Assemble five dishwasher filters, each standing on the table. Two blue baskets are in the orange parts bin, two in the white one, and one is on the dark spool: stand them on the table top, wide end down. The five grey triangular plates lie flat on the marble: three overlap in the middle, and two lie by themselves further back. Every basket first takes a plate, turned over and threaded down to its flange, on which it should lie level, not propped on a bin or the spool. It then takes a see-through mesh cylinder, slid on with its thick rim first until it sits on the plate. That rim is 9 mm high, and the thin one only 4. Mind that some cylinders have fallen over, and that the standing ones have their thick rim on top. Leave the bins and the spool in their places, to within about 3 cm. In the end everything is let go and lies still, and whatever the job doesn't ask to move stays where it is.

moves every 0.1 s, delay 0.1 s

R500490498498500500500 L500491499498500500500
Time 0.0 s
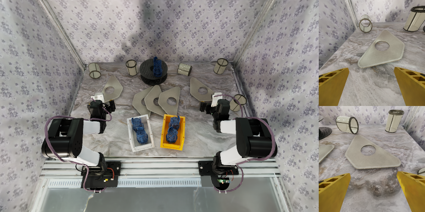C560 R576698375501550586600498500093 L409696374473545585596508527093

R500479497495500500500 L500482497496500500500
R499462493492500500500 L501467494493501500500
R499446493492499500500 L502452495492501500500
R495440489491497499500 L506443495492504500500
R492445483489495499500 L510447491490507499500
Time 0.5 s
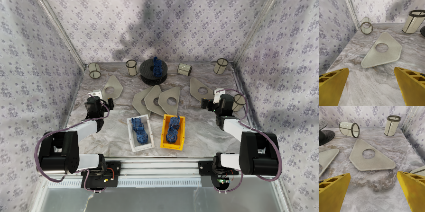C560 R576689374501554584600498500093 L409689373473549583596509526093

R482457471484491498500 L519459481486512499500
R474464462481486498500 L527468474483517499500
R469470457480484497500 L530476471483519499500
R471474456480485497500 L531479471484519499500
R473477456481486497500 L531481472486519499500
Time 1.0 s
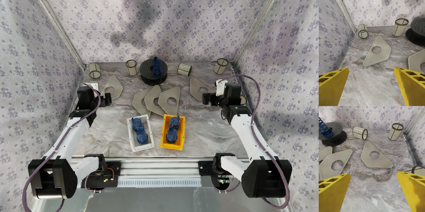C560 R570667367493565576599497511093 L414669368483558579599510514093

R475476457483486497500 L530480473487518499500
R476473457484487497500 L529477474489518499500
R476469458486487498500 L529474475490518499500
R483476467489490498500 L523479480493514499500
R483476471491490498500 L522479479493514499500
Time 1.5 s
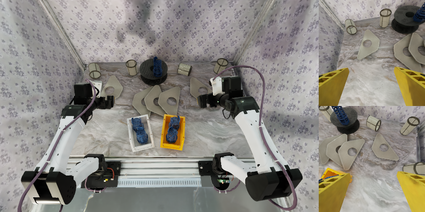C560 R560656356484577562596498527093 L423663360498570571599509495093

R481475474491489498500 L522478478493514499500
R476467476492488499500 L525473477492516498500
R482473481494490499500 L522476481495514498500
R482475481495491499500 L525476476491516498500
R481475482495490499500 L530476471488519498500
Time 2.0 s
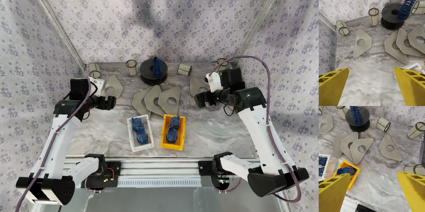C560 R552645350479581555593499538093 L430655354508575565598507481093

R484479486497492500500 L531470474489519498500
R492486490498495500500 L527474478491517498500
R498497490497498500500 L522482481492513499500
R498497492497498500500 L518487483493511499500
R498495494 L514489486495509499500
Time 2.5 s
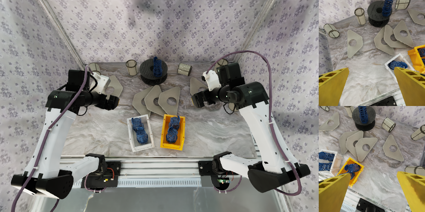C560 R548641347476582551590499543093 L438646349519581556594503465093

R497494495 L512488489497508499500
R497495496 L511488491498507499500
R498498497 L512487493499507499500
L511487494499507499500
L511487494499507499500
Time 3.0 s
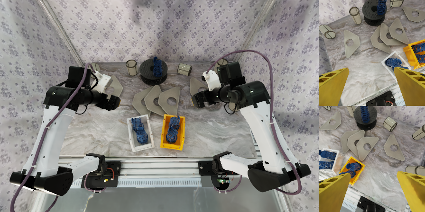C560 R548639346475583550590501544093 L441643347521582553592502460093

L511488495499507499500
L510490494500506499500
L508492494500505499500
L506494494500504499500
L506493495500504498500
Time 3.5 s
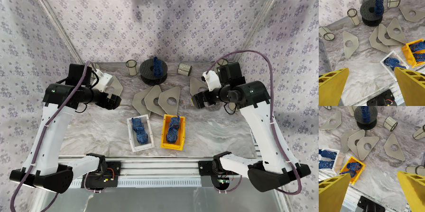C560 R548639346475583550589501545093 L442641347523583551590502457093

L506493495500504498500
L506493495500504498500
L505494497500503499500
L503497498
L502499499
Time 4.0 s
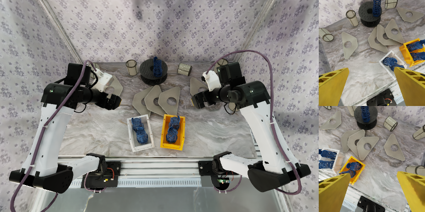C560 R548639346475583550589501545093 L443639346525582551589501455093

hold
hold
hold
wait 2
R491509508498499499493 L506506494505497499493
R482519515496498498493 L512512488508494498493
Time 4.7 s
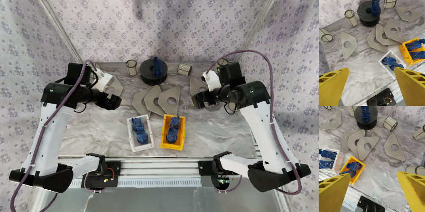C560 R548640346474583549589501545092 L444639345526583550589500454092

R482518515496498498490 L509512489509492498488
R481522519496500498493 L504508492512486496491
R480523521496501498500 L502507499515482495495
R475529523495500497500 L505514496515480494500
R481525520497501497500 L501507501513482494500
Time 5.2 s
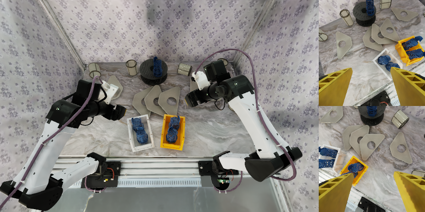C560 R539647350473588540586503551080 L451646336527579555589501455078

R482525519496501497500 L500506501514482493500
R482526518496501496500 L501508500514482493500
R478533519493500495500 L506516492513484493500
R482526516495500496500 L501509497512484494500
R483524515494500495500 L499507499512483493500
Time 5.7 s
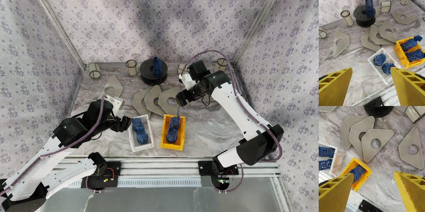C560 R530659356476593529583505555080 L456653329527572564592501460078

R482525514493500495500 L499508499511483493500
R478532515490498493500 L503514493511485493500
R486529508491500494500 L498508499510486494500
R487529506491499494500 L497508499510485493500
R486528506490499494500 L498509498511485493500
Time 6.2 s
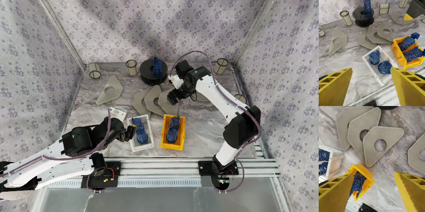C560 R522670362479596519581506558080 L460658322526567569593501464078

R480533509489498493500 L503514492511487493500
R478540509487497491500 L504516491511488493500
R479541508487497491500 L502514492511487492500
R481537508488497492500 L501516493511487494500
R490526502490499493500 L496513499510487496500
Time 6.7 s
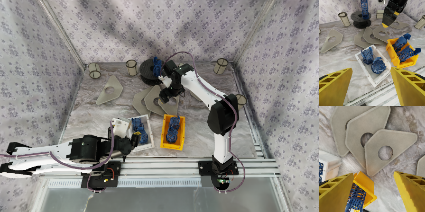C560 R511681370483598511579507562080 L466663314531560574594495465078

R494523498491499494500 L496514499510489498500
R496520495491499494500 L496512499510491499500
R495520497492499495500 L498513496510494501500
R496521496491499495500 L496513498510494501500
R499520492491499495500 L493509502509494501500
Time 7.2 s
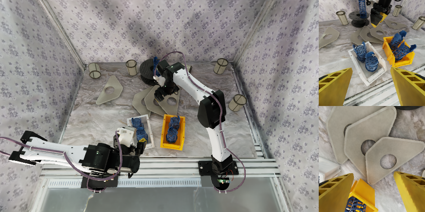C560 R506686375485599508578507563080 L471667309531557576594494467078

R502515490492499495500 L491507504509494501500
R504512487493499495500 L491506505509495502500
R505510487493500496500 L491506505509496502500
R505510488494500496500 L491506505510497503500
R506510488494500496500 L491506505510497503500
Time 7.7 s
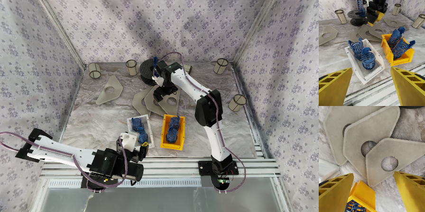C560 R504688376486599506577508563080 L473671306530556577594494467078

R506510488494500496500 L492506505510497504500
R505510489494500496500 L490504507509497503500
R504510491495500496500 L489502509509497503500
R503509494496500497500 L488500510509497502500
R502505497 L488500510509497502500
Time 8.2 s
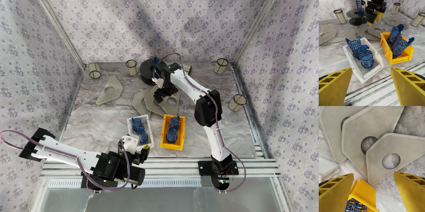C560 R505690373488599501577508563080 L474673304530556577594496466078

R502501499 L488500510509497503500
L488500510509497503500
L489499509508497502500
L493497507506498501500
L496497505504499501500
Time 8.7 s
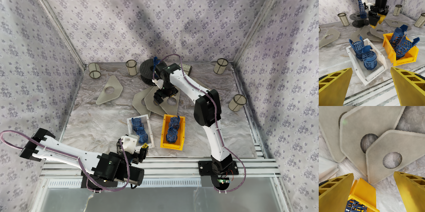C560 R505691373489599500577508563080 L472673306528552581595499468078

L498497502
L499499501
hold
hold
hold
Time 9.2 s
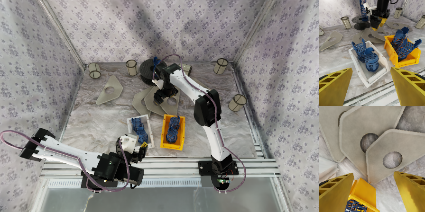C560 R505691373490599499577508563080 L471673307527550583595501469078

R500498501
R500508502 L505506505499501499500
R499518504 L510512510498501498500
R497526506502501502500 L519516517498503495500
R493528512505501504500 L530515519498506492500
R492526513505500504500 L531516519498507492500
R491520514506500504500 L531514519498507491500
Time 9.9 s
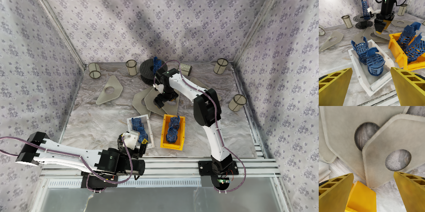C560 R507700370492600496578509563080 L471679313524549584595504470078

R492517512505500504500 L524513517498505493500
R495519508503501502500 L518511515498503494500
R497518506 L516508510498503495500
R497515506501500501500 L513507507498502496500
R497512506 L513503504498503495500
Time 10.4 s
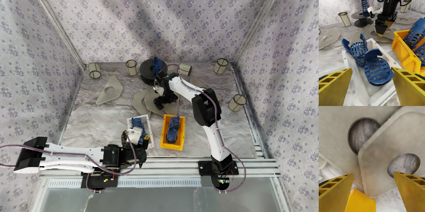C560 R507706370491600497577509563080 L472686320523550584596505471078

R496508507 L513500502498502494500
R496507507 L513499501498502494500
R496506507 L513498500498502494500
R496506507 L513499500498502494493
R496506507 L513498500498502494493
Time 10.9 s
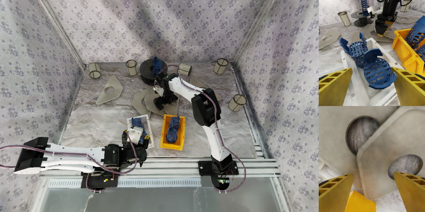C560 R507707371491600497577509563080 L472687321523550584596505471078

R496505506 L511498500499502495486
R497502505 L508498500499502496486
R497498504 L506498500500501497486
R498497503 L503499501500501499486
R498497502 L501500500500500500486
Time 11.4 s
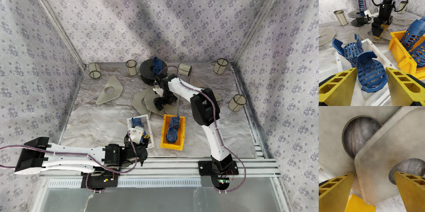C560 R506709371491600497577509563080 L475687320527550582595501469056

R498498502 L499500500500500500486
R498498502 L499500500500500500493
R499498501 L499500500500500500493
R499498500500500501493 L499500500500500500493
R500499500500500500493
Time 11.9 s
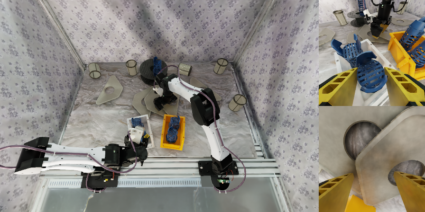C560 R506709372490600498577509563078 L476687320527550582595500469050

R500499499500500500486
R500499500500500500486
R500499500500500500486
R500499500500500500486
R500499500500500500486
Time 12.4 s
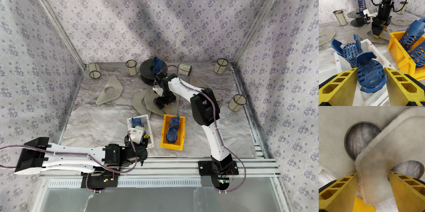C560 R506709372490599498577509563058 L476687320527550582595500469050

R500499500500500500493
R500499500500500500493
R501492501499500499493 L498495500500500502490
R503485503 L497490500500500503490
R506471502496500497490 L493479499499499505490
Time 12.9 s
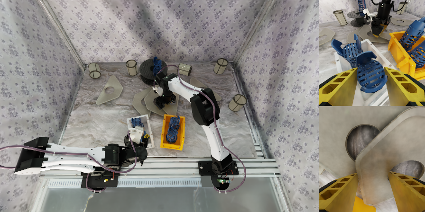C560 R505707373489599499577509563058 L476687320527550582595500469050

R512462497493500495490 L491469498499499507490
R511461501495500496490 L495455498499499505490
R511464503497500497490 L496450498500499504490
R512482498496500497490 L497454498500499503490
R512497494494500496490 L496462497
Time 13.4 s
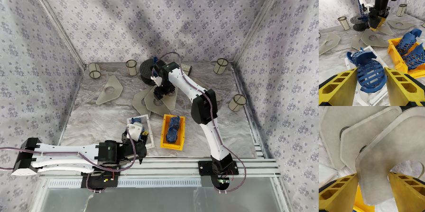C560 R502691380486599504577508563058 L475674320525551582595503468050

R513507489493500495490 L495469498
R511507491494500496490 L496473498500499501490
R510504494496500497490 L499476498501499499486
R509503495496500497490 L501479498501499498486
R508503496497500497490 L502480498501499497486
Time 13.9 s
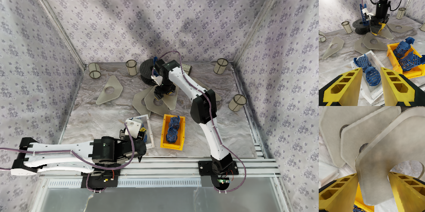C560 R504690378488599501578509563058 L474665320524552582595505469032

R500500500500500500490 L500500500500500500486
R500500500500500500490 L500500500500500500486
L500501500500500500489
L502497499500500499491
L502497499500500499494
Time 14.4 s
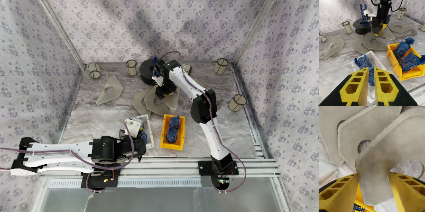C560 R505691378489599499578509562058 L474665320524552582595505469008

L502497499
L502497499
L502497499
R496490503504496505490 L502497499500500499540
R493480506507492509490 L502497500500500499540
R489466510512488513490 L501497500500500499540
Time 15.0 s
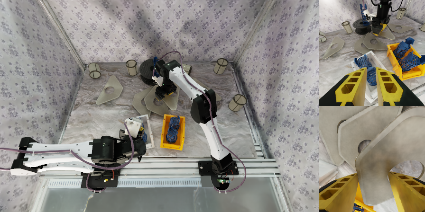C560 R505691378489599499577509563058 L474665320524552582595505469016

R485450514517485517490 L501497500500500499539
R486448513517488516490 L501497500500500499531
R486440513519487517490 L501497500500500499512
R487439513521486518490 L501497500
R488438514523484519490 L501497500
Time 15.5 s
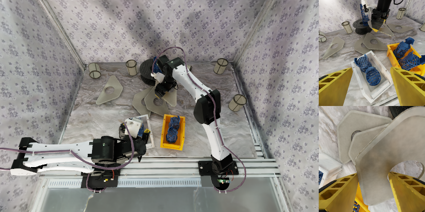C560 R502682380476597506565512575058 L474665320524552582595505469077

R488435515525483519490 L501498500
R486431518527482520490 L502505500501500498500
R484430518529481519490 L503512501501500496500
R484432517530481519490 L506520501502500493500
R485432517530482518490 L507528502502501491500
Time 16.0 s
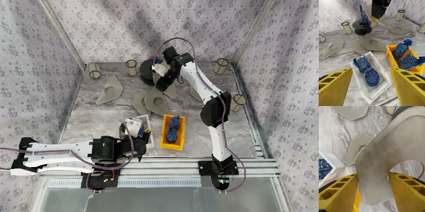C560 R500669384460590517550506586058 L475664320525552582595503469077

R485431517531482518490 L505531501502501492500
R485428518533482517490 L504529501502500492500
R486427517534483517490 L504528501502501495500
R486426515535483516490 L502528501501500496500
R487426514536483516490 L500528501501500499500
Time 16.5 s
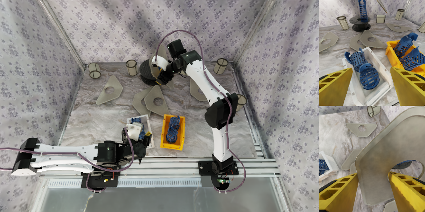C560 R497654390442576530531487594058 L476676320528549582595497469077

R488426513537483515490 L499528500501501502500
R489427512538484515490 L497525500500500503500
R489426512538484514490 L495522500500500504500
R490426510539485514490 L496516500
R490424509540485514490 L496514500
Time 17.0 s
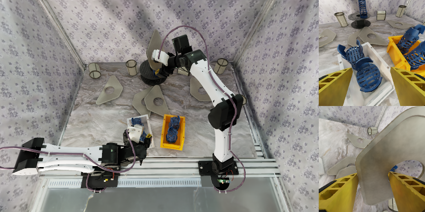C560 R495644395430561537518464592058 L476683320528550582595498469077

R492425507541486513490 L496511500
R493424506541486513490 L496511500
R494426504542487512490 L495511499
R495427503542488511490 L495511499
R496430500542488511490 L496509500
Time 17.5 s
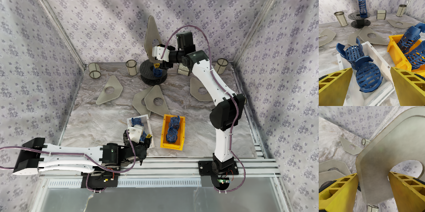C560 R492633401419541543508436576058 L475684320528550582595498469077

R496430499543488511490 L498505500
R497433498543489510490
R498434497543490510490
R499438496543491509490
R499442495543491509490
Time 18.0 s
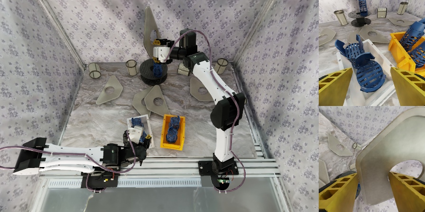C560 R490625405412522543503414550058 L475686320527550582595499469077

R500448495543492508490
R499452495543492507490
R499459496542493507490
R499467498541494506490
R498479500539495505490
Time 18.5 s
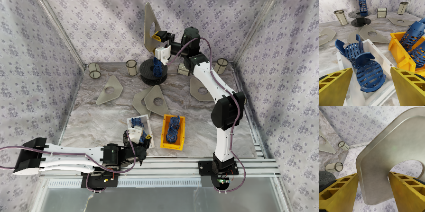C560 R489615405408503540504401517058 L475686320527550582595500469077

R498488502537495504490
R498493502537496504490
R499493501537497504490
R500493500538498505490
R500494498538498505490
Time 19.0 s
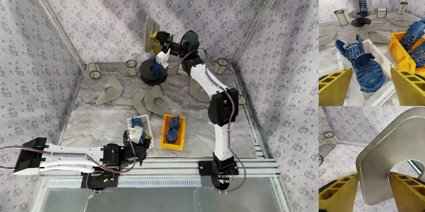C560 R488615408406487530506403477058 L475686320527550582595500469077

R500498499538498505490
R500501499538499504490
R501501499537500504490
R501495497536500505490
R502486494532500506490
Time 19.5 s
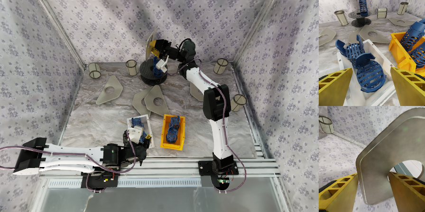C560 R486624411404479521507416446058 L475686320527550582595500469077

R503483494527501506490
R504484494522501505490
R503487496519502505490
R503491498517502505490
R503493499515502504490
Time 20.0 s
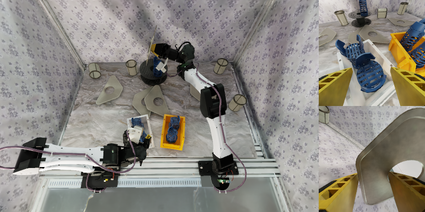C560 R485626411404474514509430429058 L475686320527550582595500469077

R503495500514502504490
R503491499512502504490
R504488498511502505490
R504486497509501505490
R504485497508501505490
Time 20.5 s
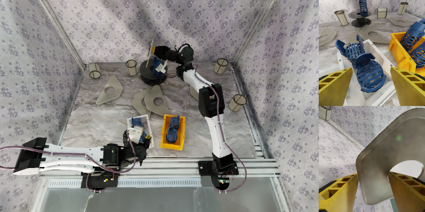C560 R485628411404473512509436424058 L475686320527550582595500469077

R504486498507502504490
R504487498505502504490
R504488499504502504490
R503490500503502503490
R502492501502502503490
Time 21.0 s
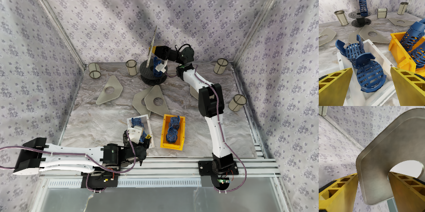C560 R485626411405471510510440421058 L475686320527550582595500469077

R502495502
R501497503
R501499503
R500500502
R500501502
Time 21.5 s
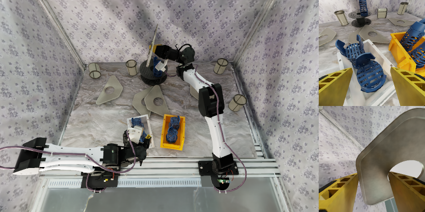C560 R486624411406468511510442419058 L475686320527550582595500469077

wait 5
R499504501501500499490
R499507502502500499490
R498510503504500499490
R498512504505500499490
R498510502506500499490
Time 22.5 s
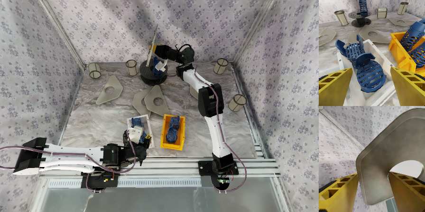C560 R485625412406468511510442419058 L475686320527550582595500469077

R499505499506500499490
R500500497506499500490
R500498496506499500490
R500498496505499500490
R500501497504499499490
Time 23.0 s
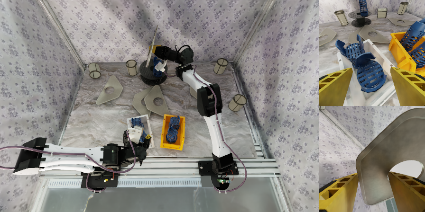C560 R485627413406468511510443418058 L475686320527550582595500469077

R500502497503499499490
R500502498503499499490
R500502498
R499502498
hold
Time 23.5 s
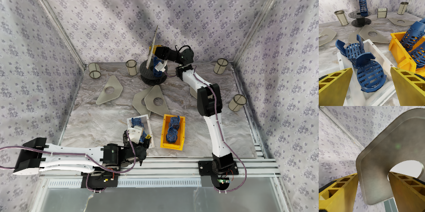C560 R485627412406468510510445417058 L475686320527550582595500469077

hold
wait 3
L500503501
L500505502
L501505502
L503502502
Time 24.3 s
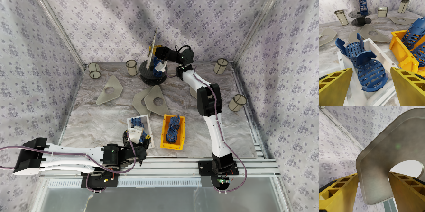C560 R485627412406468509510446416058 L474687320526551582595502469077

L505498501500500496493
L506497502500500495493
L506497502500500495486
L506496502500500495486
L505497501500500495486
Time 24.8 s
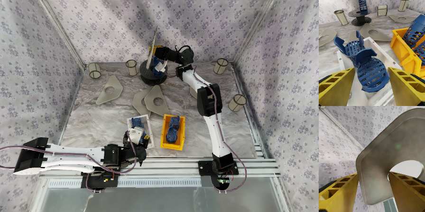C560 R485627412406468509510446416058 L474688320526551582595503468063

L503498501500500497486
L502499500500500498486
L501499500499500499486
L501500500499500499493
L500500500499500499493
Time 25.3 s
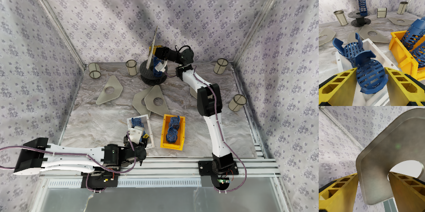C560 R485627412406468509510446416058 L475687321527550582595500469051

L499494499500500501493
L498489499500500502490
L494478498499500505490
L491468498499500507490
L494455498499500505490
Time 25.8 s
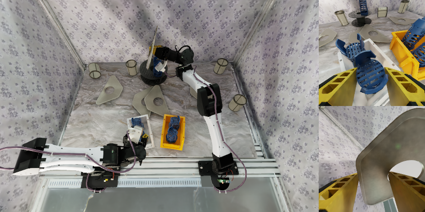C560 R485627412406468509510446416058 L474685321526550582595502469051

L493453498499500505490
L493453498499500505490
L493454498499500504490
L496458499500500501490
L499461499500500499490
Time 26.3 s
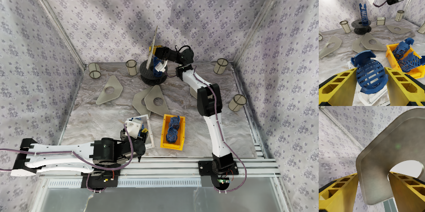C560 R485627412406468509510446416058 L475666321527550582595500469051

L497475499
L496485499
L495493498
L496494499
L497493499
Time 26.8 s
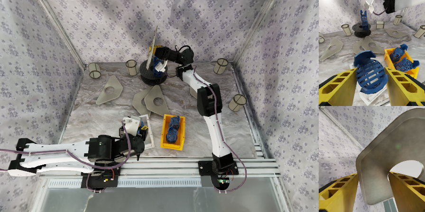C560 R485627412406468509510446416058 L476660321528549582595499469051

L497493499
L498494499
L498496499
L499498499
hold
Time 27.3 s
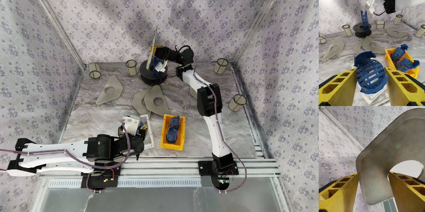C560 R485627412406468509510446416058 L475659321527550582595501469051

hold
hold
hold
L493487502500499500490
L485476504500499502490
L472468508499498504490
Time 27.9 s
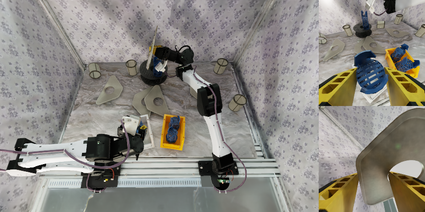C560 R485627412406468509510446416058 L474657321527550582595501469051

L460469511498498507490
L455480514498498507490
L457490515499499505490
L470499511499501504490
L475506511499502504490
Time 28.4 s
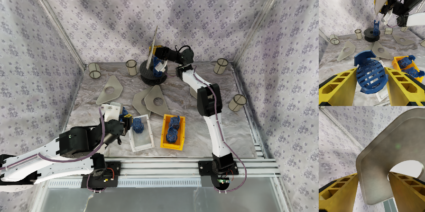C560 R485627412406468509510446416058 L457643327520549585598497479051

L477513513500503504490
L483516513500502503490
L485516514501504502490
L487514516503505500490
L492511515503504500490
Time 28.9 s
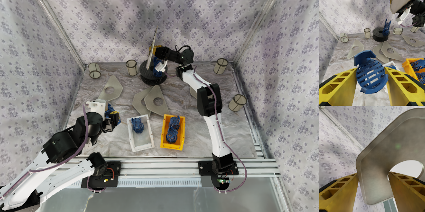C560 R485627412406468509510446416058 L444645331513550586599499486051

L493511516504505500490
L494510519505507499490
L480514523506502499490
L478513524508502500490
L493506520509508500490
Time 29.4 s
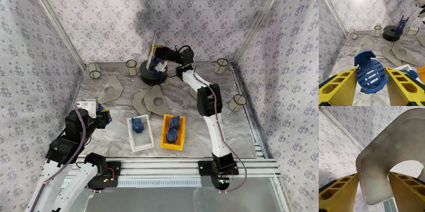C560 R485627412406468509510446416058 L428652336501551586600499500051

L493504522509508501490
L488503524510506502490
L480506525510503503490
L476510526509502503490
L474511527508502503490
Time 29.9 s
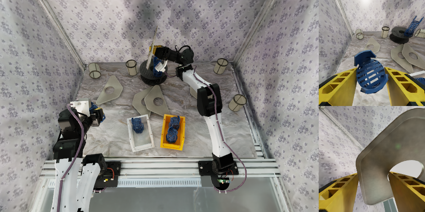C560 R485627412406468509510446416058 L417657341495548588600500506051

L471512527508501504490
L479507523508502504490
L479507522508502504490
L475507522509501505490
L466512522508498505490
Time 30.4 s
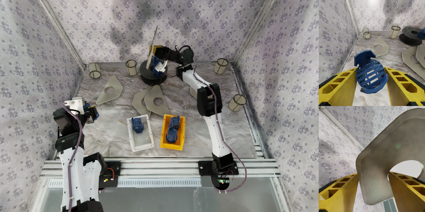C560 R485627412406468509510446416058 L407663346488547588599500513051

L473511519507499504490
L474510518507500504490
L472510518507499504490
L468514517506498504490
L475520514505499504490
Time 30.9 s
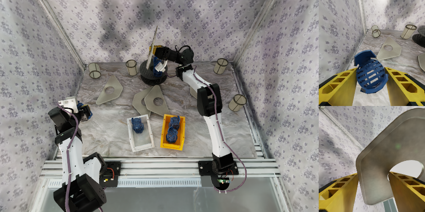C560 R485627412406468509510446416058 L393670351480547586597500523051

L483524511505500504490
L491520508505502504490
L496514506506503504490
L498511505505503503490
L502513503504504502490
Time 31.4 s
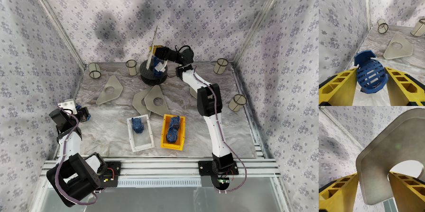C560 R485627412406468509510446416058 L385681353475549583596499529051

L503514502503504502490
L504513502502504502490
L504509502503504502490
L504508502502504502490
L505510501502504501490
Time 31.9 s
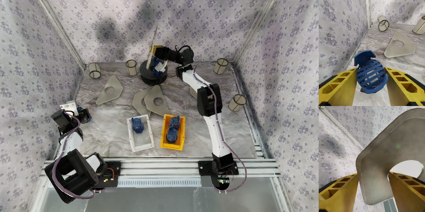C560 R485628412406468509510446417058 L385685353475550583596499529051

L505512500501504500490
L506514499501504500490
L505510500502504501490
L505508501502504501490
L504505501503504501490
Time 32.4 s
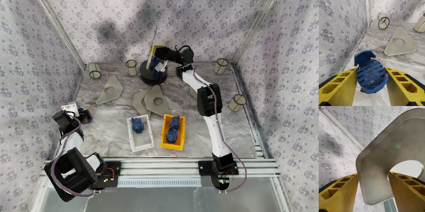C560 R485628412406468509510446417058 L386687353476552582596498529051

L504504502503504502490
L504504502503504502490
L505505501503504501490
L504503501502503501490
L502501501
L502501501
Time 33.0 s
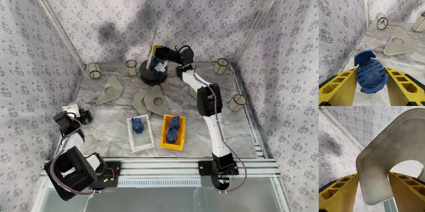C560 R485628412406468509510446417058 L386688353477550584596499527051

hold
hold
hold
hold
L500501499500500500528
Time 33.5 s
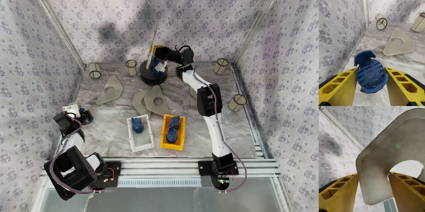C560 R485628412406468509510446417058 L387688353478549584597499526051

L500501499500500500528
L500501500500500500519
hold
L499498501
L499497501
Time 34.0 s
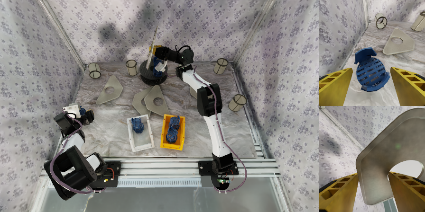C560 R485628412406468509510446417058 L387689353478550584597499526077

L503493491499501499500
L508488482497501498500
L515482471495502495500
L521480465493503491500
L520487470492503490500
L520478480495502487500
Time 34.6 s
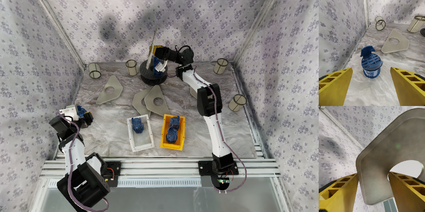C560 R485628412406468509510446417058 L389682345478550584597498526077

L521469488499502485500
L523454503502502480500
L525445516505501477500
L532447526503503472515
L538454530501505469515
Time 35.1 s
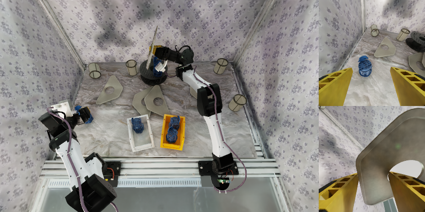C560 R485628412406468509510446417058 L394665346488548587596484522081

L541460529497505467508
L543460527496504467500
L546459526495505468500
L548457524494505469500
L550459522492505469500
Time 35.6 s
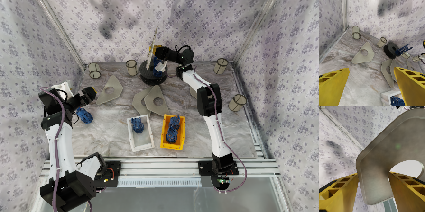C560 R485628412406468509510446417058 L409649360514549586587452513092

L552462520489505469500
L554465517487505470500
L556466515486505471500
L553471509485504474500
L548475505485503476500
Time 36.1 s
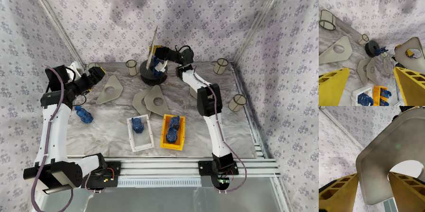C560 R485628412406468509510446417058 L429633371538547579569428510092

L542479502485502479500
L542480501485503481500
L544481500485503482500
L544481499485504483500
L544482496484504483500
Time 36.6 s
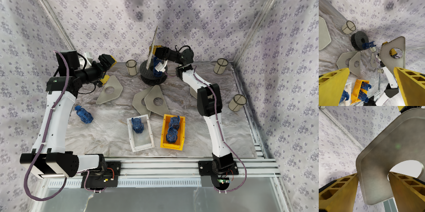C560 R485628412406468509510446417058 L446625375553547571552416516092

L544482495484504484500
L545483494483504485500
L544484493485504487500
L540486492486504489500
L534489491488504491500
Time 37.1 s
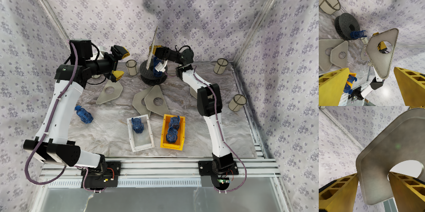C560 R485628412406468509510446417058 L462618376564546561541412523092

L528490492489503493500
L521492492491502495500
L518494492492502496500
L515495492493502496500
L514495492494502497500
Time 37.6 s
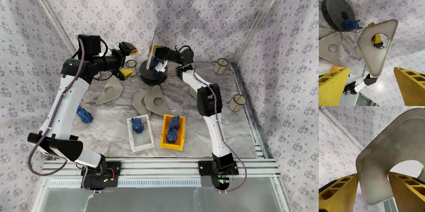C560 R485628412406468509510446417058 L473615376571545555535411529092

L514495493494502497500
L514495493495502498500
L513495493495502498500
L513496493495502498500
L510496493495502498500
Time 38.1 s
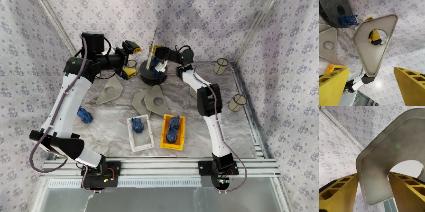C560 R485628412406468509510446417058 L477613375573544552533410530092

L508497493495502499500
L506498493496501499500
L505499493496501499500
L505500493496501500500
L504499493496501500500
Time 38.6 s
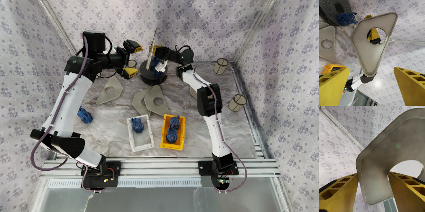C560 R485628412406468509510446417058 L478613375574544551532410531092

L504499494497501500500
L502500496
L501502498
hold
hold
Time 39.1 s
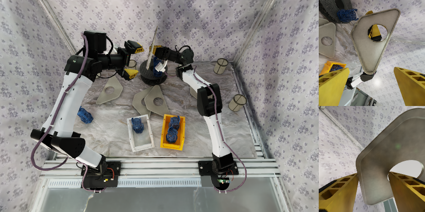C560 R485628412406468509510446417058 L479612373574545549532411533092

hold
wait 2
L507502504503498500500
L515505507506496501500
L520508513507495501500
L517509518507493501500
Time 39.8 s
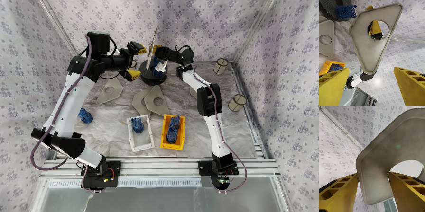C560 R485628412406468509510446417058 L483614372575546548533412533092

L510503521508492500500
L504502520507493500500
L504507518505494500500
L504510517503496501500
L505512515502497501500
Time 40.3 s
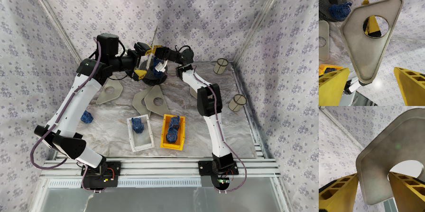C560 R485628412406468509510446417058 L488615375574543551532410530092

L505511514502497501500
L504509512502497501500
L504508511502497501500
L504510512501497501500
L502509512502497501500
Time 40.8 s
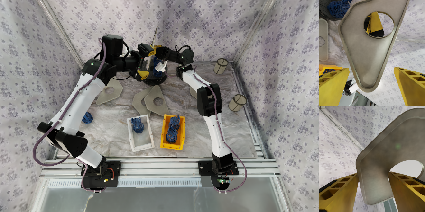C560 R485628412406468509510446417058 L491618376574545550533411531092

L500506511502497501500
L499503510503497501500
L498502509503496500500
L498502509503496500500
L498501509504497500493
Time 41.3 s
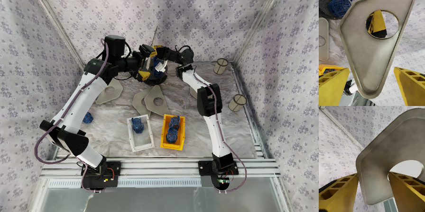C560 R485628412406468509510446417058 L492619377574545550533411532092

L498502507503497501493
L498502505502498501486
L499501503501499501486
L500501501501500500486
L500500500501500500486
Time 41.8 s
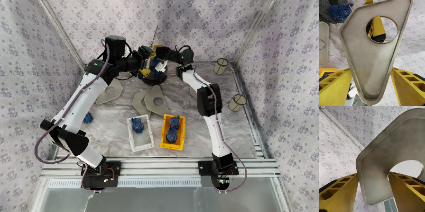C560 R485627412406468510510445417058 L491620379572545553533411531074

L500500500501500500493
L500499499500500500493
L499499499500500500493
hold
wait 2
R500499499500500500523
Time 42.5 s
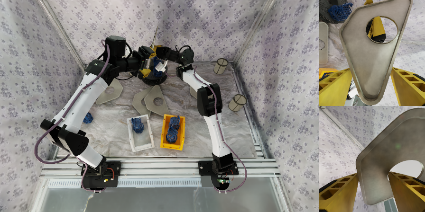C560 R486628413406468510510445417058 L491620379572544553533410530074

R500499499500500500523
R500499499500500500516
L500498499
L500498499
L500498499
R515503497 L500498499
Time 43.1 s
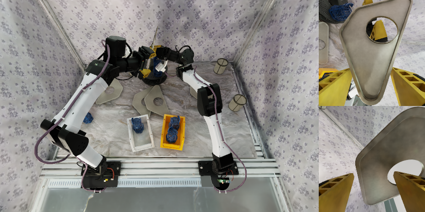C560 R486628413406468510510445417079 L491620379572545553533411530074

R529507495501500500500 L500498499
R538507493 L500498499
R544502492505500501500 L500498499
R537498493501500502514 L488507494499497505490
R526498493496500503514 L476515489497494510490
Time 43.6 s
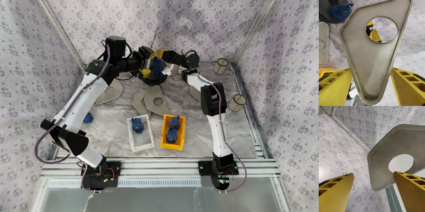C560 R496635413406469515507440420082 L491620379572545553533411531074

R517499495491500503507 L465523484495492514490
R514501498489500504500 L458525480495492516490
R517501503487502504500 L455524478495492517490
R516498505491503504500 L462519484497493514490
R518499507489505504500 L461520484496492515490
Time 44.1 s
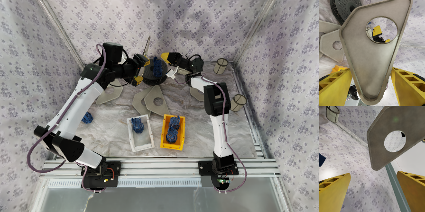C560 R501639413407470520509429431092 L482628374561557555543418538074

R519501507487505505500 L459522483495491517490
R519503507486505505500 L457523481495490517490
R520505510484506505500 L453523479494489519490
R521506511483506505500 L451524478494489520490
R520505510484506504500 L453522480494489519490
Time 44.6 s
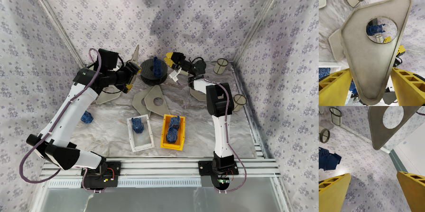C560 R507644414409471530508417445092 L470635368544569557552428546074

R520507511482505504500 L452524479494489519490
R521509511480506504500 L450525478493489519490
R519511511481505504500 L453523478494490518490
R520512511480505504500 L452523478494490518490
R520513512479505504500 L451523477494489519490
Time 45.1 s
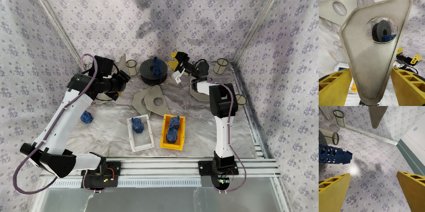C560 R513648417412475541509407463092 L455642362523579557559442556074

R519512511480505504500 L453522478494490518490
R519512511480505504500 L452522477493489519490
R520513510480505504500 L451523476493489519490
R519513509481505504500 L453522477493490518490
R520514510480505504500 L451522476493489519490
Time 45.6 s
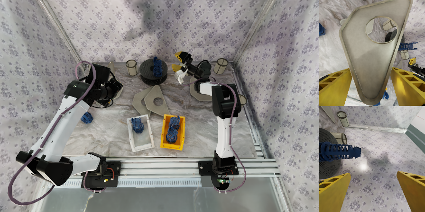C560 R519655419416483552512402486092 L442650356503584555562456565074

R520515510478505504500 L450521476494489520490
R518513508480505503500 L455519478494490519490
R519514508480505504500 L453519477494489519490
R520515508479505504500 L451519478495488520490
R518514507481504504500 L454518479495489518490
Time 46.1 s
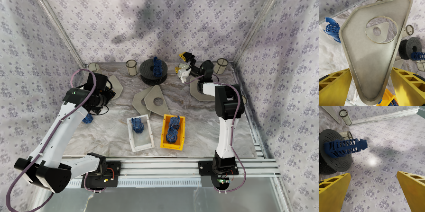C560 R525660422420493560516402509092 L428657351482585550561470573074

R519516507480504504500 L453516480495489519490
R519516506479504504500 L453515481496489519490
R517514505481504503500 L456514482496490518490
R519514506479504504500 L456516481496490518490
R519514506478504504500 L456516482497489519490
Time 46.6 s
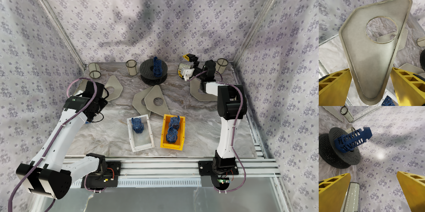C560 R531667424424505565521407531092 L414665344462583542557485581074

R517510506481503504500 L461514484497490516490
R518509507480504504500 L468517485497492513490
R520506509479504505500 L474520486497493510490
R522508510477505506500 L481522485497495508490
R524511511475505506500 L486520487496496506490
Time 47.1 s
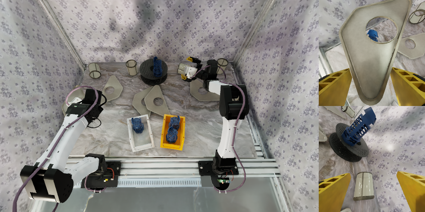C560 R538675426428520566527420554092 L404674339449579534551496586074

R524516510473506506500 L489510491498496505490
R523522509471505506500 L489503494499497505490
R522530507469505507500 L489499494499497505490
R521538506469504507500 L489499493499497505490
R515542503473503506500 L489500492498496505490
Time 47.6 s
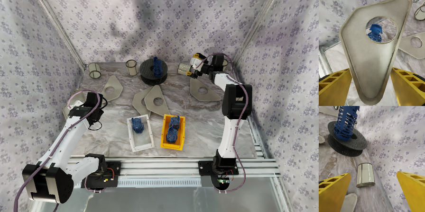C560 R547674430433534566538439569092 L404678338449579533551497586074

R512543502476502505500 L490500492498496505490
R510536502479501505500 L491500493498497504490
R510528505483501504500 L494500494498498503490
R510525505486501504500 L496500495
R508524503488500504500 L499500497
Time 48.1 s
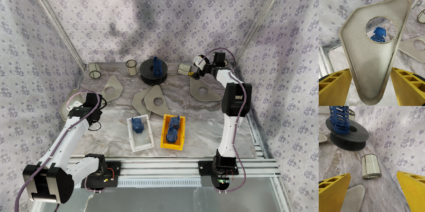C560 R552681432435545561543457579092 L401678337445577532549499587074

R507525503489500504500 L500501497
R507524504489500504500 L501501497
R508523505490500504500 L501501497
R508521505491500504500 L501501498
R506520503493499504500
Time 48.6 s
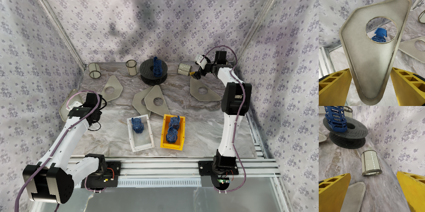C560 R554682433436549558546464581092 L401678336444577531548500588074

R503520502494499503500
R501519501495498503500
R501518502496498503500
R500517503496498503500
R500517503497498503500
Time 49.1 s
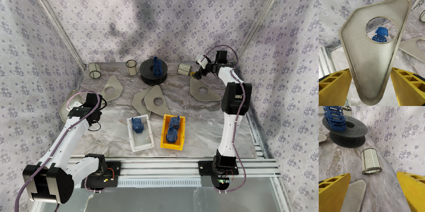C560 R555683433436551558547466582092 L401678336444577530548501588074

R500516501497498503500
R500510498497498503500
R498502498499498503500
R497496499
R497494500
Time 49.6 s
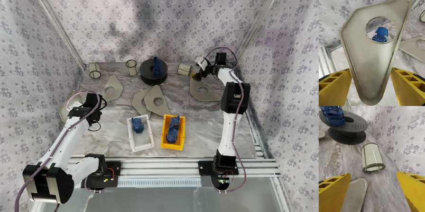C560 R556689433435552555547471583092 L401678336444577530548501588074

R498496501
R499497501
hold
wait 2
R496507506 L502500501
R492515511 L503501501501500501490
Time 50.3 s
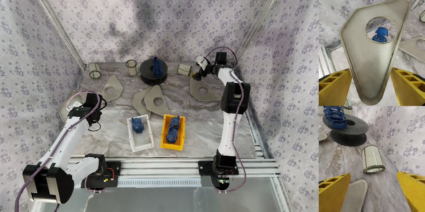C560 R555688434433551555546471584092 L401678336444577530548501588074

R487523517 L502501501
R484530520500502499500 L502501501
R478529520
R476525520
R479518520503501498500 L500503501
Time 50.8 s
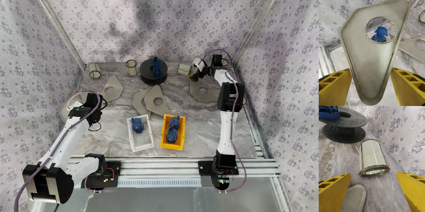C560 R552697439433551553547474584092 L401678336444577531548500588074

R484514518503501497500 L500506502501500501490
R490510515503502497500 L500510503
R493509511502502497500 L500513504502500501490
R494507507502502497500 L500514505503500501490
R495506505502502497500 L500515506504500501490
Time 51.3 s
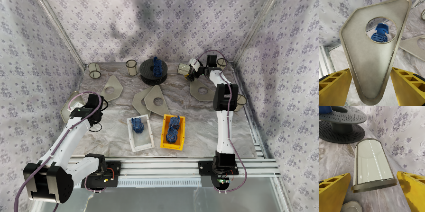C560 R548701443432550554547473584092 L401681336444577530548501588074

R495505504501502497500 L500514507504500501490
R496505504501502497500 L500514507504500500490
R495505504501501497500 L500514507504500500490
R496505504502501497500 L500515506503500500490
R496505503501501498493 L500516506503500500490
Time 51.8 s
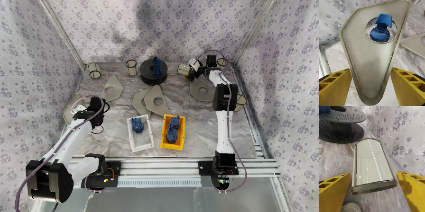C560 R547702444433550554547472584092 L402686336444577531548501588074

R498504502501501498493 L500517506503500500490
R500503501501501499486 L500518506504500500490
R501502501501501500486 L500519507504500500490
R501503500500500500486 L500520507504500500490
R501504498499500500486 L500520507504500500490
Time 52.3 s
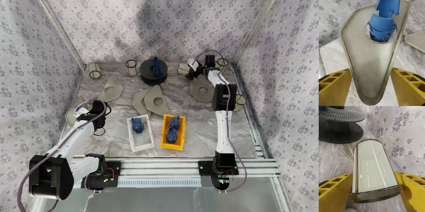C560 R546702445434551556547470583080 L401692336444577530548501588073

R501498494498500500493 L500520507504500500490
R502492490498500500493 L500520507504500500490
R502480486497500500493 L500518506504500500490
R503473483496500500490 L500515505504500500490
R503466483496500500490 L500512505504500500490
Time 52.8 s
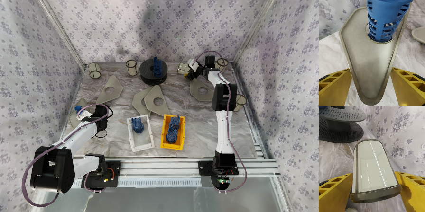C560 R546702444434550556547469583080 L401701336444577530548502587073

R503464485497500500490 L500509505503500500490
R503459489 L500507504
R503455492 L500506503
R503453494 L500506501
R503450495504500500490 L500506501
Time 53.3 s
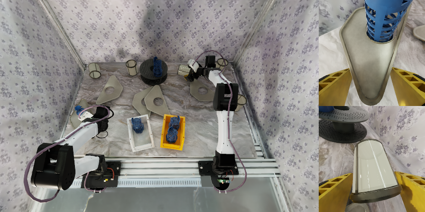C560 R546701440434554553547474584080 L401703336444577531548501587073

R503448497505500500490 L500506500
R504447497506500500490 L500506501501500501490
R503449496505500500490 L500506500
R503452496505500500490 L500505501
R503456496504500500490 L500504501
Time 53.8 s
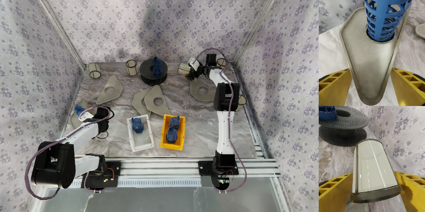C560 R546697440434553554547473584080 L402705336444577530549501587073

R503459496504500500490 L499503501
R503461496503500500490 L499503501
R503461496503500500490 L499503500
R503461497504500500490
R502462498505500500490
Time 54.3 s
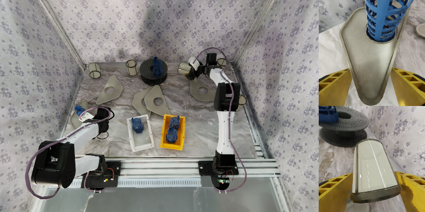C560 R546696439434554553547474584080 L401705336443577531548501588073

R501468500505499500490
R501481500503499500490
R501496500
R501504500
R501504501
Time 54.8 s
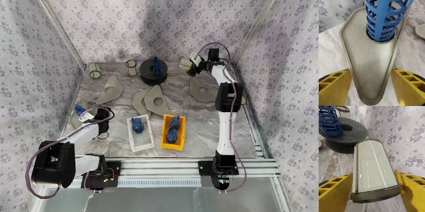C560 R546686439434551555547471583080 L401705336443576531548500588073

R501503501
R501503502
R501504501
R501504501
R500506500
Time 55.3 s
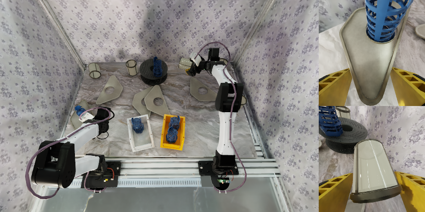C560 R546685439434551555547470583080 L401705336443576531548500588073

R500506500
R499506500
R499506500
R492500492500499503490 L500500500499500500520
R485494484501499506490 L500500500499500499520
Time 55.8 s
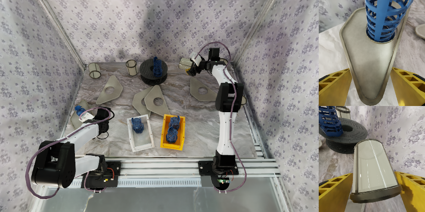C560 R546685439434551555546470583080 L401705336443576531548500588076

R478486473502498509490 L501500500499500499514
R473465470505498511490
R469442474511497512490
R465433474513496512490 L503493496498500499500
R463440470512496512490 L506487492497499499500
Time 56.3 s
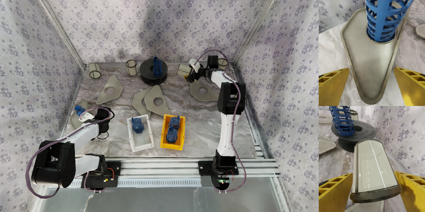C560 R543690429430550552548479585080 L401705336443576531548500588092

R465452466508496512490 L509480489497498500500
R474464475506497509490 L507480492
R475465475506498509490 L506476487498497500500
R474464472506498509490 L506472480496496500500
R470461463505497511490 L509466477495496500500
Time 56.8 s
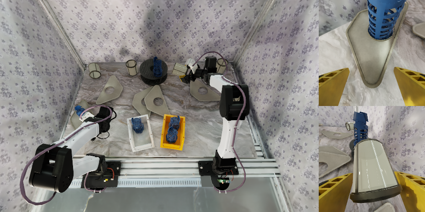C560 R533679418423538551547480586080 L405701334443577529548503588092

R474461473506497509490 L506473480496497501500
R475460473507497509490 L509474484496498499500
R476462470506498510490 L513472488497499497500
R473464462505498511490 L520464495499501494500
R469461459505498512490 L526463498501502491500
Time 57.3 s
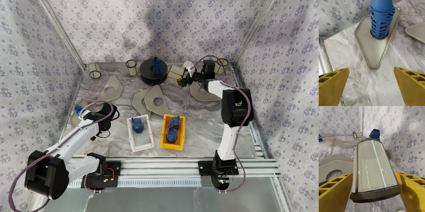C560 R525672408418530549546483587080 L410690331444578528548503588092

R469457460506498512490 L529466497500503488500
R471457462506498512490 L531468497499504487500
R480464474506500510490 L521477494498503490500
R481467474506501510490 L522477494497503490500
R481469471505501510490 L524476494497504489500
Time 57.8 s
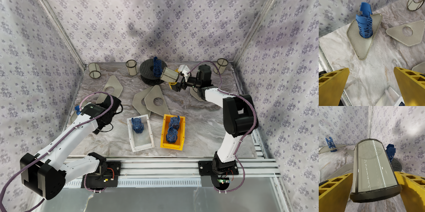C560 R515664394413520545543487589080 L420677335455582535552492585092

R477467464504501511490 L531469498498505487500
R482467473505502509490 L523478497497503490500
R484465474506503510490 L523480496496503491500
R485467473505504510490 L524478495496504490500
R481469466504503511490 L530470498498506488500
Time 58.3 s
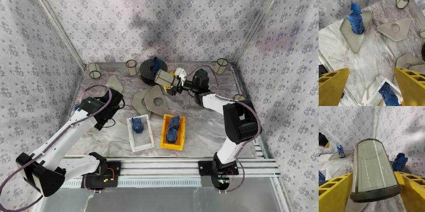C560 R507658383410512541540490591080 L430667337466586539555485582092

R485471474504503510490 L522477497498504490500
R487471475504503510490 L523479496497504490500
R487473474504503510490 L525478496496505490500
R483474466503502510490 L532471499497506488500
R487475473503503509490 L524478497498505490500
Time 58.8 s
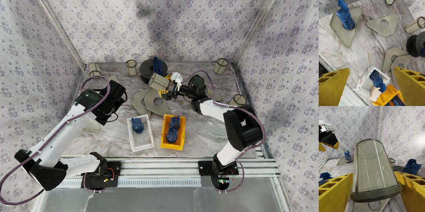C560 R499654372407505537537493593080 L439657340479588543558476578092

R492475479504504508490 L524479496497505490500
R495478483503504507490 L526479497497505489500
R493481480502503507490 L534471501498506487500
R495483482502503506490 L526479499498505490500
R499484489503504506490 L526480499497506490500
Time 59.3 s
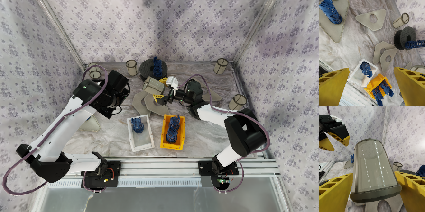C560 R493650364406501534534494594080 L450646343492588547559466574092

R504485495503505505490 L528480499497506489500
R504485497503506505490 L535474503499507487500
R504487497502505505490 L530480501499507489500
R504486497502505505490 L530481503499507488500
R503487497502504504490 L532481506500507487500
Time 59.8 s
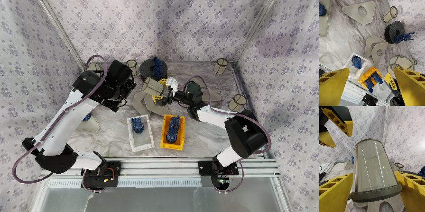C560 R493649363406499535535494594080 L460638347504587548559459570092

R502490498502503503490 L539476510502508485500
R501495500 L535480508502507487500
L535483511502507487500
R500503501 L534486513502506488500
R500504500 L535486516503506488500
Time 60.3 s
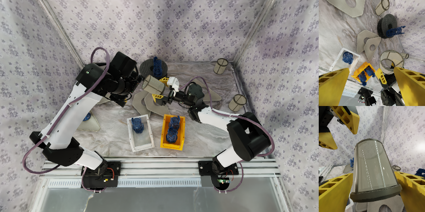C560 R493646362408495538538493592080 L469633350515586549558452566092

R499504500 L533487515503506489500
R499503500 L529486512503505489500
R499502500 L523486508503504490500
L521489507503504491500
R499502500 L520492507503504492500
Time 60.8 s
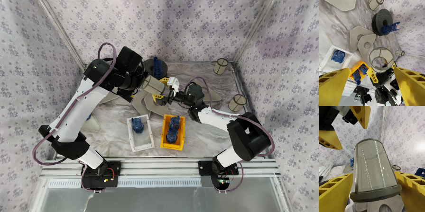C560 R494646362408495538538493592080 L476631355521584549557448564092

L520494508502504493500
R500502500 L520495509502504493500
L520496508502504493500
L520494508502504493500
L518493506502504493500
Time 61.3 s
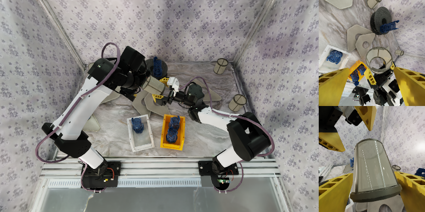C560 R494646362408495538538493592080 L479632357522584549556448564092

L516493505502504493500
L514491503502504493500
L513491502502504493500
L512491502502503494500
L512491502502503494500
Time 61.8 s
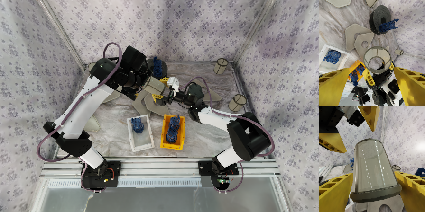C560 R494646362408495538538493592080 L480633358523584549556447563092

L510492502502503495500
L508494501502502496500
L505497501
L502499500
hold
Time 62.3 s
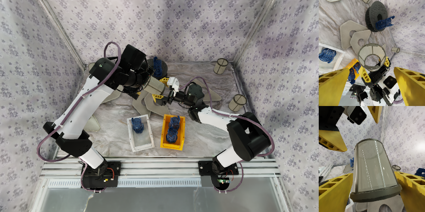C560 R494646362408495538538493592080 L483631358529582550555443561092

hold
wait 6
L504506505500500499500
L510512510501500497500
L514517516501500496500
L515516517502500496500
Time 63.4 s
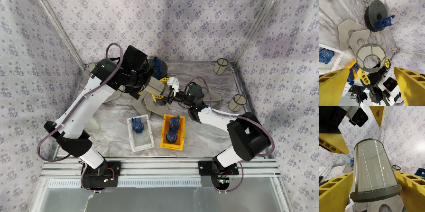C560 R494646362408495538538493592080 L484632359529581550555443561092

L514510517503500495500
L510507514503499496500
L507510511501499498500
L504511508
L503513507498499500500
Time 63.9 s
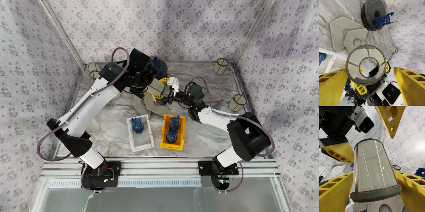C560 R494646362408495538538493592080 L488637364532579552553439559092

L502514507
L501512506
L501515506497499501500
L500516505497499502500
L500514505497499501500
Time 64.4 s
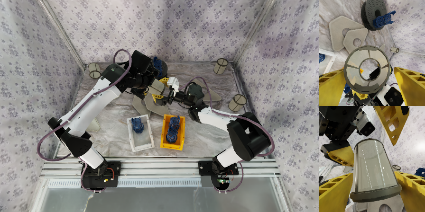C560 R494646362408495538538493592080 L489639364532579552554440559092

L500514505497499501500
L500512505497499501500
L500510505
L500510505
L501508503498499501493
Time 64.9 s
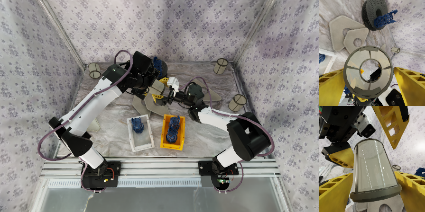C560 R494646362408495538538493592080 L489641364532580551554441560092

L500505502499499500493
L499502501499499500486
L498500501500499500486
L498499501500499500486
L499499501500499499486
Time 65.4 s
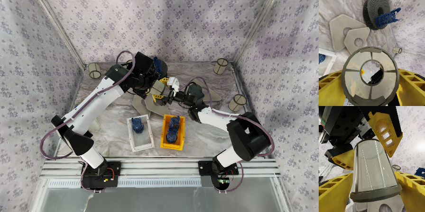C560 R494646362408495538538493592080 L490643365531581549555442561077

L499499501500499499493
L499499501500499500493
L499499501500499500493
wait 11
L499498501
R500499500500500500514
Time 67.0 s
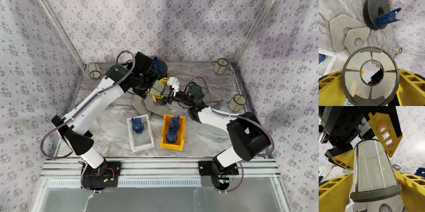C560 R494646362408495538538494592080 L490643365531582549555443561077

R500500500500500500514
R500500500501500500511
L500498499
L501498498501503501490
L501498498502503501490
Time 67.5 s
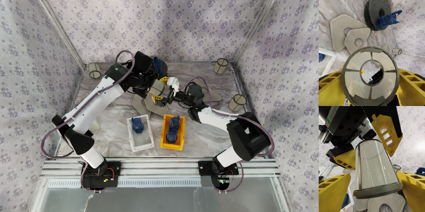C560 R494646362408495538538494592092 L489644366530582549552443563077

R509500495 L501498498501503501490
R519500491500499500500 L501499498
R530501484 L501499498
R540494481 L501498498
R537487481504499502500 L501499498
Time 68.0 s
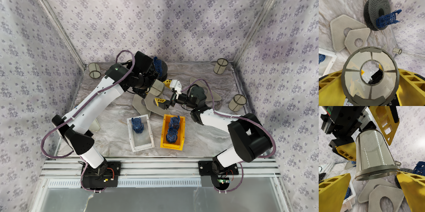C560 R497651361407499538538496593092 L489644366530582549554443562077

R531486484504500502500
R520494483499503499493 L485501497502501504490
R514504482494508495493 L470502496503502508490
R509505485493508495488 L469503495503502509490
R509514488492511493492 L460501495504502511490
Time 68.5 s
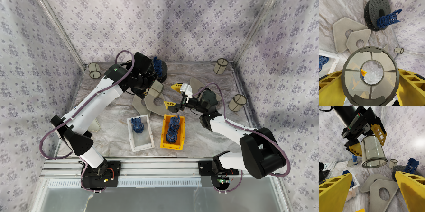C560 R508649354408499540540495592084 L486644365528582549558444560077

R511526489489513491500 L456503493504503514490
R514533487487515490500 L449507491504504517490
R513524492491512492500 L459507492503503514490
R513517490492513492500 L458507491502503513490
R513515486491515491500 L456507491502502513490
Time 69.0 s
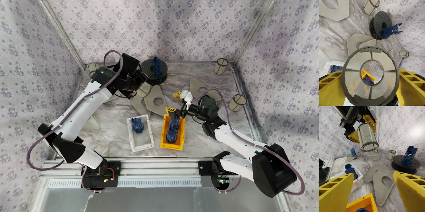C560 R511656348413512548549502587078 L472644365519582554567449554077

R513513479490516490500 L450509491502502515490
R515513479490518489500 L447507491504502515490
R518518482488520488500 L448506490504503515490
R520520483487521488500 L449506492504503515490
R521517484488522488500 L451504494505504515490
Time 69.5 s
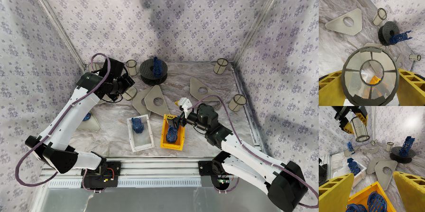C560 R511658339420524555558503582078 L456646363508582556575458551077

R522511484489523489500 L453505495505504515490
R522505485490524490500 L454506495505504515490
R523500485492525492500 L454504496506505514490
R524499485492525493500 L453504497506505514490
R526501485493525494500 L455503497506505514490
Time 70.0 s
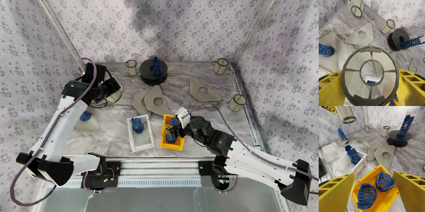C560 R513666328435545561570503572078 L437647360496580560582469547077

R526501486494524495500 L457503497506506514490
R525501486495522496500 L459503498506507514490
R524502485495521496500 L459503498507507514490
R521498493498518498500 L475501501506507509490
R517500493499515498500 L476500502506507509490
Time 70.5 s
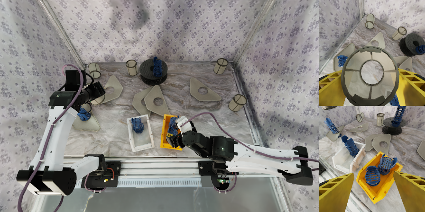C560 R517669317450558565581503559078 L414649358481575564588484545077

R514501491499512498500 L472500502507507509490
R510501485499509499500 L463503500507506511490
R509497491500508500500 L474501500506505508490
R510496496502508501500 L477499502507506508490
R510496498502507501500 L473500502507505509490
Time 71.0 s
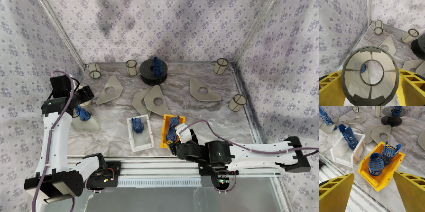C560 R518674310457564563583502555078 L401650357473570567590494543077

R508496496503505500500 L467503499507503509490
R507495498503505500500 L476501500506504507490
R507493503504506501500 L485504501506504505490
R507491506504506501500 L491507501505503503490
R507489507504505502500 L492510499504501501490
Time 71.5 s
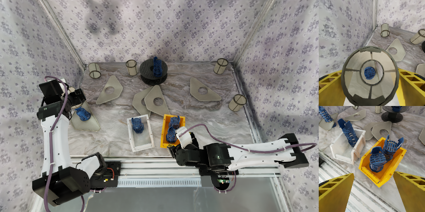C560 R518676307458566563584502555078 L389652355467565568590501543077

R507489507504505501500 L493509499504501500490
R506490506504505501500 L495506500505501500490
R506490506504505501500 L498506501504501499490
R505491506504504501500 L501506501504501499490
R504493504503502501500 L502507501504501499490
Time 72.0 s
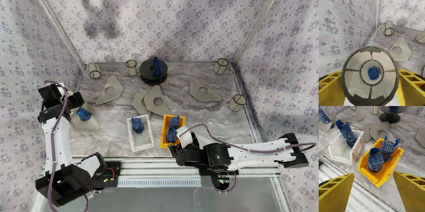C560 R519675307460565565585501552078 L386656353465566567589503545077

R502496503 L503509500503501498490
R501497501 L502509500503500498490
R500497500 L502505501503500498490
R500498500 L501503501504500498490
L501501501504500499490
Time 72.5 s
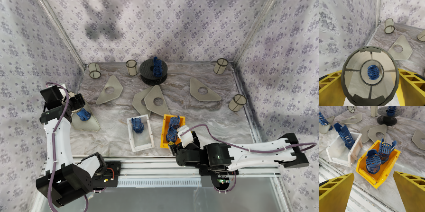C560 R520674308461563567586500551078 L386659353465567566590503545077

L502501501504500498490
L502502501504500498490
L502501501504500498490
L502500501504501498490
L501499502503501499490
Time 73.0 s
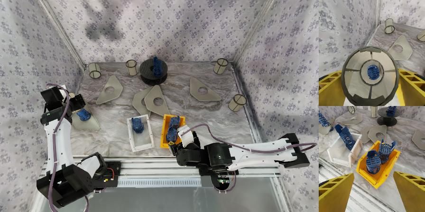C560 R520673308460563567586500551078 L386660353465566567590502544077

L501499502
hold
hold
hold
hold
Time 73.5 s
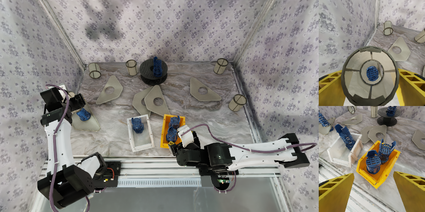C560 R520673308460563567586500551078 L386659353466564569590500544077

hold
L501503499
L501506499
L500509500501499501490
L500510501
L499512502
L498513503502499502490
L497515503503499502490
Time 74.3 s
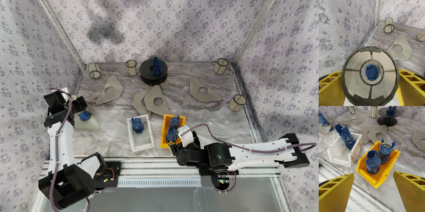C560 R520673308460563567586500551078 L386664352467565568590500544077

L497515503503499502490
L497515504503500503490
L498514505503500503490
L498516505503500503490
L498518505502500503490
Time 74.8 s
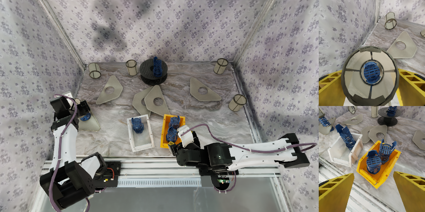C560 R520673308460563567586500551078 L386673352466564569590499545077

L497512504502500502490
L497511504
L498511504500500501490
L500515503
L500516502
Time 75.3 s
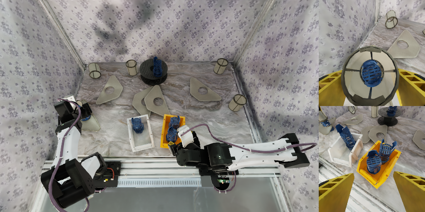C560 R520673308460563566586501551078 L386679352466562570590499544077

L499513501498500500490
L499511501
L500510501497500500490
L501512500497500500490
L501514499496500499490
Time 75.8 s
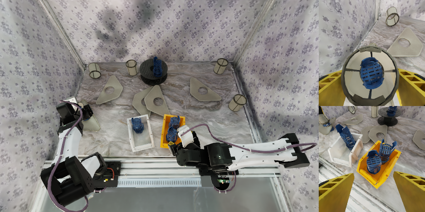C560 R520673308460563566586501551078 L386683352466563570590499544077

L500512499496500499490
L500509500497500500490
L500506500
L500506501
L499505500
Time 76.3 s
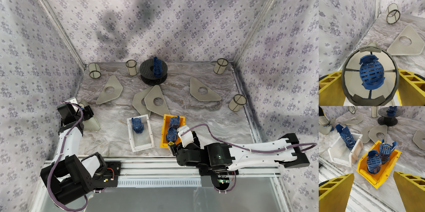C560 R520673308460563566586501551078 L387685352466564569590499544077

L499505501
L500505500
L500503500
hold
hold
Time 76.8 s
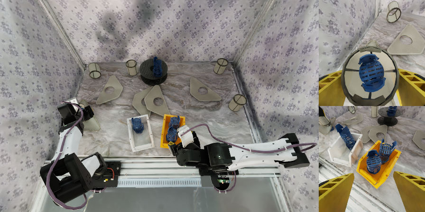C560 R520673308460563566586501551078 L387686352467565568590499544077

hold
hold
hold
hold
R495504504 L499500500500500500517
R491508508500499501500 L500500500500500500517
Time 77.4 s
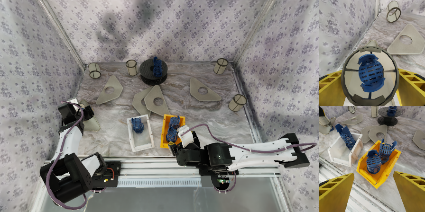C560 R520674308460563566586501551078 L387686352467565568590500544078

R484511512501498503500 L500500500500500500512
R478512514501497504500
R477513514501496504500 L505494490498500499500
R478513514501497503500 L510488480496500498500
R482514513501497502500 L516482469493501497500
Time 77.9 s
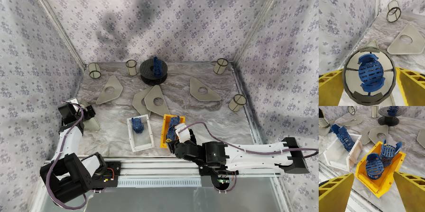C560 R517679313458561567586503551078 L387686351467565568590500544092

R484513512501498502500 L521477463491501496500
R486509509 L518481468491501496500
R489507508500499502500 L516477480489504496500
R492508508500499500500 L515473491487506497500
R496509507 L513471498489507497500
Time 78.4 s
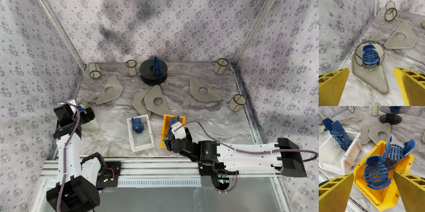C560 R514684317458561567586502552078 L392676344469569565590500543092

R497509506499500498500 L511474509489509498500
R497508504 L510482514486510497500
R498507504499501499500 L511482521485511497500
R498505503 L512484527485512497493
R498504502 L514491527484513496493
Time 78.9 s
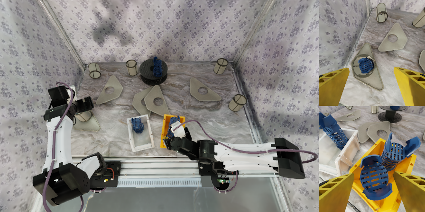C560 R514687319460562567586500551078 L394666352476575561594503534092

R497503502 L514492525485512497490
R497503502 L516498526485512497494
R498503502 L518504526484513497500
R498503502 L519506526484513497500
R498502501500500499493 L519511526484512497500
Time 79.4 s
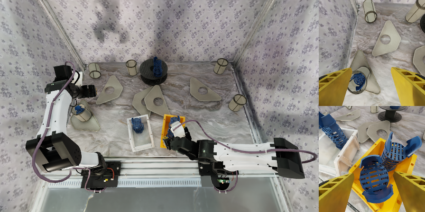C560 R514687319460563567586500551078 L399664370486585551598506517080

R498501500500499500493 L520514524485512497500
R499500500500499500486 L521516523485512497500
R499499500500500500486 L522520521484512497500
R500499500500500500486 L524521520484512497500
R500500500500500500486 L525524519484511497500
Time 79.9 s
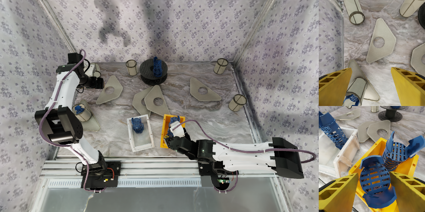C560 R514688320460563567586500551060 L405669384493591542600506503080

R500500500500500500486 L526527515484511497500
R500500500500500500486 L526529512484511497500
R500500500500500500486 L526530509484511497500
R500500500500500500493 L527531509484510497500
R500500500500500500493 L528533508485510497500
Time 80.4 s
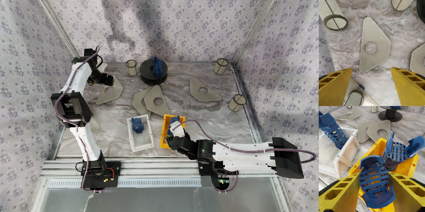C560 R514688320460563567586500551049 L414679396498595531599506489080

R500500500500500500493 L527533505485510497500
L525532502486509497500
L524529501487508497500
R502494500500500499490 L517520494488506497500
R503487499500500497490 L511511488490504497500
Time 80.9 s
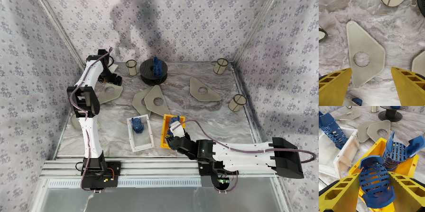C560 R514688320460563567586500551049 L424692406500597522597505477080

R507477498499500495490 L506505484491502497500
R509467498499501493490 L504502484492501497500
R508456498499501496490 L504502484492501497500
R507454497499501497490 L504502484492501497500
R509468497500500497490 L503502486493501497500
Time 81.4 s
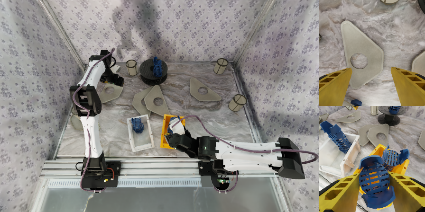C560 R513678320462564566586498551049 L425694406501598520597504476080

R508472497500500497490 L503502489494501498500
R508475497500501497490 L501504491495500498500
R505470498 L500504494496500499500
R503472498 L499504496
R503478498500501500490 L499503499
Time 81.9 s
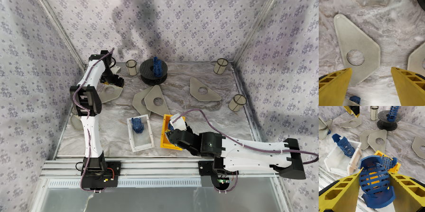C560 R514668319463565566586498551049 L426694403503599515597500474080

R503484498500501500490 L499500500
R501485499
R500484499501501501490
R499484499501500502490
R499485499
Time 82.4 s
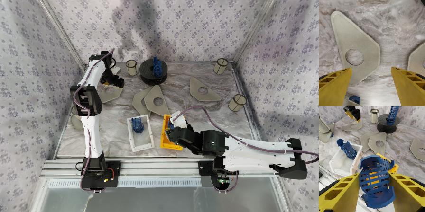C560 R513663320462564567586498551049 L426694402504599513597500474080

R498484499501500502490
R499485499
R499488498
R501492498
R501492498
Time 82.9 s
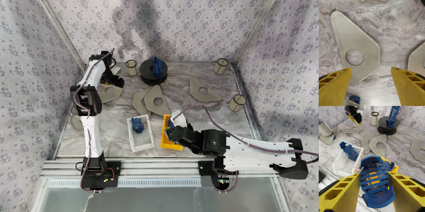C560 R512661320461563567586500551049 L426694402504599513597500474080

R501492498
R501492498
R500493499
R501496499
R502499500
hold
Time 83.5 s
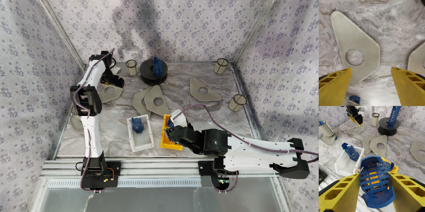C560 R512659319460563567586500552049 L426694402504599513597500474080

R501499502
R501499502
hold
hold
hold
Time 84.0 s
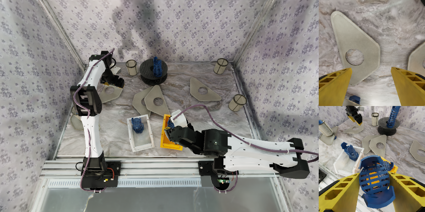C560 R513659319461563567586499551049 L426694402504599513597500474080

hold
R505488503499501499490 L499509502
R511476505499501498490 L500519503
R520469509499500497490 L500527504501499500500
R529473513498499494490 L500535503
R528486508497497492490 L499530503
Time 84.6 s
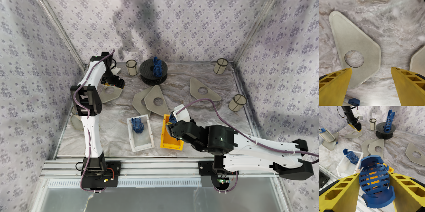C560 R515650322462562569588500548049 L426697403504599514597500474080

R528491510498496496490 L499526503
R527495515499496500490 L500527502
R524498516500496502490 L500527498
R522507515501495502490 L500526497
R518516514501494502490 L500525496498499500500
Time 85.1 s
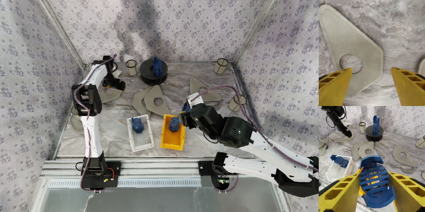C560 R529644331468562572591499541049 L426703404504599515597501474080

R517519517501495502490 L500525495
R516518518503495503490 L499524495497499500500
R514517519504494504490 L499522494497499500500
R514519520505494504490 L500522494496499500500
R514518521506495504490 L500522493496499500500
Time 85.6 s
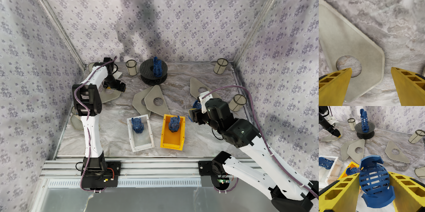C560 R543653338475563573594498534049 L426706404504599516597501474080

R512517521507494504490 L500520493496499500500
R513517522508494503490 L499519493496499500500
R504509517508493503490 L500518493496499500500
R505508517508493503490 L500518493496499500500
R509508519509494503490 L500518493496499500500
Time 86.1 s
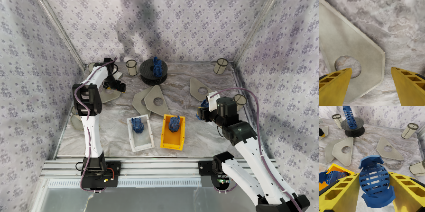C560 R555663346480563575596497527049 L426707404504599515597501474080

R518515523508497502490 L499516494497499500500
R510513518507496502490 L499510497
R508512518507495502490 L500503500
R512515520506496502490 L500503500
R520520522505499501490 L500503500
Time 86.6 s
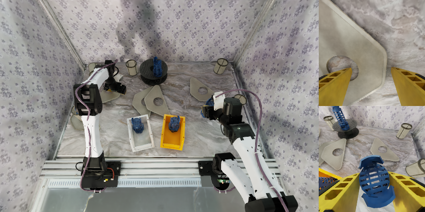C560 R563668351484560579598497522049 L426711402503599512597500475080

R516526518505499501490 L500503499500500500493
R510529513505498501490 L500503499500500500493
R502531506504496502490 L501503499499501499486
R498528503503496502490 L501503498499500500486
R494520502503494502490 L501502498499501500486
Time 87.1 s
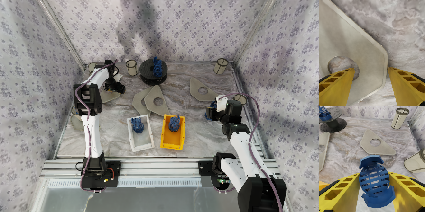C560 R573683354491564576599498513049 L426711403503599514597500475066

R493515501503494502490 L501502497498500500486
R493507502504494502490 L500503496498500500486
R493503502504494502490 L500503496498500500493
R493501502504494502490 L500495495497500500493
R493501501504494502490 L500488493496500500493
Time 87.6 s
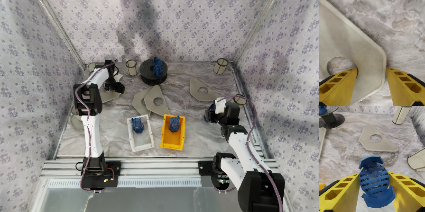C560 R573688354491565576599498513049 L426711403503599514597500475058

R493502501503494502490 L500477491495500500490
R493502501503494502490 L500468490495500500490
R494502501503495502490 L500462490495500500490
R495500501502496501490 L500462493
R496499501 L500464497500501500490
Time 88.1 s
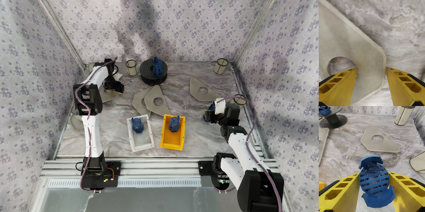C560 R572689354488563577599499517049 L426707401503600509597499475058

R498499501 L500468498
L500468501502501500490
L500469504503500500490
L500471503503500500490
L500472503503500500490
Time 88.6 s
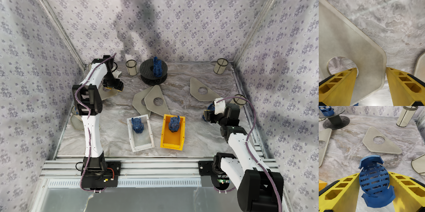C560 R571689355486562577598499519049 L426702401503600509597499475058

L500473503503501500490
L500474503503501500490
L500477502
L500480501
L500482500
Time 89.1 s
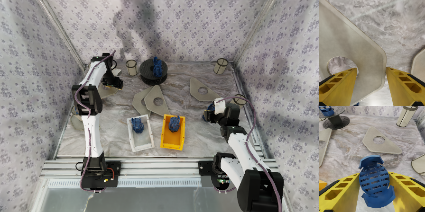C560 R571689355486562577598499519049 L426698402503599511597500475058

L500482500
L500482501
L500482501
L500484501
L500489500
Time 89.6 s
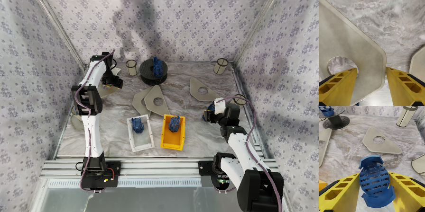C560 R571689355486562577598499519049 L426697403503599511597500475058

L500493498
L500494500
L500494501
L500494501
L501495502
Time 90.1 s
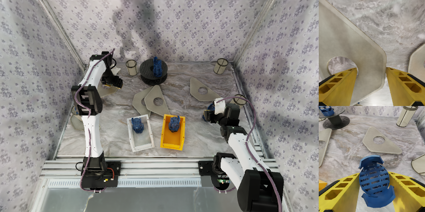C560 R571689355486562577598499519049 L426696402503599511597500475058

L500495502
L500495502
L500495502
L501495501
L500496501
L500496501
L500496501
L500496501
L500496501
L500496501
L500497501
hold
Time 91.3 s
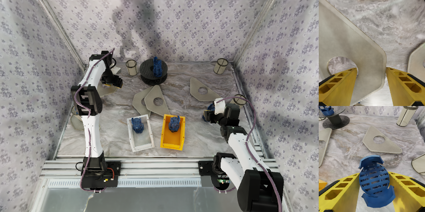C560 R571689354486563577598499519049 L426694402503599512597500474058

hold
hold
hold
R500499500501500500529 L505497501506503500490
R500499500501500500529 L509492502511507501490
R500499500500500500520 L515485503517512502490
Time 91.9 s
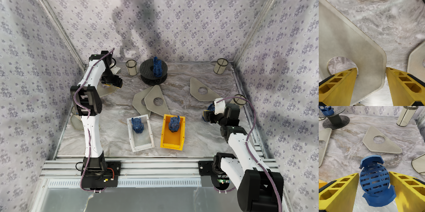C560 R571689354486563577598499519067 L426694401503599513596500474058

L521479510523515502490
L526480509526518503490
L527483505526519503490
R500493489498500501500 L526484503526520503490
R501487478496499501500 L525483504527520503490
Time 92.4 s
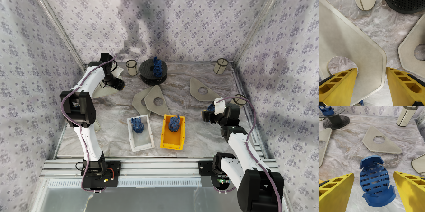C560 R571689354486563577598499519077 L433686396506594534590510458058

R500479467495499503500 L525482505527519503490
R499477460493498505500 L525482506526518503490
R495487462490497506500 L522485509522515502490
R489486470491497510500 L521485508522515502490
R484481479493497514500 L522485505522516502490
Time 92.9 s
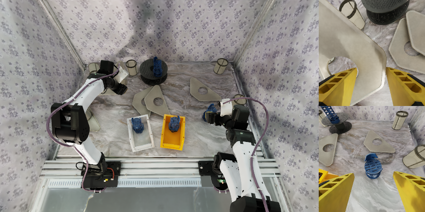C560 R573677346486563577599502517077 L440679392512583554579525444058

R485482487495498513500 L520488503519514501490
R480477495496499517500 L523483503520515501490
R474475501495499522500 L524480503522516501490
R476479502495499520500 L521485503519513501490
R471479504493497522515 L523483501521515501490
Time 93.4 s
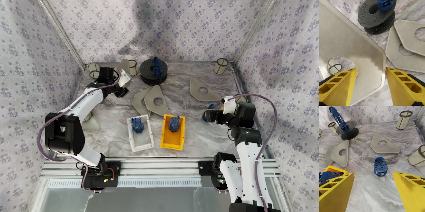C560 R568666344476561575597517517077 L446675388520573566568537437058

R467480504490496524515 L525480500523516501490
R472485502491496520508 L521485501519513501490
R470482502490496521500 L523480500521514501490
R467481500488496523500 L525477500523516500490
R461474501486495526500 L528477494525518501490
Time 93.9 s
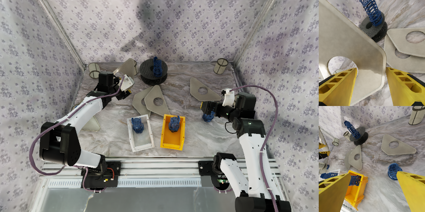C560 R560657347461559570591539517092 L452670385530561574557550435058

R459472502484495527500 L530473492527520501490
R458474499481495527500 L531470492528520501490
R458475497480495526500 L531469492529520501490
R459477496478494525500 L531470491529520501490
R460475495478494524500 L531470489529521501490
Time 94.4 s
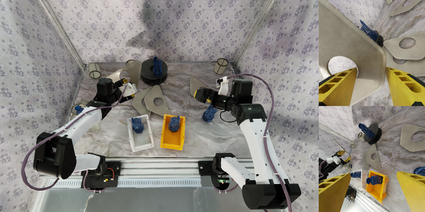C560 R547647351443556560577563514092 L459665379544545578544565438058

R460477494476494523500 L530470488529521501490
R459478492475494522500 L530469486529521501490
R459479490474494521500 L530469485530521501490
R460479490473493520500 L530470483529521501490
R462480489472493519500 L529471482529520501490
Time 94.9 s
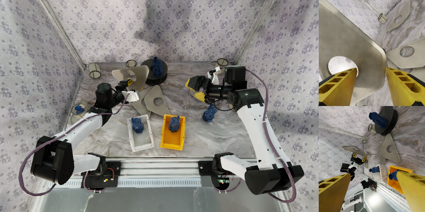C560 R533635352426551544558582501092 L468658374561526575529581449058

R462481489471493518500 L529471480529520501490
R462482487470492516500 L528472479529520501490
R462482486470492515500 L527474479528520501490
R464483485470491513500 L525479481525519501490
R467487484470492512500 L523486483521517501490
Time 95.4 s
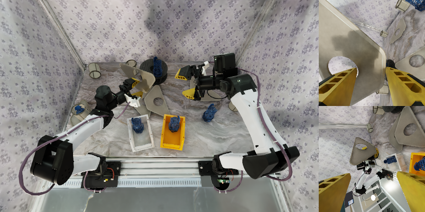C560 R518625351413544523540589479092 L477648367578505562516594472058

R475491486475493509500 L518495488515513501490
R479494487479494507500 L515502493510509501490
R481495489482494505500 L512506496507507500490
R482496490484493505500 L510507498505505500490
R484497491486494504500 L509508499504504500490
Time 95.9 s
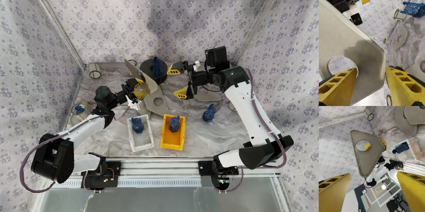C560 R510620349409539511533587464092 L482643363585497552513598484058

R487500492488495503500 L508508499503504500490
R488500492489495503500 L507508500502503500490
R488500493490494502500 L506509501
R488500494491494502500 L505509502
R487500493491494502500 L505509502
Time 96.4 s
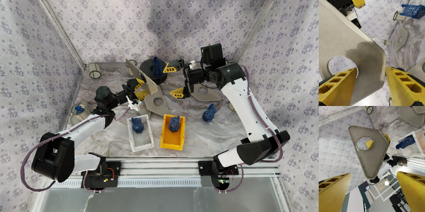C560 R506618349407537504532585458092 L483643362587496549512599487058

R490503492491495502500 L505509503
R493503493492496502500 L504508502
R495504494493496501500 L502504500
R496504495494496501500
R496504495495496501500
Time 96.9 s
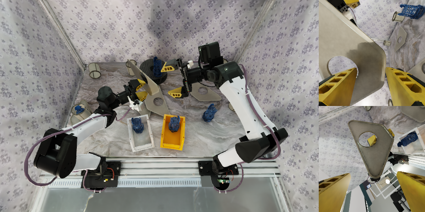C560 R504617348407536502532584456092 L484645362587496549511599487058

R496505495495496501500
R496505495495497501500
R497504496497498500500 L500502501
R499503497 L500502501
R500503499 L500502501
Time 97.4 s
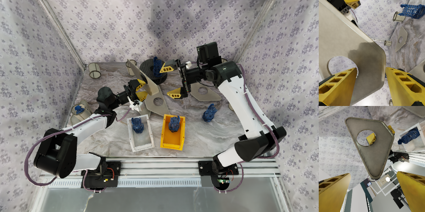C560 R503617347406535498532583454092 L484644362587495548512599489058

R500503500
R500503501
R500502501
R500502501
R500502501
R500502501
R500502501
R500502501
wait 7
R491503501502500499500
R483505501504500498500
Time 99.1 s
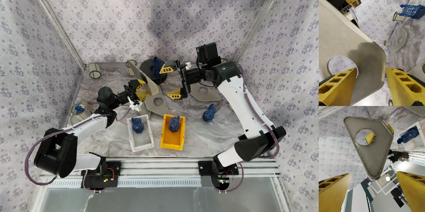C560 R502618347406535497533582453092 L484645362587495548512599488058

R475506503505501498500
R475504508506503500500
R478502512507504501500
R485498513506505501500
R488497511506504501500
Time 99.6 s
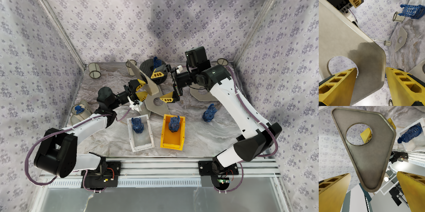C560 R494622345408538494536581454092 L484645362587495548512599488058

R490498508505503502500
R490499506504502502500
R490499505503501501500
R491496505504501502500
R492497504504501501500
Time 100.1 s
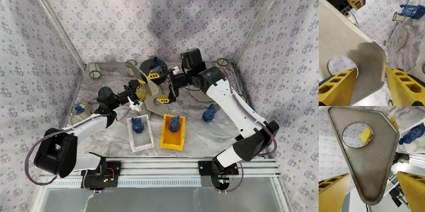C560 R491624345408539495537581454092 L484645362587495548512599488058

R492496504504501502500
R494497504503501501500
R496497506503502501500
R497496507503502501500
R498495506504502502500
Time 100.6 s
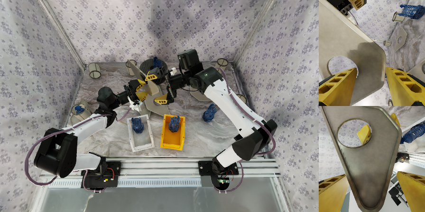C560 R489625344408539493538581454092 L484645362587496548512599488058

R498495506504502502500
R498494506504502502493
R498494505504502502493
R499495503503501501486
R500496501502501501486
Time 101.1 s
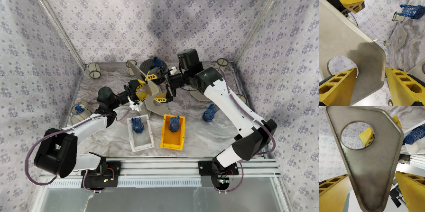C560 R488624345408538495536582456083 L484645362587496548512599488058

R500498500501500500486
R501498500500500500486
R501498499500500500493
R501498499500500500493
R501498499500500500493
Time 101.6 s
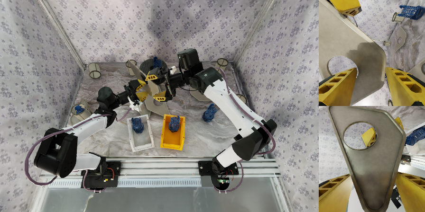C560 R488624346408538496536582456077 L484645362588496548512599487058

hold
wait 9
L500499500500500500523
L500499500500500500523
L500499500500500500515
R499498500
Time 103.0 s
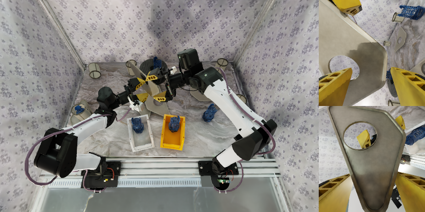C560 R488624345408539496536582455077 L484645362588496548512598487079

R499497501
R499497501
R499497501 L488499490
R499498501 L476500481499501500500
R499498501 L478501481
L475504478
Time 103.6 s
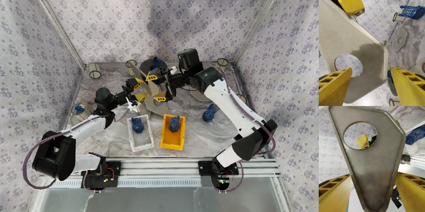C560 R488624345408539496536582455077 L482644361588495548512599489079

L476510477496501501500
R512507499506498497490 L472516489493497497514
R525515498511496492490 L474515501491493492513
R524515496510496492490 L484513506492495493507
R533520494511496490490 L482510511492493491500
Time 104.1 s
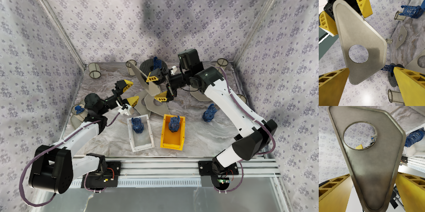C560 R490626346409541496539583460077 L471643357585492552516598488092

R539521490512494490490 L477507514493491489500
R546524487514493488490 L472509518493488487500
R538522487510494490490 L478509515494490489500
R538527486509494488490 L476510516493488489500
R541530487510493486490 L472511518492486487500
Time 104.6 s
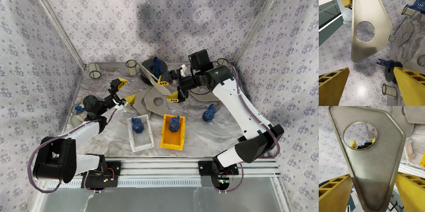C560 R501629345413549499548584475077 L466645362580488559527595483092

R543530489510494486490 L470515519491486488500
R547529489512493485490 L468519522489485487500
R548530486513492485490 L466519522489484486500
R544528486511492486490 L468517520490485487500
R545529485511492485490 L467519520490484486500
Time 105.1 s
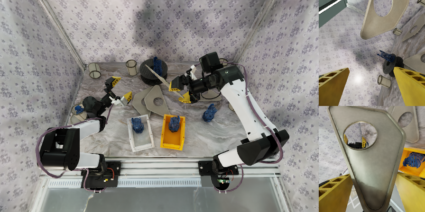C560 R514636346420560504559580493077 L457649369570485570541588478092

R545529485512492485490 L466519521489483486500
R543528485511492486490 L468518519490484487500
R544528485511492486490 L466520520489484487500
R544528486512491486490 L465521521489483487500
R541527486510492487490 L466519520490485488500
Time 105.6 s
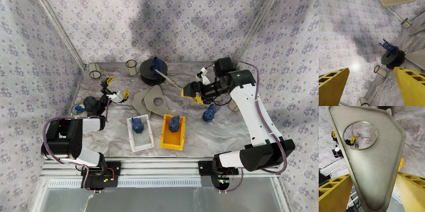C560 R531643345430570514571569513077 L447656378554488583558577473092

R542527486510492487490 L466517521490484487500
R542527487511491487490 L465514523491483487500
R539526487510492488490 L467512522492484488500
R539526486510491487490 L466514523491484488500
R539526486511491487490 L464517523489483487500
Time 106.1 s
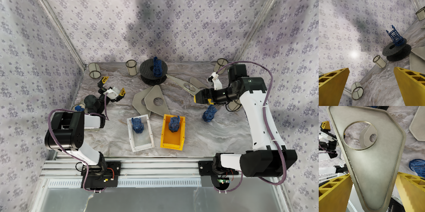C560 R547650346440576525579553529077 L438663386539493592572565475092

R537525487510491488490 L466518522489484488500
R538525488512491488490 L465522522488483487500
R538525490514490488490 L464524522487483487500
R534523490513490489490 L466523520487484488500
R534523491513490488490 L465523520487483487500
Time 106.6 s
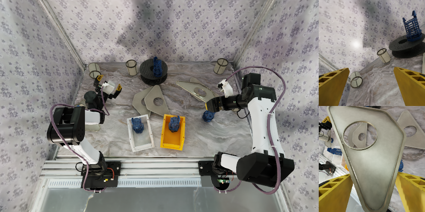C560 R561656344449579534584537540077 L429666394524498597582553480092

R534523492514489488490 L464524520487483486500
R532523492513491489490 L466525519487484487500
R533523492513491489490 L465527519486483487500
R532523492514491488490 L465527519486483487500
R529522492514492490490 L467526517487484488500
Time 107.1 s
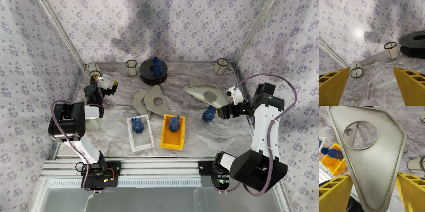C560 R579664343461579546585513551077 L419671403507509599592537490092

R522527490511495493490 L462529519486482486500
R516530489509497495490 L459531520484480485500
R505530489504498500490 L456532523483478483500
R496527490501499504490 L455534523482478483500
R492517493500498505490 L454536522482477482500
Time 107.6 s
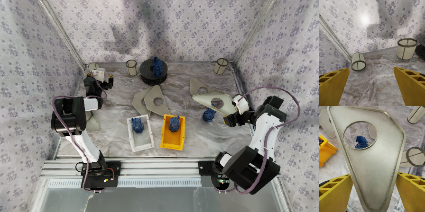C560 R590674340470579554585497552077 L408676413491523597598521504092

R491511493500499506490 L456538518482478483500
R491506494500499506490 L466535509484483487500
R490506493499499506490 L471531506486486489500
R489507492499499507490 L474527506488488491500
R489507492499499507490 L475523509490488492500
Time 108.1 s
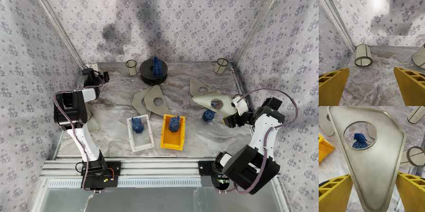C560 R590676341471579554585495552077 L397682421479538590598507520092

R490505493499499506490 L476521507491489494500
R492502495499499504490 L480520502492491495500
R494501496499500503490 L482519501493492496500
R496501496 L482517500494493497500
R497502497 L482515502495493497500
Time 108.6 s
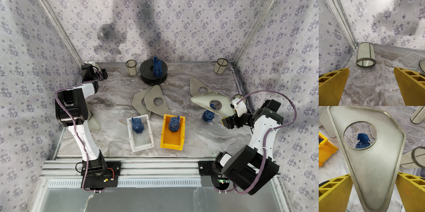C560 R588677340467577555585498553077 L392684426474545585596501528092

R499501497 L482514502495493498500
R499501498 L482514503495493498500
R499501498 L484514502495494498500
L486515500496495499500
L487515497496496499500
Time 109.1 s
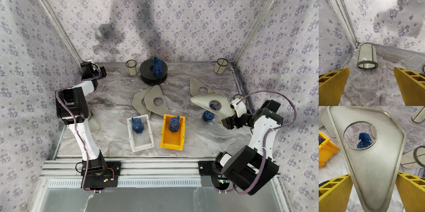C560 R588677339466577554585499553077 L390684428472547584595499532092

L488515496496496500500
L489513497496496500500
L489513497497497500500
L491511497497497500500
L494507498
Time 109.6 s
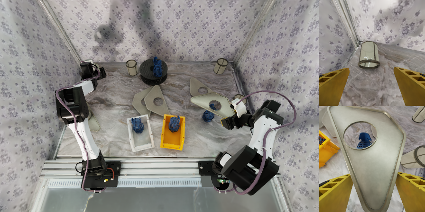C560 R587677339466577554585500553077 L388687428471549582594499534092

L498502499
hold
L501498501
L501498501
L501498501
L501499501
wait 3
R501503501501500499490 L499506508
R501505502503500499490 L496513515501501500500
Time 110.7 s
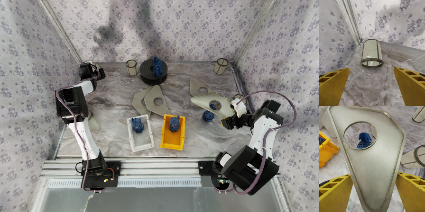C560 R587677339466577554585500553077 L386688428469550581593500536092

R501509503504500498490 L493521521
R503509506506499497490 L492527522
R505509508506499496490 L491525523
R506509509506499496490 L490520523
R505510509506499497490 L490513521503502501500
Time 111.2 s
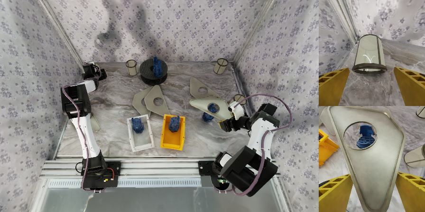C560 R586682338466577554585501553077 L384699435469553579593501536092

R505510509505499497490 L491509518503502501500
R505511509505499497490 L494505513503502500500
R505511509505499497490 L496503510503502500500
R505513508504500498490 L498501506502502500500
R506514509504500498490 L499500505502502500500
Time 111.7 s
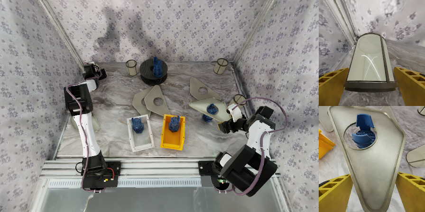C560 R586687338467577555585499553077 L381703441468552580593500537092

R506516509504500498490 L499499503
R506518509504500498490 L499500502
R505521508503500498490 L500500502
R505522507 L499501502
R507521509503500498490 L500500502501502500493
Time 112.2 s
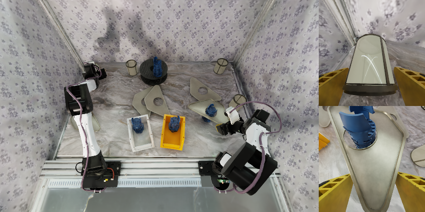C560 R586694338467576556585498553077 L381703441468551580593500537092

R507521509503499498490 L500500502501502501493
R506521508503499498490 L500498502502502501486
R505520507503499498490 L501496502502501501486
R504517506502499498490 L500497501501501501486
R503514505 L500499500500500501486
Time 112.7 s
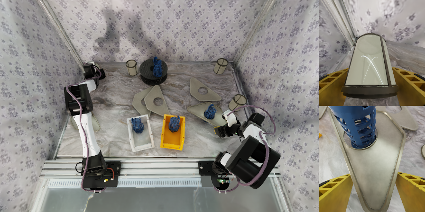C560 R586702337466576555585500553077 L381703441470551581594499535076

R503509506 L500493499499500501493
R504505505 L500487499499500500493
R504503506 L500476498499500500493
R504503505 L501468498
R503503504 L501463497498500499490
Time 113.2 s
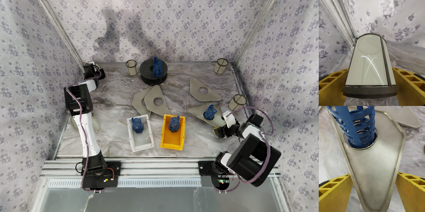C560 R586705338467576555585499553077 L381703442470551581594500535076

R503503504 L501462497
R502502503 L501457497
R502502502 L500454497
L500452498503499501490
L500451499504499501490
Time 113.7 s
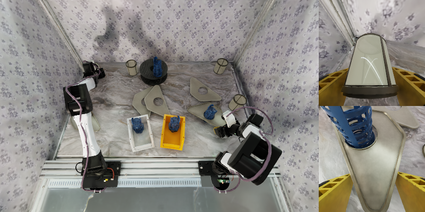C560 R587705339467576556585498553077 L382702441471554579594500534076

L500452499504499501490
L500453499503499501490
L500454498503499501490
L500455498503499501490
L500458497503499501490
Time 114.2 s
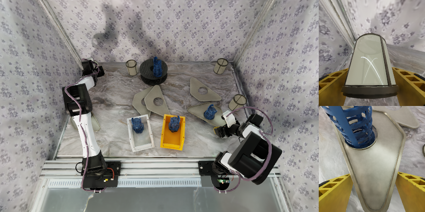C560 R587706339467576556585497553077 L381698442471553580594500534076

L500460497503499501490
L500462497503499501490
L500462497503499501490
L500462497503499501490
L500464498503499501490
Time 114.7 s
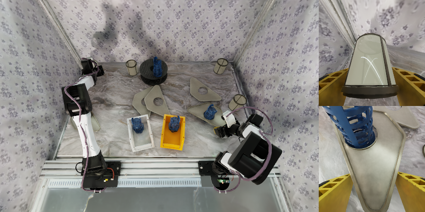C560 R587706339467576556585497553077 L381696442471553579594500534076

L500471499503500501490
L500484500
hold
L500510498
L500511498
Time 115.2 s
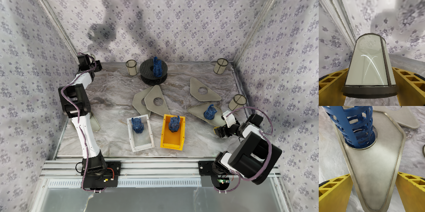C560 R587706339467576556585497553077 L381684442470549582594500534076

L500510499
L500509499
L500509499
L500509499
L500508499
L500508499
L500508499
R499500500500500501517 L513502494501504500490
R499500500500500501517 L526497488504508500490
R499500500500500501512 L525492489504507500490
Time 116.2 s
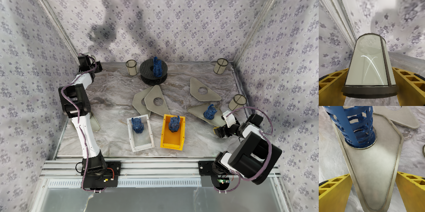C560 R587706339467576556585497553080 L382686441470550581594500534076

L531466494511510501490
L538443499518512502490
L548437495519515502490
L542444500517513502490
R500493495499500501500 L542451499516513502490
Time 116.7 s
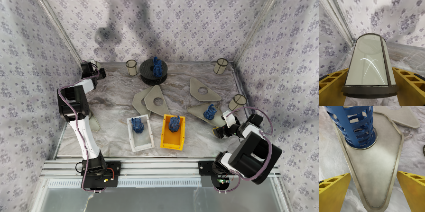C560 R587706339467576556585497553092 L391689432479551583597499525076

R500486491498499502500 L543460493514513501490
R500479487498498502500 L548465485512514501490
R501478491 L540464491512512501490
R500471489500499502500 L541458493514513501490
R497468484497499504500 L542457491514513501490
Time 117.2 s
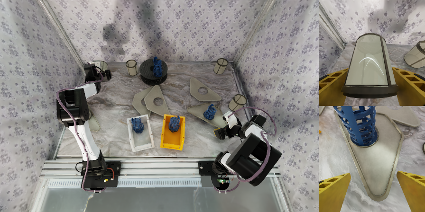C560 R587703336465577554584501554092 L403685426490546588599498513076

R497462480496500506500 L547459485513514501490
R495468483497499505500 L541462490512512501490
R491469486495502506500 L542461490513513500490
R489468489494505506500 L542462488513513500490
R491461492494508506500 L547464482513514500490
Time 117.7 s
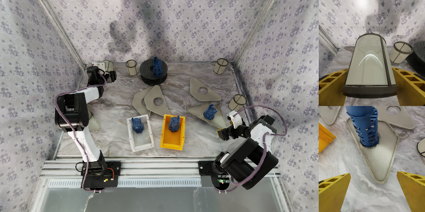C560 R588694331462577551585506553092 L414679421500540592600497501076

R493468494494508504500 L540465488512512500490
R486470496492509506500 L541463487513512500490
R479469498490509508500 L541463485513513500490
R477464500489511507500 L547464480512514500490
R486471499491510505500 L540466486511512500490
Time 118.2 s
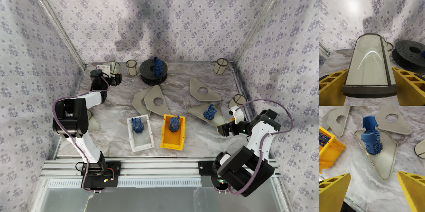C560 R583682332460577550587515546092 L427675413512535593599497488076

R485473499490511505500 L540465486512512500490
R482473499489511505500 L541467483512513499490
R477466502490510505500 L546468477512514499490
R486472501493510503500 L539469483511512499490
R487473501492511503500 L539466483512512499490
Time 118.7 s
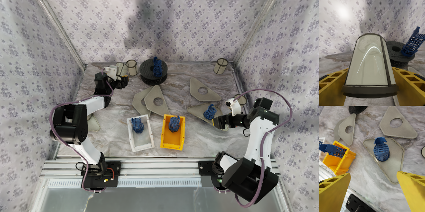C560 R574672335457578546588526539092 L441670407524530592597498475076

R484473503491512504500 L539466482512512499490
R479467506491511505500 L546467476512514499490
R487474504493510503500 L538470481511512499490
R487476507492511504500 L537469481511512499490
R484476509490511505500 L538470480511512499490
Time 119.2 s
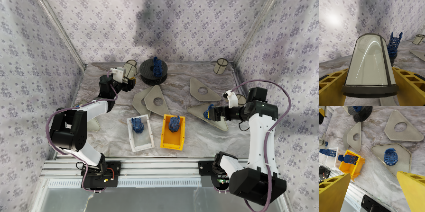C560 R567662337454577544588534533092 L452665401535524590593500464076

R478470514491511506500 L545469475511514499490
R487476511494510504500 L537471479510512499490
R486477512494511504500 L535470479511511498490
R483476514493511505500 L535471479511511498490
R476470519493510506500 L542471475511513498490
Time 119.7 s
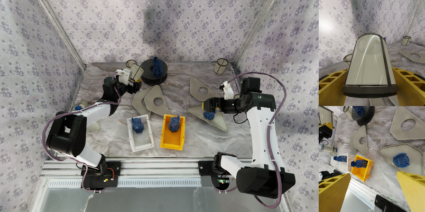C560 R559655341450577539586545523092 L464661395545519587588502453076

R483475516495510504500 L536472478510511498490
R483477517495511505500 L534471478510511498490
R480477519495511505500 L535471476510511498490
R474472525495510507500 L540471473510513498490
R480475522497509505500 L535474476510511498490
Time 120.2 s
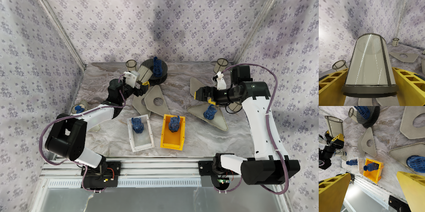C560 R547646347443575533582556512092 L477656387556515581582505442076

R479476524497510506500 L533473477510511498490
R476476525497510506500 L534473476509511498490
R469473530497510508500 L539472473509513497490
R478477526500509506500 L532472477509511497490
R477478526499510506500 L526471480509509496490
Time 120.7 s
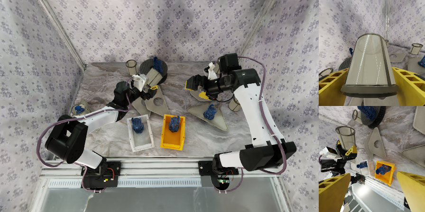C560 R535641354438573529577564500092 L490654380566512574573508433076

R474477528499509507500 L522469483509508496490
R466474533498509508500 L525468482509508495490
R475479527500508507500 L521468484509507495490
R476481525501507506500 L515468488509505495490
R477482523501507506500 L509468493508504495490
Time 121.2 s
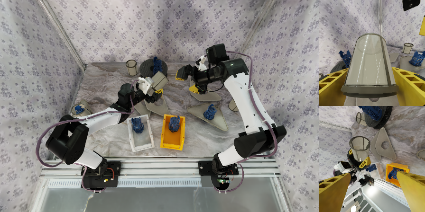C560 R525637362435571526571569490092 L496654375571512569569509428076

R474480525502505506500 L507469494508503495490
R477483523502505505500 L507469494508503495490
R482485520503504504500 L507469494508503495490
R485485517504504504500 L507471495507503495490
R487485516505503503500 L506477496506502496490
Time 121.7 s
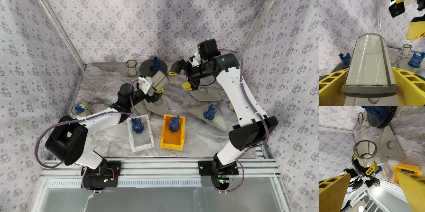C560 R518636367432569525567572483092 L497652374572509569568510427076

R487485515505503503500 L503488498503501498490
R488485515505502503500 L501499499
R488486514505502503500 L500503501
R488486514505502502500 L500504501
R488487513505502502500 L500504501
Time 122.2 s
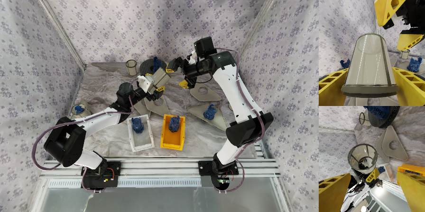C560 R514635370431568524566573481092 L498645373574502568567512427076

R491487511506502502500 L500504501
R495489509505502502500 L500504501
R496488509506502502500 L500503501
R496488509506502501500 L500503501
R496488509506502501500 L500503501
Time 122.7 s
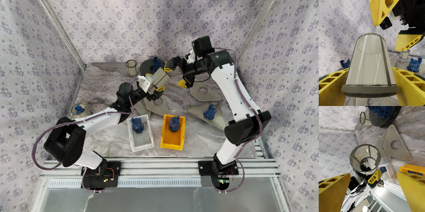C560 R512635370431568524565573480092 L498645373574502568567512427076

R497489508506502501500 L500503501
R499493507505502500500 L500504501
R501498506503502499500 L500504501
R501499503 L500504501
L500504501
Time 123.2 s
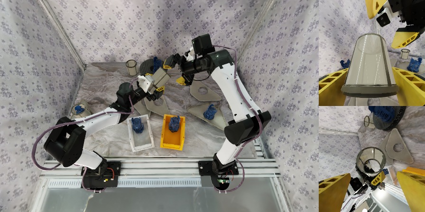C560 R511632372430566528563575483092 L498645373574502568567512427076

L500504501
L500504500
L500504500
L500503500
L500503501
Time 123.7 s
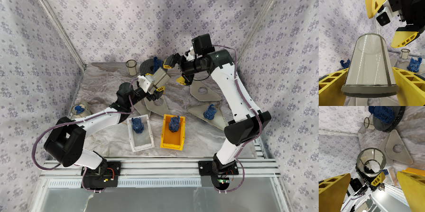C560 R511632373431566529564575483092 L498645373574503568567512427076

L500503501
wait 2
R493504503499499501500
R485508506
R478512510499499502500
R477514511
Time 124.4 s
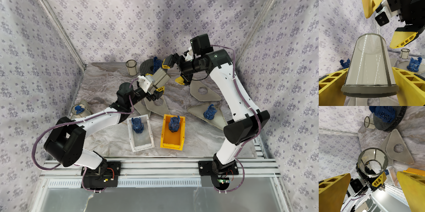C560 R509633373430566528564575483092 L498645373574503568567512427076

R481513512
R489510510501501501500
R492511508
R493513506
R492515505
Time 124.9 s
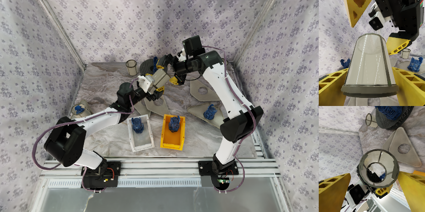C560 R503635376429565528563576484092 L498646374573503568567512427076

R491516504499499500500 L501499498
R491514503 L501497497
R490514502 L501496497
R489516501498498500500 L501496497
R490514500 L501496497
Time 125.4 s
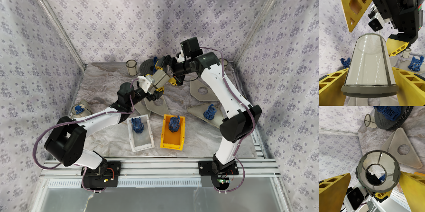C560 R502638377430565528563575483092 L498647374573505569568511427076

R492512501 L501496498
R493510500 L500496498
R494509500 L500496499
R494509500 L500496499
R494509500499498500493 L500496499
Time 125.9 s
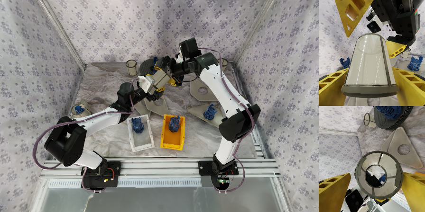C560 R501639377430566528564575483092 L498647374573505568567511427076

R495508500499498501493 L500496499
R496505500499499501486 L499496500
R497501498500499501486 L499497500
R498498498500499501486 L499498500
R498497498500499501486
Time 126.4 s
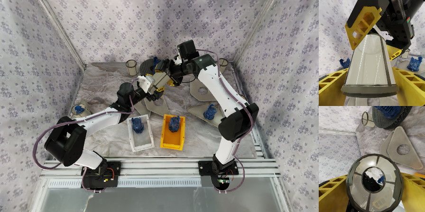C560 R500642377431567527565574482076 L498646374574504568567512427076

R498497498500499501493
R498497498500499501493
R498497498500499501493
R498497498
R498497498
R498497498
R498497498
R498497498
R498497498
R498497498
R498497498
R499497498
R499497499
R499498499
R499498499
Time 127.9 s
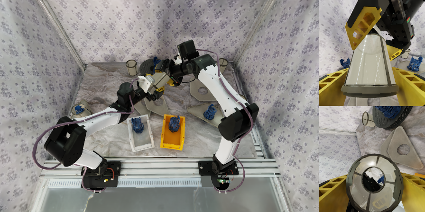C560 R500642377431567527564574482076 L498646374573504568567512427076

hold
hold
L501501500500501500518
L501501500500501500518
L501501500499500500513
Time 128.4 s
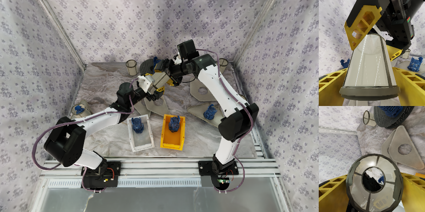C560 R498641376428565525563576484076 L498645373574503568567512427086

R509504507501504497490 L500502501
R513506511501505496490 L499503501
R511506510501505496490 L498502502
R511506509501505496490 L491503495
R510506508501504497490 L483503487499500501500
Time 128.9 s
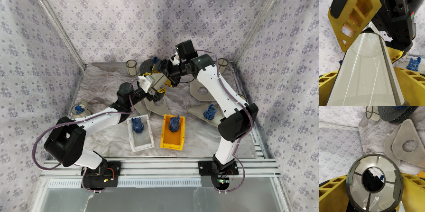C560 R497640374427564523562577485076 L499645373574503567566512426092

R507505506500503497490 L473505478
R504504503 L468509472497500502500
R501503500 L469512477496499502500
R501502499 L474514482496499503500
R513504496503500495490 L484519492495499504500
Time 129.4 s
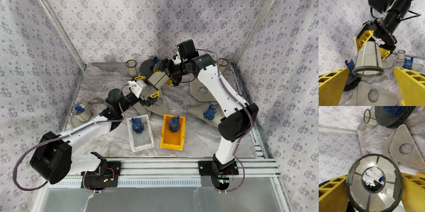C560 R499641376429565526563576483076 L491640364575498567566513426092

R526506493507500490490 L490524499493499504500
R540509489510500485490 L494526503492499505500
R549505484513500483490 L495525503493499505500
R547495482515499485490 L495525503493499504500
R547492481516498484490 L497524516490497506493
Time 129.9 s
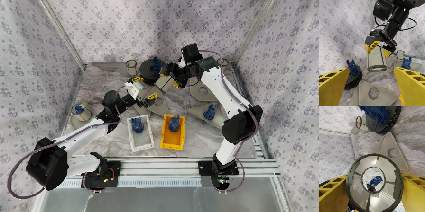C560 R509647376439573532573567487076 L488640361575497567566514426092

R547495481516498483490 L500522528487496507493
R542499483514499484490 L503516532488496507488
R541500483513499484490 L505510540488495507492
R540499484514499484490 L504509543487494507500
R541498484514499484490 L503512549485492508500
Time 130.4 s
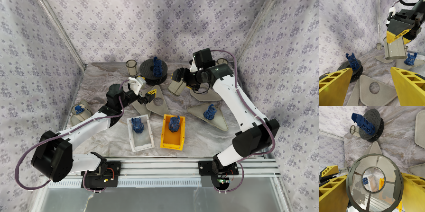C560 R523647372451576543583555495076 L488645368572509568568510427078

R542497485515499484490 L502515551485492508500
R541495487516499484490 L501516551485491508500
R541496487517499484490 L499516551486491508500
R528494491514499488490 L497514537489493506500
R528494492514499488490 L496516537489492506500
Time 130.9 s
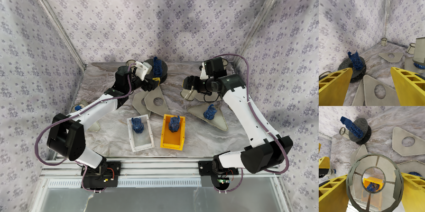C560 R540650366468578553593537501076 L492646388567526570572505430078

R530493493514498488490 L495519540488492506500
R537497490515499486490 L496518550488491507500
R528494492512499490490 L494518538490492506500
R526493492513498489490 L493521536490492506500
R529494492514498488490 L493522538489492506500
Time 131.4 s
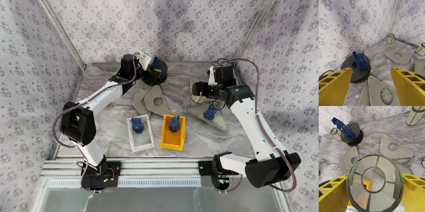C560 R551650363479576561597524505076 L492649401560537571576502435078

R535498489515499486490 L493520547490492506500
R539497487516500485490 L491524545490492506500
R537495489517499486490 L489527536490492506500
R531495492515499487490 L491526527491493505500
R522500494512499491490 L493521518493495504500
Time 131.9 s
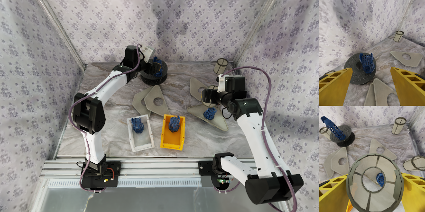C560 R565653358491570571600508505076 L491652415554545571579500439078

R514503496509499493490 L494516512495496503500
R510506496507500496490 L495513509497497503500
R508504496506500497490 L495511509498497502500
R505499498507500498490 L496510510498497502500
R503498498506499498490 L496510508499497502500
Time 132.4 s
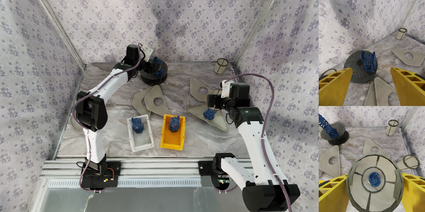C560 R571657356496568573600502504076 L490654417552548570580499440078

R501499498505499499490 L497508505
R501502498504499499490 L498504502
R500503497504500500490
R500503497504500500490
R500500497504500500490
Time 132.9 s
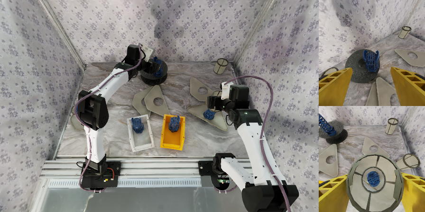C560 R572660355497569573600501504076 L489657419550550571582500443078

R500497498505500500490
R499495499505500500490
R499495499505500500490
R500495499505500500490
R500495499505500500490
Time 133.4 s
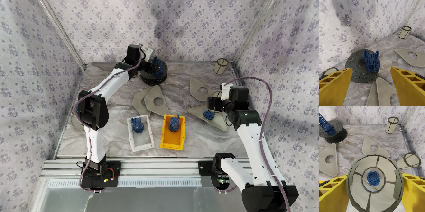C560 R572661355497569573600501504076 L489657419549550571582500443078

R499495499504500500490
R499496500
hold
hold
hold
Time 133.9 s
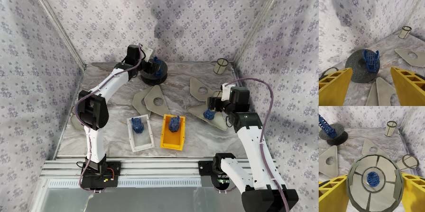C560 R572659355497565576600500504076 L489657419549550571582500443078

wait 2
R499502500501500500490 L504506506
R499505500503500499490 L508513512
R499508501504500499490 L513519519
R497509503504499499490 L516518523
R497510504504499499490 L518513523504500498500
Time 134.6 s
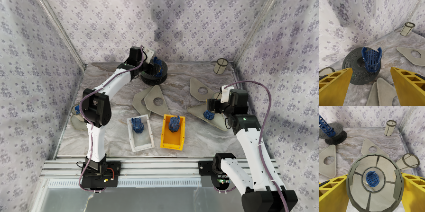C560 R572662354498564576600499503076 L490665422549553569582499443078

R497512505503499500490 L518508522505500497500
R497514504503499500490 L516502518505500497500
R498514504503499500490 L517499515505501497500
R498515504503499500490 L515495511505501498500
R498515504503499500490 L515492508505501498500
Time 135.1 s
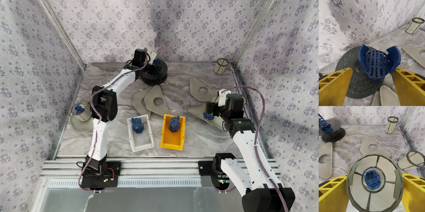C560 R572670354498564577600499503076 L493674429548554569583499444078

R497517505503499500490 L514490505505501498500
R497518504503499500490 L513488503505501498500
R497519503 L513488501505501498500
R498520502501499500490 L512488501504501498500
R498517501500499500490 L512489501504501498493
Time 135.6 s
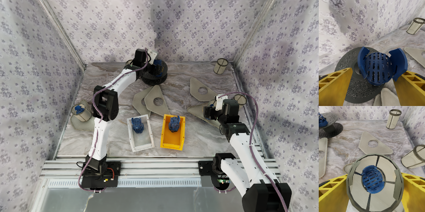C560 R572680354498564577600499503076 L494674431548553570583499444078

R498514501499499500490 L511490500503501498493
R498509502 L507493500503501499486
R498506502 L502497501501500499486
R498504502 L499499501500500500486
R498504501 L498500501500500500486
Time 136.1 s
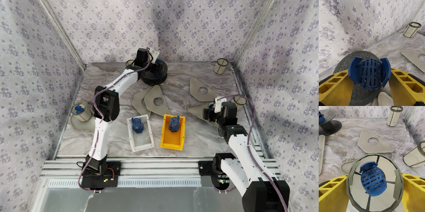C560 R572683354498563577600499503076 L497672431550550571582500443058

R498505501 L498501500500500500486
R498504500 L498502500500500501486
R498502500 L498502500499500501486
R498501500 L498502500499500501493
L498497500499500501493
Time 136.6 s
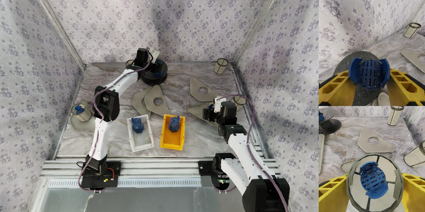C560 R572684354498564577600499503076 L497671431550550571582500443051

L498491499499500501493
L498484498498500501490
L497482496496500501490
L497484494495500502490
L497495493495500502490
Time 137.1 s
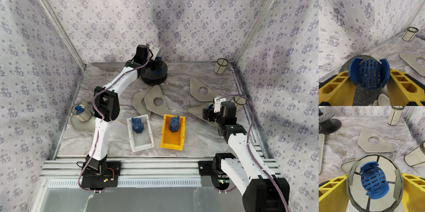C560 R572684354498564576600499504076 L498665432550548572582500443051

L497503493494500503490
L496505494494500503490
L497500495496500502490
L498496496
L498496496
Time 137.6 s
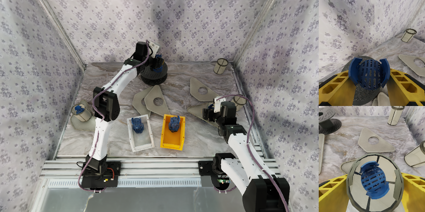C560 R571684354498564576600499504076 L498661432550548572582500443051

L498494497498500501490
L497497497
L497503497497500501490
L498505496496500502490
L498505496497500502490
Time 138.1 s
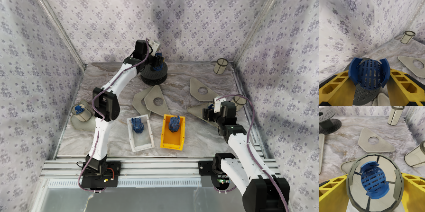C560 R571684354498564576600499504076 L498658432550547572582500443051

L498505496497500502490
L497506496497500501490
L498505496497500501490
L499504497
L499503497
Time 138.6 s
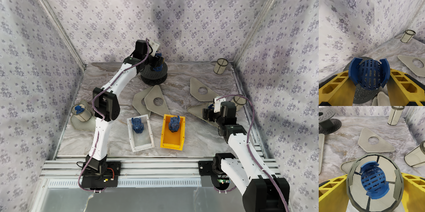C560 R571684354498564576600499504076 L497659431550549571582500443051

L500501498
hold
hold
hold
R500499500500500500518
R500500500500500500518
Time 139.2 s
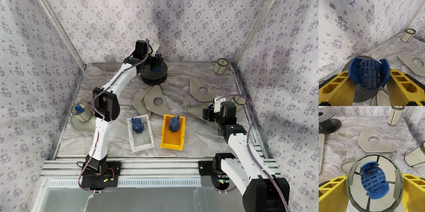C560 R571684354498564576600499504076 L497659431550550571582500443051

R500500500500500500513
hold
hold
hold
R501494487498500500500 L500497500
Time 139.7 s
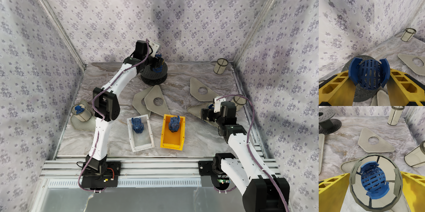C560 R571684354498564576600499504092 L497660431550551571582499443051

R501489474496500500500 L500496500
R500480460492499499500 L500496500
R498474451489497498500 L500496500
R489464466487491496500 L500497500
R482462481486486495500 L500496500
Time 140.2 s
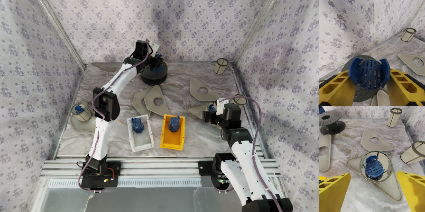C560 R570675346496565576600498506092 L497660431550551571582499443051

R472466500484482493500 L500497500
R466476511482479492500 L500497500
R463488513482479492493 L500497500
R465493512484480493493 L500497500
R472496506487483494490 L500497500
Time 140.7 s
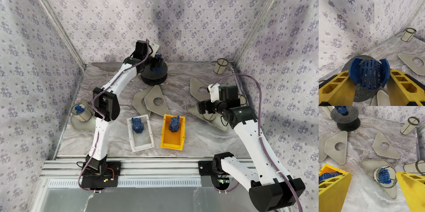C560 R558662352486576564596494529088 L497660431550551571582499443051

R471496506489483494494 L499497500
R468499507489483494500 L500497500
R468502508488484494500 L500497500
R467506507488484494500 L500497500
R467508506488484494500 L500497500
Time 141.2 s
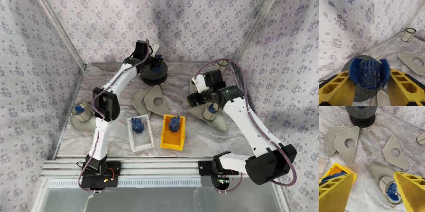C560 R544660360479583551587492549080 L497660431550551571582499443051

R465510505488484494500 L500497500
R465513504488484494500 L500497500
R465516502489484494500 L500497500
R465518500489484494500 L500497500
R477514497490488495500 L500497500
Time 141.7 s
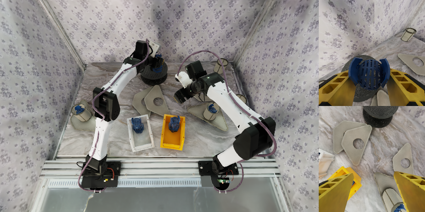C560 R528665367475589539575493566080 L497660431550551571582499443051

R477515496490488495500 L500497500
R475517495490488494500 L500497500
R467521495489486494500 L500497500
R475520493490489494500 L500497500
R479522490489489494500 L500497500
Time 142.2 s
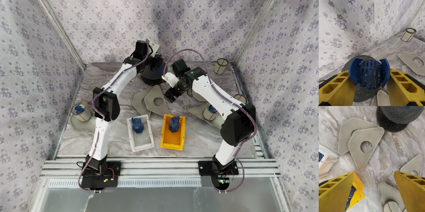C560 R514671370474592529564494577080 L497660431550551571582499443051

R479523490489489494500 L500498500
R472525491489487494500 L500498500
R478523489490489494500 L500498500
R480525486490490494500 L500498500
R483523486490491494500 L500498500
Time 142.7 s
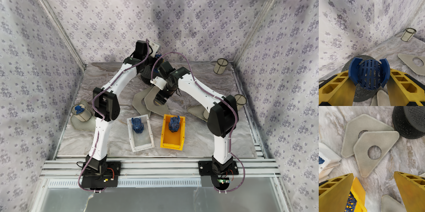C560 R503678371474594521554496584080 L497660431550551571582499443051

R482523488491491494500 L500498500
R484523487491491494500 L500498500
R491519486491493494500 L500498500
R495515487492495495500 L500498500
R497513488492496495500 L500498500
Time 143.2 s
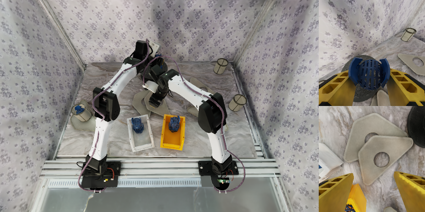C560 R494686371475596516545497589080 L497660431550551571582499443051

R498513487492496495500
R499514487492496495500
R500514486492496495500
R501513487492496495500
R500512488492496495500
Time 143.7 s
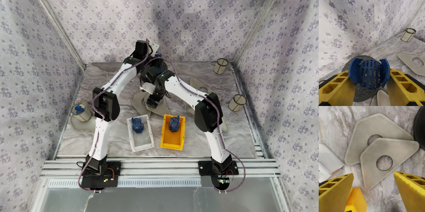C560 R490689370476596514542498591080 L497660431550550571582499443051

R501511488492497495500
R504510487492497495500
R506509487492498496500
R507508487493498496500
R507507488493498496500
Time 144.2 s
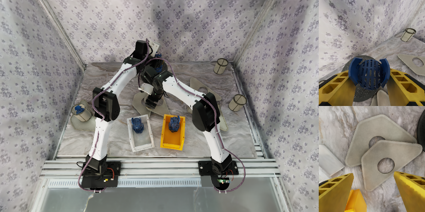C560 R488690370476596513540498591080 L497660431550550571582499443051

R508508488493498495500
R508508488493498495500
R507507489493499496500
R506505491495499497500
R505502494497500498500
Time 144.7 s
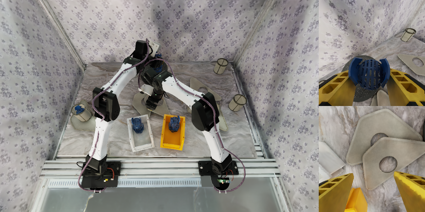C560 R489691368478597508539501592080 L497660431550550571582499443051

R503500497
hold
hold
hold
hold
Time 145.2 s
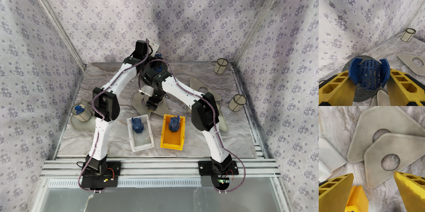C560 R490692367479598506539502592080 L497660431550550571582499443051

R498508502501500502500 L485499500500496500490
R497517504502500504500 L470498500501492500490
R497517503501500503500 L471498500501493500490
R495516506503501504500 L461496503502490499490
R492511511505501506500 L457498505503488499490
R493517510505501506500 L451505502501487499490
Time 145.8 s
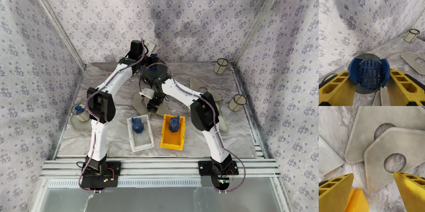C560 R490697366479598505539504592080 L489658429545550574585500448051

R495512508504501505500 L463504504501489499490
R495509508504501505500 L463503504501489499490
R496507508504501504500 L461505502501489499490
R498510507503501503500 L455509498500488499490
R499508506503501502500 L461508500500490499490
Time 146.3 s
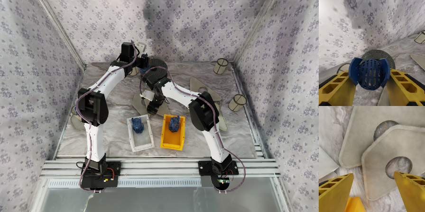C560 R489703366478597506538504592080 L476658429536549579591501458051

R499509505502501502500 L460506501500489499490
R500511505 L460507500501489499490
R501514504 L455511497500488500490
R501512504 L463510499500490500490
R501511503501501501500 L461509500500490500490
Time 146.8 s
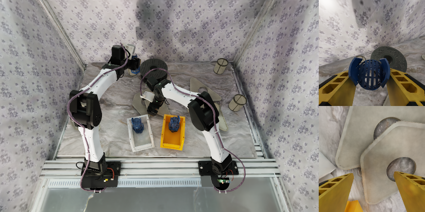C560 R490706366477597506538503592080 L459660428525549583596500471051

R500510504 L460510499500489499490
R501512503500501501500 L454514497499488499490
R501512503 L462512499500490500490
R501511503 L461512499500490500490
R501510503 L461513498500489500490
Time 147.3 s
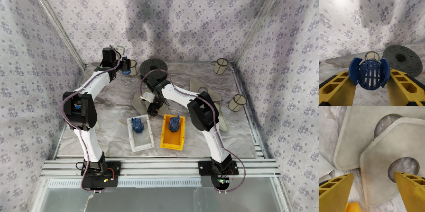C560 R490707366477597506538504592080 L445661427516549586598500482051

R501509503 L455515496500488499490
R501509503 L462512497500490499490
R501509503 L461513498500490500490
R500508502 L460513498500489500490
R500505502 L455516496500488500490
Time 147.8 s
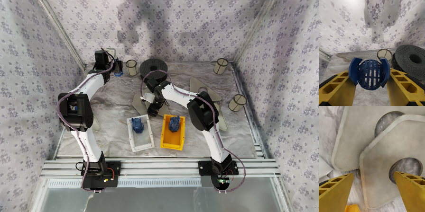C560 R490708366477597506538504592080 L430665427505549587600501494051

R500502502 L463515496500490499490
L461515496500490499490
L461515496500490499490
L456517495500488500490
L464516496500490500490
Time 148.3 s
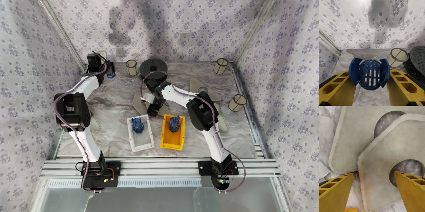C560 R489709366476597506538503592080 L415668426495549587600500506051

R502500500500500499493 L463519496500490500490
R501499500500500499493 L463522496500490500490
R502500500500500499486 L460526496499490499490
R502500500500500499486 L463537496498490499490
R502500500500500499486 L470546498498492499490
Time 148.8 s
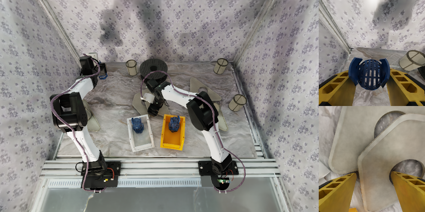C560 R489709366476597506538503592066 L401669424484546587598500517051

R501499500500500499486 L483557498496495499490
R501499500500500499486 L490565499494497498490
R501499500500500499493 L493562498492497498490
R501499501500500500493 L494555498493498498490
R502492500500500499493 L494543498494498499490
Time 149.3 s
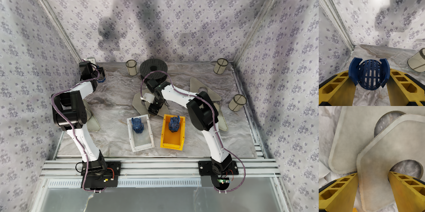C560 R489709366476597506538503592058 L397677424481546587598500521051

R503485498499500499490 L494537498495498499490
R504474497498500498490 L494537498494498499490
R505466496 L494538497493498499490
R503462498499500499490 L494539496493498498490
R504467497 L494539496493498498490
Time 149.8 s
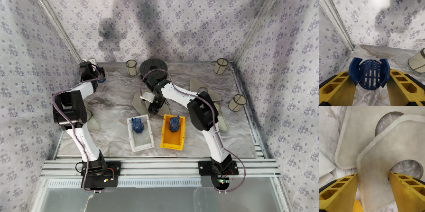C560 R490706365479598504538505592058 L397678424481545587598500521051

R502467499 L495537496493498498490
R500470501502500501490 L497526497495498499490
R499470503503500502490 L499510499
R498472504504500503490
R498472504504500503490
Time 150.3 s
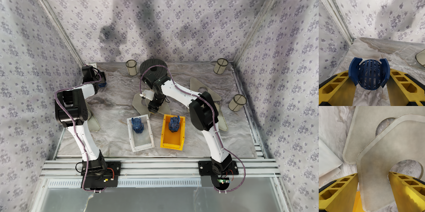C560 R490700365480598502539506592058 L395688423480550584597500523051

R497471505505500504490
R496469506505500504490
R496470506505500504490
R497471505505500504490
R498475504504500503490
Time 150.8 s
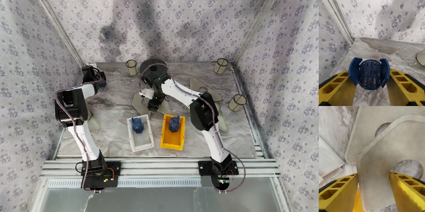C560 R490698366479598503538505592058 L395688423479550584597500524051

R499478502504500503490
R499477503504500503490
R498478503504500503490
R498478503504500503490
R498478503504500503490
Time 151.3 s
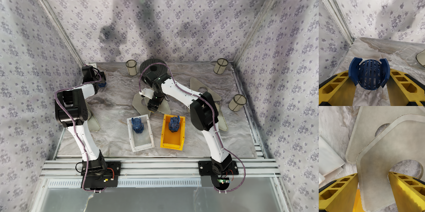C560 R490697366479598503538505592058 L395688423479550584597500524051

R499480503504500503490
R499484502503500502490
R500489502
R500496501
R501502500
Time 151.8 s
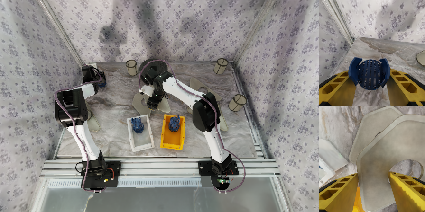C560 R489691367476597506538503592058 L395688423479550584597500524051

R501503500
R501503500
R500503500
R500503500
R500503500
R500503500
R500503500
R500503500
R500502500
R500494500497502505490 L500500500500500500528
R500485501494504510490 L500499500500500500528
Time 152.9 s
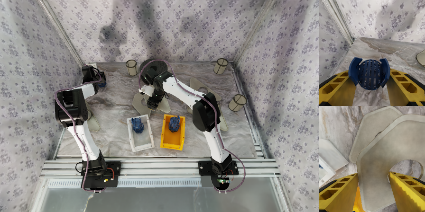C560 R489691366476597506538503592058 L395688423479550584597500524051

R499471501490506517490 L500500500500500500519
R495458499487507523490
R492446500487507527490
R490439501487507530490
R490438501487507531490 L502491490
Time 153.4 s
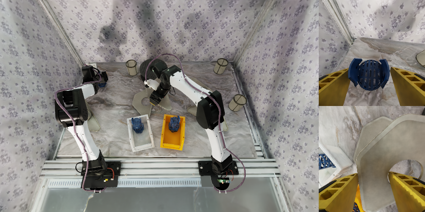C560 R491683370460592500544520587058 L395688423479550584597500524077

R490440500487507531490 L505482481499500500500
R490441500486507531490 L510470467498501498500
R490439500487507531490 L513453460498501497500
R489436503488507532490 L520445456497502491500
R490433505489507532490 L528450454495504485500
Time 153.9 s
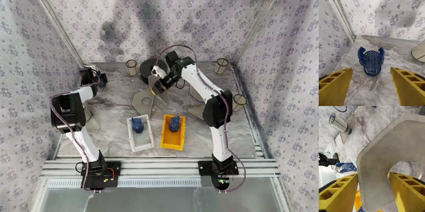C560 R493667374434575494546546576058 L397682414480552583597500524077

R489431508491506533490 L541461453491506478500
R490430509492506533490 L552471453488508473500
R491429510493505534490 L561473455486509470515
R492429508493505533490 L567468458487510468515
R494433506492504532490 L567457461490510468508
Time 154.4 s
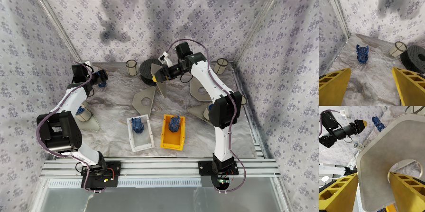C560 R493648379414550498538567563058 L409664400495559581595478521088

R495436506493503531490 L566449462492509468500
R496444504495501527490 L560452465493508471500
R497449503497500524490 L554458468493508474500
R497452501499499521490 L549464470493507477500
R497461498501498516490 L537473475493506482500
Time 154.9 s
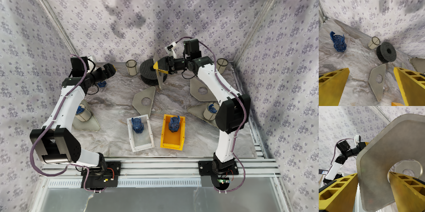C560 R493633384403525504524583551058 L429649391521560577585450516092

R499462497502498515490 L536469476495506483500
R500463496502499515490 L538464475496506482500
R502463496501500515490 L542457473497506481500
R502467496502499513490 L536461476498506484500
R502465496503499513490 L535460475498506484500
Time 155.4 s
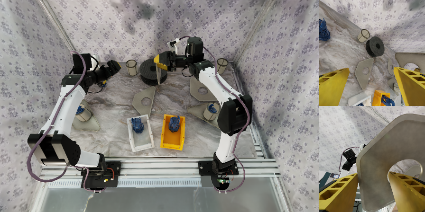C560 R493626386401512507514588545058 L441642386535559573575436517092

R502464495503500514490 L536462475497506483500
R503463495502501514490 L542459473497507482500
R503467494503500512490 L535463475498506485500
R504464496503502513490 L533460476500506484500
R505463496502503514490 L533458476500506483500
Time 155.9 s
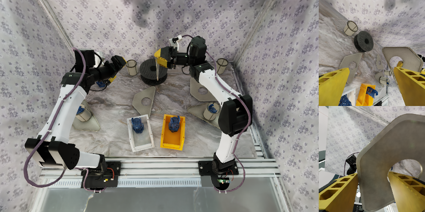C560 R493619386400501509504591540058 L452633382547554570564424516092

R505462498500504516490 L538454476501507482500
R505465499501504514490 L534455478502507484500
R506464500501505515490 L534453478502506484500
R506465501500506516490 L535450478503506483500
R506465502499506517490 L540447477503506481500
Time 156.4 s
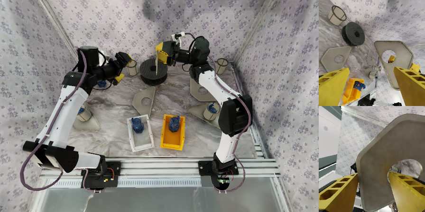C560 R494611387401489512494593535058 L463625377557548567551416517092

R505471501500505515490 L531452480504506484500
R503476500501504512490 L530453480504506485500
R502482500501504510490 L529455480505506486500
R500486500501503508490 L531456479505507487500
R500488500501503508490 L527459481505506488500
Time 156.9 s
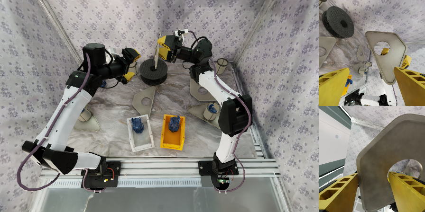C560 R496604388404479517485593533058 L474618374566540564539410517092

R499490499502502507490 L519461484506505490500
R499492499502502506490 L516465486506504492500
R499494499503502505490 L514468487505504493500
R499495499503502504490 L513470487505504494500
R499495499503502504490 L512471489505504495500
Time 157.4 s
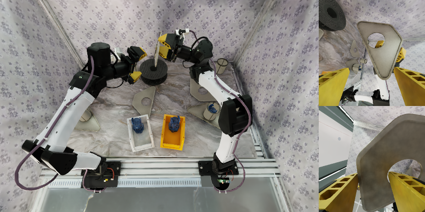C560 R496602389405476519482593531058 L483612370572534560531406516092

R499496499503501503490 L511474490505503495500
R498498498502501502490 L511476490504503495500
R498499498 L511478491504503496500
R498501498 L509479492504503496500
R498500499 L507480493504503497500
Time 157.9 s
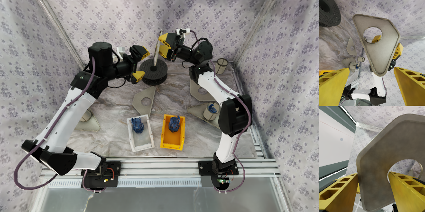C560 R496601389406473520481592534058 L486610368575532559528405515092

L505481495504502497500
L504481495504502498500
L504482495504502498500
L504482495504502498500
L503487496503502499500
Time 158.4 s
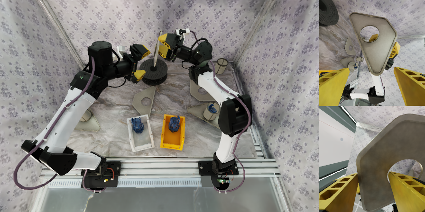C560 R496601389406472520480592534058 L487607367576529559527405513092

L502494497
L501499499
hold
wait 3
L508502505501501499500
L515503510502501497500
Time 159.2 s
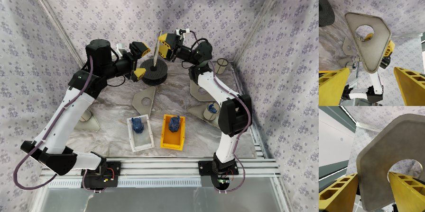C560 R496601389406472520480592534058 L487605367576527559526404511092

L520504515502501497500
L519505518502499497500
L516504518501498497500
L510500514501498497500
L507498511501498498500
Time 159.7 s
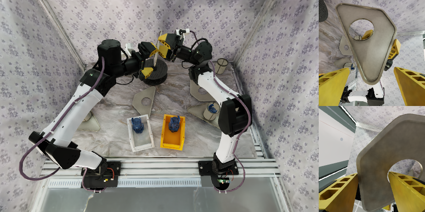C560 R496601389406473520480592534058 L495607370579526556525404509092

L505497509501498498500
L506497508
L506499507
L505499507
L505499508500498499500
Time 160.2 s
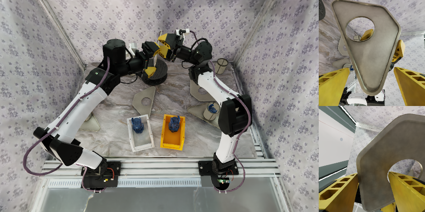C560 R496601389406473520481592534058 L498609373579525556524403509092

L505499508
L503499507
L501499505
L500498504
L499498504
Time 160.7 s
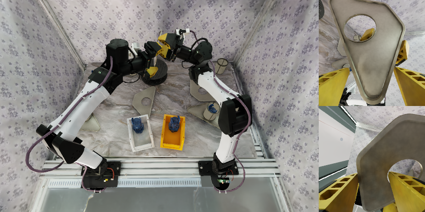C560 R496601389406473520481592534058 L500609374579526556525404510092

L499498504500498499493
L499498504500498499493
L499498504500499499486
L499498503501499499486
L499498502501499500486
L499500501500499500486
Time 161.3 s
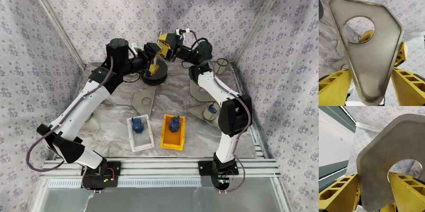C560 R496601389406473520481592534058 L500609374579525557524403509074

L499500501500500500486
L499500501500500500493
L499500501500500500493
L499500501500500500493
hold
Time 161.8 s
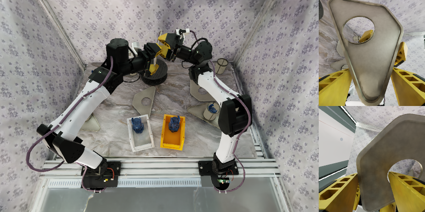C560 R496601389406473520481592534058 L500609374579525557524403509073

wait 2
R500500500500499500523
R500500499500499500523
R500500500500499500516
R500503500 L500498498
R500503500 L500496497
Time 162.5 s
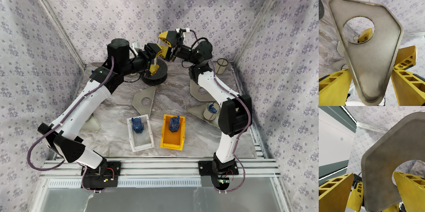C560 R496600389406472520480592535079 L500610375579525556524403510073

R500503500 L499496497
R515506499 L499497498
R529510498 L499497498
R538514497 L499497498
R544514497 L499497498
R541512499501503495513 L489507502499498506490
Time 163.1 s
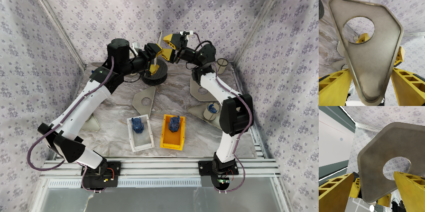C560 R502605390406473520481593532079 L500610375579525556524403510073

R536514501503505490513 L478517507498495511490
R524509499503505491507 L479517506498496511490
R522519503501506488500 L472526509496494514490
R523531509498507485500 L468531508495494516490
R529541514497508482500 L463536509494494519490
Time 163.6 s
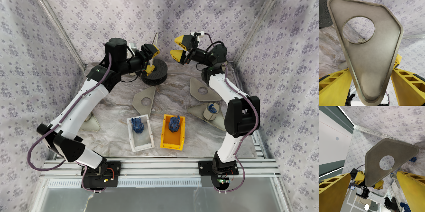C560 R513608391405479524489592537092 L496613377575531558530405512073

R524535511496507486500 L470529507495495516490
R525533510497507486500 L470529508495495517490
R527531508498508485500 L468531509494494518490
R530528508499509484500 L465534512494493519490
R535526510500510483500 L461541515492492521490
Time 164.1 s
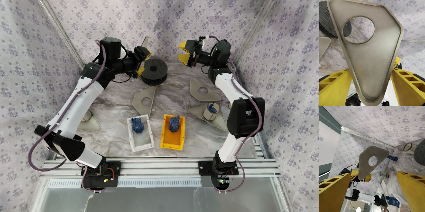C560 R521620397406495533507593536092 L485619380565544562543411517073

R536523510501510482500 L460545516491492522490
R534520509502510483500 L462543514491493521490
R536524512502511482500 L460542514491492521490
R538529514501512481500 L458541513491492522490
R537529514500512482500 L460538512492493520490
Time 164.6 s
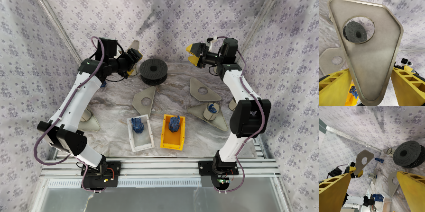C560 R534628403411513544530588536092 L470629387546559566559424527073

R539534517499512481500 L458540512491492521490
R540540520498513481500 L457541512490492521490
R538542520497512482500 L460538511491493520490
R539546521496512482500 L458539511491492520490
R541546522496512482500 L457539511491492521490
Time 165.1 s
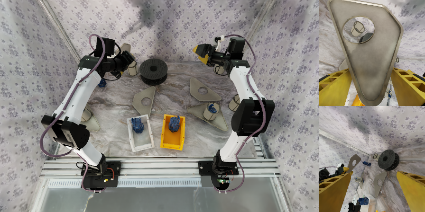C560 R545633408421525556550579535092 L458637393529568567569437535073

R539542520497512482500 L459537510491492520490
R541541520497512482500 L457538511490492520490
R542541520498512481500 L455538511490491521490
R540538520498512482500 L457535510491491520490
R542540520498512482500 L456536510491491520490
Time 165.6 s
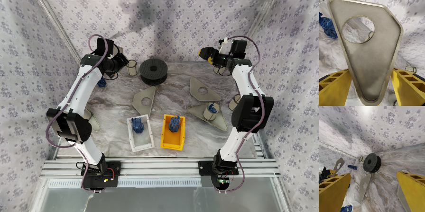C560 R559645417438540567571565526092 L444647399506575566577454545073

R543540520498513482500 L455536510490491520490
R542538520498512483500 L456534510491491520490
R544538520498513482500 L455535511491491520490
R545537521499513481500 L455535510491490521490
R543534520500512482500 L457532511492491519490
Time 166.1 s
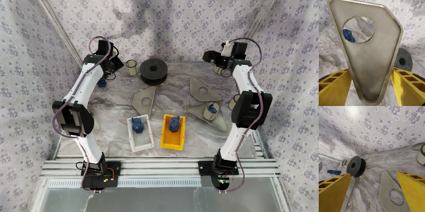C560 R571656423456551574585550515092 L431657404485578560579473555073

R544533521500512482500 L457531512493491519490
R546532523501513481500 L457530512494491518490
R545529522502512481500 L460528512494492517490
R546529522502512481500 L467529509494493514490
R548530522502513480500 L473531505494494512490
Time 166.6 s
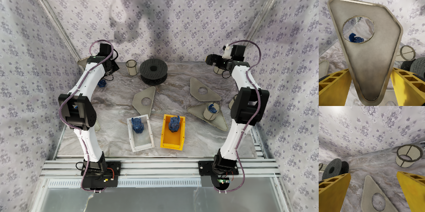C560 R582666429474557578594535505092 L420666409468578554578488562073

R547528522503513481500 L479530502495495510490
R544528520502512482500 L483529498494496508490
R540525518502511484500 L485532494493497506490
R537522516501509486500 L487536491491497505490
R533519513501508488500 L488536490491497505490
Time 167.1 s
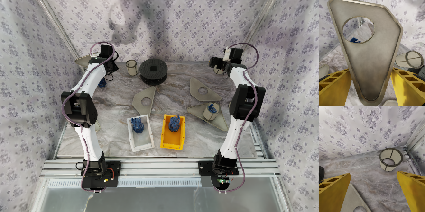C560 R594676436496560580599515493092 L416669412462575555576492564073

R529515510501507490500 L488532490491497505490
R525514508501506492500 L489529491491497505490
R522514507500506493500 L489528491491497504490
R521514507500505494500 L489527490491497504490
R521515506500505494500 L489526490492497504490
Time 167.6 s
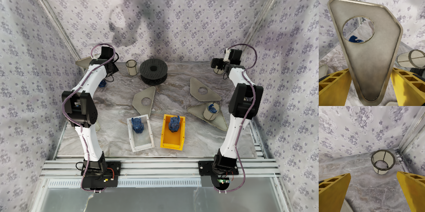C560 R599680439505559581599507489092 L416672412462575554576493564073

R520516505500505494500 L489525490492497504490
R520516505499505495500 L490523491492498504490
R519515504499504495500 L493516493494498503490
R517513503499504496500 L496508495497499502490
R516512502499503497500 L499501496
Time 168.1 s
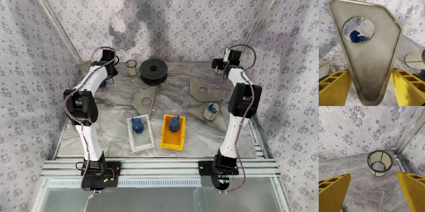C560 R602682440509558581599503486092 L413678411458577548575499566073

R515511502500503497500 L500499497
R514511502500503497500 L501497498
R513511501499503497500 L501497498
R513512501499503498500 L501497498
R511512500498502498500 L501497499
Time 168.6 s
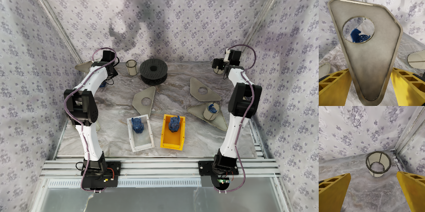C560 R603682441511558581599502485092 L413679410457577547574501567073

R508507500 L501496499
R503501500 L501496499
R499496501 L501496499
R498496501 L501496499
R498496501 L501496499
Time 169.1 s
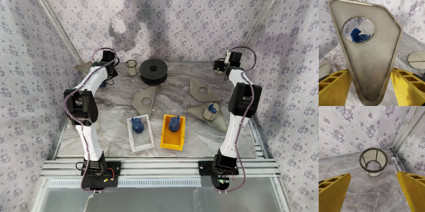C560 R606686441513559579599500483092 L413679410457577547574501567073

R498498500 L501496499
R498498500 L501496499
R498499500 L501496499
R498499500 L501496499
L501496499
R498499500 L501496500
L501496500
L500497500
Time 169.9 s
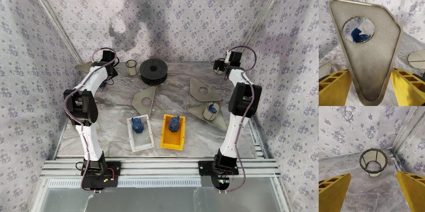C560 R606685441513559580599500483092 L413679410457577547574501567073

hold
hold
hold
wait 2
R501505506 L501503501
R502510512 L501506500501501500490
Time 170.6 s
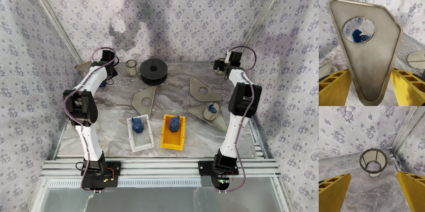C560 R606685441513559580599500483092 L413678410457577547574500567073

R502518518 L500510500
R503532520497500501500 L500512502503500500490
R502540518495500502500 L501510508505500499490
R503539517495501502500 L501508510506500499490
R501533512495501502500 L501508511507500499490
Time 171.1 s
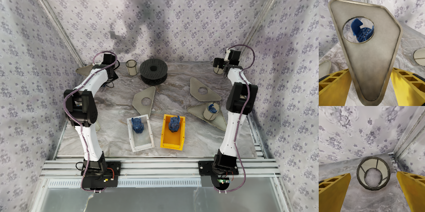C560 R608687449514555582599500483092 L412683407457578545575503566073

R501528509495500501500 L501509511506500499490
R500524505495500501500 L502511510506500499490
R500523502495500501500 L502510511506500499490
R499523498495501502500 L501514510505500499490
R499522497494501502500 L501515510505500499490
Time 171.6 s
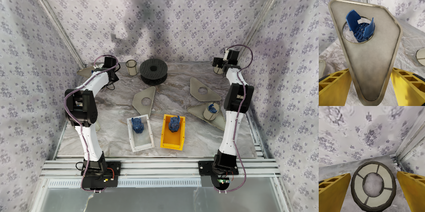C560 R609691454514554583599500483092 L412688407457578546575502566073

R498521496494500502500 L501518510505500499490
R499521496494500501500 L502522510504500499490
R498522495494500501500 L501525510503500500490
R498522495494501502500 L501530508
R498520496495501502493 L501536506
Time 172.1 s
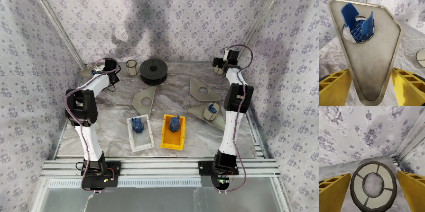C560 R609692455514555582599500483092 L412691408457576549575499566073

R499515497496500501493 L501539507
R499507498498500501486 L500542507
R499500499500500500486 L500544506
R499497501501500500486 L500541506
R499497501501500500486 L500536506
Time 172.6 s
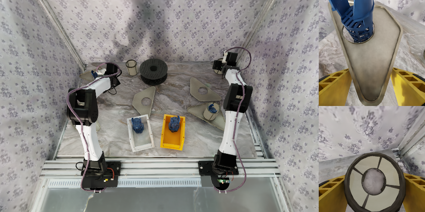C560 R609697453513559580599500483078 L412698408457576549575499566073

R499491497501500500493 L500529507
R498485493500500500493 L500525506
R498475489500500500493 L500523506
R497467486 L499524504
R497461485499500500490 L499524504
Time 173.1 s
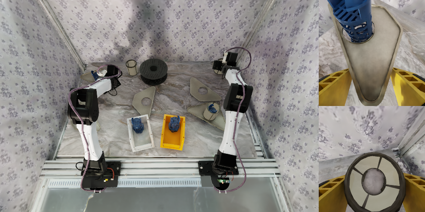C560 R609697452513560579599500483077 L412700408457575550575498566073

R497460488 L500525503
R498456492 L500522502
R498454494504500499490 L500514501
R499454496505500499490 L499504501
R499451497506500499490 L500498502
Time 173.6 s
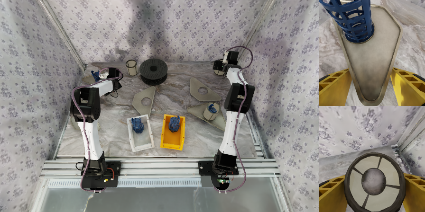C560 R608695449513564576599501483077 L412707409457576548575500566073

R499449498507500499490 L500498501
R499448498507500499490
R499447499508500499490
R499448499508500499490
R499450500508500499490
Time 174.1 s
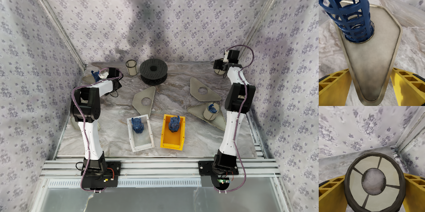C560 R608693448513564576599501483077 L412706409457576549575499566073

R500452500507500499490
R500454500507500499490
R500454500507500499490
R500455501508500499490
R500455501508500499490
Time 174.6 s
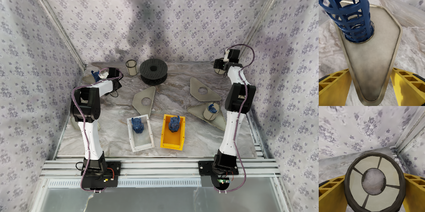C560 R608691448513564576599501483077 L412706409457576549575499566073

R500457501508500499490
R500466501506500499490
R500481501504500499490
R500498501
R500509500
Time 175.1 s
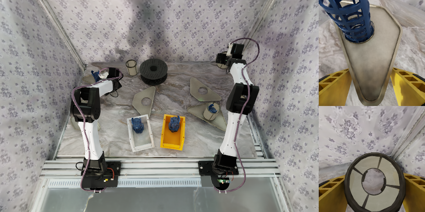C560 R608678449514558581599500483077 L412706409457576549575499566073

R500511500
R500511500
R500511500
R500510500
R500510500
R500509500
R500507501
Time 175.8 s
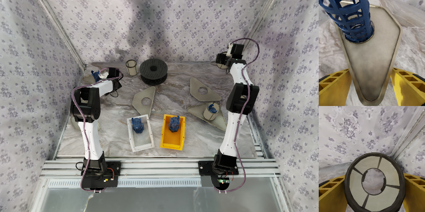C560 R608678448514558580599501483077 L412706409457576549575499566073

R500505501
R500504501
R500504501
R500505501
R500505500
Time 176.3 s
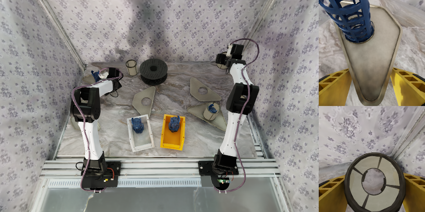C560 R608679449514558581599500483077 L412706409457576549575500566073

R500505500
R500505500
R500505500
R500504500
R500504500
R489501493498499506490 L500499501500500500521
R478497485497498512490 L500499501500500500521
R467492477496497518490 L500499501500500499515
R459474473498497521490
R458452474502496521490
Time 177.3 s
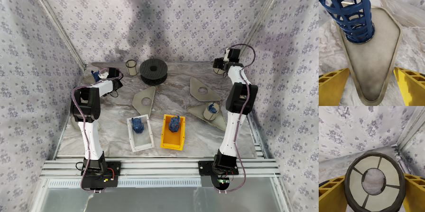C560 R605688445510564576598506482077 L412706409456576549574500567092

R457438473504496522490 L505492497
R457440471504496523490 L508484493499501499500
R459452470501496522490 L508478490
R458461468499496523490 L512466487
R456464467498495523490 L517456486
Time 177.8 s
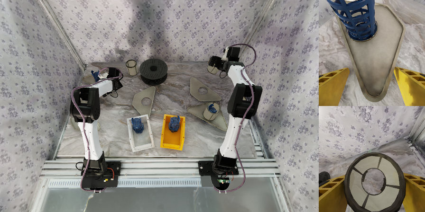C560 R590678436493564576594530483077 L412705407456577546574502567092

R459465467498495522490 L518457485502501498500
R458460467499495523490 L517461484505503497500
R457457466499495523490 L516466483508504495500
R459458467500495522490 L516471483509505494500
R458457467500495523490 L521478480511507492500
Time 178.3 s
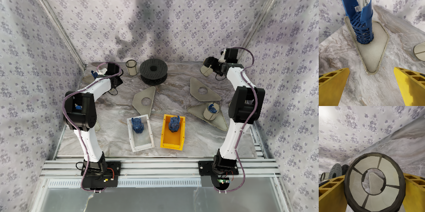C560 R577674427476564573585551483077 L417690402459575552575496566092

R457457466500495523490 L527482481515510489500
R460458469501495522490 L528486482515511489500
R459455470502495523490 L531482485517512487500
R458453470503495523490 L534477488519512486500
R461454471503495522490 L534478488519512487500
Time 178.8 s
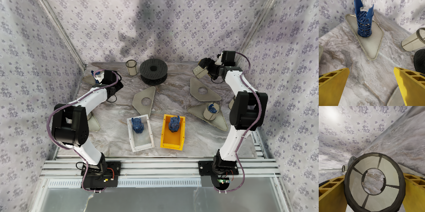C560 R565669418462561570572566481077 L421685392468572561579484560092

R460452470503495523490 L536477487519512487500
R460452469503495524490 L537476488519512486500
R462454470503495522490 L535477488518512487500
R461453469503495523490 L536475488519512487500
R460452469503495523490 L536474487519512487500
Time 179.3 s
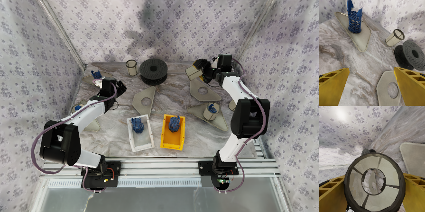C560 R552663409448552567555581480077 L431678384484564575581465547092

R464454470503495522490 L535476488518512487500
R463453469504495523490 L535474488519512487500
R463453468504495523490 L536473487520513486500
R466455469503495522490 L535474487518512487500
R465452469504495523490 L536471486519512487500
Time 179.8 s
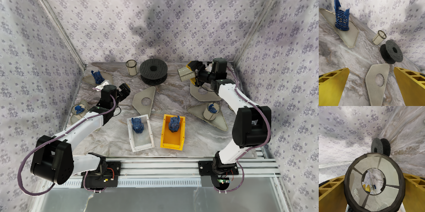C560 R537656399435539565532592478077 L442671377500549587579447530092

R466451468504496524490 L537468486521512487500
R469454469504496522490 L533471486519512487500
R469453469504496522490 L532469486520512487500
R469452469504497523490 L533466485521512486500
R472455470504498521490 L533468484520512487500
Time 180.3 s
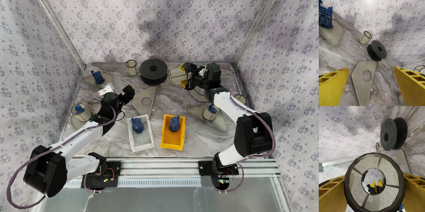C560 R524650389425523562510597476077 L452664372514533593574434512092

R472458468503497520490 L534466483521512487500
R474460469503498520490 L533463483522512486500
R478464471503498518490 L530465483521511487500
R480468473503498515490 L530462481522511486500
R484469475503499513490 L531458480524511485500
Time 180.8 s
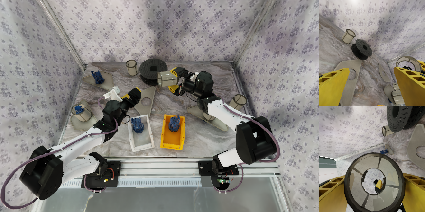C560 R511646379419511558494596472077 L463657367529516594567426492092

R490471480504499511490 L527463482521509487500
R497472485505500508490 L528466482520510487500
R503473492505501506490 L529469482520510487500
R505475494505501505490 L526475483518510489500
R504476493505501504490 L526479486515509491500
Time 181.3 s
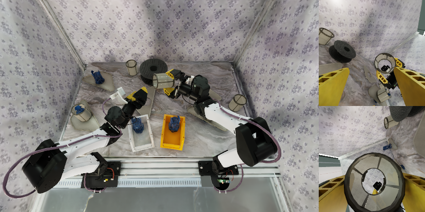C560 R505644374417505556486594470077 L477645361541490591552421468092

R504476493506501503490 L523481488514508492500
R504477493506501503490 L525483489512508494500
R503480493505500503490 L523482491512508494500
R502488495503500502490 L515479492511506495500
R500498498 L513477494511505495500
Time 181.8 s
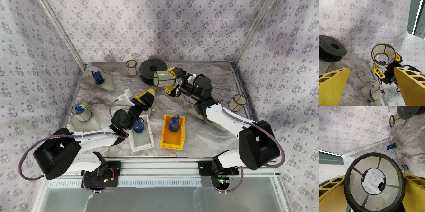C560 R506638373418500557483595475077 L485645359547483587545420460092

R500503500 L513479494510505496500
R500503500 L515483496509505497500
R500502501 L515486496508505498500
R500502501 L514486496508505498500
R500502501 L515486495508505498500
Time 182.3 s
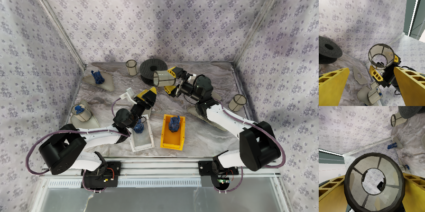C560 R506637373418499557482595475077 L488643360548478585542420456092

R500502501 L514486494508505498500
R500502501 L512488493507505499500
R500502501 L508488493507504499500
L507488493507504499500
R500502501 L507488493507504499500
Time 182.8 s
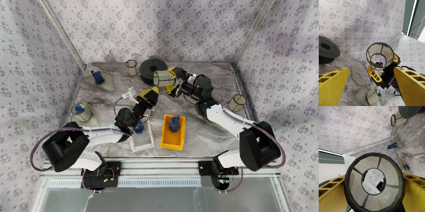C560 R506637373418499557482595475077 L490642361549477584541420455092

R500502501 L507488493507504499500
L506489493506504499500
L505492494505503499500
L503494496503502499500
L502498498
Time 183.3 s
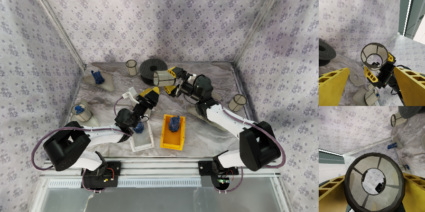C560 R506637373418499557482595475077 L492640359550473582539422450092

hold
hold
L500502501
L500502501
L500502501
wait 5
L506499508499501501500
L513497515
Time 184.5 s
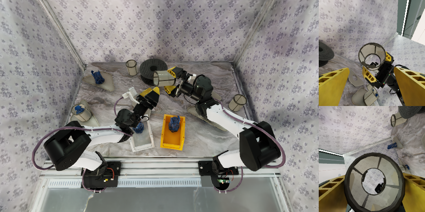C560 R506638373418499557482595475077 L492639359551471581537423448092

L518497521498502502500
L517503522496502503500
L514507519495502504500
L508509515495502504500
L505506514496501502500
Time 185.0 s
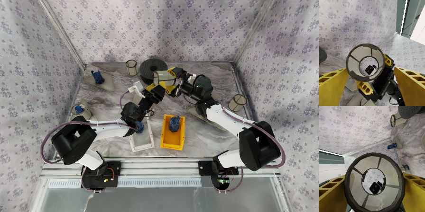C560 R506638373418499557482595475077 L499635364553470579536423447092

L503504514497500501500
L502503514
L501502513
L500502512
L500500512498499500500
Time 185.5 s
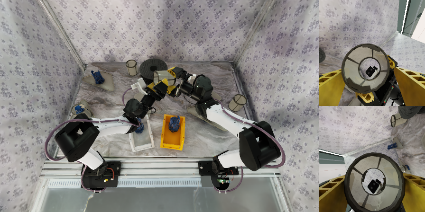C560 R506638373418499557482595475077 L502635367554471579537423447092

L500499512
L499500509
L498501507
L497502506
L497502506
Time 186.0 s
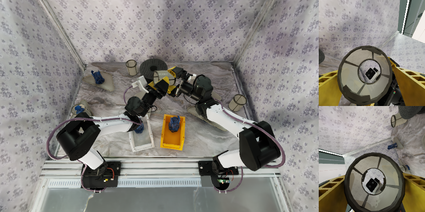C560 R506637373418499557482595476077 L503634369553471580537423448092

L497502505499500499493
L497502505499500499493
L497501504499500500486
L498500502500500500486
L499499501500500499486
L500497499501500499486
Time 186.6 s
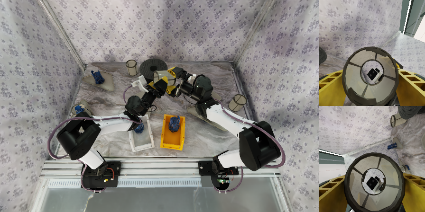C560 R506638373418499557482595475077 L502635371553473580538423449077

L500497499501500499493
L500497499501500499493
L500497499501500499493
L500497499
L500497499
L500497499
L499497500
L500497499
L500497499
L500497500
L500497500
L500497499
L499497499
L499497499
L499497500
R500500500500500500516 L499498499
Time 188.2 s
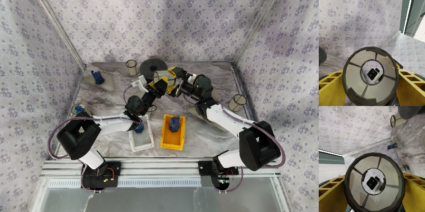C560 R506638373418499557482595475077 L502635371553473580538423449077

R500500500500500500516 L499497499
R500500500500500500512 L499498500
L500503500
L500503500
L500503500
R508500493500499500500 L500503500
R517501487 L500503500
R526502477499498499500 L500503500
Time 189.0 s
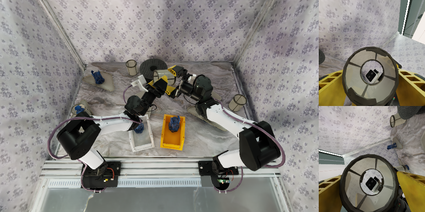C560 R507638373418500557482595475092 L502634371553471580536423448077

R535503470 L499503501
R533500472 L497503502
R527498476501499500500 L496502502
R515498481508495498493 L485509510495497506490
R508500482513492495493 L475515516492496512490
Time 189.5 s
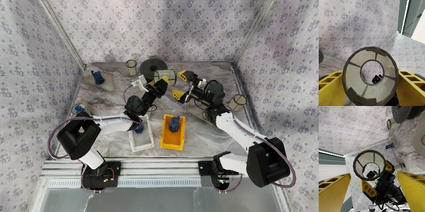C560 R518639365418501558482595474091 L502634370554471579536423447077

R503498486513493496488 L476515515491497512490
R502494485517492496492 L474520512490499514490
R501493483519492496500 L476527509488502517490
R503494482521491495500 L472536512486502519490
R502492485518493497500 L478535507487502517490
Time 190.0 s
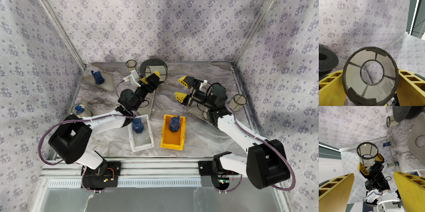C560 R519642362414501552490598481078 L492635378549479585545423455077

R503493486519493496500 L478533505487503518490
R503496487520492495500 L475530505486502519490
R505500487521492494500 L465527508486500520490
R504501489518493495500 L472519505488501516490
R503504490517492495500 L475514505489501515490
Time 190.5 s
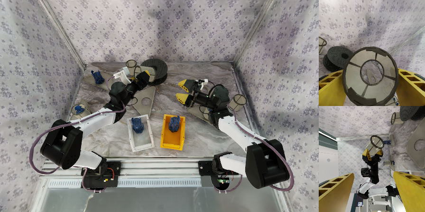C560 R520642358410499544497600497078 L478642384546499589560427468077

R503506490517492494500 L474510506489501515490
R504508489519491493500 L466508509489500517490
R503506490516493494500 L473506505491500514490
R503507489516492494500 L474507504491501514490
R504509489516492494500 L473509504490501515490
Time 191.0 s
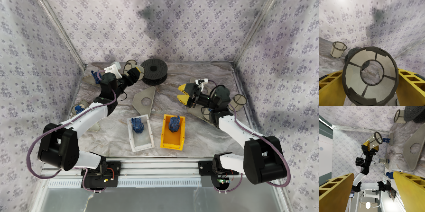C560 R521645356406500535505599513078 L463646391539516591573434481077

R505512489517491493500 L465508508489499516490
R504511490514493494500 L471507506491499514490
R503510490514493494500 L473513506489500514490
R504512489514493494500 L472519507487500514490
R505515490513492493500 L465521512485498515490
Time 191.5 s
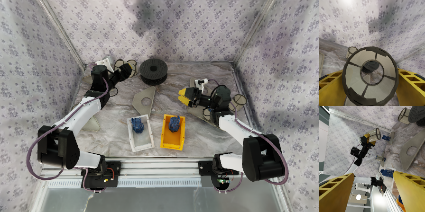C560 R521648353404501527510595530078 L450644396530527592582444489077

R505515491509493494500 L472522509487499513490
R504516491509493494500 L472523508486500513490
R504515490510493494500 L470524508485499514490
R505515490511493494500 L463521512485498515490
R504512492509494495500 L470520508487498512490
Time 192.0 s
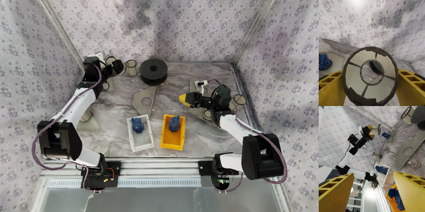C560 R523652351402505521514589544078 L436645403519539590590456500077

R504511492509494495500 L469522507486498512490
R504509492509493495500 L467523508485498513490
R505508492510493495500 L460521512485496515490
R504504494509494496500 L467520507487497512490
R504504493509494496500 L467522505486497512490
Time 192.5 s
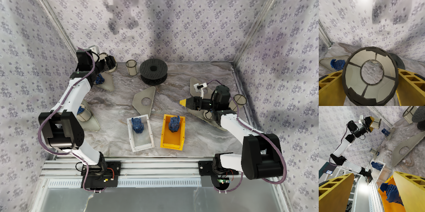C560 R524656349402510516517583553078 L425647410509547588594467507077

R504504492508494496500 L465522506485496513490
R504503492509493496500 L459521511484495514490
R504502492507494498500 L466521506486496511490
R504503492507494498500 L466523505485496511490
R504504491507494498500 L465523506485496511490
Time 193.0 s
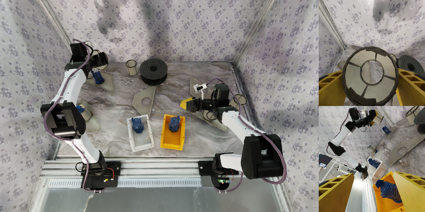C560 R525658347402514512519575563078 L411648417496554584597482516077

R504502492508494497500 L460520512486496512490
R504502490510493496500 L461526510487495511490
R505504488512492495500 L466532508488496509490
R505507487513491494500 L480537501489498506490
R506508486513491494500 L490537498490500504490
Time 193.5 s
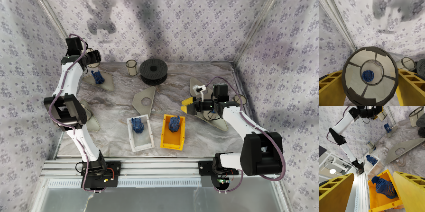C560 R526661345402520507519564574078 L397651424483559579597495524077

R507510485514490493500 L496528495492500502490
R507510485516490492500 L497525495493500501490
R508512484518489491500 L497524495493500501490
R508513483519488490500 L498523495493501501490
R509513484519488489500 L498523495493501501490
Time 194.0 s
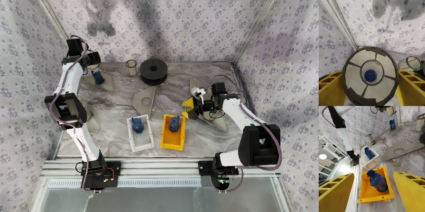C560 R527664342404529501514544589078 L395654424481560578597498525077

R509513485519488489500 L498523495493501501490
R509512486518488489500 L498521496494500500490
R508511487515490490500 L498517497495500500490
R507510489512491492500 L498511497497500500490
R506508489511492493500 L499505497
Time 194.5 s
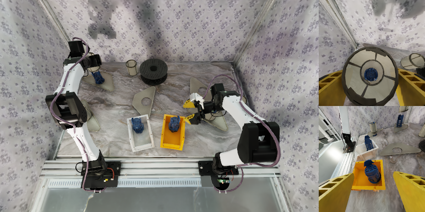C560 R530670339409542497505517598078 L395659423482563575597500524077

R505507489511492493500 L500501498
R504504489508494495500 L501498499
R503503488506495496500 L501498499
R502501486505495496500 L501498499
R501499486502497498500 L501498499
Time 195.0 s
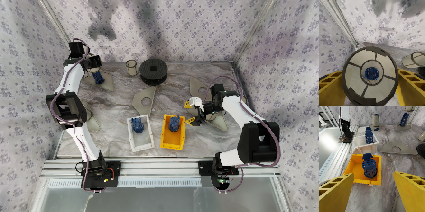C560 R531673339413549498498502600078 L395660423481564574597500524077

R501498486 L501498499
R500498486 L500498499
R500498486497499500500 L501498499
R500498487497499500500 L500498499
R499498487497499500500 L501498499
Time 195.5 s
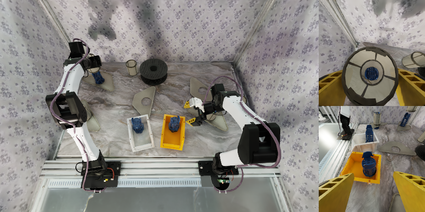C560 R532673339414551498496498600078 L395660423481564574597500524077

R499498488497499500500 L500498499
R499498491497499500500 L500498499
R499499494 L501498499
R500500497 L500498499
L500498499
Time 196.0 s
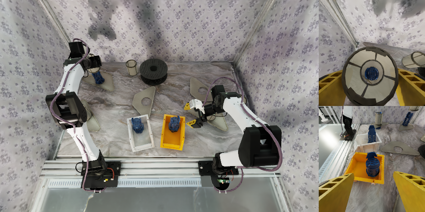C560 R532673336414551496496500600078 L395660423481565574597500524077

L501498500
L501497500
L500497500
R494505503 L500500499
R488510506501502500500 L500502497
R482515510503503501500 L500506498
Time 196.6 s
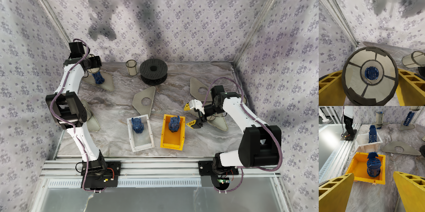C560 R531674335414551495494501600078 L395661422482565573597500524077

R479516517505505501500 L499504500503500501490
R479515520507505501500 L498501504505500501490
R479514519507505501500 L498500506507500502490
R481513517506504501500 L498499508509500502490
R481513515506504501500 L498500509509500502490
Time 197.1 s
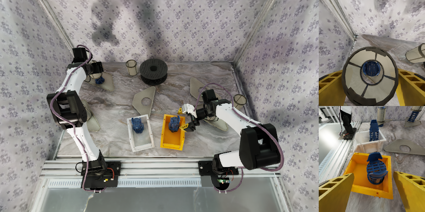C560 R523682333414551494494503600078 L395671420482570569597501524077

R483511513505503501500 L497499510509500502490
R486513509503502501500 L497499511509500502490
R489510509 L497504511509500502490
R492510508501502501500 L497509510508500502490
R494508509 L498513509507500502490
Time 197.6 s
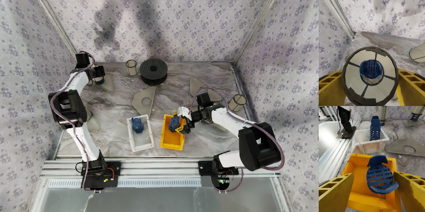C560 R518686332414551494494502600078 L395679419482569570597501524077

R496505511 L498515509506500502490
R497504511 L498514509505500501490
R498504510 L498514509504500501490
R498504510501502500493 L498510509503500501490
R498504510501502500493 L498509509503500501490
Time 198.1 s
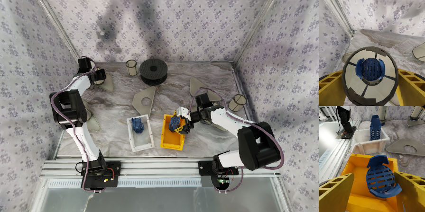C560 R518687332414551494494502600077 L395683419482567572597500524077

R498503509502502500486 L498508509
R498500507502501500486 L498508508
R499499505502501500486 L498509508
R499500502501500500486 L498509507
R499500501501500500486 L499509506
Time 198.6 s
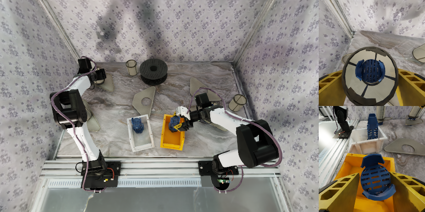C560 R517688335414551496496501600053 L395684420482566573597500524077

R500499500500500500486 L499506504
R500500499500500500493 L499502502
R500500499500500500493 L500499502
R501493498499500500493
R501485496498500499490
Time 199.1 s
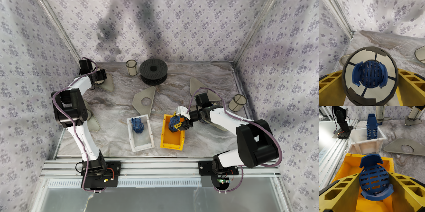C560 R517688335414551496496501600050 L395686421481565573597500524077

R502474492495500498490
R503462490494500498490
R503451490496500499490
R503449489496500499490
R503462489496500499490
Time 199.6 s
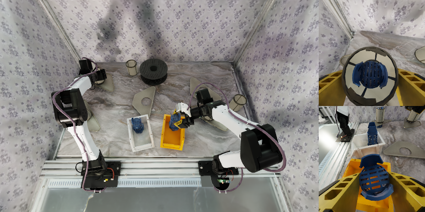C560 R517680335415552495496503600050 L395686421481565574597500524077

R503468489496499499490
R503471489497499499490
R502469491
R502469493
R502473493502499501490
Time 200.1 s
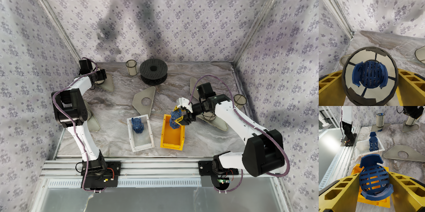C560 R517669334415552494496506600050 L395686421481565573597501524077

R501476494503499502490
R501478495503499502490
R501477497504500502490
R500476498505499502490
R500477498505499502490
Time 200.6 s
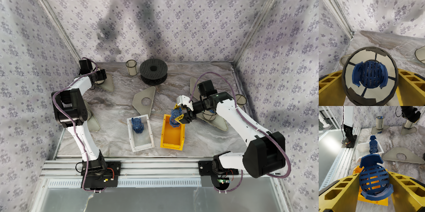C560 R517664334415552494496505600050 L395686421481565573597501524077

R501479497504499502490
R501482496503499502490
R501485495503499502490
R501485495503499502490
R501485495503499502490
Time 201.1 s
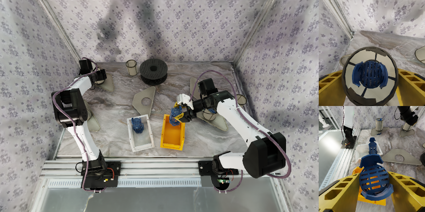C560 R517662335415552495496503600050 L395686421481565573597501524077

R501485495503499502490
R501486495503499502490
R501491496
R500497498
R500500499
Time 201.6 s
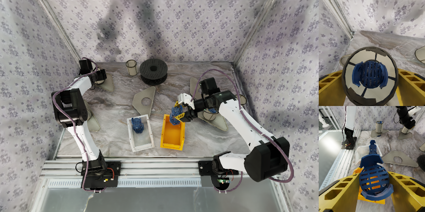C560 R517659334414551497496500600050 L395686421481565573597501524077

hold
hold
L500499499500500500517
L500499499500500500517
L500500499500500500512
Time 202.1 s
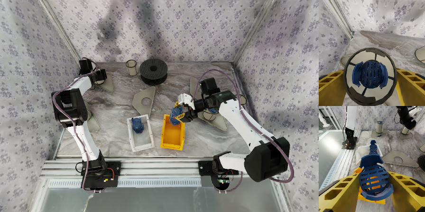C560 R517659334414551496495500600050 L395686421481565573597501524086

hold
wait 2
L502492491
L505484482499500500500
L509478470497500499500
L512468460496500499500
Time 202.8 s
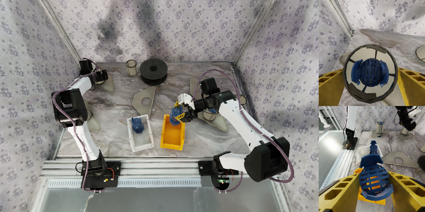C560 R517658334414550496495500600050 L395687419481567572597501524092

L510463466
L518468467495501500500
L527481466490502499500
L529492467488503499500
L535495468486504498500
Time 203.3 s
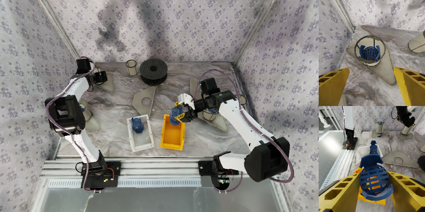C560 R517658334414550496495500600050 L400679408482572567597502523092

L537493468486504498500
L536491470486504498500
L539487473487505498493
L540484475487504498493
L536485477488503498490
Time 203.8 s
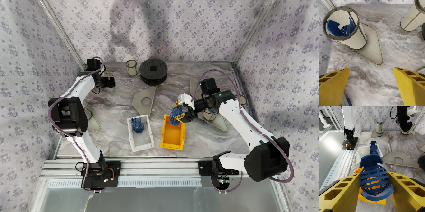C560 R517659334414550496495500600050 L414683399488585551599505513088

L538491476486503497494
L538498475484504497500
L534504477484503497500
L537512477481504498500
L539518475479504497500
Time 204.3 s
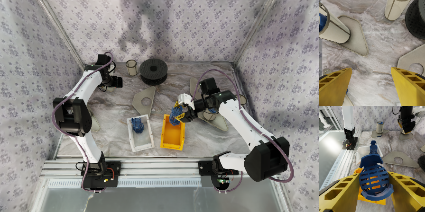C560 R517659334414550496495500600050 L429680393493591540600506504080

L537516477481503497500
L539516476480504497500
L540516477480504497500
L538515479481503497500
L537516480482503497500
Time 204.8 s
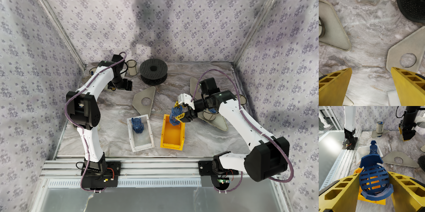C560 R517659334414550496495500600050 L441685390495597524600506495080

L533515481483503497500
L530513484485502497500
L526511485486502497500
L520508484488500497500
L516507485490500498500
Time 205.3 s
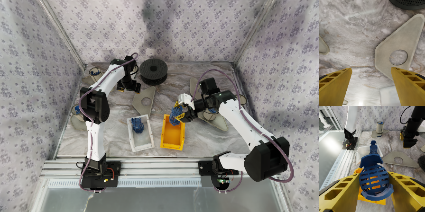C560 R517659334414550496495500600050 L454691389497599511599504487080

L514506485491500498500
L514506488491500498500
L515506488492500498500
L514506488492500498500
L514506487492500499500
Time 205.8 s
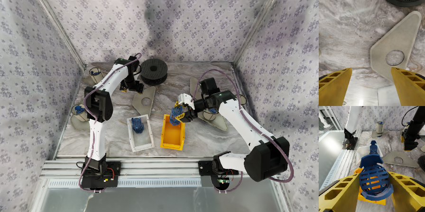C560 R517659334414550496495500600050 L457693389498600508599503485080

L514505488492500499500
L511504488492499499500
L507504486492498499500
L505503485493498499500
L504502486493498499500
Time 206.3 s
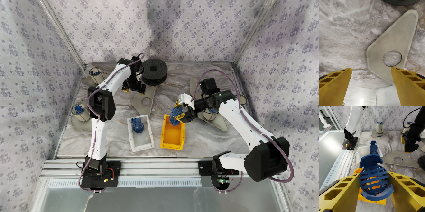C560 R517659334414550496495500600050 L460694389498600506599503483080

L504502486493498498500
L504502486493498498500
L504502488494498499500
L503502492496499499500
L503501495
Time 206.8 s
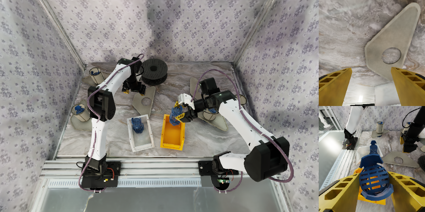C560 R517659334414550496495500600050 L461695387499600502599501485080

L501500498
hold
hold
hold
R509502512500505500490 L500509502
R518503524501509500490 L501518504502501500500
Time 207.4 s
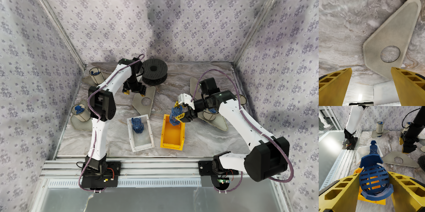C560 R517659334414550496495500600050 L461695385500600500599500485080

R518503523500508500490 L501519503
R520503527502509500490 L502522505
R521501530504509500490 L503520509504501500500
R526499536505511501490 L504523511505501499500
R520497531506509501490 L503522508504501500500
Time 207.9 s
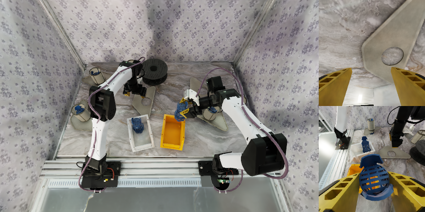C560 R525662343415552506509504600050 L461700385500600500599500485080

R520495532506509501490 L502521507503501500500
R522495536507510500490 L502519506503500500500
R527496542506513500490 L501519505
R522496536506511500490 L500518504
R523496536506511500490 L500517503
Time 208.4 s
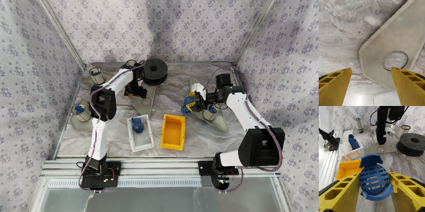C560 R535664354416552518523504597050 L462705386500600500599500485080

R525496539506512499490 L500517503502501501500
R531497545506514499490 L500518502501501501500
R525497538505512498490 L500515503
R526498538505513498490 L499515501
R528497540505514498490 L499515500500500501500
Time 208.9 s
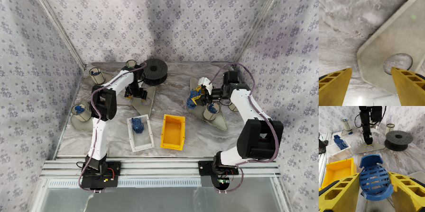C560 R543665364419551529535504594050 L462708385500600500599500485080

R534498545505516497490 L499514500
R529498539505513497490 L499512502
R529497539505514497490 L499510502
R531497540505514497490 L499509502
R536498546505517497490 L499509502
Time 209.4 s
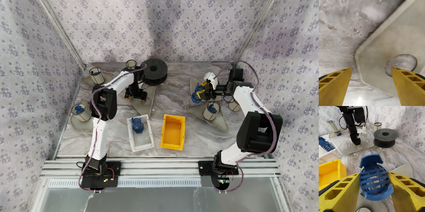C560 R552667375424551540549504587050 L461710385499600498599501485080

R531497539505514497490 L499508502
R531497539505514497490 L499508502
R532496541505515497490 L499507501
R538497546505517497490 L499504502
R532497537505514496490 L499504500
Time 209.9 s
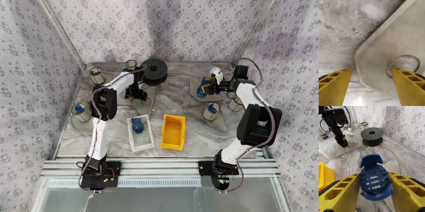C560 R562669387431552551562505579050 L461711385499600499599501485080

R533496538505514496490 L499504500
R534496540505515496490 L499504500
R539496546505517497490 L499504500
R533497537505515497490 L499504500
R534496537505515496490 L500504500500500500493
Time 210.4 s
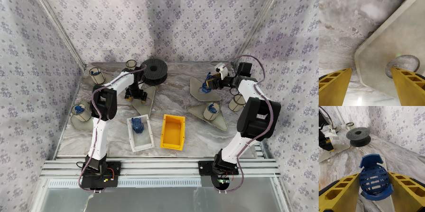C560 R572672398439553560572505569050 L461711385499600499599501485080

R536495540505516496490 L499504500500500500493
R542495547506518496490 L499504500500500501486
R536495537506515496490 L499504500500500501486
R536496536505515496490 L499504500500500501486
R537495539505516496490 L499504499500500500486
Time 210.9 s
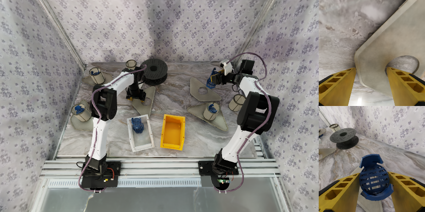C560 R581674408449554567581506558050 L461711385499600499599501485061

R542494546506518496490 L499504499499500500486
R536495536505515496490 L500504499499501500486
R538496535505516496490 L499504498499500500493
R539495538505517496490 L499504499499500501493
R544495545506518496490 L499504499499500501493
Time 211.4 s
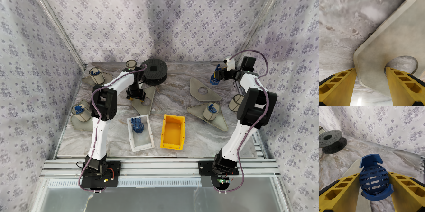C560 R590676419458555572588506547050 L461711385499600500599501485058

R537495536505515496490 L499504498
R538496535506516496490 L500504498
R540495537506517496490 L499504499
R541494540507517496490 L500504499
R538502536507515496490 L497497497
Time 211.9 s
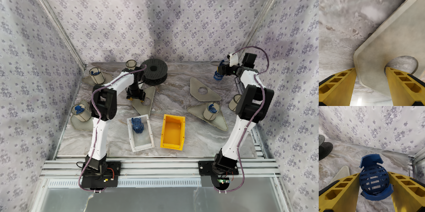C560 R599678430469555577594505534050 L461711385499600500599501485058

R534510529507513496490 L495489496497501501490
R526513521507510496490 L493478494496501501490
R521511516507508496490 L492469494496501501490
R518505513507506495490 L491462493495501502490
R516502511507505495490 L492461495497501501490
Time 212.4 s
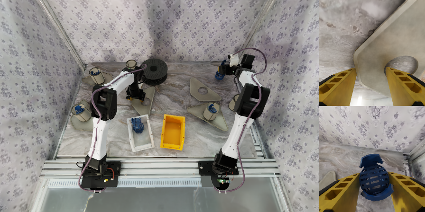C560 R604685436475555580596504527050 L461709384499600497599501485058

R516506508505505496490 L493465497
R515508507504505497490 L493469498499501500490
R515509506503505497490 L494470501
R515508506503505497490 L494472502501501500490
R515507506504505497490 L494472503502501500490
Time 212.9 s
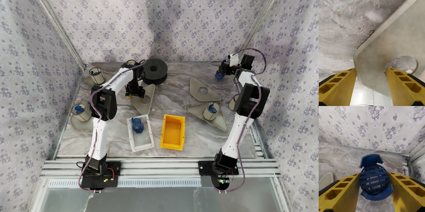C560 R605686437475554581596503527050 L461703384498600497599501485058

R514506505504505497490 L493474503
R514506505504505497490 L493473504502501499490
R514505505503505497490 L493473504
R514503506504505497490 L493477502
R514502506504505497490 L492479501
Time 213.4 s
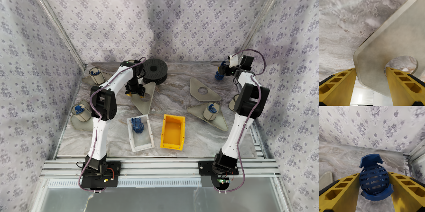C560 R605687437475554580596504527050 L462700386499600499599501485058

R514502506504505497490 L492480501
R514503506504505497490 L492481501
R514503506504505497490 L492481501
R513503506503505497490 L492482501
R510501505502504497490 L493484501
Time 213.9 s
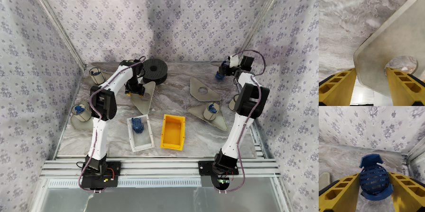C560 R606688438477553582597502525050 L461698386499600499599501484058

R506498503502502498490 L496489499
R502497502 L499494497
R500498501 L500496498
L501496499
L501496501
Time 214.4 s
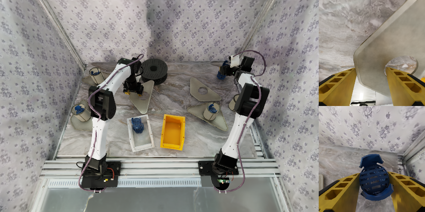C560 R609688439481552583597499523050 L459696386499600498599501484058

L501497501
L502496501
L501497501
L501497501
L501497501
L501497501
L501497501
L501497501
R499500500500500500529 L508496509507503497490
R499500500500500500529 L514496518512506493490
R499500500500500500519 L522493529518509490490
L529490538522512487490
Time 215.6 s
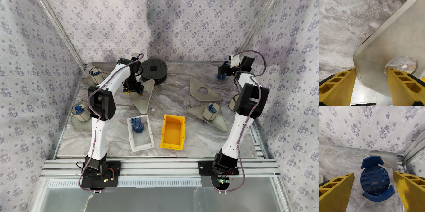C560 R609688439481552583597499523077 L460695387501600502598500482058

L527493532518510489490
L529491529519512489490
L531490526520513488490
R501491491 L534485525524516487490
R503482482 L536478528527517486490
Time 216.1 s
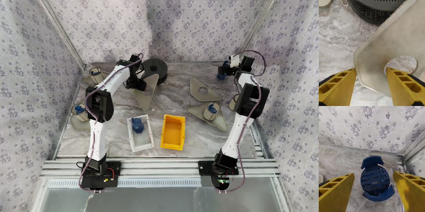C560 R609688438481552583597500523077 L466693395512597520595494470058

R504471472499499501500 L536474529529517486490
R506448468501499501500 L535471530529517486490
R505435473504498500500 L531475526525514489490
R492431474504496504500 L530473524525514489490
R479440473500494508500 L531471521526515489490
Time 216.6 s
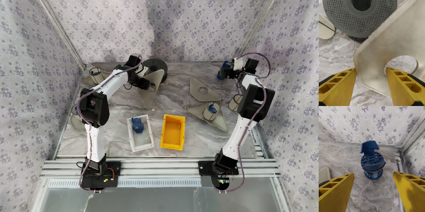C560 R611685430482556581598503520077 L474688401527588539589493454058

R476460476497494509500 L528474517522513490490
R468465478494494512500 L528470517523512491490
R460466480492493515500 L528467516524512491490
R455462481492493516500 L527468513523512491490
R449451483493492517516 L526465512524513491490
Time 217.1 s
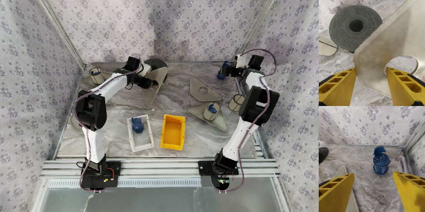C560 R606678424473558577596515522077 L479683403537578550582497443058

R445442483494492517516 L526463512525513491490
R447440483495492517509 L526463510525513491490
R447443479494492517500 L526461508526513491490
R447446476492493518500 L526458507527513491490
R450450475491493517500 L525458505526512492490
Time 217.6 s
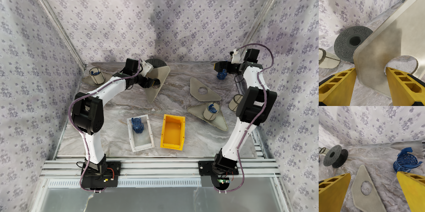C560 R591670421458560568590535525092 L483676404547566559575504434058

R449449473491493517500 L524455504527512492490
R449448470490493517500 L524454501528513492490
R452450469491493517500 L522456500527512492490
R451449467490493517500 L521455498527512492490
R451448465489493517500 L521452496529512493490
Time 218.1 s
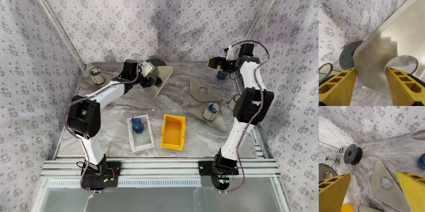C560 R576663416444560557581554522092 L487668403556551565568515429058

R454449466490494516500 L520454494528512493490
R453449463489494516500 L519451491529512493490
R453451460487494517500 L518449489530512493490
R457452462489494515500 L517452489528511493490
R457451460488494516500 L516451486529511493490
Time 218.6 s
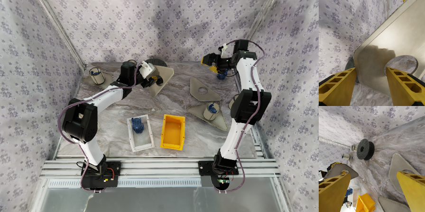C560 R564656410434558547571568516092 L490661401564536568562528427058

R457451456487493516500 L516450483530511493490
R461453459488494515500 L514454482528510494490
R460452456487494515500 L513454480528510494490
R459452453485494515500 L511455477528509494490
R464454455487494514500 L509461479525508495490
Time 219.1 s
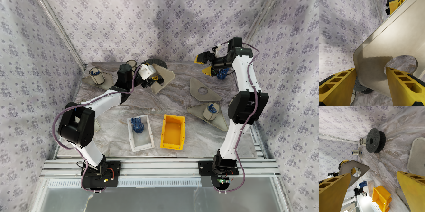C560 R550650402423555533559581505092 L492651395571518568556543430058

R463453452486494514500 L508464480522507495490
R463453450484494515500 L508467482520507495490
R468455454487495513500 L507472484517506495490
R467455451485494514500 L507475487515505495490
R467455448483494514500 L507478490512504496490
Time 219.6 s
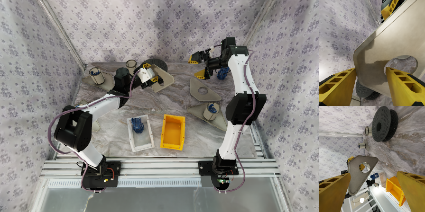C560 R539644393416550520549587491092 L493646391574508566554552433058

R473459453486495513500 L506480491511504496490
R472459450484495513500 L506481492510503496490
R474461449483495512500 L506482492510503496490
R476466451483495511500 L505482492509503496490
R478470453483494510500 L505483494509503496490
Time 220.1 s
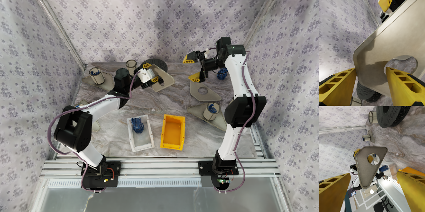C560 R530637383410543510540589479092 L493645390575506565553553434058

R481473456485495509500 L503483496508502496490
R484474459487496508500 L501486498506501497490
R486474461489496508500 L500491499504500498490
R488473464491496508500 L500495500
R489474467492496507500
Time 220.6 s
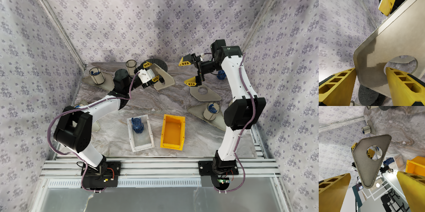C560 R525635376408539501537587468092 L494641388577499564553556437058

R490476468492496506500
R490476467493496506500 L499502501
R490476467493496506500 L499502501
R491476468494496506500 L499502501
R493476471495497506500 L499502501
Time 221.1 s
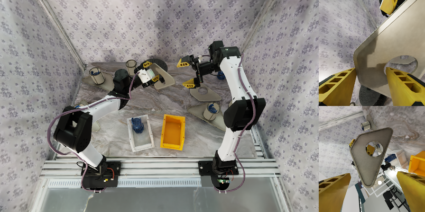C560 R522635373407537498536586465092 L494640388577497564554557438058

R495477474496497505500 L499502501
R496478475496498505500 L499502501
R496477476497498505500 L499502501
R496477476497497505500 L500502501
R496479479498498504500 L500502501
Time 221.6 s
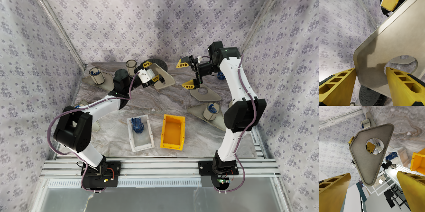C560 R521633370407536496534586463092 L494640388577497564554557438058

R498487486498498503500 L500502500
R499494494 L500502500
L500502500
L500502500
R500501503 L500502500
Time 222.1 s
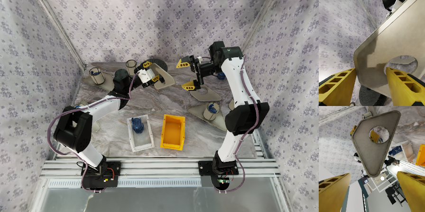C560 R520629365406532494532586461092 L494640388577497564554557438058

R500501503 L500502500
R500501503
R500503503
R500503503
R500503503
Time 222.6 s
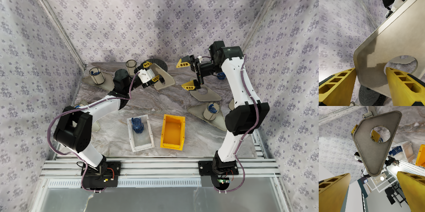C560 R520628365406532494532587462092 L494640388577498564553557437058

R500503503
R500503503
R500503502
R500503502
R491506504500501499500
R482509506502501498500
R474511507502501498500
R474508506504503498500
R479502507506504498500
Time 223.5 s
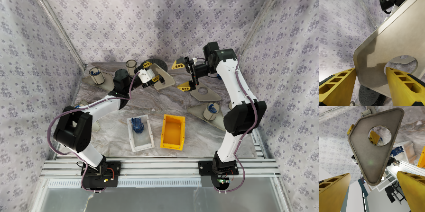C560 R514632366406532491533586461092 L494640388577498564553556437058

R488495505507505499500
R492491502506504499500
R494493497505503499500
R493496495504502499500
R493497493503502499500
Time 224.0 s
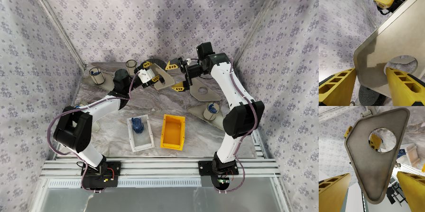C560 R509634367406533492533586461092 L494640388577498564553556437058

R495496494503502499500
R496495494504502499500
R496495493504502499500
R497495493504502499500
R499495494504502499500
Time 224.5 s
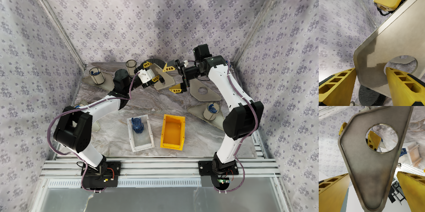C560 R506636366406533490534586461092 L494641388577498564553556437058

R501494496504502499500
R502494497504503499500
R502494497504503499500
R502494497504502499493
R502494498503502499493
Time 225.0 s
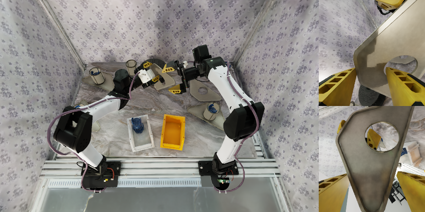C560 R505636365406533491534586461092 L495641388577499564553557437058

R501496499503501499486
R500498500501501499486
R500500500500500499486
R500501500500500500486
R500501500500500500493
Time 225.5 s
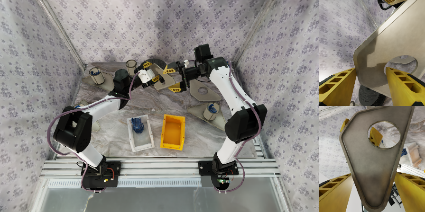C560 R506634364406534493534586463077 L494640388577498564553556437058

R499500500500500500493
R499501500500500500493
hold
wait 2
L500500500500500500522
L500500501500500500522
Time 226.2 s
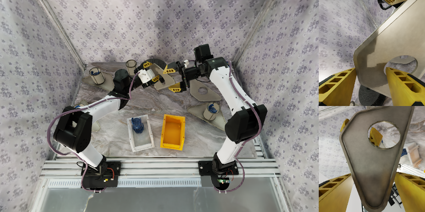C560 R506634364406534493534586463077 L494640388577498564553556437058

L500500501500500500516
R501497501
R501497501
R501497501
R501497501 L489500491
R501497501 L477500481
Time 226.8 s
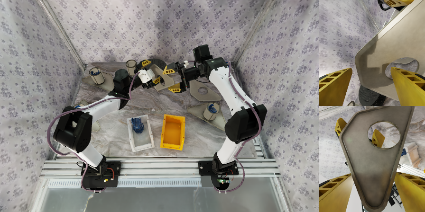C560 R505635364407535493535586462077 L494640388577498564553556437079

R501497501 L479501482
R500497500 L476500482
R500497500 L475504483
R505502509506501499490 L473519496494501500513
R511506519512503497490 L473524513490500500513
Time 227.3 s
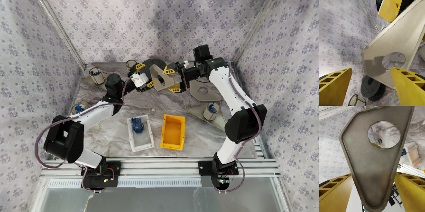C560 R505635364407535493535586462077 L486639381576497564554557438082

R511507520512503497490 L482523518490501499507
R516511528514504494490 L484531523486501499500
R518515533516505493490 L485536528483501499500
R521519538517505491490 L480538534481500499500
R517523532511505492490 L484534528483500499500
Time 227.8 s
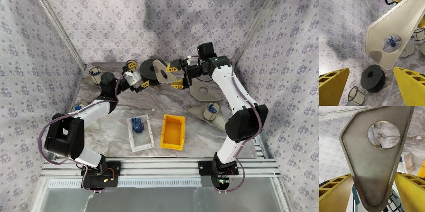C560 R509634369407537500535590474076 L479643386576501566556552435092

R518524532511505491490 L483536527482500499500
R520524531512505490490 L483537528482500499500
R524524535514506489490 L477539534481499499500
R521522532512505490490 L480538529482498499500
R522522533513505489490 L480540528481499499500
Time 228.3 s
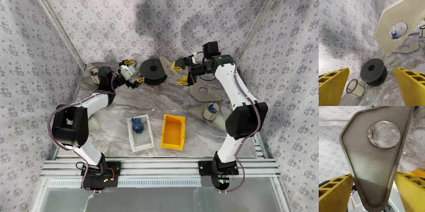C560 R516639377410543510541590485076 L471650397574509567558542431092

R524522533514505488490 L480541528481499499500
R528522536515506488490 L476542533481498499500
R524520532512505489490 L479541526482498499500
R526521532512505488490 L479543525481499498500
R527522533512505487490 L479543526480499498500
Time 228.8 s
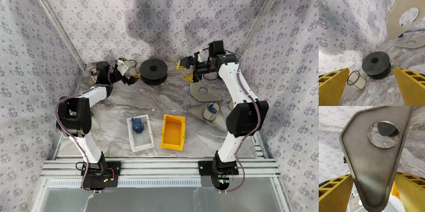C560 R525643386416550522550586497076 L463658409570518569562532428092

R532523535513505486490 L475545532480498498500
R528521531511505488490 L478543524481498498500
R529521530511504488490 L479546522480499497500
R531521530512504487490 L479547523479499497500
R535523533512504485490 L476548529479499497500
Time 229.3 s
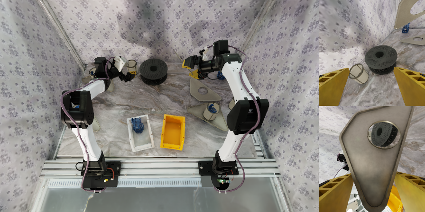C560 R533647392422555531559581505076 L456665419568526569565523428092

R531521530510504487490 L478546521480499497500
R534521530510504486490 L477547519480498497500
R536522529510504485490 L478547521480499497500
R542522531512505483490 L475546527481498496500
R547524532512505481490 L476546523482498496500
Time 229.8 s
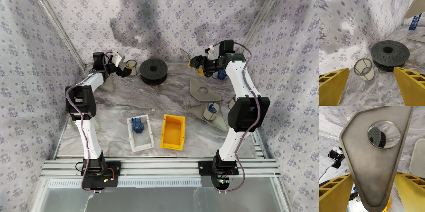C560 R543651399430560540569572512076 L448671431565533568568514428092

R550524532511505480490 L478547516483499497500
R549525530510504480490 L483544511484500497500
R550524529510504480490 L490538505486501497500
R551524526509504480490 L494534499488501497500
R551523526509504479490 L496533495489501497500
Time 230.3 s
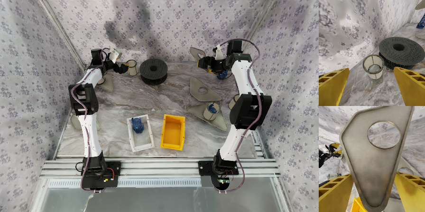C560 R558656406444566550581556517076 L441676441563538568571508430092

R553522525508503479490 L497531495490502497500
R555522524508503478490 L496530496491502497500
R556522522507503478490 L497530496491502497500
R557522519506503478490 L496527497492501498500
R557522518505503478490 L497519497494500499500
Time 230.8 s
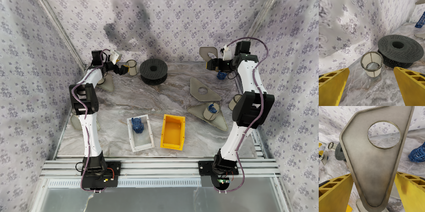C560 R577662412461572558592535519076 L441681440564541565570503429092

R558521518505503478490 L499506498
R544518515503503483490 L501496500
R545518513503503483490 L501494501
R544518512502503483490 L501494501
R546518512502504483490 L501496501
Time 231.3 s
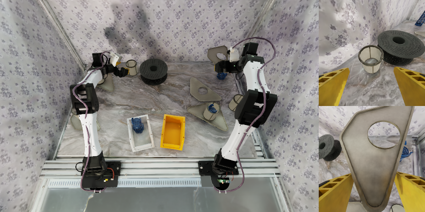C560 R592666414475575561597517520076 L440685439565543563570499429092

R542518511501504485490 L501496501
R536520510501504488490 L501496500
R529521509501504490490 L501497500
R526522509500504492490 L501497500
R524525506499504493490 L500497500
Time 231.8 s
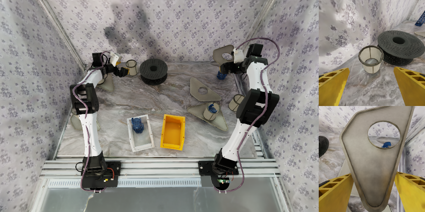C560 R601668415483576563598505519076 L440685440565543563570499429092

R521528504497504495490 L500497500
R518531502496504496490 L500497500
R515532502496504497490 L500497500
R514533501496504497490 L500497500
R513533501495504498490 L500497500
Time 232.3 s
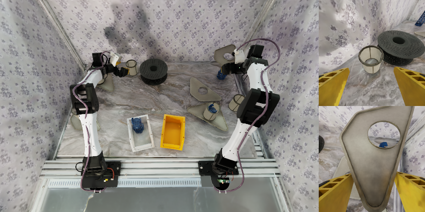C560 R603670416486575565598502519076 L440685440565543563570499429092

R514529501496504498490 L501497500
R514526502497504497490 L500497500
R513524502497504497490 L500497500
R513523501497504498490 L500498500
R513521501497504498490 L500498500
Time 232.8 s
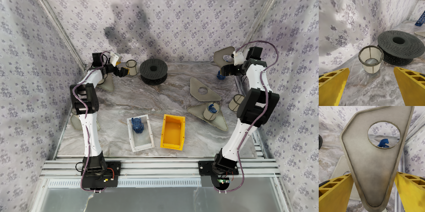C560 R604672416486575564598502519076 L440685440565543563570499429092

R513522501496504498490 L500498500
R511520501496504498490 L500498500
R507515500497503498490 L500498500
R503506500 L500498500
L500498500
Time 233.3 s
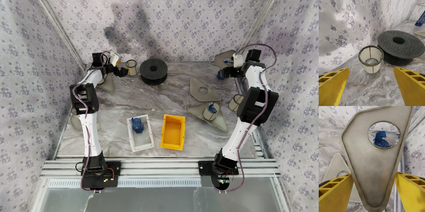C560 R607678416489578562599501516076 L440685440565543563570499429092

R500496501 L500498500
R499497501 L500498500
R499497500 L500498500
R499497500
R499497500
R499497500
R499497500
R499497500
R499498500
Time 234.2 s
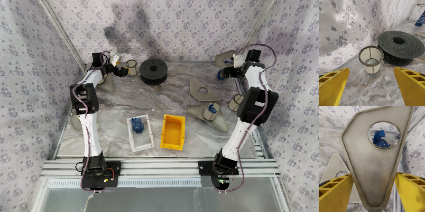C560 R607679416490578562599500516076 L440684440565543563570499429092

R499497500
R499498500
R499498500
R499500500 L504506507
R499503501501500500490 L509511513
R500507501 L513517520
R500511501502500499490 L518526525
R499514501 L523543524496499499500
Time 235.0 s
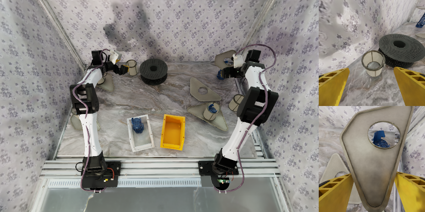C560 R607679416491578562599499516076 L441680443564540565570504429092

R500514501 L524557521492499498500
R500511502 L519555518492499499500
R500511503 L514546516494499499500
R500514502 L509536512495498499500
R500514502 L508533509495498499500
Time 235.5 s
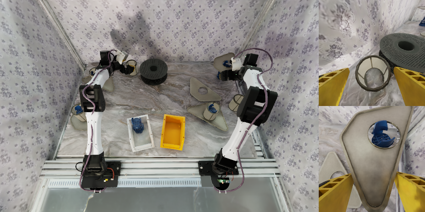C560 R607685416491577563599499516076 L448687449565539565569504428092

R500517502 L506532506494499499500
R499520501 L506533504494499500500
R500523501 L505534503494499500500
R499527501 L505535502493499500500
R500528502 L505535502493499499500
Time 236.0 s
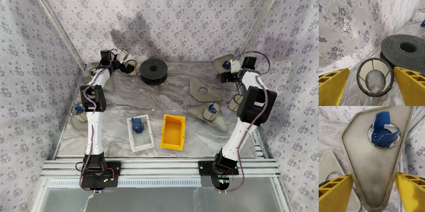C560 R607689416491576564599499516076 L449687451565539566570504429092

R500532502 L505535501493499499500
R500534501 L504534500493500499493
R499534500 L503527500494500500493
R499533500 L501516500496500500486
R499531501 L500504499498500500486
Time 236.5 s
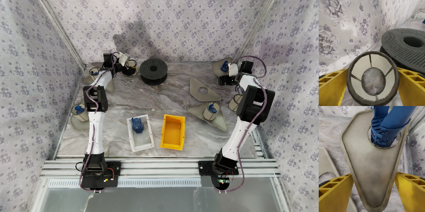C560 R607696416491576564599499516076 L450695451565542564570500429083

R499528501 L499497499500500500486
R499525500498500500490 L500495499500500500486
R499520499 L499489496500500500493
R499516499 L498484492500500500493
R499514499 L498474489499500500493
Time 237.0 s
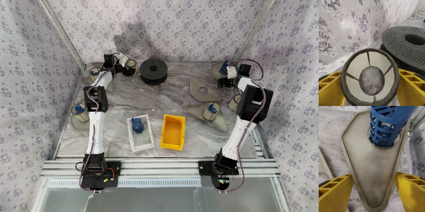C560 R607701416491576564599498516076 L450697451565543563570500429076

R498514498 L498466486
R498514498 L498460486
R498514498 L498458489
R499514497 L498456492503500500490
R500511497 L497460494504500500490
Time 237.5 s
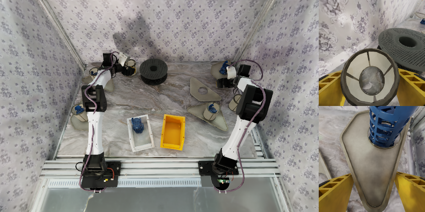C560 R607703416491577564599499516076 L450692448565545562570497429076

R500505499 L497465494503500500490
L497466495503500500490
R500498501 L497465495504500500490
R501498501 L497461495505500500490
R500498501 L497457496506500500490
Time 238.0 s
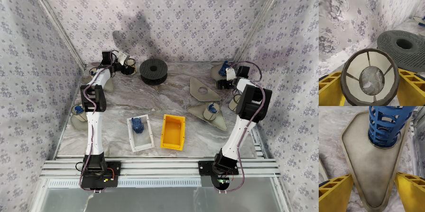C560 R607705416491578562599499515076 L450690447565546561570496429076

L497458496506500500490
L496463497506500500490
L497468497505500500490
L497471497504500500490
L496471497504500500490
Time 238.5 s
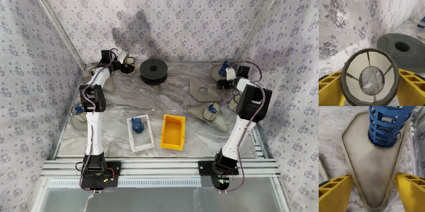C560 R607705416491578562599499515076 L450687447565545562570497429076

L497470497505500500490
L497471498505500500490
L498477498504500500490
R500498500 L499490499
L500505499
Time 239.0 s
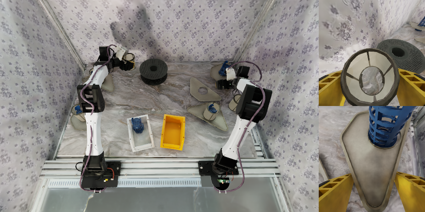C560 R607705416491578562599499515076 L450678446565542564570500429076

L499513499
L499511500
L500506501
L500504502
L499504502
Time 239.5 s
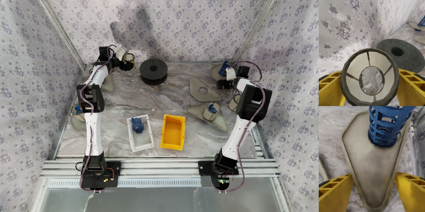C560 R607705416491578562599499515076 L450678445565543563570499429076

L500504502
L500504502
L500504502
L500503502
R500499500500500500518 L506490503501497496490
R500499500500500500518 L512476503501493491490
R500499500500500500513 L518465499501489486490
L522453494501486483490
L524440494505487485490
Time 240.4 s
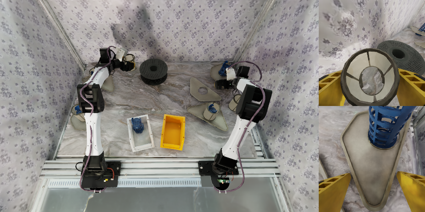C560 R608705416491577563599499515092 L451681445564541566574490434076

R501489494 L527427490509485483490
R501478487499500501500 L527427484510483481490
R500467478498500502500 L526438477507481479490
R497456470496501503500 L525444477506480478490
R498462470495501504500 L518450484507483482490
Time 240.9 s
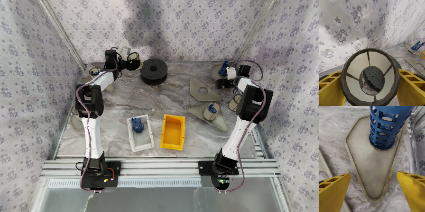C560 R607700415492577563599498515092 L462669438559530575581474447076

R491469468492503508500 L516452482507482481490
R482478466488504512500 L516451479506480479490
R482486471488504512500 L511457482506483483490
R472482475488505515500 L514453479507483482490
R464478478487507518500 L513452476507481481490
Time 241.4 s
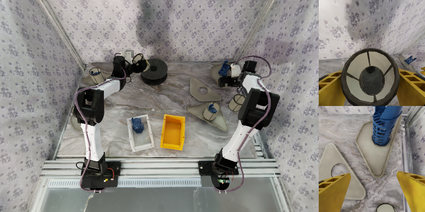C560 R606690407490581558599505510092 L471663429551521584582457461076

R465478482490506517500 L508459479506483483490
R458476482489506518500 L511458476506483482490
R455475479487507520500 L511458474506481480490
R462478482488507517500 L506464476505483483490
R458476480487507519500 L509463473506482481490
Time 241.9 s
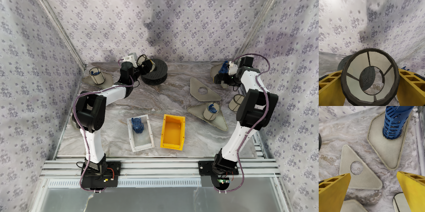C560 R595685404481584550598522500092 L478658421539514591578443475076

R455476478486508520500 L508463470506480479490
R462478479488507517500 L503467474505482482490
R458477478487507518500 L505467470505481481490
R456475477486508520500 L503467468505479479490
R463476480488506517500 L499471472504481482490
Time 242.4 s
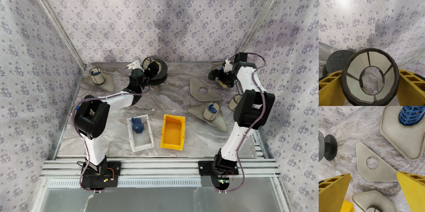C560 R582680401471586542592537488092 L486654411527508596570430487076

R459475479487507519500 L502473467504482480490
R456474478486508520500 L500474464504480478490
R462477479487506518500 L496478469504482481490
R460476479487506518500 L500481465504484482490
R460475478486507519500 L499486463503484482490
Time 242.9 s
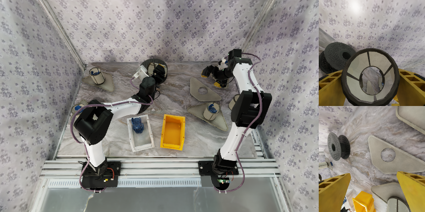C560 R570674399459584536583551476092 L493651400513504599557418496076

R463477479487507517500 L497489466502485484490
R458474479486507519500 L499493465502488487490
R455471479486508521500 L495497466502489489490
R463472481488506518500 L490496474502490491490
R461470481488506519500 L489491482502492493490
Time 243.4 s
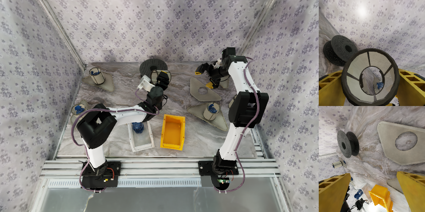C560 R559671396448580530571560463092 L497653389504504600547412501076

R458468482488507520500 L488485490503493494490
R465472483490506517500 L488485492502494496490
R460470482489506518500 L490486492502496497490
R459469483488507520500 L491487492502496497490
R466475485490506517500 L493489493502497498490
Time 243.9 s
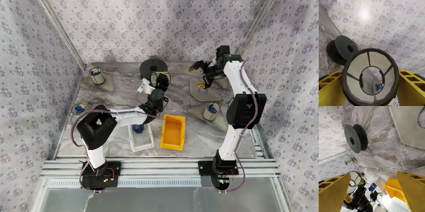C560 R545663394436572527555567450092 L495653386499503600543410503076

R462475484488506519500 L496495495
R460476483487506520500 L499501498
R466479485489505517500 L500503499
R463477484488505519500 L501502500
R464475485488506519500 L502502500
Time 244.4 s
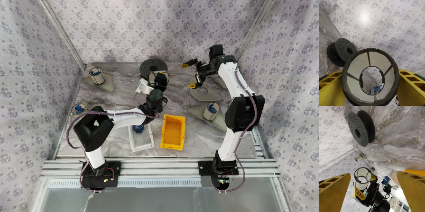C560 R532657391426563525538569438092 L494651385497501600541409502076

R468477486489505517500 L502502500
R469479485490503516500
R473481485492502514500
R476485483492502512500
R478485484493501511500
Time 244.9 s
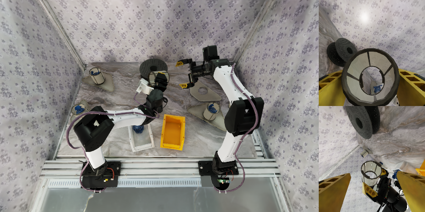C560 R523653389420554525524567430092 L494651385497501600541409502076

R483485486495500509500
R486487487496499508500
R488490487496499507500
R488491485495498506500
R487491484495498506500
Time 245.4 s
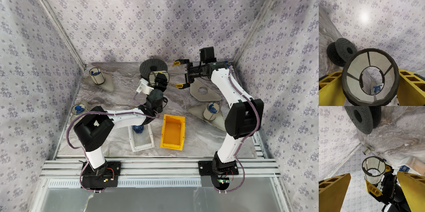C560 R517651387417549525516564425092 L494651385497501600541409502076

R487490484496498506500
R489491485497498505500
R492491487498498505500
R495492488498498504500
R496493489498497503500
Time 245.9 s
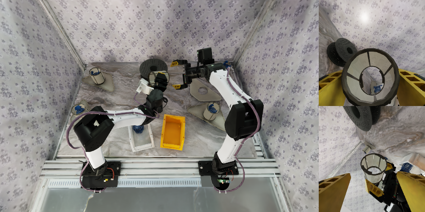C560 R514650386415548524514563423092 L494651385497501600541409502076

R496493488498497503500
R496493489499497503500
R497494489499497503500
R498496492
R499500496
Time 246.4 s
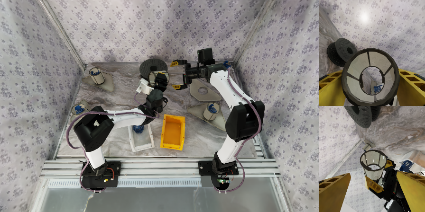C560 R514648384414545522513563423092 L494651385497501600541409502076

R499502499
R500503500
R500503500
R500503500
R500503500
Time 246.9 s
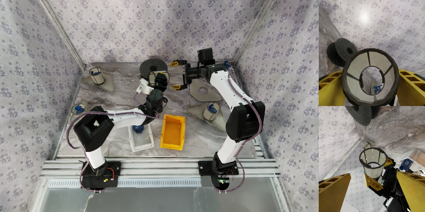C560 R513648383413544521513563423092 L494651385497501600541409502076

hold
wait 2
R491503504
R482506507501501499500
R475508510
R475512515502503499500
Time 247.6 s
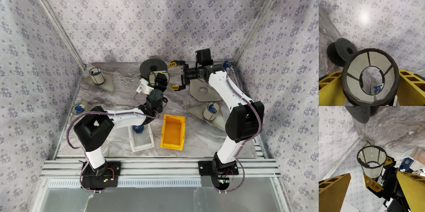C560 R510648382412544519514562423092 L494651385497501600541409502076

R480516520502504499500
R488518521501505498500
R491520519500505498500
R492520517499504497500
R491521515499503497500
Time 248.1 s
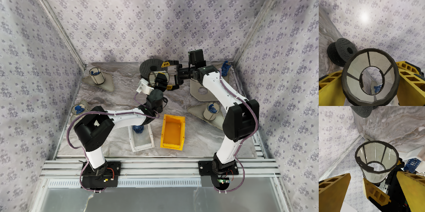C560 R502648383412542520514564425092 L494651385497501600541409502076

R491522514498503497500
R493520514499503497500
R493518514500503497500
R493518513500503497500
R494518513499503497500
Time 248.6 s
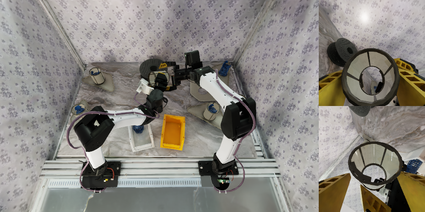C560 R499651383412543519514563424092 L494651385497501600541409502076

R497517513499503497500
R499516514500503497500
R500515514500503498500
R500514514500503498500
R500514514500503498493
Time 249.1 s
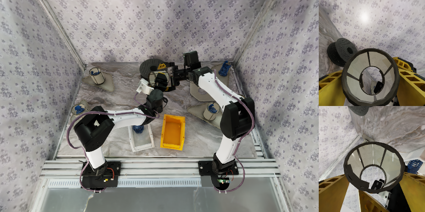C560 R498652383412543519515563424092 L494651385497501600541409502076

R501513512500503498493
R501505508501502498486
R501498505502501499486
R501497502501501500486
R501498500500500500486 L499498501
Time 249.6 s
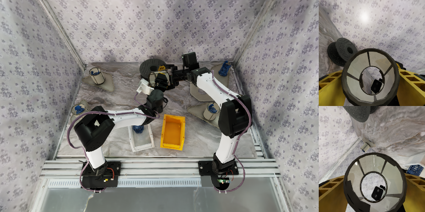C560 R498656386413545521514563423077 L494651385497501600541409502076

R501498500500500500493 L499498501
R501498500500500500493 L499498500
R500498500500500500493 L499498500
R500498500 L498498500
R500498500 L499498500
L499499500
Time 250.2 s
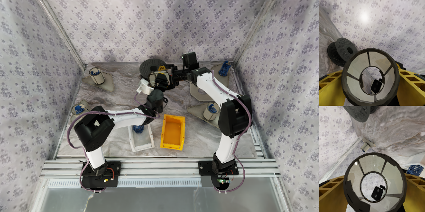C560 R498656386413545521514563423077 L494651385497501600541409502076

L499499500
hold
hold
L499499500499500500517
L499500500499500500517
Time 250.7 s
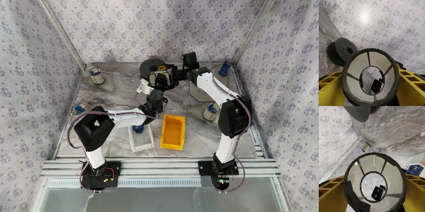C560 R498655386413545521515563424077 L494651385497501600541409502078

L499500500499500500513
R500502499
R500503499
R500503499
R500503499 L499497490
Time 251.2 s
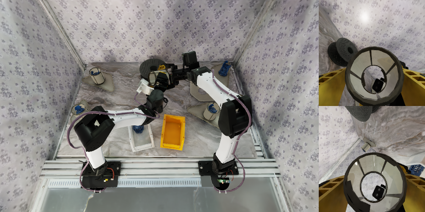C560 R498654386413545521514563424077 L494652385497502600542409503092

R500503499 L499496479501499499500
R500503499 L499496466
R500503499 L499496456
R500503499 L499495459
R500503499 L497494466502498497500
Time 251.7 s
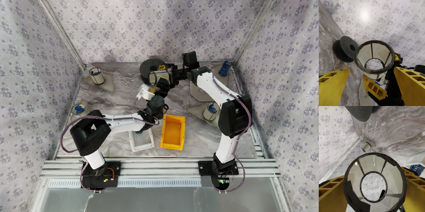C560 R498654386413545521514563424077 L496652375499503600544410503092

R512505504502499495490 L488492473502502502493
R523506508505499489490 L479491476503507507493
R536508512509498483490 L474492475503511511488
R546506516512498480490 L477491475503515513492
R542505512511497481490 L486494479503514512500
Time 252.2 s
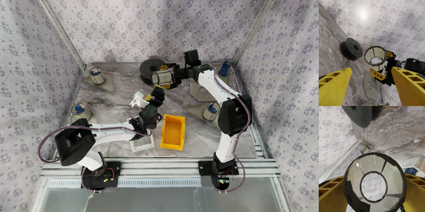C560 R503656389417551522520564426077 L489652364505503600550413500080

R541506512511497480490 L485499480503515515500
R541506512512496479490 L482506480502516518500
R536504511510497481490 L483508482501514517500
R540502514512497481490 L483507481501515517500
R542501516512497480490 L486510480500517519500
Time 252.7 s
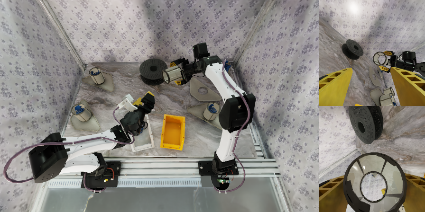C560 R517656395429564529535568436077 L480650356521502598560421489078

R538501514511497482490 L487515482499516519500
R541501516512498481490 L488516480500517519500
R543501516512498480490 L489519479499519520500
R538500514511498482490 L491521481499517519500
R540498517512498481490 L492518480500519518500
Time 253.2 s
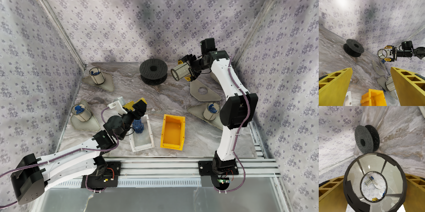C560 R531656402441572538549568446077 L472650349536505593569432477078

R542498518513498480490 L494520478500521519500
R537497517512497482490 L495520480499519518500
R541496519512498481490 L496518478500520518500
R543495521513498480490 L498520477500522518500
R539495519512498482490 L498519480501520516500
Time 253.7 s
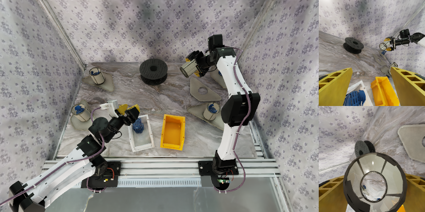C560 R543655408454575547562565456077 L466652342551511585574444463078

R542495519513499481490 L499517478502522516500
R544494521514498479490 L500517477503524517500
R538493521513498481490 L501516480502521516500
R541491525515499481490 L501513479504522516500
R543488528517499480490 L502509478506524516500
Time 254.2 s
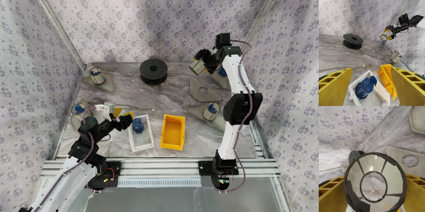C560 R557656413468578554574556463077 L460657337562520576575457450078

R539487526516499482490 L501502481508521513500
R542487527517499480490 L501498482509521513500
R545489528517499479490 L503497482510522514500
R539490525516499481490 L502497485510519512500
R543493526515499480490 L501502487508518513500
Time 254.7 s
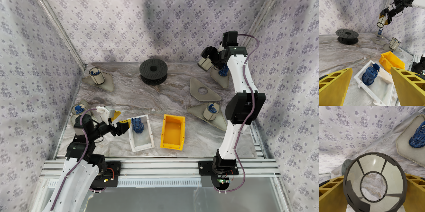C560 R570653420482573566584546472077 L458662332571529565571472435078

R545495526515499479490 L501507488507519514500
R539494523514499481490 L501505491507516512500
R542494524514500480490 L502507492507516512500
R544492526515500478490 L502509491507517513500
R539491524514500480490 L501505494506515511500
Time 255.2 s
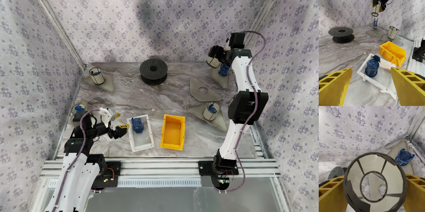C560 R583653427494566574592533478077 L456667329575538555563486424078

R543491524515500479490 L502506497505514511500
R546491525516500478490 L503507497505514511500
R541491522515500481490 L504505498504512508500
R542491522515501481490 L504504499504510507500
R539490521514501482490 L505502499504509505500
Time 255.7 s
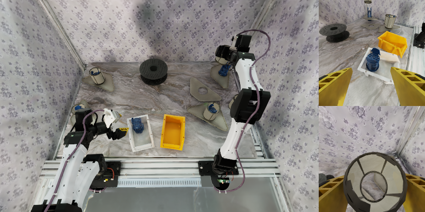C560 R597653433504556582597517483077 L456672328575547546554496416078

R536490520514501482490 L505500500503508504500
R531496516511501485490 L504498501502506503500
R525501512509501488490 L503497501502504502500
R521502509507502490490 L503496501502504501500
R518502508506502492490 L503496501502503501500
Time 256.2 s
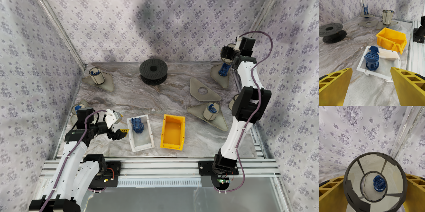C560 R606655438510548587599506485077 L457673328575550543550499413078

R515501506505502493490 L503495501502503500500
R513501504505502494490 L503495501501503500500
R512503503504502495490 L502496501
R511504503504502496490 L502497500
R511500503504503496490 L502499499
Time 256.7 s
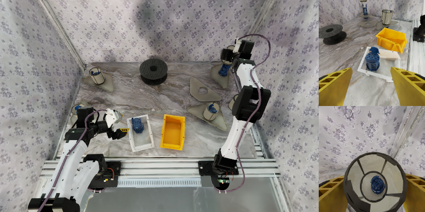C560 R607659438511547588599504485077 L457673329576550542548500412078

R511498503504503496490 L502499498
R511497503504502496490 L501498499
R511496503504502496490 L501499499
R511497502503502496490 L501498499
R511497502503502496490
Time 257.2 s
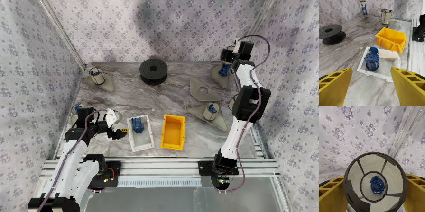C560 R607659439511546588599503485077 L457673328576550541548501412078

R510497502503502496490
R509497502503502497490
R506498502502502498490
R503499501
hold
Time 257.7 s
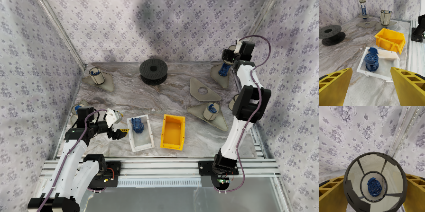C560 R610659439514544589599501484077 L457672328577550541547500412078

hold
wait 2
R499502500
R500506500500500499490
R500510500
R500513501501500498490
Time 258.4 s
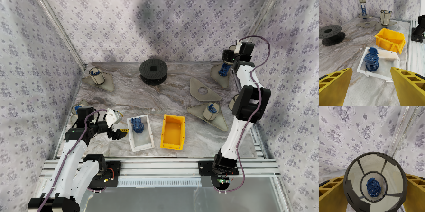C560 R610660439515543589599500483077 L457672328577550541547500412078

R500514502
R500515502
R499517503
R499518503
R499519503
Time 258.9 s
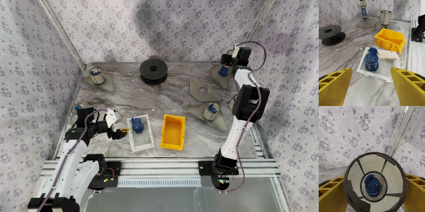C560 R611668439516544589599499483077 L457672328577550541547500412078

R499520503
R499521503
R498521503
R499513502
R498510502
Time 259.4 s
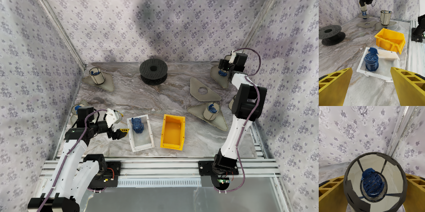C560 R611678439516544588598499483077 L457672328577550541547500412078

R498507502
R498508502
R498510502501499500490
R498509502
R498507501
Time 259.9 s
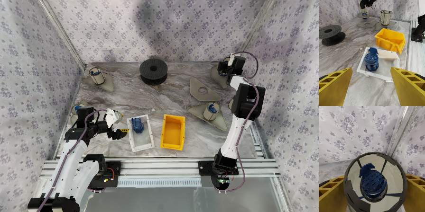C560 R611682439516543589598499483077 L457672328577550541547500412078

R498507500499499500490
R498507500
R498507500
R498505500
R498504500
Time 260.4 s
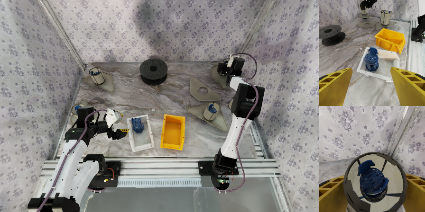C560 R611685439516544589599499483077 L457672328577550541547500412078

R498502501
R498502501
R497502501
R498501501
R498500501
R498500501
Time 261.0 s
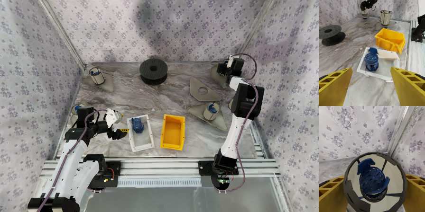C560 R611686438516544588599499483077 L457672328577550541547500412078

R498499501
R498499501
R498499500
R498499500
R498499500
R499499500
R499499500500500501517 L504505506501499500500
R499499500500500501517 L508509512502498501500
R499499500500500501512 L512512520505496500500
L514518526505494500500
R499491490 L513523526504493500500
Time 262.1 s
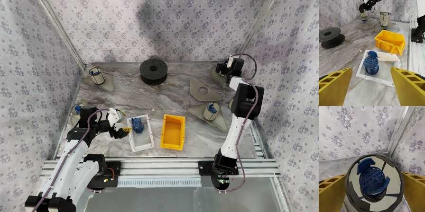C560 R611686438516544588599499483092 L460672329578548541546502411078

R497483481 L514521524504494500500
R494475469498500501500 L513519521504495500500
R492456463500500500500 L512518518504496500500
R494446470502500499500 L508515514504496500500
R487452470497501500500 L507516510503497501500
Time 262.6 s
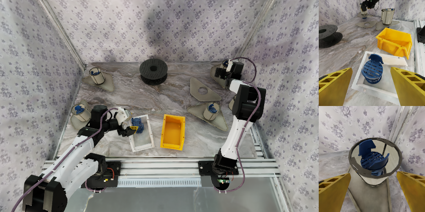C560 R609687430515549586599499483092 L467680335577549541547500412078

R480470468489501502500 L507518506502498501500
R470492464479500504500 L507518503501499501500
R460502463473500504500 L505520501500499501500
R468501471478501503500 L502514501
R469495473478502503493 L500510502502498501500
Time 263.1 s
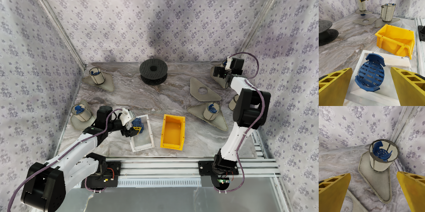C560 R601680422512559580599499485092 L470685335577550539546498411078

R471491472478503502493 L499508502502497501500
R479487477483504501490 L499508502502498501500
R472495475480503502494 L499509501501498501500
R469505470476503502500 L499509501
R477506474479503502500 L499508501
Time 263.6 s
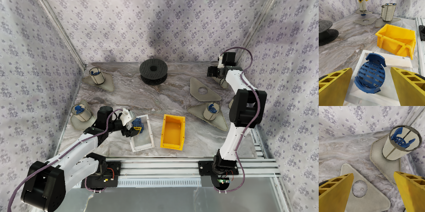C560 R587679417508576565599499488080 L470686335577550539546498411078

R473516472476503502500 L500503502501499501493
R472525468472503502500 L500500502502499501493
R478522471475503501500 L500499501501499500486
R473522469474502501500 L500500500500500500486
R471521467473502501500 L500500500500500500486
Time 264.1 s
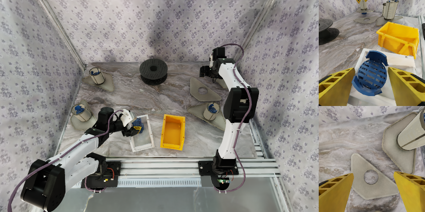C560 R575683414504588547599501490080 L470688336576550541547500412064

R477517471476502500500 L500500500500500500486
R472521471475501500500 L500500499500500500486
R470523470474501500500 L500500499500500500486
R478518474479502500500 L500500499500500500486
R480518473481501500500 L500500499500500500493
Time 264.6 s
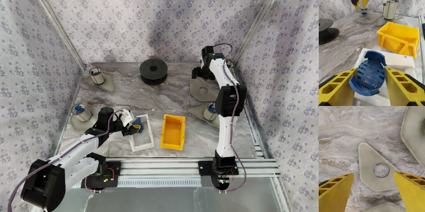C560 R563689412501596530600501491080 L470688336576550541548500412051

R482515474482501500500 L500500499500500500493
R488509480486501500500 L500500499500500500493
R492506480488501500500
R497504476489501499500 L499494498499500500490
R499501479490502499500 L499488497497500501490
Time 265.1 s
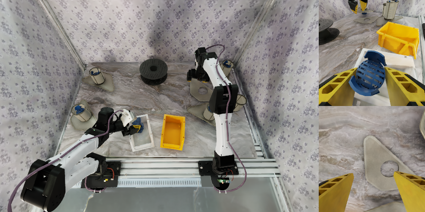C560 R558693411501598521600500492080 L470688336576550541548500412051

R499501482492502500500 L498480493494500502490
R499501482492501500500 L498471491492500502490
R499502483492501500500 L499459494494500502490
R499502485493500500500 L499456494495500501490
R499501489495500500500 L499470494495500501490
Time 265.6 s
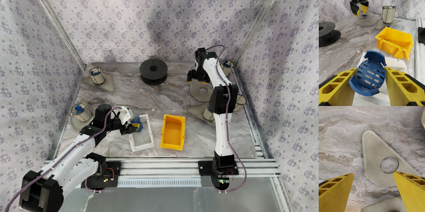C560 R558693408502599516600500491080 L470678335576552540548499412051

R499501494 L498475494495500501490
R500501497 L498477494496500501490
L499471496
L500471498
L500475499501501500490
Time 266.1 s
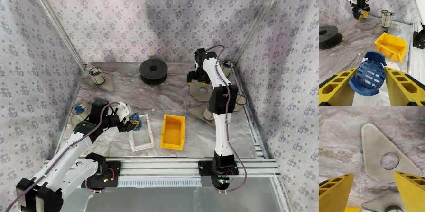C560 R558693406501599513600500491080 L470669334575553539548497412051

L500480499
L501481500501501500490
L501480501502501499490
L501480501
L501480501503501499490
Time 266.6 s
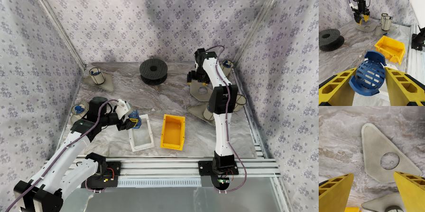C560 R558693406501599513600500491080 L470665334575552540548498412051

L501479501503501499490
L501481501
L501484501
L501486500
L501488500
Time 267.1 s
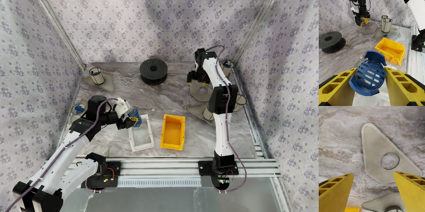C560 R558693406501599513600500491080 L470662335576551541548499412051

L501488500
L501488500
L501490500
L500496499
hold
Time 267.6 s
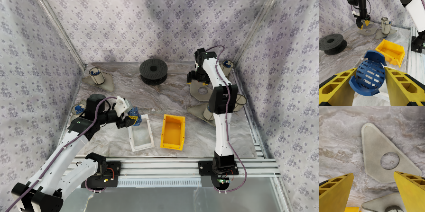C560 R558693406501599513600500491080 L470659335576550542548500412051

hold
hold
hold
hold
R500510501 L502497515502500500490
R499519503501500500500 L503494530503499500490
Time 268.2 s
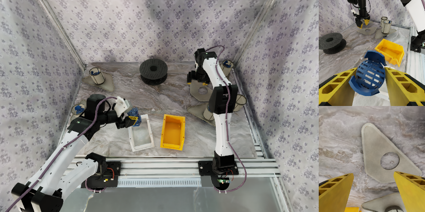C560 R558693406501599513600500491080 L470659335576551541548499412051

R500519503 L502493528504499499490
R499517505 L501494536506499499490
R498511510505500501500 L499492540508499498490
R498514510506500501500 L501487549511499498490
R499514507504500501500 L499491552510499498490
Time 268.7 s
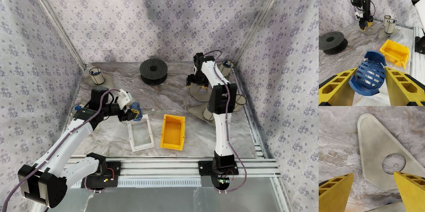C560 R558702405502599511600499491080 L471660345575553540549497413051

R499510506504500501500 L497495552509498498490
R499505507505500501500 L495498551508498499490
R499507505504500501500 L494501550508498499490
R499506503 L493504549507498499490
R499503504503500501500 L492506547507498499490
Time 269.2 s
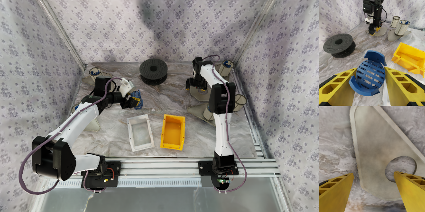C560 R558709405502599510600499491080 L470663364574552543551499414051

R499501503 L490509547506498499490
R500500503502500501500 L489511546506498499490
R500502501 L488513545506498499490
L488517542506497499490
L487520540506497499490
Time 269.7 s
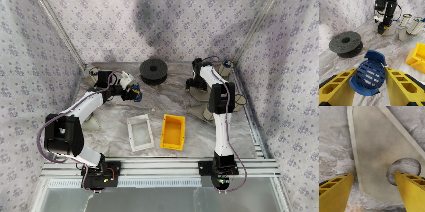C560 R558711405502599511600500491080 L467670380572552546554499416051

L488518535506498500490
L490521529506498500490
L492524522506499500490
L494526514504499499490
L494530507502499499490
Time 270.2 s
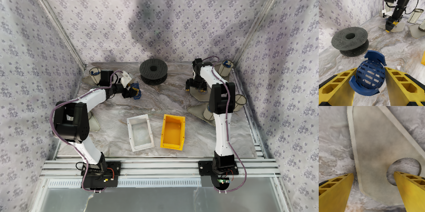C560 R558711405501599511600500491080 L464680390571552548556501417051

R500501500501500500493 L495528501500499499490
R500501500501500500493 L495526497498499500490
R500501500500500500486 L496520497
R500501499500500500486 L496516497
R500501499500500500486 L496515497
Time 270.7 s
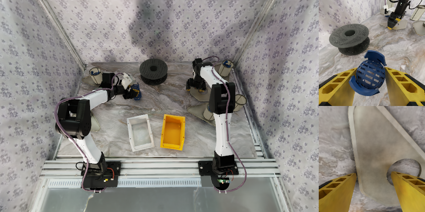C560 R558711405501599512600500491069 L464684391571551548556501417051

R500501498499500500486 L495515497
R500501498499500500486 L496516497
R500501498499500500486 L496516497
R500494496498500500493 L496514497
R501487494497500500493 L496508499
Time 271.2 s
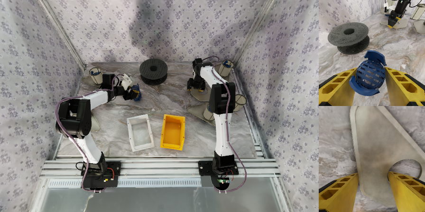C560 R558711406501599513600500491058 L464687390571552548556500417051

R501476492496500500493 L498501501
R501466491496500499490
R502461492496500499490
R502465493
R502471494498500499490
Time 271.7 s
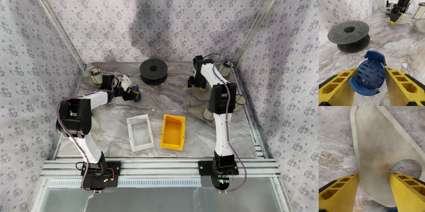C560 R557705405501599511600500491058 L463688391570552549557500418051

R501476495
R501476498500500500490
R501477501
R501481500501500500490
R501480501
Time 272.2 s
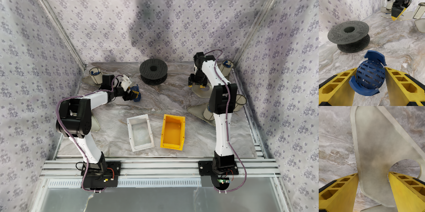C560 R557700405501599510600500491058 L463688391570552549557500418051

R501480502502500500490
R501480502
R501485500
R501486499
R501488500
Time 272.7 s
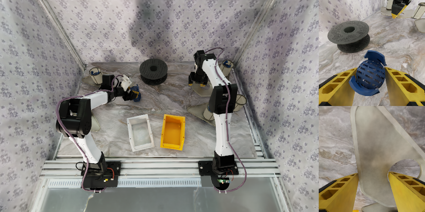C560 R557697406501599512600501491058 L463688391570552549557500418051

R501488500
R501488500
R501488500
R502491500
R502495499
R501500498
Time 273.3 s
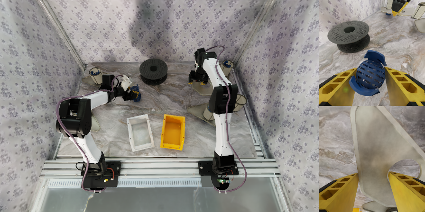C560 R557693406500599513600501491058 L463688391570552549557500418051

hold
hold
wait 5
R492497509506496502490
R484495517511493504490
R475491525517489505490
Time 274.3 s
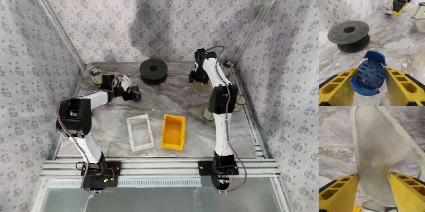C560 R557694406500599512600501491058 L463688391570552549557500418051

R465484532522486507490
R468477529521488506490
R466464529526487508490
R467458527529486508490
R465453524531484509490
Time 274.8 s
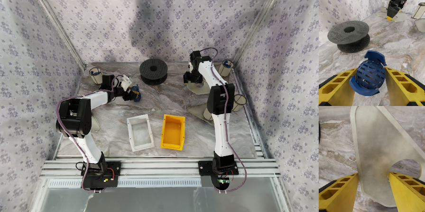C560 R548699411493597524600506505058 L463688391570552549557500418051

R460446527535482509490
R457442526537481510490 L500500500500500500528
R457441523537481510490 L500500499500500500528
R458438519537481509490 L500500499500500500519
R460435517538482509490
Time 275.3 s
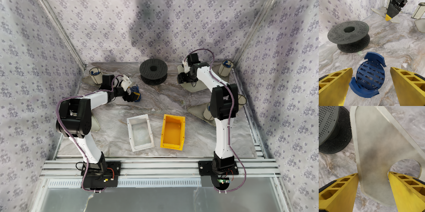C560 R538695414480589542597510524058 L463688391570552549557500418077

R461432513538482509490
R461429509539482509490
R462427505540482509490 L492492492499501500500
R471433506533487508490 L492492492
R471431503533487508490 L486483486499501500500
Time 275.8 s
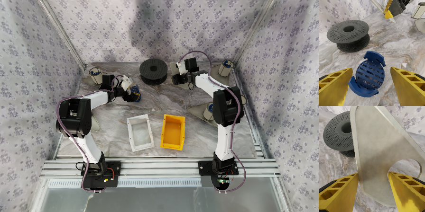C560 R526687413464572559588506547058 L462689390570553548557499418077

R473430500534487508490 L482471479498502499500
R473431492534486508490 L478460472497502498500
R475432492532487508490 L481459473498502498500
R474427489535486508490 L489457474493500496500
R474424484538486509490 L496456475488497494500
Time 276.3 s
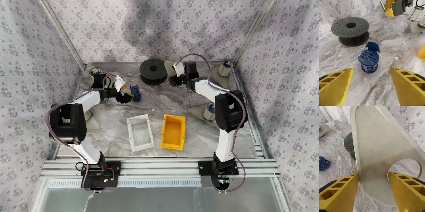C560 R519680410453558567581498559058 L455683383570556545558492419077

R479430486533489508490 L499462483491498495500
R479426482534488508490 L506457484488495493500
R480423478537487509490 L513456482484493492500
R485431480532490508490 L512461486487494493515
R484428474534489508490 L517457484486494492515
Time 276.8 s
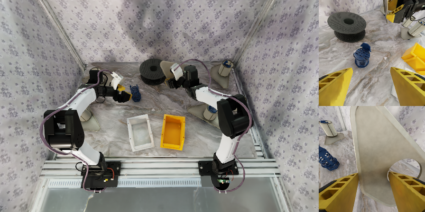C560 R513672403443541571573486567058 L455674377571559539562474426081

R484425469537488509490 L522455480482494491508
R488432472532490508490 L519461484486495493500
R488429468534490509490 L520457482486495492500
R489427464536490509490 L520456479483494492500
R492435467531491508490 L516461483487496493500
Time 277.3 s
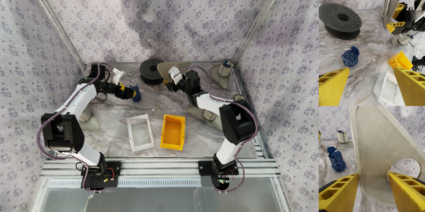C560 R509665395434524571566474570058 L461665373573561531564455438092

R494438474528493508490 L513465486492497494500
R496436470530493509490 L514466483490497493500
R497438458533492509490 L520459480486496492500
R497440457531492508490 L521455482489497492500
R498436453534491509490 L522454481487496491500
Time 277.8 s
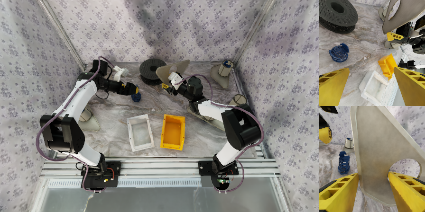C560 R507659386428511569561462570058 L466658369574562524565442451092

R501433451536491510490 L521458478484495491500
R502441458531493509490 L516465481488496492500
R502444462528494508490 L514468483490497493500
R504447457528494508490 L516466482487497492500
R507452446529494508490 L521456480484496491500
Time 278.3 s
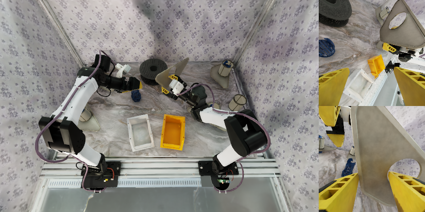C560 R506652376423495563557450565058 L471650365577561518563430466092

R506456451526494508490 L521459482487497491500
R506458456524495508490 L522463480483496491500
R508460460522496508490 L523467479479495490500
R508464466519497508490 L527461478477494489500
R507464472517497508490 L529459478475494488500
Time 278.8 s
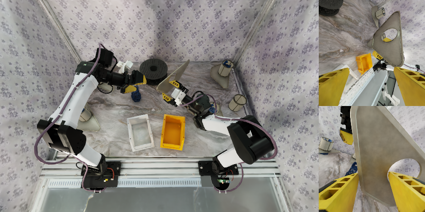C560 R506649364419486558554442561058 L479638360582557513558420484092

R506464480515498507490 L528461481476493488500
R506467481514499507490 L525466484478494488500
R506469482513499506490 L521471487482495490500
R506470482512499506490 L519473488486496491500
R505471485511499506490 L517474490491497491500
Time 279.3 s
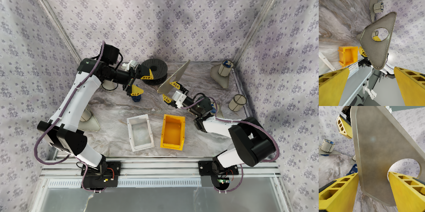C560 R507647361419482556554440559058 L487629354586550505550414512092

R503478489509499505490 L516476491494498492500
R502488494506500503490 L514476491497499492500
R501495498503500502490 L511478491499500493500
L509480490500501494500
L508483489500501494500
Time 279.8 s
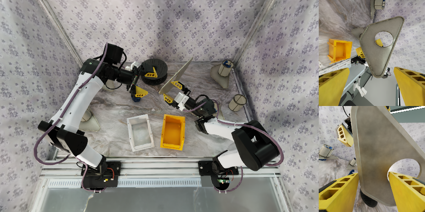C560 R507640358419473553556437554058 L492627352588547502545414526092

R500502501 L508484487500501495500
R499503502 L508485486501501495500
R499504502 L506483487503501495500
R500504502 L503481489505501495500
R500504502 L502480491506502495500
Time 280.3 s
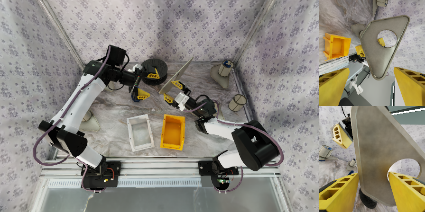C560 R508639358419472552556437553058 L494628351589546499544416532092

R499504502 L502481492507502495500
R500504502 L502482492507502496500
R500503502 L502482492507502496500
R499503502 L501484492506502496500
R499503502 L501488495504501497500
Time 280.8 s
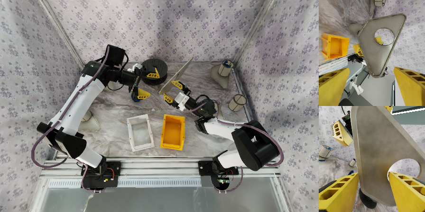C560 R508639358419472552556437553058 L494626350590545500542415530092

R500503502 L501495498
R500502501
L501504502
L500503502
L500502502
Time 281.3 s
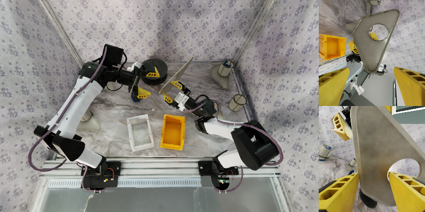C560 R507640358419473552556437554058 L495622348591542501540412526092

L500503502
L500502502
L500502501
L500502501
L500502501
L500502501
L509504502
L517506504501500500500
L525508506
L525510510503498500500
L522509513503496500500
L515509514502495500500
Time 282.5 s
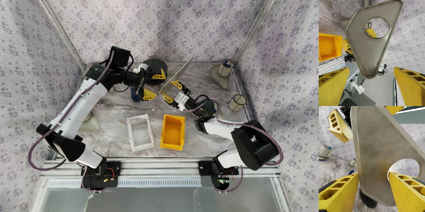C560 R507640358419473552556437554058 L502623346592540498539411525092

L512508512502496501500
L510509510501497501500
L510510508
L510512507
L508511508500498502500
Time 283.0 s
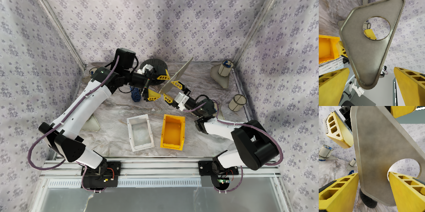C560 R507640358419473552556437554058 L505624347592539499538411524092

L508511507500499502500
L508511506500499502500
L506510506
L505508506
L503507508500498502500
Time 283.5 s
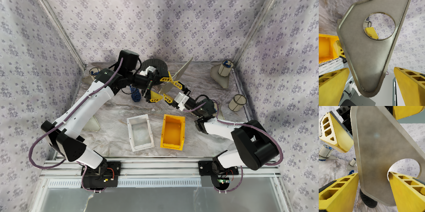C560 R507640358419473553556437554058 L508626346592540498539411525092

L502507508500498502500
L502507508500498502500
L502506507501498502493
L502504506501498502493
L501502504501498501486
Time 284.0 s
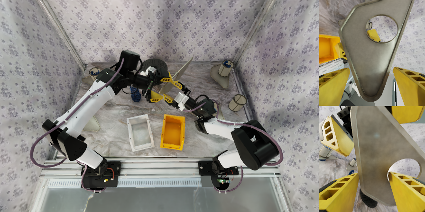C560 R507640358419473553556437554058 L508627347591541498540412526089

L501500502501499500486
L500498501501500500486
L500499500501500500486
L500499500500500500493
L500499500500500500493
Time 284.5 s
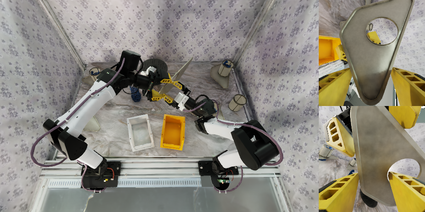C560 R507640358419474553556437554058 L509628348591542499540412526077

L500499500500500500493
hold
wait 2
R500499500500500500523
R500499500500500500523
R500499500500500500516
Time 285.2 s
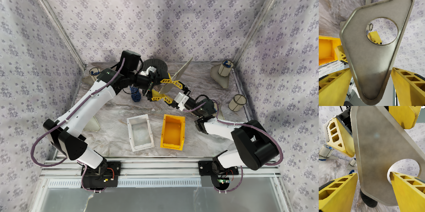C560 R507640358419474553556437554071 L509629348591542500541412526077

L500497499
L499496498
L499496498
R512501491 L499496498
R523503481 L499496498
R521503481 L499497498
R522502480 L499498498
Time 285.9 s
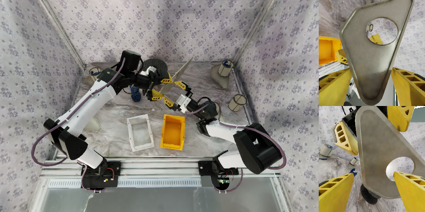C560 R511641355420474554557438554079 L509629348591542500541413526077

R521506480 L500498498
R525513495495501498514 L491506501505502503490
R525513511492504498514 L482513505510504507490
R516510515492504498508 L482514505510504508490
R517518520487504498500 L477518508512504509490
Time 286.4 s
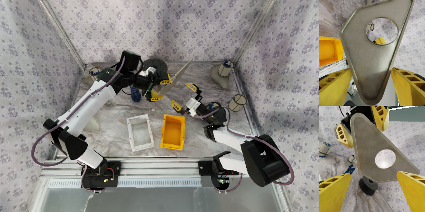C560 R521643354424475559560439552092 L507630348589545499544413522077

R519520523486505498500 L474524510512504511490
R525521530484507499500 L469531513513505513490
R517516523487504499500 L475527512511504511490
R519514524487505500500 L475525513512504512490
R523514525486506500500 L474524513514505512490
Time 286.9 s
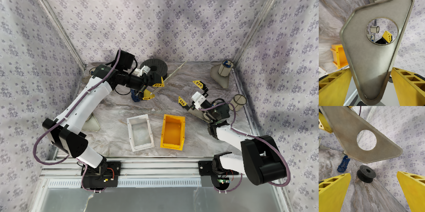C560 R531648362431484571566446552092 L499635350585553501553415508077

R529514529485509500500 L470524516515505513490
R532515528484510500500 L467526519516504514490
R534516526483510501500 L467527519516504515490
R536516525483511502500 L468527517516505515490
R538515523484511503500 L468526519517505515490
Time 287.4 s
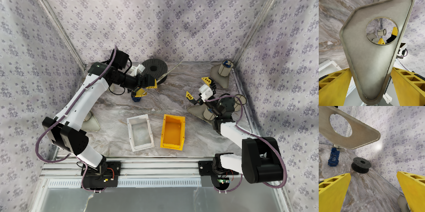C560 R542651371441494581573454550092 L490640355579561506562422492077

R539513521485512503500 L468527521517505515490
R540513520485512503500 L468527521516504514490
R542514517485513504500 L467530520515504515490
R544514515485514505500 L466533519514504515490
R544515513485514505500 L466534518514504515490
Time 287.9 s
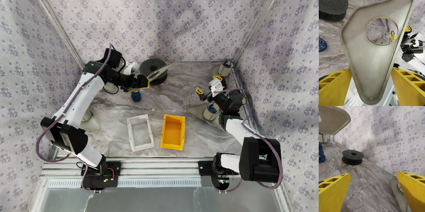C560 R560655378458506590584465542092 L479645362570569517571436471077

R544514511486514506500 L466532519515504515490
R545514508486514506500 L466529520518504515490
R545515506487514506500 L467525520519505515490
R545516503487514507500 L466522520520505515490
R545517501487514507500 L466517520521505514490
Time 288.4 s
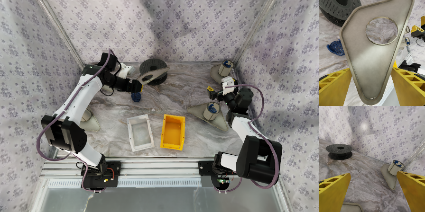C560 R578659380475518595593476529092 L469656368560577524578452459077

R544517499487514507500 L466515519521504514490
R543518496488514508500 L465513518521504514490
R542519492489514508500 L465511519522504514490
R541520491489514508500 L466510519522504514490
R540521487490513508500 L466512518522504515490
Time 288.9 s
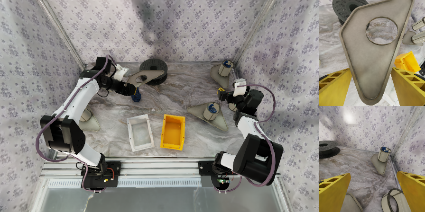C560 R595665378492528596598486512092 L458663374551579535580472448077

R539522484491513508500 L467512517522504515490
R537522483492513508500 L467511516522503515490
R531527480493511507500 L472513512518502512490
R524531478493509507500 L477512509515501510490
R518534477493508506500 L482511506511500507490
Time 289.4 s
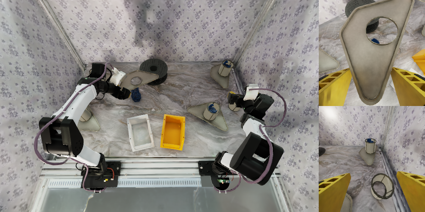C560 R610670371508535593600493494092 L449671378542578546580492440076

R513528481495506505500 L485509504509499506490
R508522485497504504500 L487506503508498504490
R506517488498503503500 L489505501506498503490
R503514491499502502500 L490503500505498503490
R503510493499501501500 L490502500505498503490
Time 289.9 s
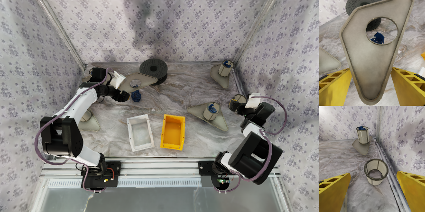C560 R615679365513541590599498486092 L447676378541578548579497439076

R503508494 L490503500504497502490
R503507494500501501500 L490504499503497502490
R502509494 L490504499503497502490
R502509494500501501500 L490504498503497502490
R502505496 L491504498503497502490
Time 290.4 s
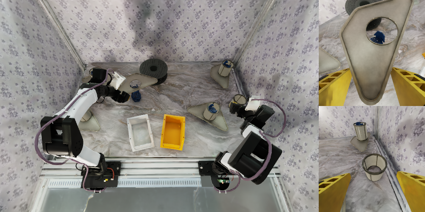C560 R616683362515544589599500483092 L447677378540578548579497439076

R502503498 L491502499503497502490
L491500500504497502490
L491499500504497502490
L491500500504497502490
L492499500503498502490
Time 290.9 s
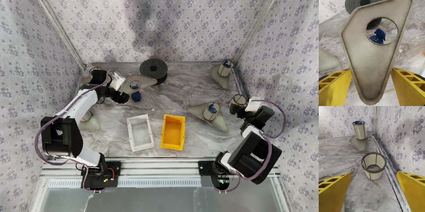C560 R616683361516544588598500483092 L446679377540578549579498439076

L495498502502498501490
R499502501 L497498502
R498501501
R498501500
R498500500
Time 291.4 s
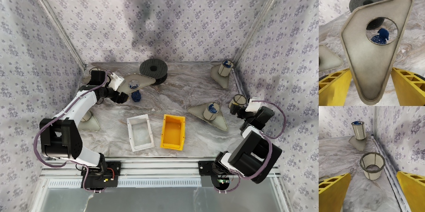C560 R617684361516543589598500482092 L445678378538577551581500441076

R498500500
R498500500
hold
hold
hold
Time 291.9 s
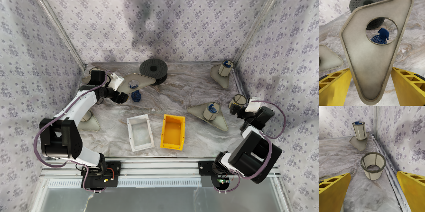C560 R616684361515543589599500483092 L445678378538577551581500441076

hold
R503504508501500499500 L500503500500500501490
R506507516502501499500 L500505501
R509510524503502498500 L500509502
R511506530505503496500 L500511503501501502490
R510502533506502495500 L501513504
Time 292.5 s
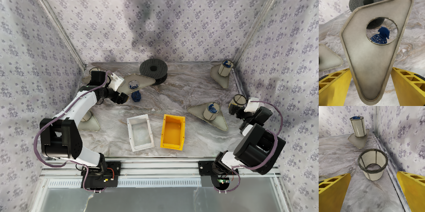C560 R617690364513545588599503483092 L444679377537577551581500441076

R512500534505503494500 L501516504
R511497531505502494500 L502517504
R509498527504502495500 L502520504
R507497521503502496500 L502521504
R506497517502502497500 L502522504
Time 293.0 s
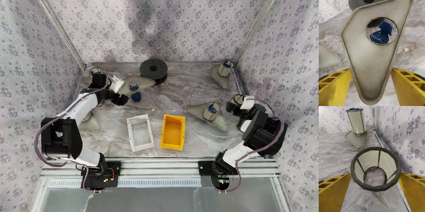C560 R617697371512545588599503484092 L444682377537577553581502441076

R506492514502502497500 L502525504
R507491512502502496500 L502527505
R506491511502502496500 L502531504
R505492510502502497500 L502531504
R505492510502502497500 L503532504
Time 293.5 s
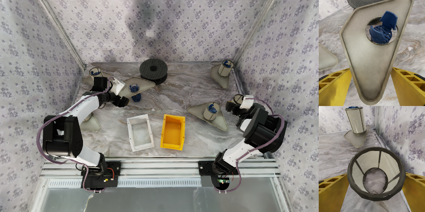C560 R618698373512545588599503484092 L444687378537576553581502441076

R505492510502502497500 L502531504
R505493508502501497493 L503531504
R504495505501501498493 L503532504
R502498502500501499486 L503532503
R501500500500500499486 L502532502
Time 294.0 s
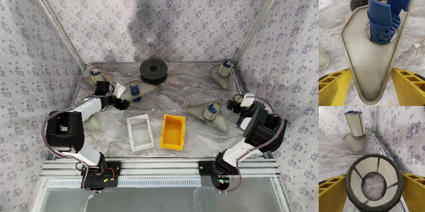C560 R619696375515543589599501483084 L444696378536577553581502441076

R500501500499500500486 L502528501498501501490
R500501499500500500486 L503525501
R499496498498500501493 L503519501
R498491498497500502493 L503516500
R497481496495500503493 L503515500497501500490
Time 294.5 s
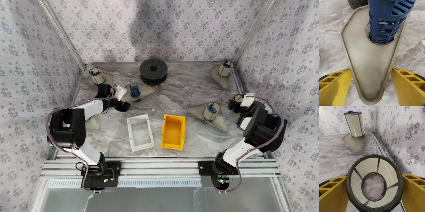C560 R619695375515543589599501483077 L444701378536577553581502442076

R495473493494500504490 L503515499497501500490
R494474493495499503490 L503515499496501500490
R495479494497499502490 L503515499496501500490
R495489494497499502490 L503512498497501500490
R495490495498499501490 L502506500
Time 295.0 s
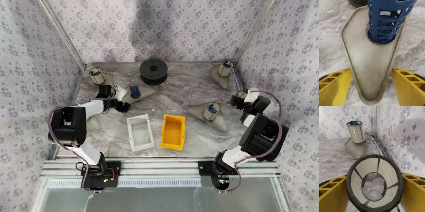C560 R620687376515545588598501482077 L444704377536578551581501442076

R497484497
R498479499502499499490
R498479499503499498490
R498481498503499499490
R498482498
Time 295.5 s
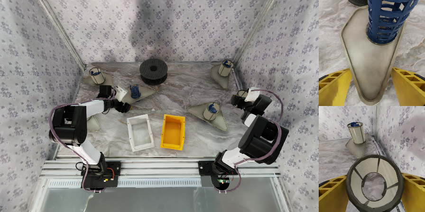C560 R620684376515546588598501482077 L444705378536578551581501441076

R498482499502499499490
R499483499
R498486498
R497489497
R497490497
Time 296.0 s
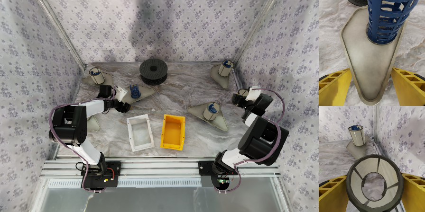C560 R620682376515544588598501482077 L444705378536578551581501441076

R497489497
R497489497
R498490498
R499495498
hold
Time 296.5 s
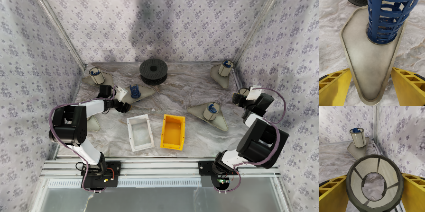C560 R619679376516543589598500482077 L444705378536578551581501441076

R499502499
hold
hold
hold
R491496507500500506490 L500500499500500500517
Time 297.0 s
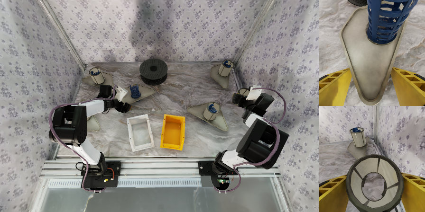C560 R619679375516544588598501482077 L444705378536578551581501441076

R481493515500501513490 L500500499500500500517
R470489521500502519490 L500500499500500500513
R464488523499504523490
R471494517497506521490
R474493514496507521490 L498492494498501500500
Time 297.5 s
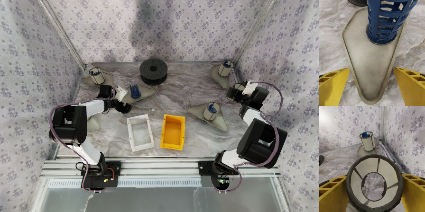C560 R609675382506545589598516486077 L444705378536578551581501441092

R474491514496507521490 L496485489
R472489515496506521490 L494479485496501500500
R468487515497505520490 L493467480496500498500
R467488513496506521490 L493459477496499497500
R467489512495506520490 L491456477495498495500
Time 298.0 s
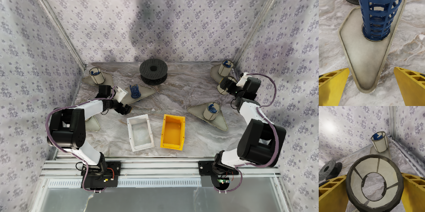C560 R596669389496547588591539484077 L444702373537580548580499439092

R466488510495506520490 L493456481497496492500
R466487509495506519490 L497458484498495489500
R465488508494505519490 L501460485499494486500
R464487506494505518490 L506460489500492483500
R465486505494506518490 L509460493501491481500
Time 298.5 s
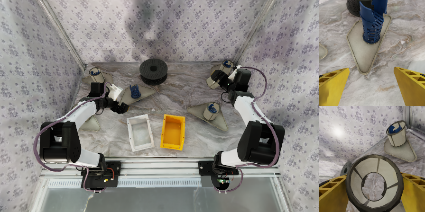C560 R582662394486548587581556482077 L443690369542577549580493441092

R464488504493506517490 L512462494501490480500
R464488502492506517490 L513465494500490479500
R464487500492506517490 L514468493500490479500
R464488499492506517490 L515469493500490478500
R465489497491506516490 L516469494500491478500
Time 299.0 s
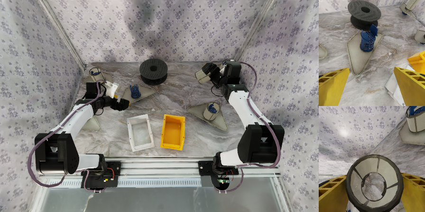C560 R563653396475548584566572478077 L448678367552565555583476450092

R465489496491506516490 L518467495501492478500
R465488495491506516490 L519466496501492478500
R465489493490506515490 L518466496502492478500
R465489491490506515490 L517465496502491478500
R466489490490506515490 L516465497502490478500
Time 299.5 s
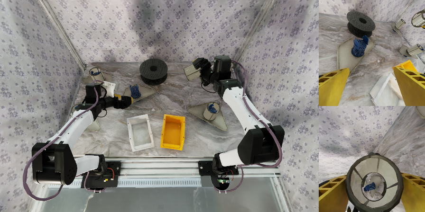C560 R546645393466548581550582472077 L454670365561553559579456458092

R467491489489506515490 L516464498503490478500
R468491487489506514490 L516463498503490478500
R468489486489506514490 L514463499503490479500
R468489484488506513490 L512462501504489479500
R469489483488507513490 L510462501504488479500
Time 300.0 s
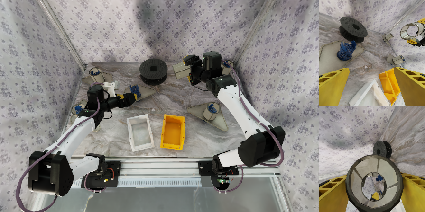C560 R530637387456549576533587463077 L462662363567538564569438464092

R470490483488507513490 L509463501504488479500
R471492482488506512490 L509462501504487479500
R472491482489505511490 L508461502504487478500
R472489482491504510490 L507461502504487478500
R474488482492503509490 L508457502505485475500
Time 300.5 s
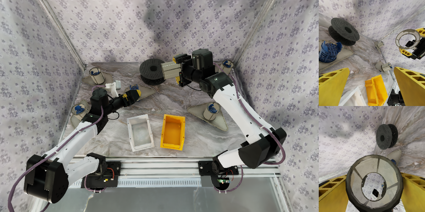C560 R516628379448548571518587454077 L470654362569524568557424469092

R475489483493502508490 L511453501505484472500
R486495491494503505490 L512449500505484469500
R494502499496504502490 L510446501505483467500
R500508504497505499490 L508445503505482466500
R501509505497504498490 L507449504503482466500
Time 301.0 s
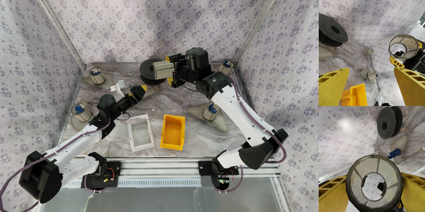C560 R508622372442546567511586450077 L479644359567507574539412473092

R501508505498504498490 L499461507502484473500
R500508505498503498490 L499465508502486477500
R499507505499503498490 L499464508503488479500
R498507505 L505464506503491481500
R498506504 L504463505504492482500
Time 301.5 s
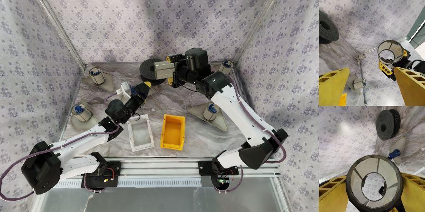C560 R508623373445547569510585449077 L487637359559493581519404478092

R499505503 L498464505504493485500
R500502501 L497467505504493487500
L497470505504494488500
L500472505503495489500
L501474504503496490500
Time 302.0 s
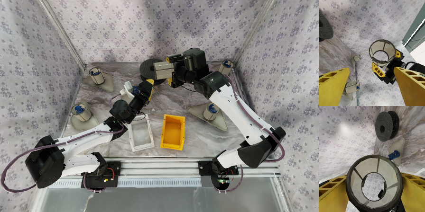C560 R508625374446548569510585448077 L491634359556488582511403478092

L501473504503496490500
L501473504503496490500
L499475504503496491500
L496476504503496491500
L493477503503496492500
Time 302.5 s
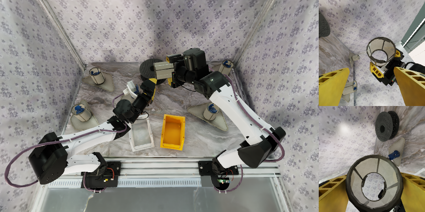C560 R508625374446548569510585448077 L494633359555486582509403478092

L493477503503496492500
L493477503503496493500
L493478503503496493500
L494480502502497494500
L495487501502498495500
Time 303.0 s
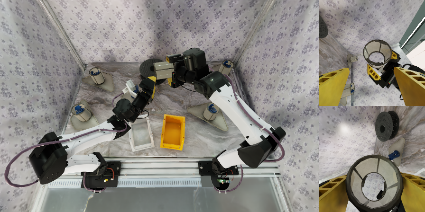C560 R508625374446548569510585448077 L493629360553483583505403477092

L497493500501499497500
L498497499
hold
hold
hold
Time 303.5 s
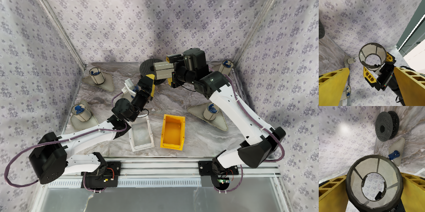C560 R508625374446548569510585448077 L492627360551481584502403476092

L506497506
L512494513500502500500
L517493520
L518500523498502502500
L517507521498502503500
L512509516498502504500
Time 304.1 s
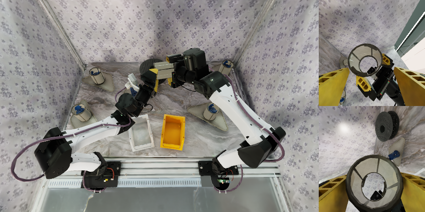C560 R508625374446548569510585448077 L497622364550478583499403475092

L509508515498502503500
L507507514498502503500
L507506515498501503500
L507506515498501503500
L507506513498501503500
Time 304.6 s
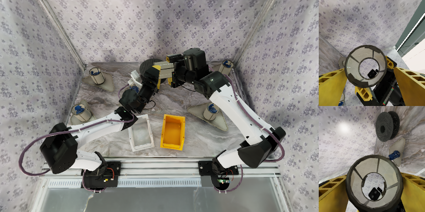C560 R508624374446548569510585448077 L499622368550478584500403475092

L507506513499501503500
L507505513499501503500
L505506511499502503500
L504506509499502503500
L503507507499502503500
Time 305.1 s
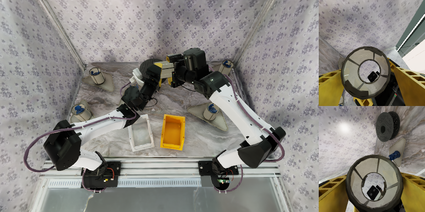C560 R508624374446548569510585449077 L501621371550478584500403475092

L503507507499501503500
L503507507499501503493
L503507507499501503493
L502506505499501502486
L502504502499501502486
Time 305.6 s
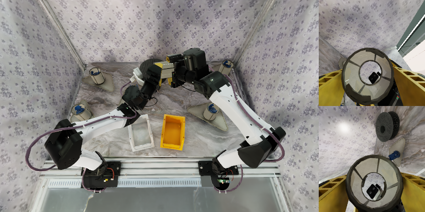C560 R508625374446548569510585448077 L501622372551479584501403476084

L501502501499501501486
L501500500500501501486
L501500500500501501493
L501500500500501501493
L501500500500500501493
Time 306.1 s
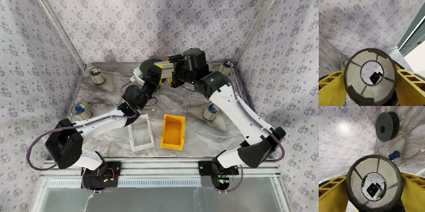C560 R508625374446548569510585448077 L501623373551480583502403476077

hold
hold
hold
R499501500500499500516
R499501500500499500516
R499500500500499500512
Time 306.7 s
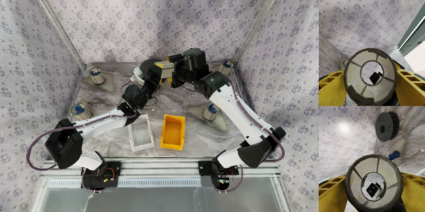C560 R508625374446549569510585448086 L501623373552480583501403476077

L499504500
R501499502 L499505500
R501499502 L499505500
R507495494 L499505500
R513492486499501500500 L499505500
R521487476 L499505500
R526483469 L499505500
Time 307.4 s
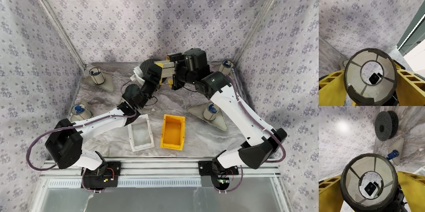C560 R509624371445549568511585448092 L501622373552480583502403475077

R524483472 L499505500
R520486478500501500500 L499505500
R516499486500497494500 L495511503499501507490
R515507491501493488500 L492516505498502514490
R517514490503488483500 L488524506498504522490
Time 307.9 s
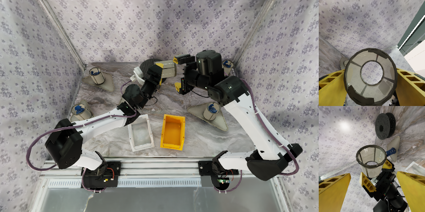C560 R516618362444549567513585449092 L501624373552482583505403476077

R518515487505485481500 L485526504498507525490
R519513485506483479500 L482521501499508527490
R520513485507482478500 L481516500500509528490
R520515487507481477500 L480513500501510529490
R521514488507481477500 L480510500501510529490
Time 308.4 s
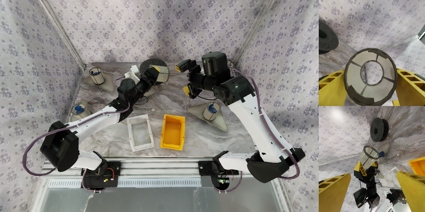C560 R522623358446559560541581458092 L493636378557504582535408480077

R521512488507481477500 L480505501502510528490
R521510488508481477500 L481497501504510527490
R521508489508482477500 L481493501505510527490
R521507490508482477500 L480493502505509527490
R522507490508483478500 L478495503504509527490
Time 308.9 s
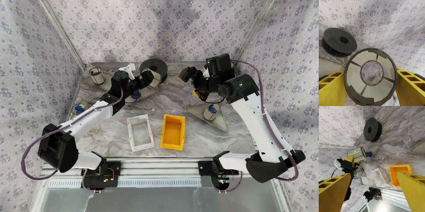C560 R528629354451570552570567477092 L484645382557528577565427479077

R523508491508483478500 L477498504504508528490
R524509492508484478500 L477502506503508528490
R524509491508484477500 L477506507502507529490
R524508491508484477500 L477511509500507529490
R526510492508485477500 L476514511499507530490
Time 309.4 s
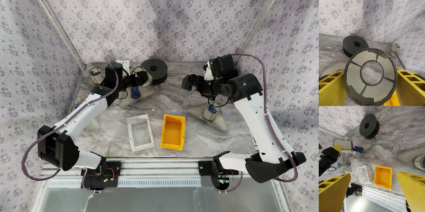C560 R534633350457577548587549500092 L474646385550544574584453472077

R528511493508486476500 L475514512500506530490
R529512493508486476500 L474512512500505530490
R528515492507486475500 L473510513501504529490
R528517493506487475500 L474507514502503526490
R523514495504491480500 L480503511502502519490
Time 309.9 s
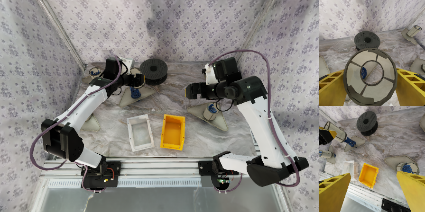C560 R540636347466581548594525524092 L467653388537561570592485464077

R521512496503493483500 L486504511503501513490
R520511497503495485500 L490503511503500508490
R519511496503496486500 L492502512504499506490
R517510497502498489500 L494503511503498503490
R515508498501499491500 L495503509503498501490
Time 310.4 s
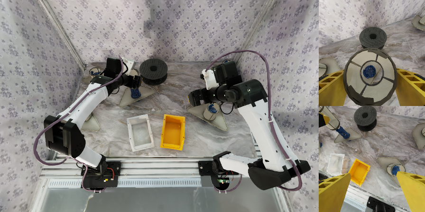C560 R544639345473583549593509537092 L463657390530565570592499461077

R513507499500500493500 L496505508
R512507499500501493500 L496507507502498500490
R512507498500502494500 L497507507
R512507498500502494500 L497503508502498499490
R510506498499503495500 L497500509503498499490
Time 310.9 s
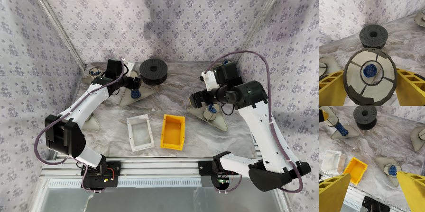C560 R546640345475583549591504540092 L462660390529567569592500461077

R509505499499503496500 L498499509503498499490
R509505500499503497500 L498499509503498499490
R509505500499503497500 L497499508503498499490
R508505499499503497500 L497499508503498499490
R506503499499503498500 L497500507
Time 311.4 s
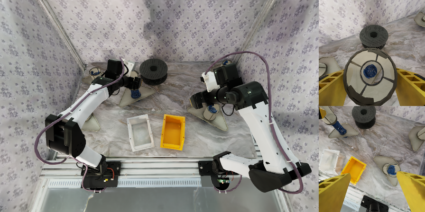C560 R547640345477584549592502540092 L462660390529566570592500461077

R504501499 L498499505
L500499503
hold
hold
hold
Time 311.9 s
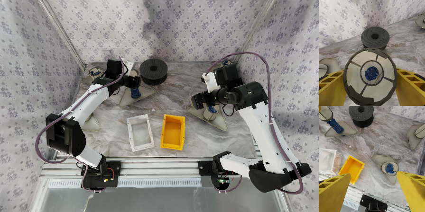C560 R548641344480585549592500539092 L462659392528564571593501462077

hold
L499503499
L498506498
L498510499501500498490
L498511501
L500511502503500498490
L502509503503500498490
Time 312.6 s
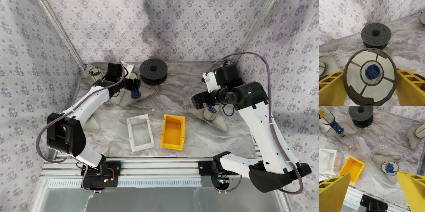C560 R548641344480585549593500538092 L460665391527565571593501463077

L503512503503501498490
L503514503503501498490
L503517503502501498490
L503518503
L503518503
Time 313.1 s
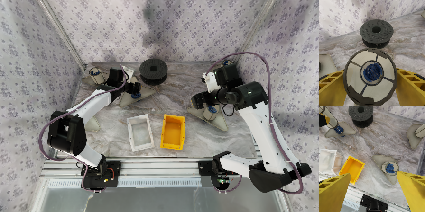C560 R548641344480585549593500538092 L460672391528564571593501463077

L503517503503501498490
L503511503503500498490
L503508503
L503505503502500498490
L503506502
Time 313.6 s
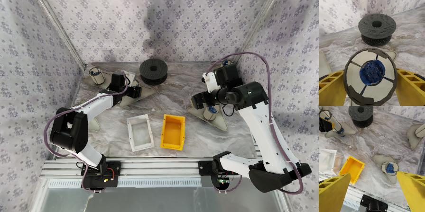C560 R548641344480585549593500538092 L460680391528564572593501463077

L503508501
L503507500500501499490
L503506499
L502505499499501499490
L502507499
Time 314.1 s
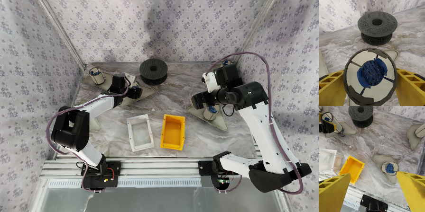C560 R548641344480585549593500538092 L460683392528564572593501464077

L503506499
L502504499
L502501499
L502499500
L502499500
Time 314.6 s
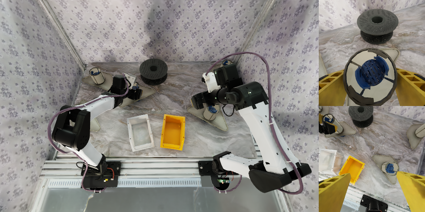C560 R548641344480585549593500538092 L460685391528564571593500464077

L502499499
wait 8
L501500500500501500517
L501500500500500500517
L501499500500500500512
hold
hold
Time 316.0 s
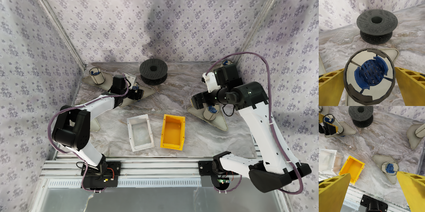C560 R548641344480585549593500538092 L460685391528564571593500463092

hold
L497493490499500501500
L493486480498500501500
L488482467495500502500
L485477457492500503500
L484480456491500503500
L480482448486499505500
L477483439482499506500
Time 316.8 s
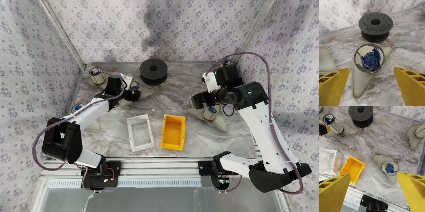C560 R548641344480585549593500538092 L457676382528566570593500464092

L476474433480498507500
L476462432481498508500
L477452434482498508500
L476452432482498508500
L477454436484498508500
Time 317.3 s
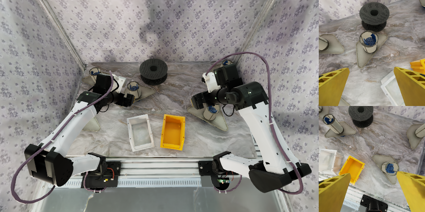C560 R548641344480585549593500538092 L451662363524577559593498464092

L478453440487498507500
L482458451490498506500
L484463459493499505500
L487480468494499505500
L489492475495499505500
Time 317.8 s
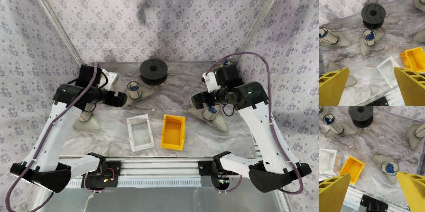C560 R548641344480585549593500538092 L447643350522581554594498465092

L491499480495499504500
L491497484497499504500
L491496487498499503500
L492495488499499503500
L494494490
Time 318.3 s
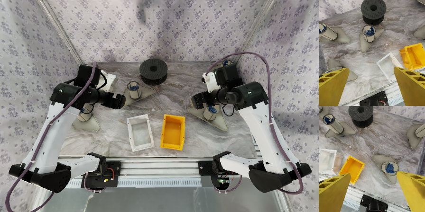C560 R548641344480585549593500538092 L446643347520584550594498465092

L496495493
L497497496
L498500499
hold
hold
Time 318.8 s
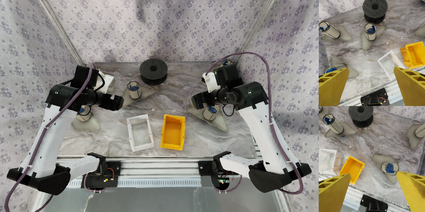C560 R548641344480585549593500538092 L444641344518584551594500467092

L501500501
L501501502
hold
hold
hold
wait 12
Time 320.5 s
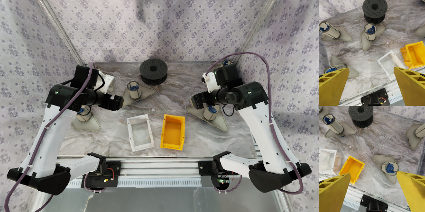C560 R548641344480585549593500538092 L444641344518584551594500466092

done
